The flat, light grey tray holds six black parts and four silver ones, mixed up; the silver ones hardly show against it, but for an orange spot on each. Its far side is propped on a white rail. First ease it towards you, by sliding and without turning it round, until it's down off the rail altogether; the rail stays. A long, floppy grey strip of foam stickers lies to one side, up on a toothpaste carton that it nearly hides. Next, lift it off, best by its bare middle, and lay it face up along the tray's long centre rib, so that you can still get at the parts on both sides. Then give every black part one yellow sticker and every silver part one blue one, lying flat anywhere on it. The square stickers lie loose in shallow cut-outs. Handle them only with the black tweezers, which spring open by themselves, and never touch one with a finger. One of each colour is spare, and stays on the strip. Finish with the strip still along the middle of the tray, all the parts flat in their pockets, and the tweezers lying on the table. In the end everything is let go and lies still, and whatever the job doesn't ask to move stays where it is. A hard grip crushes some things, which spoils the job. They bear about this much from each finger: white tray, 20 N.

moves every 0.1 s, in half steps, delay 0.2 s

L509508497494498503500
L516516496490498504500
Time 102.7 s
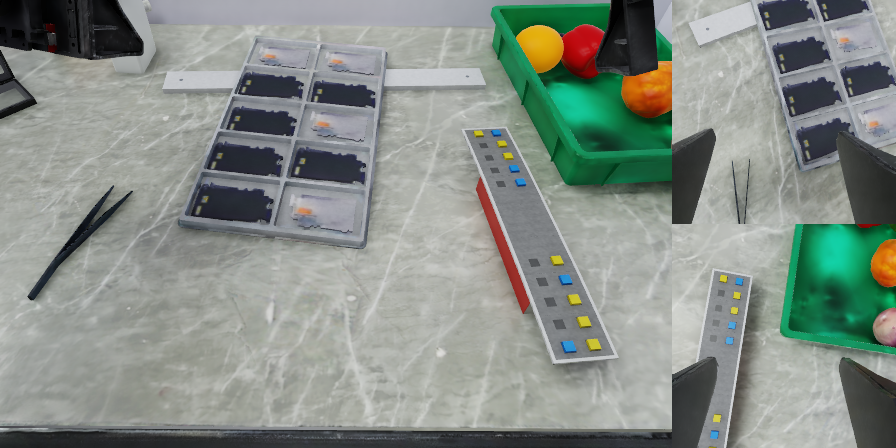C550 R565560351491557582596483523088 L442565359541547578591488460088

L535534490476494510500
L551546486466490514500
L561552485459486518500
L560552484457482519500
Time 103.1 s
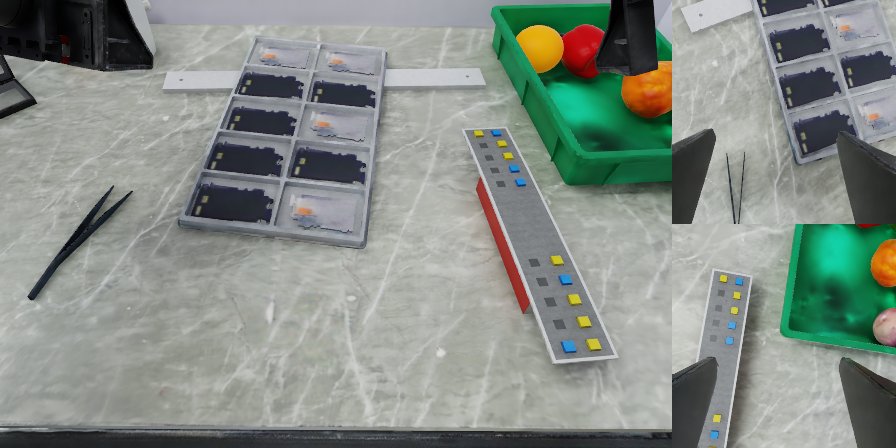C550 R565560351491557582596483523088 L446570357539556573591488461088

L533536488467482515500
L531540486466480517500
L534542483463478517500
L530530490472482514500
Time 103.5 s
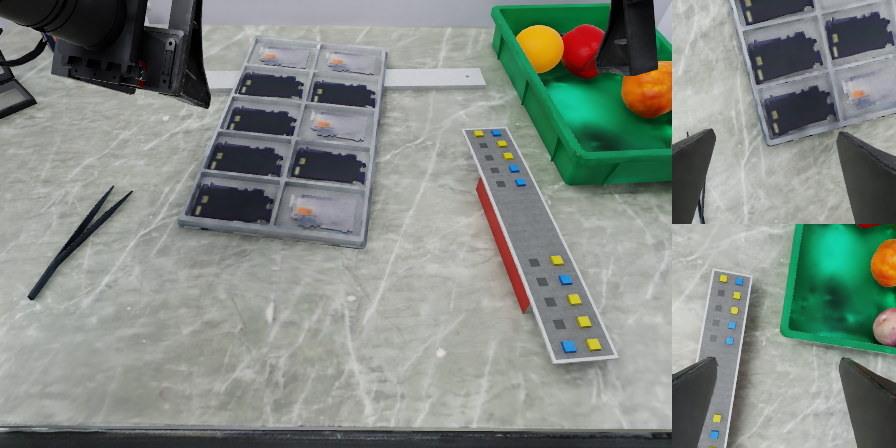C550 R565560351491557582596483523088 L456579354531573561593489466088

L543538483467484515500
L540544478463482517500
L534528486472482514500
L544538482467484515500
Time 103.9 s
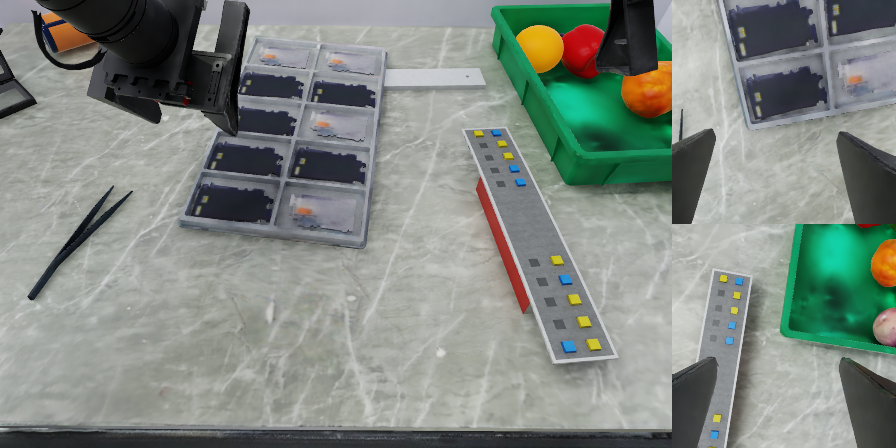C550 R565560351491557582596483523088 L462586353521584549596492473088

L541544473462482518500
L536530482470484515500
L537538478469486517500
L526538472470486515500
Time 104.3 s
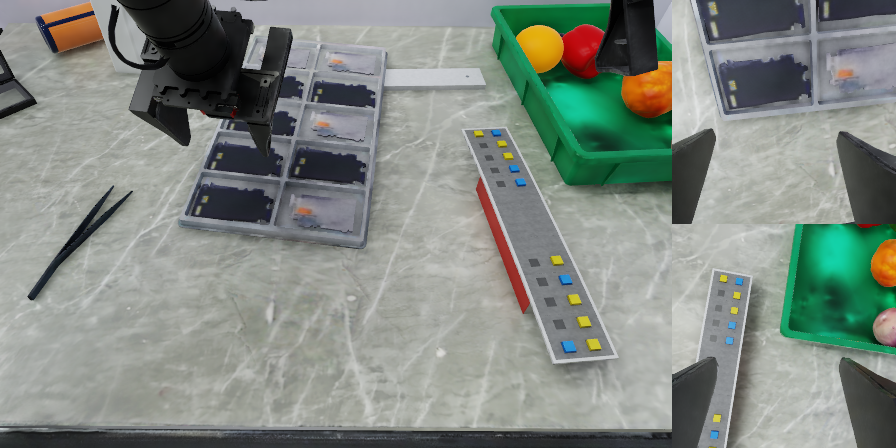C550 R565560351491557582596483523088 L471593352513593536598495479088

L527530479473486515500
L523532483479490513500
L514530483484492510500
L509524486490494507500
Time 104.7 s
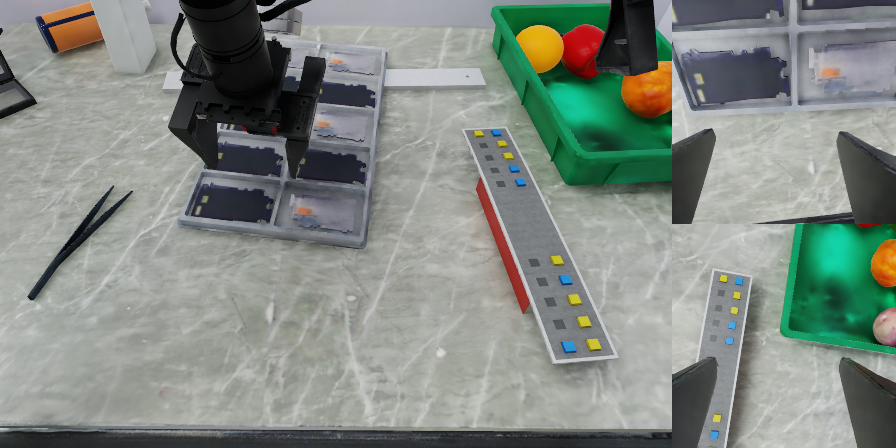C550 R565560351491557582596483523088 L476599349506597523599498483088

L507516490494494506500
L509514494496496504500
L509512494496496504500
L509512497
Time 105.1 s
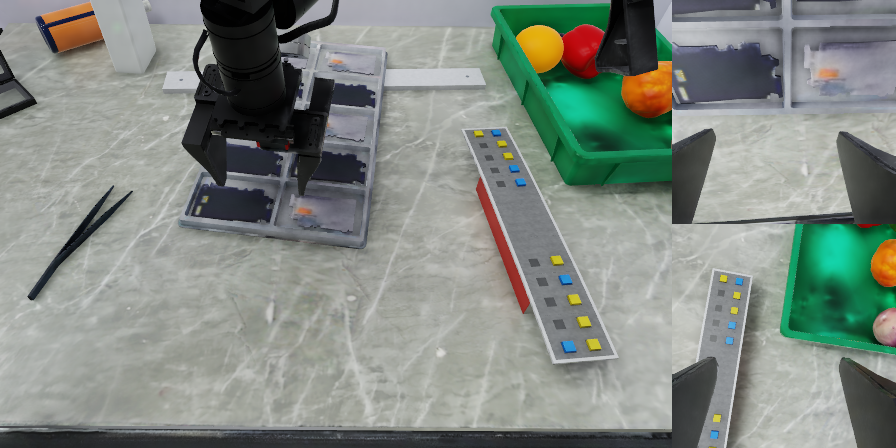C550 R565560351491557582596483523088 L477603348503598519599499486088

L507512499
L508512500
L507508501
L507506501
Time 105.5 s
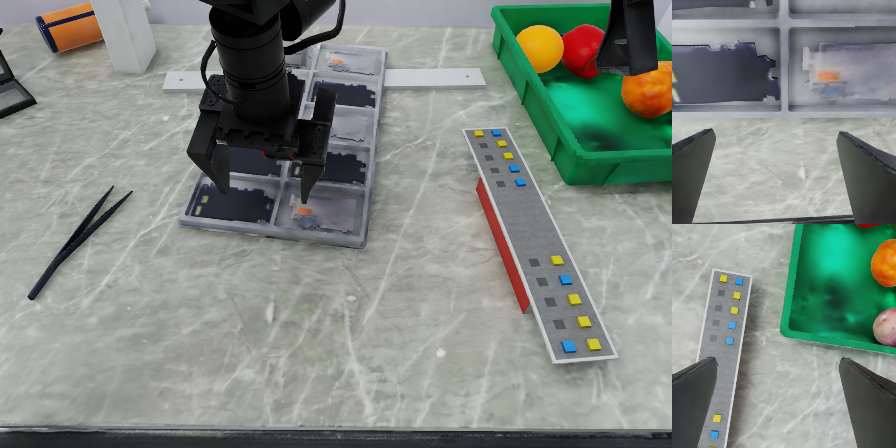C550 R565560351491557582596483523088 L478605347502598518599500486088

L506504500
L504504499
L504504499
L503504500
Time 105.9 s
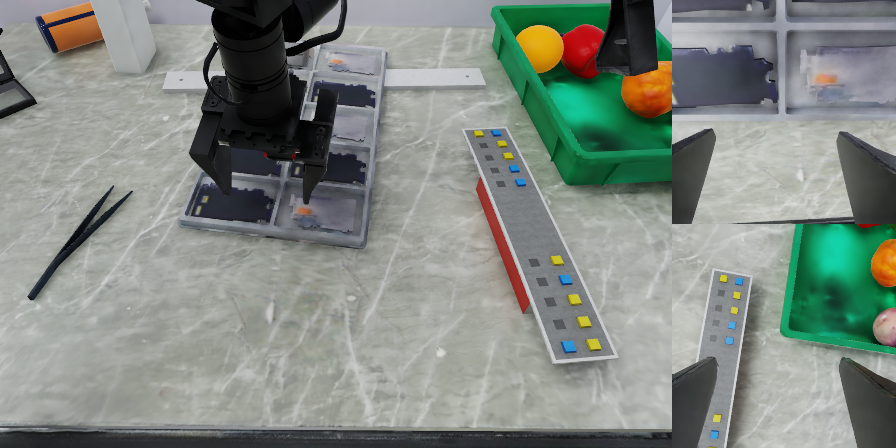C550 R565560351491557582596483523088 L478606347503598518599500487088

L503504500
hold
L500498503
L500496503
L500494503
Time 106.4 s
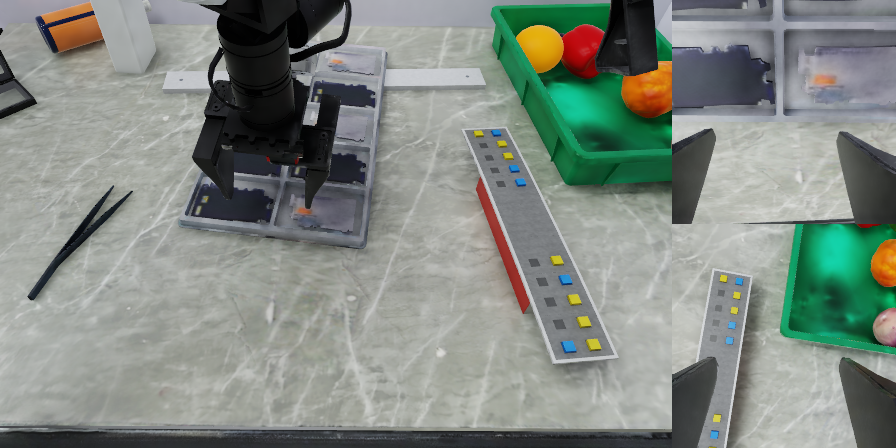C550 R565560351491557582596483523088 L479607347501598517599501487088

L500494503
L501496501
hold
hold
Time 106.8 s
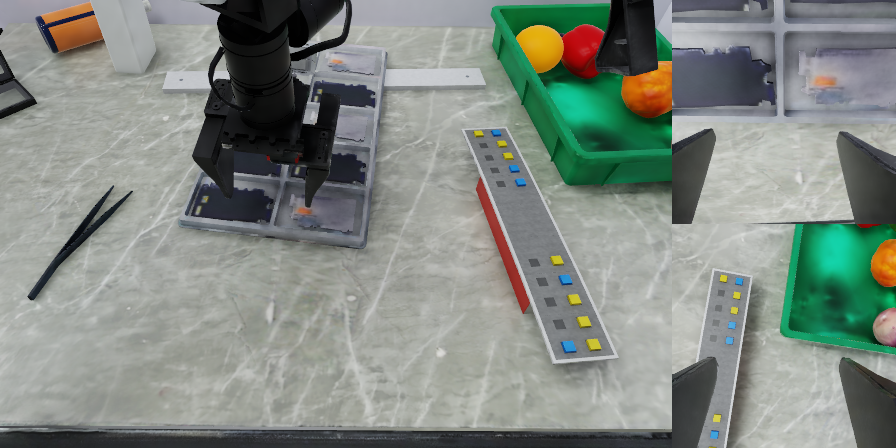C550 R565560351491557582596483523088 L479606347502598518599501487088

hold
L500504500
L501510501
L503522503
L504536504
L504546504
L503554500
L499552496
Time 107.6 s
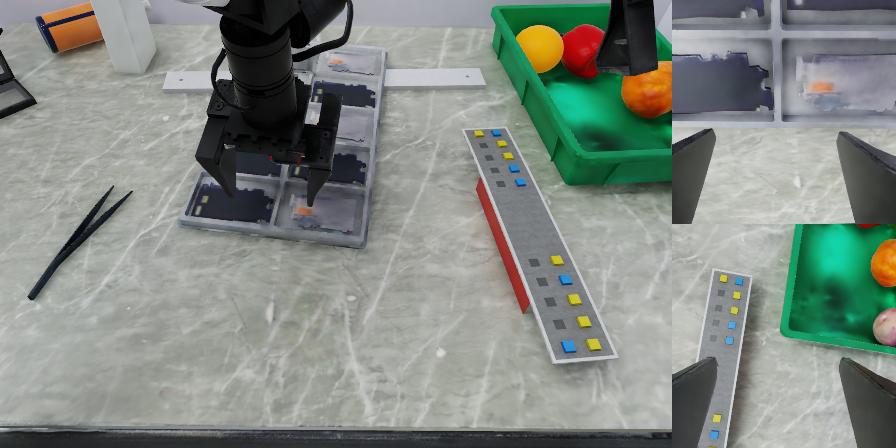C550 R565560351491557582596483523088 L480608349502598519599500487088

L497548494
L499536490
L497528486
L497522475
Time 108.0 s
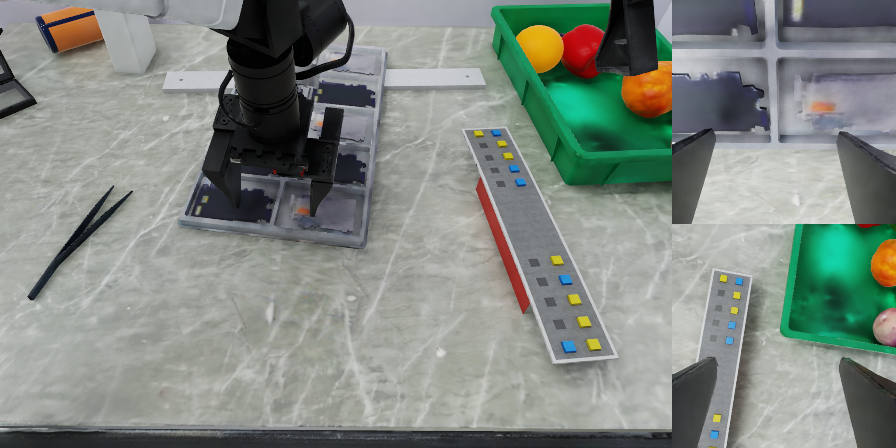C550 R565560351491557582596483523088 L480613349502598519599500487088

L496518465
L496512450
L498502443
L496500425
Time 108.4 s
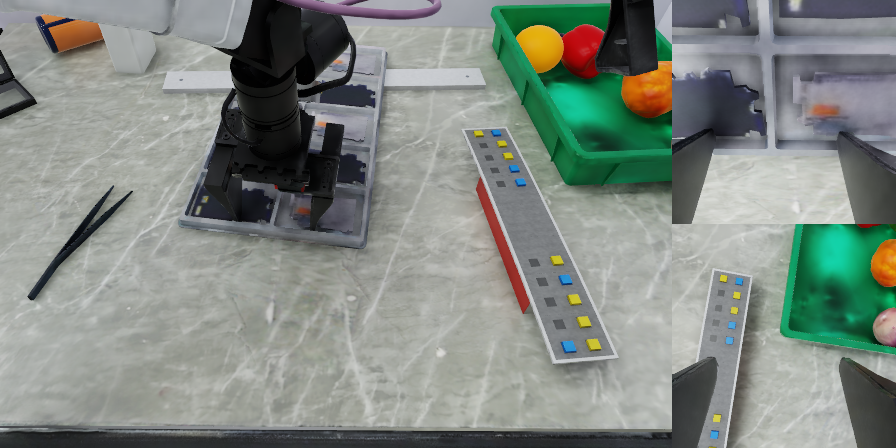C550 R565560351491557582596483523088 L480616346501598519599501487088

L498500409
L497498402
L494500400
L494498405
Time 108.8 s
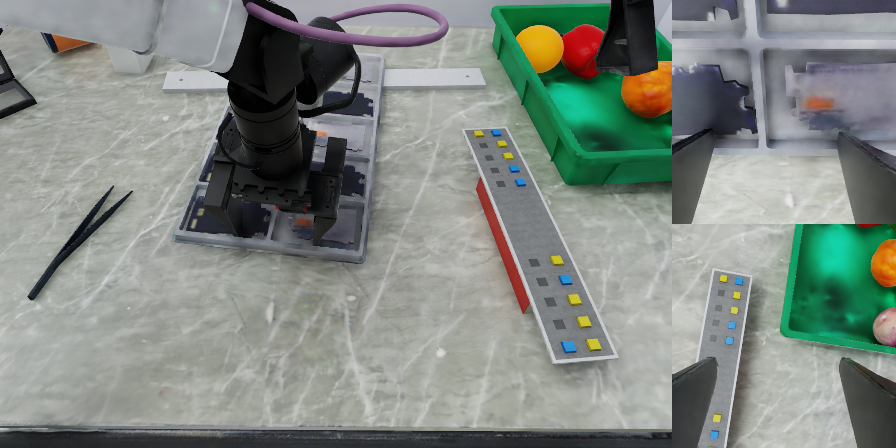C550 R565560351491557582596483523088 L481616337502598521599501487088

L492496407
L494496411
L494496419
L492496435
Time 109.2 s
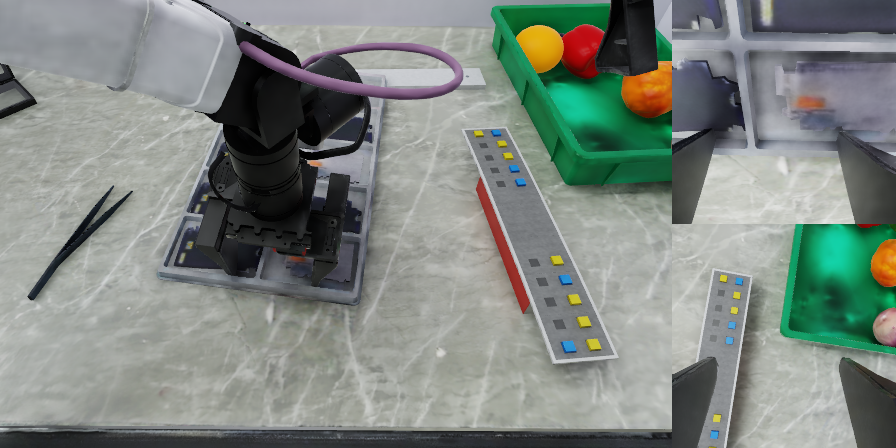C550 R565560351491557582596483523088 L481616324501598519599502486088

L492498446
L491500453
L488500453
L488500456
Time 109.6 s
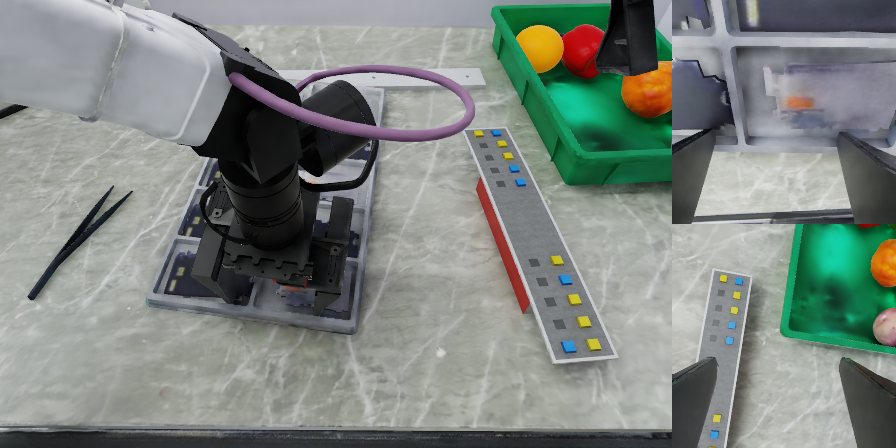C550 R565560351491557582596483523088 L482616317501598520599501486088

L486500460
L486500466
L485502465
L485502462
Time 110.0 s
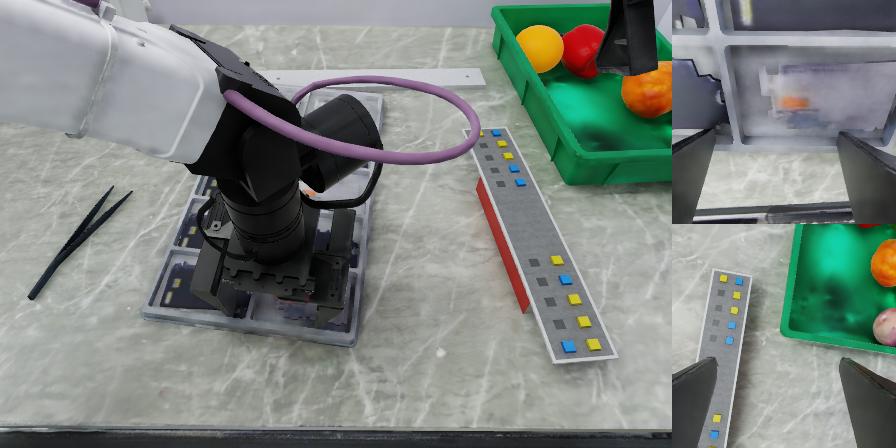C550 R565560351491557582596483523088 L482616314502598521599501487088

L485502462
L483502466
L485502470
L483502474494500503500
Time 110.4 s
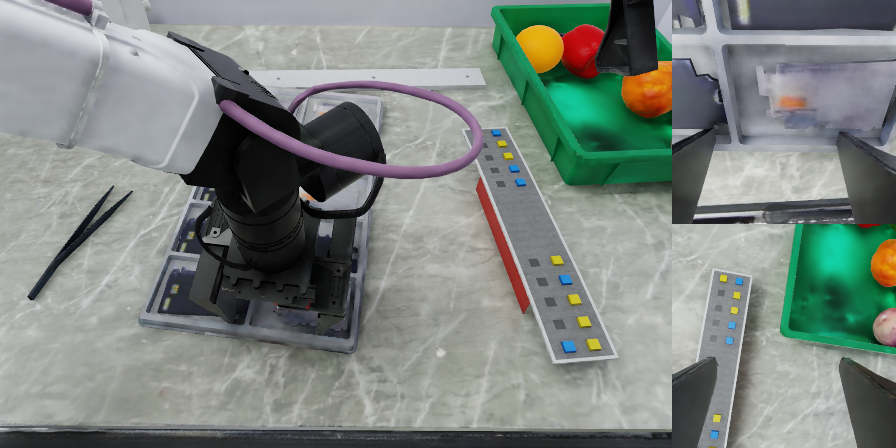C550 R565560351491557582596483523088 L483615312502598522599501487088

L483502477
L485502476
L486502477
L486502480494500500500
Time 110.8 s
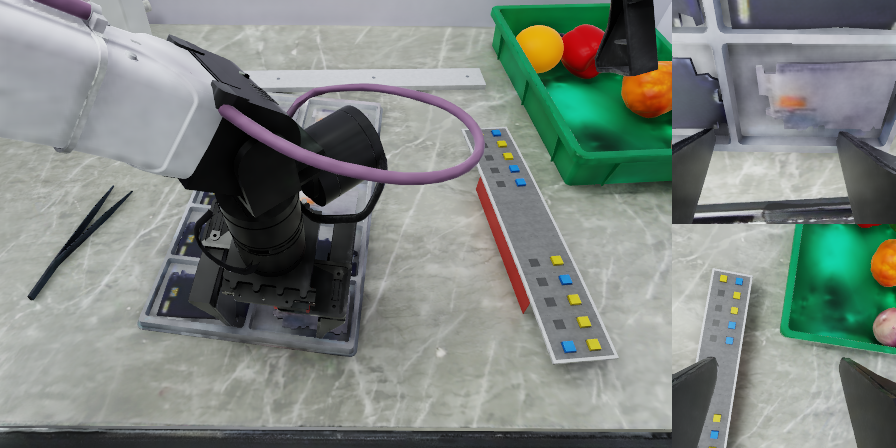C550 R565560351491557582596483523088 L482616312502598522599501487088

L489502483493500501500
L490502487
L493504490
L494504491
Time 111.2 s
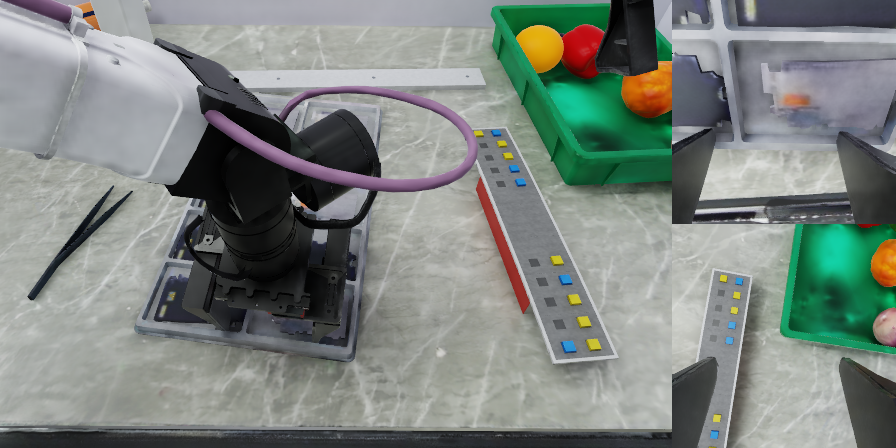C550 R565560351491557582596483523088 L481615310502598522599501488088

L494504491
L494504491
L494504491
L494502494
L494500497
L496492501
L497484506
L498462513
L501444524
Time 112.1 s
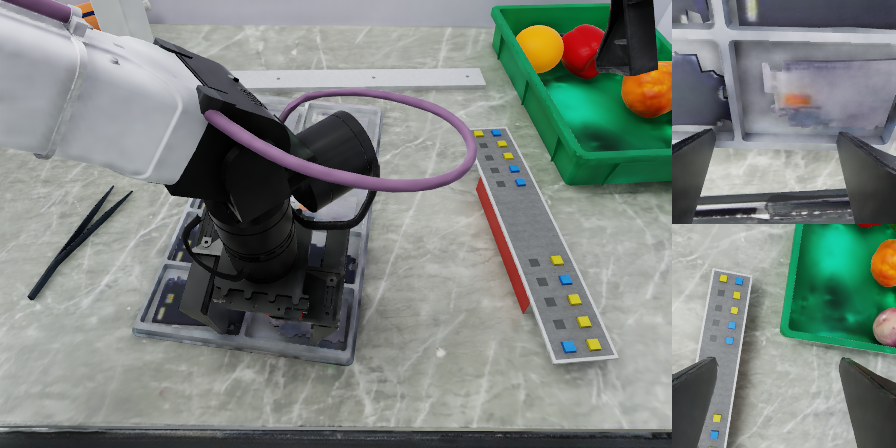C550 R565560351491557582596483523088 L480615308501598518599501488088

L495424541511500497500
L490408555516500493500
L467408563526502489495
L450414569533504488495
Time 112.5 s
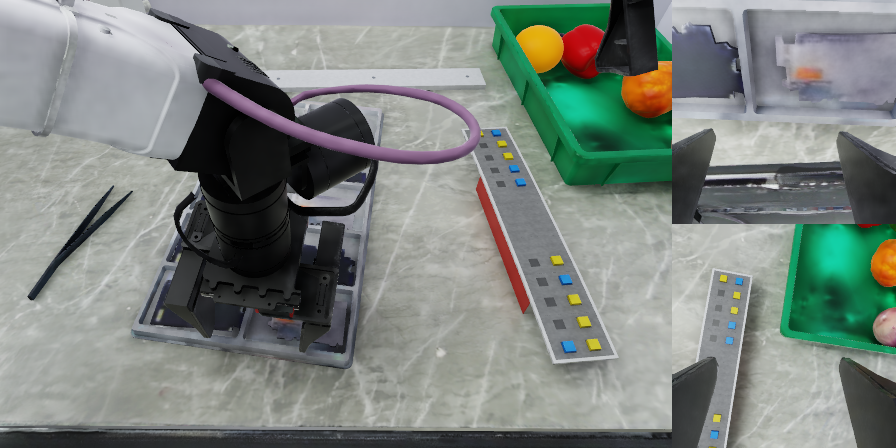C550 R565560351491557582596483523088 L478609307498599512599504487088

L460440562533506490500
L449466562540508492492
L440486567548510495492
L447492569548508495494
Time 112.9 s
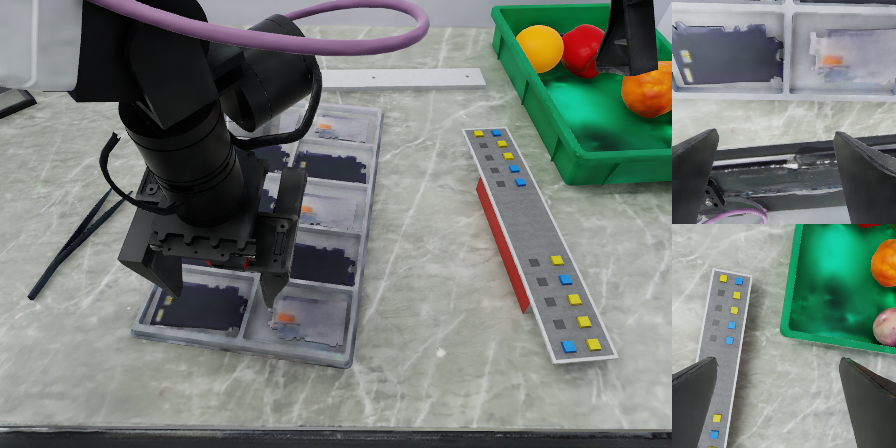C550 R565560351491557582596483523088 L470599310504598518599498486081

R497508497494502500500 L451480587559508489491
R493516496490502501500 L455474600567510485491
R493516496490502501500 L462480593561508488494
R483530491480504503500 L452474597564508488491
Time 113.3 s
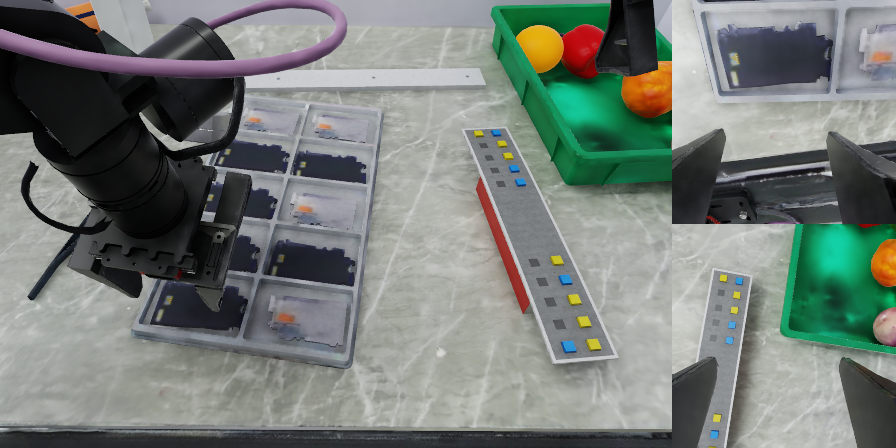C550 R565561351491558581596483523088 L459601312508595529598498482068

R473540487473508504500 L454466604569510488492
R475534488476508504500 L460470596562506489494
R473536487470512504500 L454464596564508488491
R473536484469516505500 L455458600568512486491
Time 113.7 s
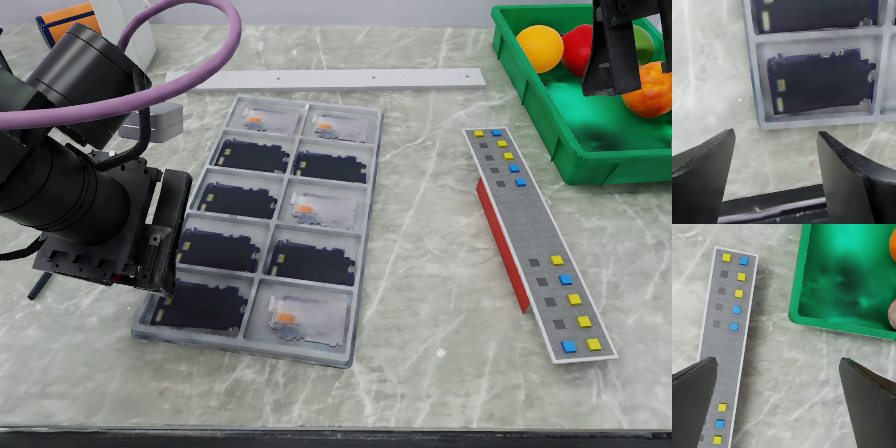C550 R562569350492569572596486524088 L448603316512589545598497479060

R475524488474514505500 L461462592561510488494
R473536484469514505500 L454454593565512489491
R472542480465516504500 L455446597569516488492
R475528486473514504500 L461450589564512491494
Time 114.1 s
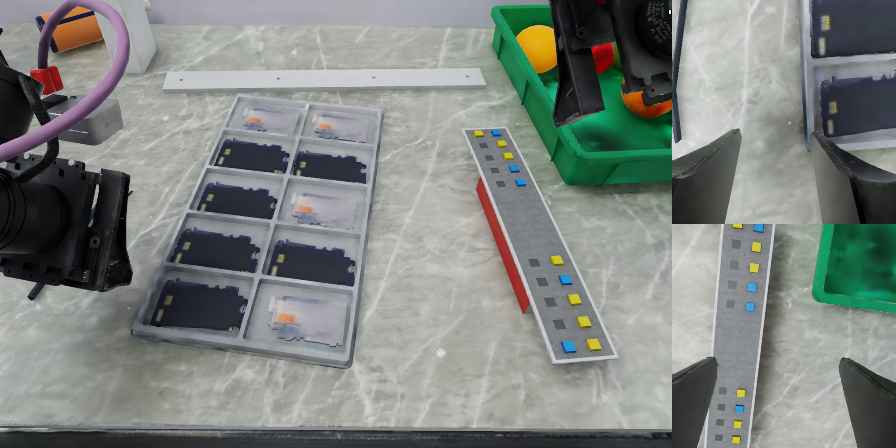C550 R559576348494579561597490522088 L440604321518579558597495476049

R470538484467514504500 L450446589568512492491
R472542480465516504500 L451438593572518494492
R475528486473514504500 L455440586565516495494
R472534483470514504500 L457442582562514498495
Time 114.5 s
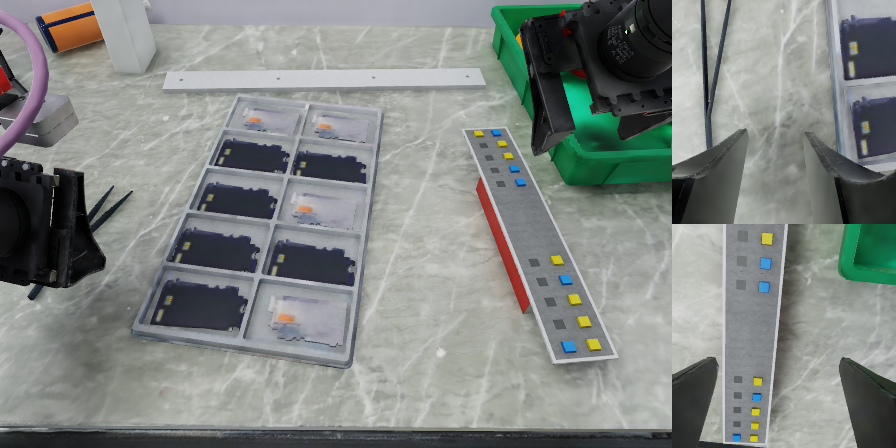C550 R556584346496588547598494518088 L432606326525567569596491473035

R475532480473514504500 L472444575561516502495
R473530484473512504500 L470452569555514502500
R475530486479510504500 L470460561548508506500
R477522488484508504500 L480456559545506509500
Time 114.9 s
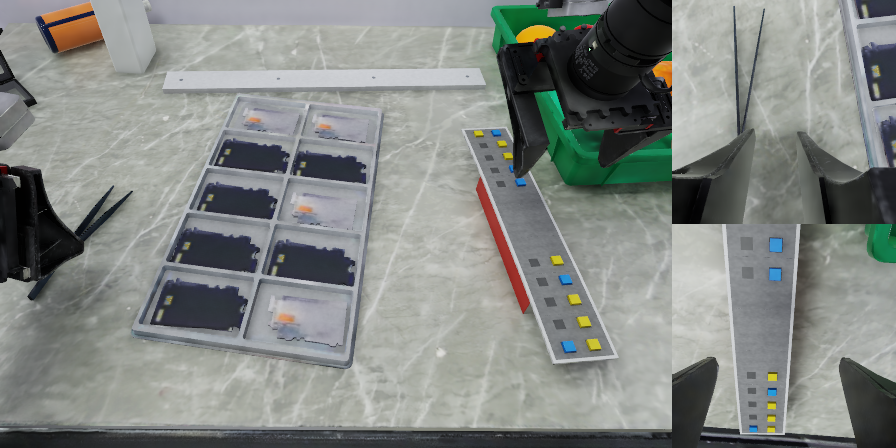C550 R553592344499594533599497514088 L426607330531556577595489469031

R480514491490506504500 L485456554541506510500
R482512493491504506500 L483458548537502512500
R482514493493504504500 L480460548534500512500
R483510494493502504500 L477460545532498510500
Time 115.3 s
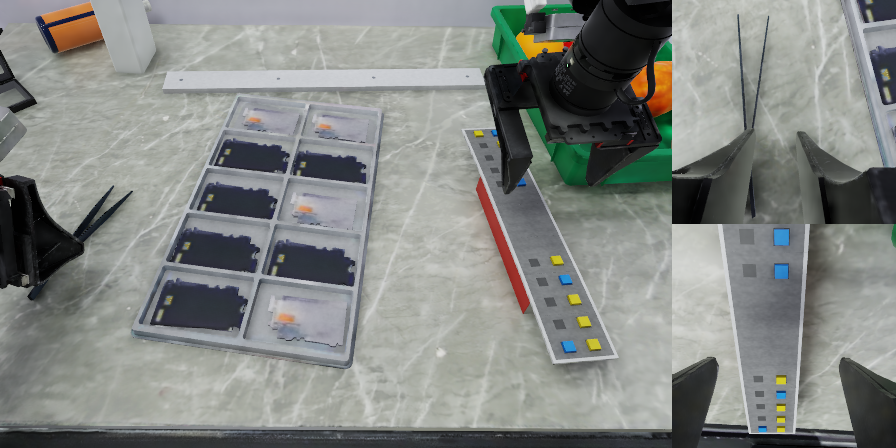C550 R552596343499596527599498511088 L426608332535551579593489465031

R485512493496502504500 L477464542530496510500
R486514494 L477466542530496510500
R487516496 L478464541528496512500
R487514493 L478462541528496512500
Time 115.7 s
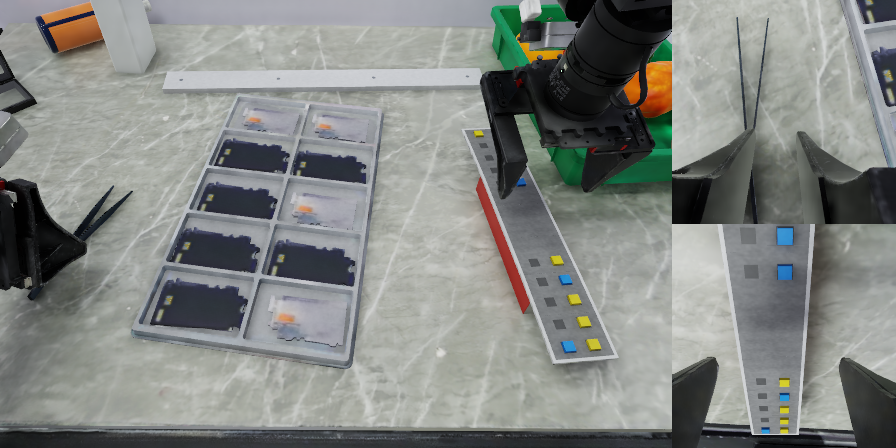C550 R552597343499597526599498510088 L426610333536549579593490464031

R487510493 L478458541528496512500
R487508493 L478456541528496512500
R489508491 L478458538527496510500
R489508491 L478460538525496512500
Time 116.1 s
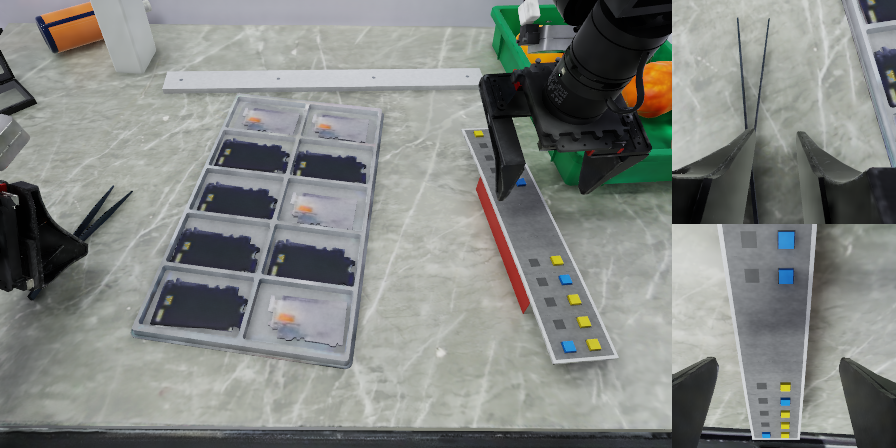C550 R551598343499596526599498510088 L426610333536548580593491464031

R489508491 L481462535524496510500
R490506493 L483466531520496509500
R494504494 L486468525518496507500
R499502496 L487474521514496506500
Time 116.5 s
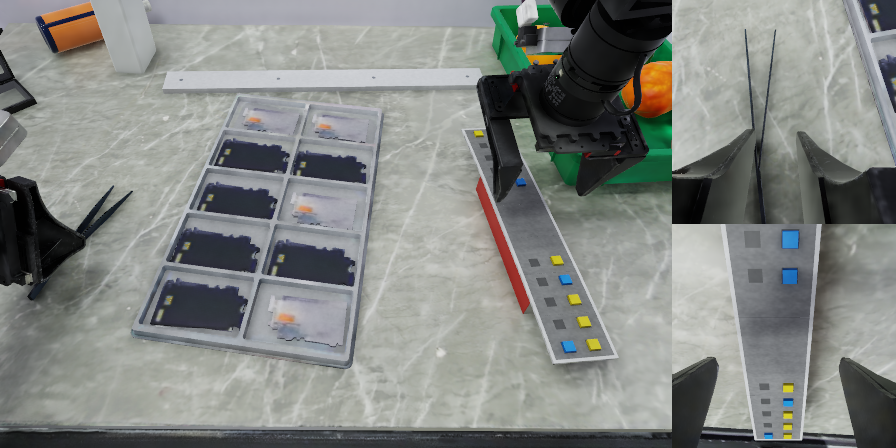C550 R550599342498597525599499510088 L425608335535545582593494464031

L490480515510496504500
L493486510506498503500
L496492507
L499494504
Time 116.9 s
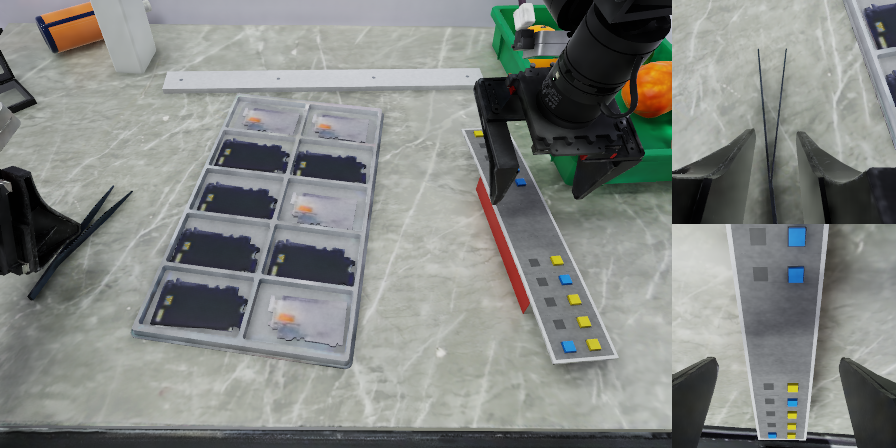C550 R550599342497597525600500510088 L424606337533542585594498465031

L499494504
L500494503
L500496503
hold
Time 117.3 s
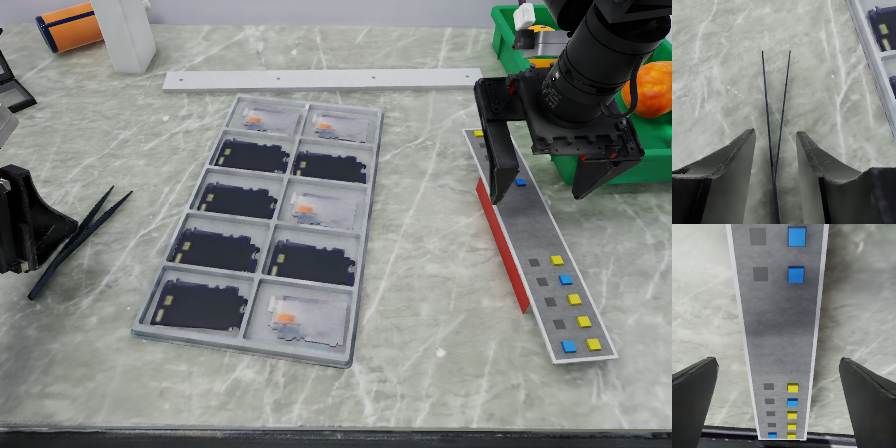C550 R550599342497597525600500510088 L423605338532541585594499465031

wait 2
R500506497
R501514496
R500524494
R499530499501502499500
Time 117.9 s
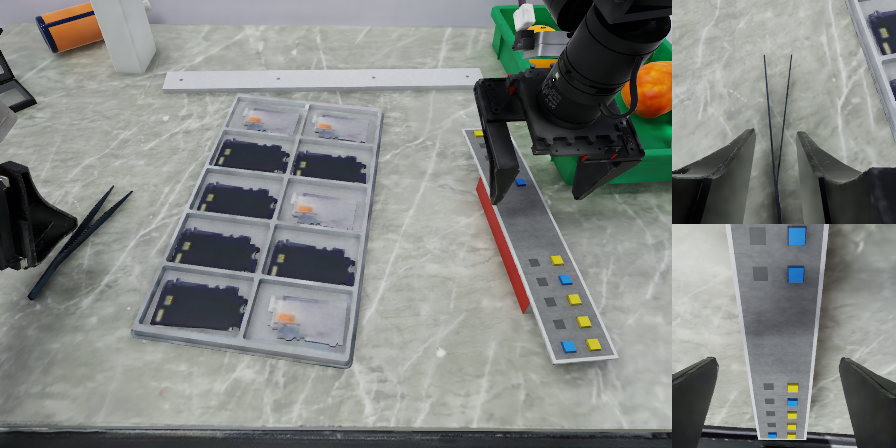C550 R550600341498597524600500510088 L423605338532541585594499465031

R496526507
R494524511
R494520514506502500500
R496520513
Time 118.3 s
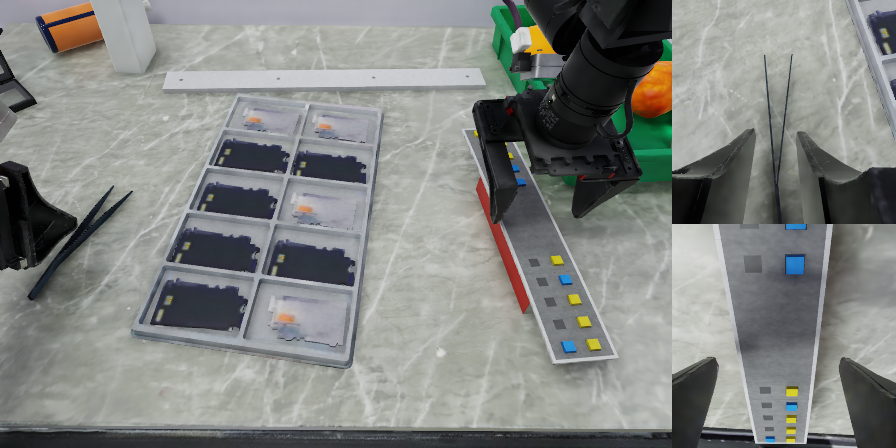C550 R550604339498598522600500510088 L423605338532541585594499465031

R497520514
R497514514
R497514514
R497512514
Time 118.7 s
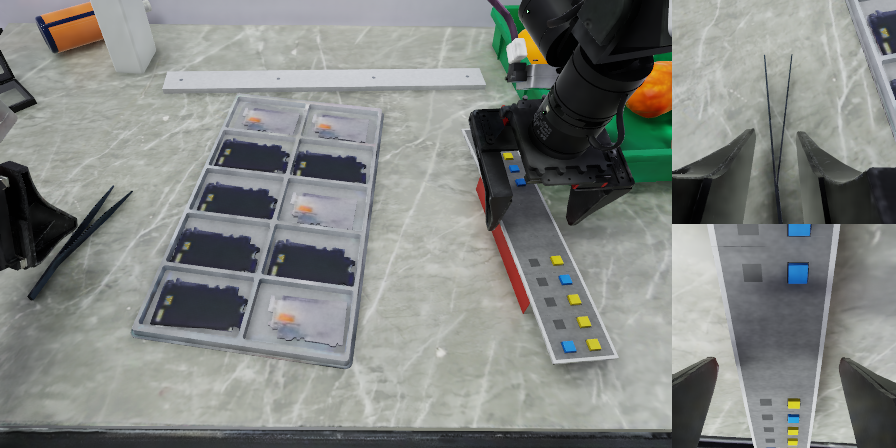C550 R550607339498598522600500509088 L423605338532541585594499465031

R497510511
R499506510
R499502510
R499502510
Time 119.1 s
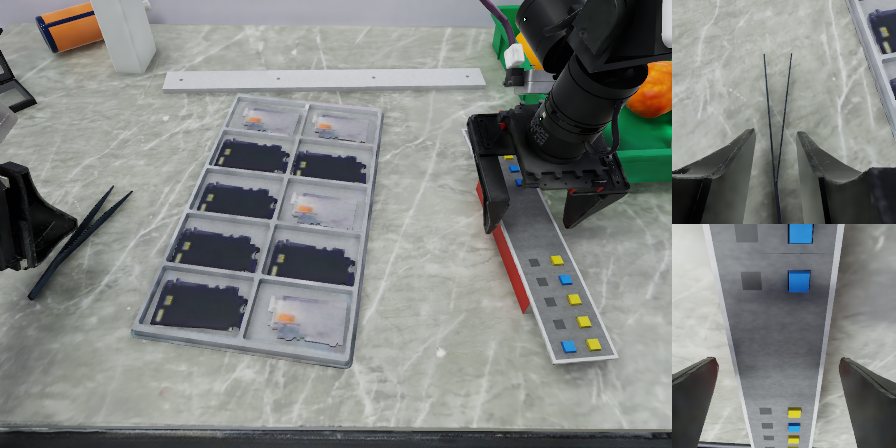C550 R550608339498597522600500509088 L423605338532541585594499465031

R499502510
R497502508
R499502507
R500502506
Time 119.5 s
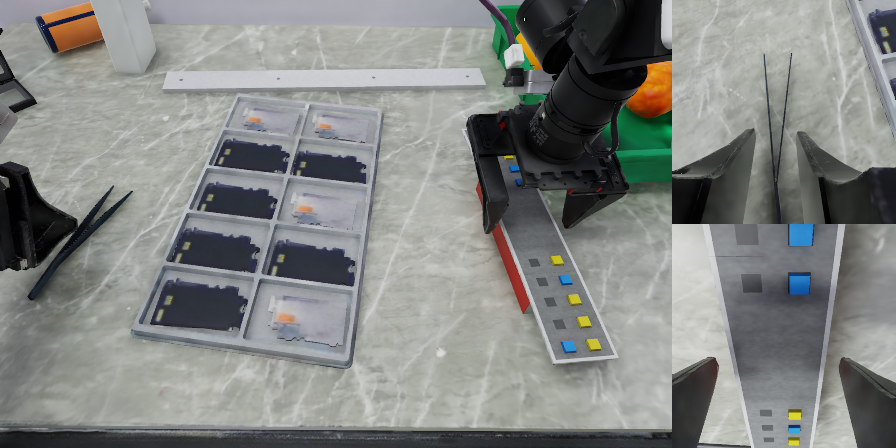C550 R550608340498597523600500509088 L423605338532541585594499465031

R501500504
hold
hold
hold
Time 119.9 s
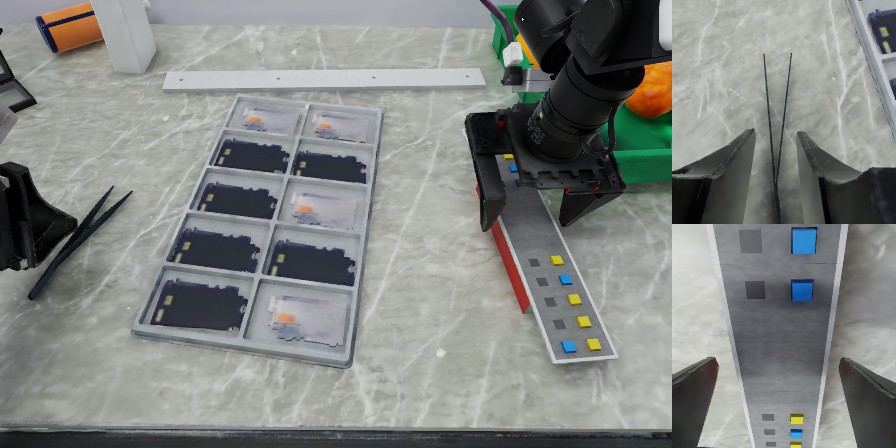C550 R550609341498597524600500509088 L423605338532541585594499465031

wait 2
R500498500504500501500
R500498500507498501500
R500498500514498503495
R500492500523498503495
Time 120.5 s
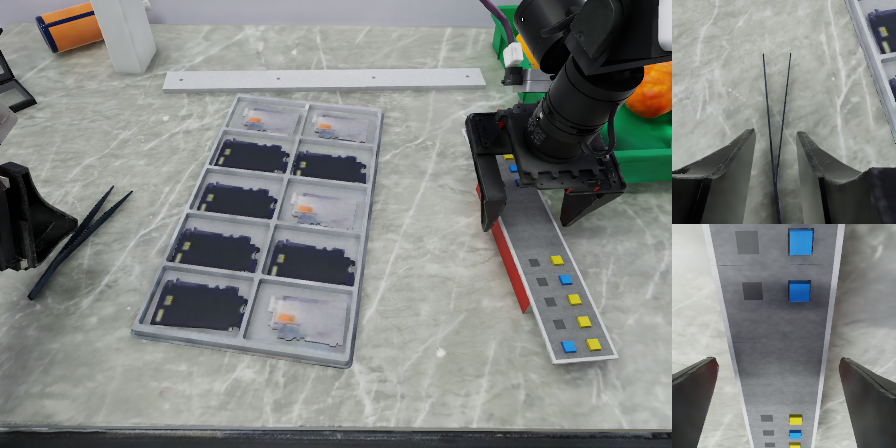C550 R550609340498597524600499509088 L423605338532541585594499465031

R499484507530498504493
R496476513535498505500
R496476518532500505500
R496482518527500504500
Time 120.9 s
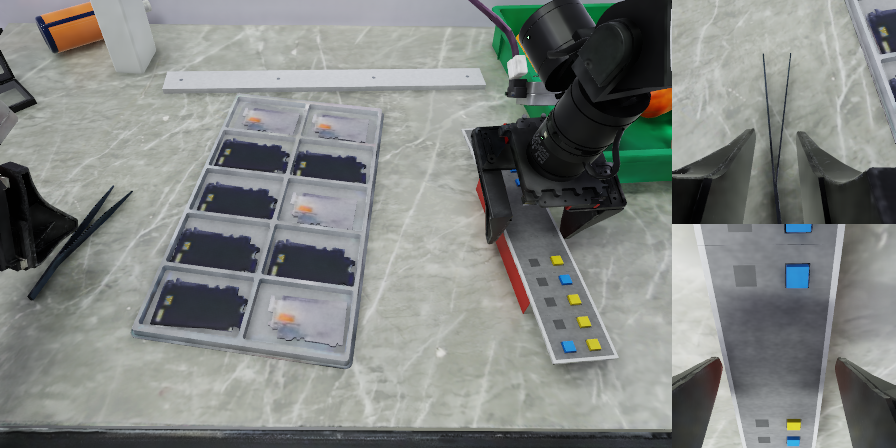C550 R550610338498595531600499509081 L423605338532541585594499465031

R497484517520500503500
R497486517514500503500
R497486511510500501500
R496486510508500503500
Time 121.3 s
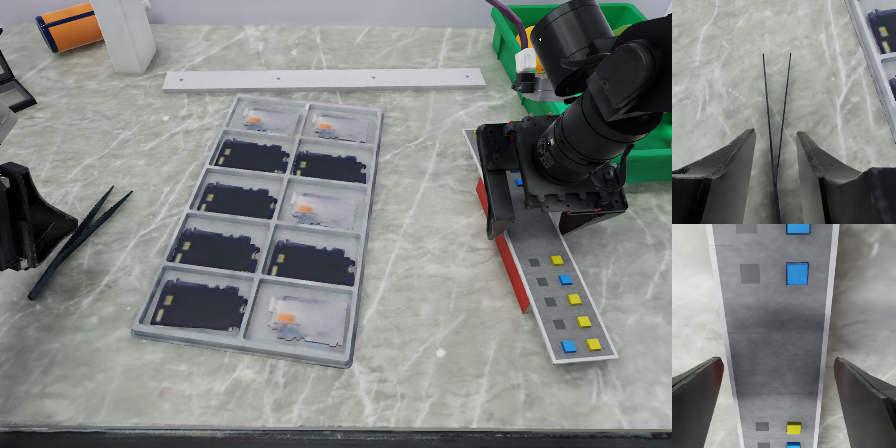C550 R550610339497592539600499510080 L423605338532541585594499465031

R497486508507500501475
R499488507507500501475
R499492504504500501481
R499496501501500501494
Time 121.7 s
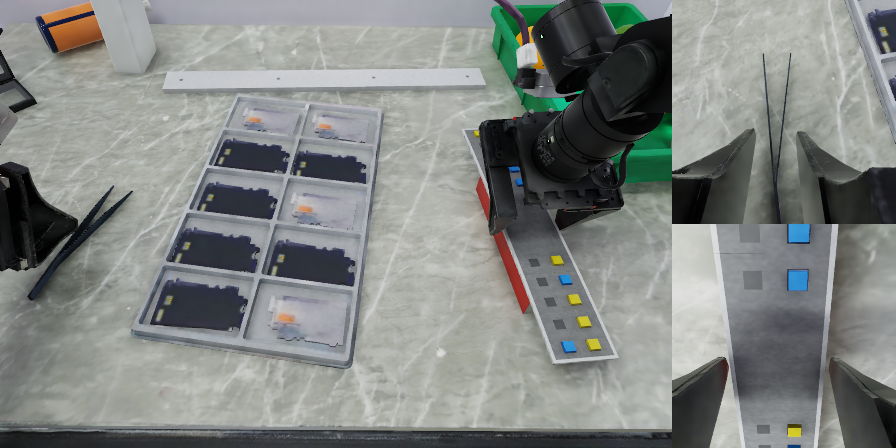C550 R550609340496591541600500510062 L423605338532541585594499465031

R500500500500500500494
R501502499500500500494
R500502500500500500504
hold
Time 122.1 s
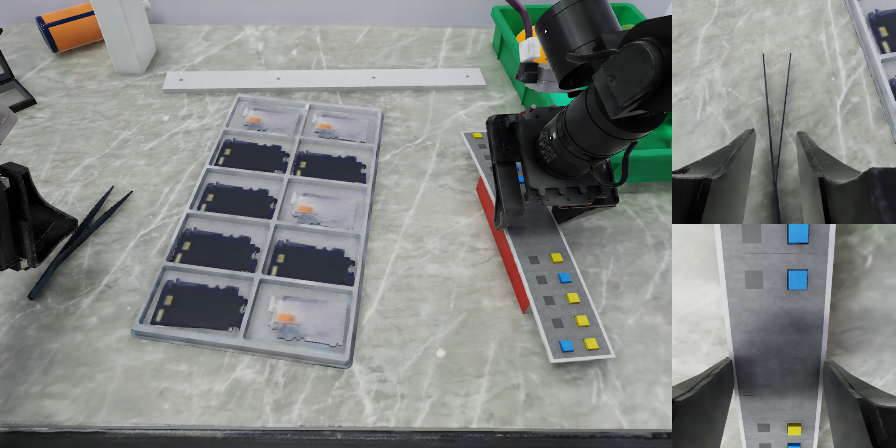C550 R550608341496590542600500510062 L423605338532541585594499465031

R500494500
R500490500
R500474500
R500458500
R496436501
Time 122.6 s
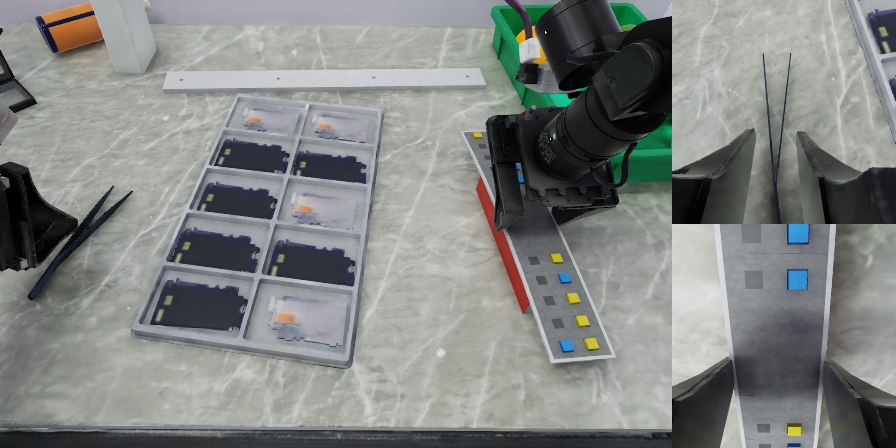C550 R550608341496590543600500510062 L423605338532541585594499465031

R489418506
R463424511
R442438509
R424464508494502497500
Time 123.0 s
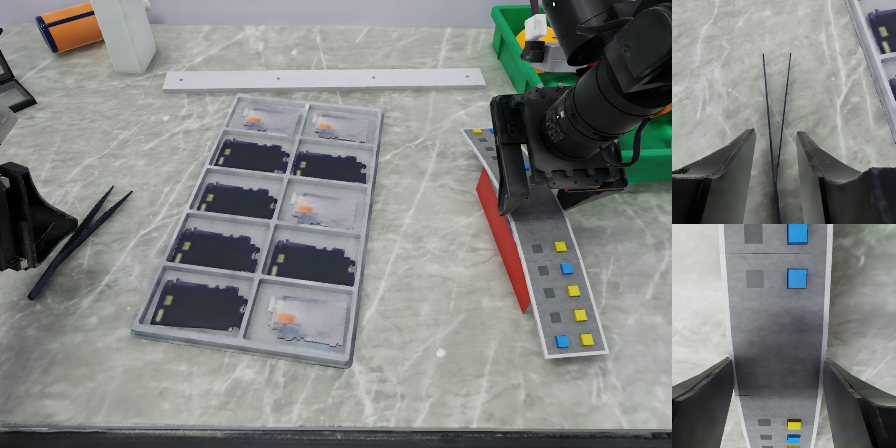C550 R548599342495590544600500510062 L423605338532541585594499465031

R418486511492504497500
R425504512490506496500
R425506515493508496500
R423500519496508496500
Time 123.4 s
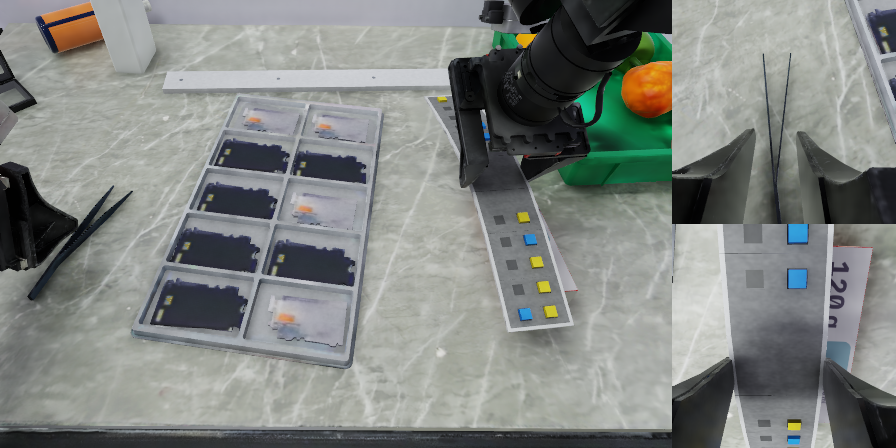C550 R534594344494590544599501513062 L423605338532541585594499465031

R421494522497508497500
R419494523499508499500
R421498522497508497500
R423500519497508497500
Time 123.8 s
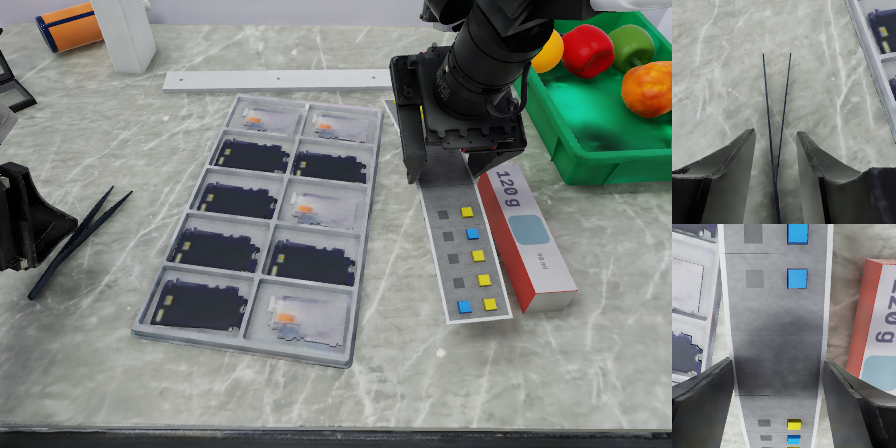C550 R521594346494590543599501513062 L423605338532541585594499465031

R422504521496510496500
R421506519497512494500
R428508518497514494500
R429512516497520494500
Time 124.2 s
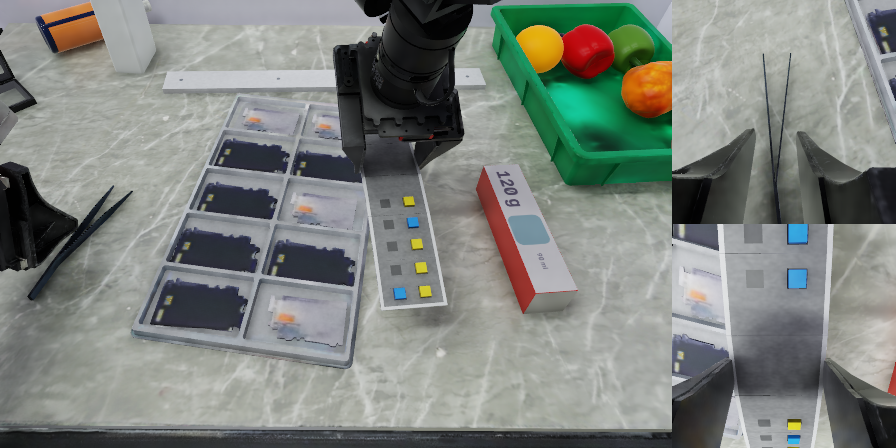C550 R507594350494590543599502511062 L423605338532541585594499465031

R431516515497526494500
R439514518497526494500
R443520514496526493500
R456520510494526491500
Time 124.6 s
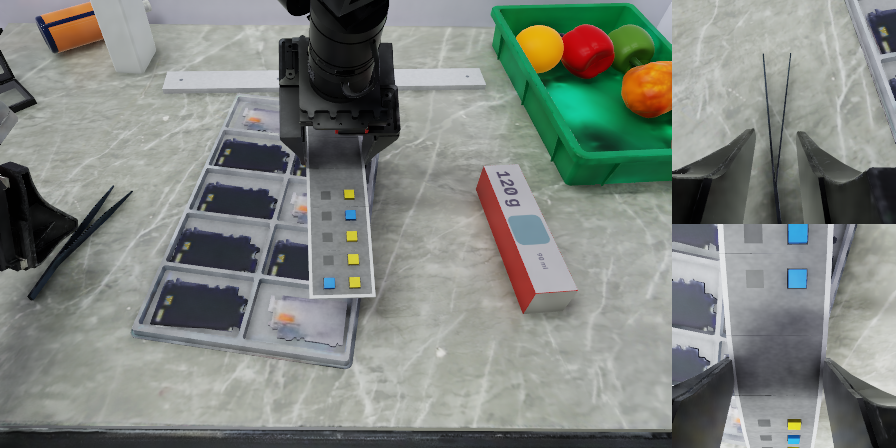C550 R492596353496590544600503503062 L423605338532541585594499465031

R463520508496524490500
R474518505496522490500
R489524500496516490500
R497524500496514490500
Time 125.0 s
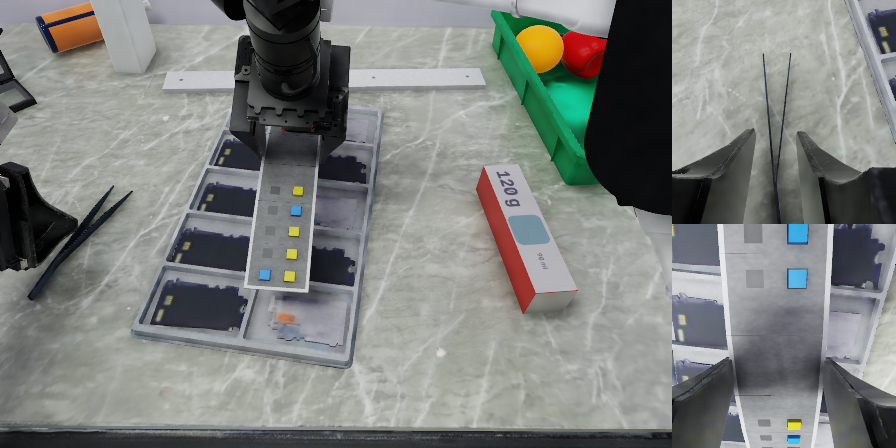C550 R483598355500590544600503494062 L423605338532541585594499465031

R503524500497510491500
R500522503497510491500
R499522501499508493500
R499522501499506493500
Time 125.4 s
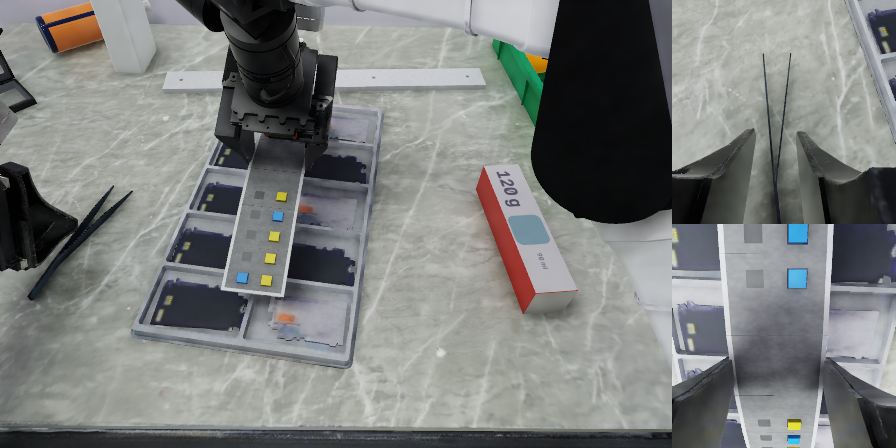C550 R481601355503590542599502489062 L423605338532541585594499465031

R506524500499504493500
R507522501499502493500
R508518503499502493500
R508518503499502493500
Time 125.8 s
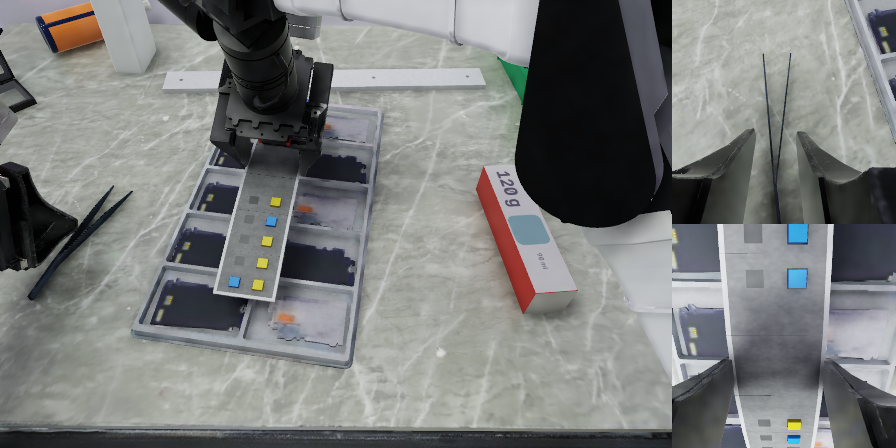C550 R480602355504591542599502487062 L423605338532541585594499465031

R510518501500502492500
R510518501500502492500
R510518501500502492500
R508518500499500493500
R506514500497500494500
R504506499
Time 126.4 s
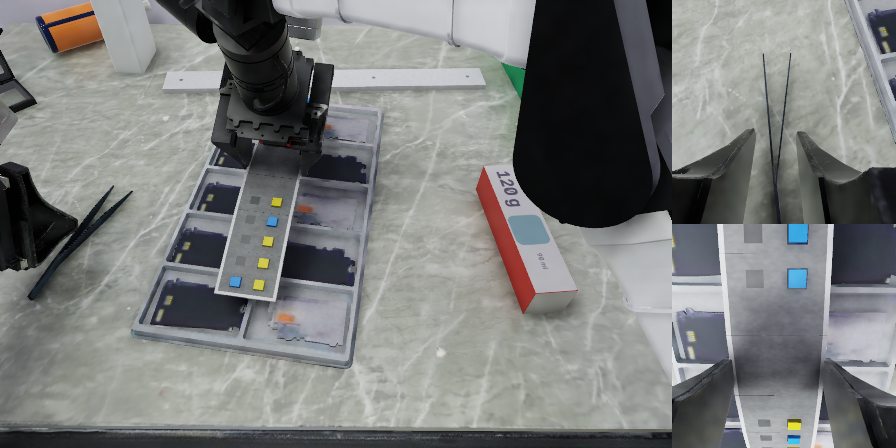C550 R480603356506590543599500486062 L423605338532541585594499465031

hold
R501492499
R500490500
R499490501
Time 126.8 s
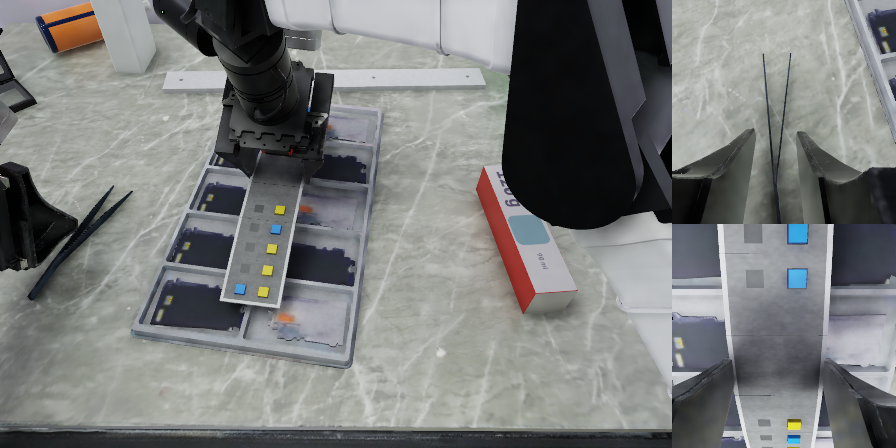C550 R481606355508591541599498486062 L423605338532541585594499465031

R497490503
R497490503
R499494501
hold
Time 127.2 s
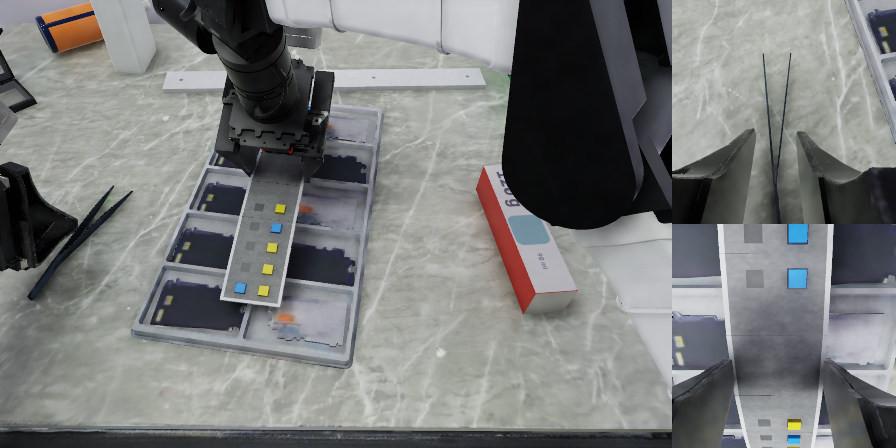C550 R481604355507591542599498486062 L423605338532541585594499465031

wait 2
R499504499
R497508500
R496518499
R493530499500502500500
R493542499
R494550497
R499554496
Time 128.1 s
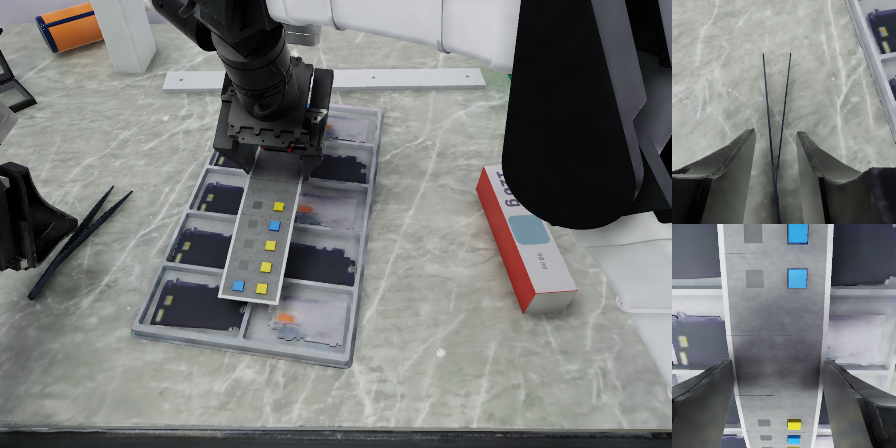C550 R480605356506590542599499486062 L423605338532541585594499465031

R500550497
R499546499
R499546499
R499542499
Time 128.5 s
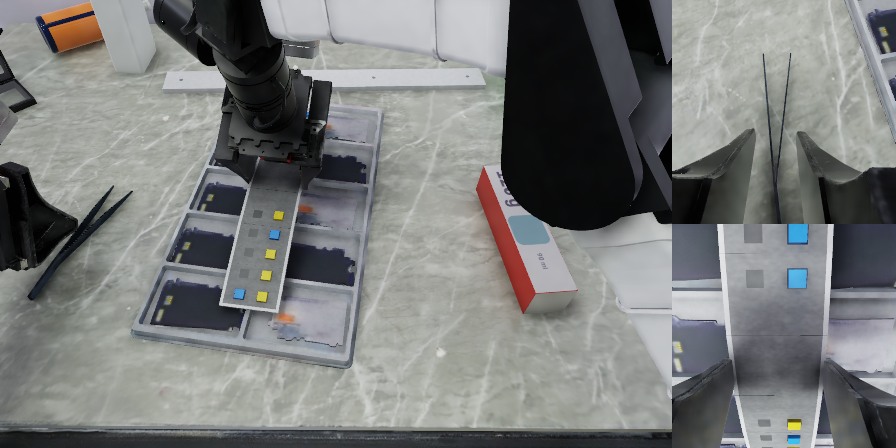C550 R480609355507591542599499487062 L423605338532541585594499465031

R499542499
R500542497
R500538497
R501536496
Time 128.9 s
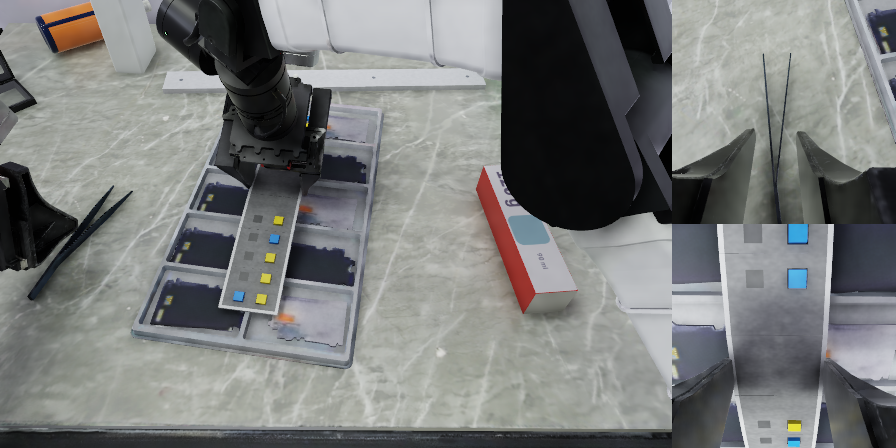C550 R480611356506590542599499487062 L423605338532541585594499465031

R501532496
R501530496
R503530494499502499519
R503530494499502499519
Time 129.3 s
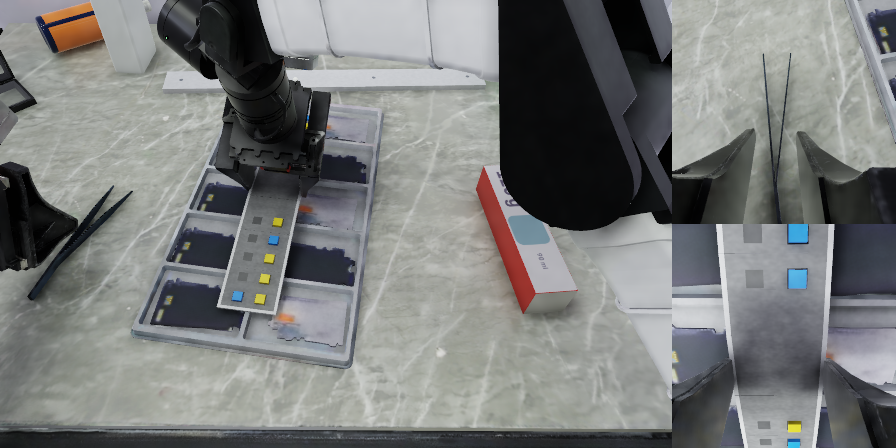C550 R480611356506590543599500487062 L423605338532541585594499465031

R503526494499502499516
R499514499
R497504503
hold
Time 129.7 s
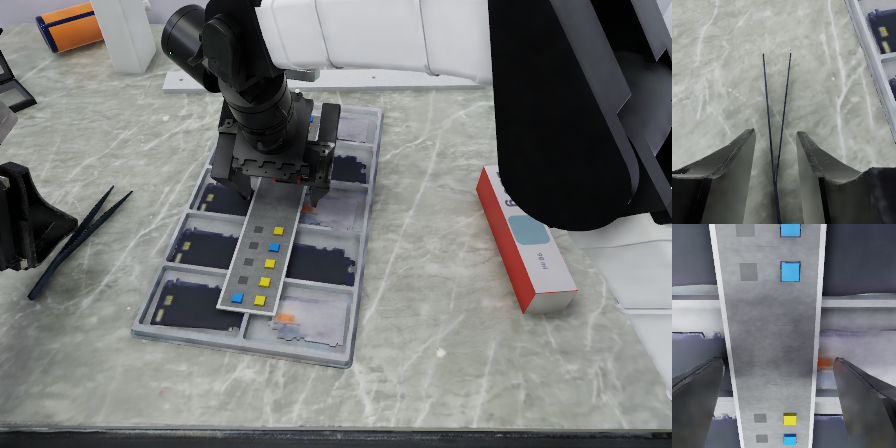C550 R480615355507591542599499486080 L423605338532541585594499465031

hold
hold
hold
hold
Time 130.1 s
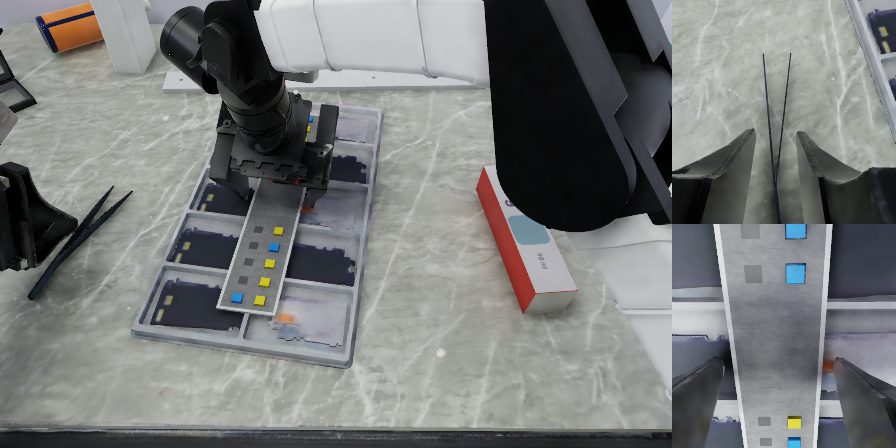C550 R480615355507590542599499486080 L423605338532541585594499465031

hold
R501490499
R501480499
R504452499
R504426499
R511400497508494503500
R523388495514492506500
R531398489514490506500
R535382490521486513500
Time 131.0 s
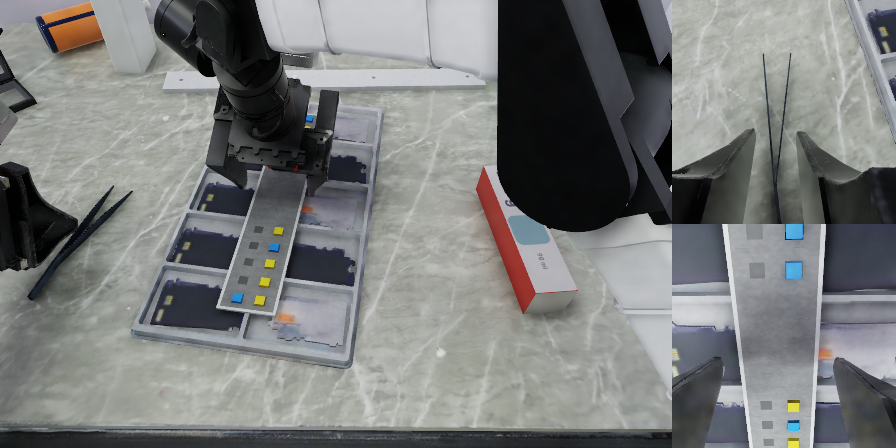C550 R481610354508590542599498486080 L423605338532541585594499465031

R535376496530482519500
R541384496532480519500
R545386503535480524500
R548388512537478529500
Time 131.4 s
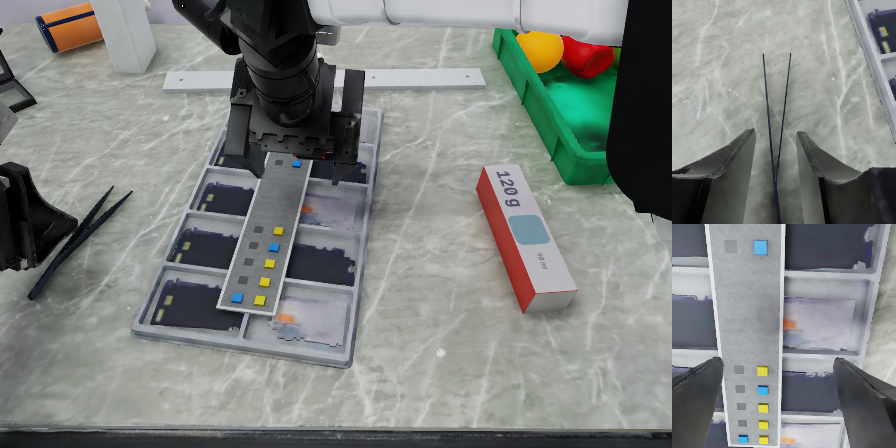C550 R489598349503588548600501492080 L423605338532541585594499465031

R545402512534480529500
R551406517532480533500 L500502500
R548408515529478538500 L500504500
R542420509527478536500 L501506501
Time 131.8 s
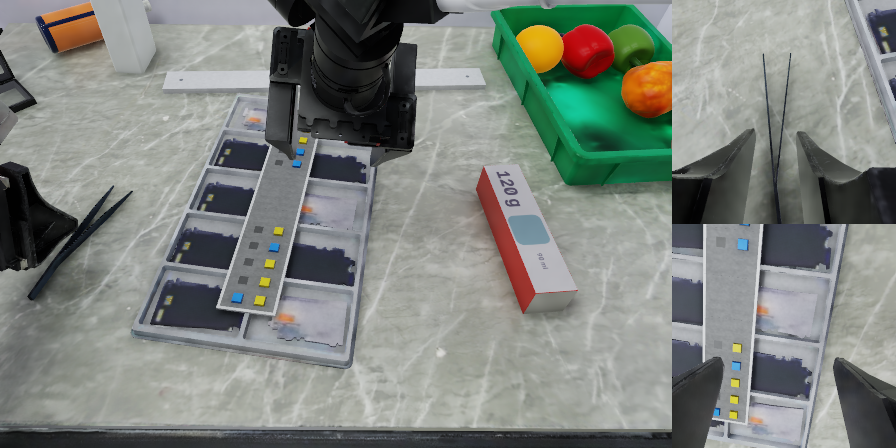C550 R498587348491580559599511500080 L423605338532541585594499465031

R542416506527476538500 L500512503
R540412506529474541500 L500516503
R535422502527474538500 L500516503503498500500
R541416502529472538505 L500520500
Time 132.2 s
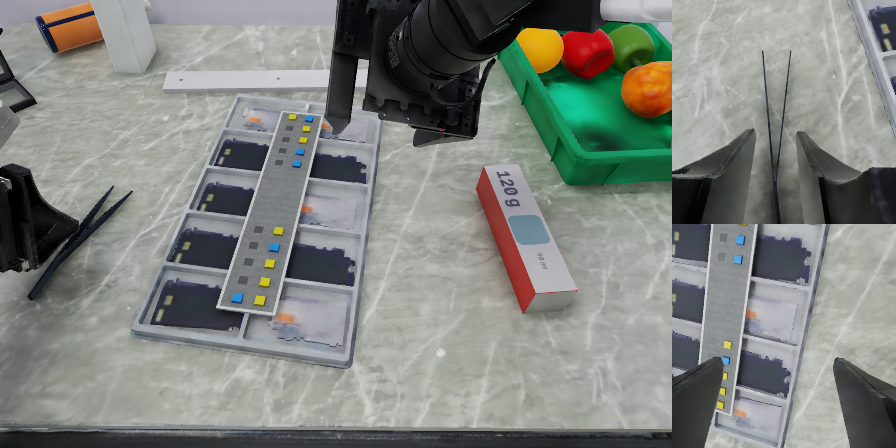C550 R509581347478573565597524506080 L423607338533542585594498465031

R538412499531470540505 L500520500
R534420497529470536500 L500518500
R540416495531470534500 L500516500
R538412493534468537500 L500514500
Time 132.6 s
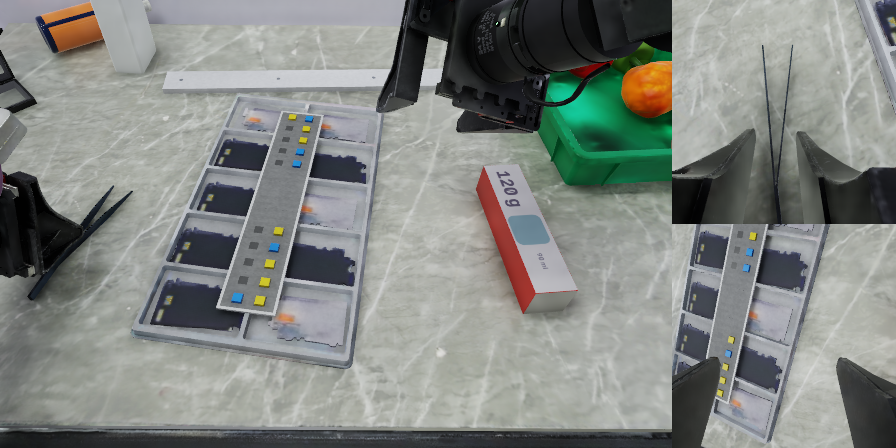C550 R520574347465563570592537513084 L423610338533543584594498465031

R534422489531468534500 L500512500
R541418488534468534500 L501514499
R535414485534464534500 L501510499
R533418482534464531500 L501510499
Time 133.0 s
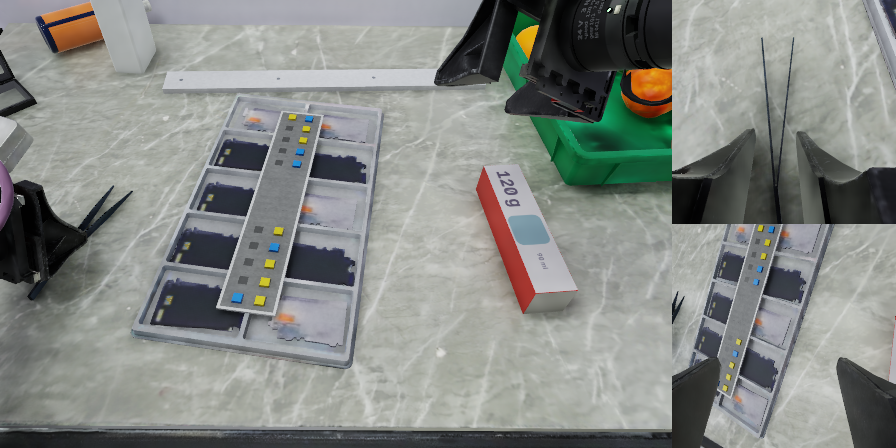C550 R531567347453550573585549521084 L423612339533542585594498465031

R528422480532466527500 L501510496
R514430477531466523500 L501508496
R509436477528466520500 L501508496
R506442480528470517500 L501506496
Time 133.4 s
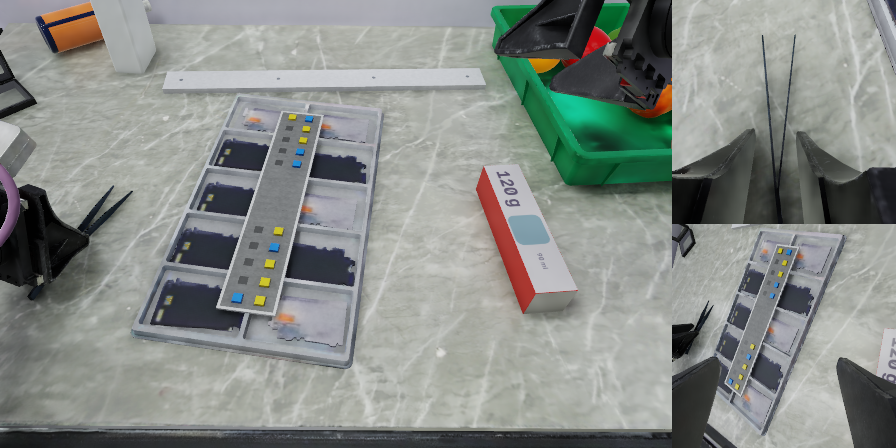C550 R539560346443537574576558529084 L423614339532541585594499465031

R506448480527474513500 L501506496
R500454480524476510500 L503506494
R499454482523478509500 L501508493
R502456484524480507500 L503508492
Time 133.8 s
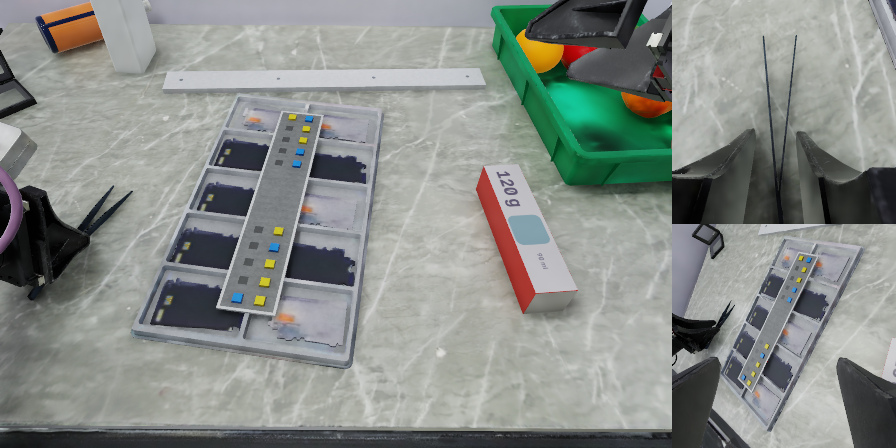C550 R542557345436529572569562536084 L423614339532541585594499465031

R504458484521482507500 L501508493
R506460483521482507500 L501508493
R502462484520484506500 L501508493
R496466484518484504500 L501506493
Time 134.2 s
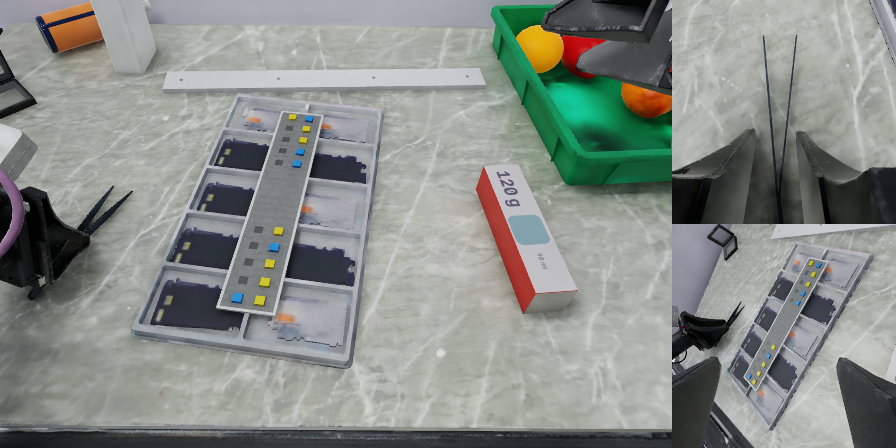C550 R544554345434524571566563541084 L423614339532541585594499465031

R492472486516486502500 L501502496
R492474486514488503500 L501502496
R493476487513490502500 L501502496
R496476487513490502500
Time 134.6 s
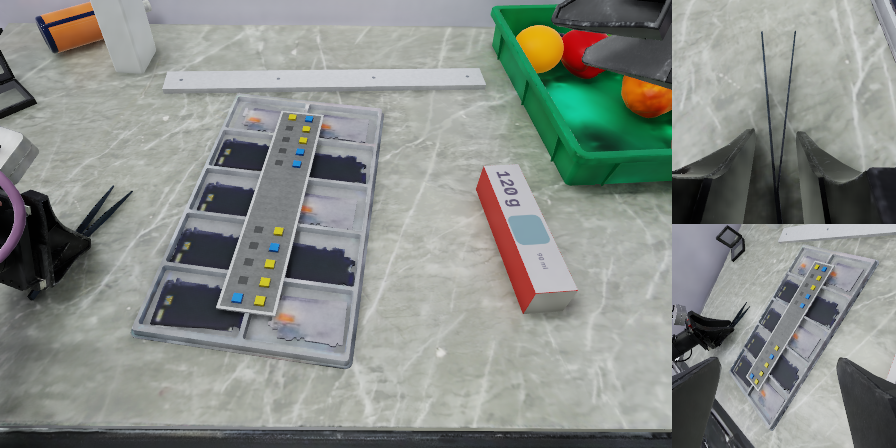C550 R544553345432522570565563543084 L423615338532541585594499465031

R494476489511490500500
R497482491508492500500
R496490496506496500500
R499494499
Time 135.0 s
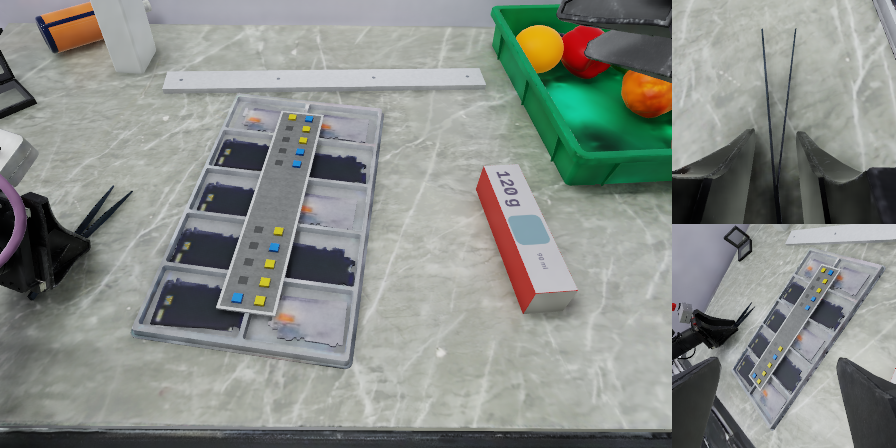C550 R543551343429518568562562548084 L423615338532541586594499466031

hold
hold
hold
hold
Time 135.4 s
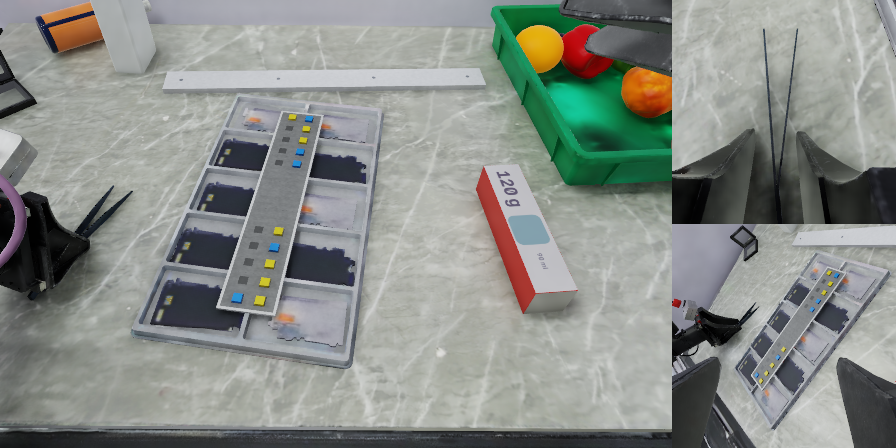C550 R543550343428517568562561550084 L423615338531541586594499466031

hold
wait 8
L501500501
hold
L503500503500500500492
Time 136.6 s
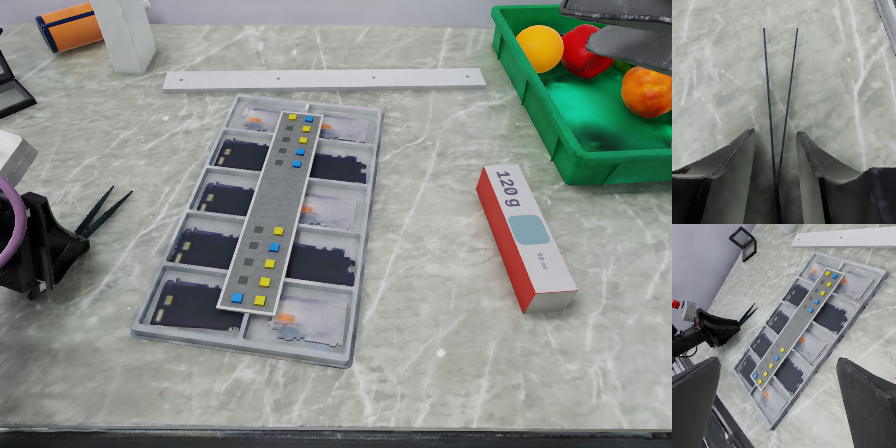C550 R543550343429517568562561550084 L423615338531541586594499466031

L503500506500500500492
L503500506500500500491
L500500508
L499500507
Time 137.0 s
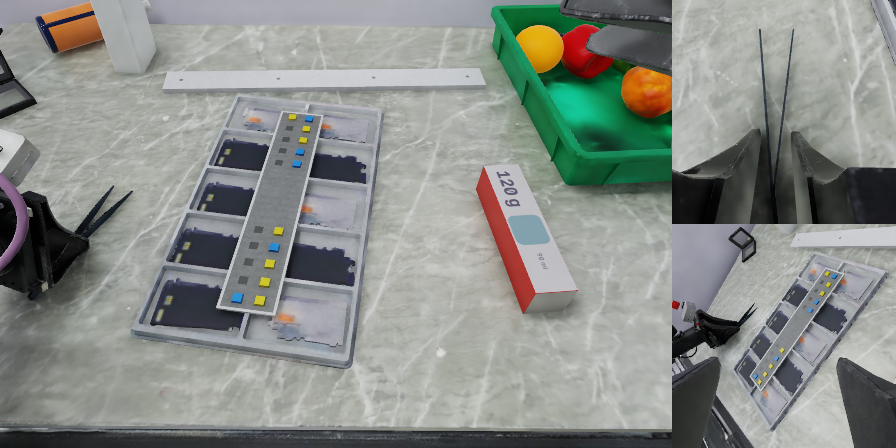C550 R543550343429517568562561550084 L424615338532541585594499465023

L497500508
L496500507500498500488
L496500507500498500488
L497500506500498500492
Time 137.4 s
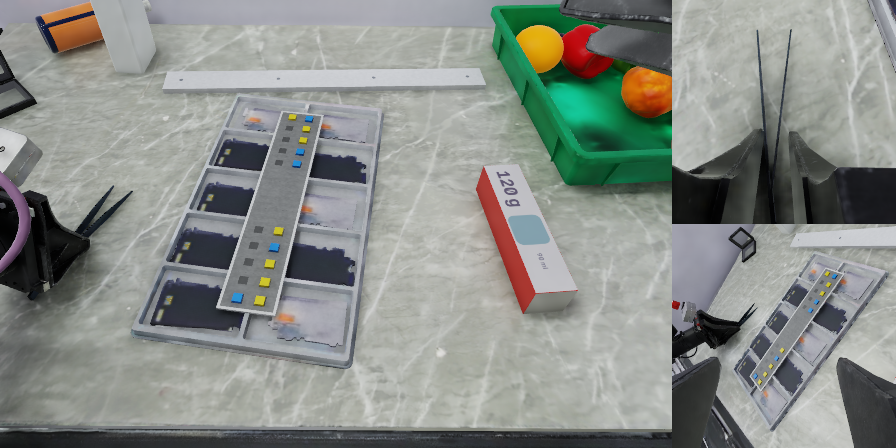C550 R543550343429517568562561550084 L424615338532541585594499465017

L497500506
L499500504
hold
hold
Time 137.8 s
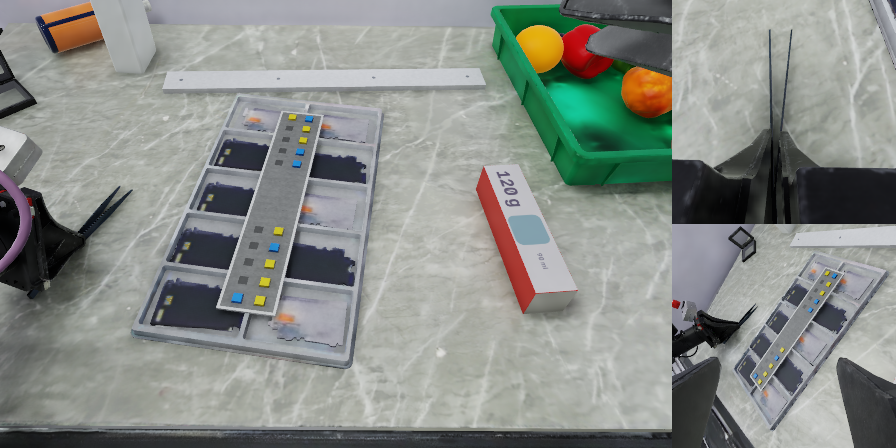C550 R543550343429517568562561549084 L424615339532541586594499466008

hold
L497494503503500500500
L497488506506500500500
L497472511511502500500
L497458517517502503500
L505442523517502503500
L518432527516502504500
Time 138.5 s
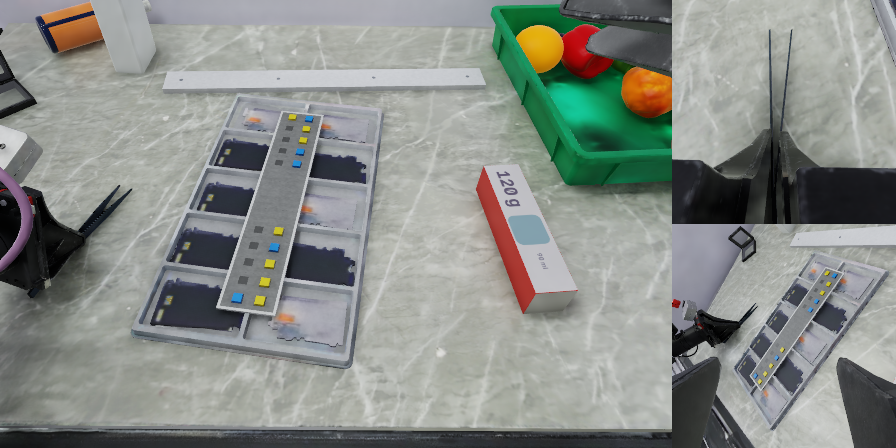C550 R543550343429517568562561549084 L424615339531540586594499466008

L541434533506498503500
L559448532493494501500
L552472524484490501500
L548484523479484501500
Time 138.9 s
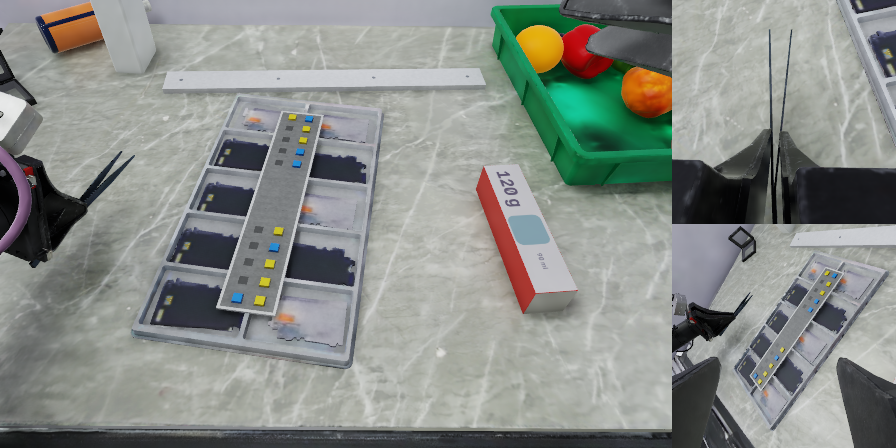C550 R543550343429517568562561549084 L430604345533534588593504463008

L544490524477480503500
L553484529477480503500
L561480533477480503500
L556482534477478503500
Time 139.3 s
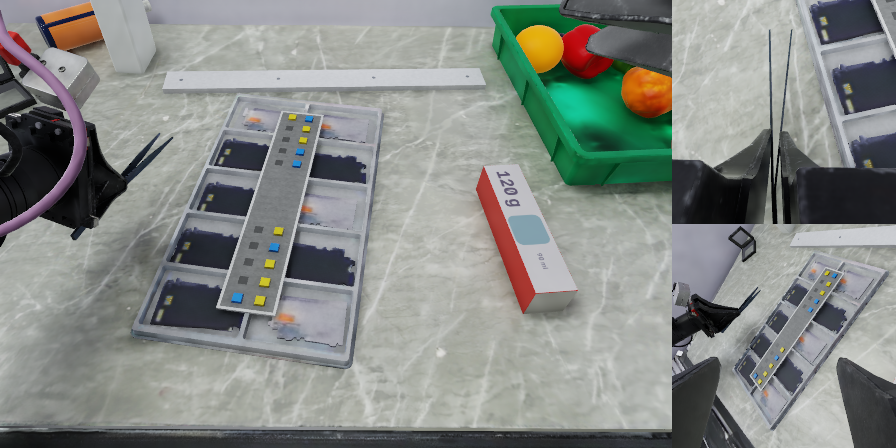C550 R543550343429517568562561549084 L442600349532542585593502464008

L552484533479478504500
L553488534479478504500
L555490536477478505500
L553492534480480505500
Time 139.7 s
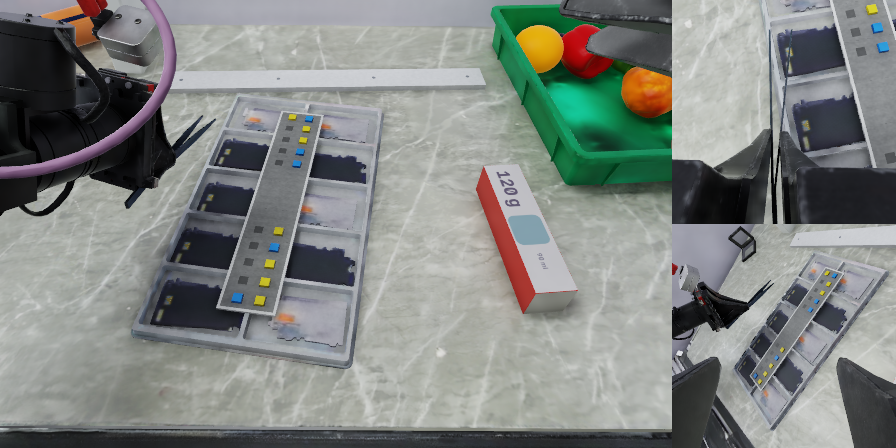C550 R543550343429517568562561549084 L454596355526551582595501469008

L555494536480482505500
L555498536480482505500
L549500533482484504500
L553498534482484504500
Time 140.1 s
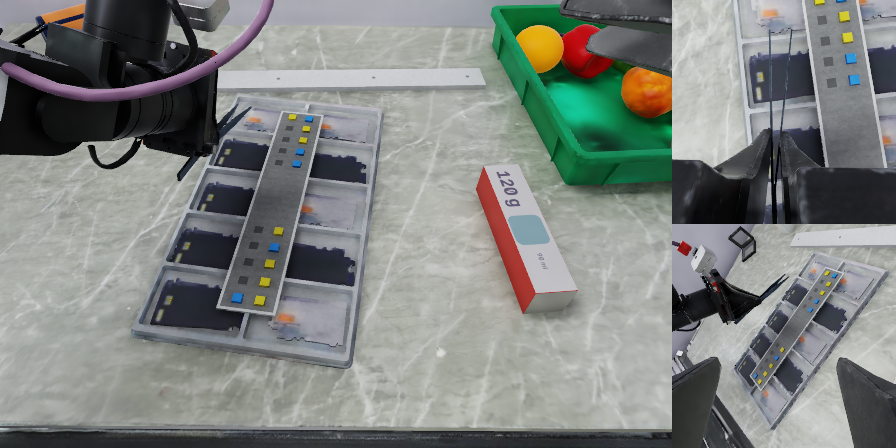C550 R543550343429517568562561549084 L465595362520559578597500475008

L553498534482484504500
L552496533482486504500
L548502529484486504500
L535508519483488506500
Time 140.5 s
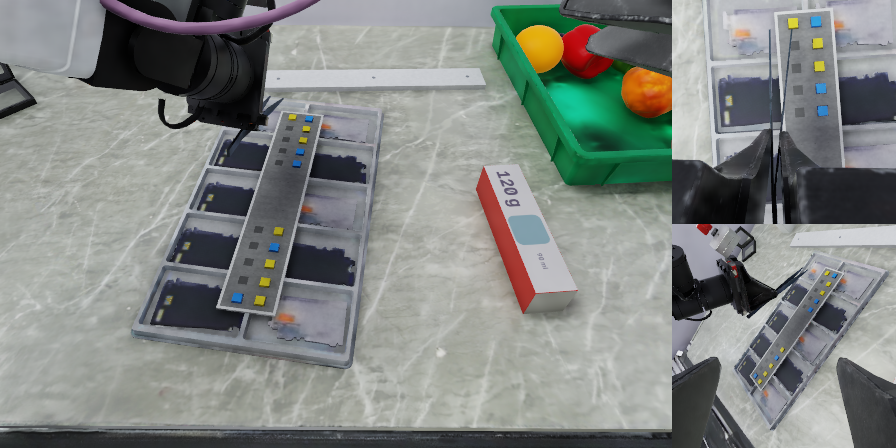C550 R543550343429517568562561549084 L477594369516565574598500480008

L527508516486488506500
L521506513489490506500
L508502506493492504500
L503506503496494504500
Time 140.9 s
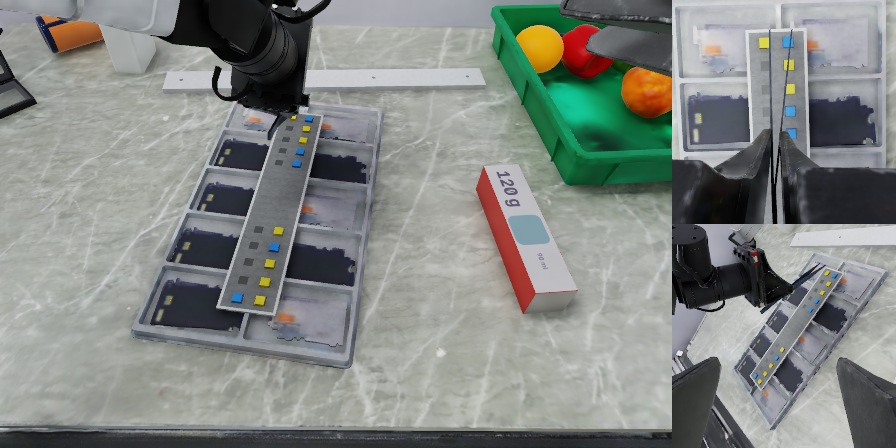C550 R543550343429517568562561549084 L484595373512570570599499483008

L499510501497494503500
L501512507
L503512509
L503506509
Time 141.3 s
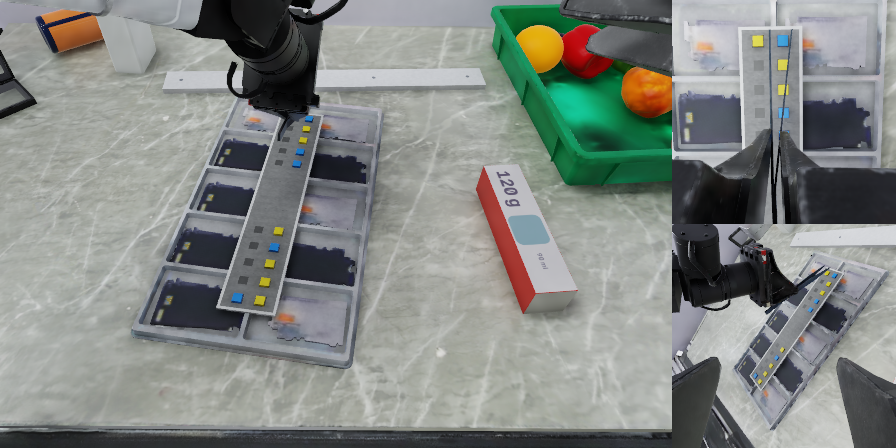C550 R543550343429517568562561549084 L485598373510573568599500485008

L503502509
L503500509
L501498510
L501496510
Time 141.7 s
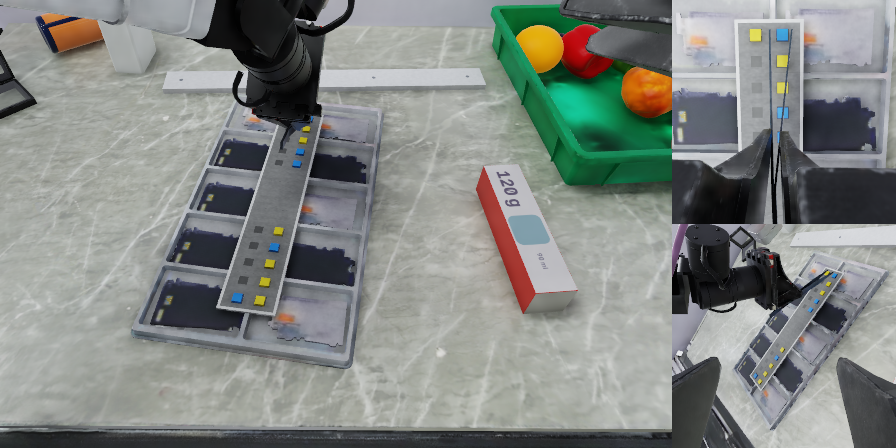C550 R543550343429517568562561549084 L485600373509574567599501485008

L500496508
L500494508
L500494508
L499496507
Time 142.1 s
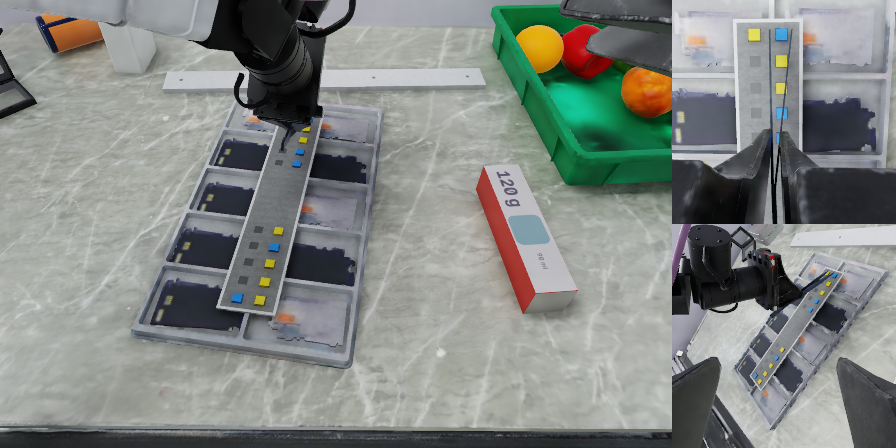C550 R543550343429517568562561549084 L485601373509574567599501486008

L499498504
hold
hold
L497502497
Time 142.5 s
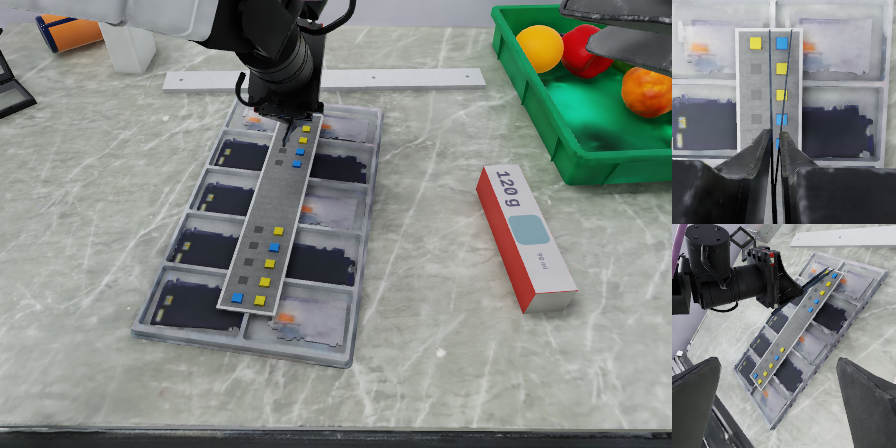C550 R543550343429517568562561549084 L485600374509572569599501486008

L499504496
L499504496
L497504497
L499504496
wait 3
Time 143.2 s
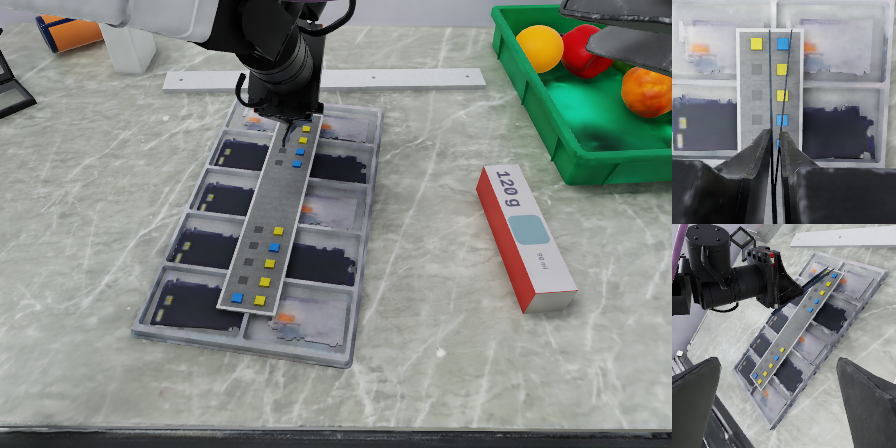C550 R543550343429517568562561549084 L485600374509572569599501487008

hold
L501500499
L500502497
L501508496
L501514493
L503508497
L503508500
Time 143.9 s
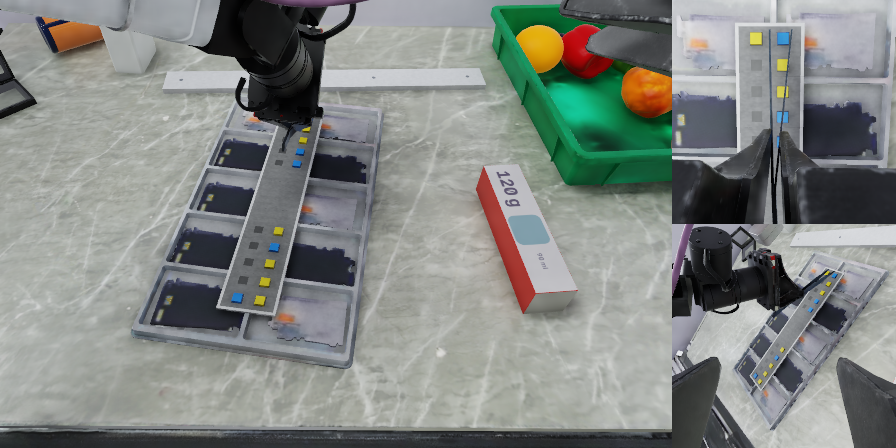C550 R543550343429517568562561549084 L485602373508573568599501486008

L503508503
L501508504
L500510503
L501508504
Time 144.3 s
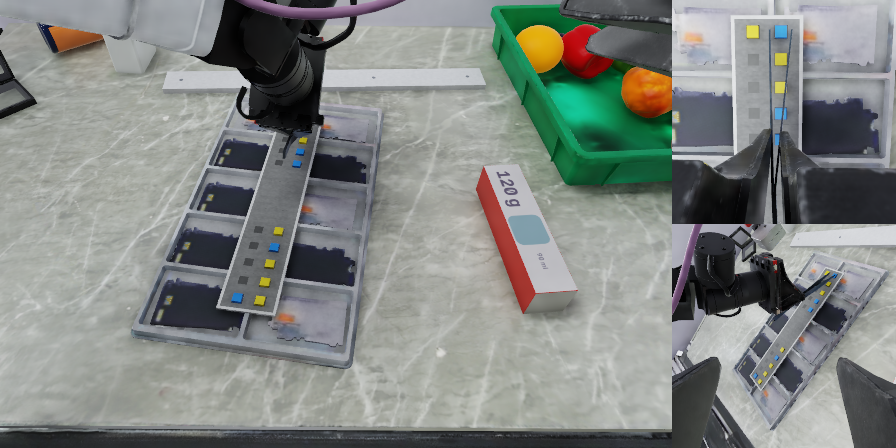C550 R543550343429517568562561549084 L485603372509573568599501486008

L501508504
L501506504
L501506504
L501506504
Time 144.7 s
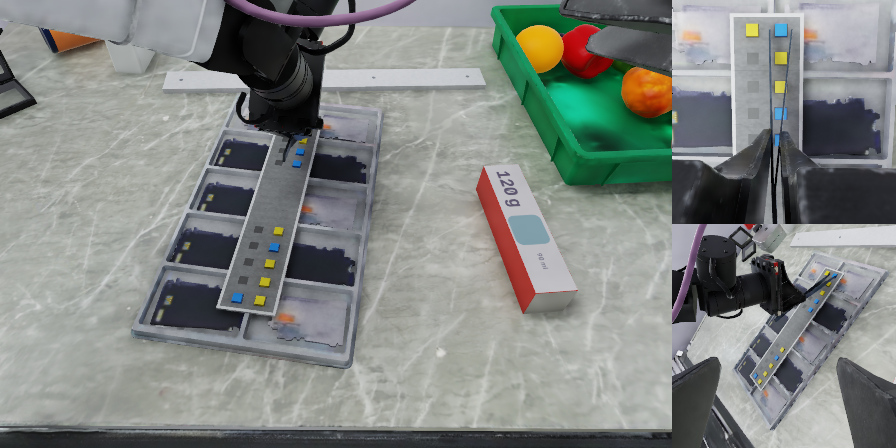C550 R543550343429517568562561549084 L485604372509572568599501486008

L500506503
L500506503
hold
hold
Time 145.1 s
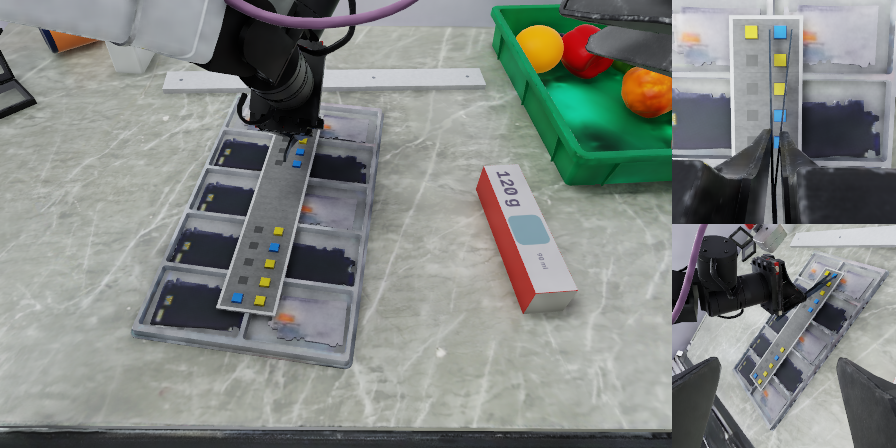C550 R543550343429517568562561549084 L485604373509572569599501486008

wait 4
L500502500
L500506500
L500510500
L500510500
L499512499
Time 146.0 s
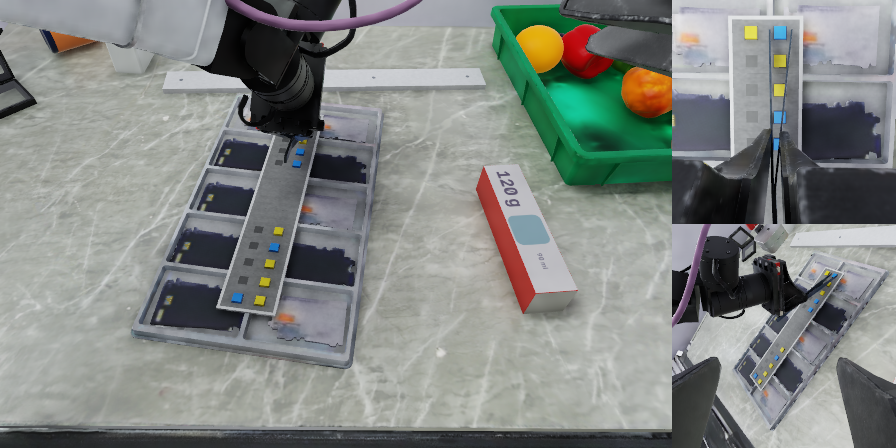C550 R543550343429517568562561549084 L485605373509572569599501486008

L500506500
L499504499
hold
hold
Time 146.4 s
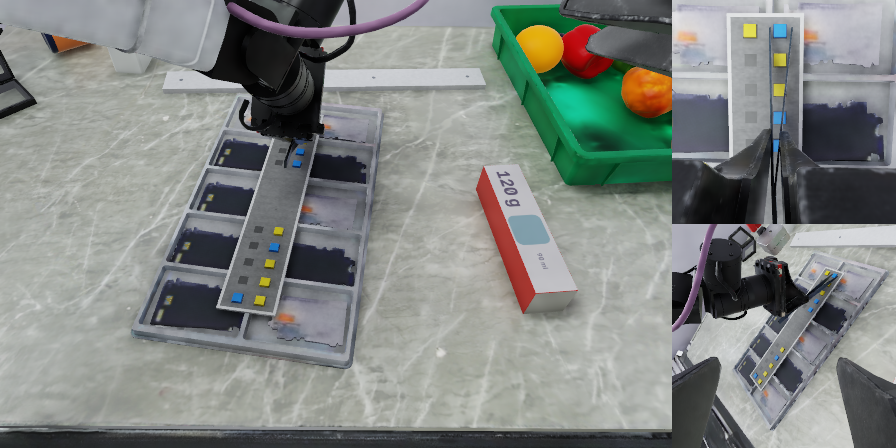C550 R543550343429517568562561549084 L485606373509572569599501487008

hold
hold
hold
L500500500499500501492
L500500500499500501492
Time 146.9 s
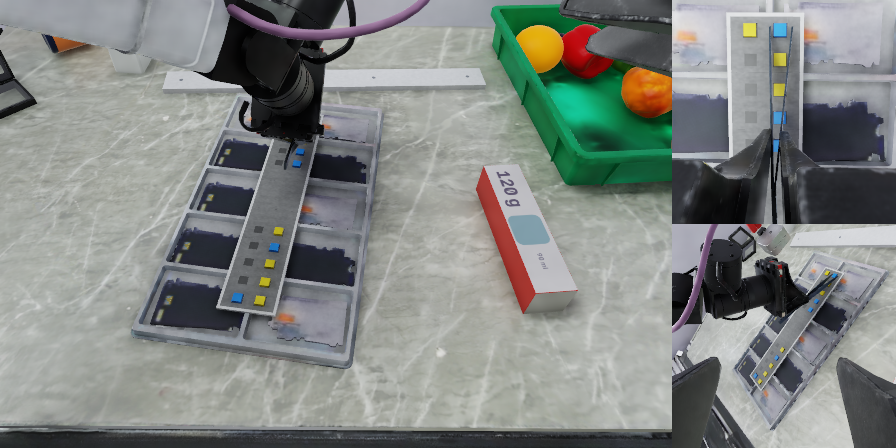C550 R543550343429517568562561549084 L485606373509572569599501487008

L500500500499500501495
hold
hold
L503494503500500500496
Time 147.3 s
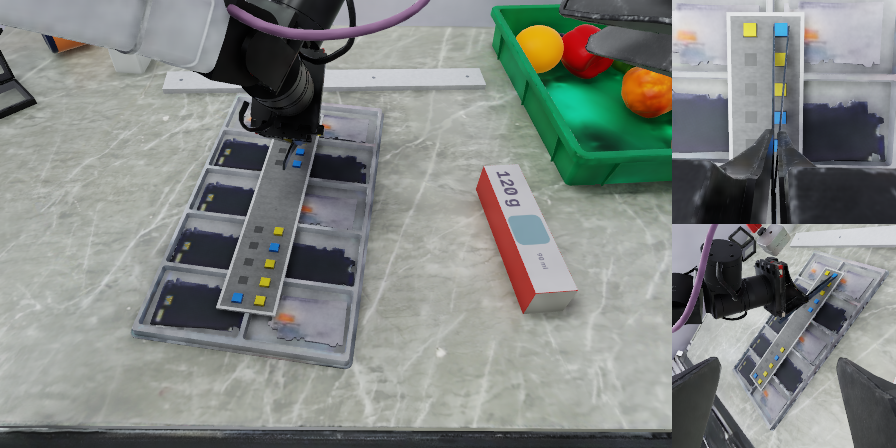C550 R543550343429517568562561549084 L485606373509572569599501487005

L503488506501500499496
L506474511507500496496
L508460517510498493496
L513446516514498492496
L517430514518498490496
L528430503530500490496
L542426492540502489496
L554442483552502488496
L558456482557502489496
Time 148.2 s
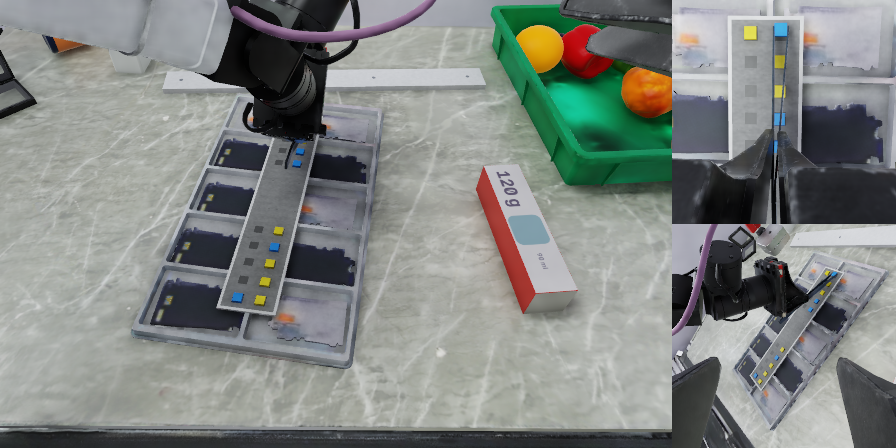C550 R543550343429517568562561549084 L487605372508568573599502487005

L544458499550500488496
L534464514544498488496
L525468526538496488496
L518486521531496492496
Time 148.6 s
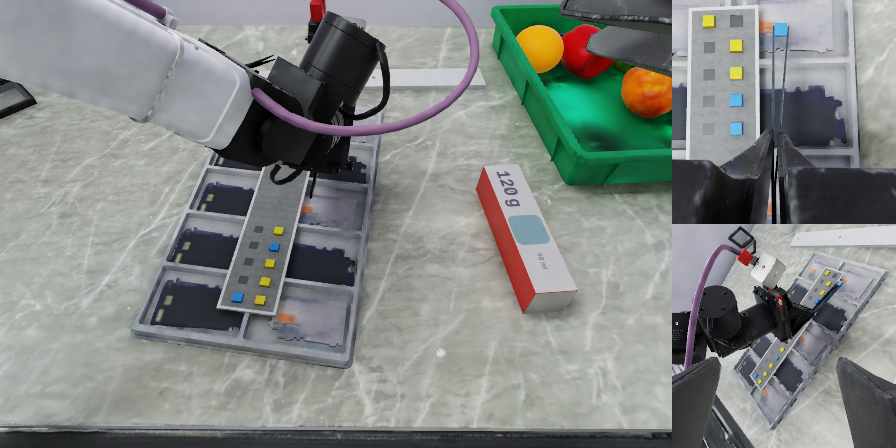C550 R543550343429517568562561549084 L495605366512554583599502484005

L511498514523498497496
L510504507516500499496
L506500506513502499496
L503498509511502497496
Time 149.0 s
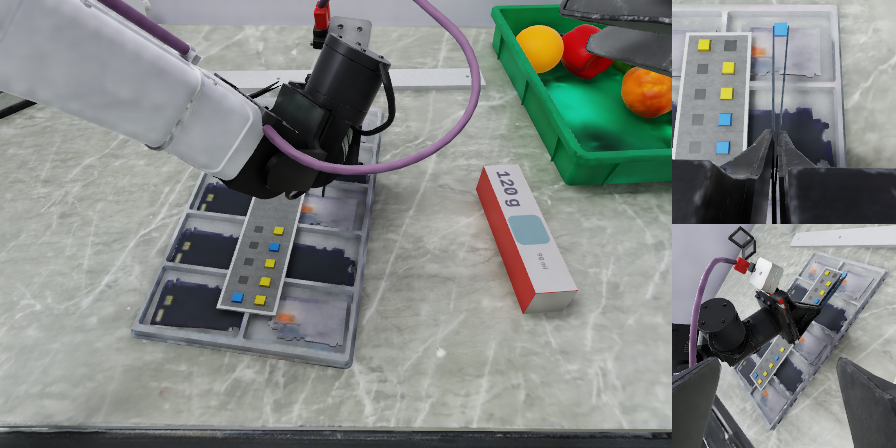C550 R543550343429517568562561549084 L497606369511545588599502486005

L501504504507502499496
L501506504506502500496
L500506503
L500508503
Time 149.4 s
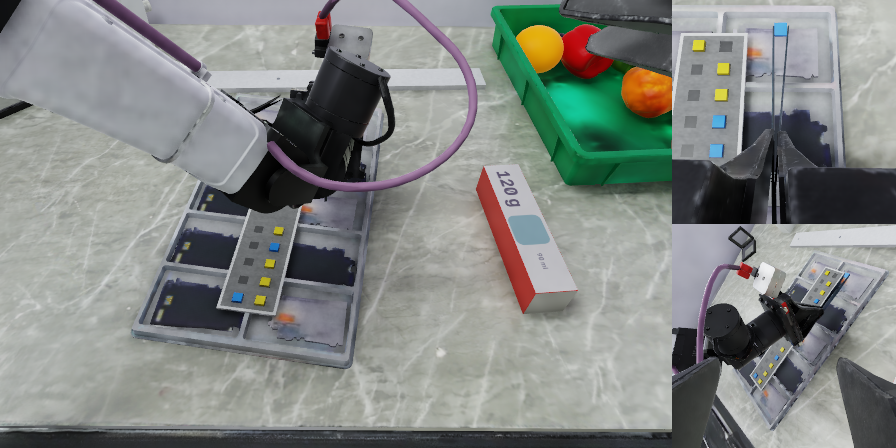C550 R543550343429517568562561549084 L497608369512543589599501486005

L499504501
hold
L499494501
L500492503
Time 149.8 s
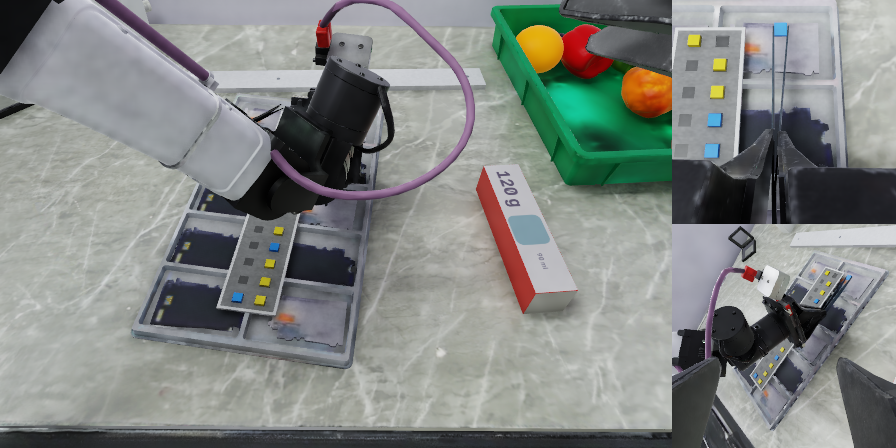C550 R543550343429517568562561549084 L497610369512543589599501487005

L499492501
L499494501
L499494501
L501492501
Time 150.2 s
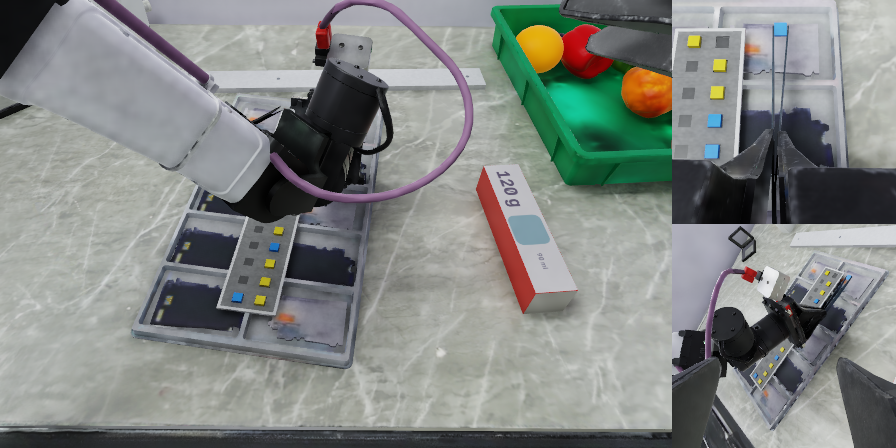C550 R543550343429517568562561549084 L497610369512542590599501486005

L501494501
L501494501
L500496500
L500496500
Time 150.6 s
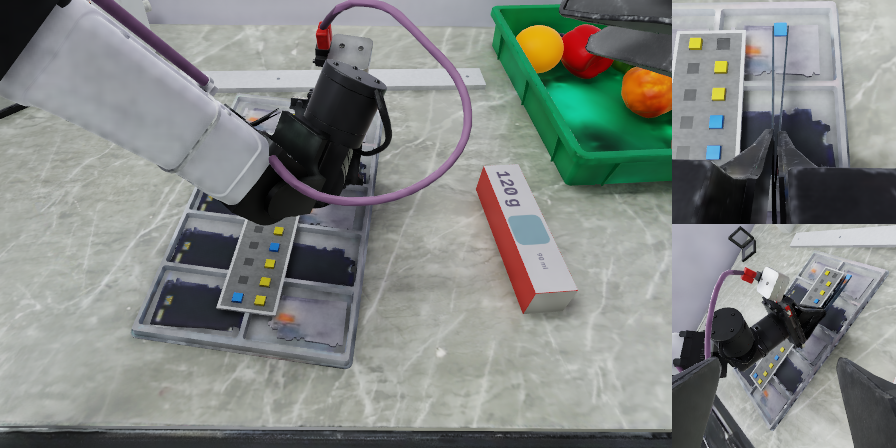C550 R543550343429517568562561549084 L497610369512542590599502486005

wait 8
L500502500
L500506500
L500512500
L500518500
L501520501
L501524501
L500528500
L499530499
L499530499
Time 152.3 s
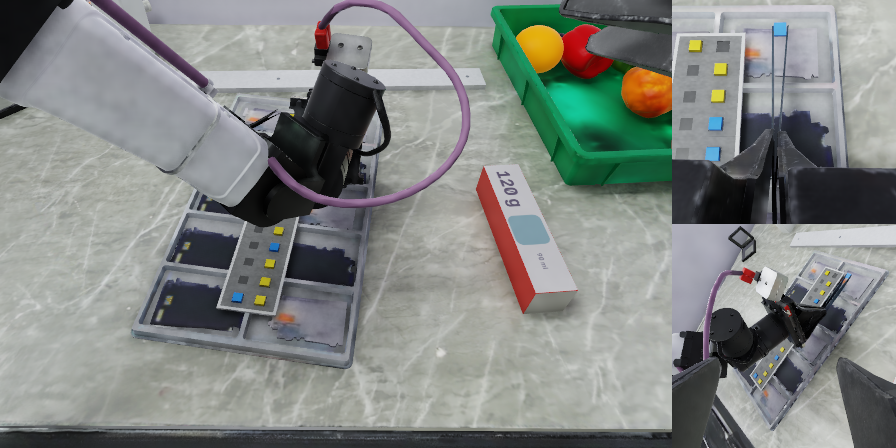C550 R543550343429517568562561549084 L497609370513540591599500486005

L499528499
L499526499
L499524499497500503514
L499516499
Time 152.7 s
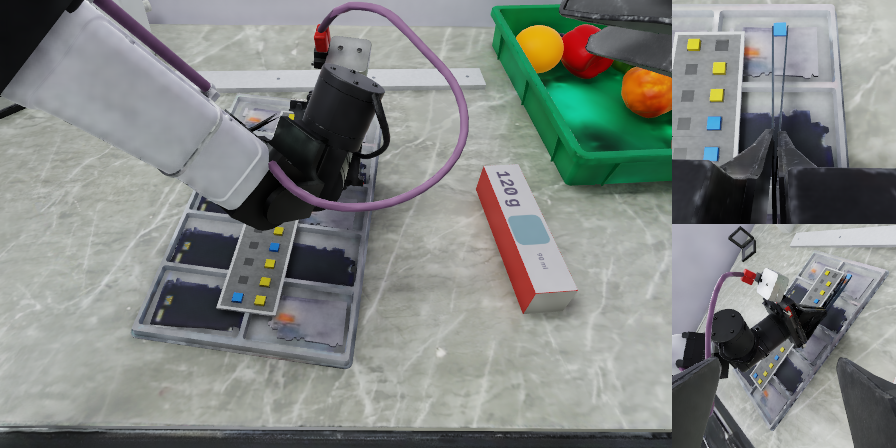C550 R543550343429517568562561549084 L497611370513541591599501486005

L500504500
L500500500501500499492
L500500500500500500491
L500500500500500500493
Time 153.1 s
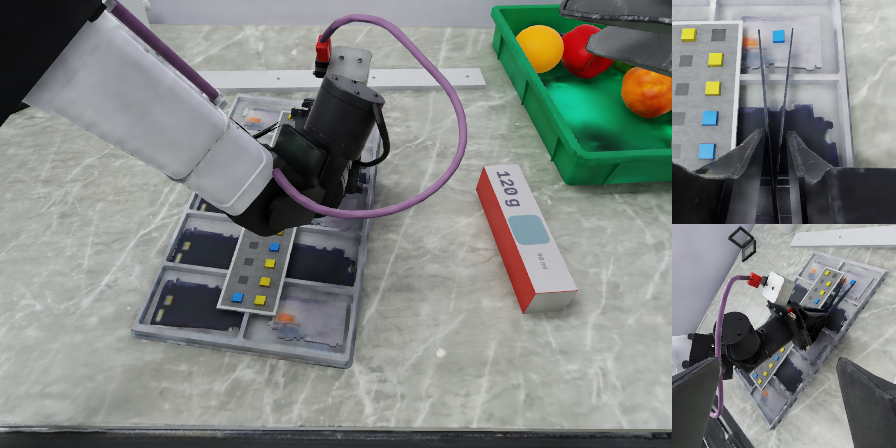C550 R543550343429517568562561549084 L497613369513541590599501486016

hold
hold
hold
hold
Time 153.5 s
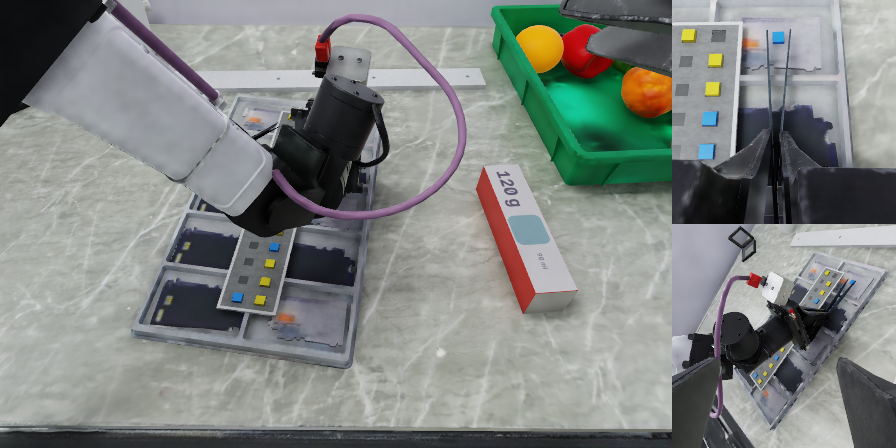C550 R543550343429517568562561549084 L497613370513541590599501486008

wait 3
L501496501501500499500
L503490503
L504476507506498494500
L507462510509498492500
L506446509507498490500
L504430507507498490500
L490414493497498491500
L479400479487498496500
L462396461475498497500
L457408450463500500500
L465438459466500500500
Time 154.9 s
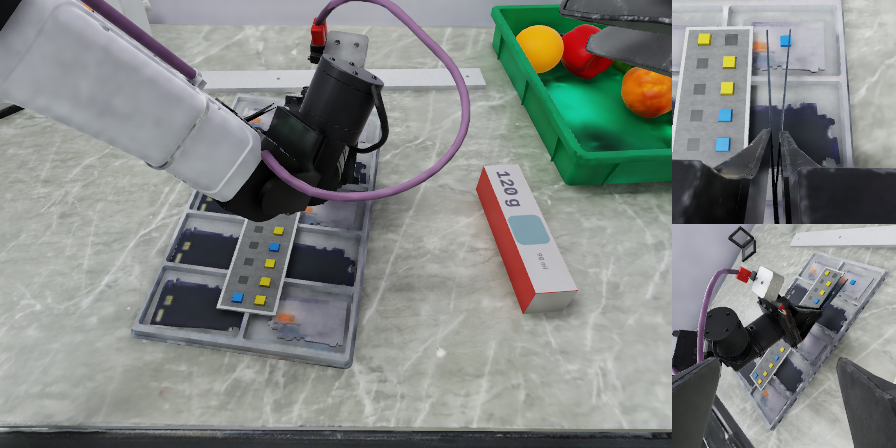C550 R543550343429517568562561549084 L495604367511545589599502487008

L458464457460500502500
L457482456458502505500
L461484457462502504500
L465478462467500501500
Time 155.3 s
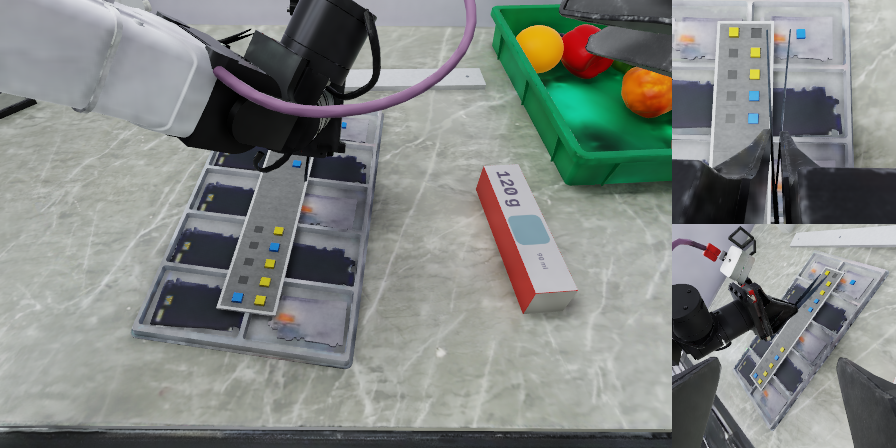C550 R543550343429517568562561549084 L489598361509559580599503487008

L473476467473500498500
L480478474479500496500
L487484484486500494500
L494486491492500491500
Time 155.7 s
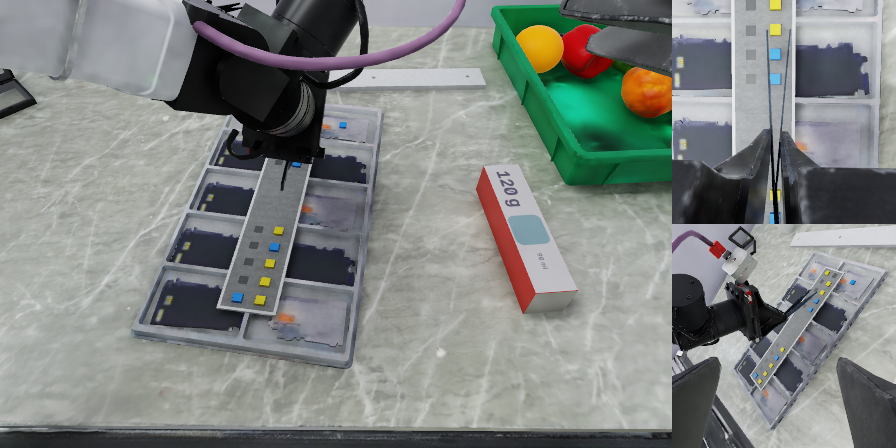C550 R543550343429517568562561549084 L484599357506570571599505486008

L501486496497500491500
L501488499499500490500
L500488500500498492500
L500492500500498492500
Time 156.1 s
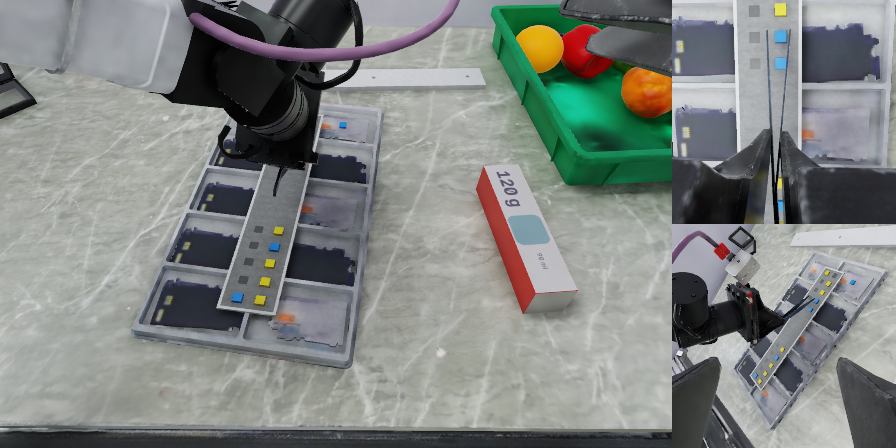C550 R543550343429517568562561549084 L483600355506573568599505486008

L500498500500498492500
L500498500500498492500
L501496501500498492500
L503492503500498492500
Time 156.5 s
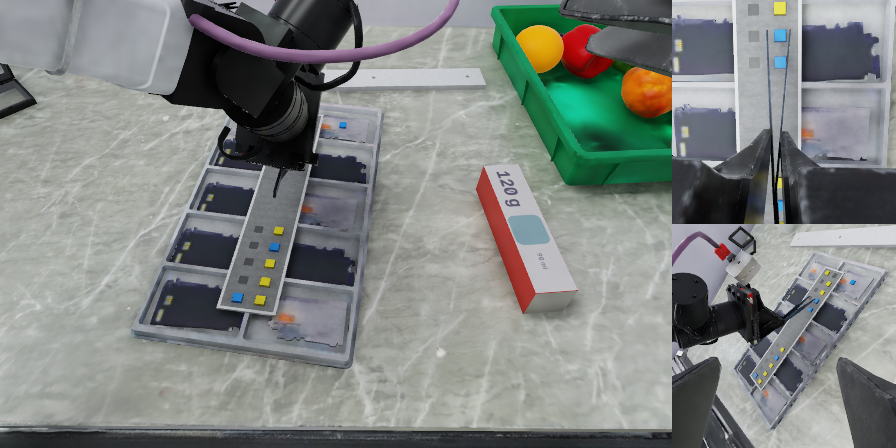C550 R543550343429517568562561549084 L483601355506573568599505486008

L503490503500498492500
L501492501500498492500
L501492501500498492500
L501492501500498492500
L501490501501500493500
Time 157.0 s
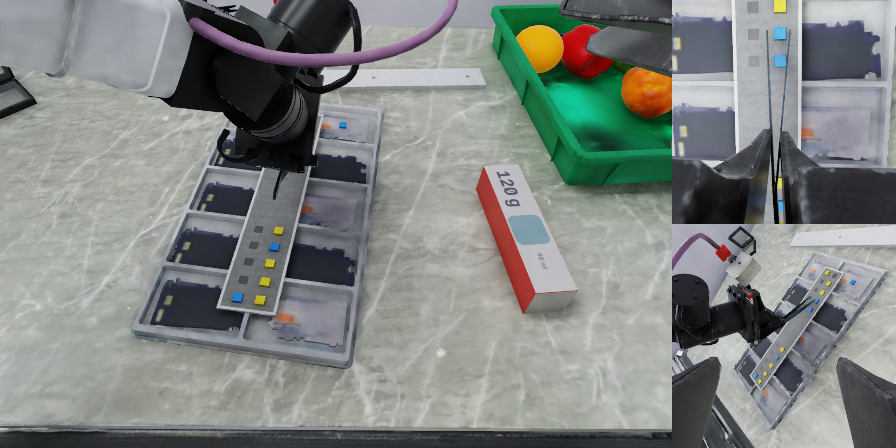C550 R543550343429517568562561549084 L483601355507573568599504486008

L501490501
L501488501
L501488501
L501490501
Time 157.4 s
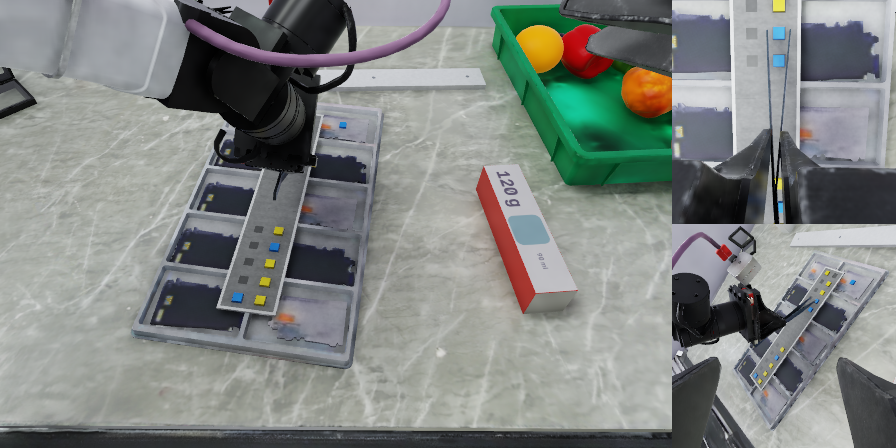C550 R543550343429517568562561549084 L483601355508573567599502486008

L500496500
hold
hold
hold
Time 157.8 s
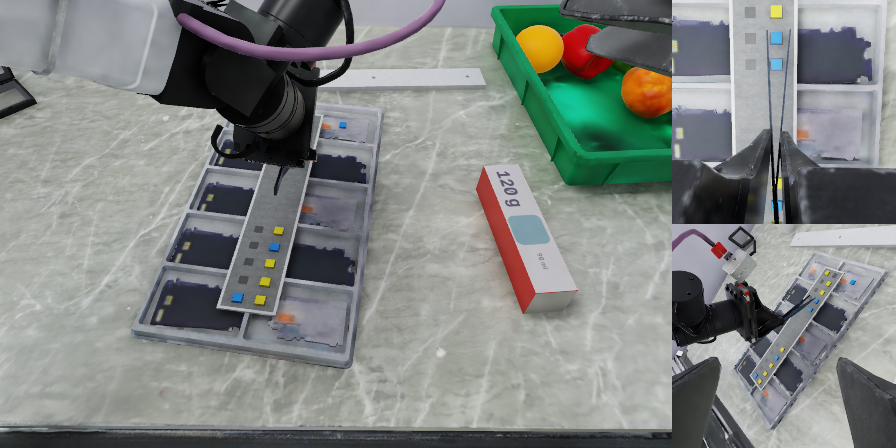C550 R543550343429517568562561549084 L484600355509573568599500486008

hold
L497506500
L497508500
L497514500
L497516500
L497518503
L499518501
L500518503
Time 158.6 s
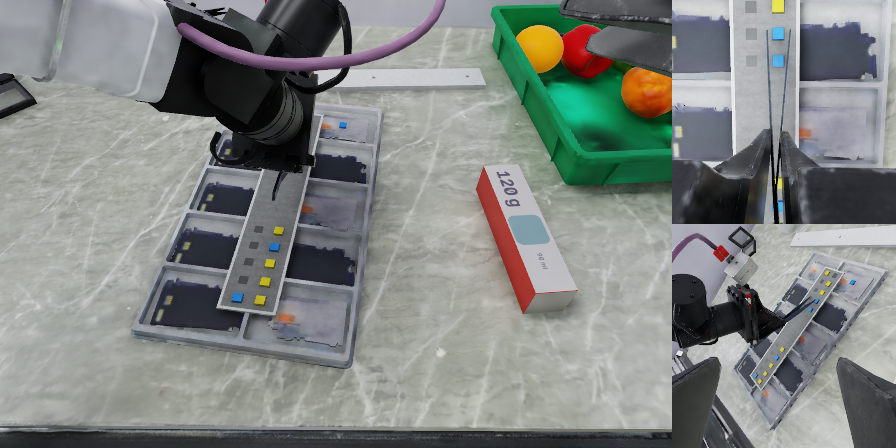C550 R543550343429517568562561549084 L483602355509573568599501486008

L500514503
L500512503
L500510503
L500512503
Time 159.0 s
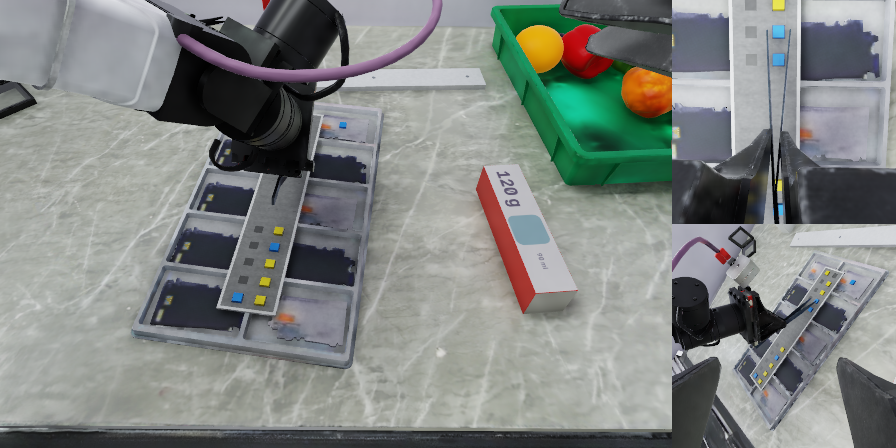C550 R543550343429517568562561549084 L483602355510572569599500486008

L499512501
L499512501
L499512501
L499512501
L499512501
L500510500
L500506500
hold
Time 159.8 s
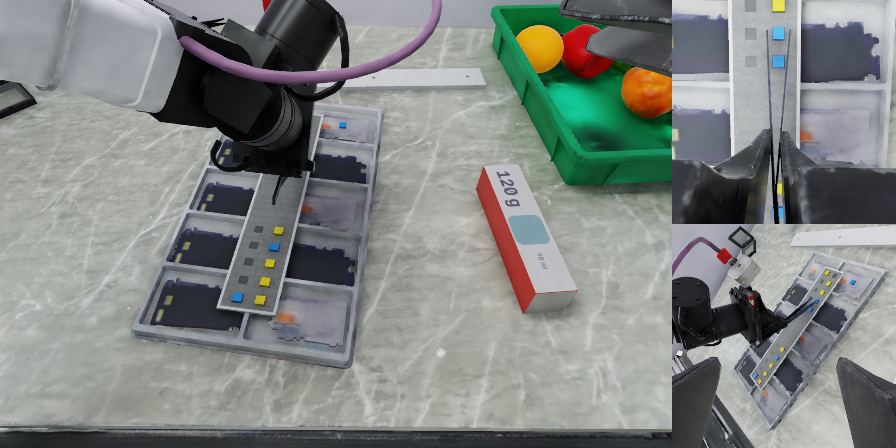C550 R543550343429517568562561549084 L483604355509572568599500487008

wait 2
L500500500
L500504500
L500506500
L500510500
L499510499
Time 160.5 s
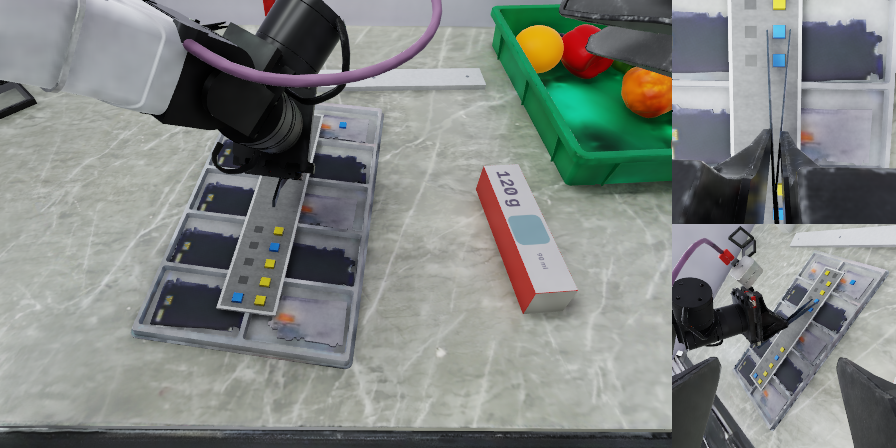C550 R543550343429517568562561549084 L483604355509572568599500487008

L497510497
L497508497
L497506497
L497506497
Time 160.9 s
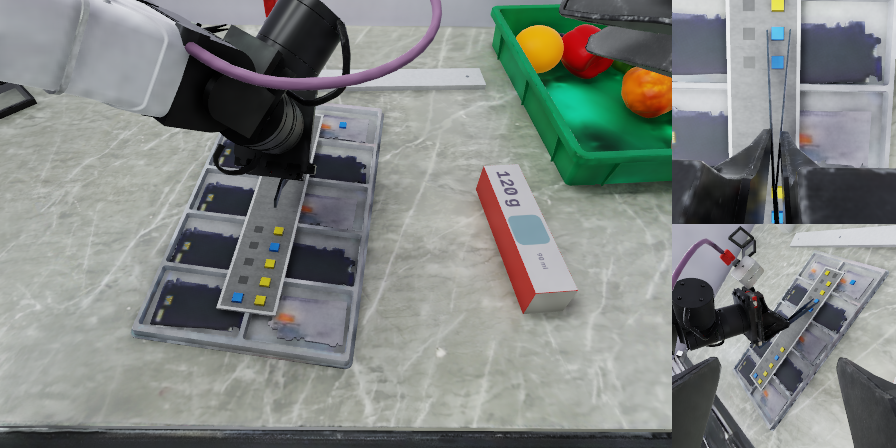C550 R543550343429517568562561549084 L483604356509572569599500487008

L497506497
L497504497
hold
hold
hold
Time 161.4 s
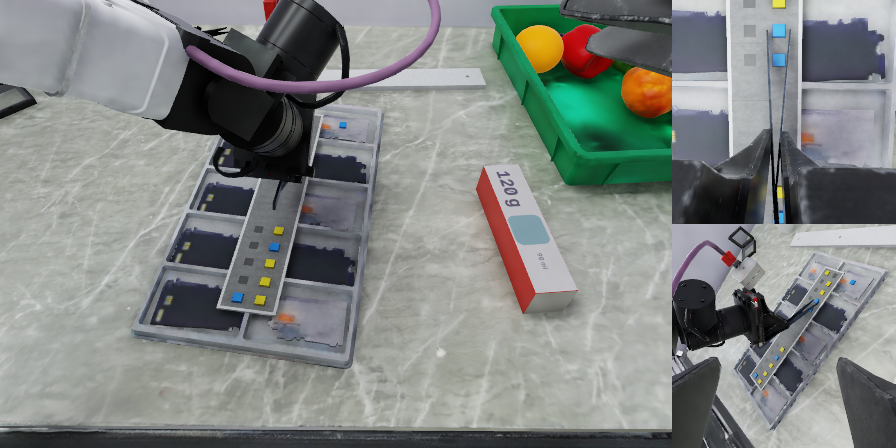C550 R543550343429517568562561549084 L483605355509573568599501486008

hold
L501502501
hold
L500504500
L500506500
L500506500
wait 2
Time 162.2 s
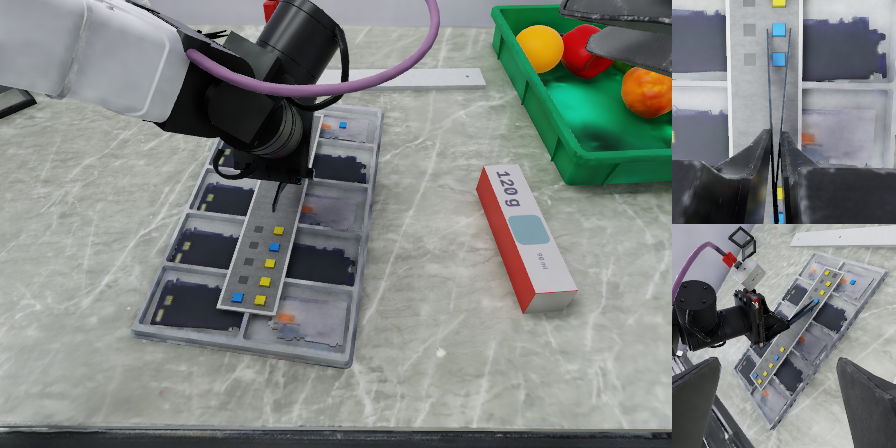C550 R543550343429517568562561549084 L483606355509572568599501486008

hold
hold
L500502500499500501492
L500500500499500501492
L500500500500500500495
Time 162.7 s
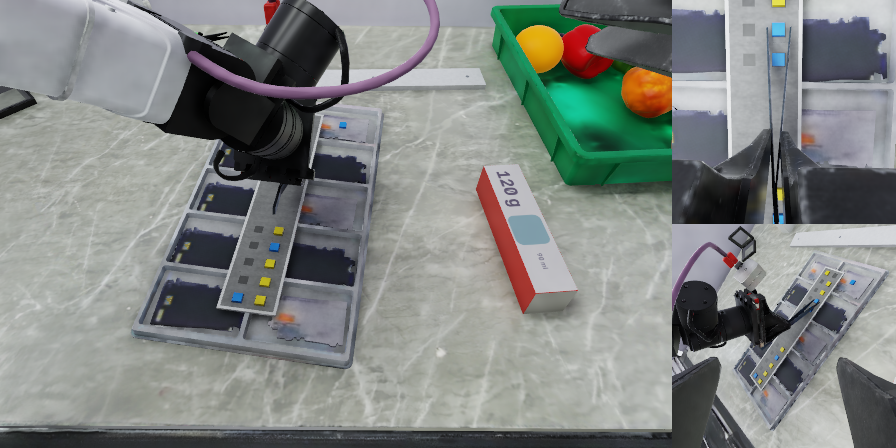C550 R543550343429517568562561549084 L483606355509572568599501486005

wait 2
L501494501
L503488506504498499496
L506472511507498496496
L508458517513498493496
L503444523517498492496
L496428530521498490496
L470428546534498492496
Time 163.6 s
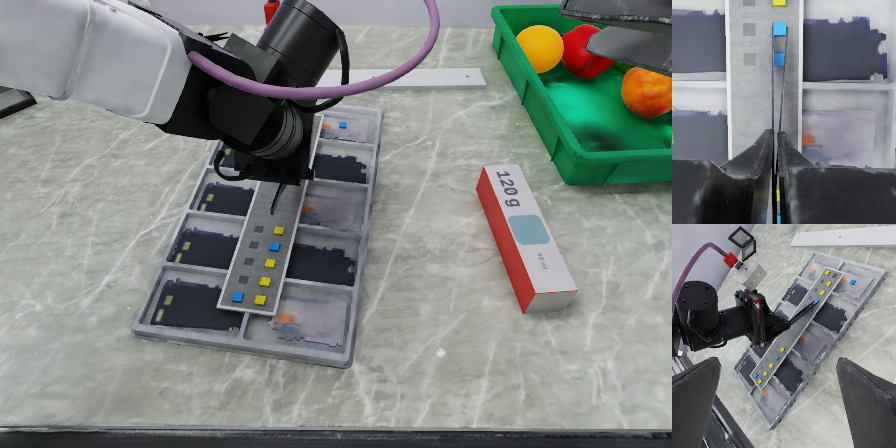C550 R543550343429517568562561549084 L483606356509572569599501486005

L446428559544498490496
L453442549540498492496
L456458558541498493496
L467464566545502492496
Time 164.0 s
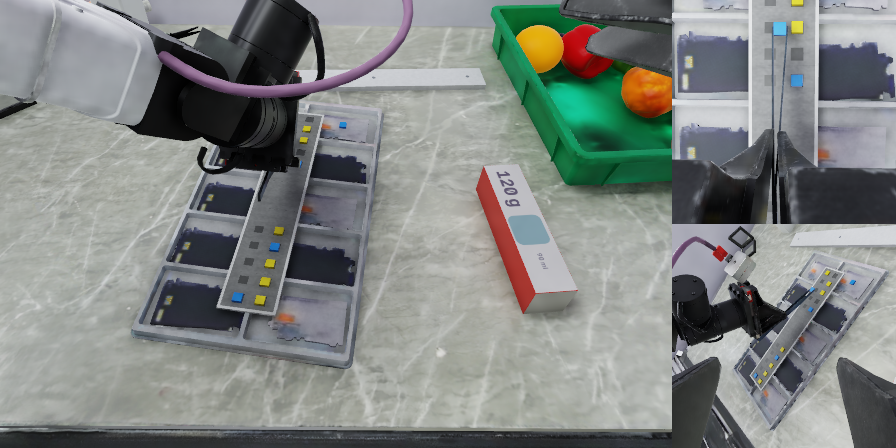C550 R543550343429517568562561549084 L476603360509565576599501487005

L465470565545502492496
L468482562541500493496
L485486556535504493496
L500494545530506493496
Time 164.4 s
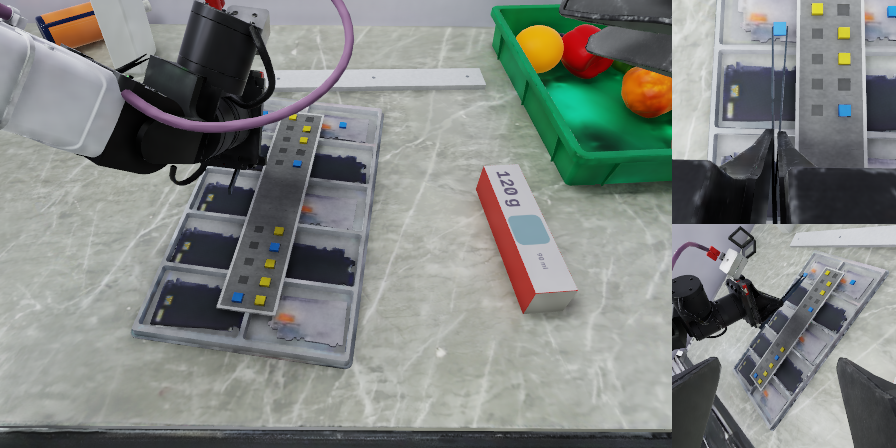C550 R543550343429517568562561549084 L468604367508553584599502489005

L504492533523506492496
L507490524518504493496
L511486517516504493496
L510494513513504493496
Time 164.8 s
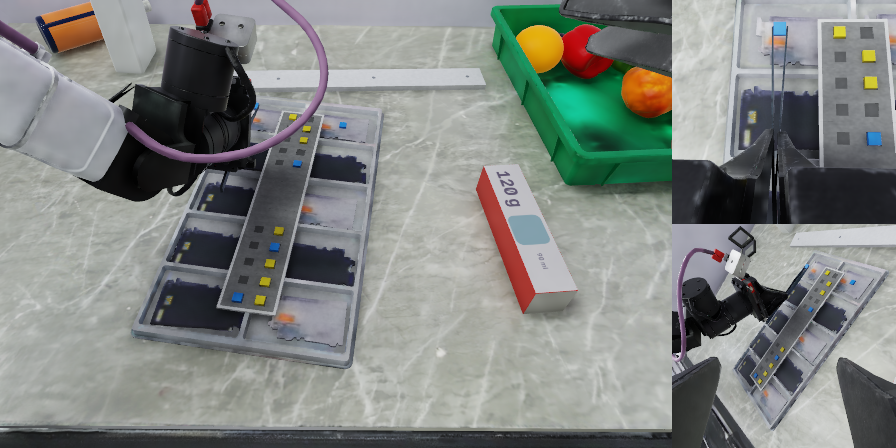C550 R543550343429517568562561549084 L466607372510546588599503487005

L507502507509502494496
L507502507509502494496
L507500507507502496496
L507500507507502496496
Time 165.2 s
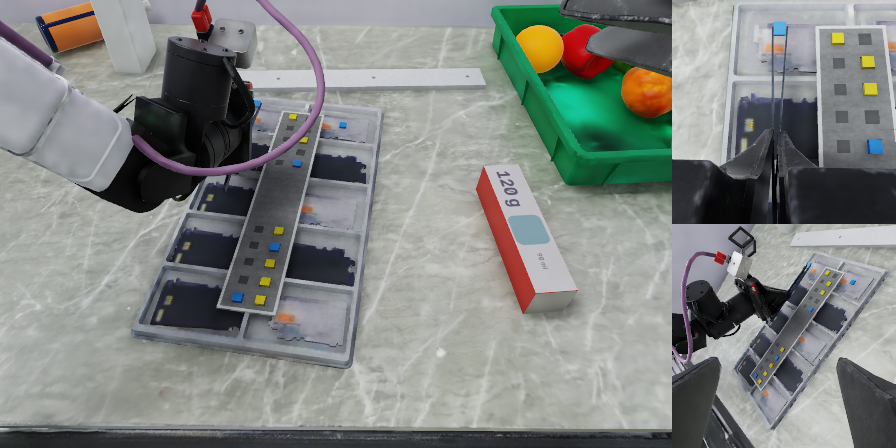C550 R543550343429517568562561549084 L467609372511544589599503487005

L507496507506502494496
L506492506506502494496
L504488504506502494496
L504486504506502494496
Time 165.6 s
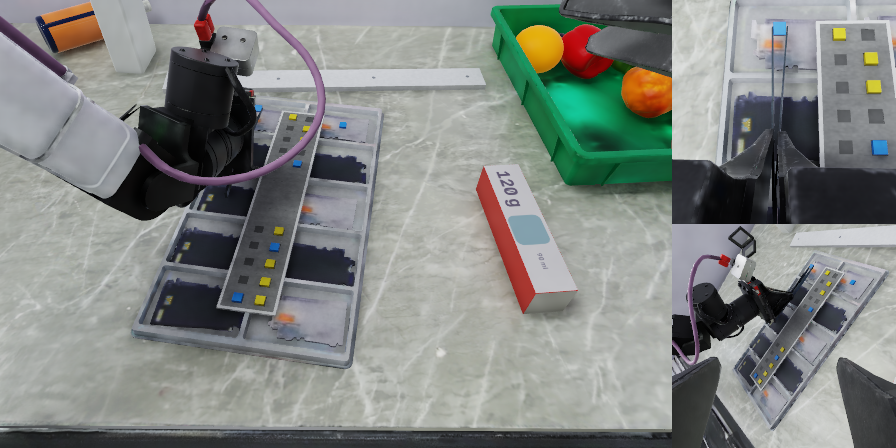C550 R543550343429517568562561549084 L467611373511544589599503487005

L506486503506502494496
L506486503506500494496
L504486504504500496496
L504488504
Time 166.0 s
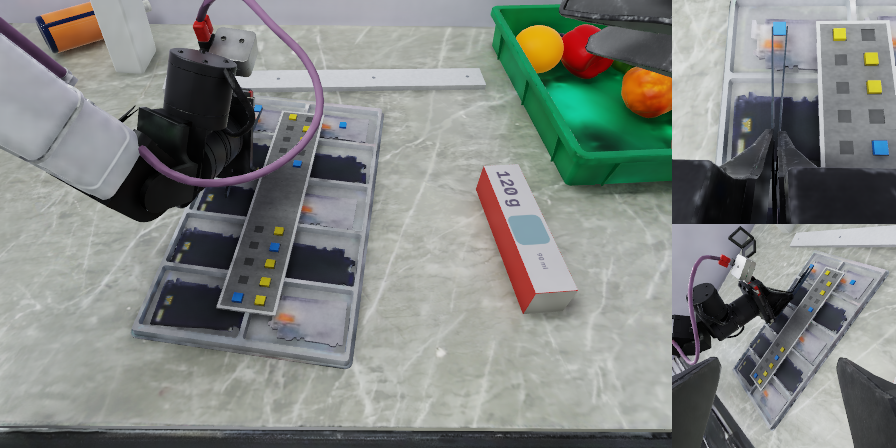C550 R543550343429517568562561549084 L467611373511543590599502487005

L504490501
L504492501
L504492501
L504494501
L503494500
L501494501
L504494501
L503494500
L501494501
L501494501
L501494501
L501494501
L501494501
L501494501
L501496501
hold
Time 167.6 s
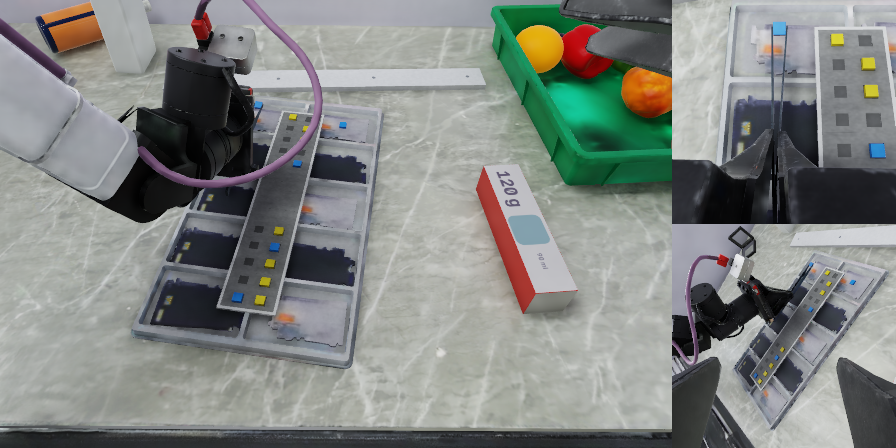C550 R543550343429517568562561549084 L467610373512542590599501487005

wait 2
L501502501
L501506501
L501510501
L501516501
L501518501
L500520500
L499522499
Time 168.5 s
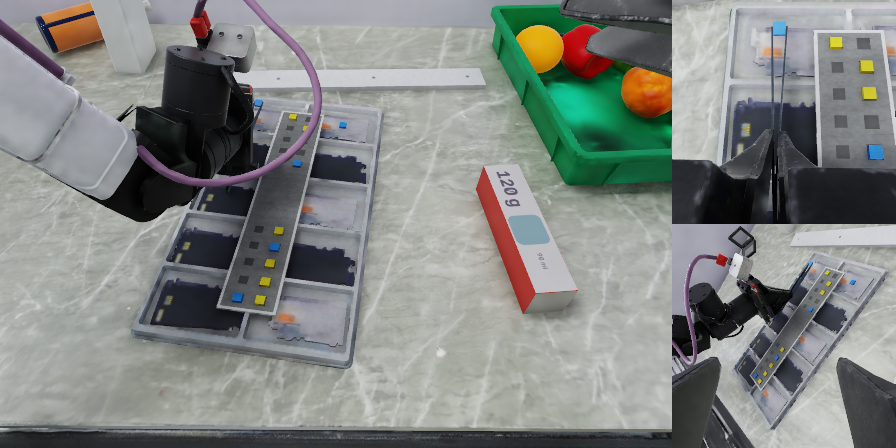C550 R543550343429517568562561549084 L467609374512541591599501487005

L499524499
L497526497
L499528496
L499526496497500503514
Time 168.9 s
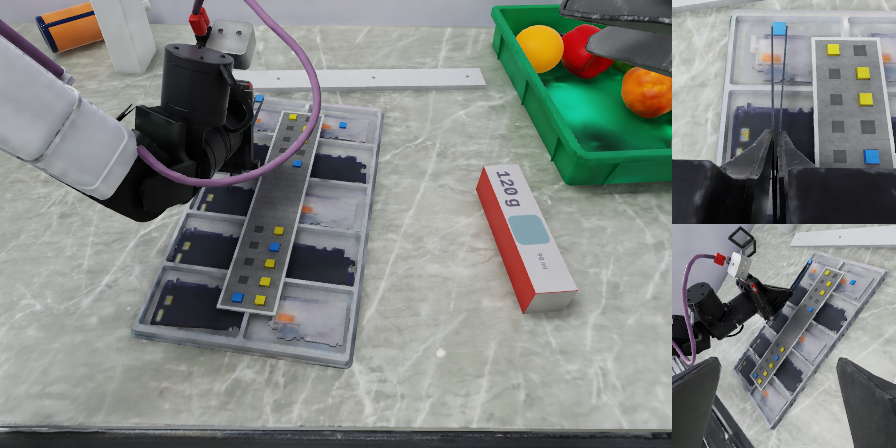C550 R543550343429517568562561549084 L468608374512539591599500487005

L499520496497500503505
L497510497
L497504497499500501495
L497504497
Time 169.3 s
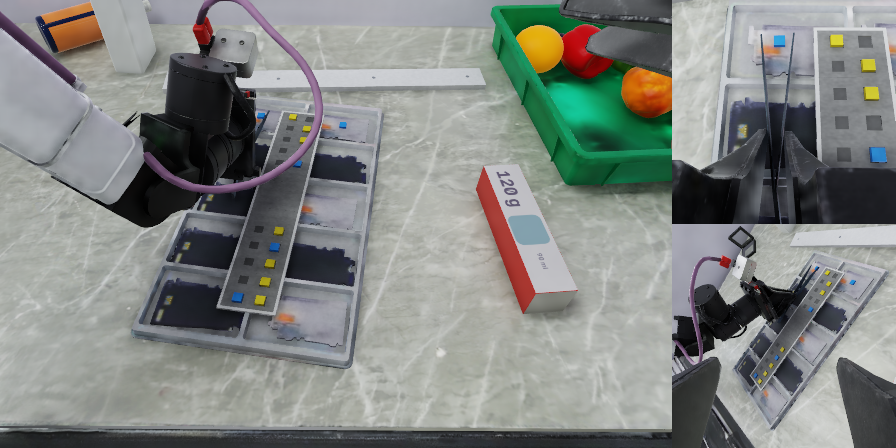C550 R543550343429517568562561549084 L468611374512541591599501487010

L499504496
L499504496
L499504496
L497504497
L497504497
L497504497
L497504497
L497504497
L499504496
L499504496
L499502499
L499502499
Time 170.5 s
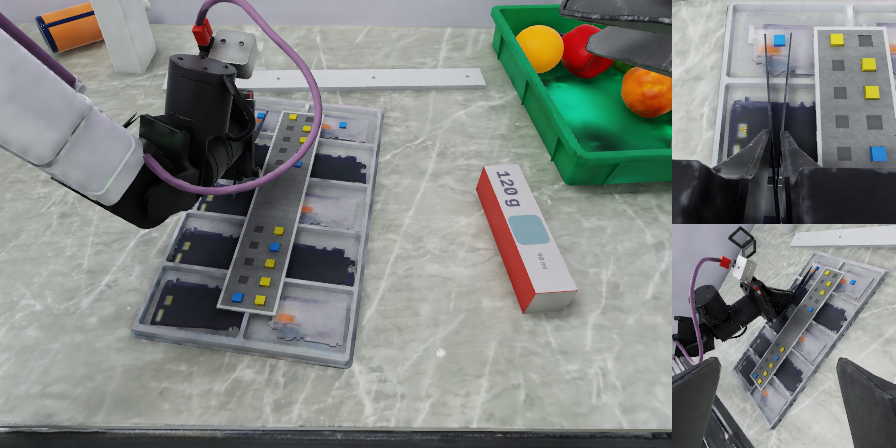C550 R543550343429517568562561549085 L468611374512541591599501487009

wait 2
L500494503501500499500
L501488504504500499500
L503474509507500496500
L507458513511500494500
L510444510510500493500
L515428507510500493500
L527412493497500494500
L538402482489498497500
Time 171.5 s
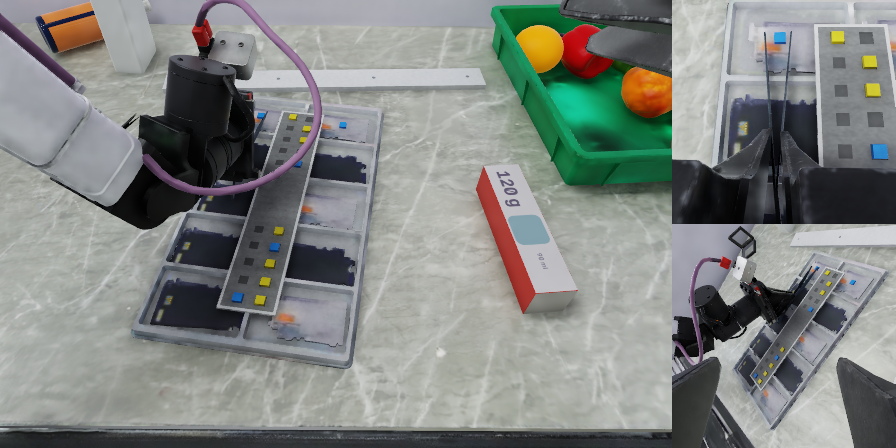C550 R543550343429517568562561549085 L467610373512541590599501487009

L558404468473498501500
L564416457463496503500
L539452462466494505500
L524480456462492510500
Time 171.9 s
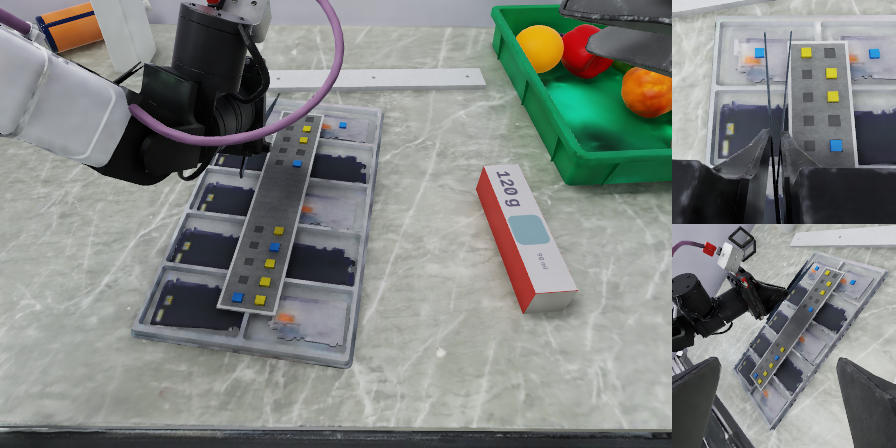C550 R543550343429517568562561549085 L476597370515548586599499484009

L516494456459490512500
L520484466467492510500
L529490475473494507500
L520516475474494508500
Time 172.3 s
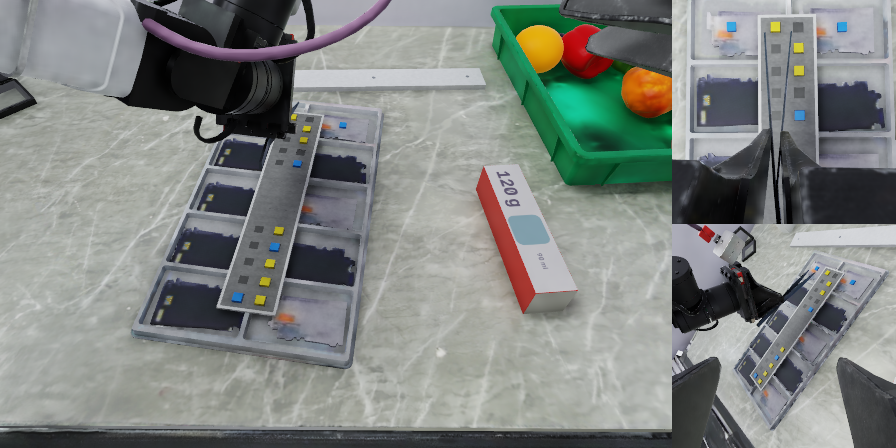C550 R543550343429517568562561549085 L482593365513563577599499484009

L510526482477494508500
L509522489487494504500
L509512497494496500500
L511506503
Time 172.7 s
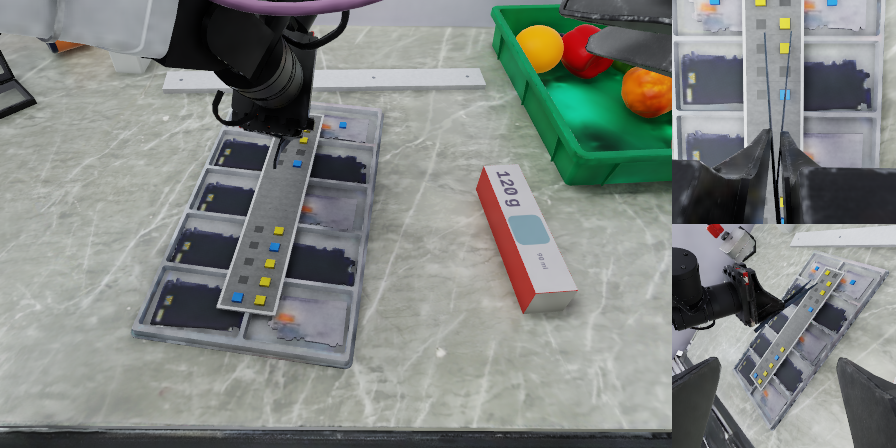C550 R543550343429517568562561549085 L483597361508573568599503486009

L514510506
L514510506
L514514506
L514516506
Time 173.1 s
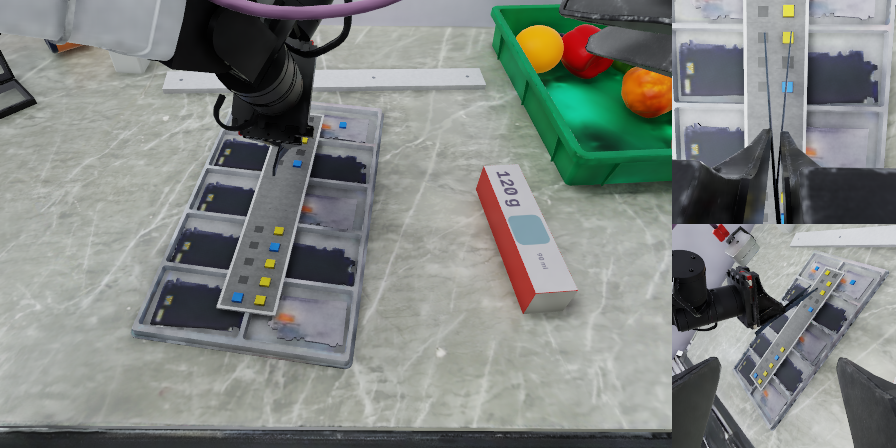C550 R543550343429517568562561549085 L482598361507574567599503487009

L514512506
L514508506
L515504507504500496500
L514500509504500496500
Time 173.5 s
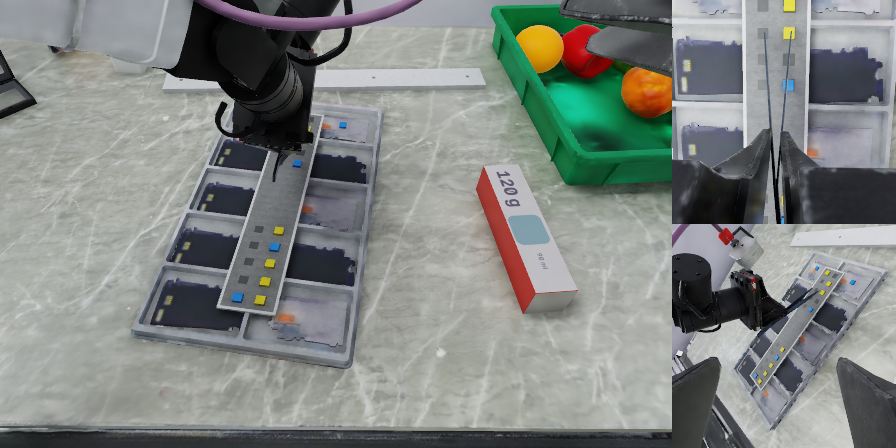C550 R543550343429517568562561549085 L482600361507574567599503487009

L513502507504498496500
L511502506
L508500503
L503498503
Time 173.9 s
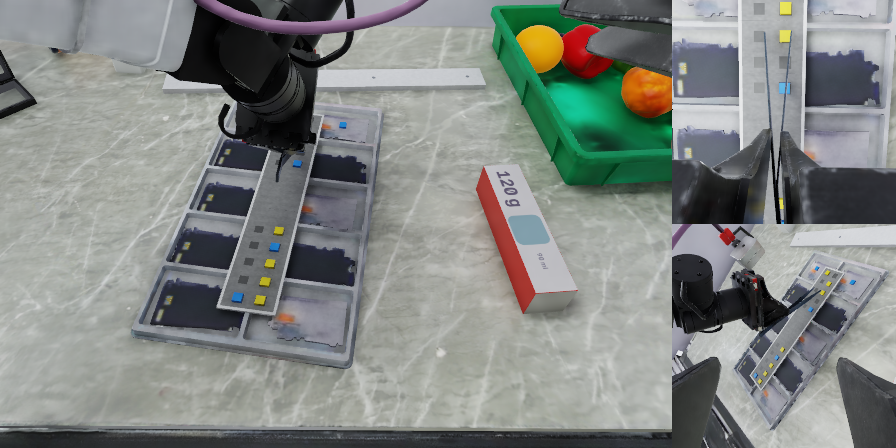C550 R543550343429517568562561549085 L484600361508573568599502487009

L499498504
L497498503
L496498501
L496498501
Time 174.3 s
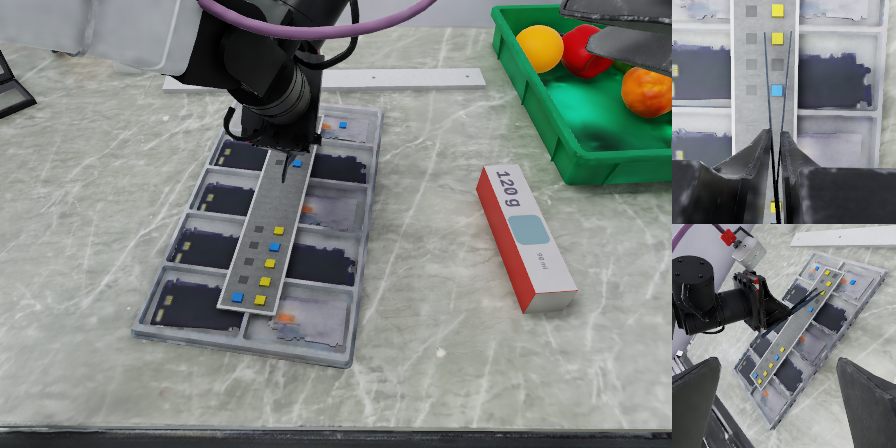C550 R543550343429517568562561549085 L485600361508573568599501487009

L496498501
L496498501
L496500501
L496498501
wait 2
L499502501
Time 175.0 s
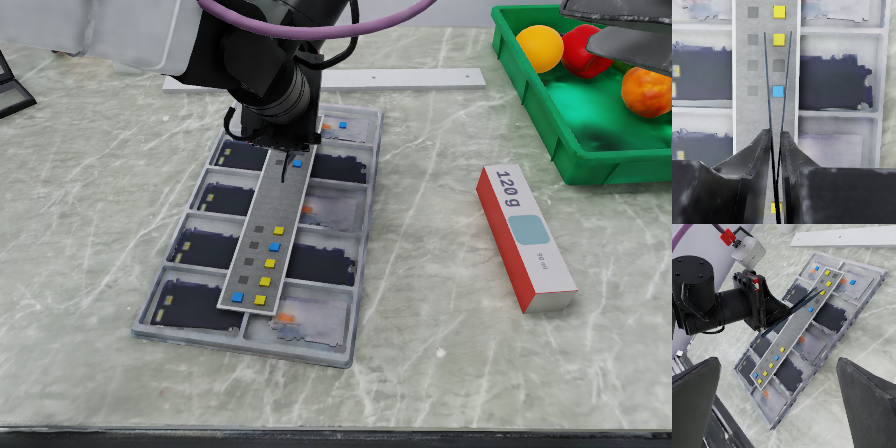C550 R543550343429517568562561549085 L484600362508572569599501488009

L499504501
L499510501
L499516501
L500516503
L500520500
L500520500
L499518501
L500516503
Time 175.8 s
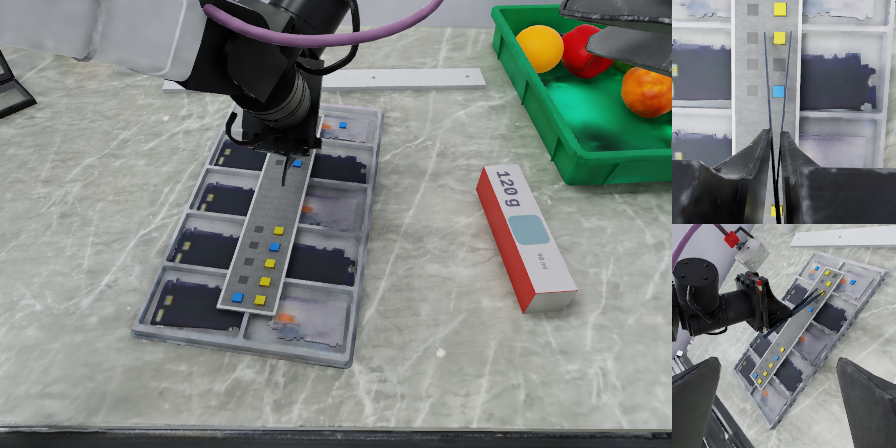C550 R543550343429517568562561549085 L484602362507573568599502488009

L501514504
L501510501
L501508501
L499506501
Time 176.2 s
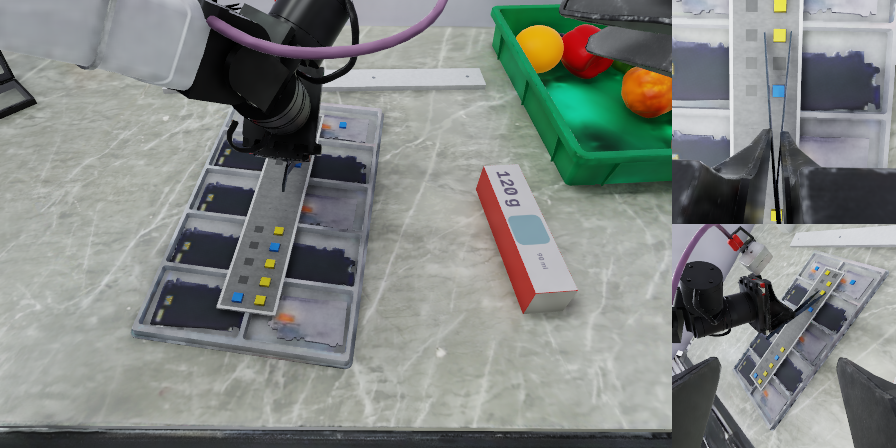C550 R543550343429517568562561549085 L484604362507573568599501488009

L499504501
L500504500
L500504500
L500504500
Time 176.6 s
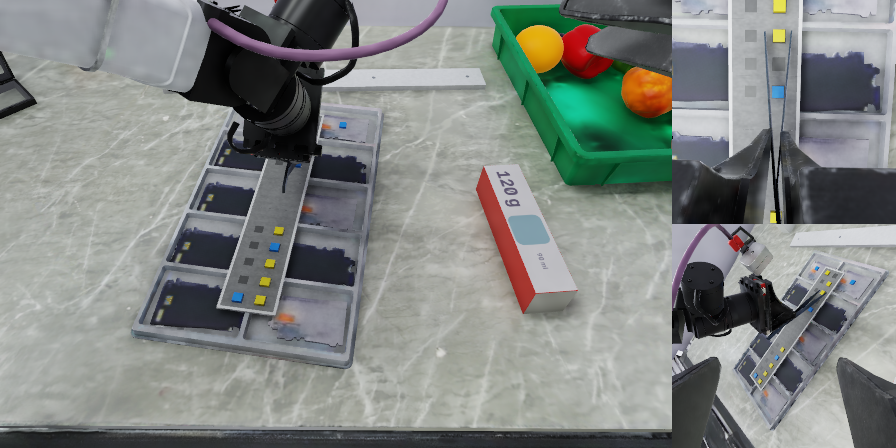C550 R543550343429517568562561549085 L484604362507573568599501488009

hold
hold
hold
hold
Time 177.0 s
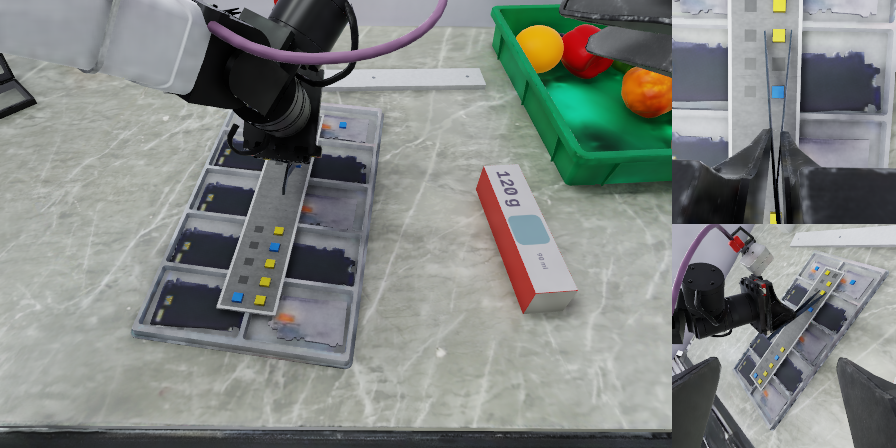C550 R543550343429517568562561549085 L484604362508572569599501488009

hold
L500500500500502500491
L500500500500502500491
L500500500500502500495
hold
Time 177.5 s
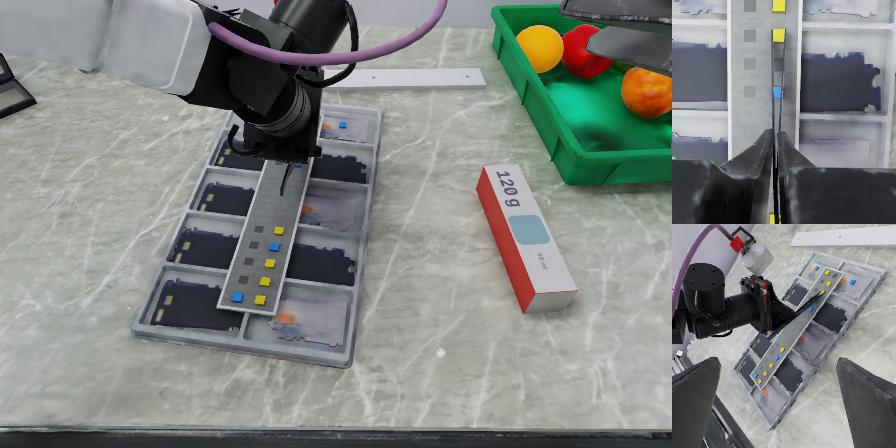C550 R543550343429517568562561549085 L485604362508572569599501488005

hold
L501494501501500499496
L503490503
L506474509507500496496
L507460513510500493496
L511448509516498493496
L514434503520498492496
L523436478531500492496
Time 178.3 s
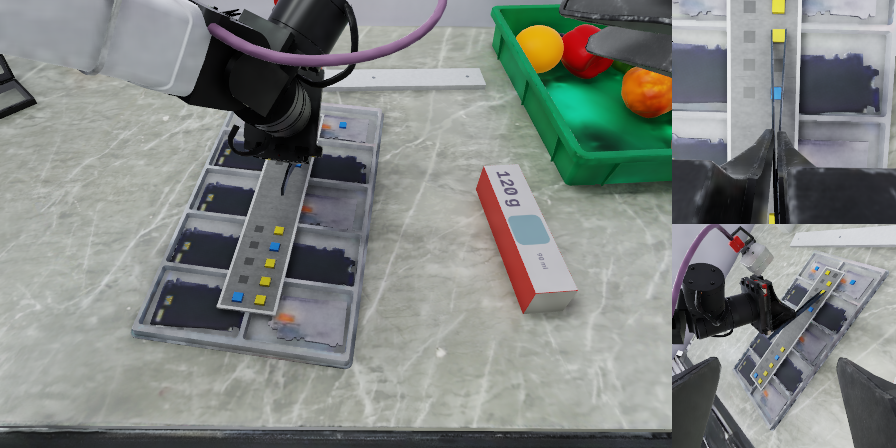C550 R543550343429517568562561549085 L485604362508572569599501488005

L530440451540502492496
L542460434548502492496
L549472444551500489496
L540472469548496486496
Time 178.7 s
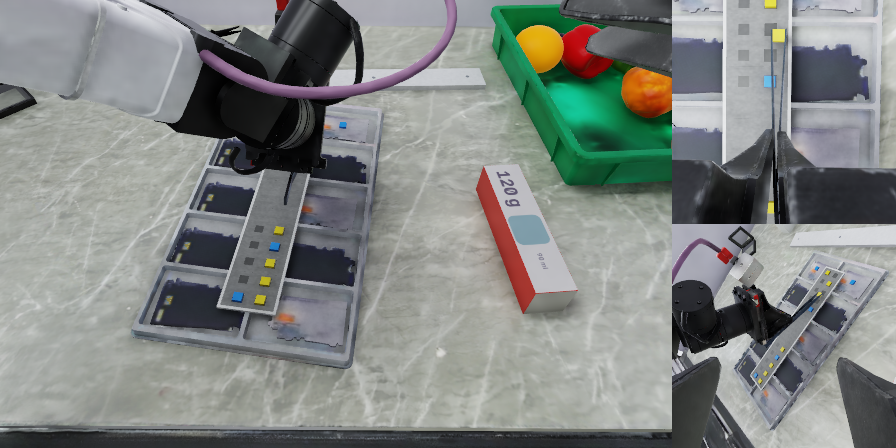C550 R543550343429517568562561549085 L488603354510564576599503484005

L530476490543494486496
L524476504537492486496
L523484506531492489496
L518492504523494492496
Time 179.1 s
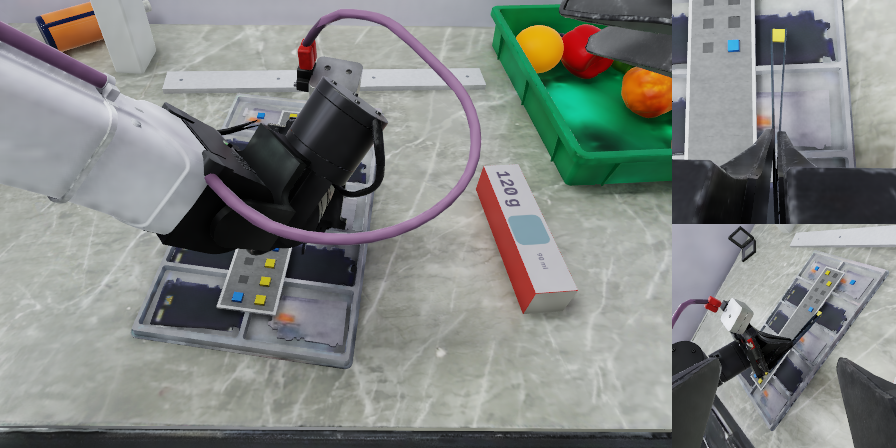C550 R543550343429517568562561549085 L492605348513550586599503483005

L511500503516496496496
L504500507511498497496
L504500507509498497496
L504506504507498499496
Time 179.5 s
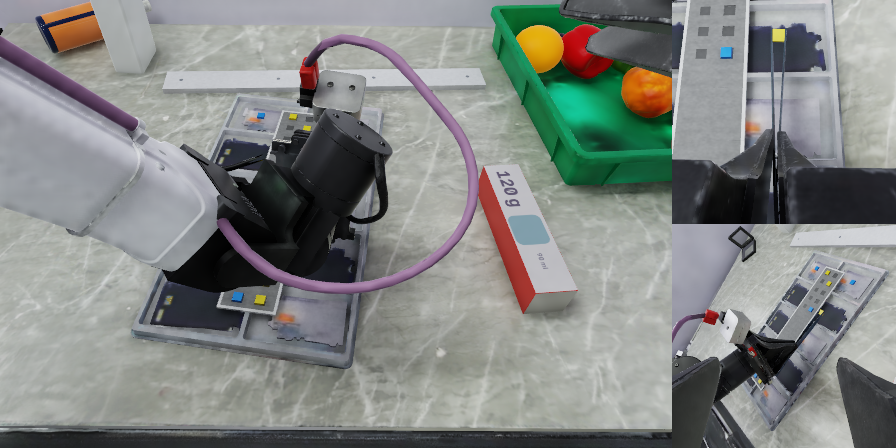C550 R543550343429517568562561549085 L494606347513543589599502485005

L504506504
L503508503
L503508503
L501504501
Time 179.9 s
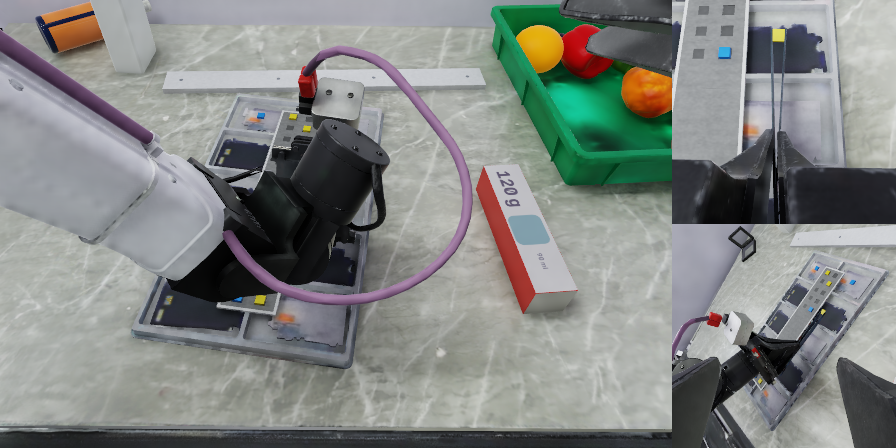C550 R543550343429517568562561549085 L494608348513542590599501486005

hold
L501494501
L504492501
L501494501
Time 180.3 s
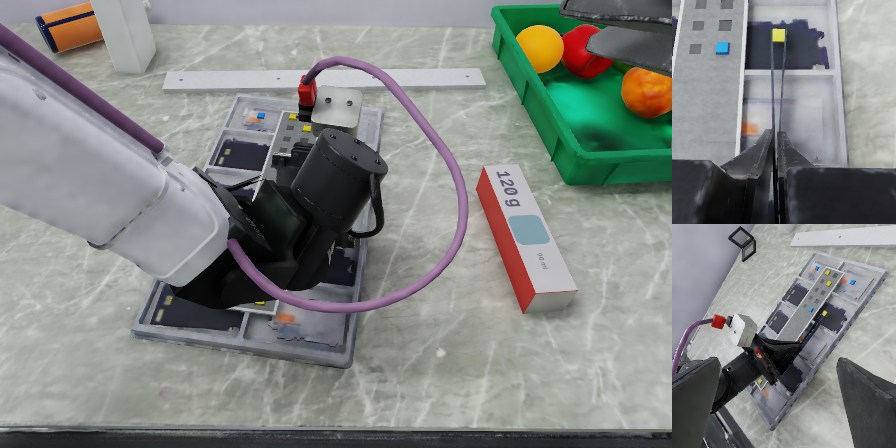C550 R543550343429517568562561549085 L494610348513541590599501486005

L501494501
L503496500
hold
hold
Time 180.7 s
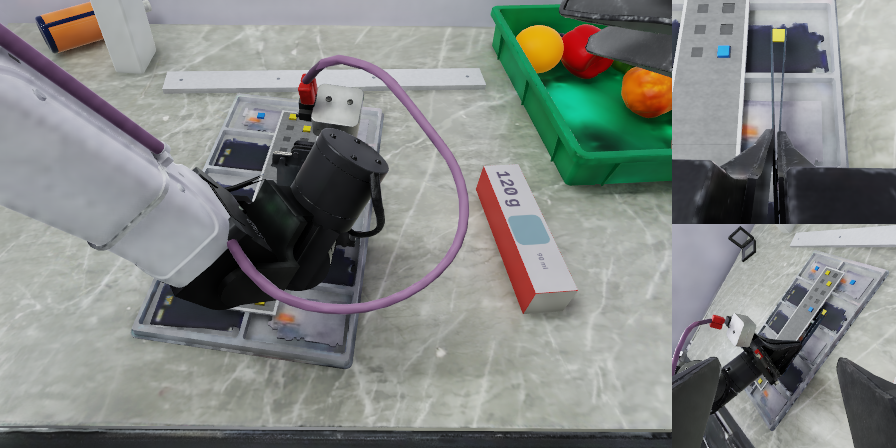C550 R543550343429517568562561549085 L494609348512540591599501486005

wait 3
L501504501
L501508501
L501514501
L501516501
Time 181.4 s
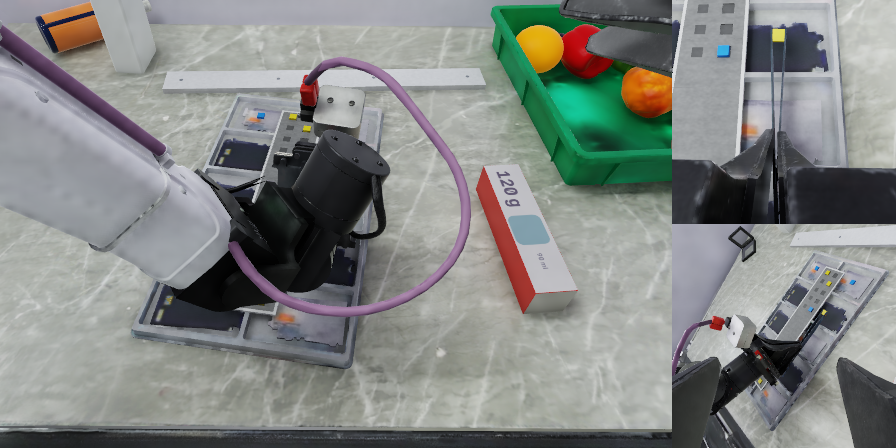C550 R543550343429517568562561549085 L494610348512540591599502486005

L500516500
L500514500
L499514499
L496516499
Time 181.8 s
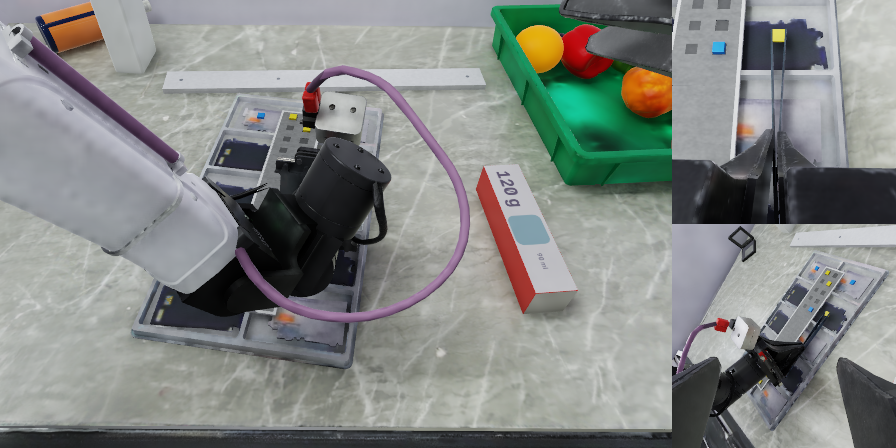C550 R543550343429517568562561549085 L495611348512539591599501486005

L494516497
L493516496
L493516496
L494516500494502503514
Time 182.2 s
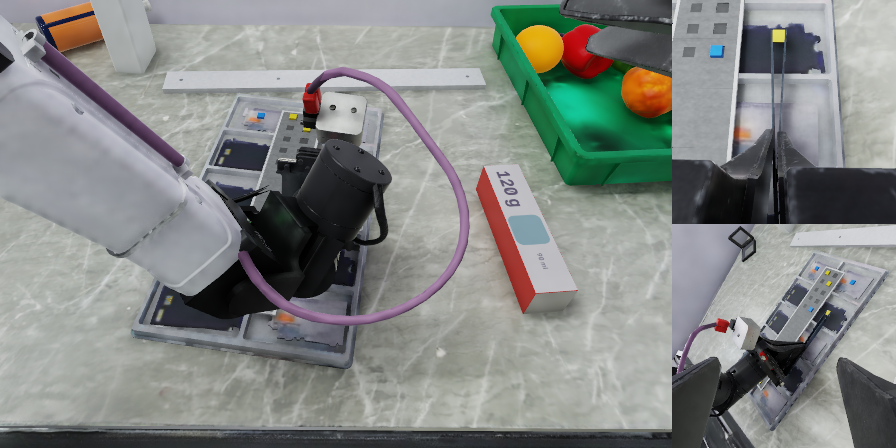C550 R543550343429517568562561549085 L495611349512538592599501486005

L494516506494502503513
L496514504494502503511
L500508503
L499502504
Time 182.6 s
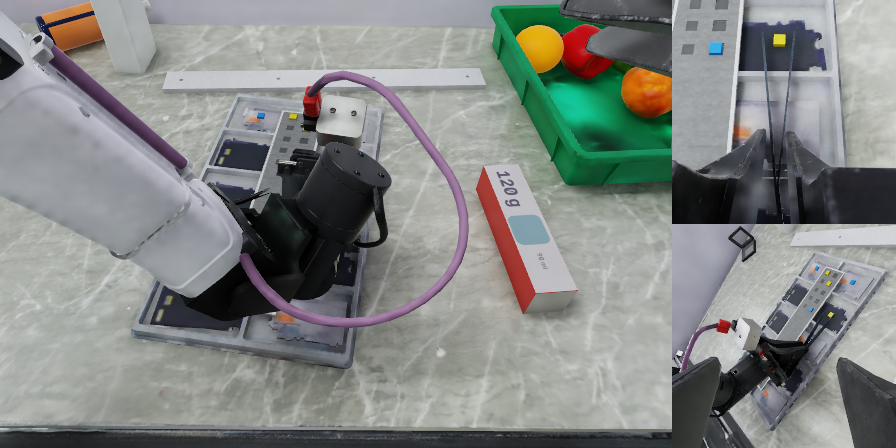C550 R543550343429517568562561549085 L495613348512539591599502486017

L499500504
L499500504
L499500504
hold
hold
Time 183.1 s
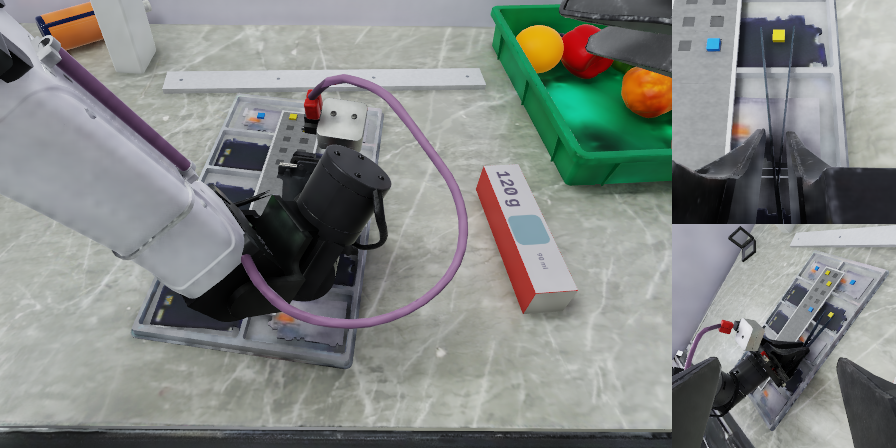C550 R543550343429517568562561549085 L495613349512540591599501486017

L503496500
L504494501
L504494501
L504494501
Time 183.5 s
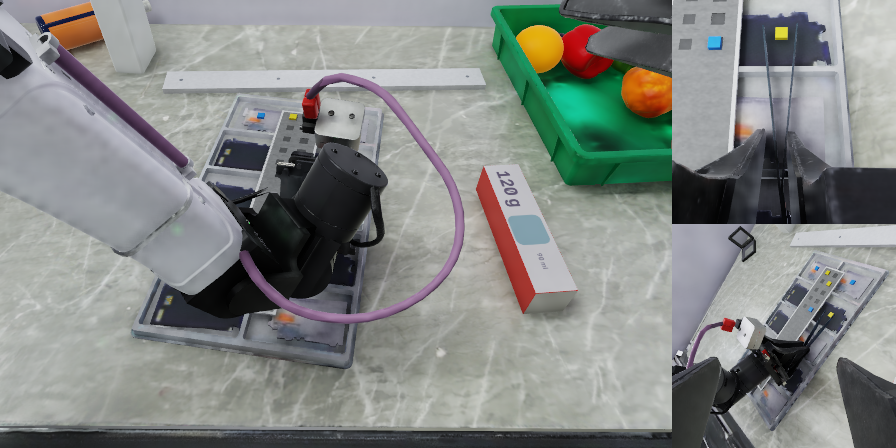C550 R543550343429517568562561549085 L495614349513541590599502485017

L503494500
L503494500
L503494500
L503494500
L503496500
L503496500
L503496500
L503496500
L503496500
L503496500
L501496501
L501496501
L501496501
L501496501
L503496503
L503494506
L506494509
L506496509
L503498509
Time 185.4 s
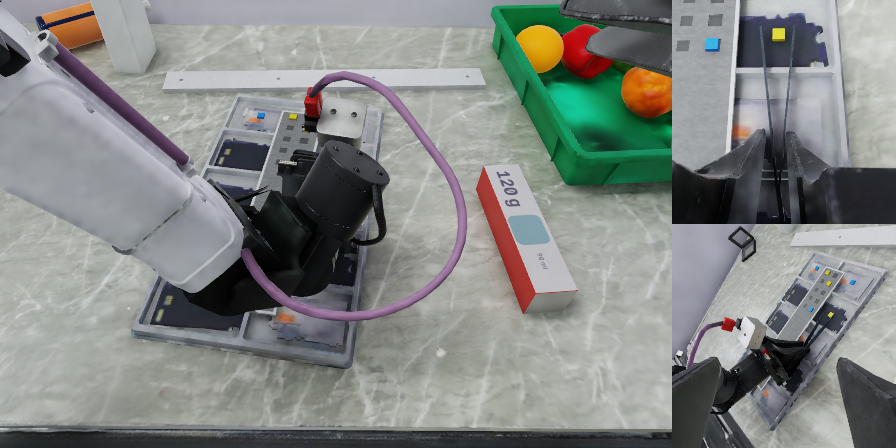C550 R543550343429517568562561549085 L496613349513541590599501485017

L499502504
L496506504
L494506503500498503492
L496506504501498501492
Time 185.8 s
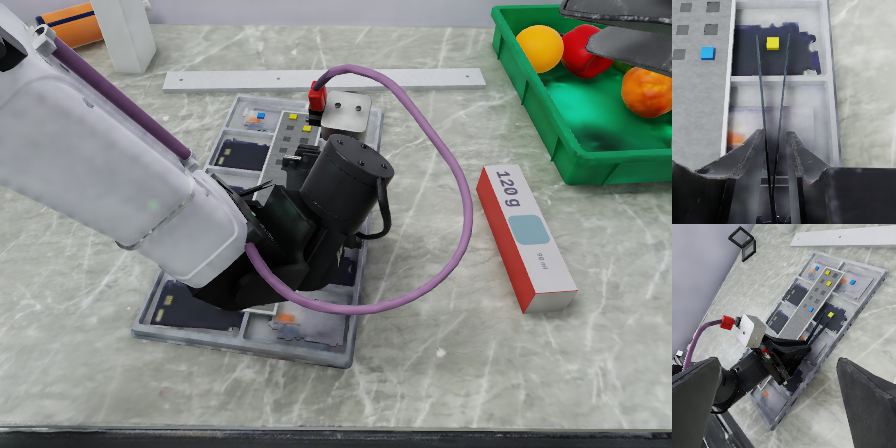C550 R543550343429517568562561549085 L497612350514540590599501485017

L496506504500498500494
L497506503
L497506503
L499506501
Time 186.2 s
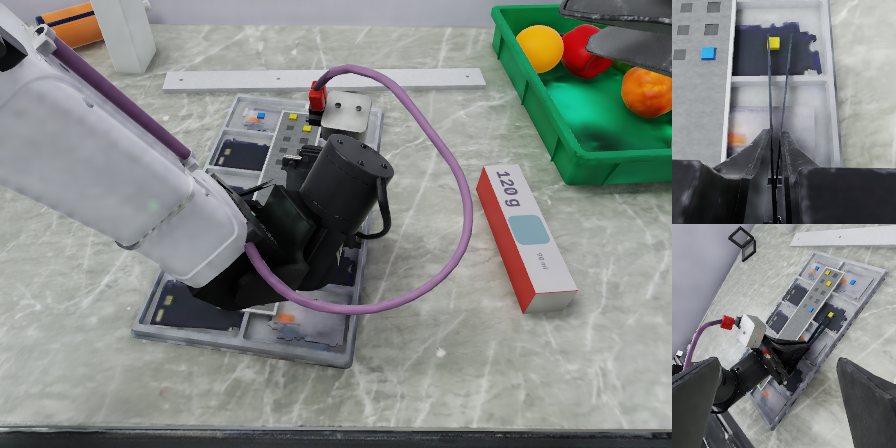C550 R543550343429517568562561549085 L496612350513540591599501485008

L500506500
L499506501
L500500503
L501494504503498497500
L504480507506498494500
L508468509509498492500
L504452513507496490500
L503438517507496490500
L486424531494496494500
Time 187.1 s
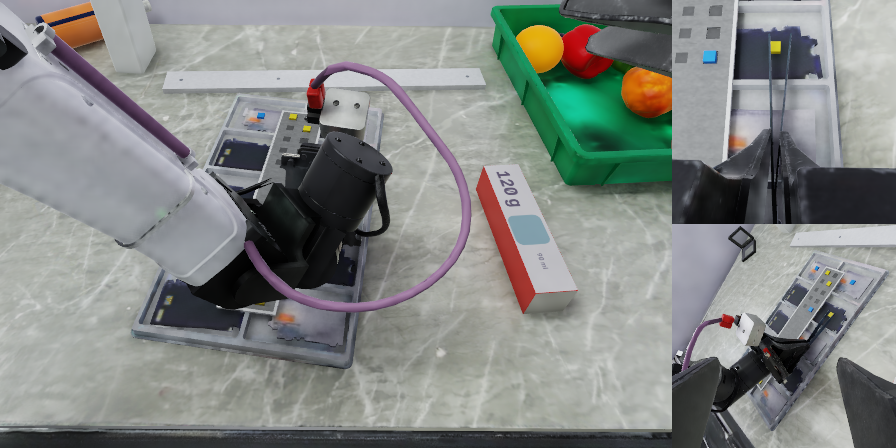C550 R543550343429517568562561549085 L497611351514539591599500485008

L469414542484498498500
L454420553472500503500
L447440552462504507500
L454474531457508511500
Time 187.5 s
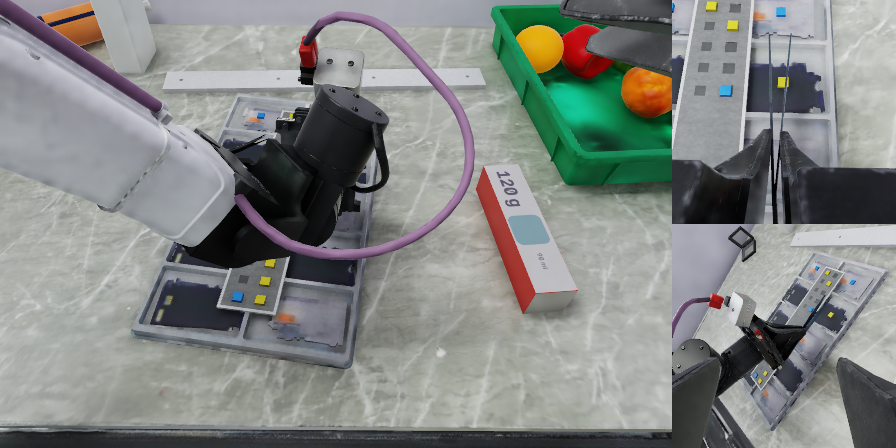C550 R543550343429517568562561549085 L494599359511541591599497489008

L456498524452510514500
L460508517452512514500
L464508518456512512500
L467526518459510512500
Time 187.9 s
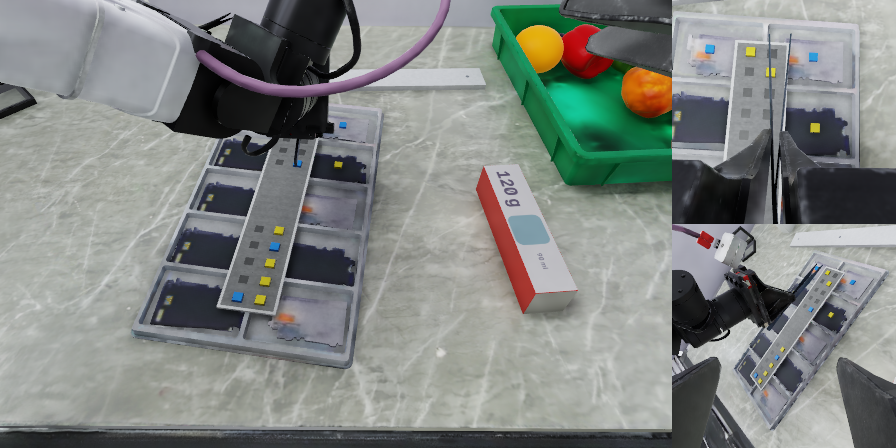C550 R543550343429517568562561549085 L487592369510554583600497491008

L473544504460512514500
L480548497465512512500
L489538489473510510500
L494530486482510507500
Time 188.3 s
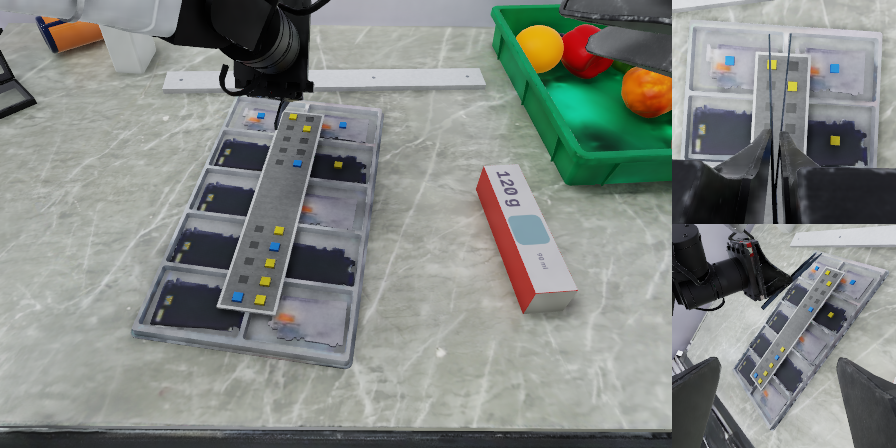C550 R543550343429517568562561549085 L482593376508566574599498490008

L500526486489508506500
L503526489490506504500
L500528492493506504500
L500526492494504503500
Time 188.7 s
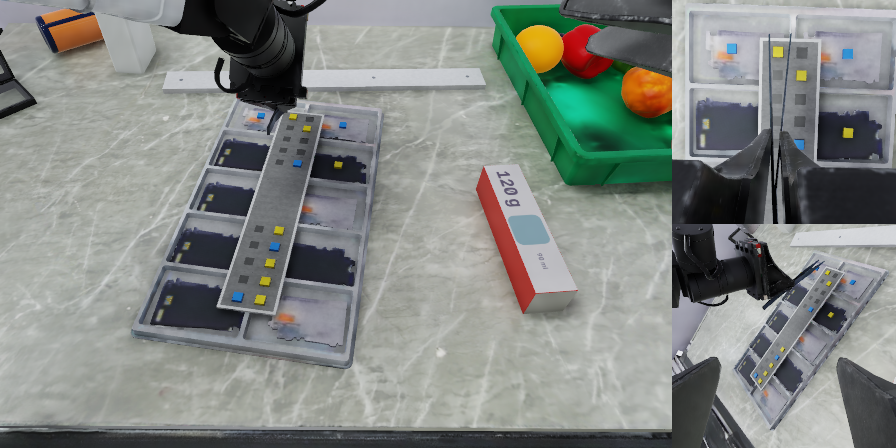C550 R543550343429517568562561549085 L481596375508570571599500488008

L500524492494504503500
L500524492
L500524492
L500522492
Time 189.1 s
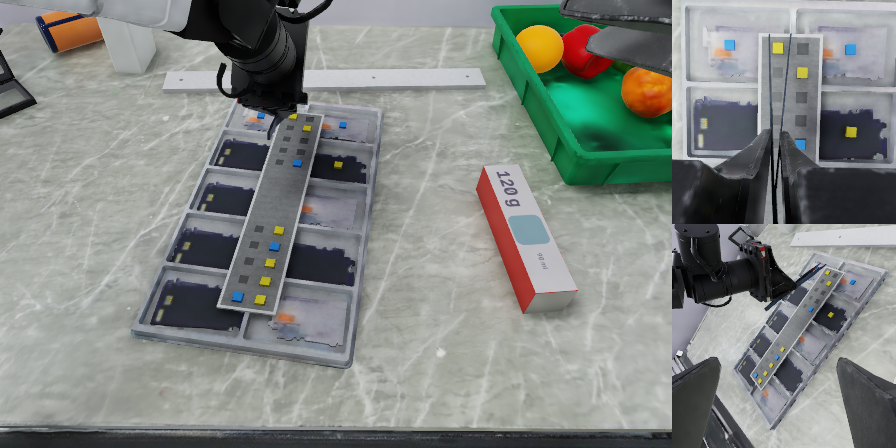C550 R543550343429517568562561549085 L481598375508571570599501488008

L500520492
L500518492
L500518492
L499516493
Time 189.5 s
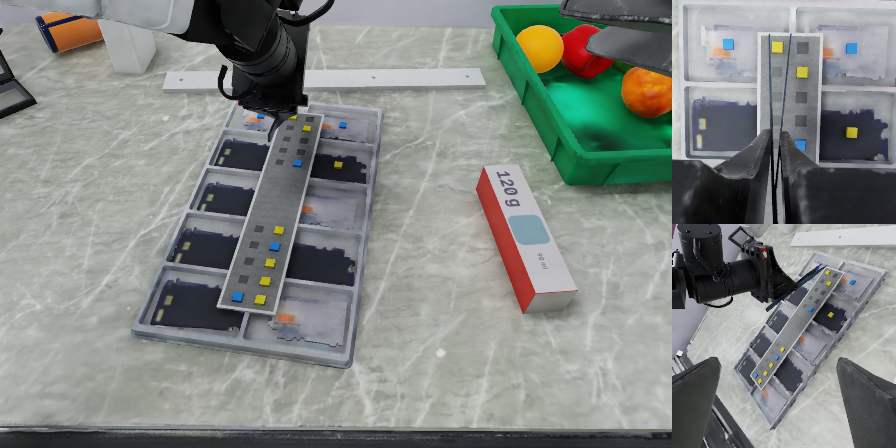C550 R543550343429517568562561549085 L481599375509571569599500487008

L499508496
hold
hold
hold
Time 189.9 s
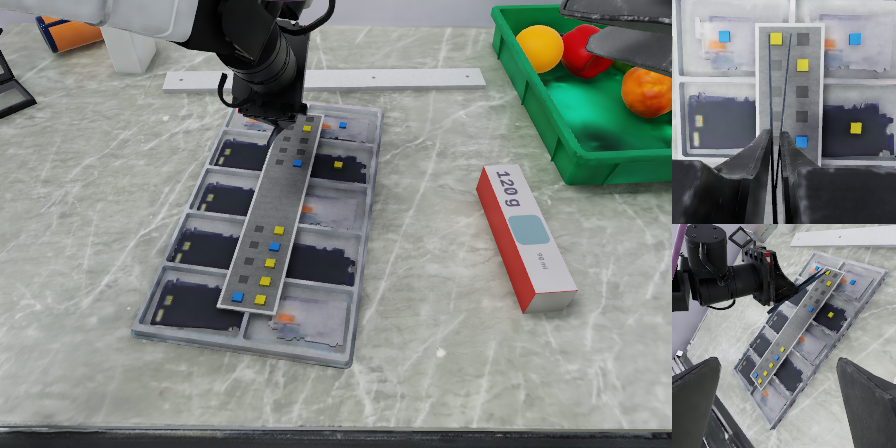C550 R543550343429517568562561549085 L481601374509573568599501486008

hold
L499500501
L496502501
L494508503
L494512503
L496510504
L499510504
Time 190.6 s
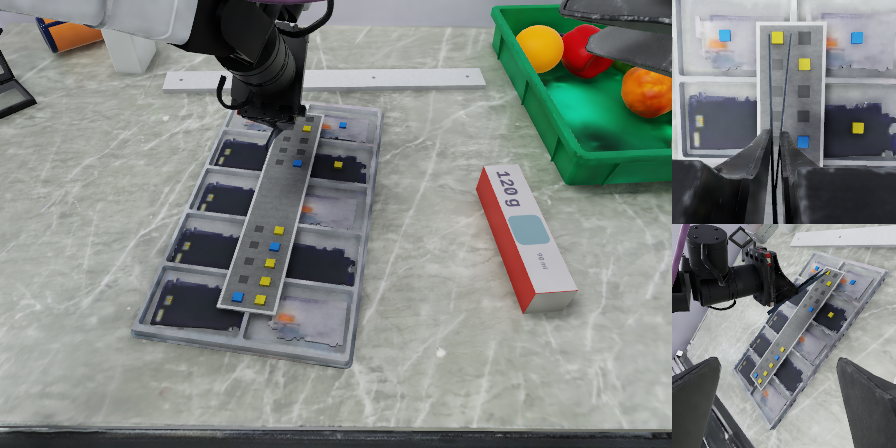C550 R543550343429517568562561549085 L480602374508573568599501486008

L500512503
L501510501
L500508500
L501504501
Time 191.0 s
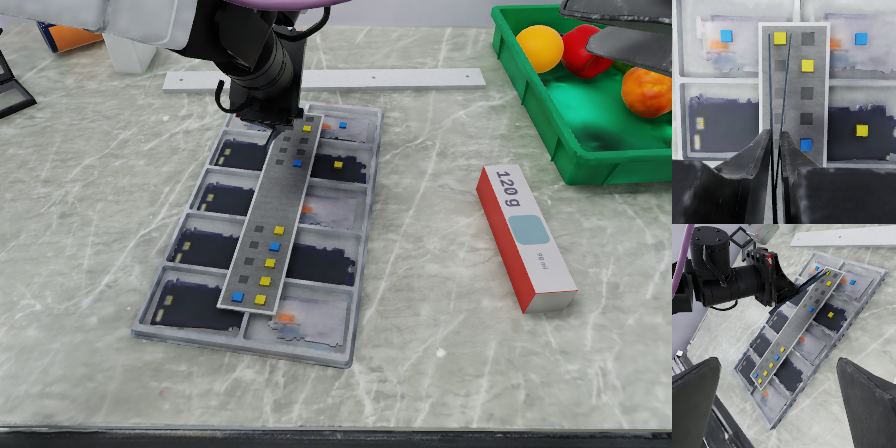C550 R543550343429517568562561549085 L480603374509573568599501486008

hold
hold
hold
hold
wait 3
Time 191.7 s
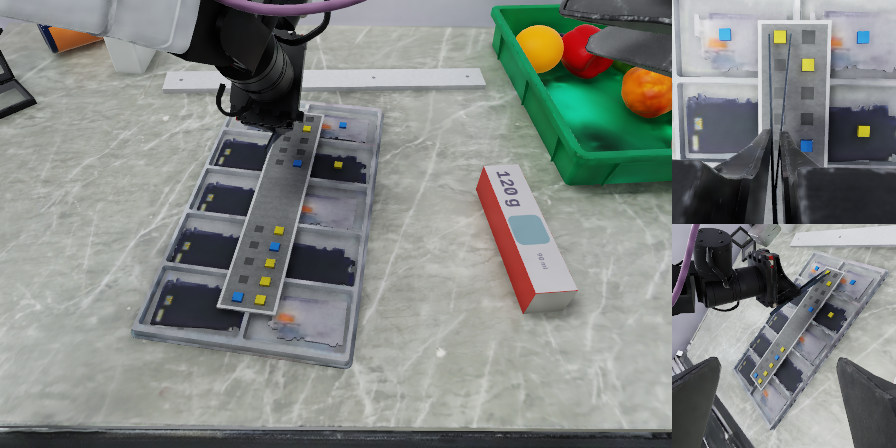C550 R543550343429517568562561549085 L480604375509573568599501486008

hold
L500500500
L500502500
L500508500
L500512500
L499514499
L499514499
L499510499
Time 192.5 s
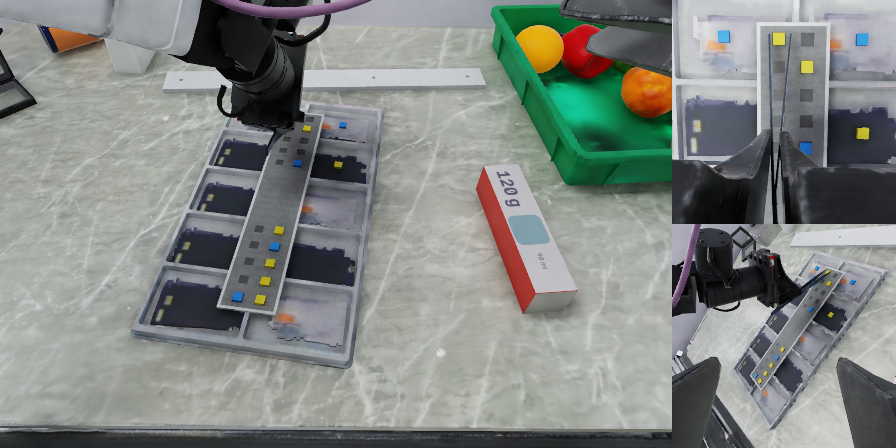C550 R543550343429517568562561549085 L480604375509572568599501486008

L499506499
L497506497
L497506497
L497504497
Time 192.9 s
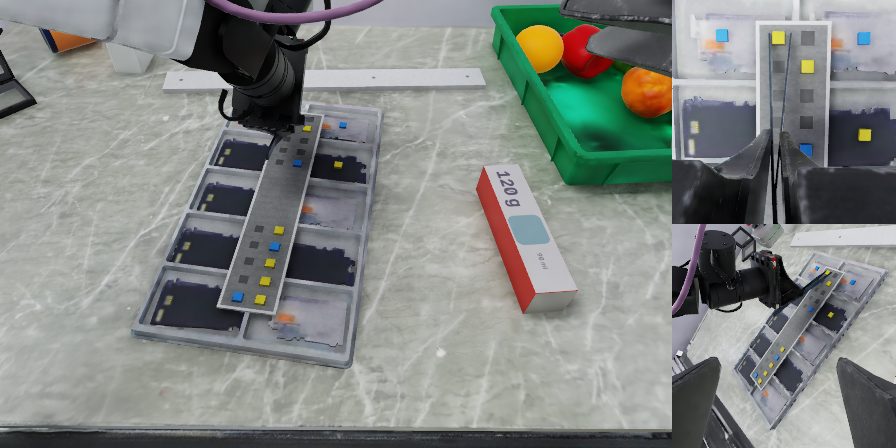C550 R543550343429517568562561549085 L480605375509572568599501486008

hold
hold
hold
L500500500500500500492
L500500500500500500492
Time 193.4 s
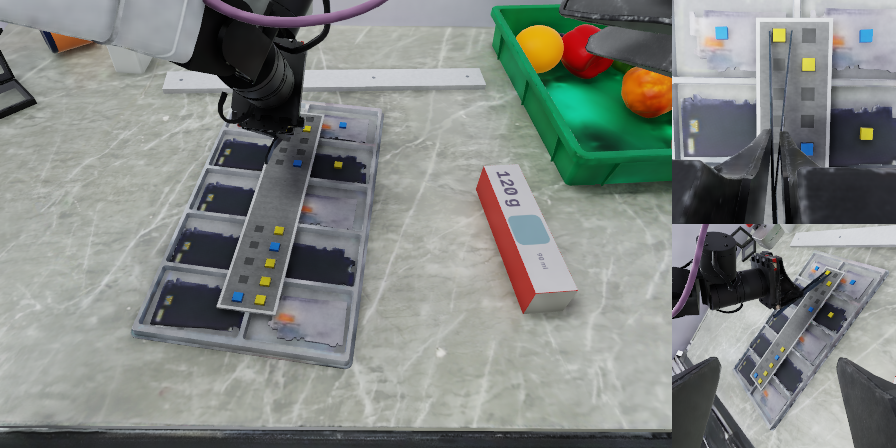C550 R543550343429517568562561549085 L480606375509573568599501486008

L500500500500500500495
L500500500500500500495
L500500500500500500495
L500494503501500499495
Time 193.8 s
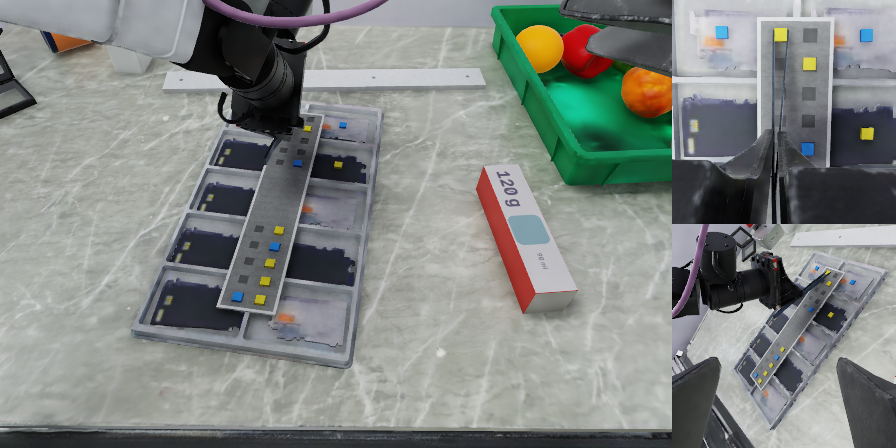C550 R543550343429517568562561549085 L480606375509573568599501486005

L503488506504500499495
L506476511507500496495
L507462516511498494495
L507448513516498493495
L503436509517498492495
L487432484524498493495
L472428460530498493495
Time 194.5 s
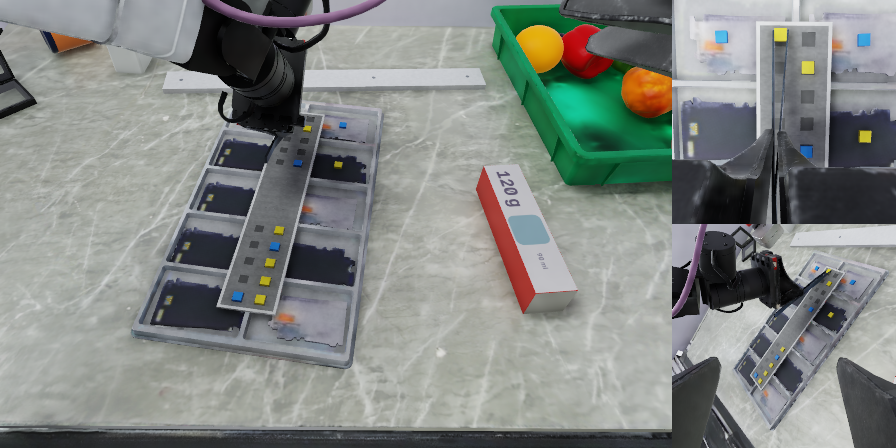C550 R543550343429517568562561549085 L480605375510571569599500486005

L458434443538498493495
L457438444544498493495
L469446457545498492495
L476462462545500492495
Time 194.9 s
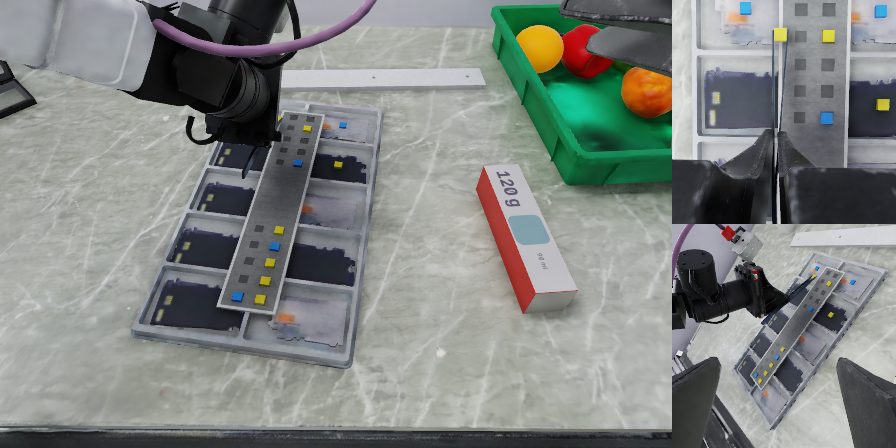C550 R543550343429517568562561549085 L472603365510566575599500487005

L479468467545500492495
L480470474542498492495
L487470487540498492495
L499466501537498489495
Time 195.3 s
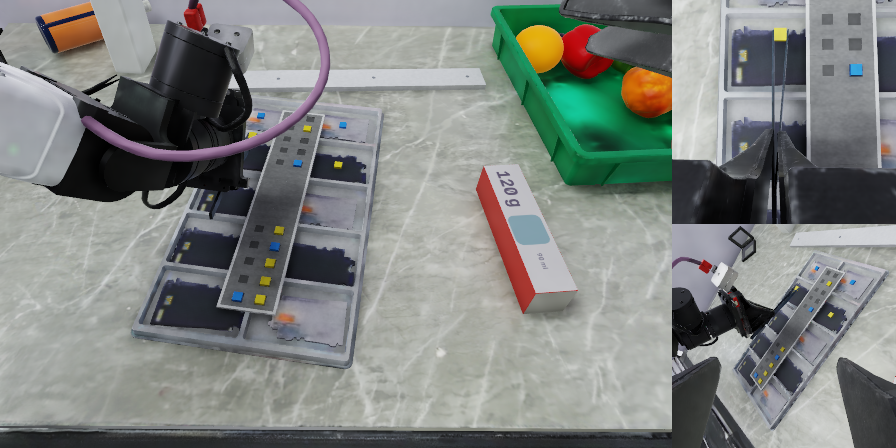C550 R543550343429517568562561549085 L465607355511556582599503485005

L501470504533498490495
L507468507526498492495
L510472510521498493495
L513480510516498493495
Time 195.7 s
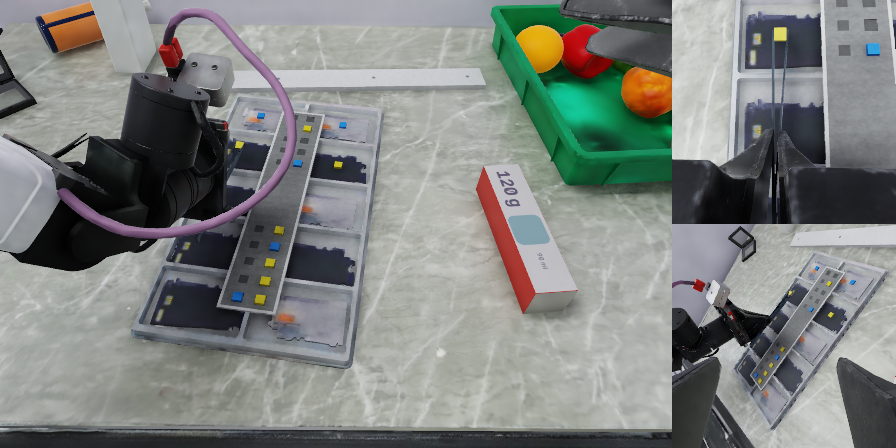C550 R543550343429517568562561549085 L463608353512547587599502485005

L510492507513498496495
L507504504509498497495
L508502503507498499495
L510500504507498499495
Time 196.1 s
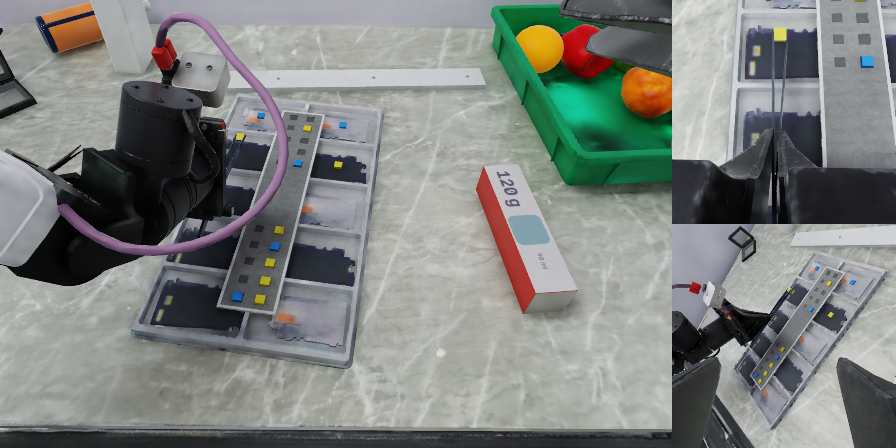C550 R543550343429517568562561549085 L463608354513543589599501486005

L510498504507498499495
L507496504507498499495
L506494503506498497495
L507490501506498497495
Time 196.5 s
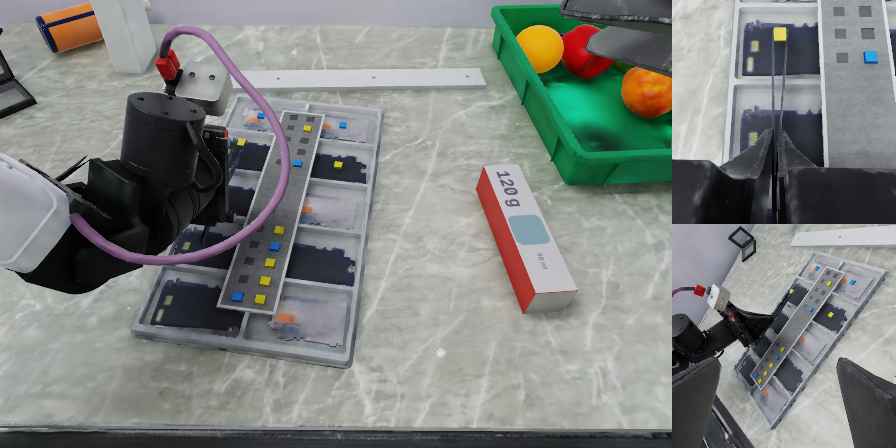C550 R543550343429517568562561549085 L463610354513543589599501486005

L508488503506498497495
L507490501
L507490501
L504492501
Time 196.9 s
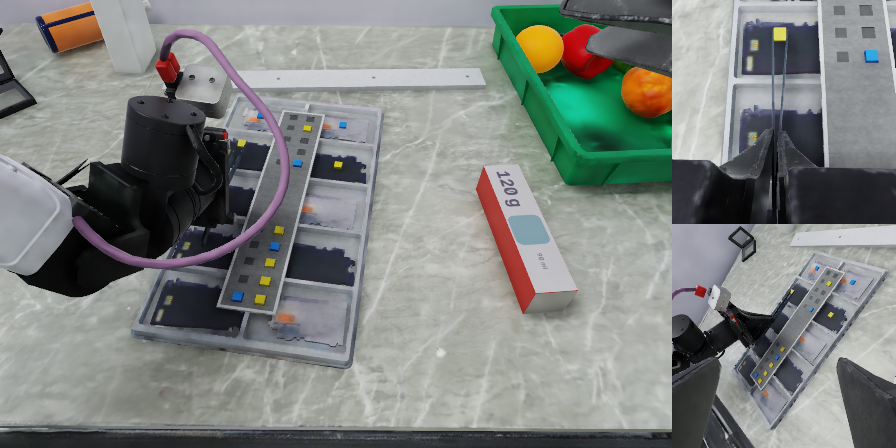C550 R543550343429517568562561549085 L464609354513542590599501486005

L504494501
L501496501
hold
hold
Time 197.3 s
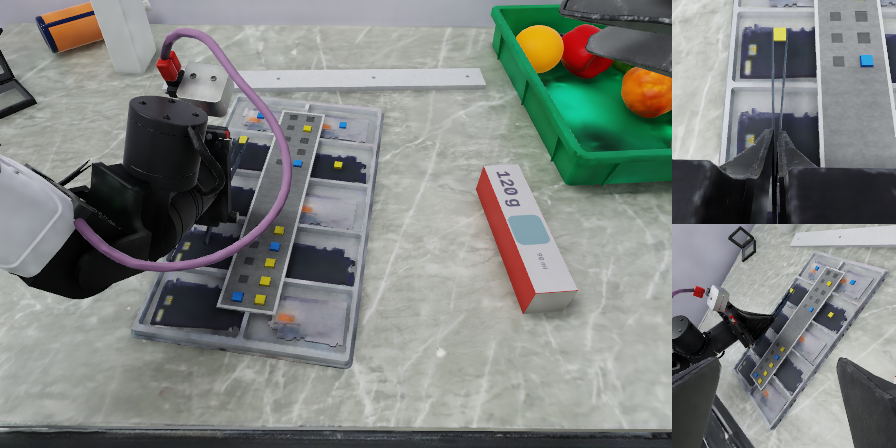C550 R543550343429517568562561549085 L464608355512541591599501486005

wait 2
L501504501
L501508501
L501514501
L500516500
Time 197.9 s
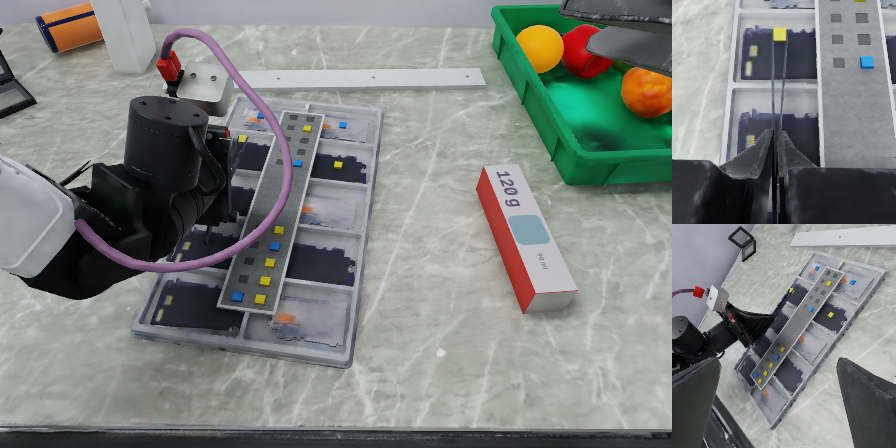C550 R543550343429517568562561549085 L464609355512541591599501486005

L500514500
L500512500
L500510500
L500506500
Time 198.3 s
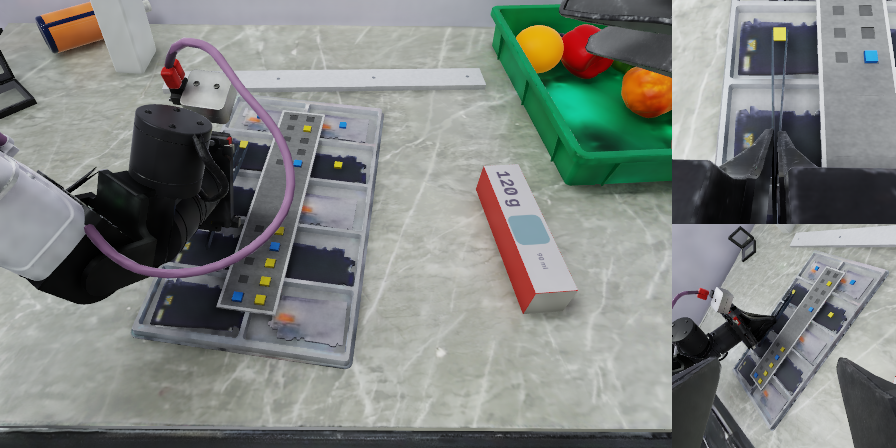C550 R543550343429517568562561549085 L464611355512541590599501486005

L499504499
hold
L499504499
L497504497499500501514
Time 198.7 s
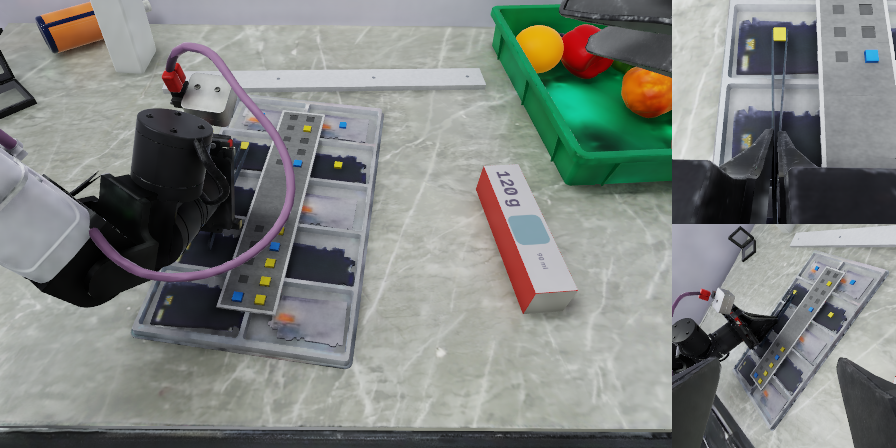C550 R543550343429517568562561549085 L464611355512540591599501486005

L497504497499500501505
L499504499
L499504499500500500495
hold
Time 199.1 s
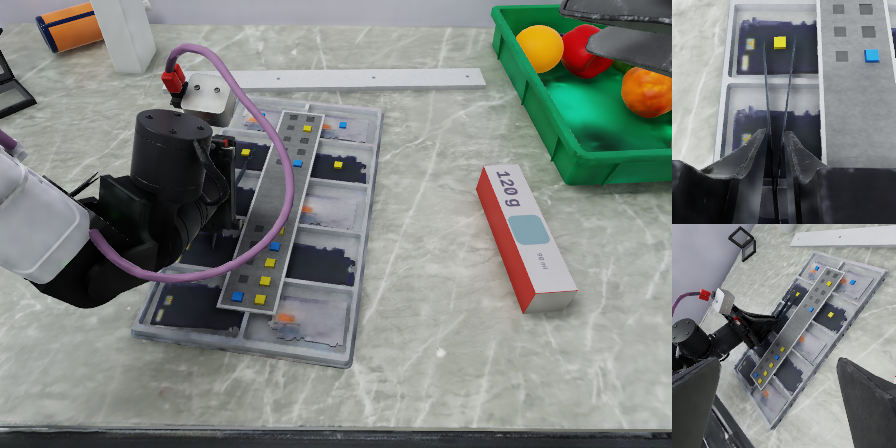C550 R543550343429517568562561549085 L464612355512540591599501486010

hold
hold
hold
hold
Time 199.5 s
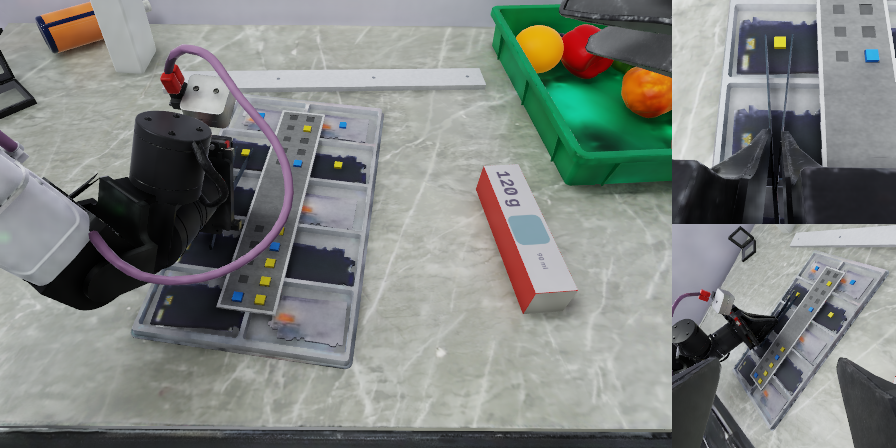C550 R543550343429517568562561549085 L464612355512540591599500487009

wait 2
L500496500
L501490501501500499500
L504476507507500496500
L507462510510500493500
L510446510510500493500
L514432511509500492500
L525418503497500494500
L538414496486500497500
L555416488472500503500
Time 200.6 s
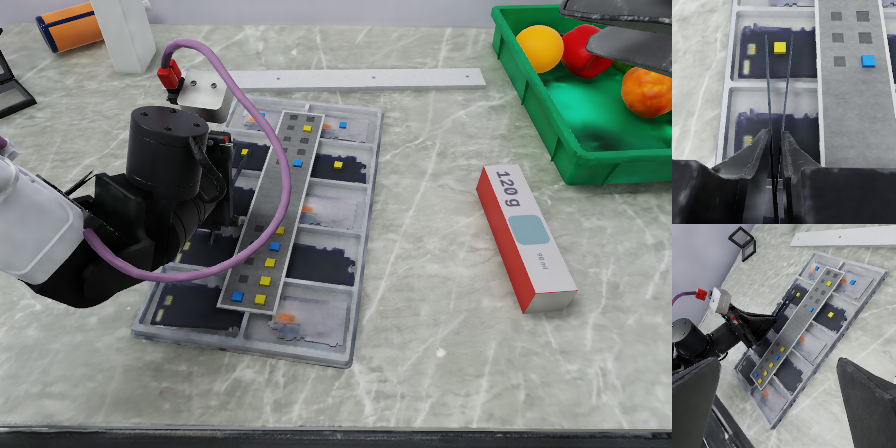C550 R543550343429517568562561549085 L465608355513539591599499487009

L558432476458500508500
L553462468446498514500
L540486464442496518500
L520506463450496518500
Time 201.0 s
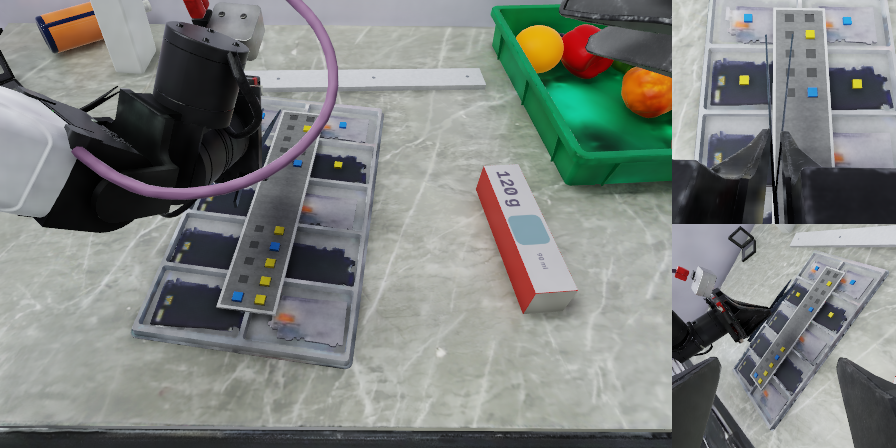C550 R543550343429517568562561549085 L477593356515548586599496484009

L513530462453498518500
L510534462459500515500
L514520472469500508500
L514510480480502503500
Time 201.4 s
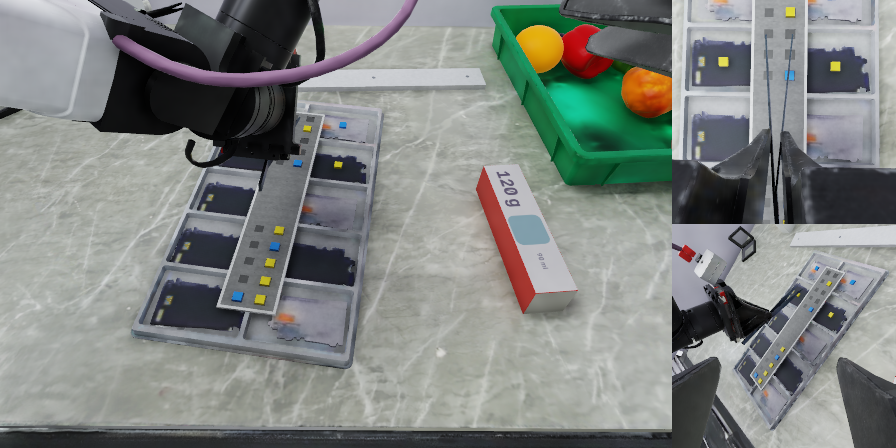C550 R543550343429517568562561549085 L480595353509566575599501487009

L510506485487502498500
L509506489492502497500
L510508493494500497500
L509506494
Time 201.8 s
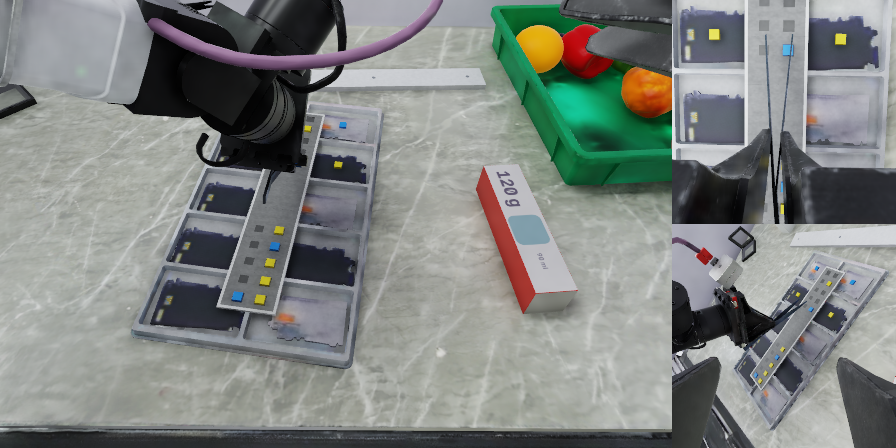C550 R543550343429517568562561549085 L481597352508571570599502487009

L509506494
L507508496
L507504496
L507504496
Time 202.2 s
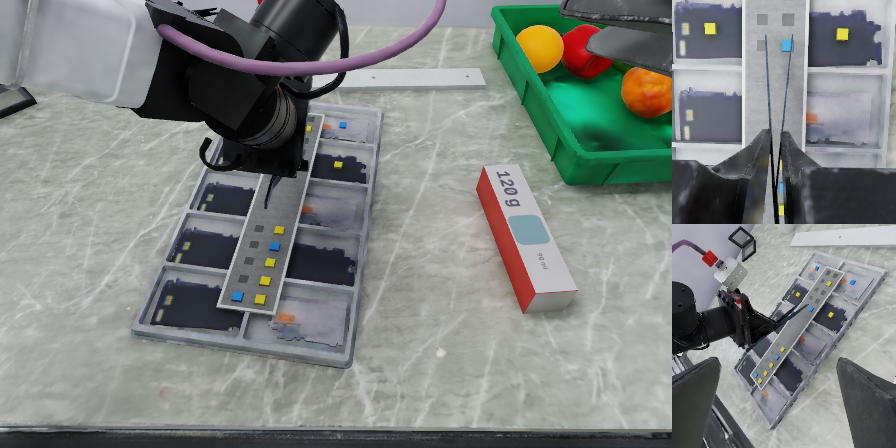C550 R543550343429517568562561549085 L481599351507572569599503487009

L507500496
L507498496
L507498496
L507498496
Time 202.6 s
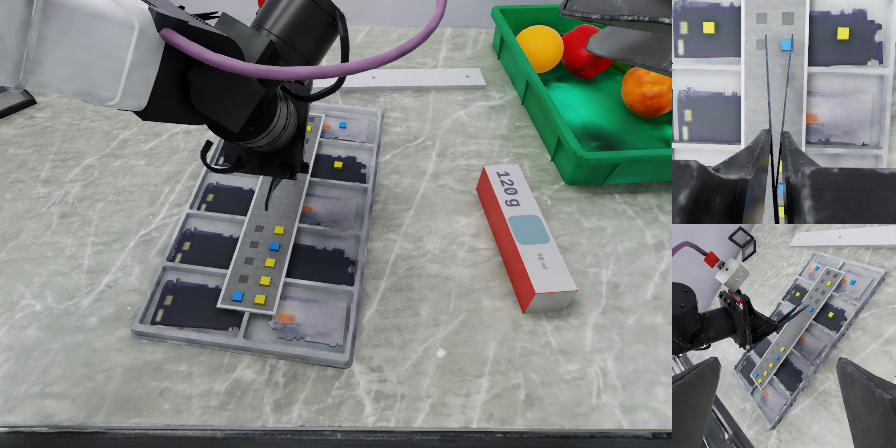C550 R543550343429517568562561549085 L482600351507572569599502487009

L507498496
L507498496
L504498499
hold
hold
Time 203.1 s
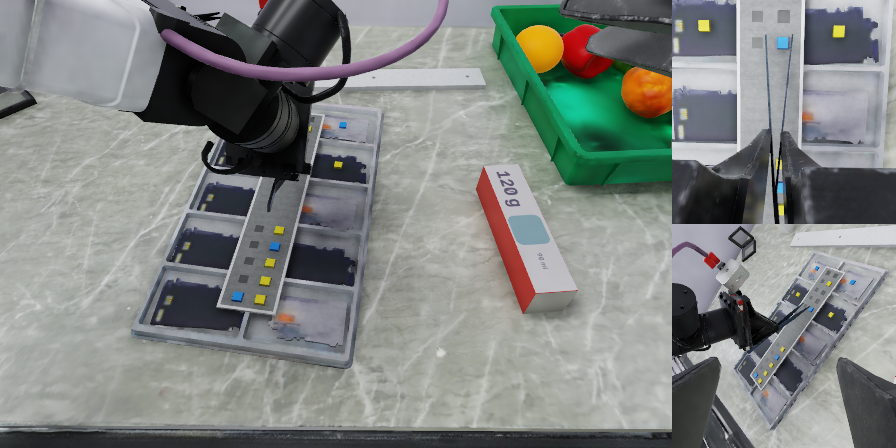C550 R543550343429517568562561549085 L482600351508572569599501487009

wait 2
L499500501
L499504501
L500510503
L500516503
L499518501
L497524500
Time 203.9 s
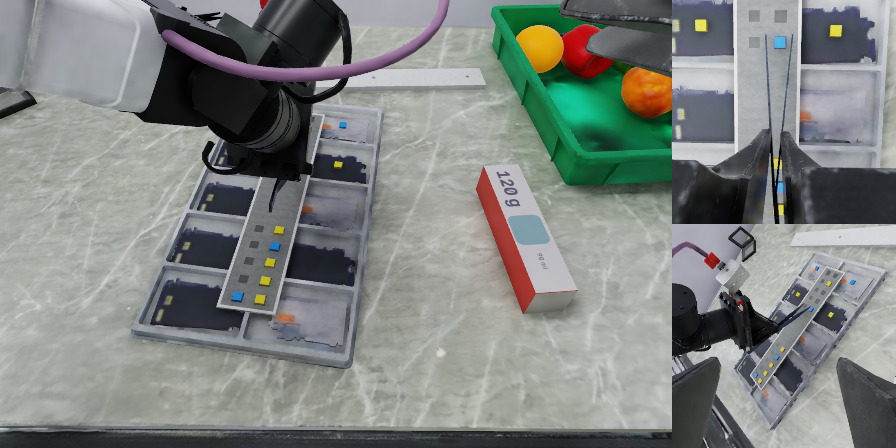C550 R543550343429517568562561549085 L483600351509572569599501487009

L497524500
L499522501
L499520501
L499518501
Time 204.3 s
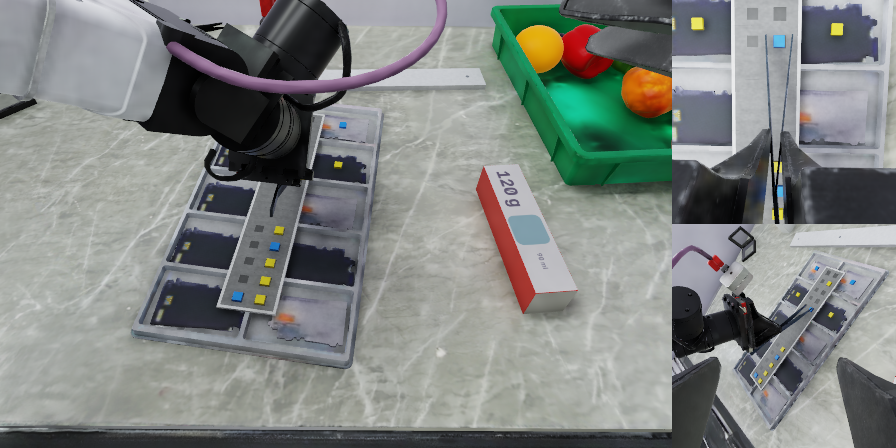C550 R543550343429517568562561549085 L483602351509572569599501487009

L497514500
L497512500
L497510500
L497508500
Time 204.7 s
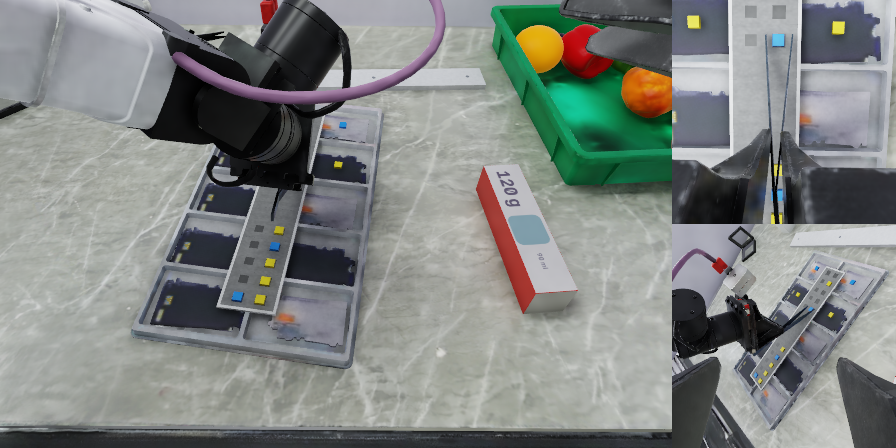C550 R543550343429517568562561549085 L483603351509572569599501487009

L497510500
L496510499
L496510499
L497506500
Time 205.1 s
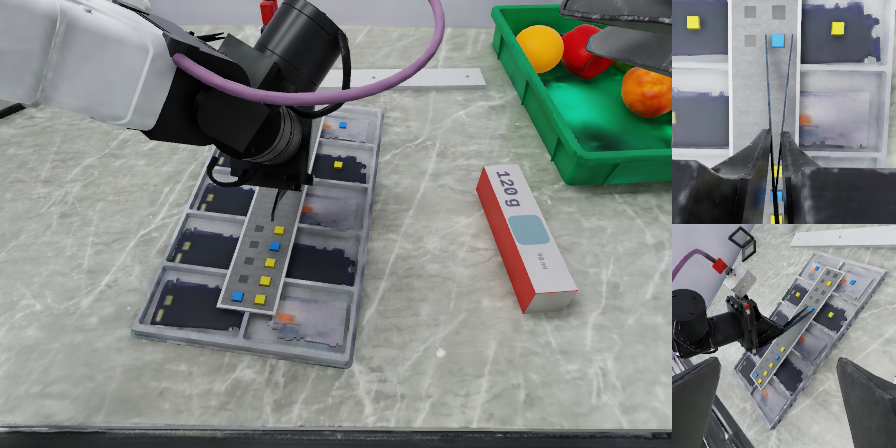C550 R543550343429517568562561549085 L483604351509572569599501487009

hold
hold
hold
hold
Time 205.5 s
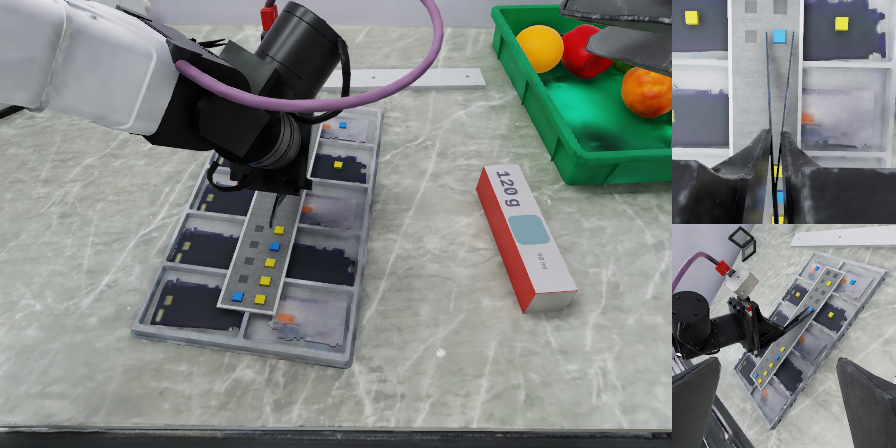C550 R543550343429517568562561549085 L483605351508572568599501487009

L500498500500500500491
L500498500500500500491
L500498500500500500495
hold
hold
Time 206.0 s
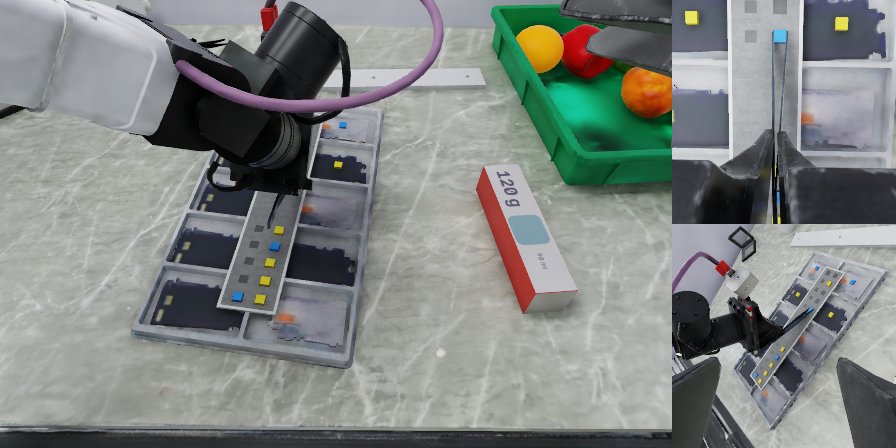C550 R543550343429517568562561549085 L483605351508572568599501487005

L503492503
L503486506504500499496
L506472511509500494496
L510458516511498492496
L513444507517498492496
L516432499520498492496
L520434469530498490496
L523440444537498492496
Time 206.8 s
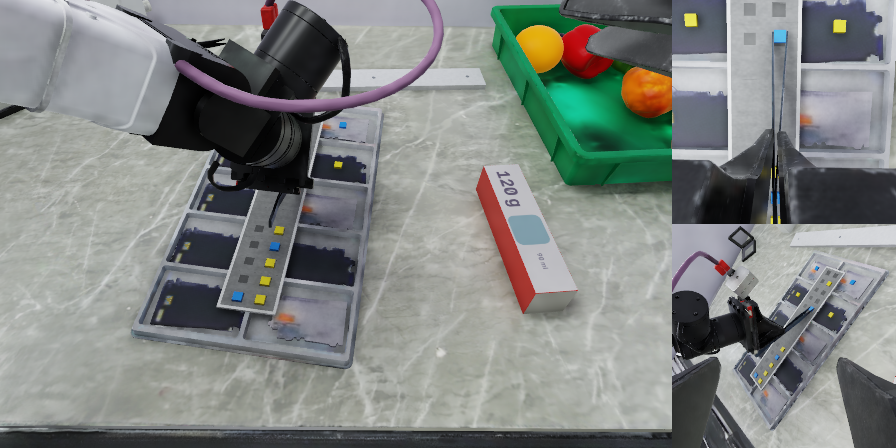C550 R543550343429517568562561549085 L483603351509571570599500487005

L516458442535498493496
L516478442537494495496
L517486452541492493496
L515492452541490493496
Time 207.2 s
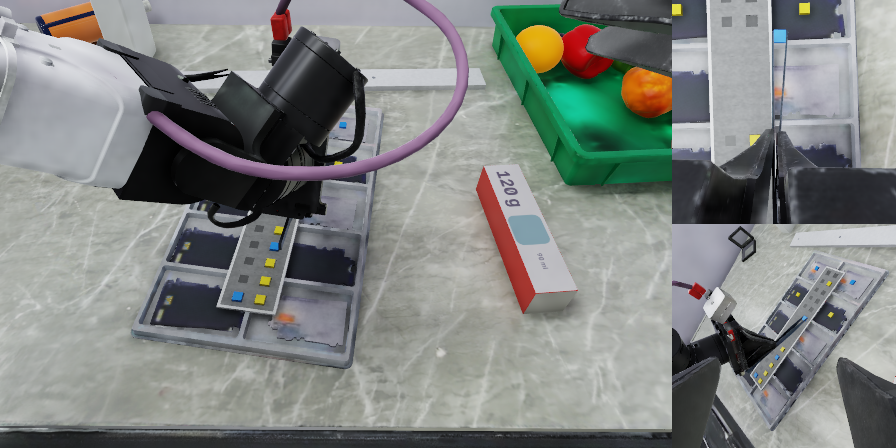C550 R543550343429517568562561549085 L488600340514562577598501481005

L519494459538490490496
L516490479535488488496
L509494492531486489496
L503500497523488492496
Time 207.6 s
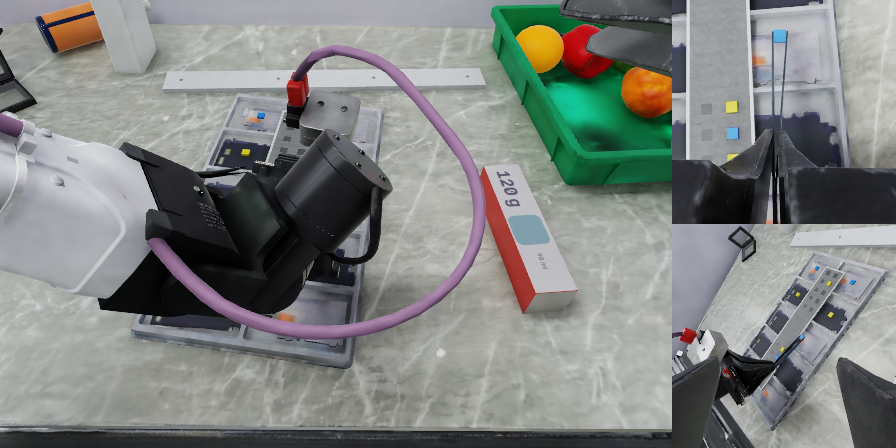C550 R543550343429517568562561549085 L492603331516550585598503480005

L497506500517490494496
L496506504511490494496
L494508506510492496496
L494512503507494499496
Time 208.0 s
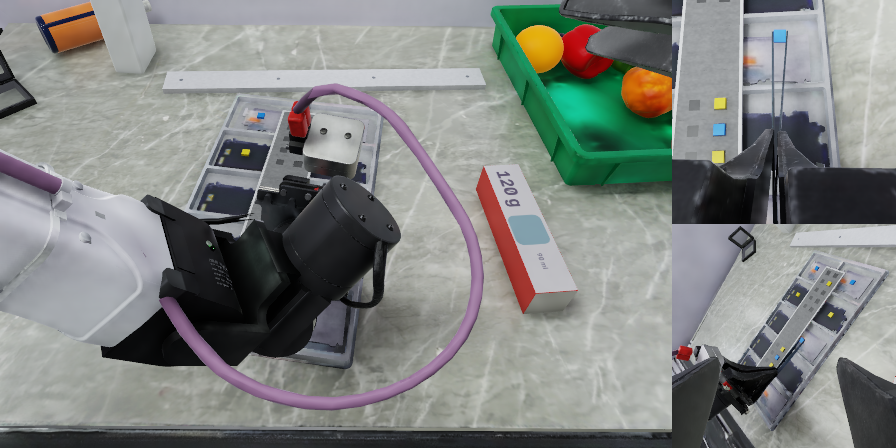C550 R543550343429517568562561549085 L493605330515543589598502482005

L492512500507494499496
L492512500506494500496
L493512501506494500496
L493510501506494500496
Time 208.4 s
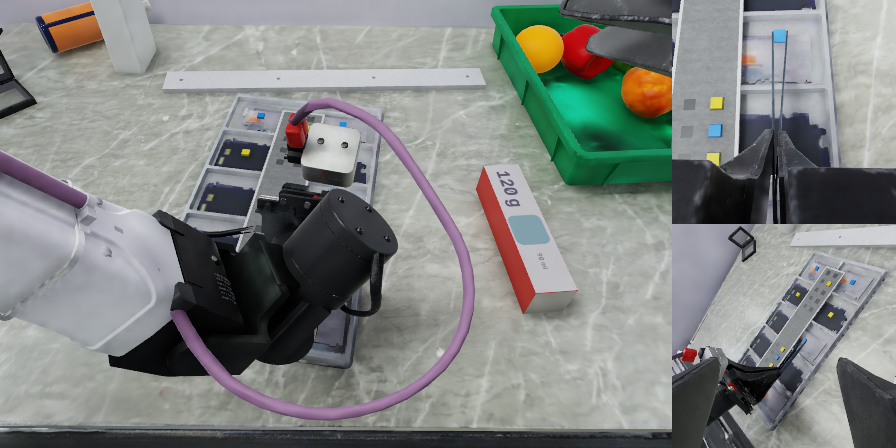C550 R543550343429517568562561549085 L493607331515542590599501483005

L492506500506496500496
L492500500506496500496
L492496500504496501496
L493496499504496501496
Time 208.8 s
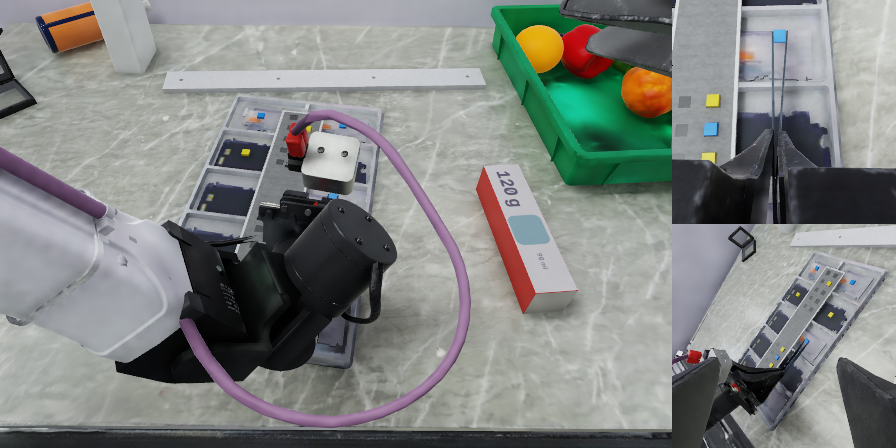C550 R543550343429517568562561549085 L493609331515542590599501483005

L492496500504496501496
L493498499
L494498500
L496498501
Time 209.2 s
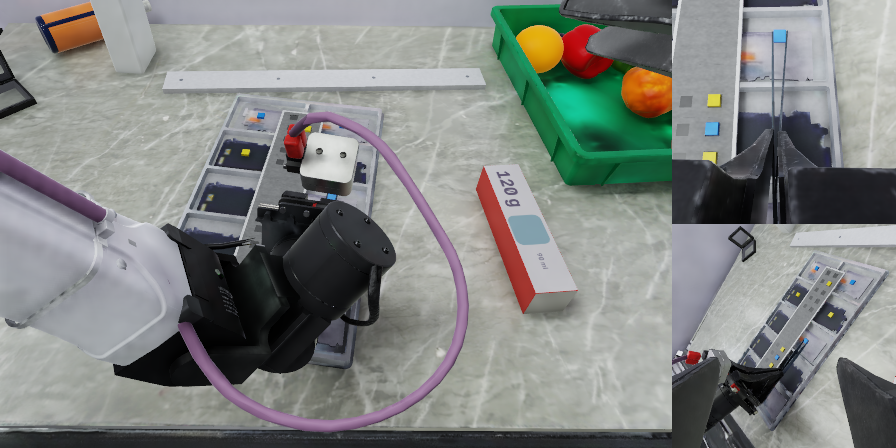C550 R543550343429517568562561549085 L492609331514540590599501484005

hold
hold
hold
hold
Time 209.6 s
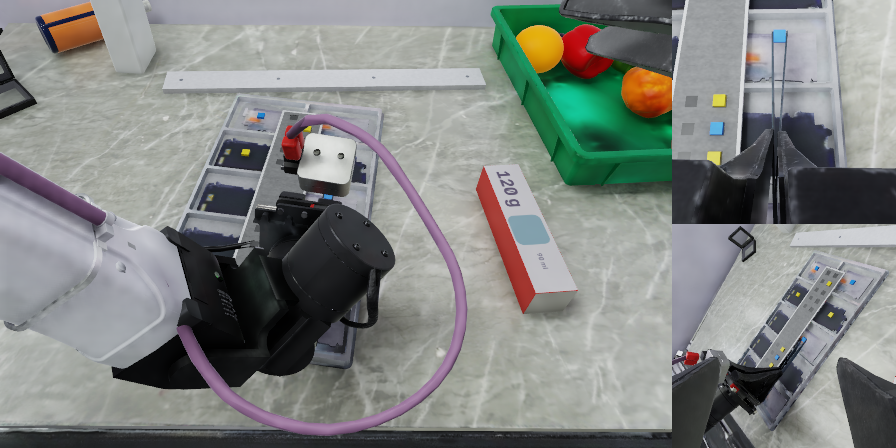C550 R543550343429517568562561549085 L492609331513540591599502485005

hold
L500504500
L500510500
L500516500
L500520500
L500524500
L500520500
L503518500
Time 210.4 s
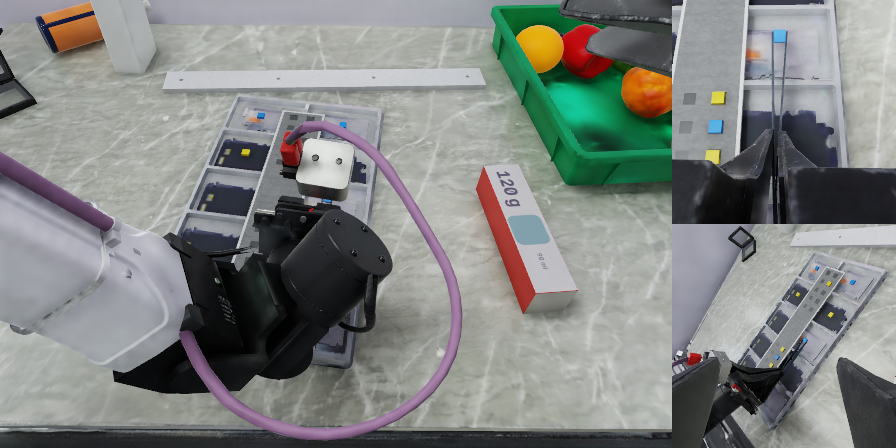C550 R543550343429517568562561549085 L492611331513540591599502485005

L503512500
L501512499
L501512499
L500512497
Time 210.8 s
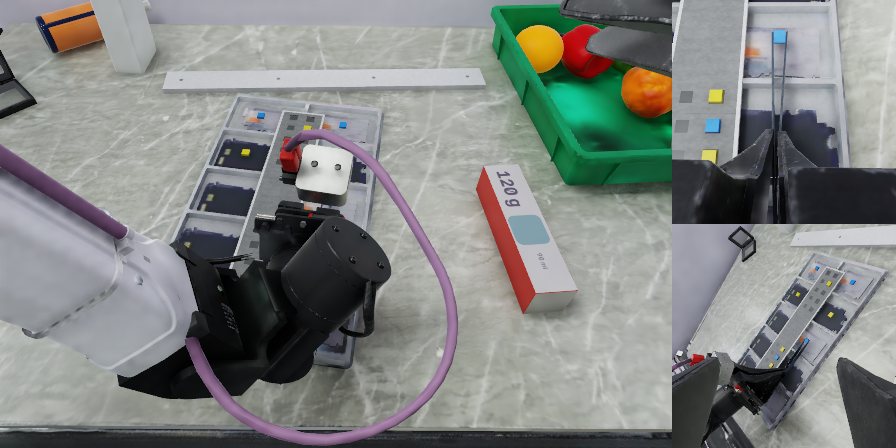C550 R543550343429517568562561549085 L492611331513538591599501486005

L500512500497502503514
L500514503497502503513
L500512503497502503511
L501506501
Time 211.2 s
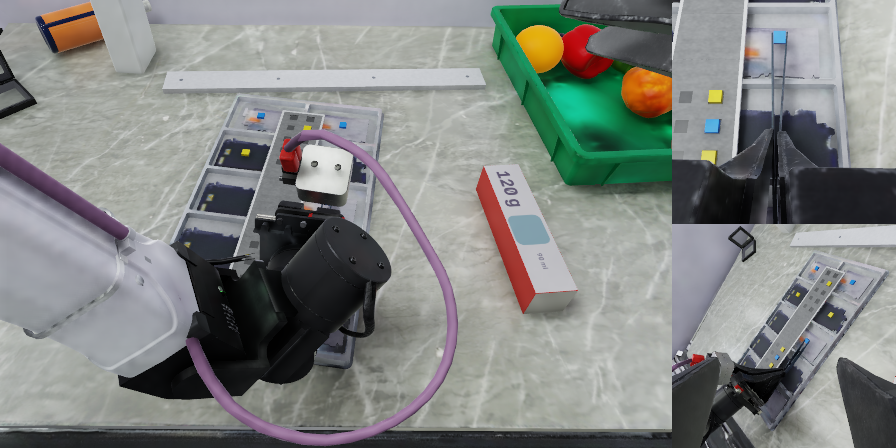C550 R543550343429517568562561549085 L492612331513539591599501486016

L504500501
L506500500
L504500501
L506500500
L504500501
hold
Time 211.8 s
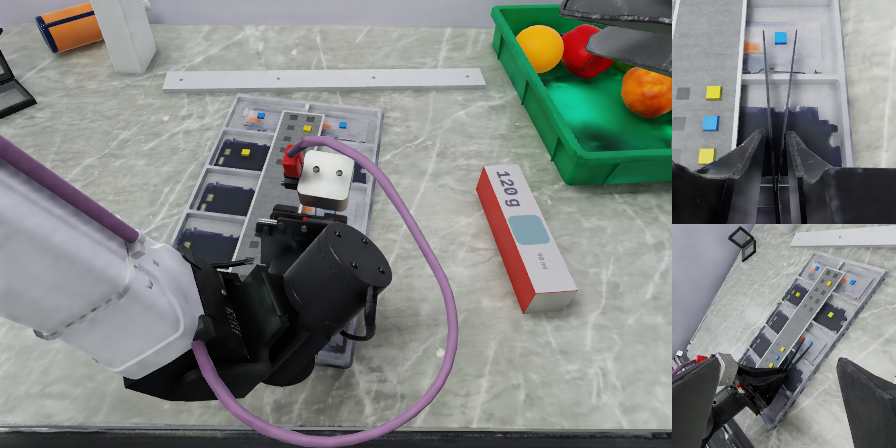C550 R543550343429517568562561549085 L492613331513539591599502486017

hold
hold
hold
hold
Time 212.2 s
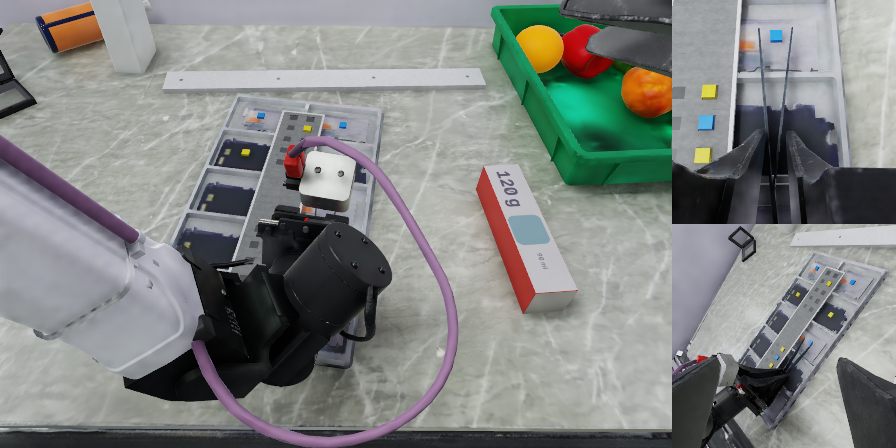C550 R543550343429517568562561549085 L492613330514540591599501484017

L500498503
L500498503
L500498506
L501498507
L500500506
L501500504
hold
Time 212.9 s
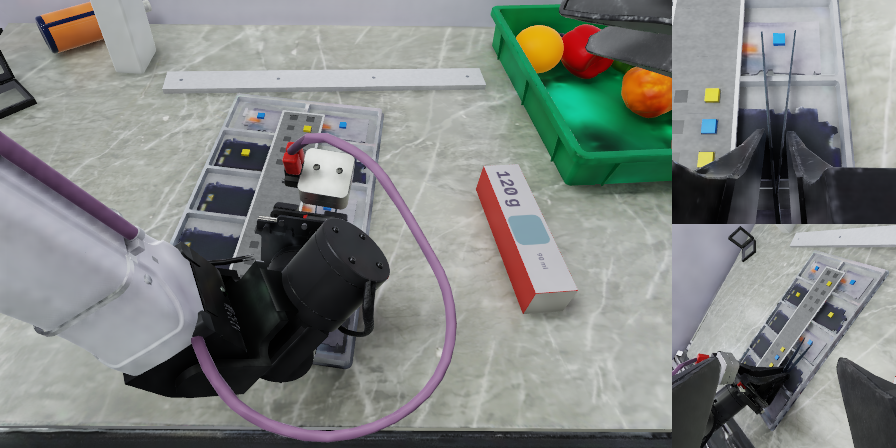C550 R543550343429517568562561549085 L492613332513540591599502485017

hold
L501502501500500500492
L501502501500500500492
L501500501500500500494
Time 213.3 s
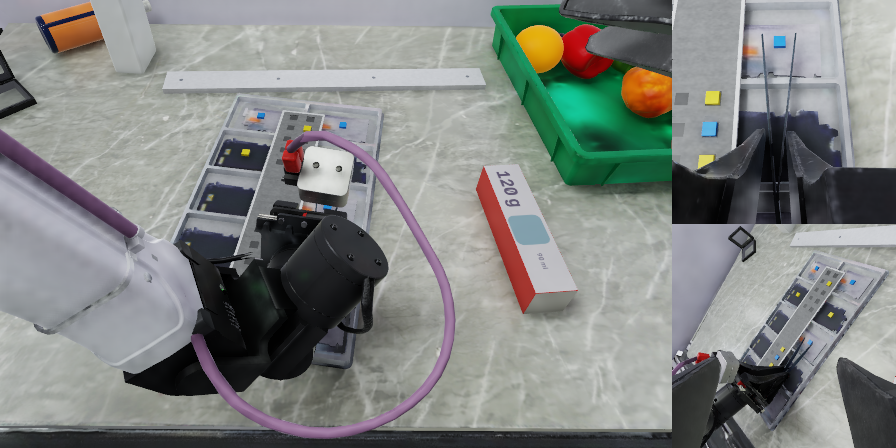C550 R543550343429517568562561549085 L492613332513540591599502485015

hold
hold
hold
hold
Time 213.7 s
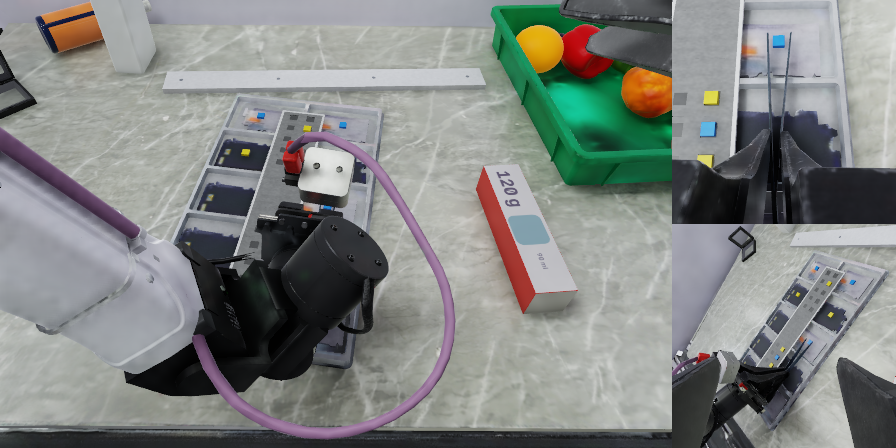C550 R543550343429517568562561549085 L492613332514540591599501485008

hold
L501494501
L503490503503498497500
L506476506504498493500
L508464509507496490500
L507446507506496489500
L506430506504496487500
L490418493494496491500
L476416481484496496500
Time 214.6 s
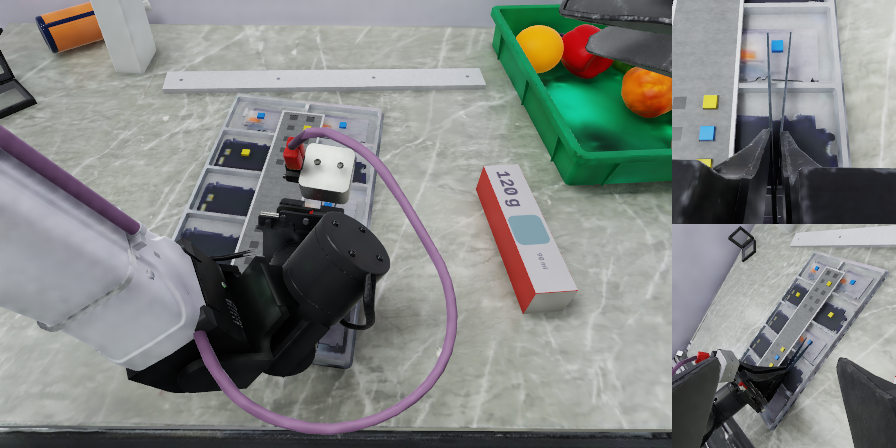C550 R543550343429517568562561549085 L493610333514539591599500485008

L458428466467498504500
L442446453456500510500
L431472447446502517500
L430492446446502519500
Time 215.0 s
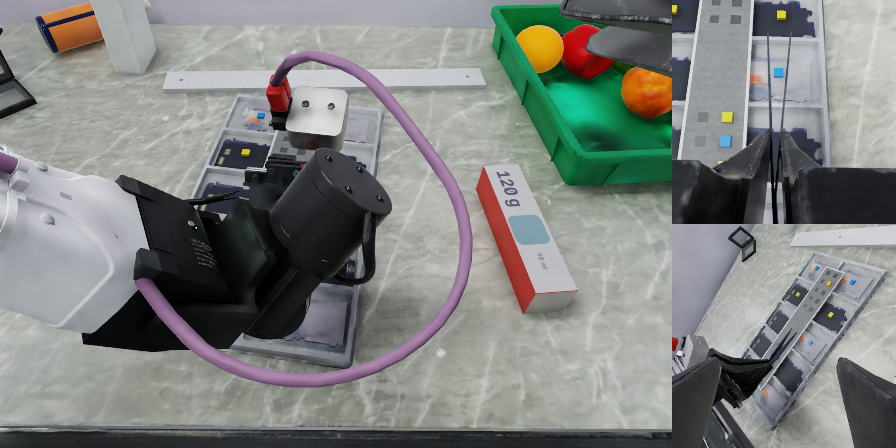C550 R543550343429517568562561549085 L491596331515545588599496486008

L442508450453502518500
L451520453459502515500
L458522457465502512500
L469512469474500505500
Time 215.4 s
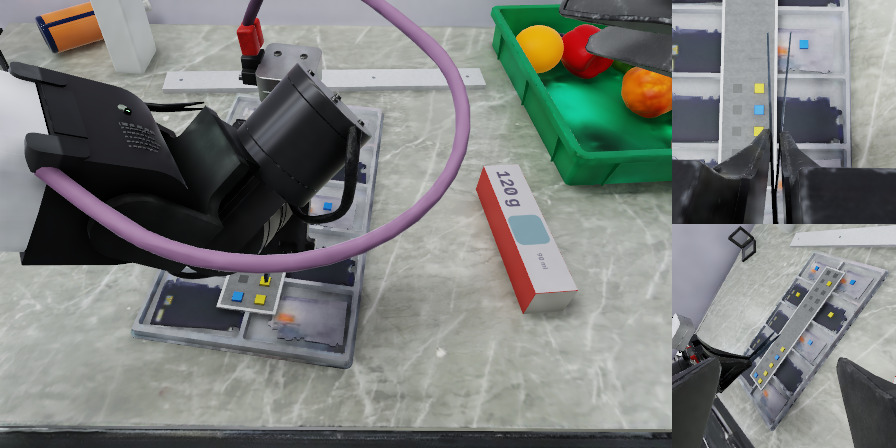C550 R543550343429517568562561549085 L483594327511563577599501485008

L482506479483498500500
L493504484492498497500
L497504489494498494500
L497508491497498494500
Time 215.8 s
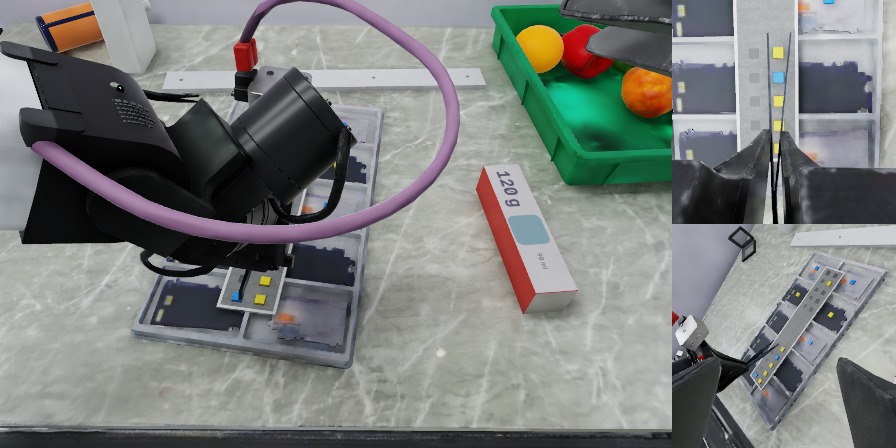C550 R543550343429517568562561549085 L479598324508572569599504484008

L496506493499496496500
L496512493
L494516491
L493516493
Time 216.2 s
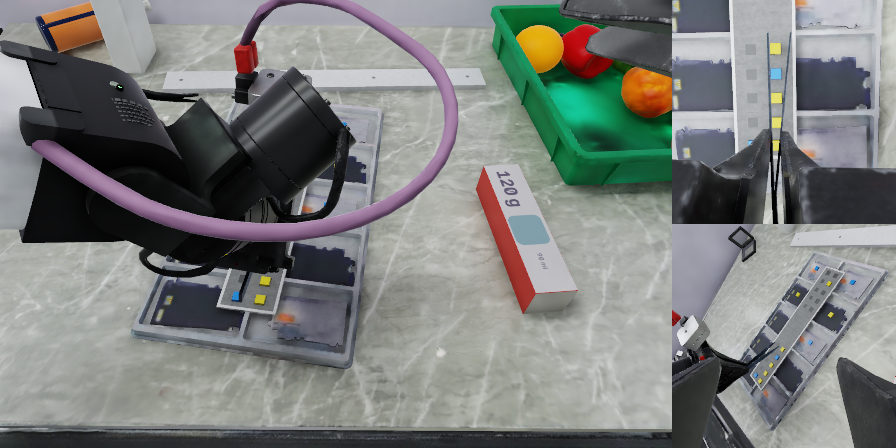C550 R543550343429517568562561549085 L480598324509572568599503484008

L493514493
L496510493
L496510493
L496510493
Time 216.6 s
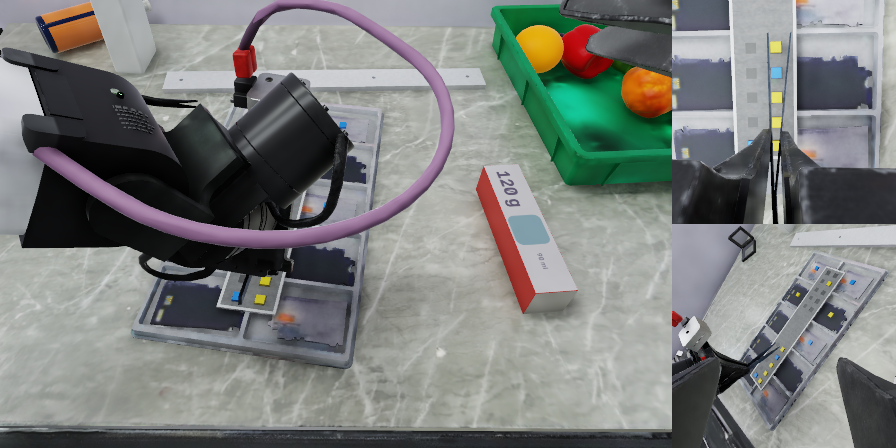C550 R543550343429517568562561549085 L480599324509572569599503484008

L496510493
L494508494
L496504496
hold
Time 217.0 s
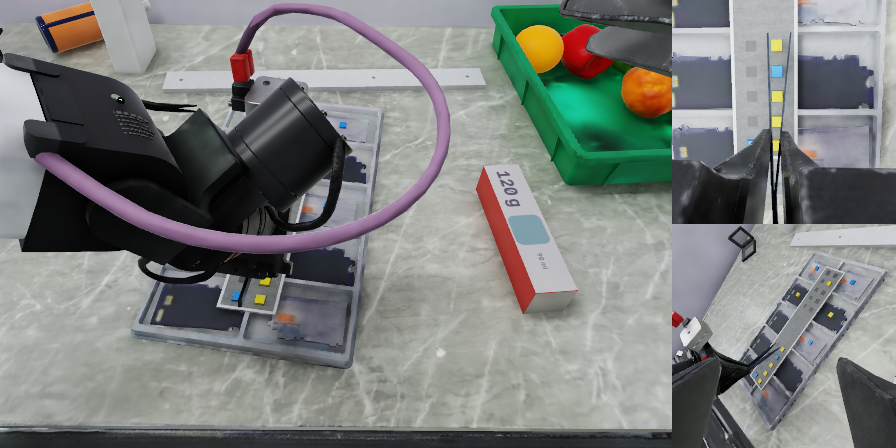C550 R543550343429517568562561549085 L479600323508573568599503485008

hold
L501496501
L500494503
L499496501
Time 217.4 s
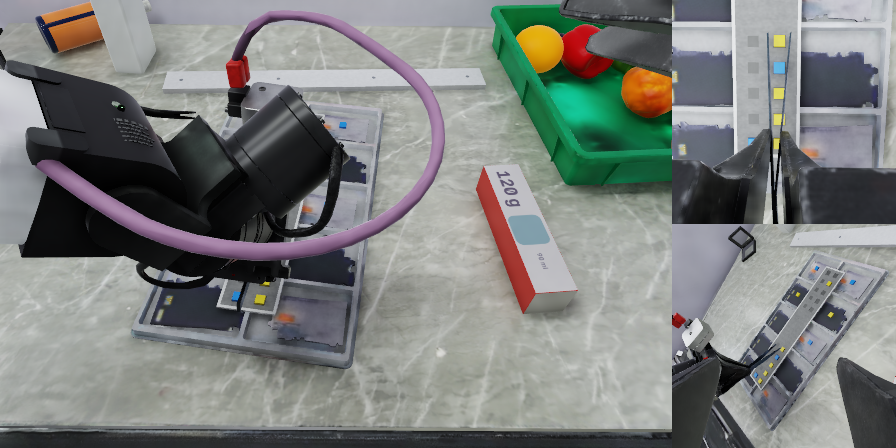C550 R543550343429517568562561549085 L479601323508573568599502486008

L499496501
L499496501
L499496501
L499496501
L499496501
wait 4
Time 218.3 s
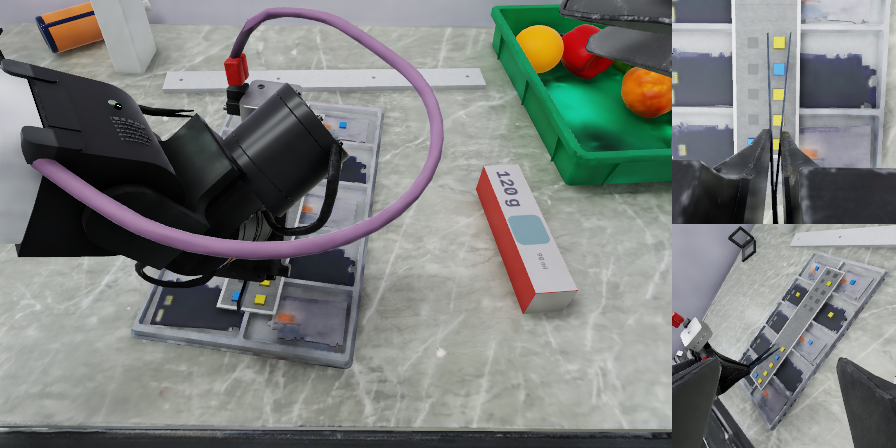C550 R543550343429517568562561549085 L479600323508572569599502486008

L500502500
L500506500
L499514499
L499520499
L499518499
L501518501
L504520501
L503522500
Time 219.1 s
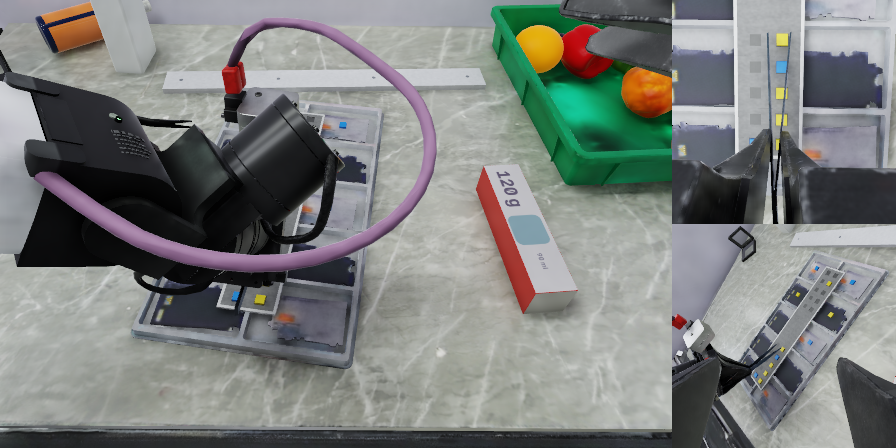C550 R543550343429517568562561549085 L478602323508572569599502486008

L501524501
L501524501
L501522501
L500520500
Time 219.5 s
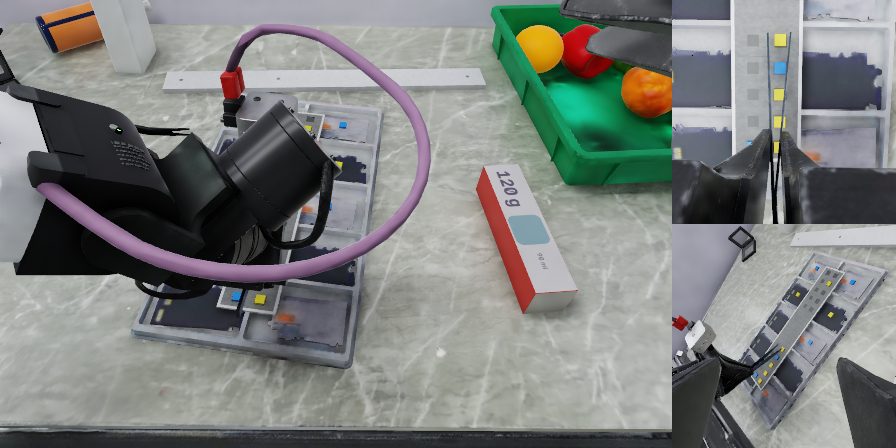C550 R543550343429517568562561549085 L479603323509571569599500486008

L500516500
L499516499
L499516499
L499514499
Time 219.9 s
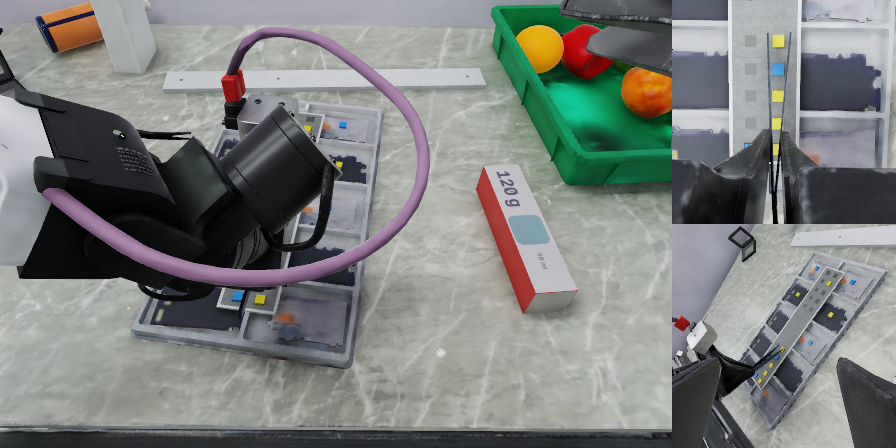C550 R543550343429517568562561549085 L479604323509571569599500486008

L499510499
hold
hold
hold
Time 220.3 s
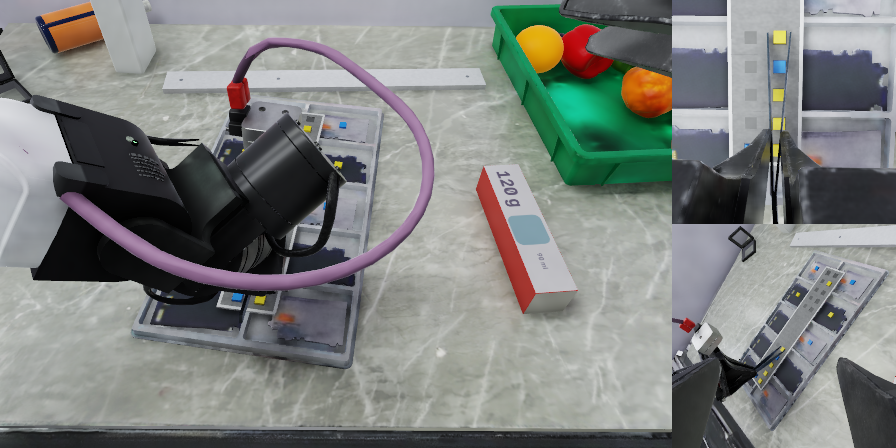C550 R543550343429517568562561549085 L479605323508572569599502486008

hold
hold
L500504500
L500504500
L500506500
L500504500
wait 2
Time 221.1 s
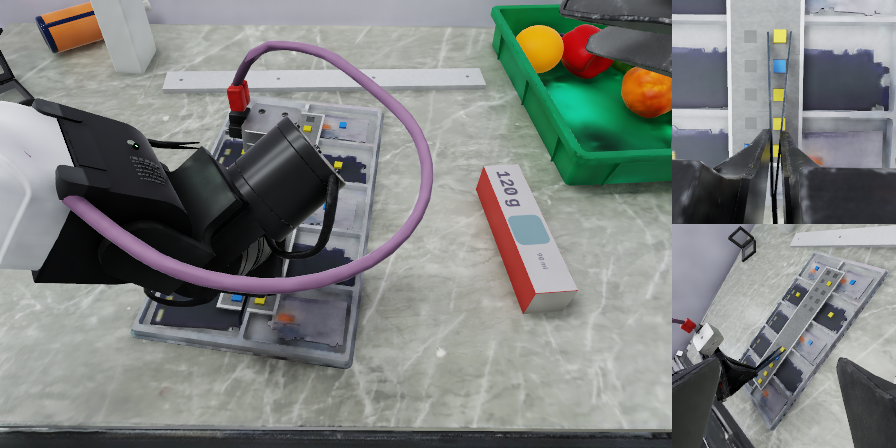C550 R543550343429517568562561549085 L478606323508572569599502486008

hold
hold
L500502500500502500492
L500500500500502500492
L500500500500502500495
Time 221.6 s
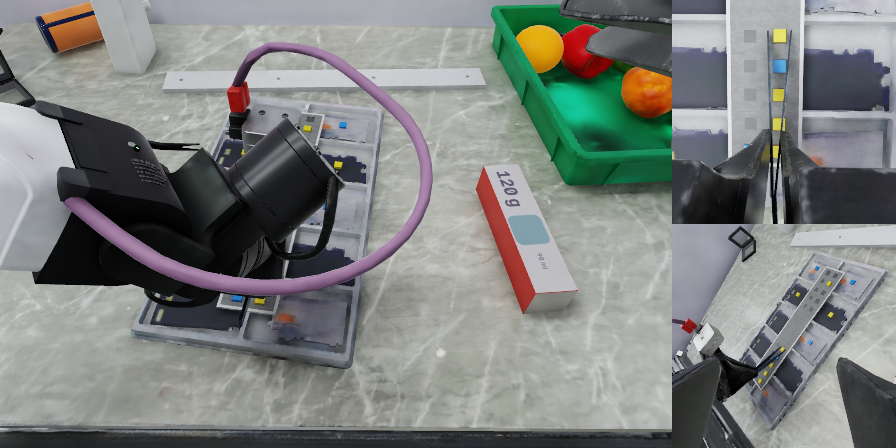C550 R543550343429517568562561549085 L479606323508572569599502486006

L501500499499502499495
L501500499499502499495
L503494500500500497495
L504490501501500496495
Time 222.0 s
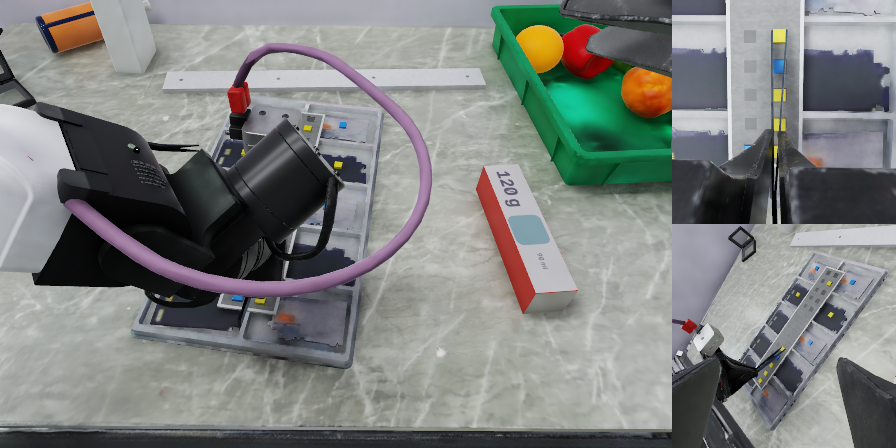C550 R543550343429517568562561549085 L479606323508572569599502486005

L508476506506500492495
L511462511509498489495
L506446514513498487495
L500434517518496487495
L474438525528496489495
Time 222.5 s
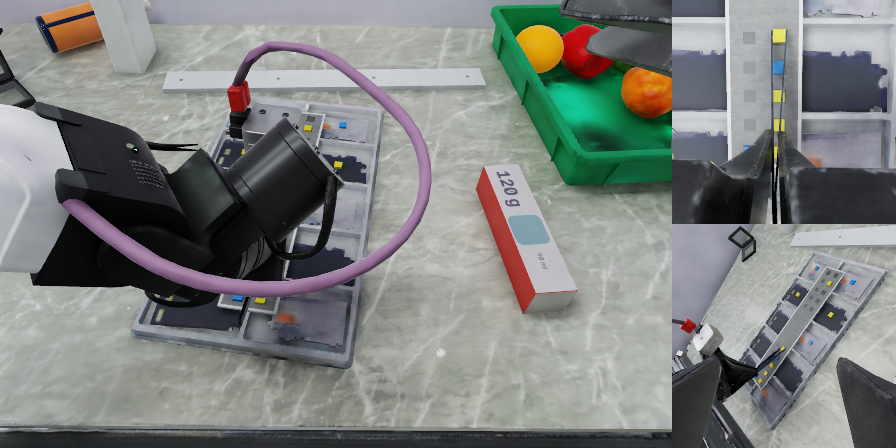C550 R543550343429517568562561549085 L479605323510571570599500486005

L450448529537494495495
L428478538544494499495
L425490549547492499495
L444490552544494496495
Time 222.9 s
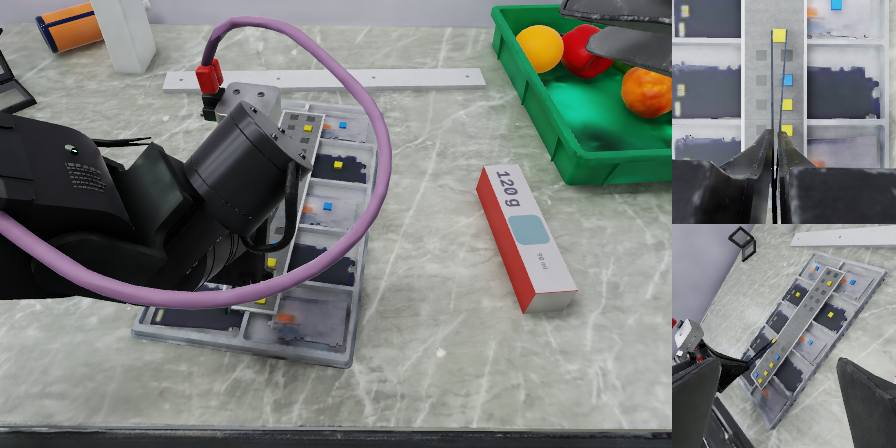C550 R543550343429517568562561549085 L473601325512562578599499486005

L468490551538496493495
L490484547534498489495
L495486544531498489495
L498488535524496490495
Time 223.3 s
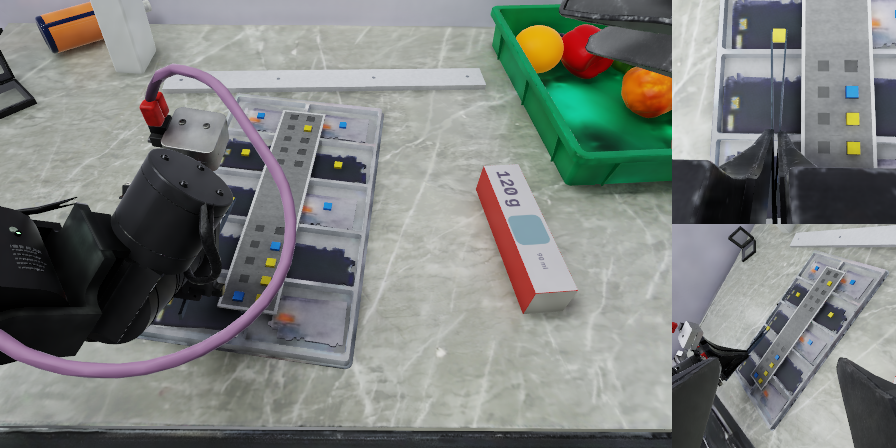C550 R543550343429517568562561549085 L464605329509551586599504487005

L503492528517496492495
L507490521514496492495
L506494517511496492495
L501502513509496494495
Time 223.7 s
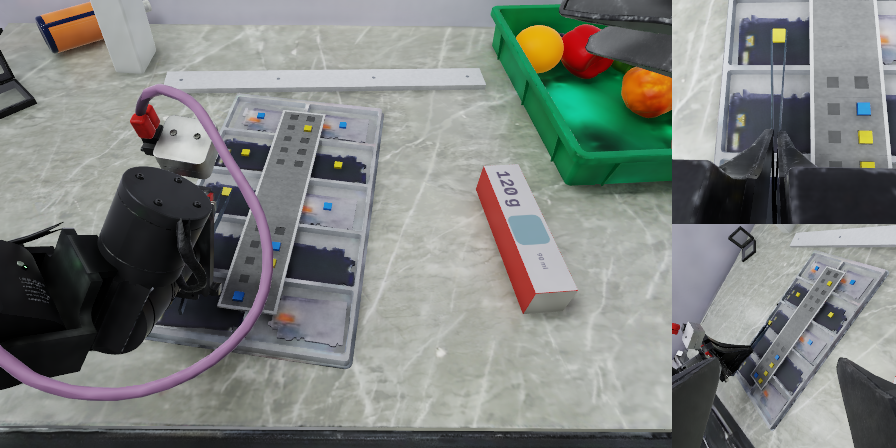C550 R543550343429517568562561549085 L463607332510544589599503487005

L500502511507496493495
L503500511507496493495
L503502511506496494495
L503498511506496494495
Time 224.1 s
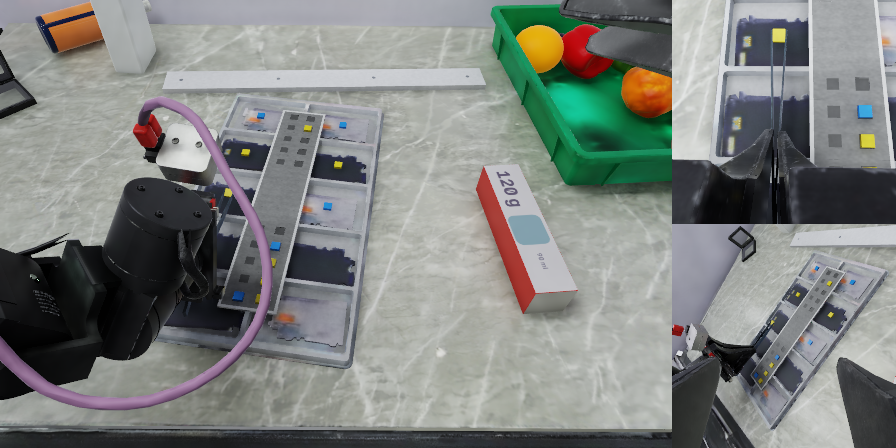C550 R543550343429517568562561549085 L463609332510543590599503487005

L501494510506498494495
L501488510506498494495
L501488510504498496495
L501488510504496496495
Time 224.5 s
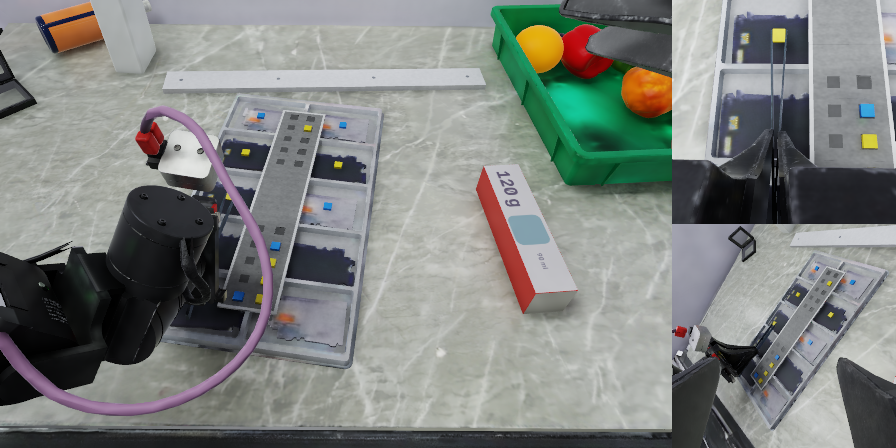C550 R543550343429517568562561549085 L463611332510543590599503487005

L501488510504496496495
L501488510504496496495
L501490507
L503492506
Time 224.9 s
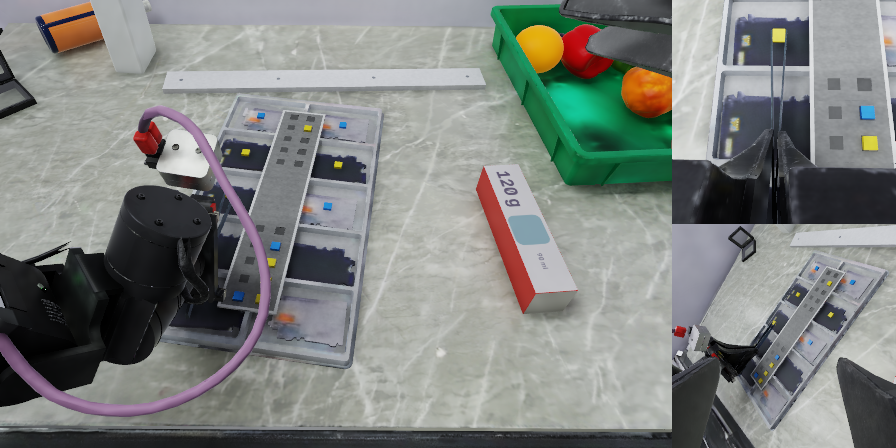C550 R543550343429517568562561549085 L463610333510542590599502488005

L503494503
L503496503
L504496501
L504496501
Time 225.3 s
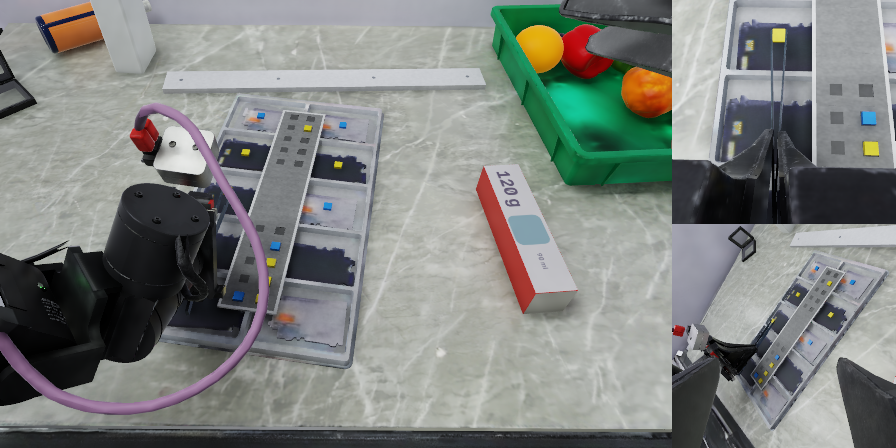C550 R543550343429517568562561549085 L463610333509541591599502489005

L504496501
L504496501
L504498501
hold
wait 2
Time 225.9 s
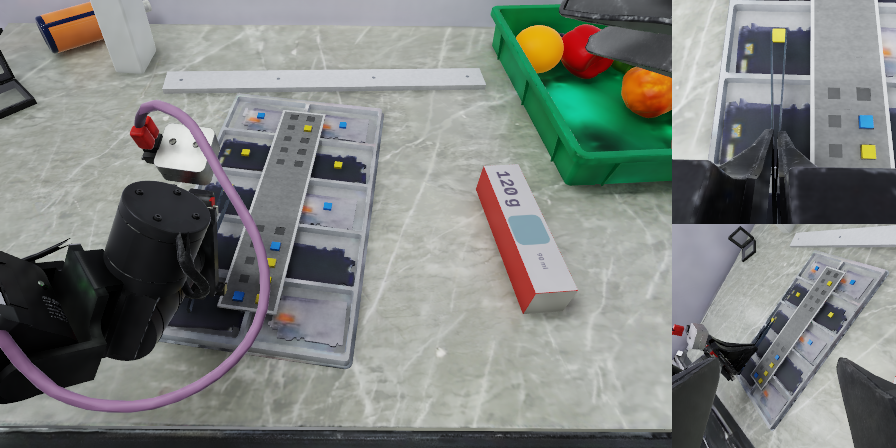C550 R543550343429517568562561549085 L463609333509540591599502489005

L501504499
L501506499
L500510500
L500514500
L501514499
L500516497
L497514497
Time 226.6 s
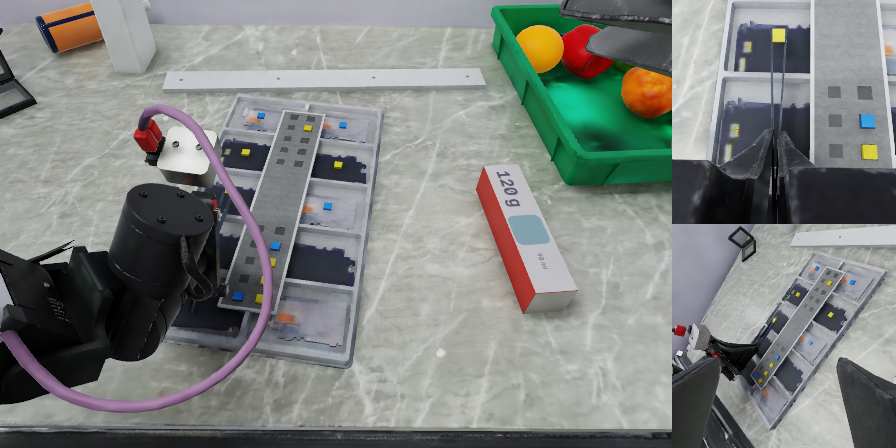C550 R543550343429517568562561549085 L463610334509541591599502489005

L497512497
L494510494
L493510493
L493510493
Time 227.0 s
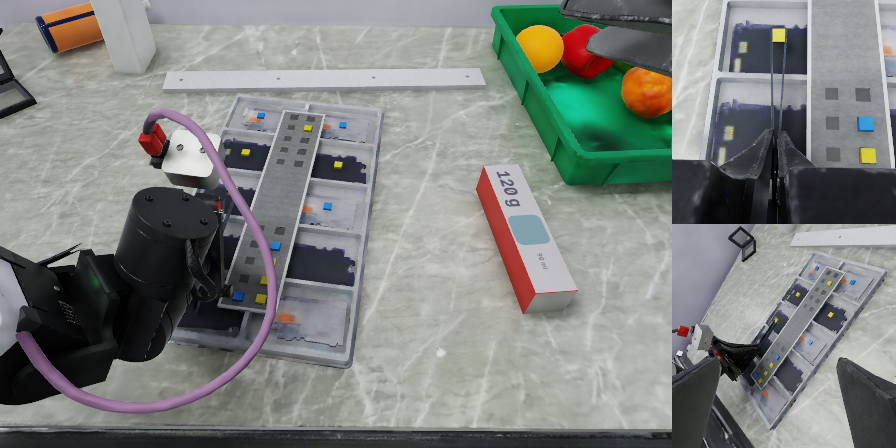C550 R543550343429517568562561549085 L464611334510540591599501489005

L492510491
L492512491497502503514
L492512491
L496506496
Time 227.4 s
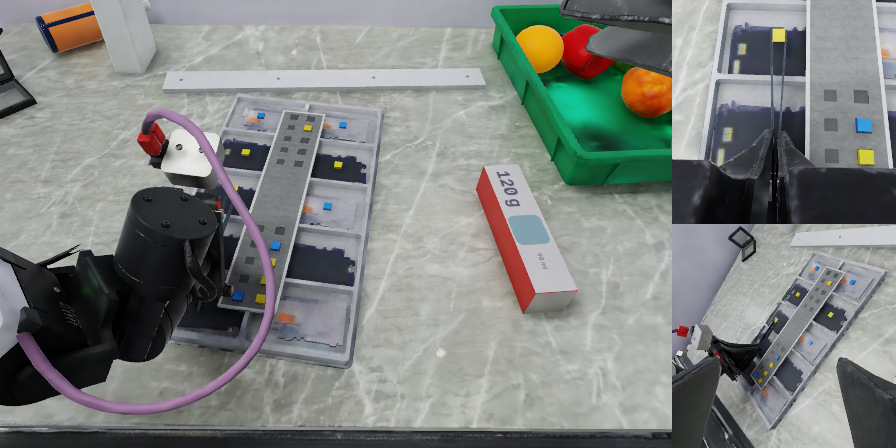C550 R543550343429517568562561549085 L464611334510540591599501489006

L499502499499502499492
L500502500499502499491
L501500499499502499493
L503500500
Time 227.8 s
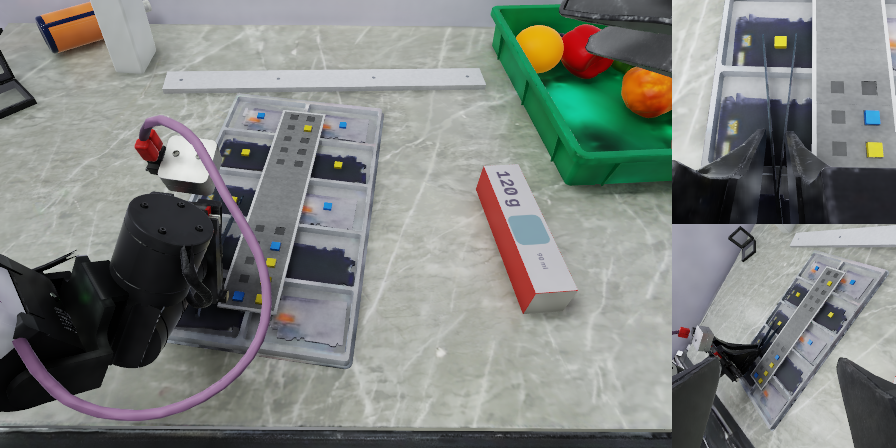C550 R543550343429517568562561549085 L463612333509540591599502489009

hold
hold
hold
hold
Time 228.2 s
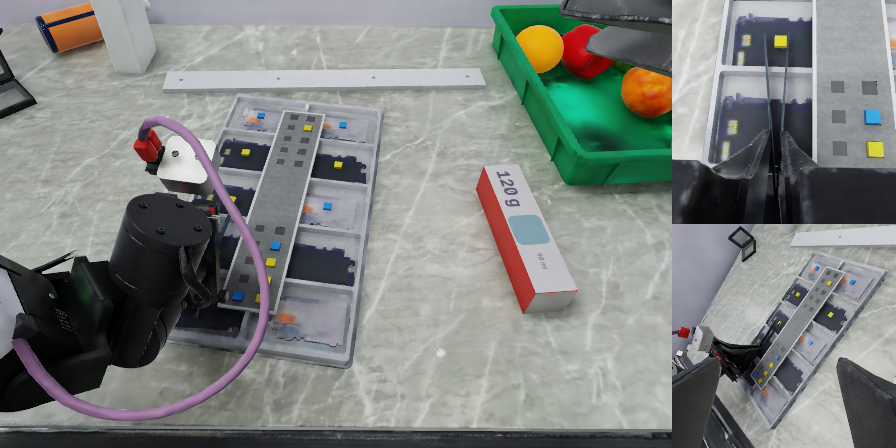C550 R543550343429517568562561549085 L463612333510541591599501489009

hold
hold
L501494501501500499500
L503488503503498497500
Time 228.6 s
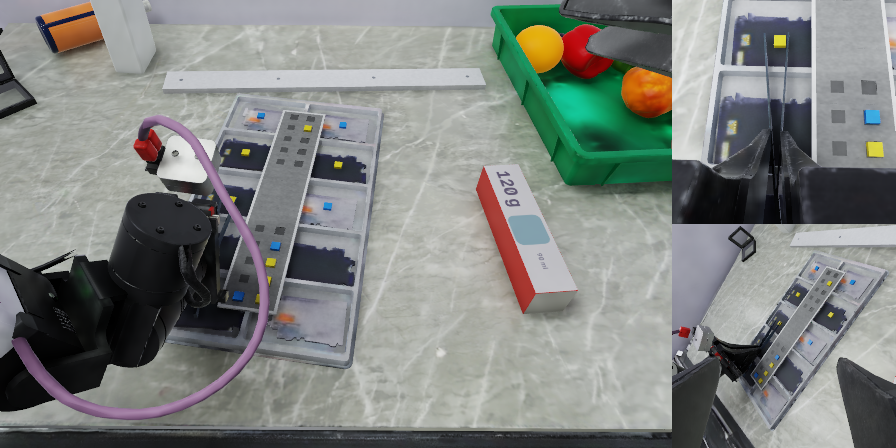C550 R543550343429517568562561549085 L463612333510541591599501488009

L504474507507498493500
L507462513510496490500
L510448507510496490500
L513442502506496492500
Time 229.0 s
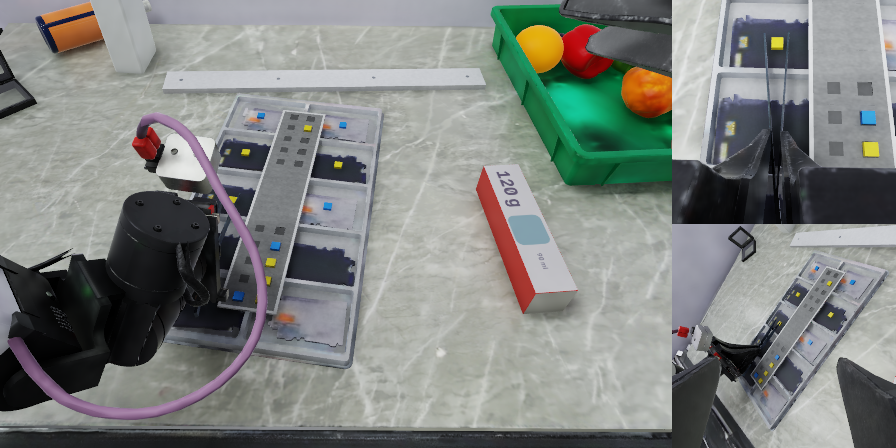C550 R543550343429517568562561549085 L464610334511539591599499488009

L520436478493498499500
L527432456480498503500
L533446431467500510500
L523468418459498518500
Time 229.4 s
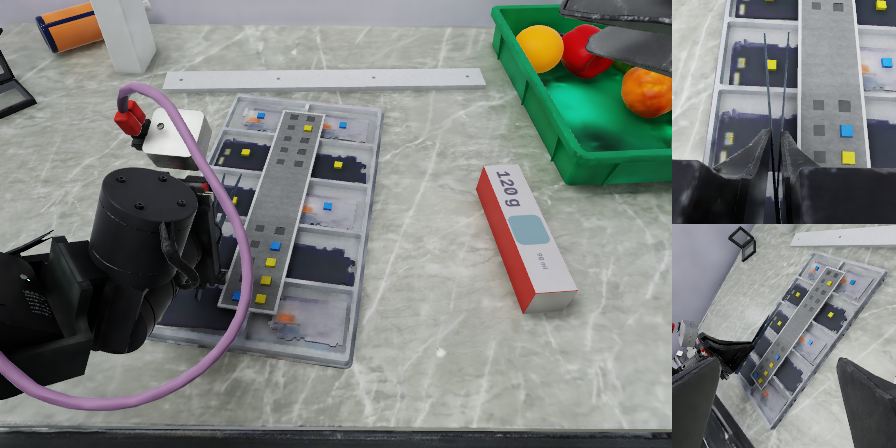C550 R543550343429517568562561549085 L468600332515538591599493486009

L502498422459494527500
L496512422456494529500
L495514429460494528500
L501510438464494524500
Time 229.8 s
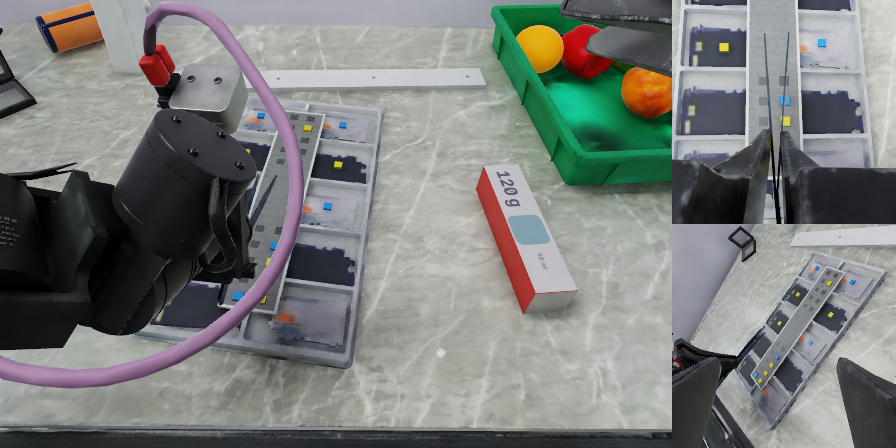C550 R543550343429517568562561549085 L475592322518554583598493484009

L506516443469496520500
L506522452472498517500
L506522460477498514500
L503522472486498511500
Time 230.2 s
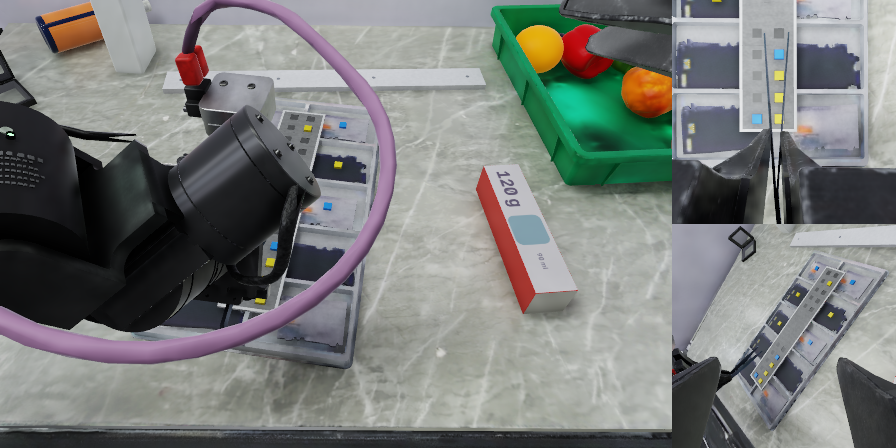C550 R543550343429517568562561549085 L477593314512567573599498485009

L503520483493498507500
L503518492
L504520496
L503518497
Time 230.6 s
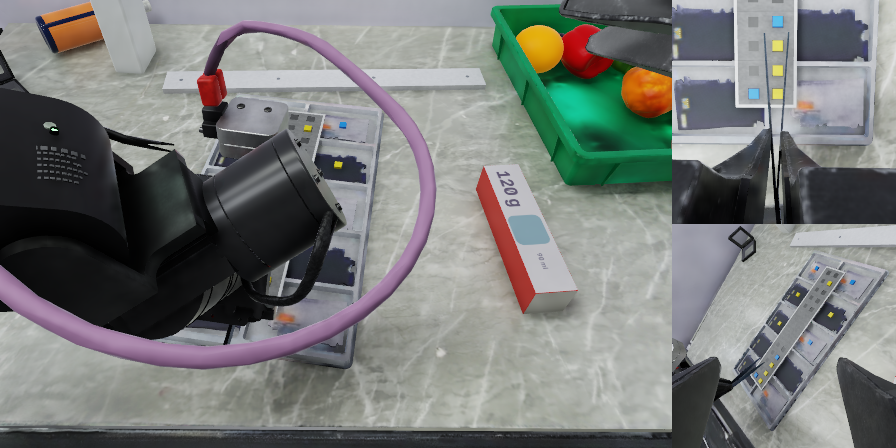C550 R543550343429517568562561549085 L478596311510572568599500486009

L503522497
L501526496
L501524496
L503518497
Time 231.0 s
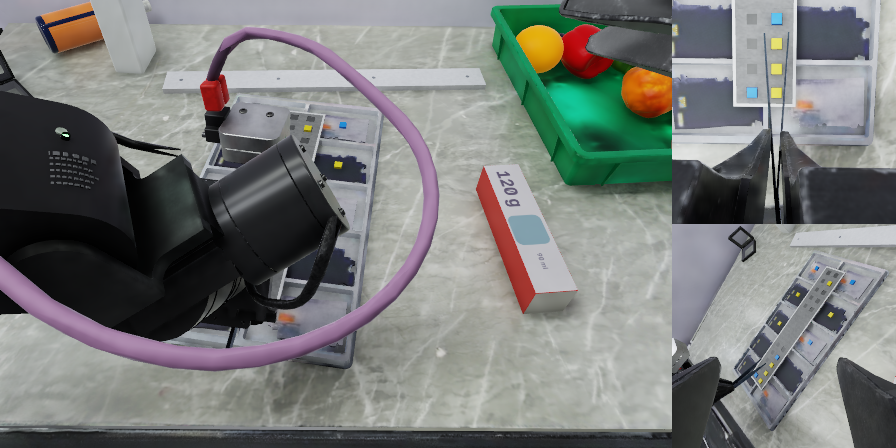C550 R543550343429517568562561549085 L478598311509573568599500486009

L504512499
L504510499
L503510497
L501510499
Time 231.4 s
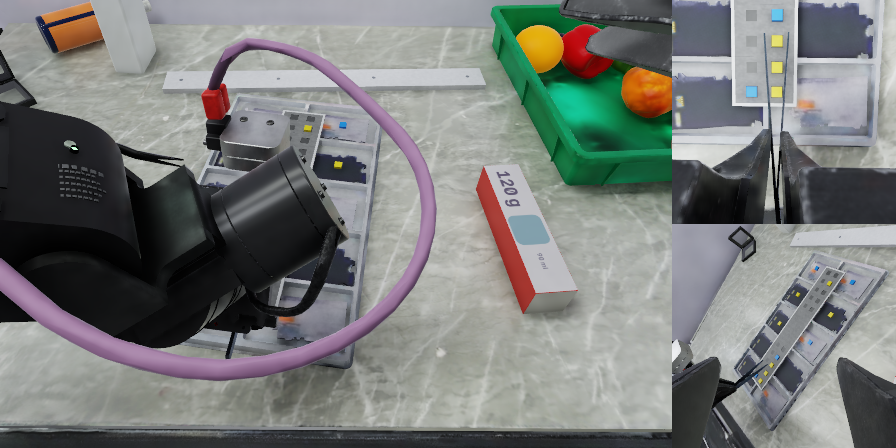C550 R543550343429517568562561549085 L478599311509573568599500486009

L500510497
L499506501
hold
L497498506
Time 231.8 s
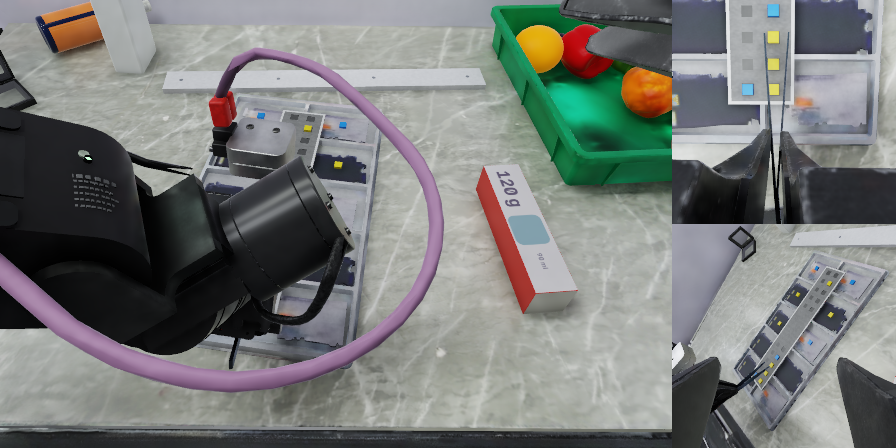C550 R543550343429517568562561549085 L478600310509573567599501485009

L496496504
L496496504
L496498504
L497498503
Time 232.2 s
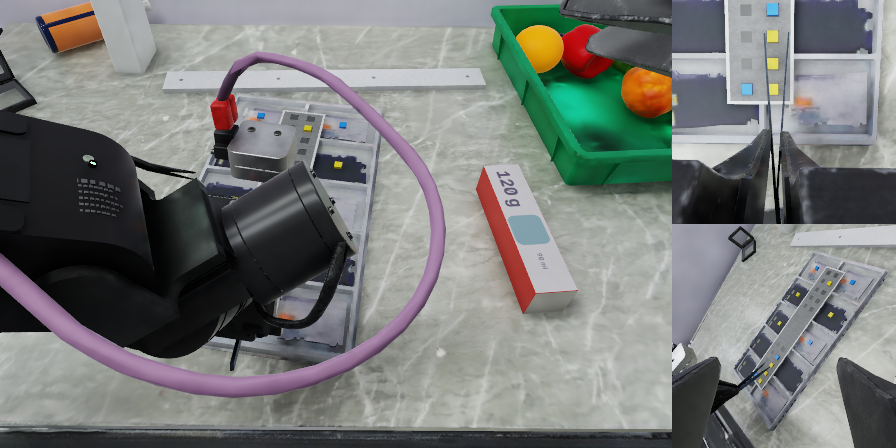C550 R543550343429517568562561549085 L478600310509573568599501486009

hold
hold
hold
L499502499
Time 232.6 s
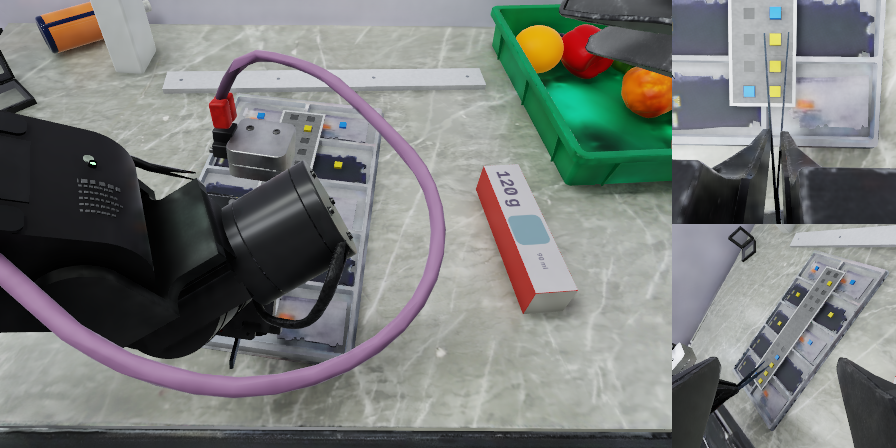C550 R543550343429517568562561549085 L478600311508572569599502486008

L499506499
L496514499
L497518500
L500514500
L504512501
L506514503
L504516501
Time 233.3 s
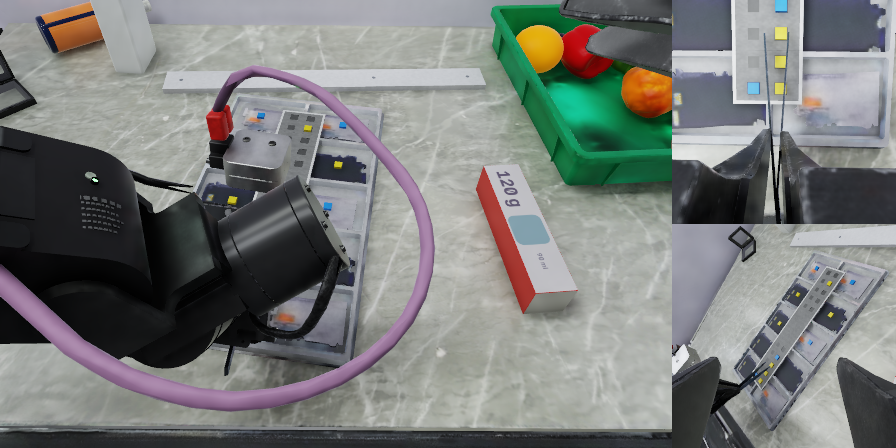C550 R543550343429517568562561549085 L477602310508572569599502486008

L504518501
L504514501
L506508503
L504504501
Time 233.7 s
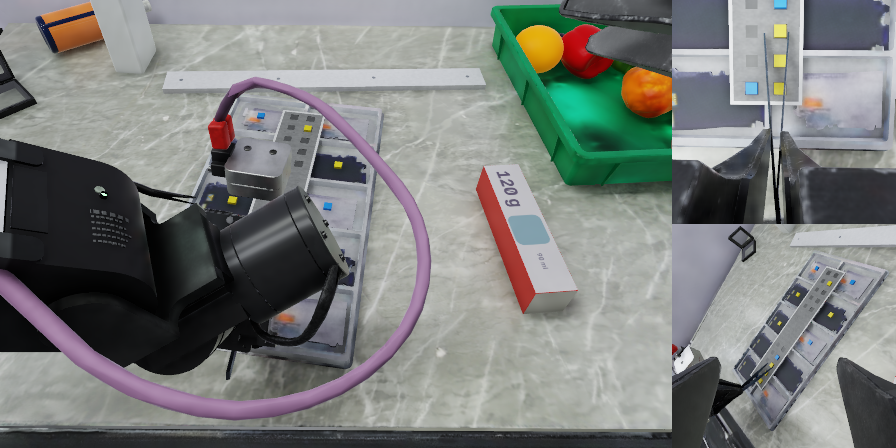C550 R543550343429517568562561549085 L477605310508572569599502486008

L504502501
L504502501
hold
hold
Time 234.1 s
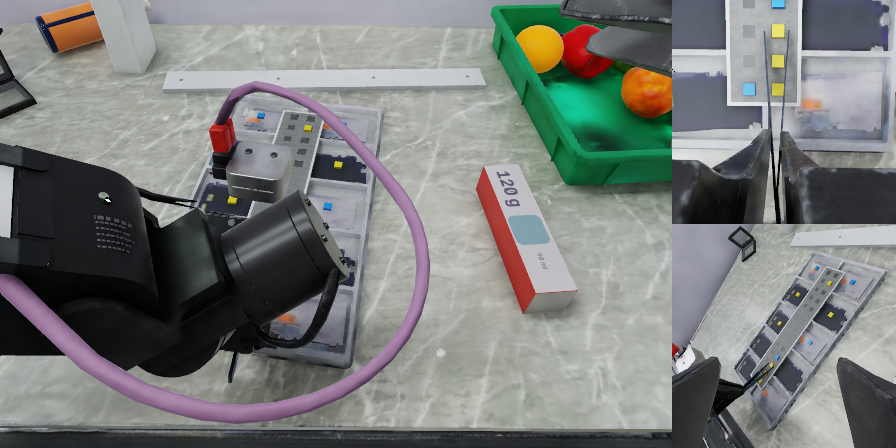C550 R543550343429517568562561549085 L477605310508572569599502486009

hold
hold
hold
L500500500500502500491
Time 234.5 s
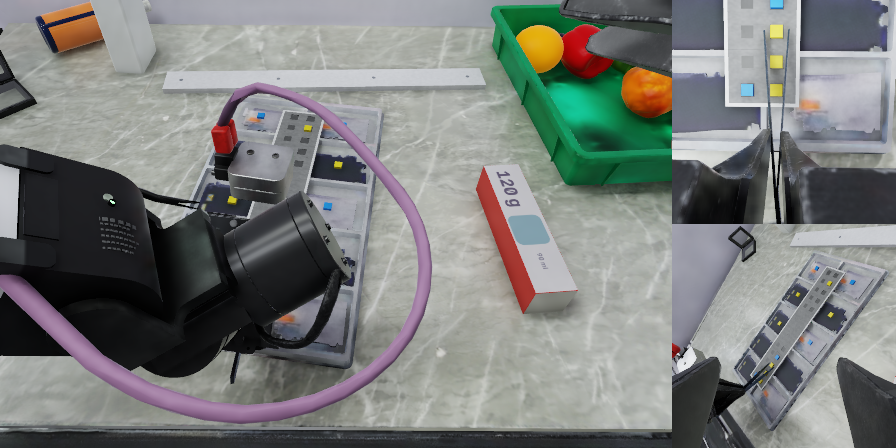C550 R543550343429517568562561549085 L478605310508572569599502486009

L500500500500502500491
L500500500500502500495
hold
hold
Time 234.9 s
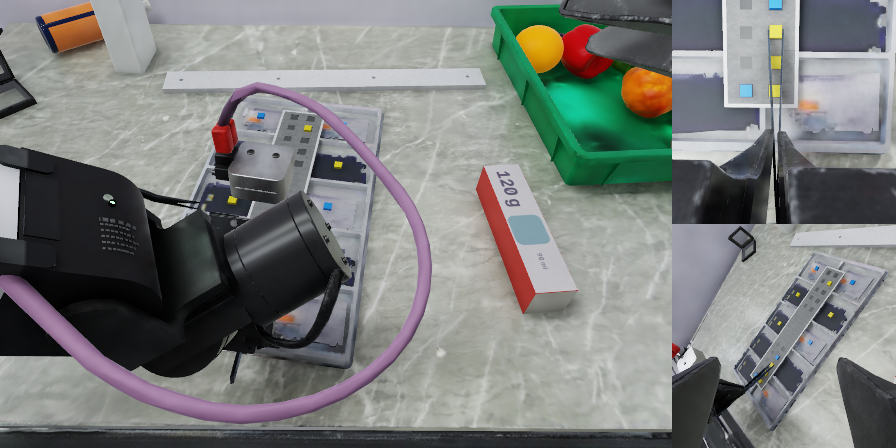C550 R543550343429517568562561549085 L478605310509572569599501486005

L500494500501500499496
L503490503501500496496
L506476509506498492496
L508462511509498489496
L513448510513498487496
L515438510517498489496
L525446503526498492496
L537452495534500495496
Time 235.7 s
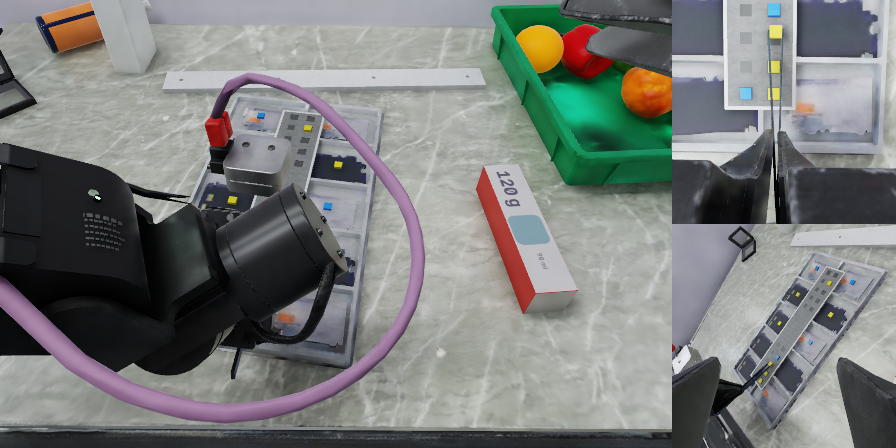C550 R543550343429517568562561549085 L478602311510569571599499487005

L550474491545500495496
L558492496550496493496
L544500507540492492496
L530510513534490492496
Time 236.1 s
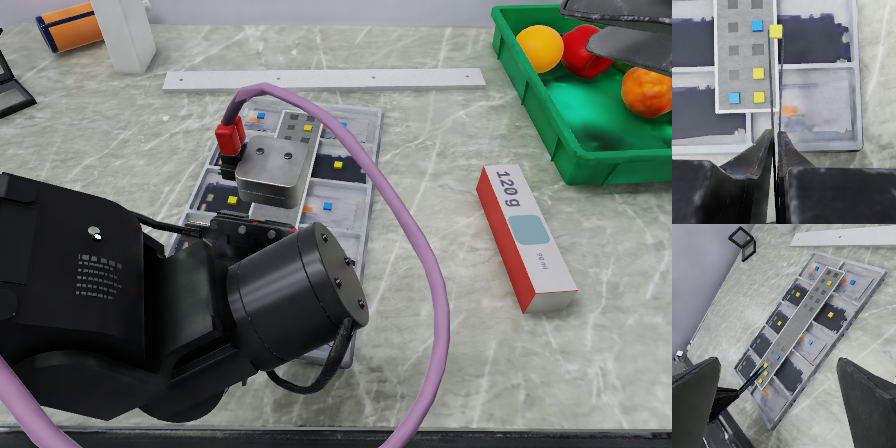C550 R543550343429517568562561549085 L484600308514557581598502481005

L522508517528490489496
L524512513526492489496
L520508506518494490496
L514506506511496492496
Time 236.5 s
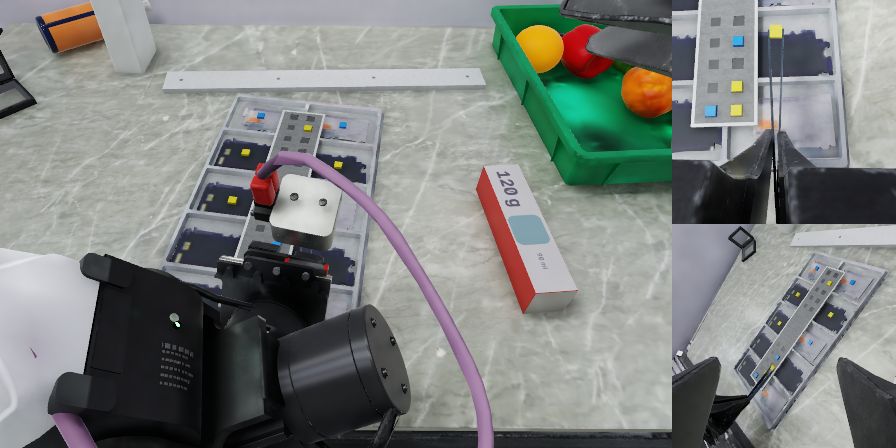C550 R543550343429517568562561549085 L488604310512546588599505484005

L510502504509496492496
L506508503507496493496
L501516501506496497496
L501514501
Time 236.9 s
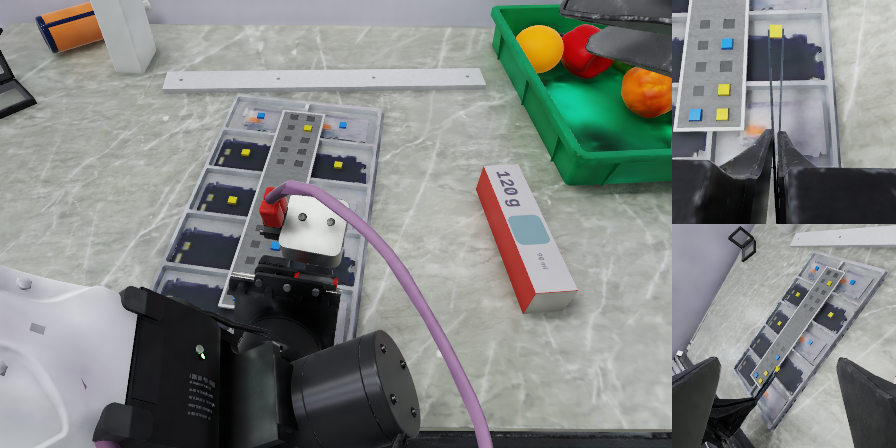C550 R543550343429517568562561549085 L490606310513542590599503485005

L503512500
L503512500
L503508500
L503504500
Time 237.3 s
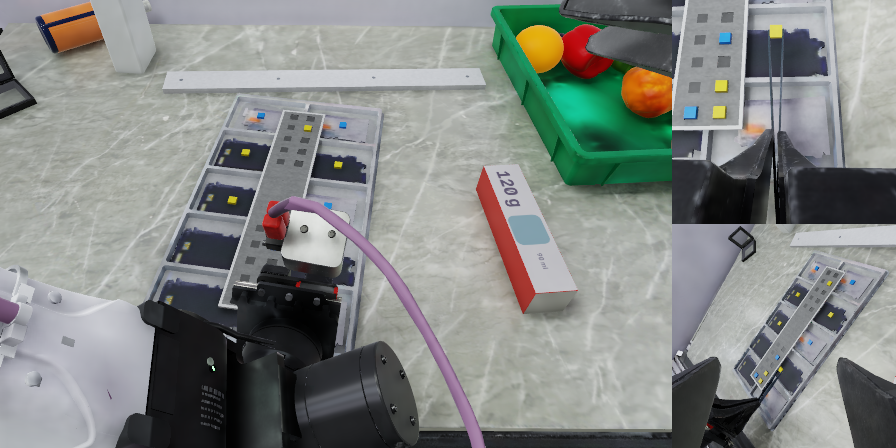C550 R543550343429517568562561549085 L489608310512542590599503485005

hold
hold
hold
hold
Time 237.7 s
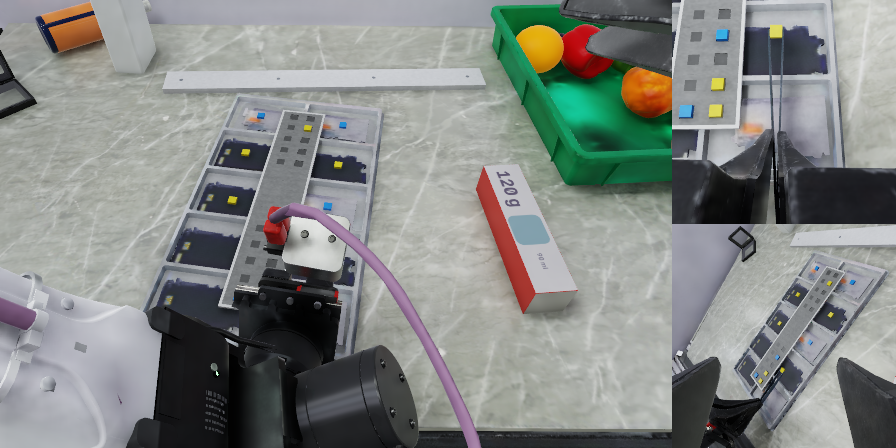C550 R543550343429517568562561549085 L490609310512541590599503485005

hold
hold
hold
hold
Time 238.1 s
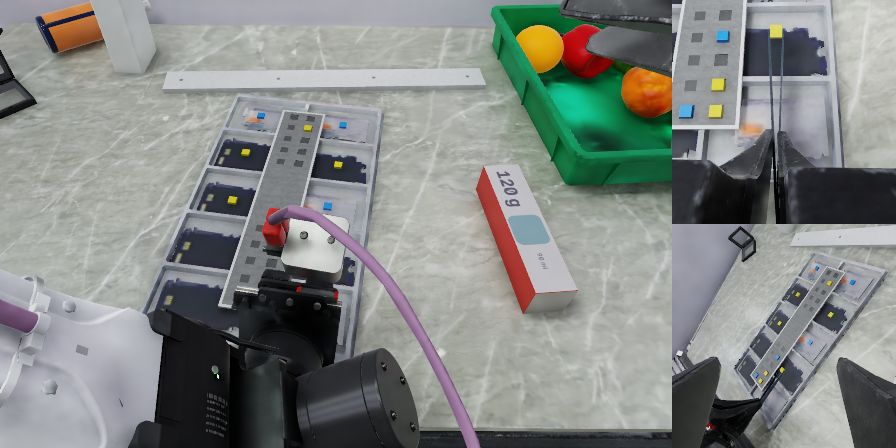C550 R543550343429517568562561549085 L490609310512540591599502486005

hold
hold
hold
L500504500
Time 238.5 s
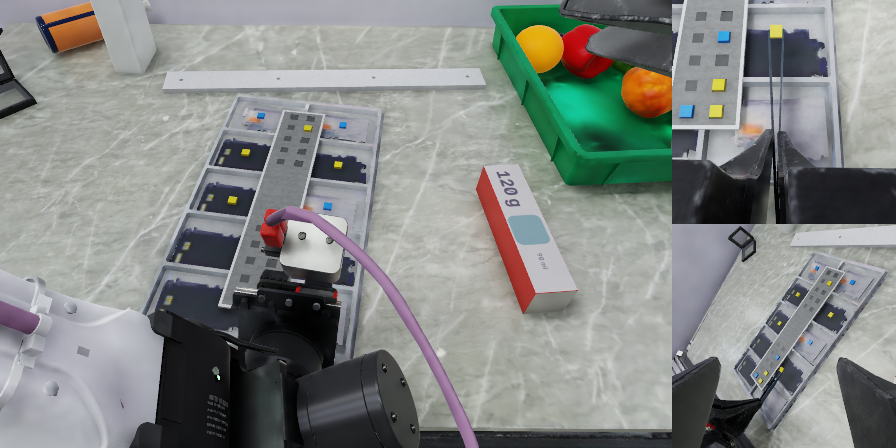C550 R543550343429517568562561549085 L490609310512540591599502486005

L500510500
L500514500
L499518499
L499520499
L500516500
L500514500
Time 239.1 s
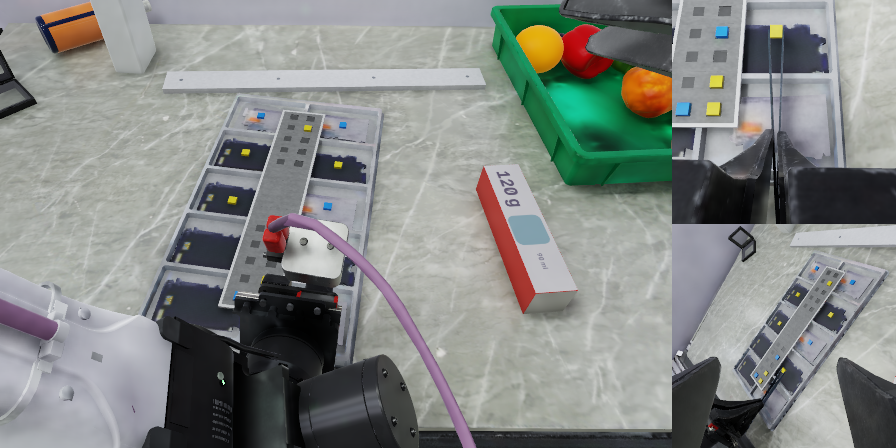C550 R543550343429517568562561549085 L490611310512540591599503486005

L500508500
L500508500
L500510500
L500510500
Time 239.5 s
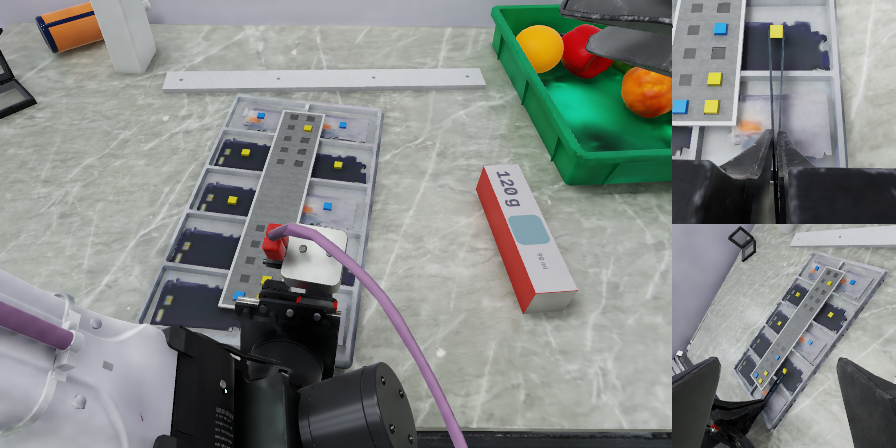C550 R543550343429517568562561549085 L490612310512539591599502486005

L499510499497502500514
L499510499
L499508499
L503502500496502501492
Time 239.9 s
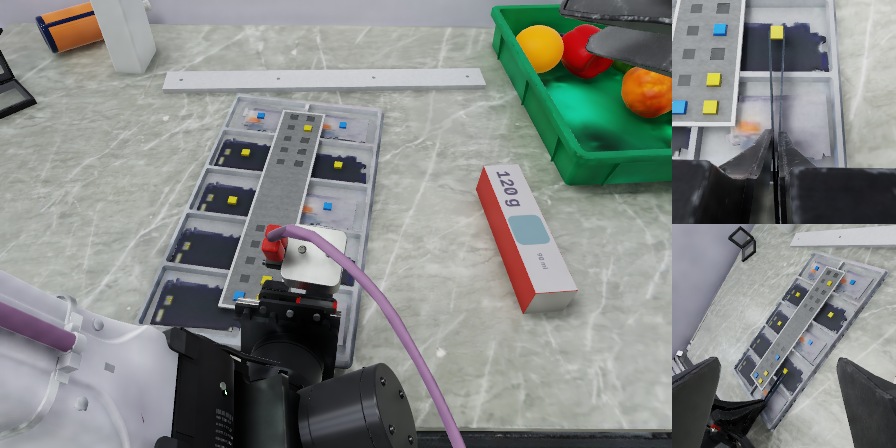C550 R543550343429517568562561549085 L489613310512539592599502487017

L504500499496502499491
L504498499497502500493
L504498499
L503498500
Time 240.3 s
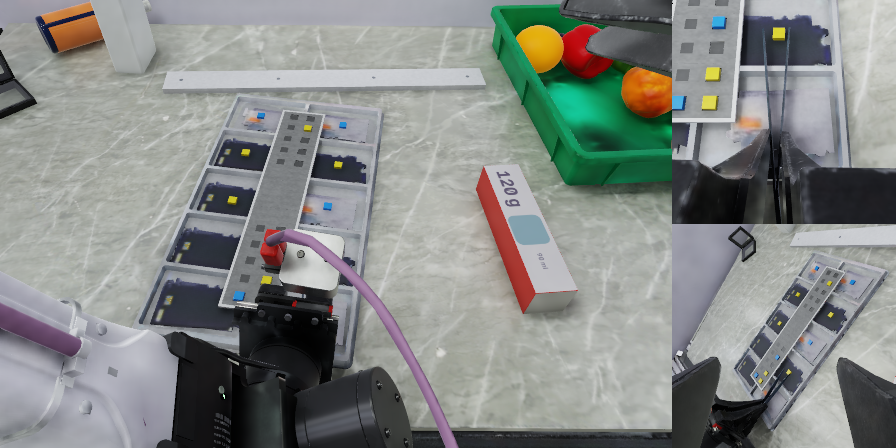C550 R543550343429517568562561549085 L489613310512539591599502486009

L503496500
hold
L503496500
L501496501
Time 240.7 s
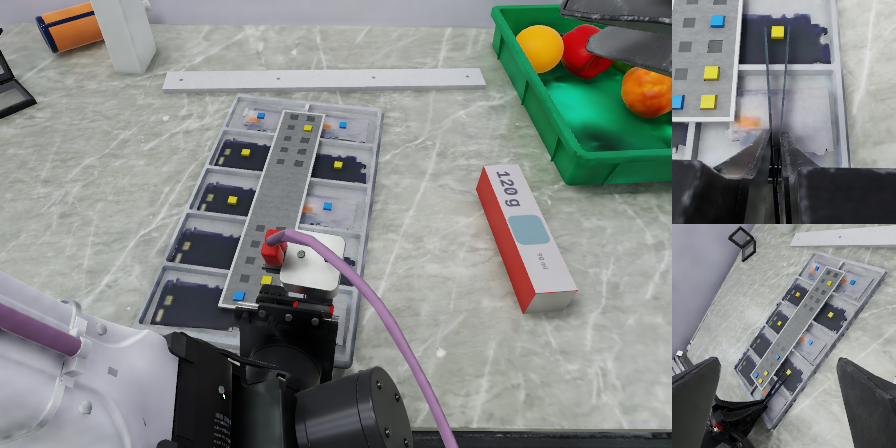C550 R543550343429517568562561549085 L490614310512540591599502486008

L501496501
L501496501
L501496501
L501496501
L501496501
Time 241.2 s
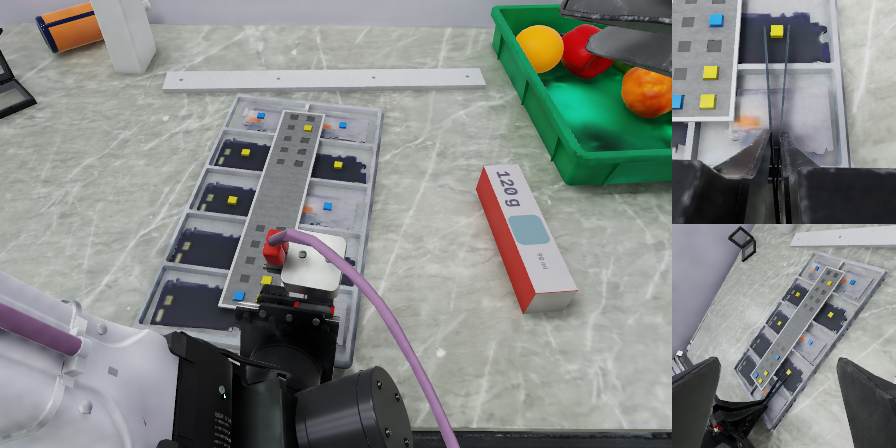C550 R543550343429517568562561549085 L490614310513540591599502485008

L501496501
L501496501
L501496501
L501496501
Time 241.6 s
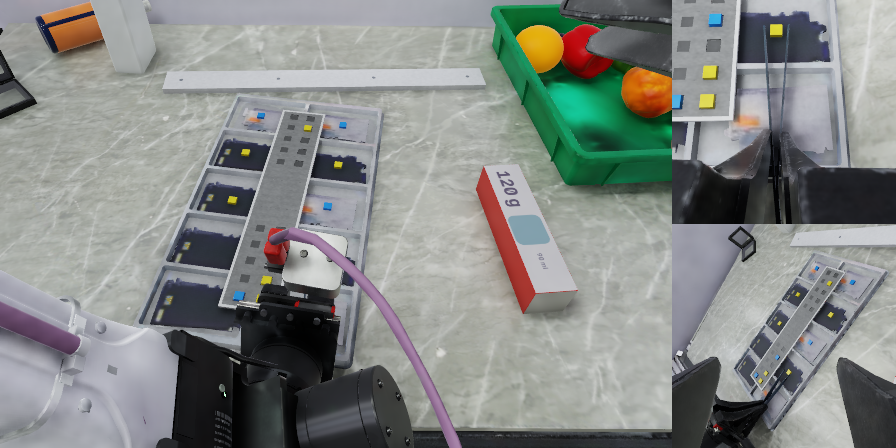C550 R543550343429517568562561549085 L490613310513541590599502485008

L501496501
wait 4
L500492503503498497500
L501488504504498496500
L503474506506496492500
L506464509509496489500
L503452509509496489500
L499444507506494492500
L483440500496496499500
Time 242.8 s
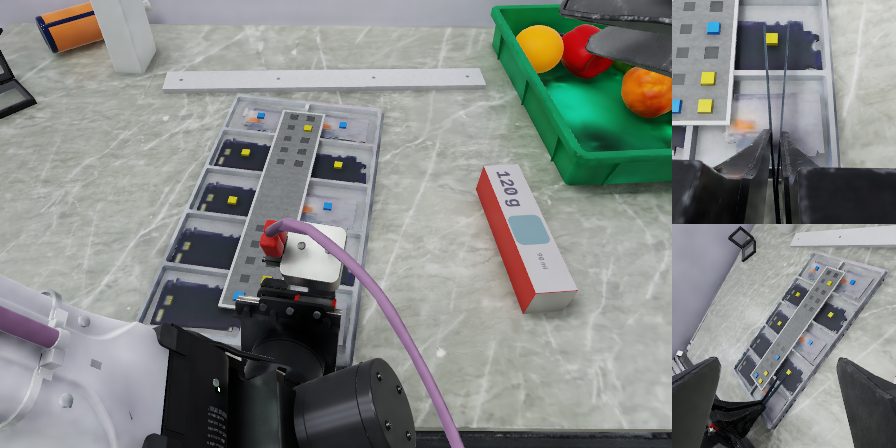C550 R543550343429517568562561549085 L491610310515539591599497485008

L468440493486496506500
L445452481470498512500
L434468473456500518500
L428490467447504524500
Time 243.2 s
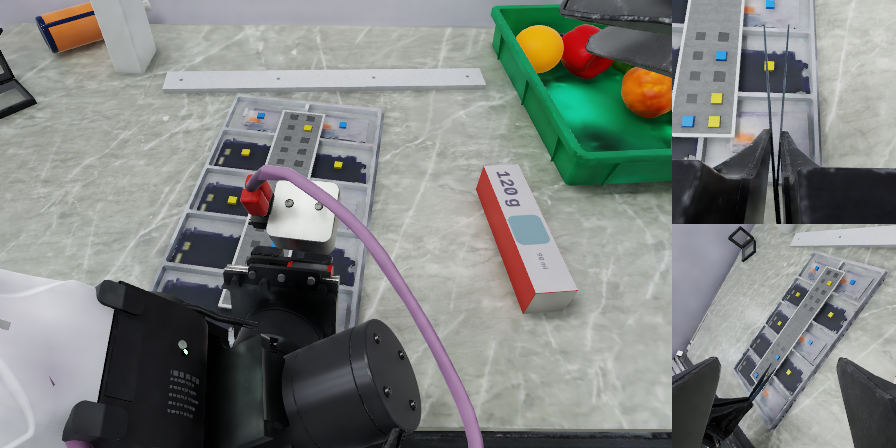C550 R543550343429517568562561549085 L490597310515541590599493487008

L427506465446504525500
L442522467456504524500
L452534468460504519500
L463538471465504515500
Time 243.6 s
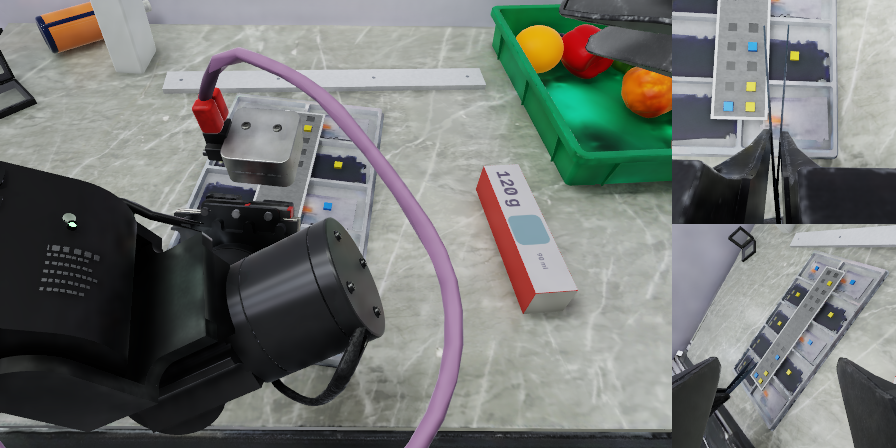C550 R543550343429517568562561549085 L482591308512559580599496488008

L475532477472504511500
L486528483482504507500
L496528484487504504500
L497532489491504503500
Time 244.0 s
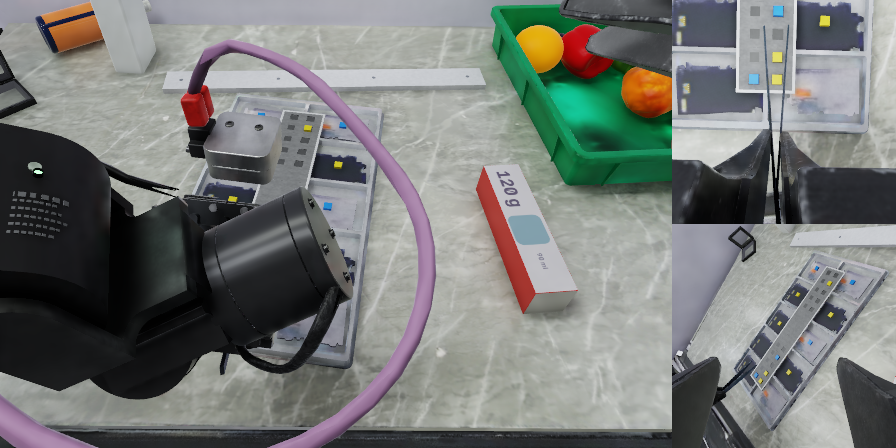C550 R543550343429517568562561549085 L477595306509569572599500488008

L497536491493502504500
L496534493494502506500
L494538494494502506500
L494540494496502504500
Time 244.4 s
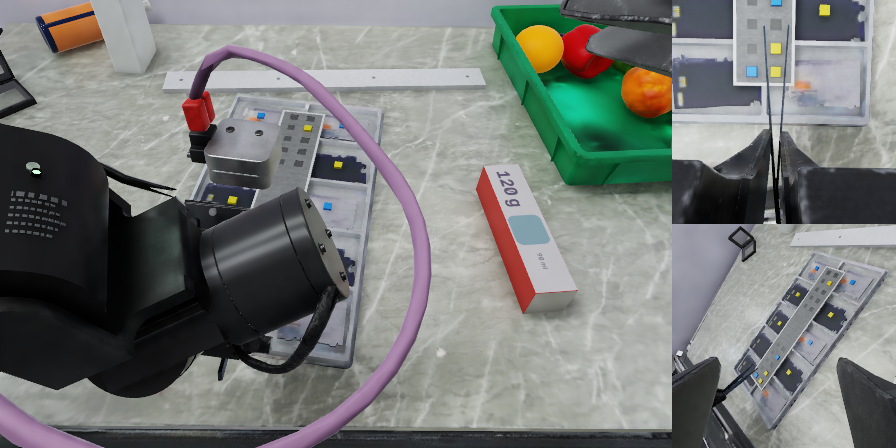C550 R543550343429517568562561549085 L477595305510570570599499487008

L494540494494502506500
L496536493494502506500
L499530496496502504500
L497528494497502506500
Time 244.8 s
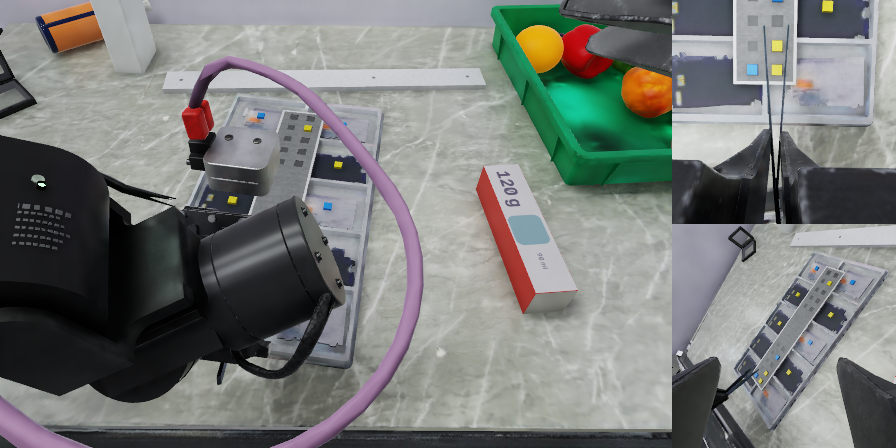C550 R543550343429517568562561549085 L477597305510571570599499487008

L497528494497502506500
L494530494496502507500
L494526494496502507500
L499518496
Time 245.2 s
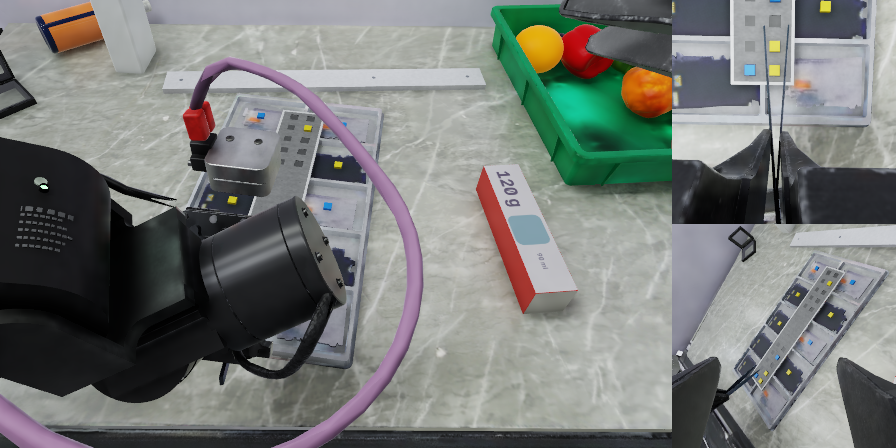C550 R543550343429517568562561549085 L477598305510571570599499487008

L500506497
hold
hold
hold
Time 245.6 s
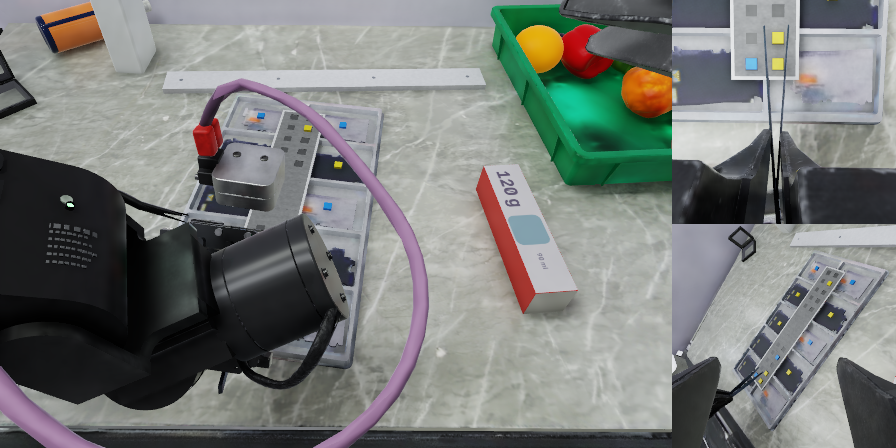C550 R543550343429517568562561549085 L477601305509572569599501486008

L500502500
L500506500
L500512500
L500518500
L500516500
L501516501
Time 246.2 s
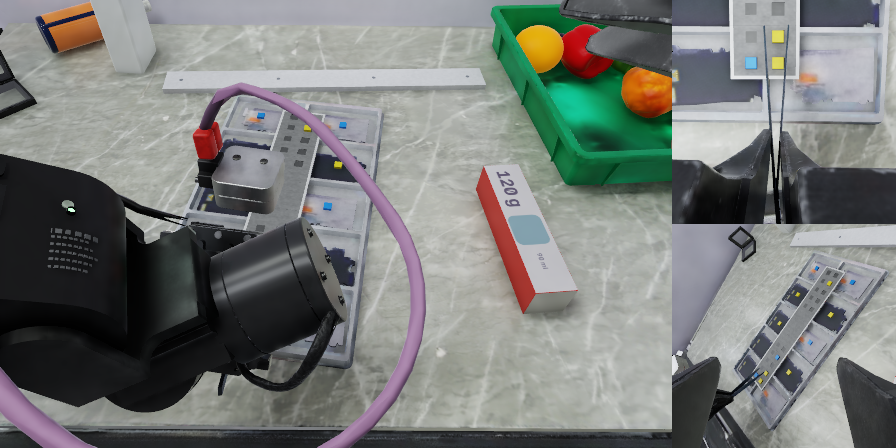C550 R543550343429517568562561549085 L476602304509572569599501486008

L501514501
L501516501
L501516501
L504514501
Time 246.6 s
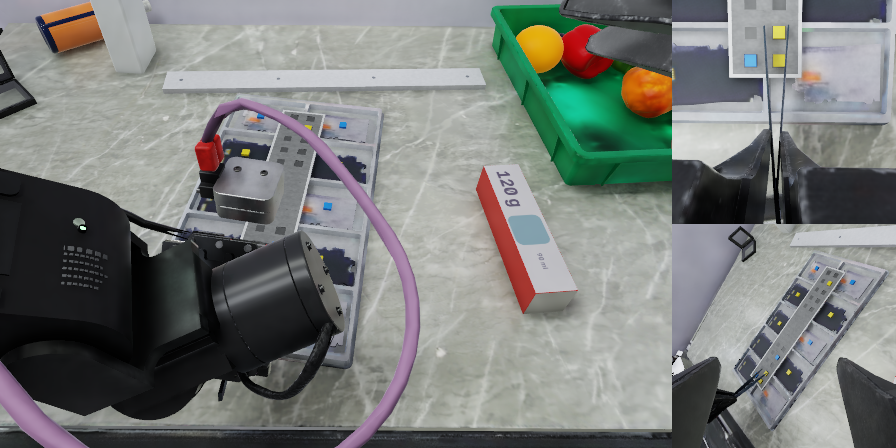C550 R543550343429517568562561549085 L476605304509572569599502486008

L504508501
L504504501
hold
hold
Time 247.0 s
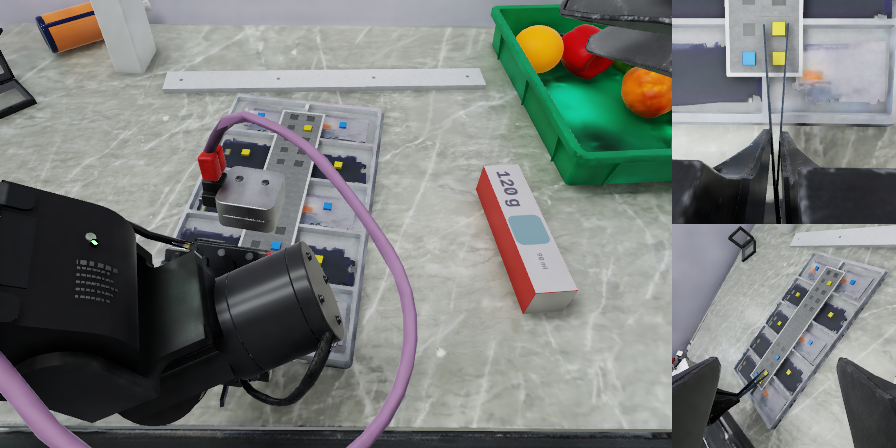C550 R543550343429517568562561549085 L476606304509572569599501486008

hold
hold
L499500501500500500492
L500500500500500500492
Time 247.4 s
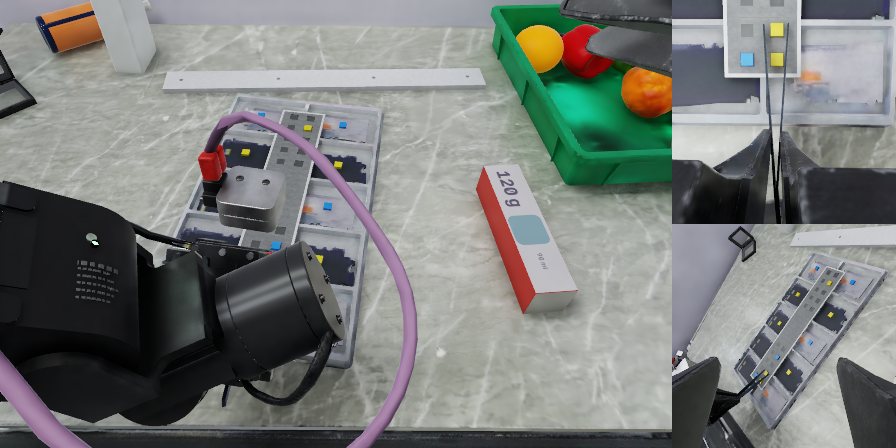C550 R543550343429517568562561549085 L477606304509572569599501486008

L500500500500500500495
hold
hold
L500494503503498497496
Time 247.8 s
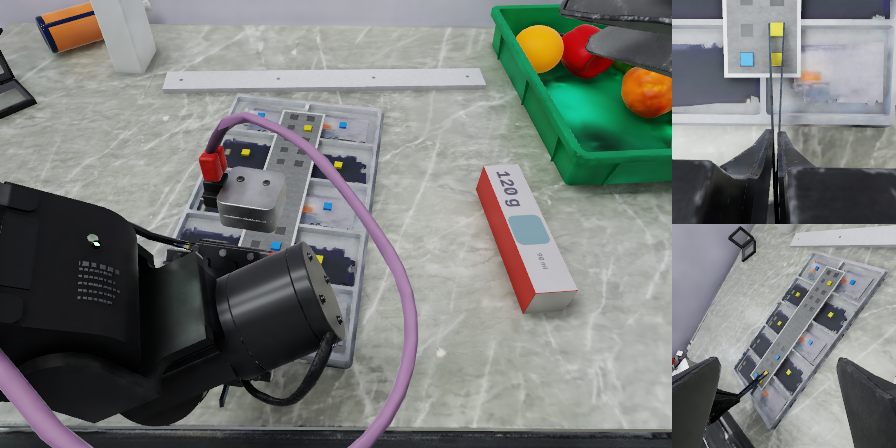C550 R543550343429517568562561549085 L477606304509572569599501486005

L503488506
L506474509506498492496
L510460513510496487496
L504446516514496486496
L498434518520496486496
L473438524530494490496
L446450528538494496496
L422478535548492503496
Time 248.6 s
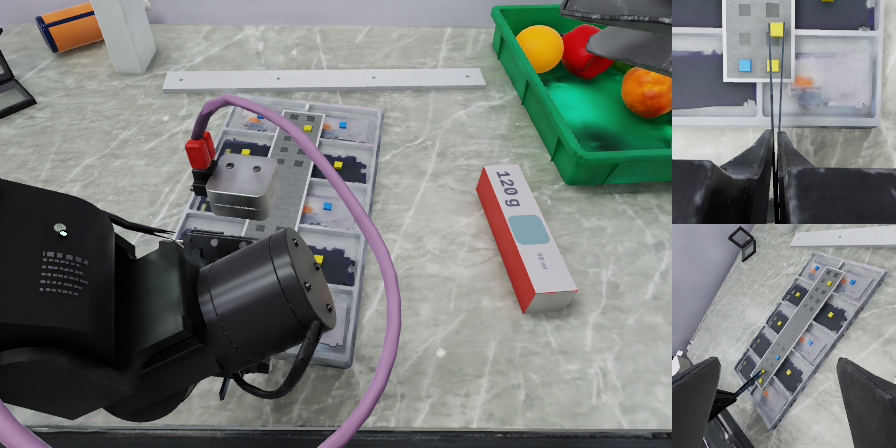C550 R543550343429517568562561549085 L477601306513568572599495486005

L418498539549492505496
L442496538545494503496
L464498538538494499496
L484494535534496495496
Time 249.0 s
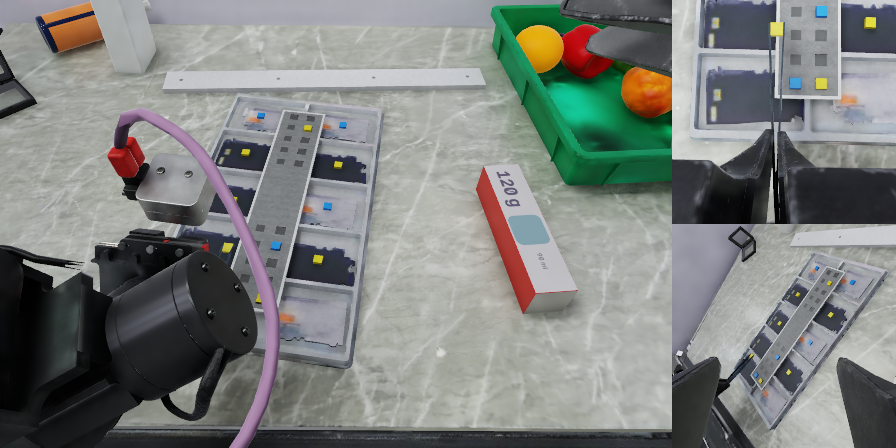C550 R543550343429517568562561549085 L464603308510556583599501487005

L487500532530494493496
L490492527524494493496
L500488523520494492496
L504488518516494493496
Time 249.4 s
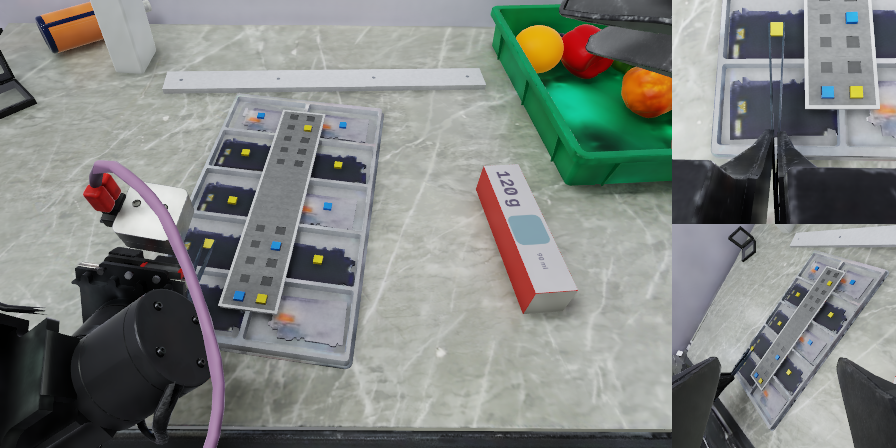C550 R543550343429517568562561549085 L460607311510547588599504487005

L503496514511494494496
L498504513510494496496
L497502511510494496496
L497502511509494497496
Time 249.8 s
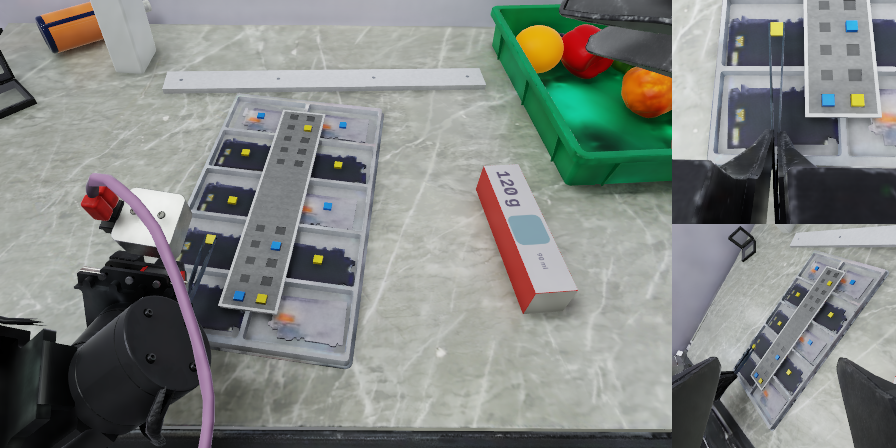C550 R543550343429517568562561549085 L461608312511544589599502486005

L500500511509494497496
L500496511507494496496
L499492510507494496496
L497488508507494496496
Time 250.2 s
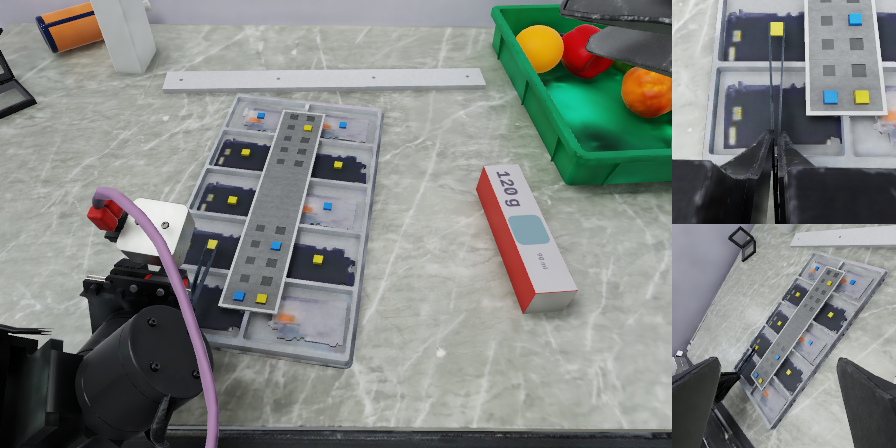C550 R543550343429517568562561549085 L461611312511544589599502486005

L497486508509494497496
L497488508509494497496
L497488508507494499496
L496490507507496499496
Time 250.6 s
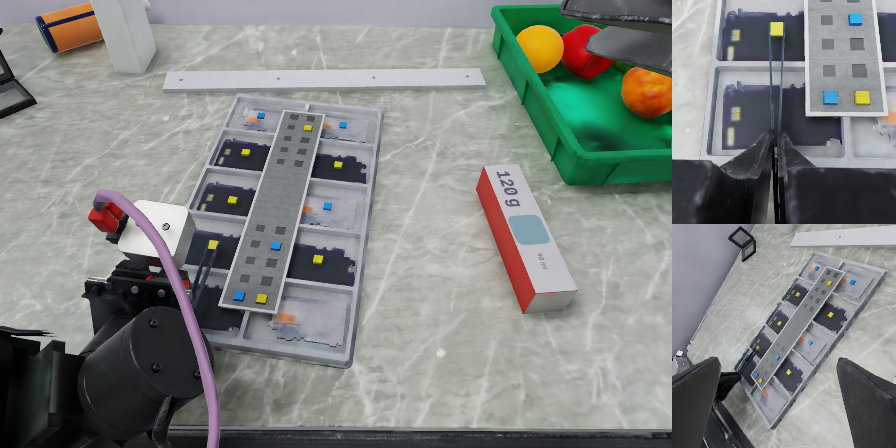C550 R543550343429517568562561549085 L461610313511543590599501487005

L496494504
L497496503
hold
hold
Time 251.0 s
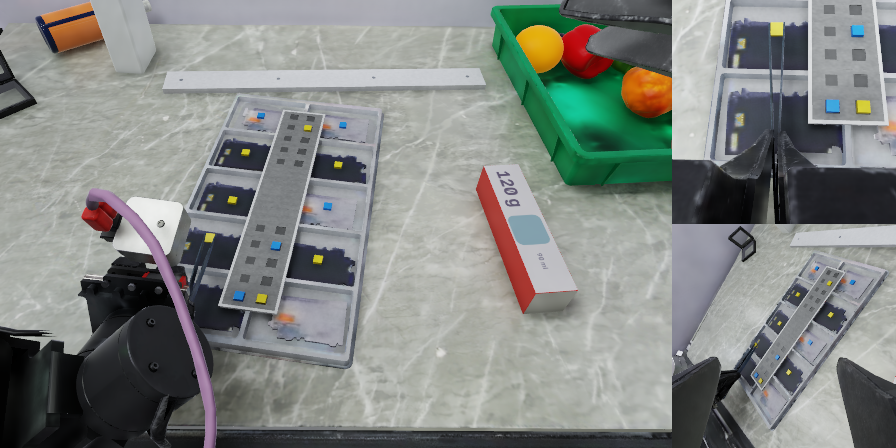C550 R543550343429517568562561549085 L461609313510540591599501489005

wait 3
L501504499
L501506499
L501512499
L501516499
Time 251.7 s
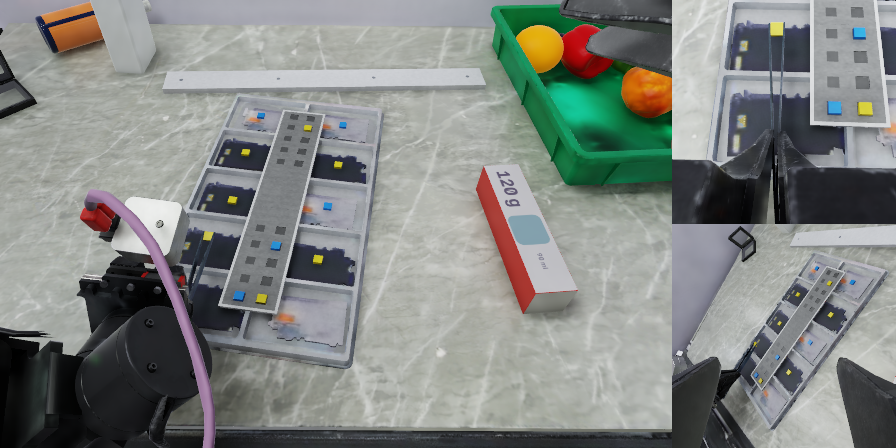C550 R543550343429517568562561549085 L460609314509540591599501489005

L501518499
L503514500
L506506500
L506504500
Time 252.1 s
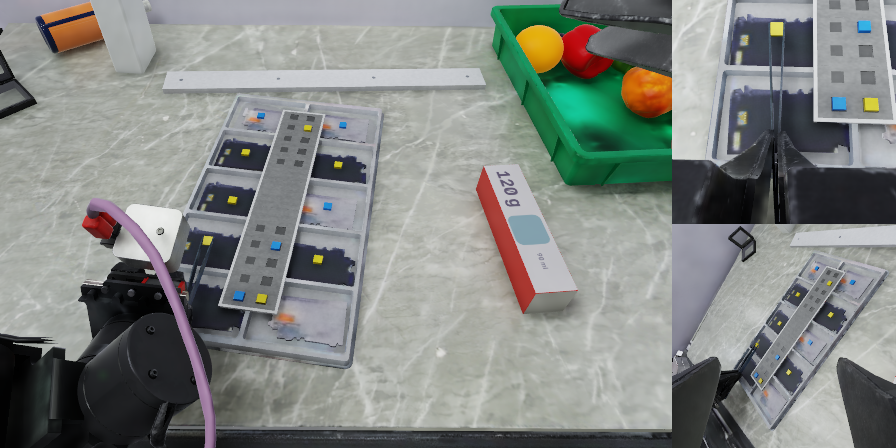C550 R543550343429517568562561549085 L460612313509540591599502489005

L504502499
L503504500
L501504499497500500514
L501504499497500500505
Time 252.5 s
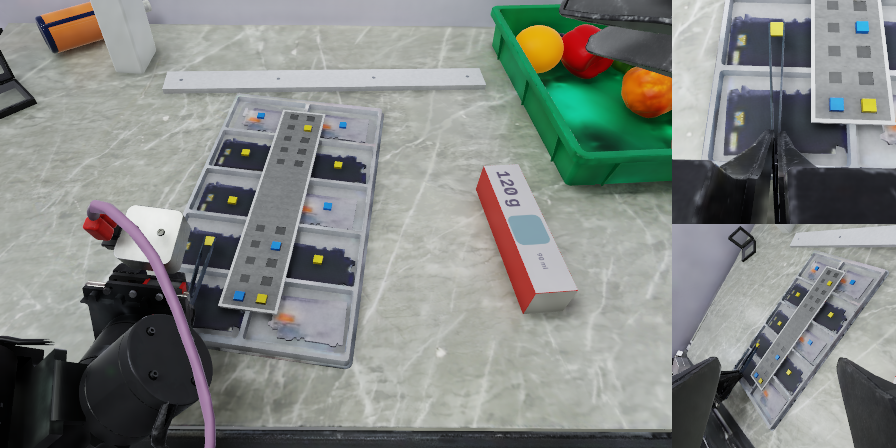C550 R543550343429517568562561549085 L460611313510540591599501489005

hold
L501502499497500500495
hold
hold
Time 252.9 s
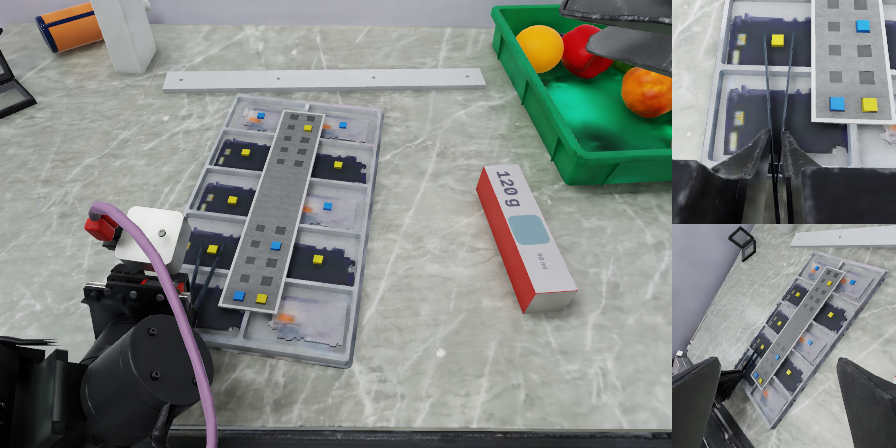C550 R543550343429517568562561549085 L460612313510540591599501489009

hold
hold
hold
L506500500
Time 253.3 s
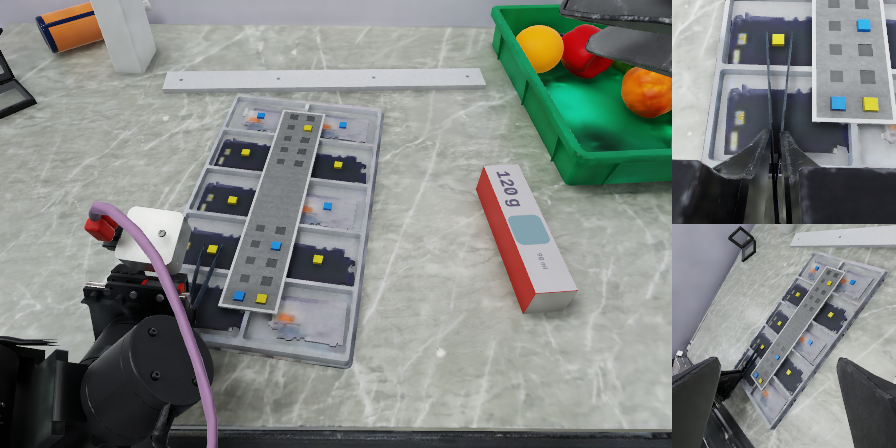C550 R543550343429517568562561549085 L460612313509540591599502489008

L506498500
L506498500
L506498500
L506498500
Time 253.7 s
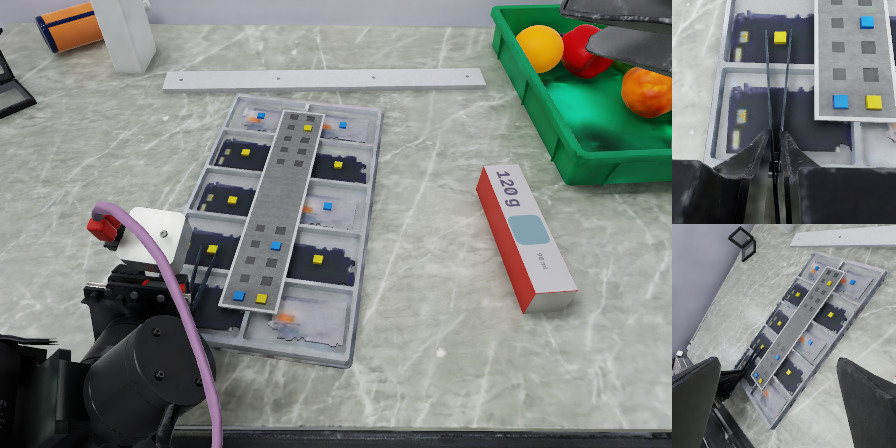C550 R543550343429517568562561549085 L460612313509541591599503489008

L506498500
L506498500
L504498501
hold
hold
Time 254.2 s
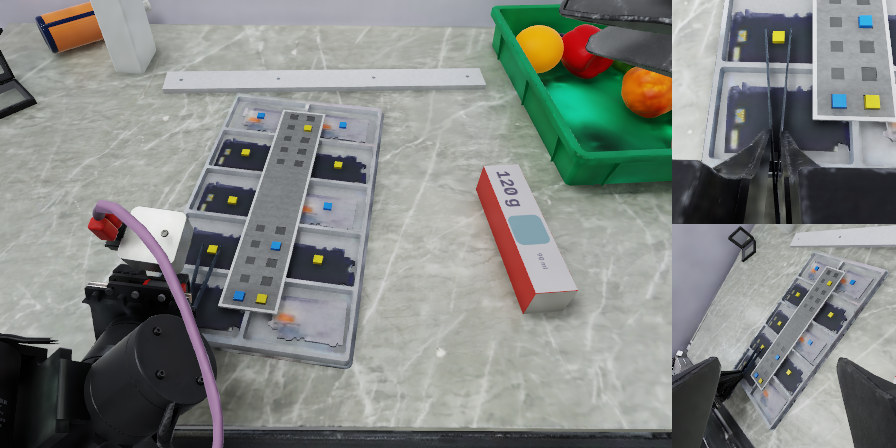C550 R543550343429517568562561549085 L460612313509541591599502489008

hold
hold
hold
hold
hold
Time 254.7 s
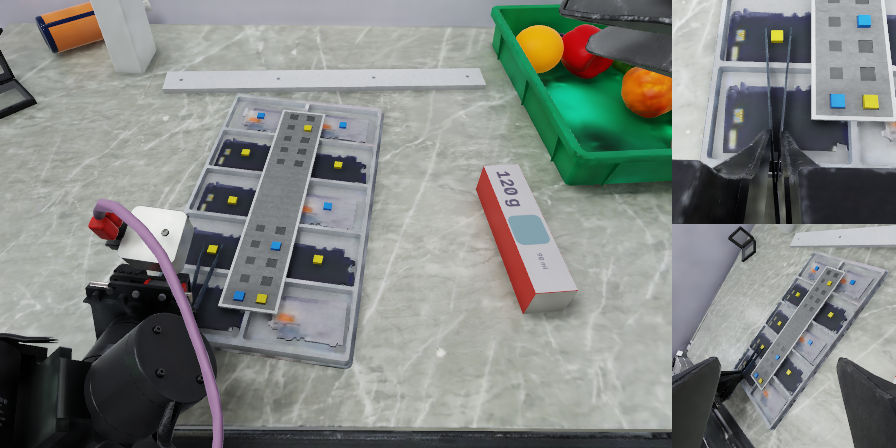C550 R543550343429517568562561549085 L461612313510541591599501489008

hold
hold
hold
L499494501504498499500
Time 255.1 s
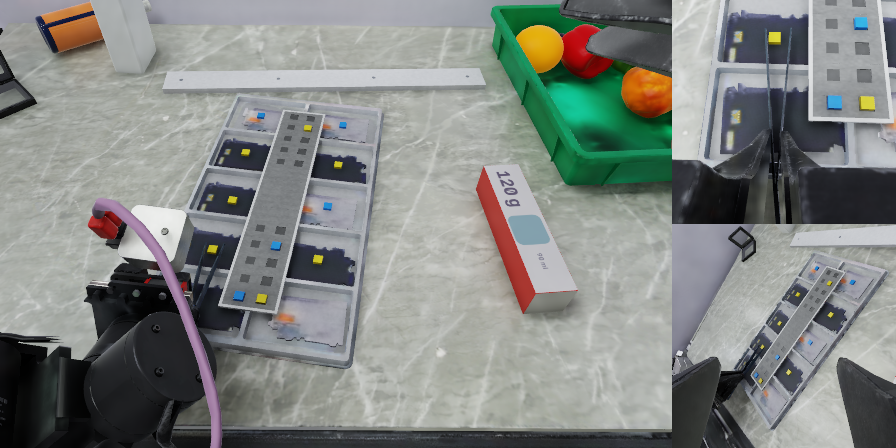C550 R543550343429517568562561549085 L461612313510541591599500489008

L500490503504498496500
L503476506509496492500
L506464509510494487500
L507450510509494489500
L508440509506494492500
L516436504492496500500
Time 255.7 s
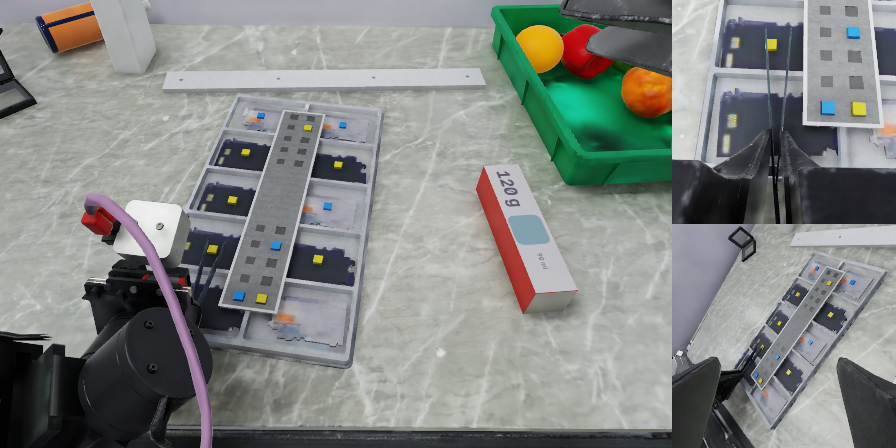C550 R543550343429517568562561549085 L463609314512539591599495489008

L516442499479500510500
L523458495463502519500
L527476488452508525500
L530500485443510531500
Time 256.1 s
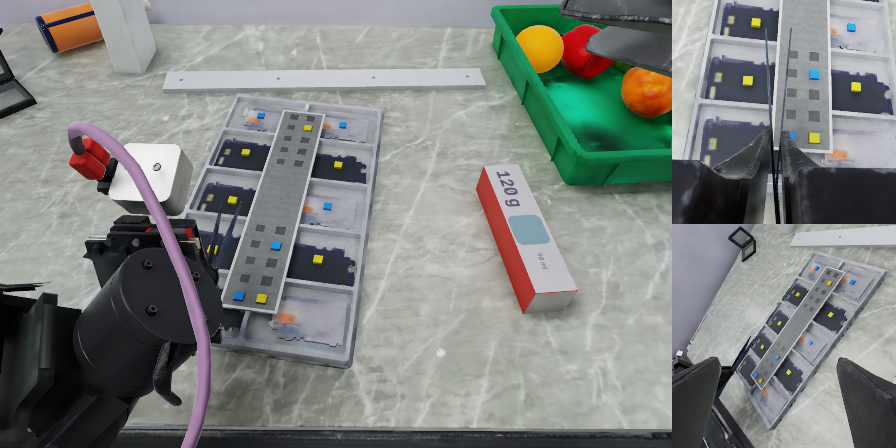C550 R543550343429517568562561549085 L469595317513540591599489491008

L527516482443512531500
L513528479453510526500
L506536477459510521500
L504540479464508518500
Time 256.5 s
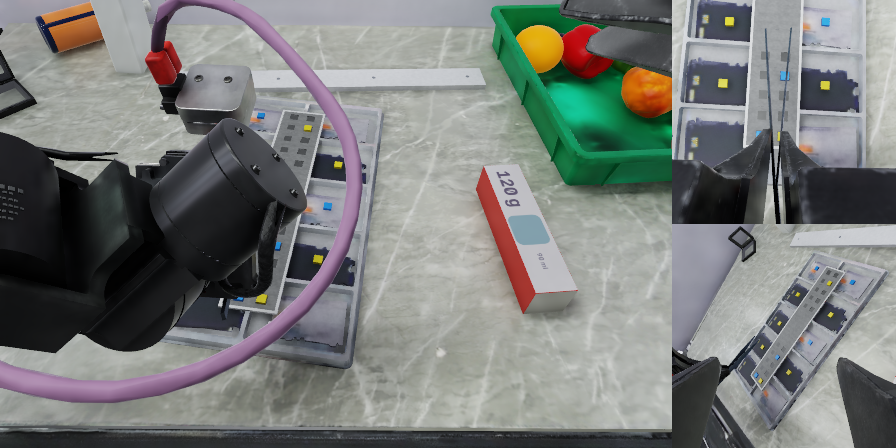C550 R543550343429517568562561549085 L477590318511560579599496489008

L503532483473506512500
L502532484482504510500
L496530484487504507500
L494530489491502506500
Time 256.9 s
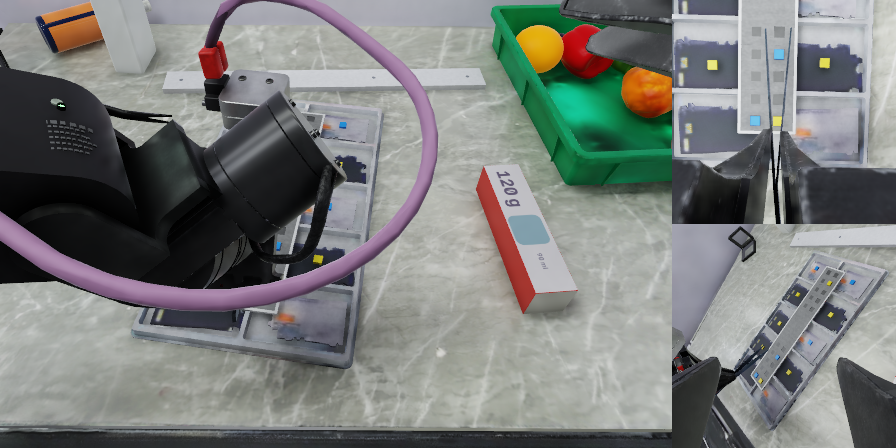C550 R543550343429517568562561549085 L479594317510569571599499487008

L493532490491502506500
L493530490494500506500
L492534491496500504500
L490538490496500504500
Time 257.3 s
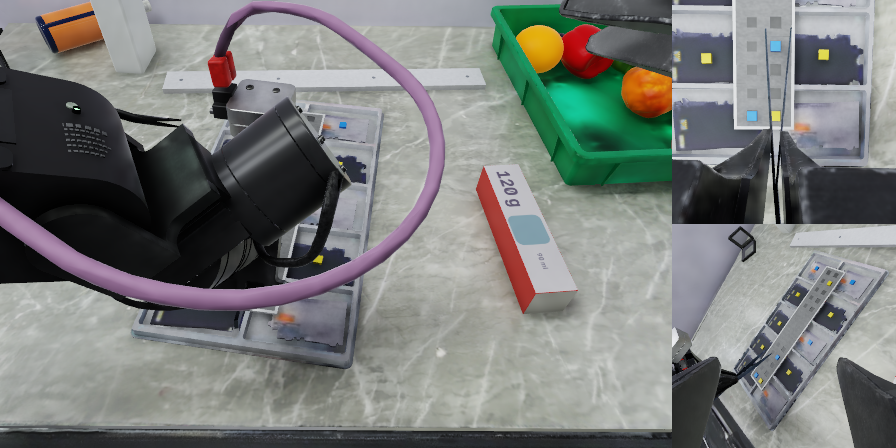C550 R543550343429517568562561549085 L479596317510571570599499486008

L490536490496500504500
L492528491496500504500
L493522493
L492520491496500504500
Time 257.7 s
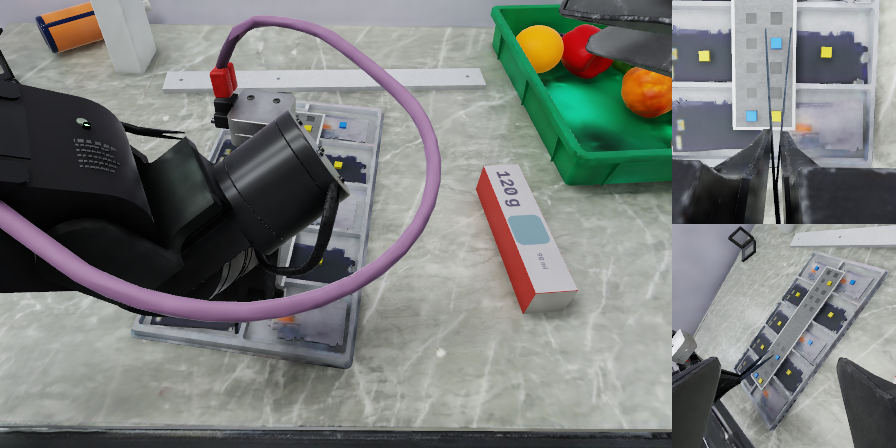C550 R543550343429517568562561549085 L479598317510571570599500486008

L490520490496500504500
L490522490494500506500
L492520491496500504500
L494514494
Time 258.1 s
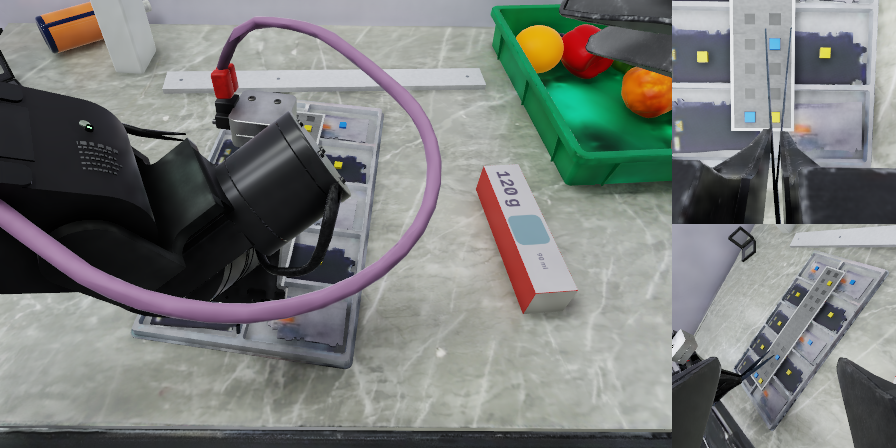C550 R543550343429517568562561549085 L479599316509571570599500486008

L497506494
hold
hold
hold
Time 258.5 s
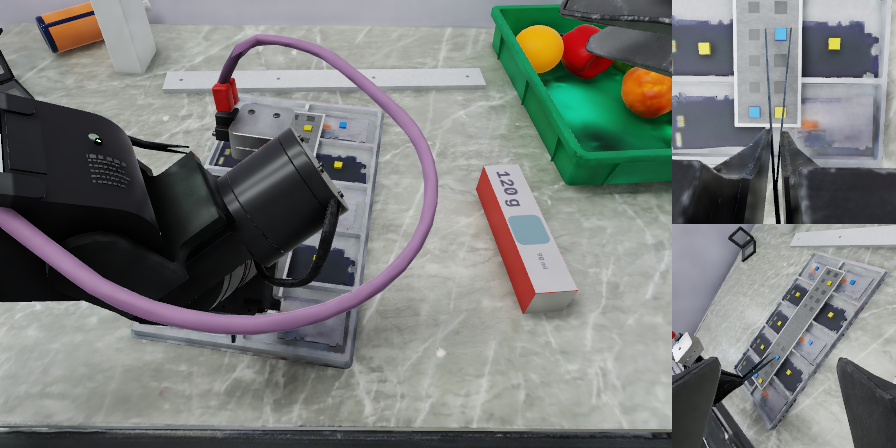C550 R543550343429517568562561549085 L478600316508572568599501487008

L500502500
L501506501
L501512501
L503516500
L503520500
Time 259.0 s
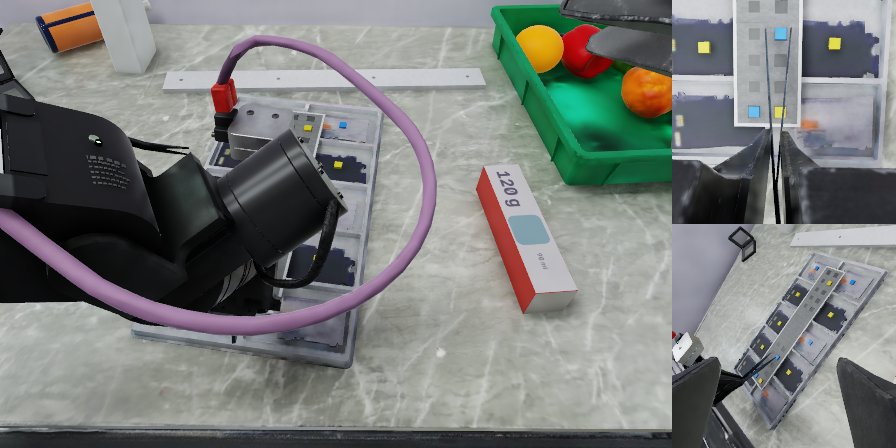C550 R543550343429517568562561549085 L478601316508572568599501487008

L504518501
L506516503
L506510503
L504506501
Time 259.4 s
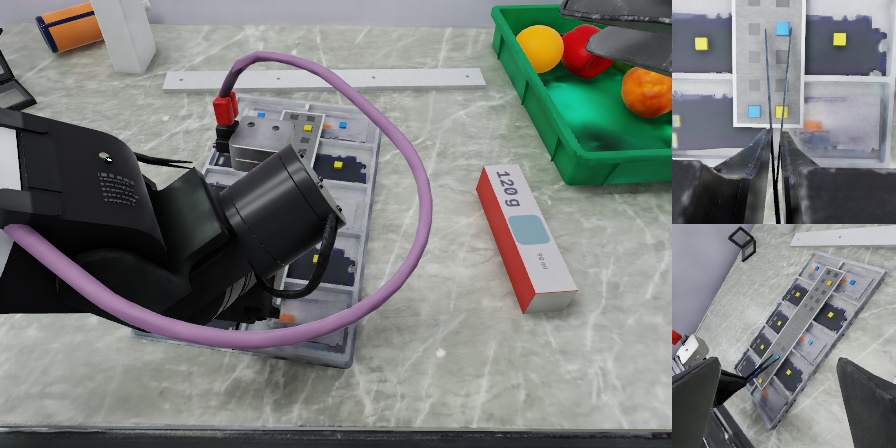C550 R543550343429517568562561549085 L477604315508573568599502487008

L504502501
L504500501
hold
hold
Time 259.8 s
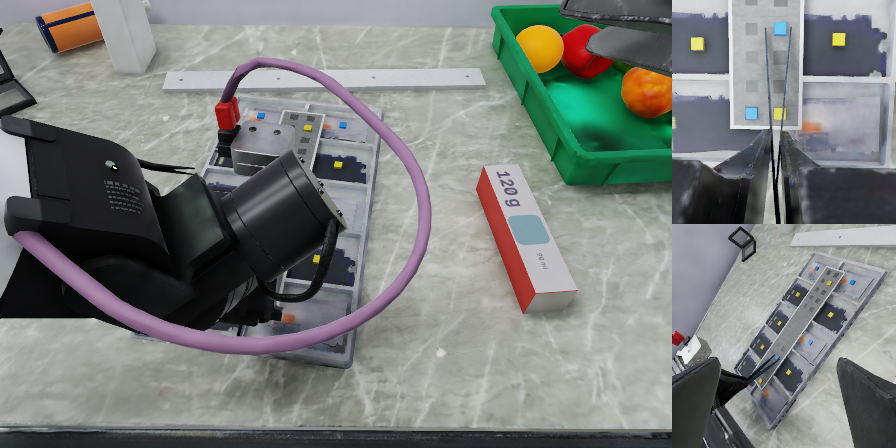C550 R543550343429517568562561549085 L478604316508573568599501487008

L503502500
L503504500
L500506500
L500506500
L497506500
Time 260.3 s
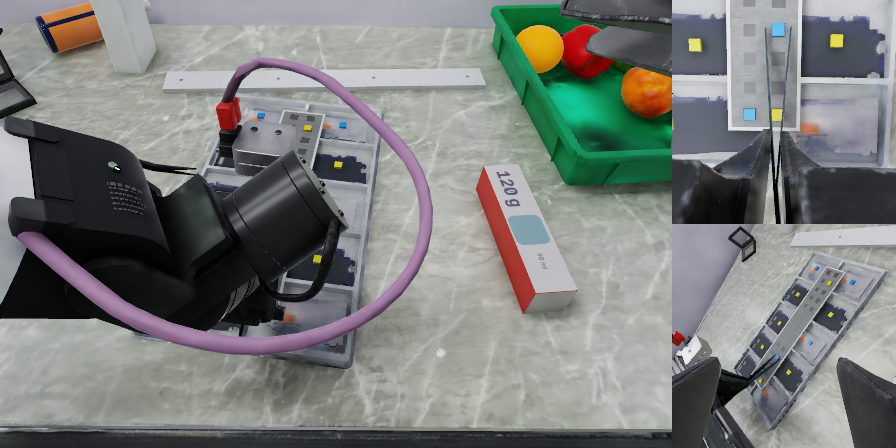C550 R543550343429517568562561549085 L478605316509572568599501487008

hold
hold
hold
hold
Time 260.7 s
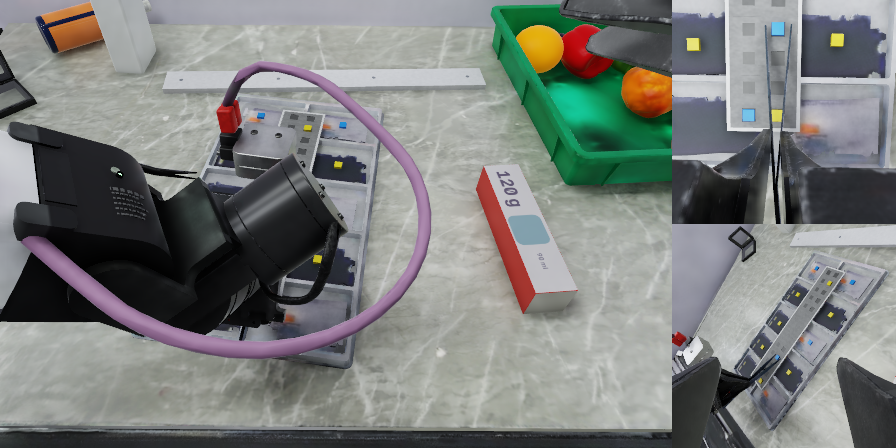C550 R543550343429517568562561549085 L478605316509572569599501487008

L499500499500500503492
L500500500500500503492
L500500500499500501495
hold
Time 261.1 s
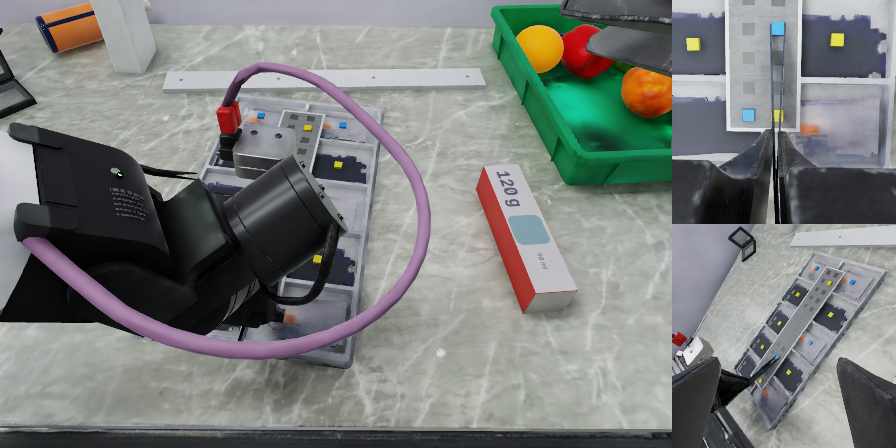C550 R543550343429517568562561549085 L478605316509572569599501487005

hold
L501494501501500499496
L503490503
L506476509506498494496
L510464513510498490496
L513448510514498489496
L517434506518498487496
L519430482528496489496
L522430456537498489496
L520450435544496493496
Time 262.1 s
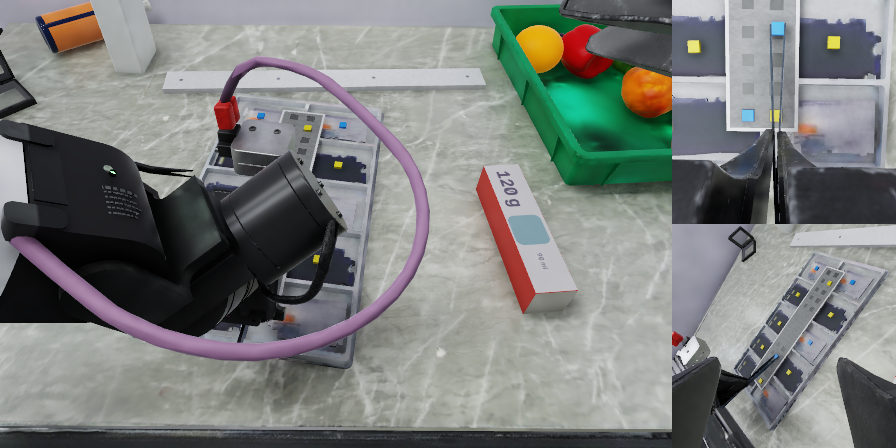C550 R543550343429517568562561549085 L479602315511570571599499486005

L513468431550492493496
L499480448545486495496
L496502456547484496496
L495508466547482496496
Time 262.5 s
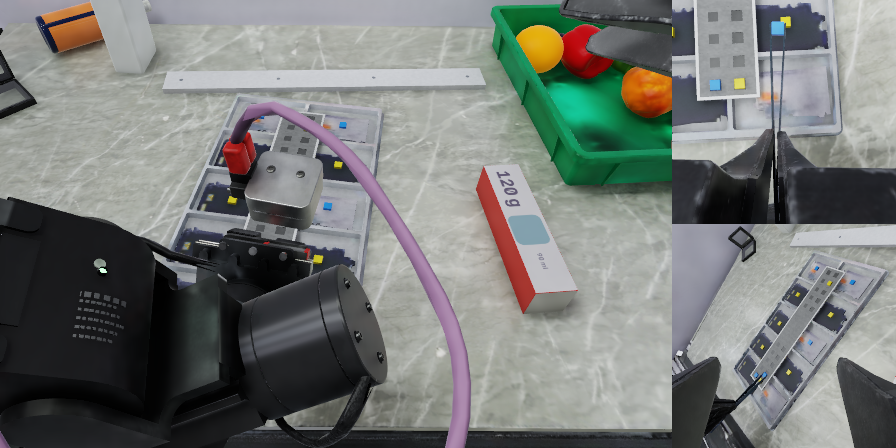C550 R543550343429517568562561549085 L486599301518556581598499479005

L499504473544486493496
L504498479540490489496
L506490492533490485496
L506490497528492486496
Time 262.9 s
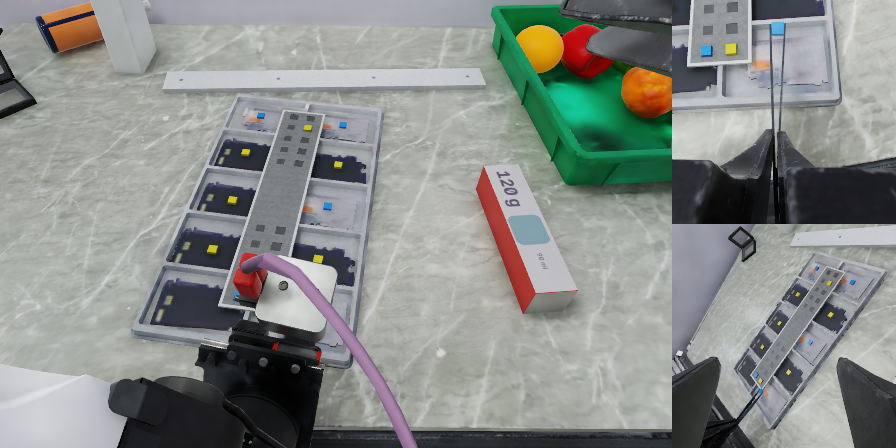C550 R543550343429517568562561549085 L486605293513544589598505483005

L506486500523494489496
L504486504520498492496
L504484507516498493496
L503488509514500494496
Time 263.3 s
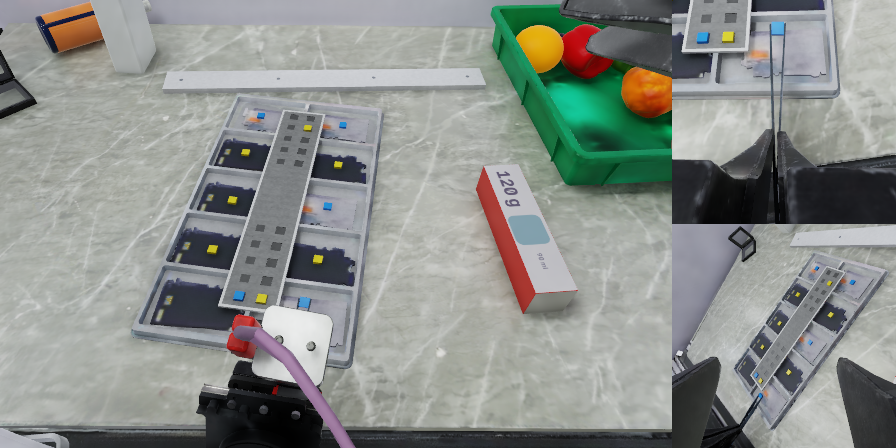C550 R543550343429517568562561549085 L487608292512537592599503486005

L504494507513502496496
L504492507511502497496
L504494507511502497496
L499498507513502499496
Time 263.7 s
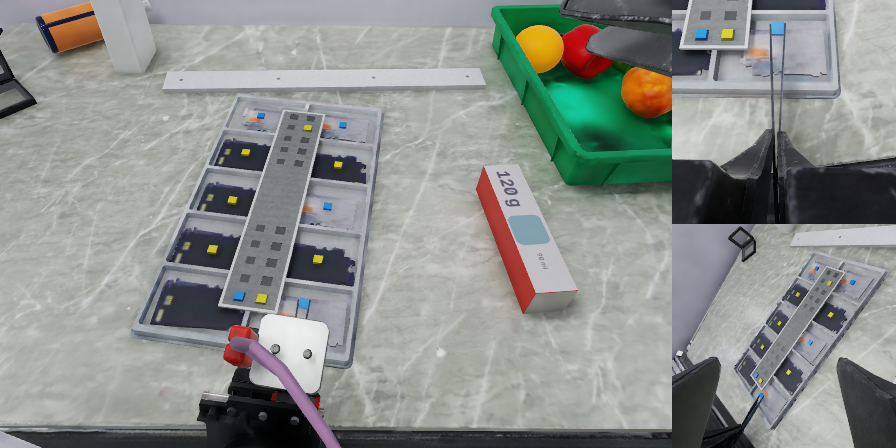C550 R543550343429517568562561549085 L487610292511536593599501487005

L497496508511502500496
L497490508511502500496
L497486508511502500496
L496484507511502500496
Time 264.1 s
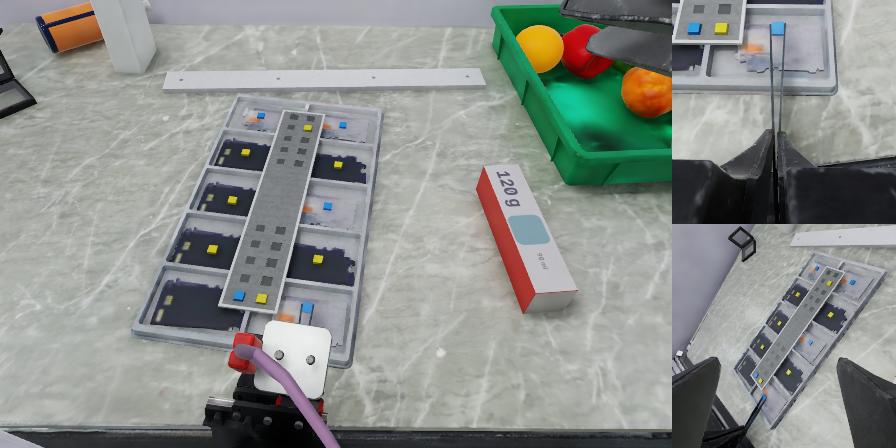C550 R543550343429517568562561549085 L488611292512536593599501487005

L494484508513502502496
L494484508513502502496
L496486507511502500496
L494490506508502503496
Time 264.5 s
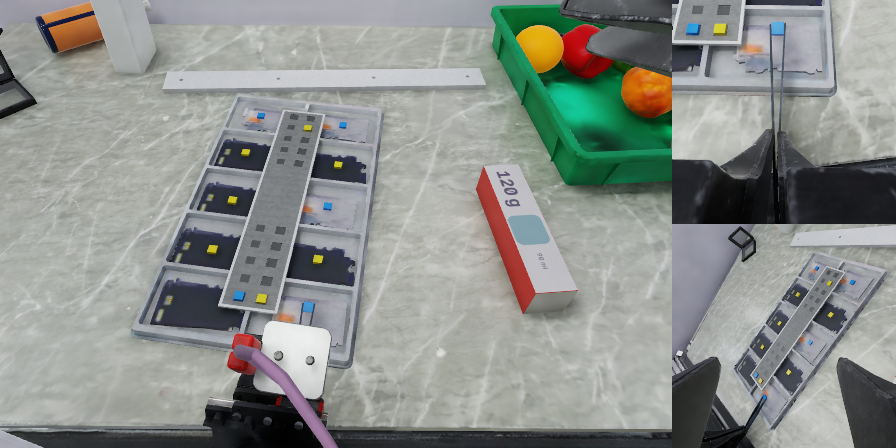C550 R543550343429517568562561549085 L488611292512534593599500487005

L494494503
L496496501
hold
hold
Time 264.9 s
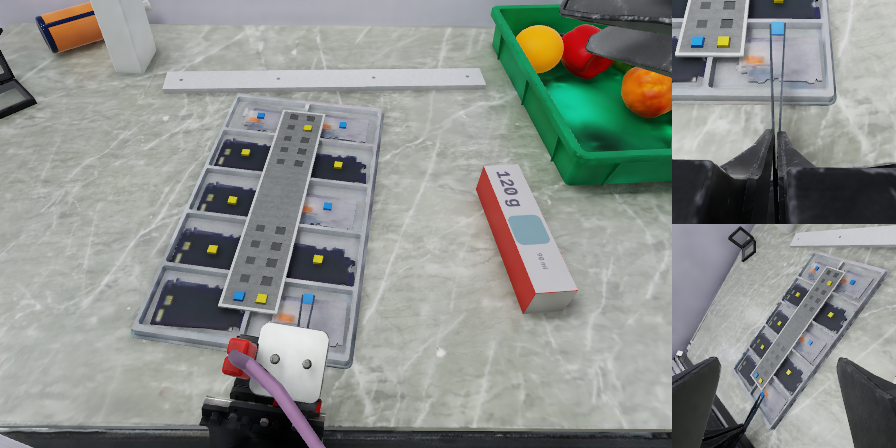C550 R543550343429517568562561549085 L487609293513531594599501486005

hold
hold
hold
L501506499
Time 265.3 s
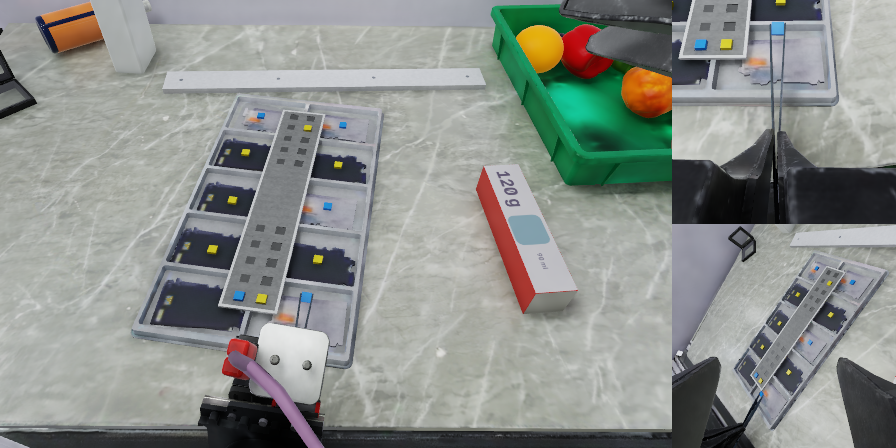C550 R543550343429517568562561549085 L487609293512530594599502486005

L500510497
L500516497
L500522497
L501526499
L504524499
L506520497497500494496
L506518497497500494496
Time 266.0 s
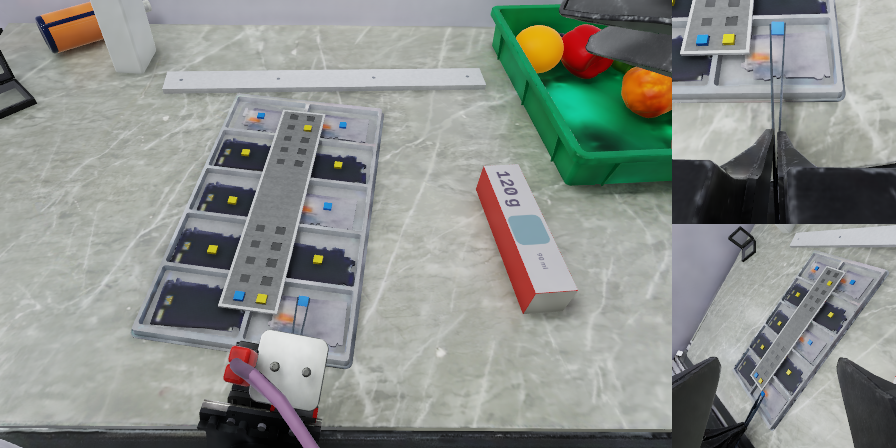C550 R543550343429517568562561549085 L486611293512530595599504486005

L506518497497498494496
L506518497496498496496
L506516497496498496496
L507514496494498497514
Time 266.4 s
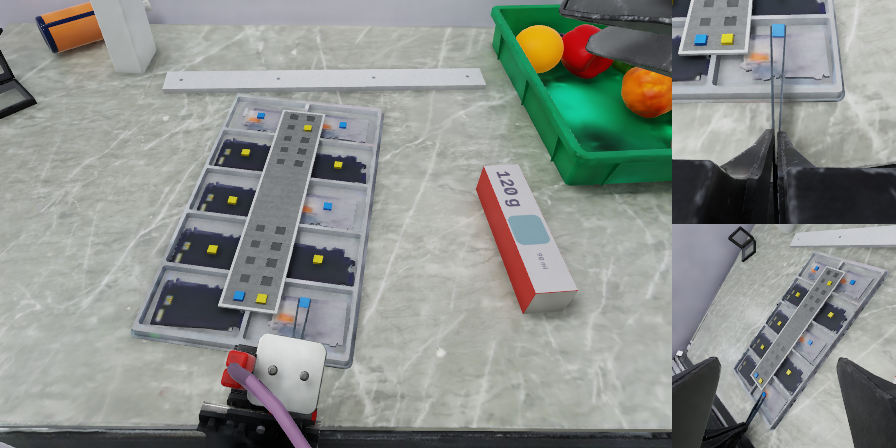C550 R543550343429517568562561549085 L486612293513529595599503486005

L507514496494498497505
L507514496494498497500
L507508496493500496495
L506504497494500497500
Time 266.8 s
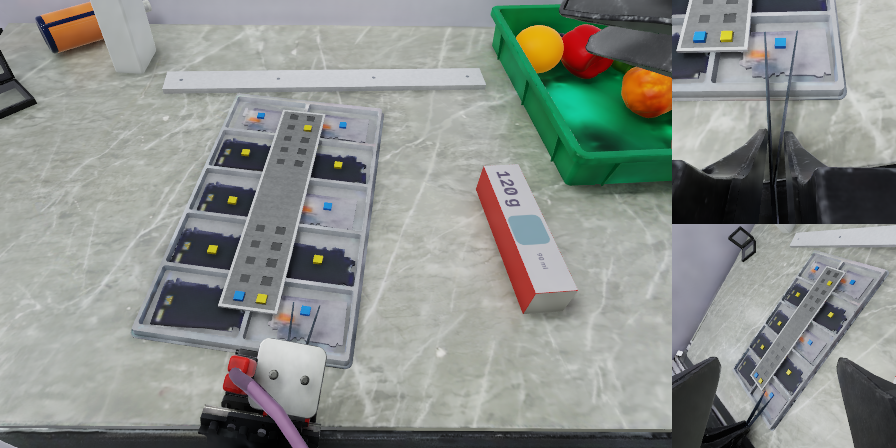C550 R543550343429517568562561549085 L486613293512529595599504486009

L504502496
hold
hold
hold
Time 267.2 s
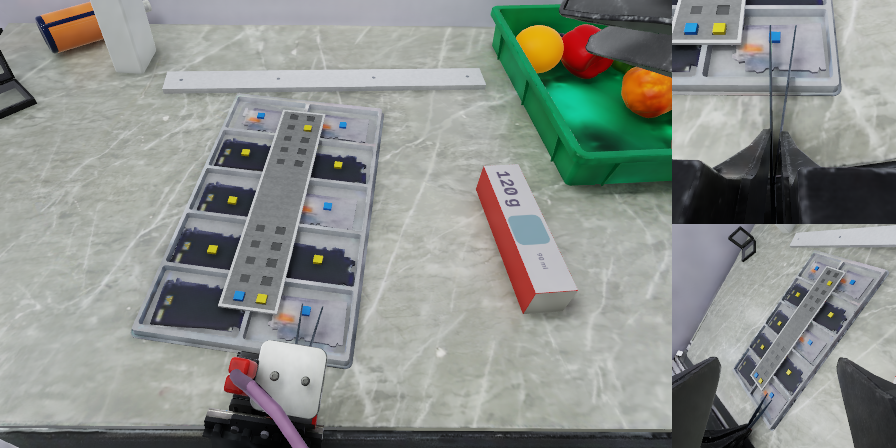C550 R543550343429517568562561549085 L487614293513530595599501486008

hold
hold
hold
hold
L499496501
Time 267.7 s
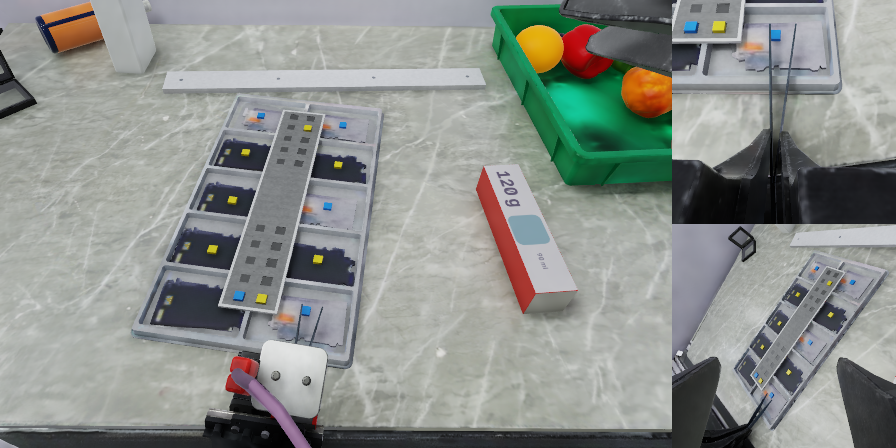C550 R543550343429517568562561549085 L487614292513531594599501486008

L499496501
L500496503
L500496503
L500496503
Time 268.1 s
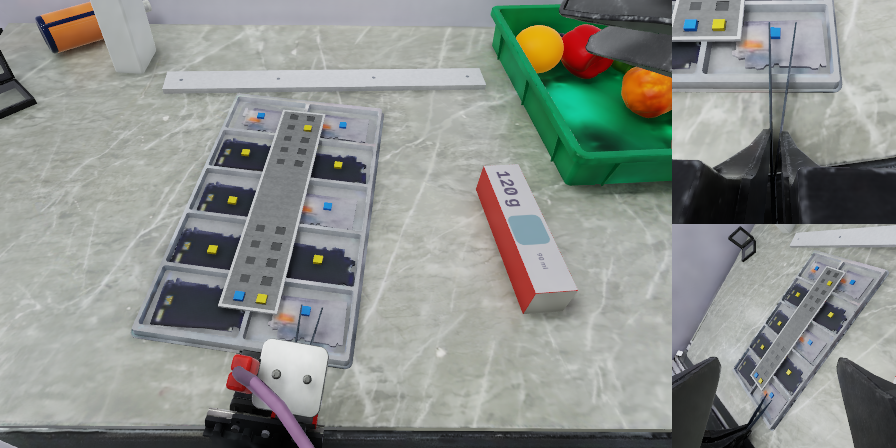C550 R543550343429517568562561549085 L487614292513532594599502486008

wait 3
L501492501503500497500
L503486503503500494500
L507474504506500492500
L511462506507500487500
L510452507507500487500
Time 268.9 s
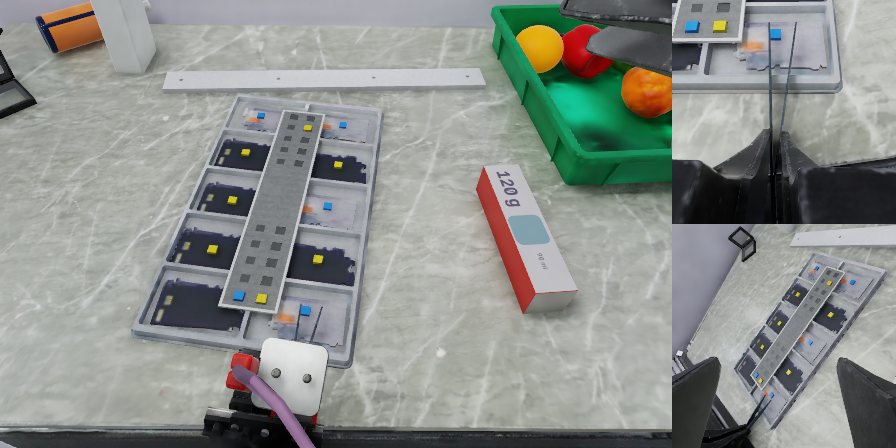C550 R543550343429517568562561549085 L487613292513532594599501486008

L510442507506500489500
L499436510496500493500
L487434510489500500500
L470438512473500507500
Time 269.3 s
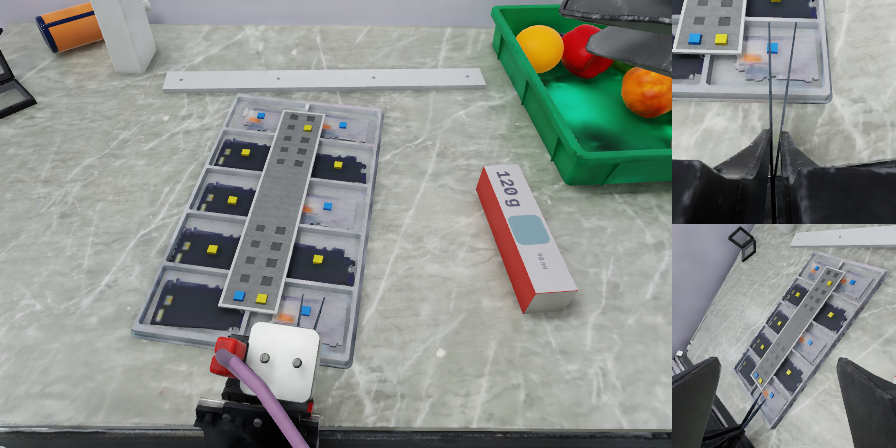C550 R543550343429517568562561549085 L488607292515532594599495486008

L456452515462500515500
L450468515453502521500
L450480512447506524500
L460494508446508525500
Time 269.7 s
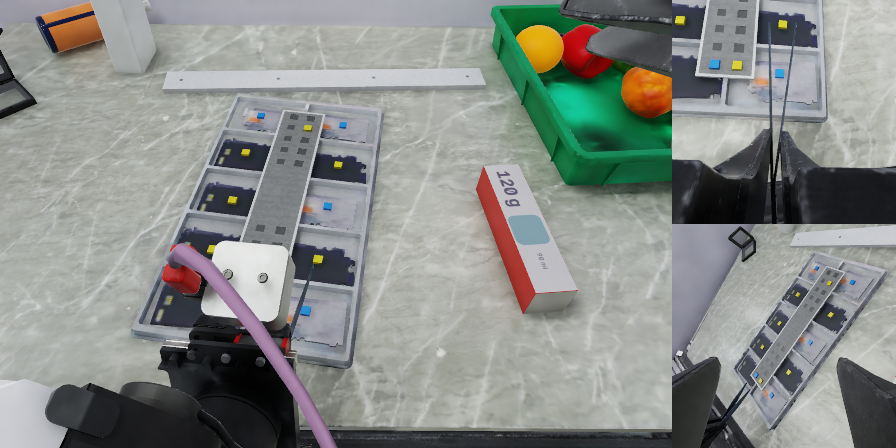C550 R543550343429517568562561549085 L483595296514544589599492489008

L469498505446510522500
L483514500455510519500
L489528494463510514500
L500536489476510510500
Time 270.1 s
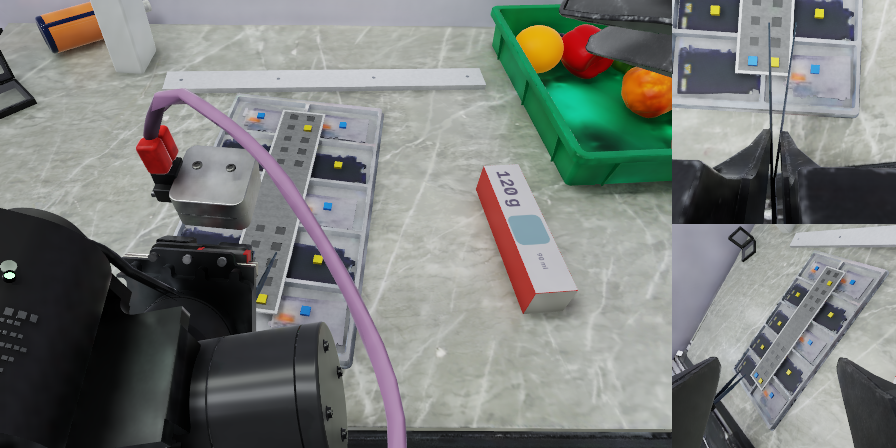C550 R543550343429517568562561549085 L475592299508564577600498491008

L509534489484508504500
L511534492490506501500
L511536494493502499500
L511532497
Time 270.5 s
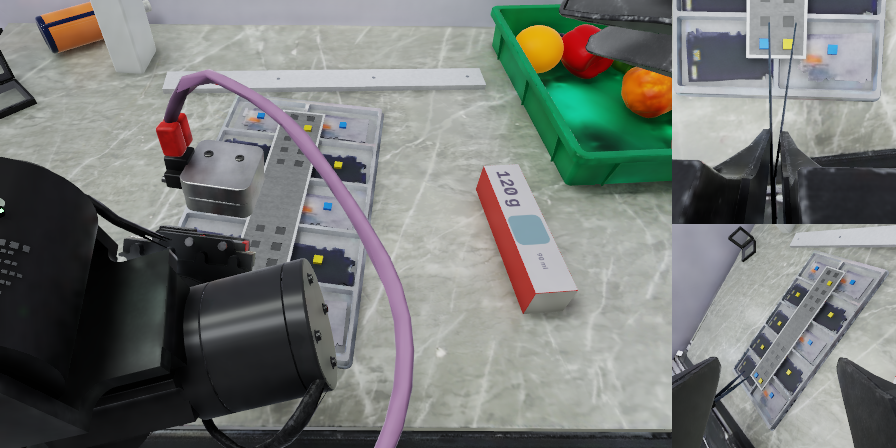C550 R543550343429517568562561549085 L474595298507571571599503487008

L513532499
L514532500
L513530502
L513526502
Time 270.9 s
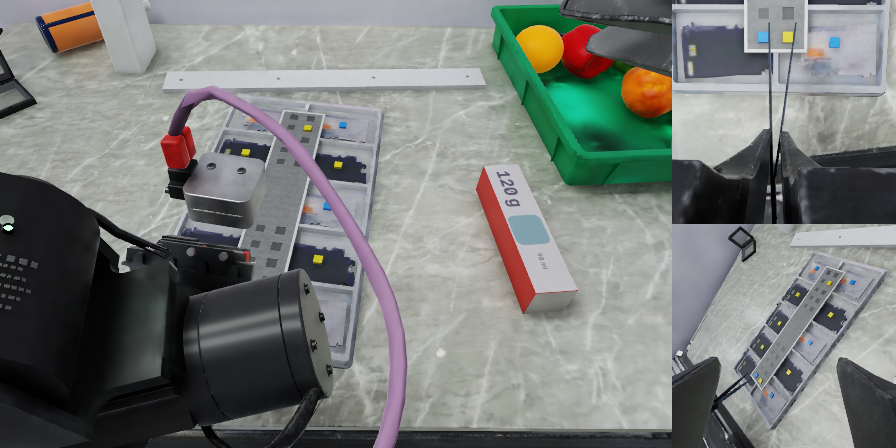C550 R543550343429517568562561549085 L474597298508571570599502487008

L513522502
L511520500
L511520500
L508518500
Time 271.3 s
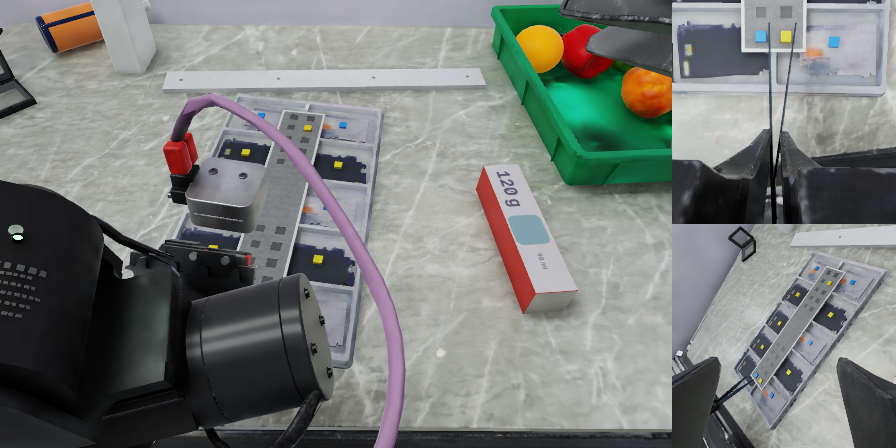C550 R543550343429517568562561549085 L474598298508571570599502487008

L507510499
L504504499
hold
hold
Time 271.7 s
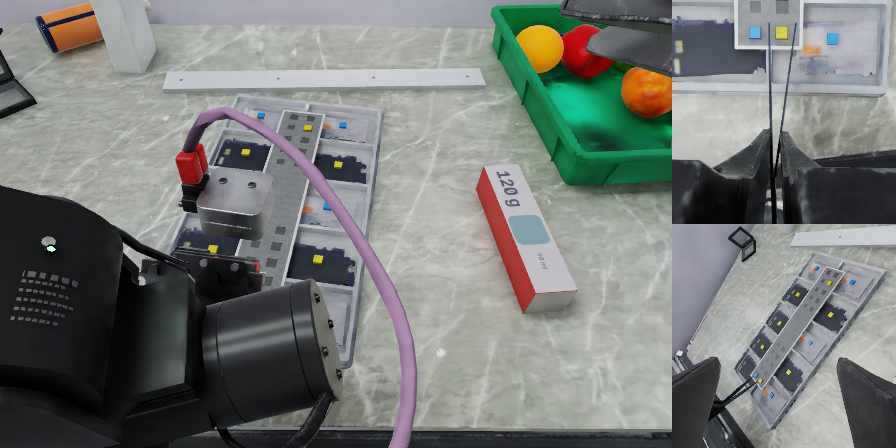C550 R543550343429517568562561549085 L475600298508572569599501487008

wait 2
L497502500
L494504500
L493510499
L494514500
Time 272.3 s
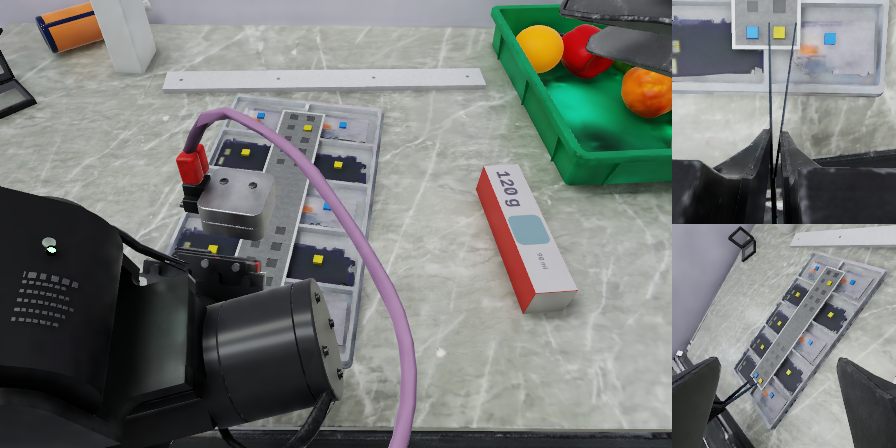C550 R543550343429517568562561549085 L475601298508572569599501487008

L497510500
L503510500
L506510503
L507510501
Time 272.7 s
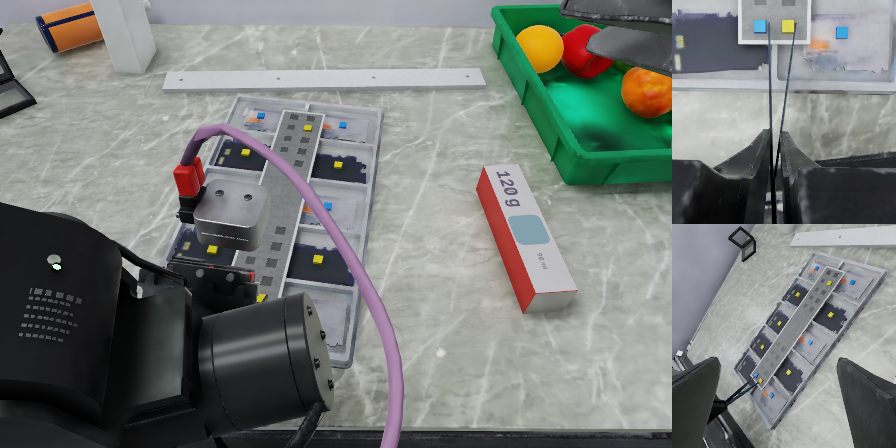C550 R543550343429517568562561549085 L474603298507573569599503487008

L504512501
L504510501
L504508501
L504504501
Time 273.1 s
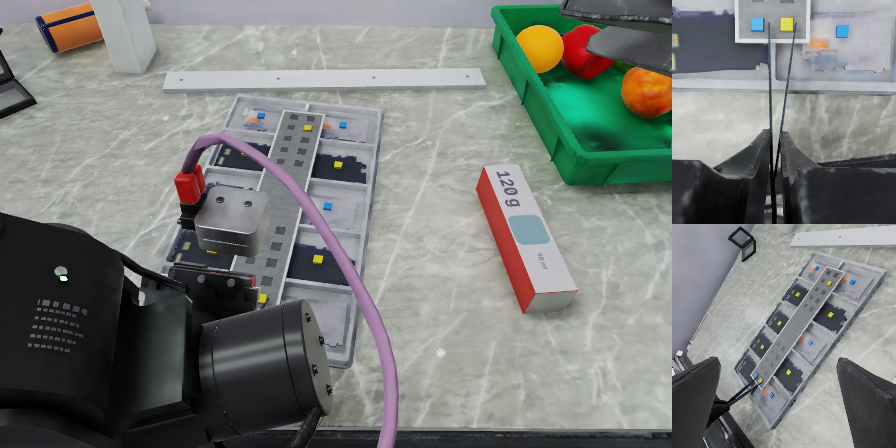C550 R543550343429517568562561549085 L474605298508572569599502487008

L504500501
hold
hold
hold
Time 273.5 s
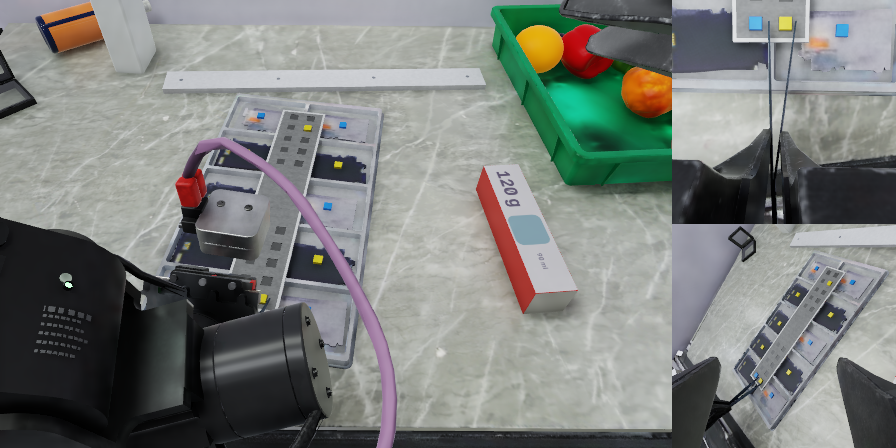C550 R543550343429517568562561549085 L474605298508572569599501487008

L501500501500500500492
L501500501500500500492
hold
hold
hold
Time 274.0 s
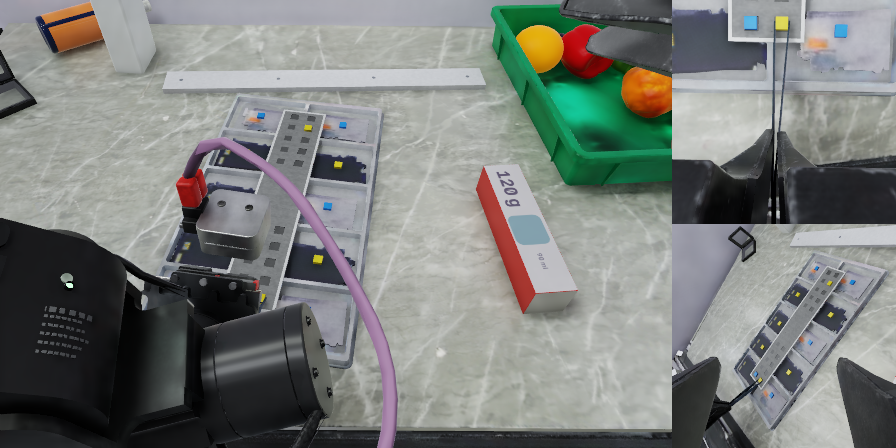C550 R543550343429517568562561549085 L474605298508572569599501487005

L501494501501500499496
L503490503503500497496
L507478507506498492496
L508464511510498487496
L506450511514498486496
L503436511516498485496
L480438503526498489496
L459444495534498495496
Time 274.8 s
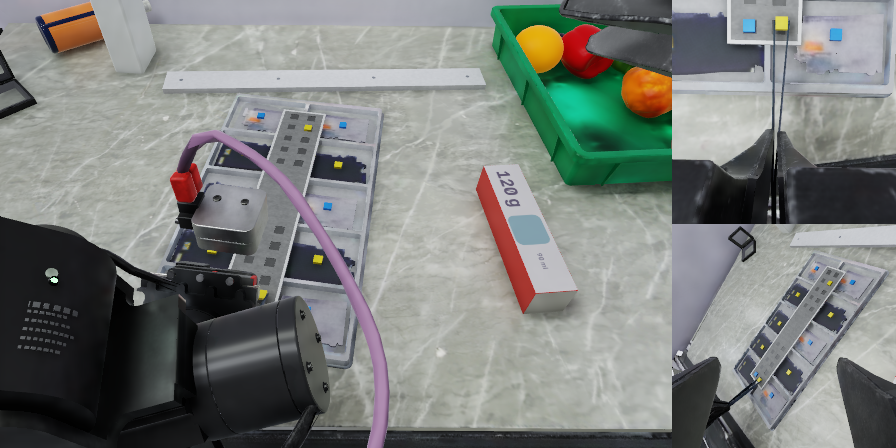C550 R543550343429517568562561549085 L475603298511571570599497487004

L438462488547498499496
L414484487555494502496
L404510496559492503496
L414512506558490499496
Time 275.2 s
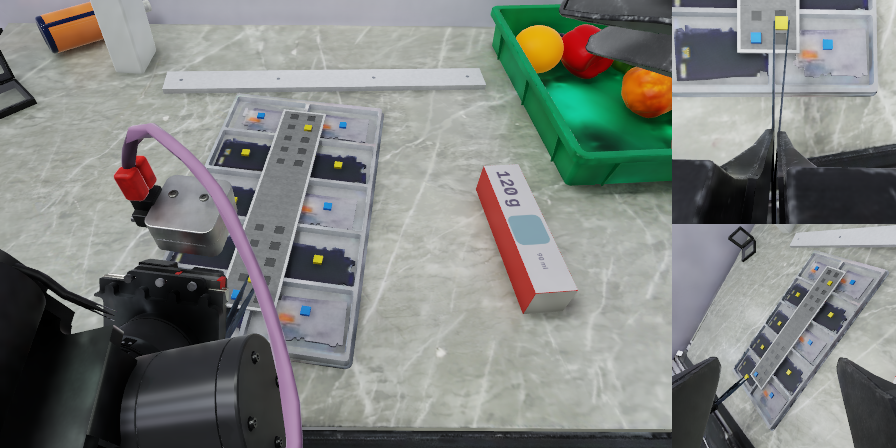C550 R543550343429517568562561549085 L470598295515560579599497483004

L436502518548490495496
L457500519541492490496
L472500517534496489496
L476506513530498490496
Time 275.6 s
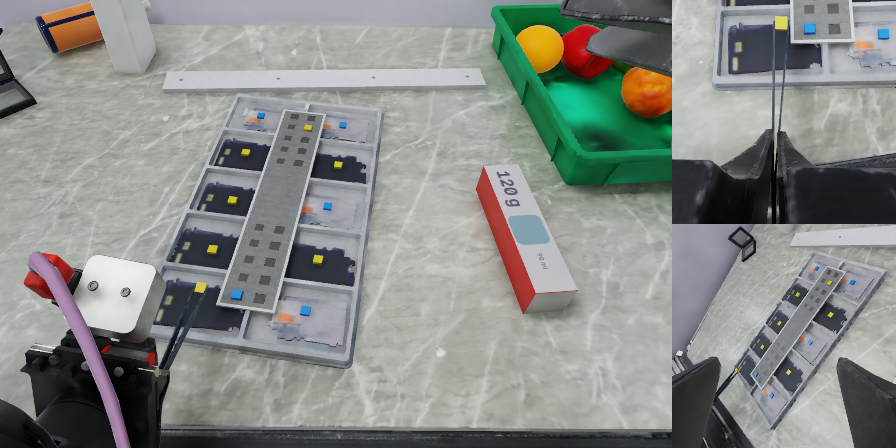C550 R543550343429517568562561549085 L459603294511544589599503486004

L484498510524500493496
L493494510517502492496
L499492510513504493496
L499498507513504496496
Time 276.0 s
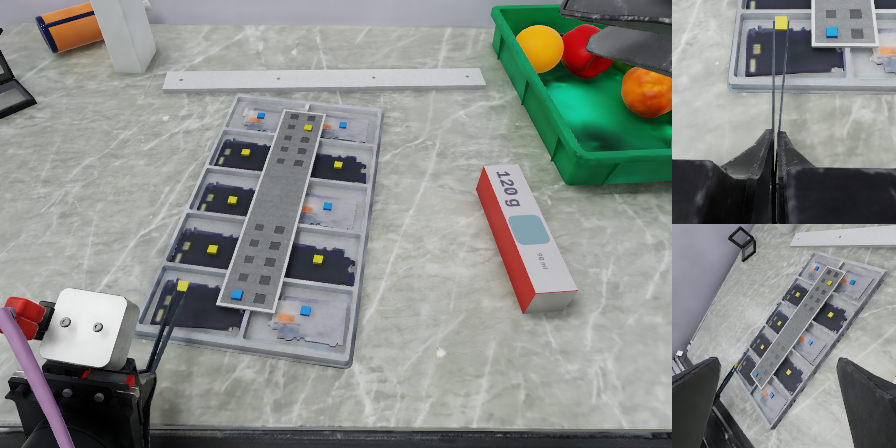C550 R543550343429517568562561549085 L456607294510536593599502489004

L503502506511504497496
L504500504511504497496
L504500504510506496496
L504498504509506494496
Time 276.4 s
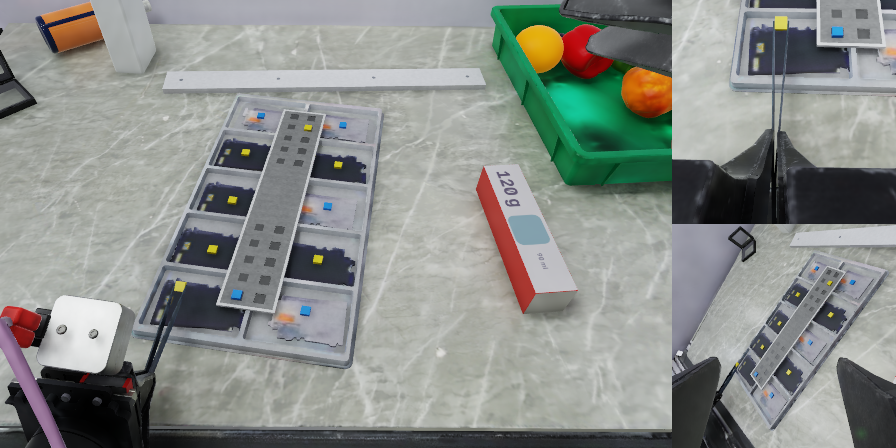C550 R543550343429517568562561549085 L456609295509535593599503490004

L504496504510506496496
L504492504510506499496
L504488504510506499496
L504486504510506499496
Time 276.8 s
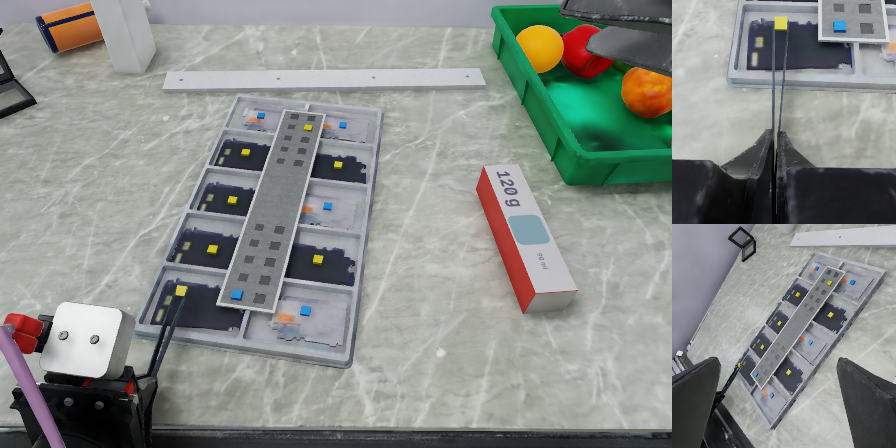C550 R543550343429517568562561549085 L456611295509535593599501490004

L504484504510506499496
L503484506510506499496
L501486504508506500496
L499488504507504501496
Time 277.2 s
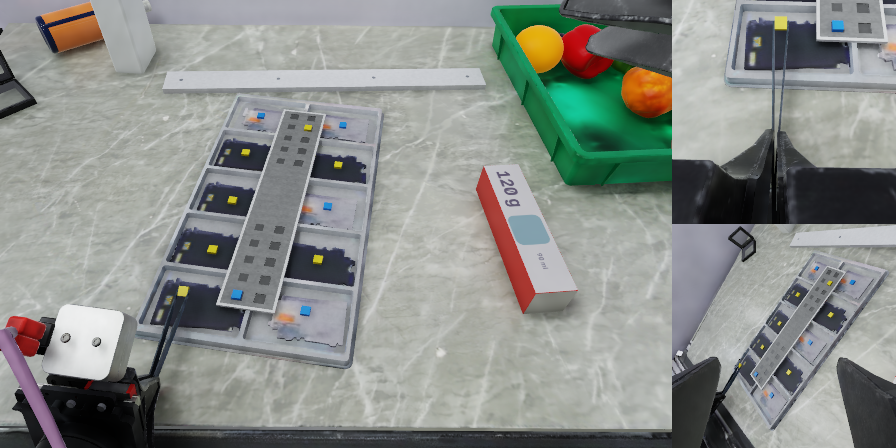C550 R543550343429517568562561549085 L456611295510534594599500489004

L497492503
L499494501
hold
hold
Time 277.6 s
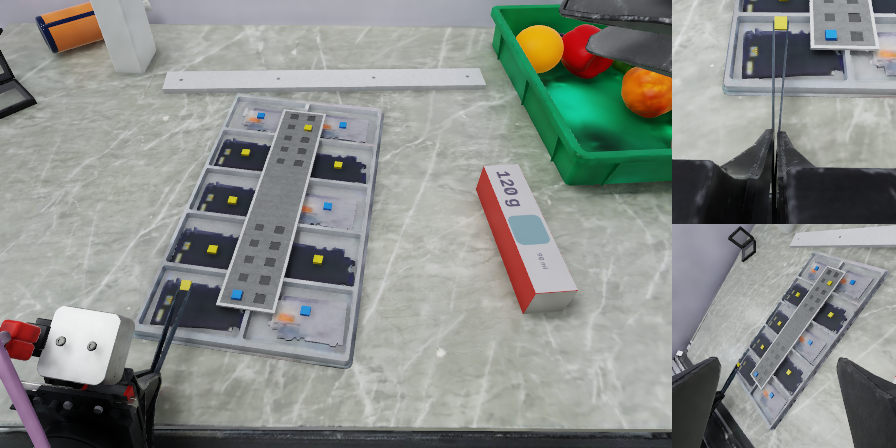C550 R543550343429517568562561549085 L456609295512531594599501487004

hold
hold
hold
L501504499
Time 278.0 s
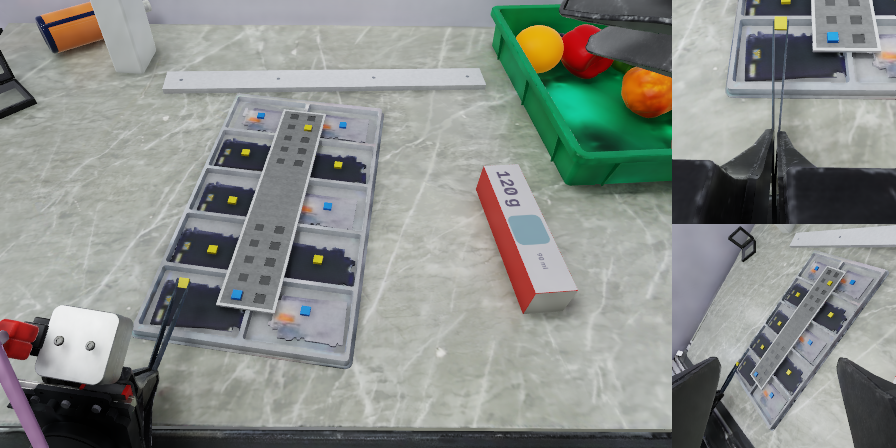C550 R543550343429517568562561549085 L456609296512530595599502487004

L501506499
L501512499
L501518499
L501522499
L500524500
L500522500
L501518499
L500514500
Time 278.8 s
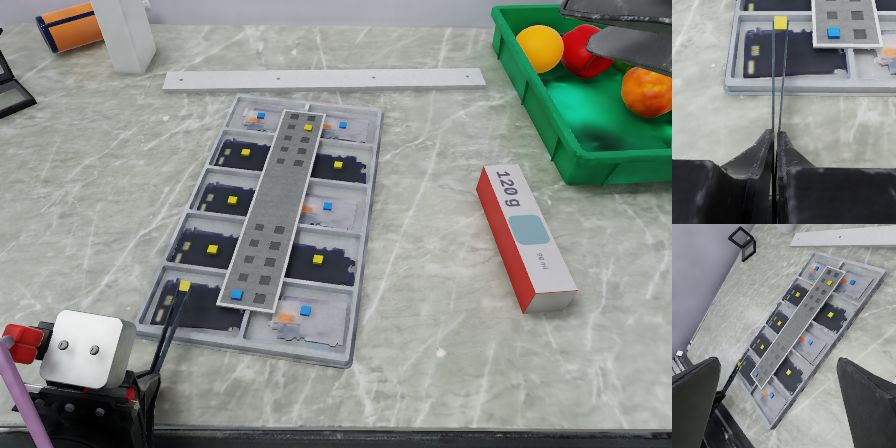C550 R543550343429517568562561549085 L456611296512530595599501487004

L499512499
L499510499
L497510500
L497510500500500500514
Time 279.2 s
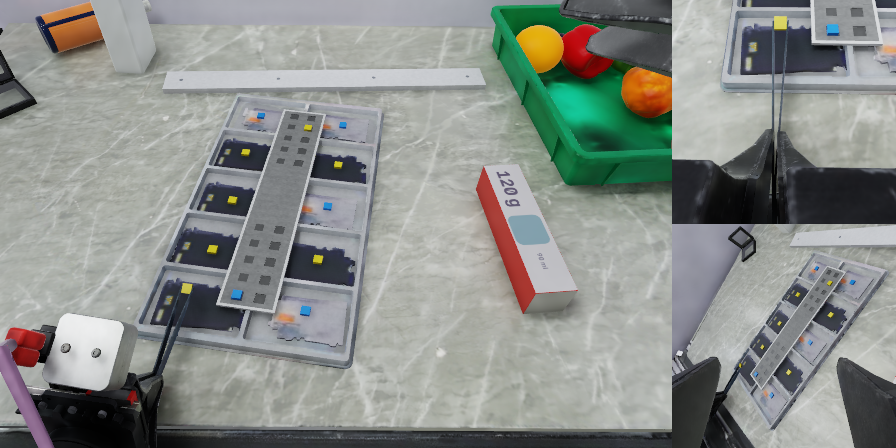C550 R543550343429517568562561549085 L456611295512530594599501487004

L497508500
L500506500
L501502499499500499492
L501500499499500499491
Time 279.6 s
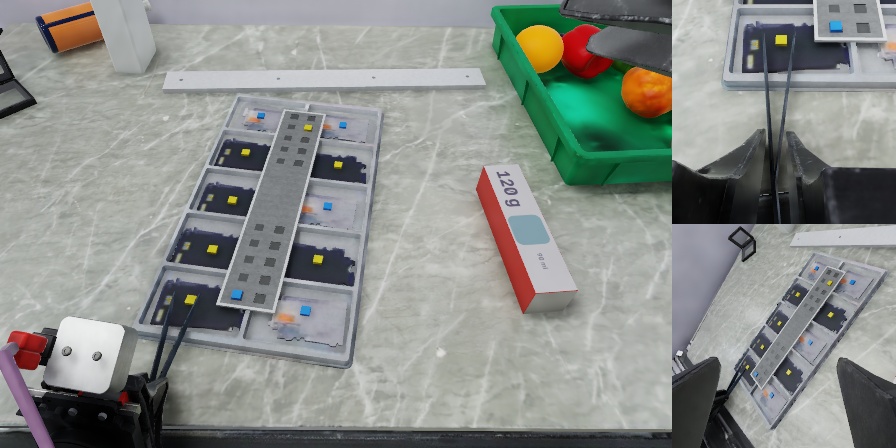C550 R543550343429517568562561549085 L456612295512530595599501487017

L500500500500500500493
hold
hold
hold
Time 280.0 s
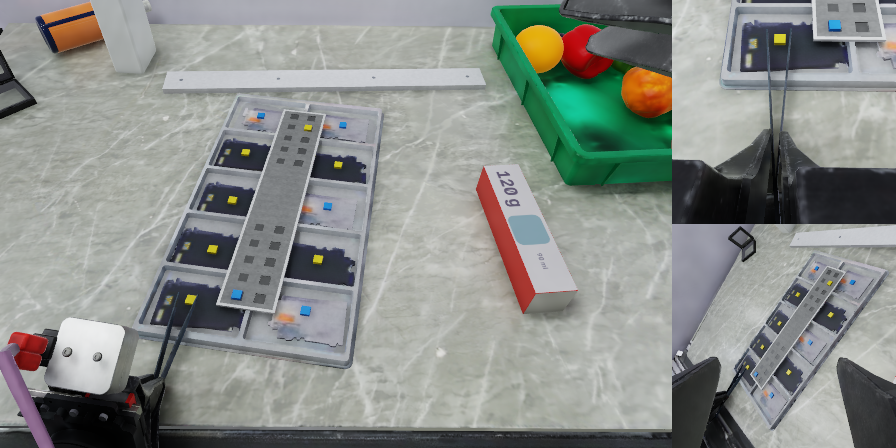C550 R543550343429517568562561549085 L456613295512530594599501487007

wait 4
L503494500499500496500
L508486500499500490500
L517470500499502479500
L524454499500502472500
L521442504500502475500
L515434507503504483500
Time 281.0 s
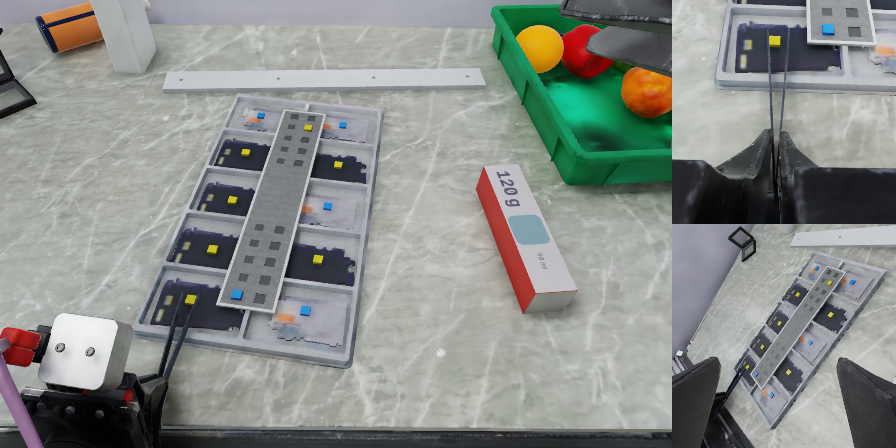C550 R543550343429517568562561549085 L458610295515531594599491487007

L508436520503504497500
L500438531503504511500
L493448547503504525500
L490460552501508533500
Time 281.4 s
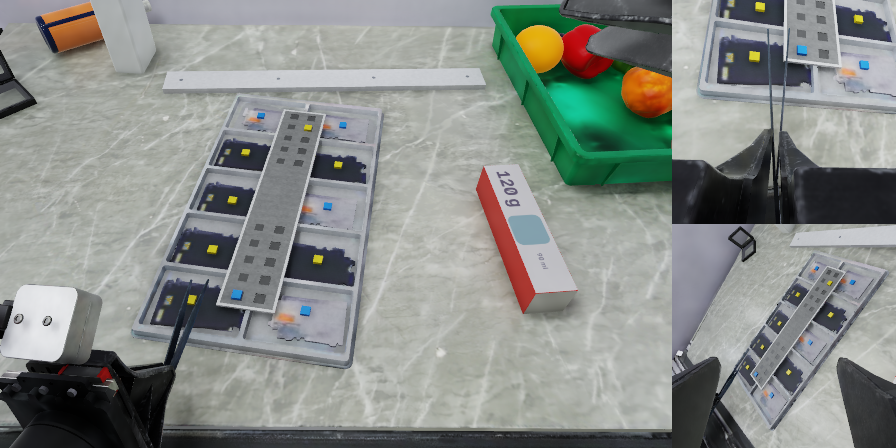C550 R543550343429517568562561549085 L460602296519532593597480487007

L485474556498510538500
L490484555494514540500
L497486562494516534500
L501488566494520525500
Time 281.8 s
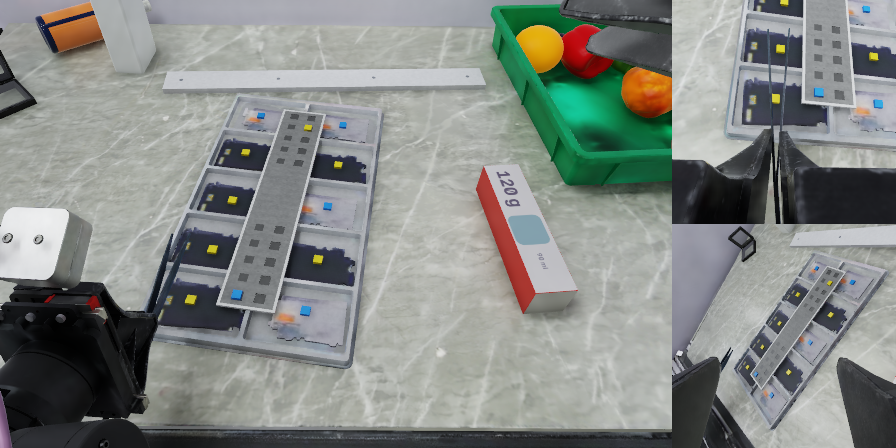C550 R543550343429517568562561549085 L455596306512534593599490491007

L504490575497522517500
L511486579497524508500
L516482585501526501500
L518478589503526497500
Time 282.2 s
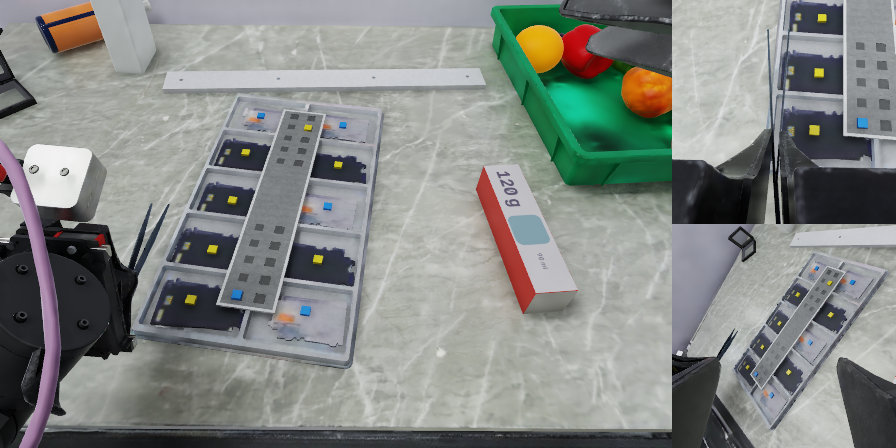C550 R543550343429517568562561549085 L448597317505539592600501494007

L528478565506528494500
L525478565509528492500
L519478571511526489500
L512476569513520487500
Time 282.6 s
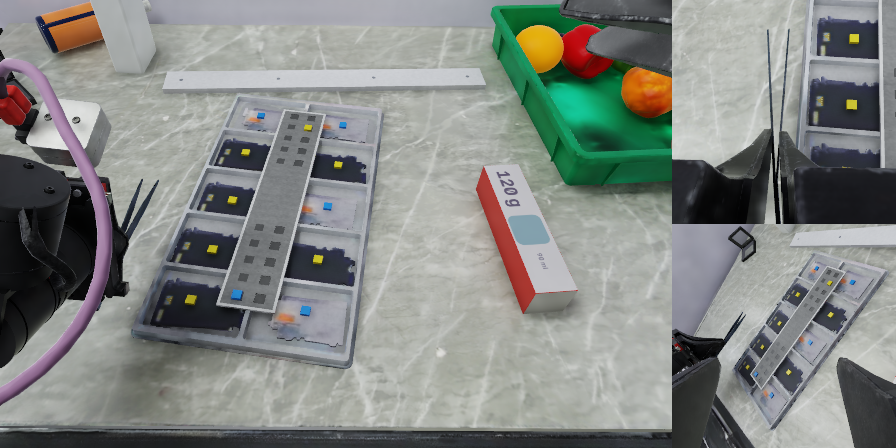C550 R543550343429517568562561549085 L445599326506544589599505491007

L501480578513518490500
L504480581516522490500
L505472579517522489500
L498468589521520487500
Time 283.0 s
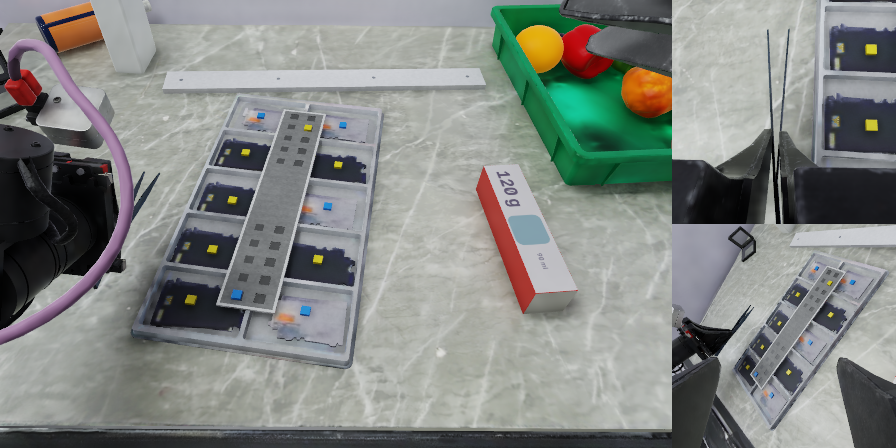C550 R543550343429517568562561549085 L440603335507548588599504490007

L501462595526522489500
L506452589528520489500
L512450586530518490500
L519450582533520490500
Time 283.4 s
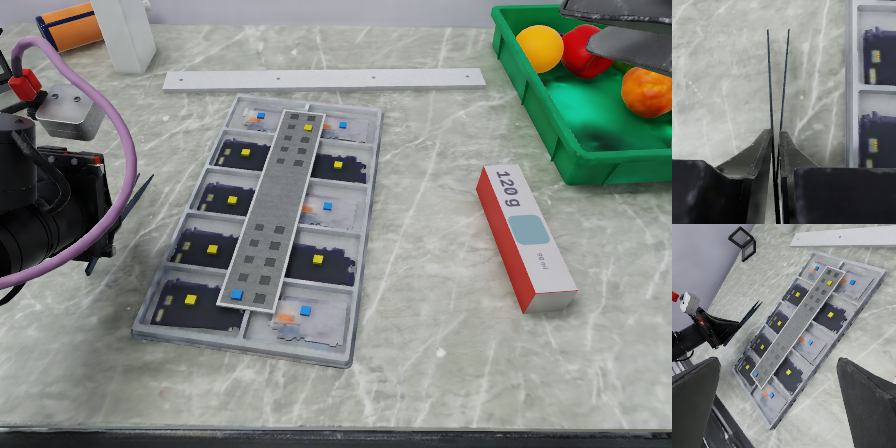C550 R543550343429517568562561549085 L434610342507552585600502491007

L518464572531516492500
L514476560530514493500
L519466548530514493500
L519464543530512493500
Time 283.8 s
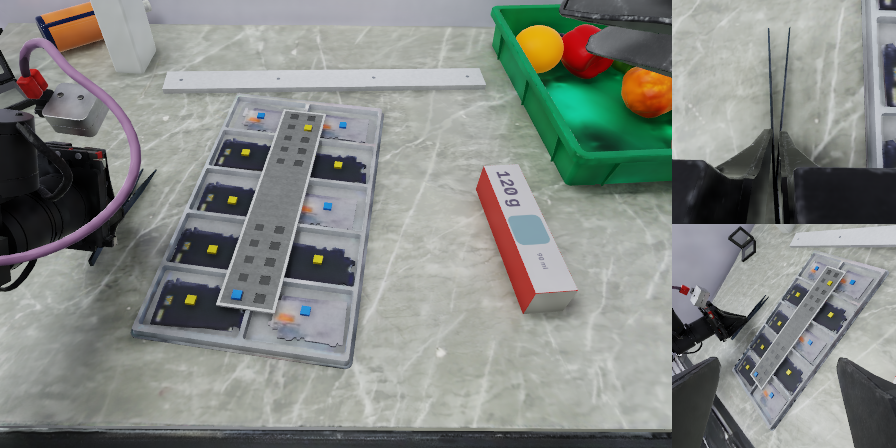C550 R543550343429517568562561549085 L434614347510551585599501488007

L517470534527510493500
L514478528524510493500
L513478524523510495500
L511482520518510496500
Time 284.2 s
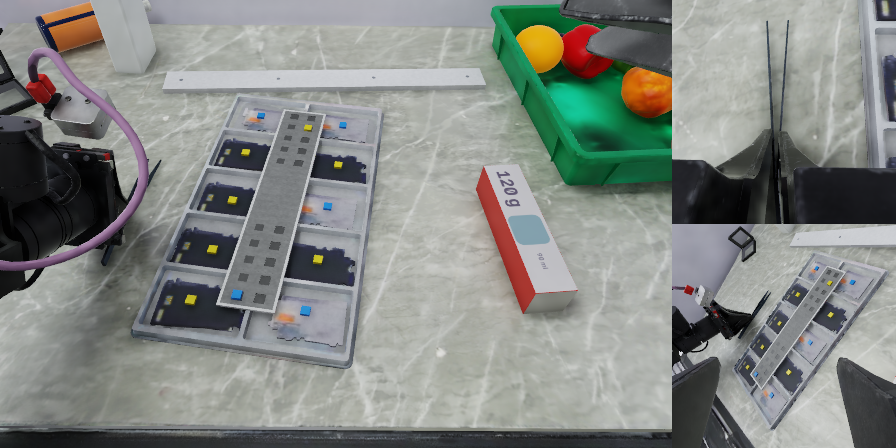C550 R543550343429517568562561549085 L435615350512546588599500487007

L511486517516510496500
L511490517514510497500
L511490514511510497500
L508492511510510499500
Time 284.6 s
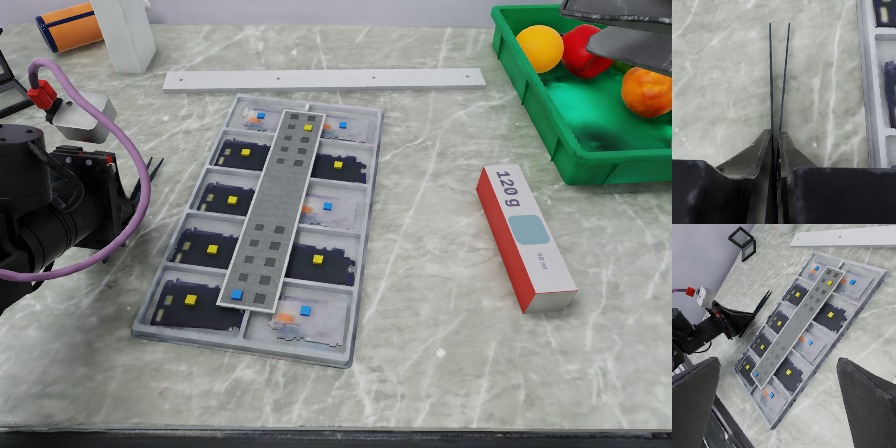C550 R543550343429517568562561549085 L435615351512543589599500487007

L508494506507510499500
L508494506507510499500
L507494504507508499500
L507494504504508499500
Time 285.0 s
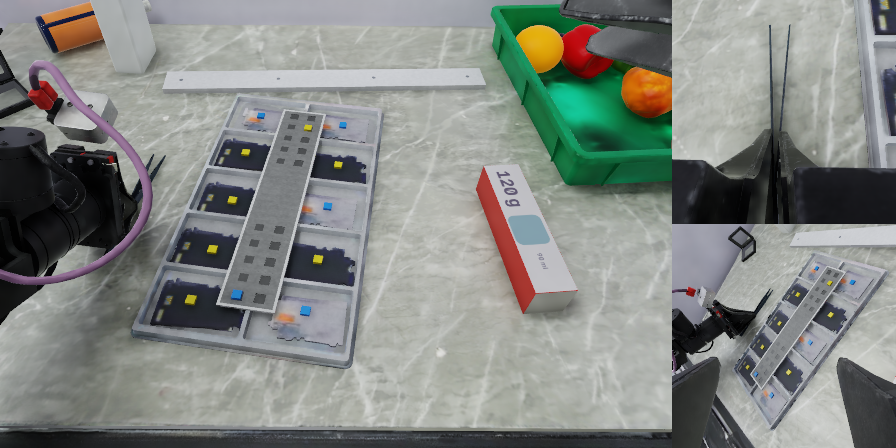C550 R543550343429517568562561549085 L435615352512541590599500486007

L507494504504508499500
L507494504504508499500
L507494504504508499500
L507494504504508499500
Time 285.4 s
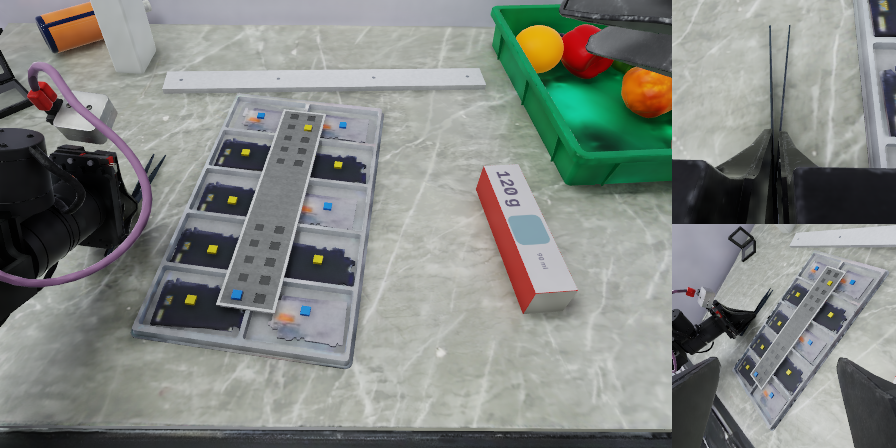C550 R543550343429517568562561549085 L435615352513541590599500486007

L506494503503506500500
L504494501
L504494501
L501494501
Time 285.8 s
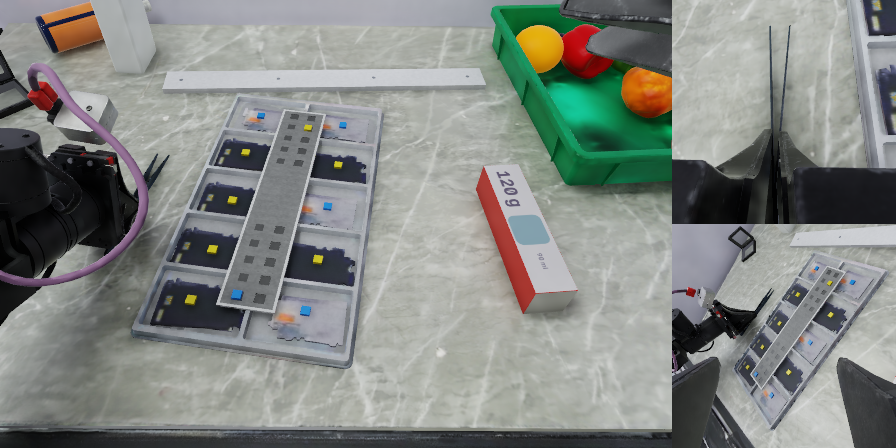C550 R543550343429517568562561549085 L436615352516540590598500482007

L500494503
L500494503
L500494503
L500494503
L500494503
L500494503
L500494503
L499496501
L499496501
L499496501
L500496503
L499496501
hold
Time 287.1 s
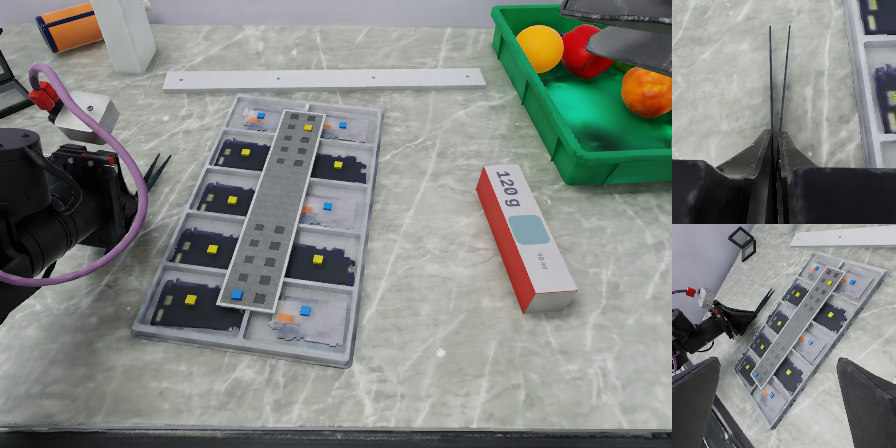C550 R543550343429517568562561549085 L436615352517540590598500482007

hold
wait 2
L500500500500500500529
L501500501500500500529
L500500500500500500522
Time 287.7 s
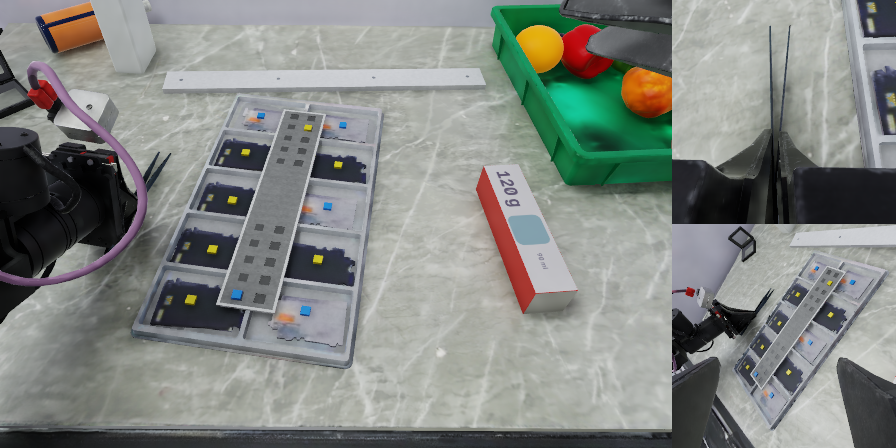C550 R543550343429517568562561549085 L436614352517540590598500482014

hold
hold
hold
hold
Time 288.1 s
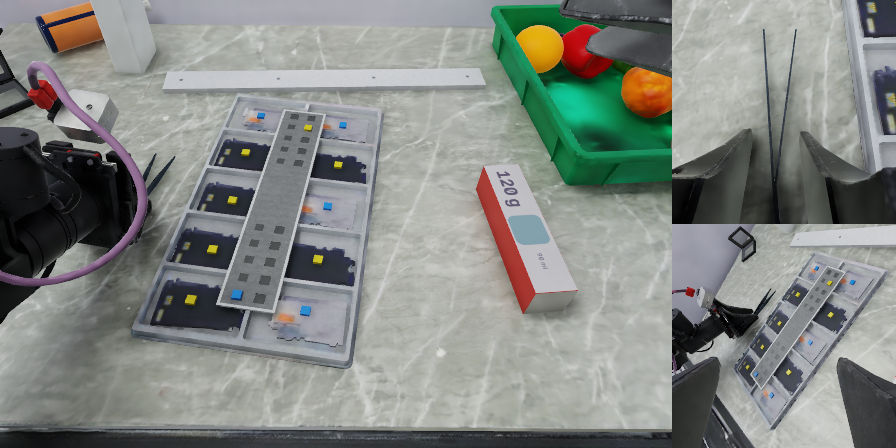C550 R543550343429517568562561549085 L436614352517539590598500482035

L500494500
L500488500
L500472500
L500462500
L497448500494498500500
L494438503492498500500
L483426503483496503500
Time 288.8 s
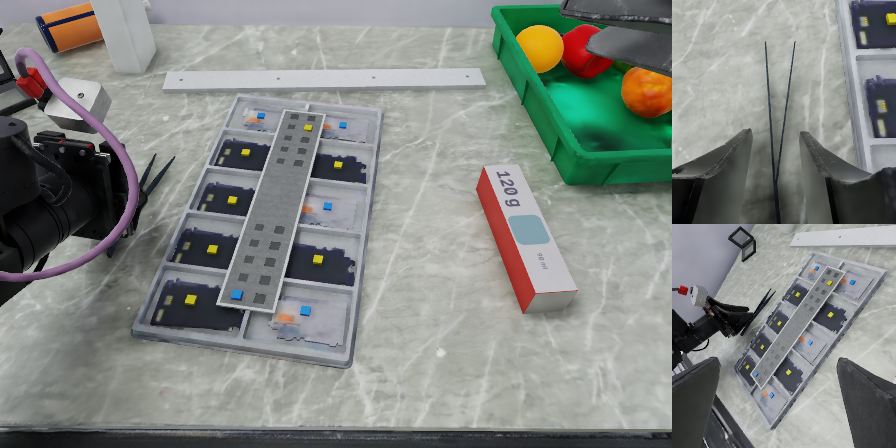C550 R543550343429517568562561549085 L436608352517537591598500482035

L475426497476496504500
L466434491466494505500
L466448483460496505500
L476478476459498507500
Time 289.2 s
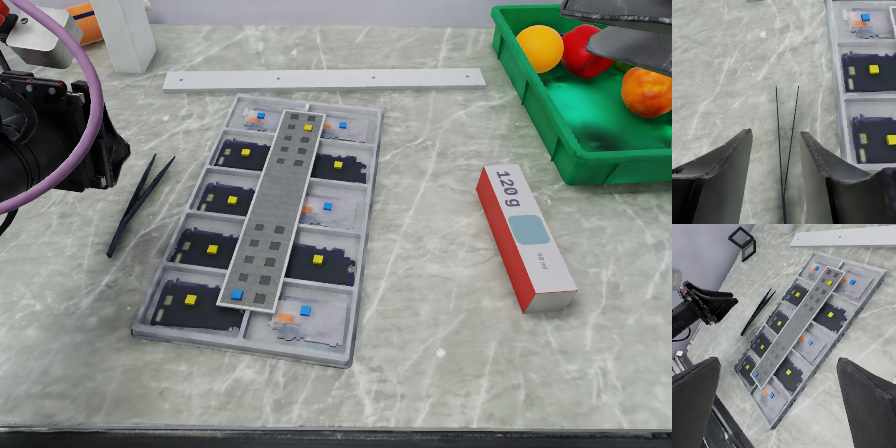C550 R543550343429517568562561549085 L433589355514535593599500485035

L482498473463500505500
L492516474470502504500
L494518483479502501500
L497510491487504501500
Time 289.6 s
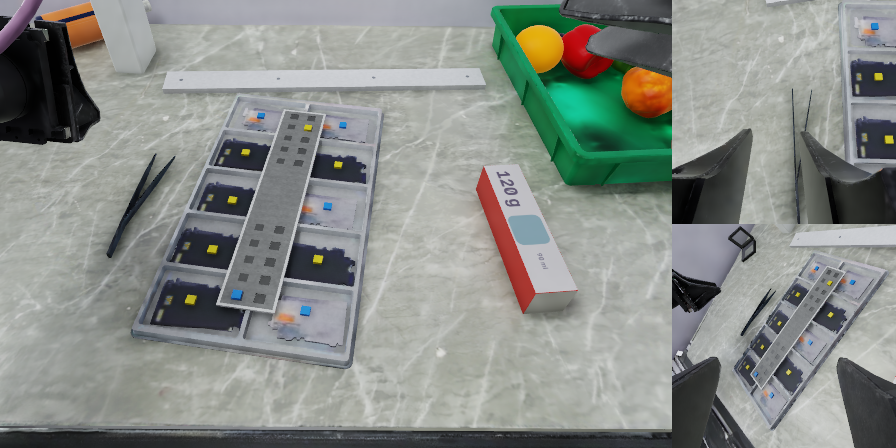C550 R543550343429517568562561549085 L430584354511548587599500488035

L499500499494504500500
L501494504
L501490507
L501490507
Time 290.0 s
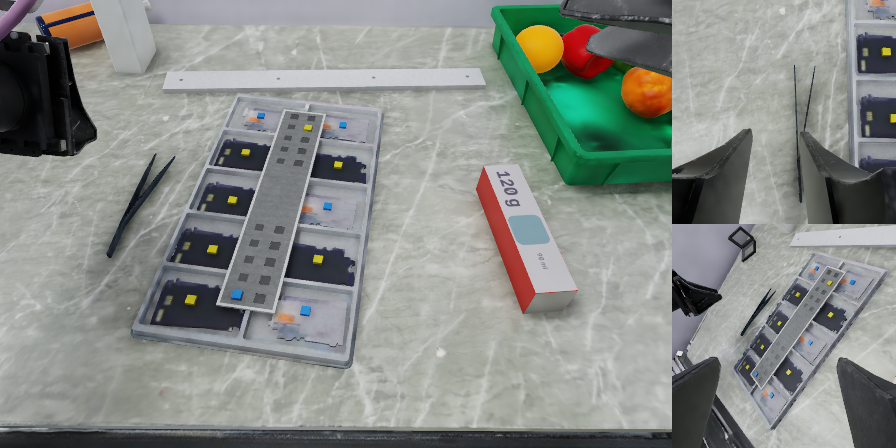C550 R543550343429517568562561549085 L430586351511552584599500487035

L501496504
L501504501
L501508499
L500506500
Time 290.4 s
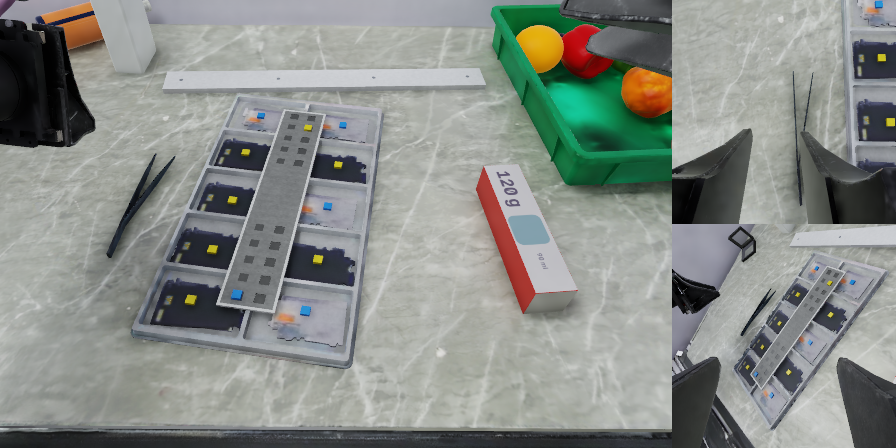C550 R543550343429517568562561549085 L430584352512551585599500486035

L500504500
hold
hold
hold
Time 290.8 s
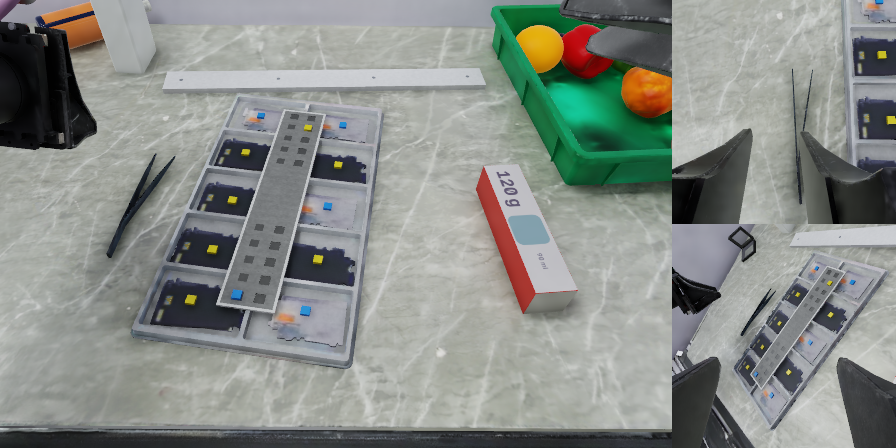C550 R543550343429517568562561549085 L430585352512552584599499486035

hold
hold
hold
hold
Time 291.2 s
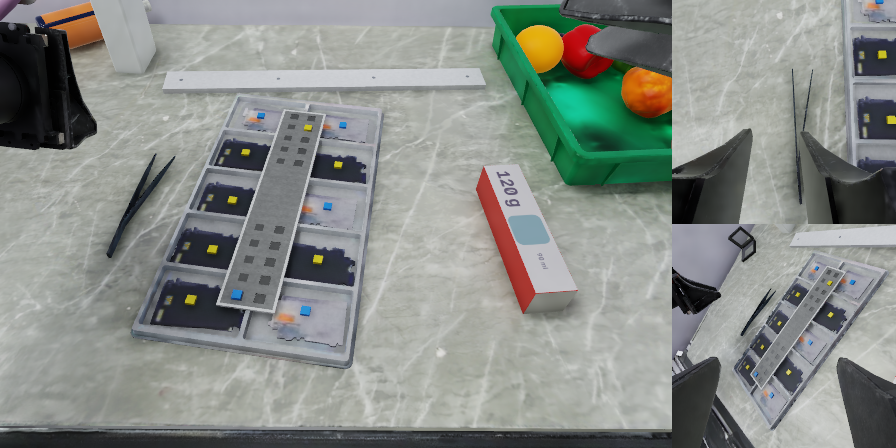C550 R543550343429517568562561549085 L430585352512552584599499486035

hold
hold
hold
hold
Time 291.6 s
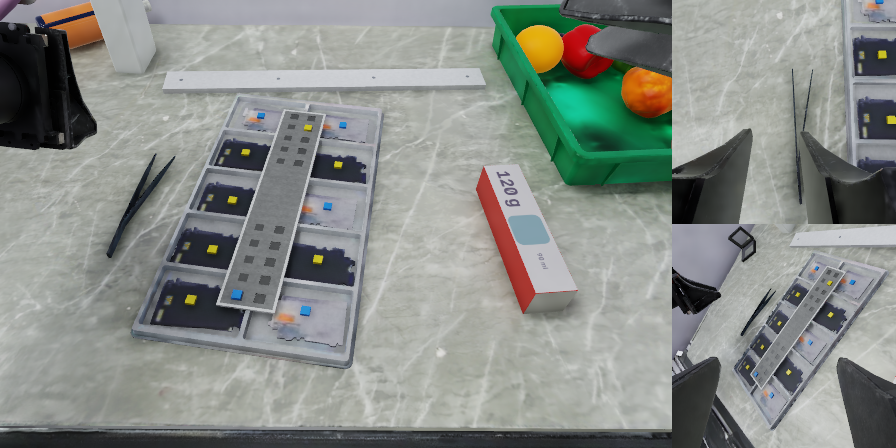C550 R543550343429517568562561549085 L430585352512552584599499486035

hold
hold
hold
hold
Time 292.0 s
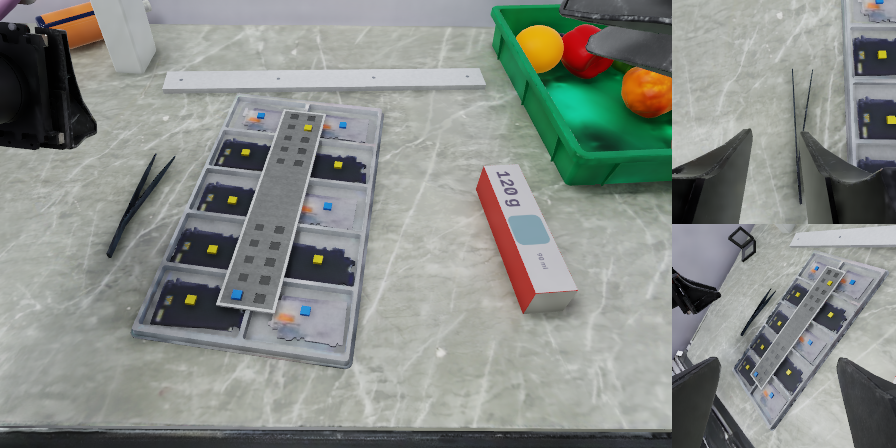C550 R543550343429517568562561549085 L430585352512552584599499486035

done
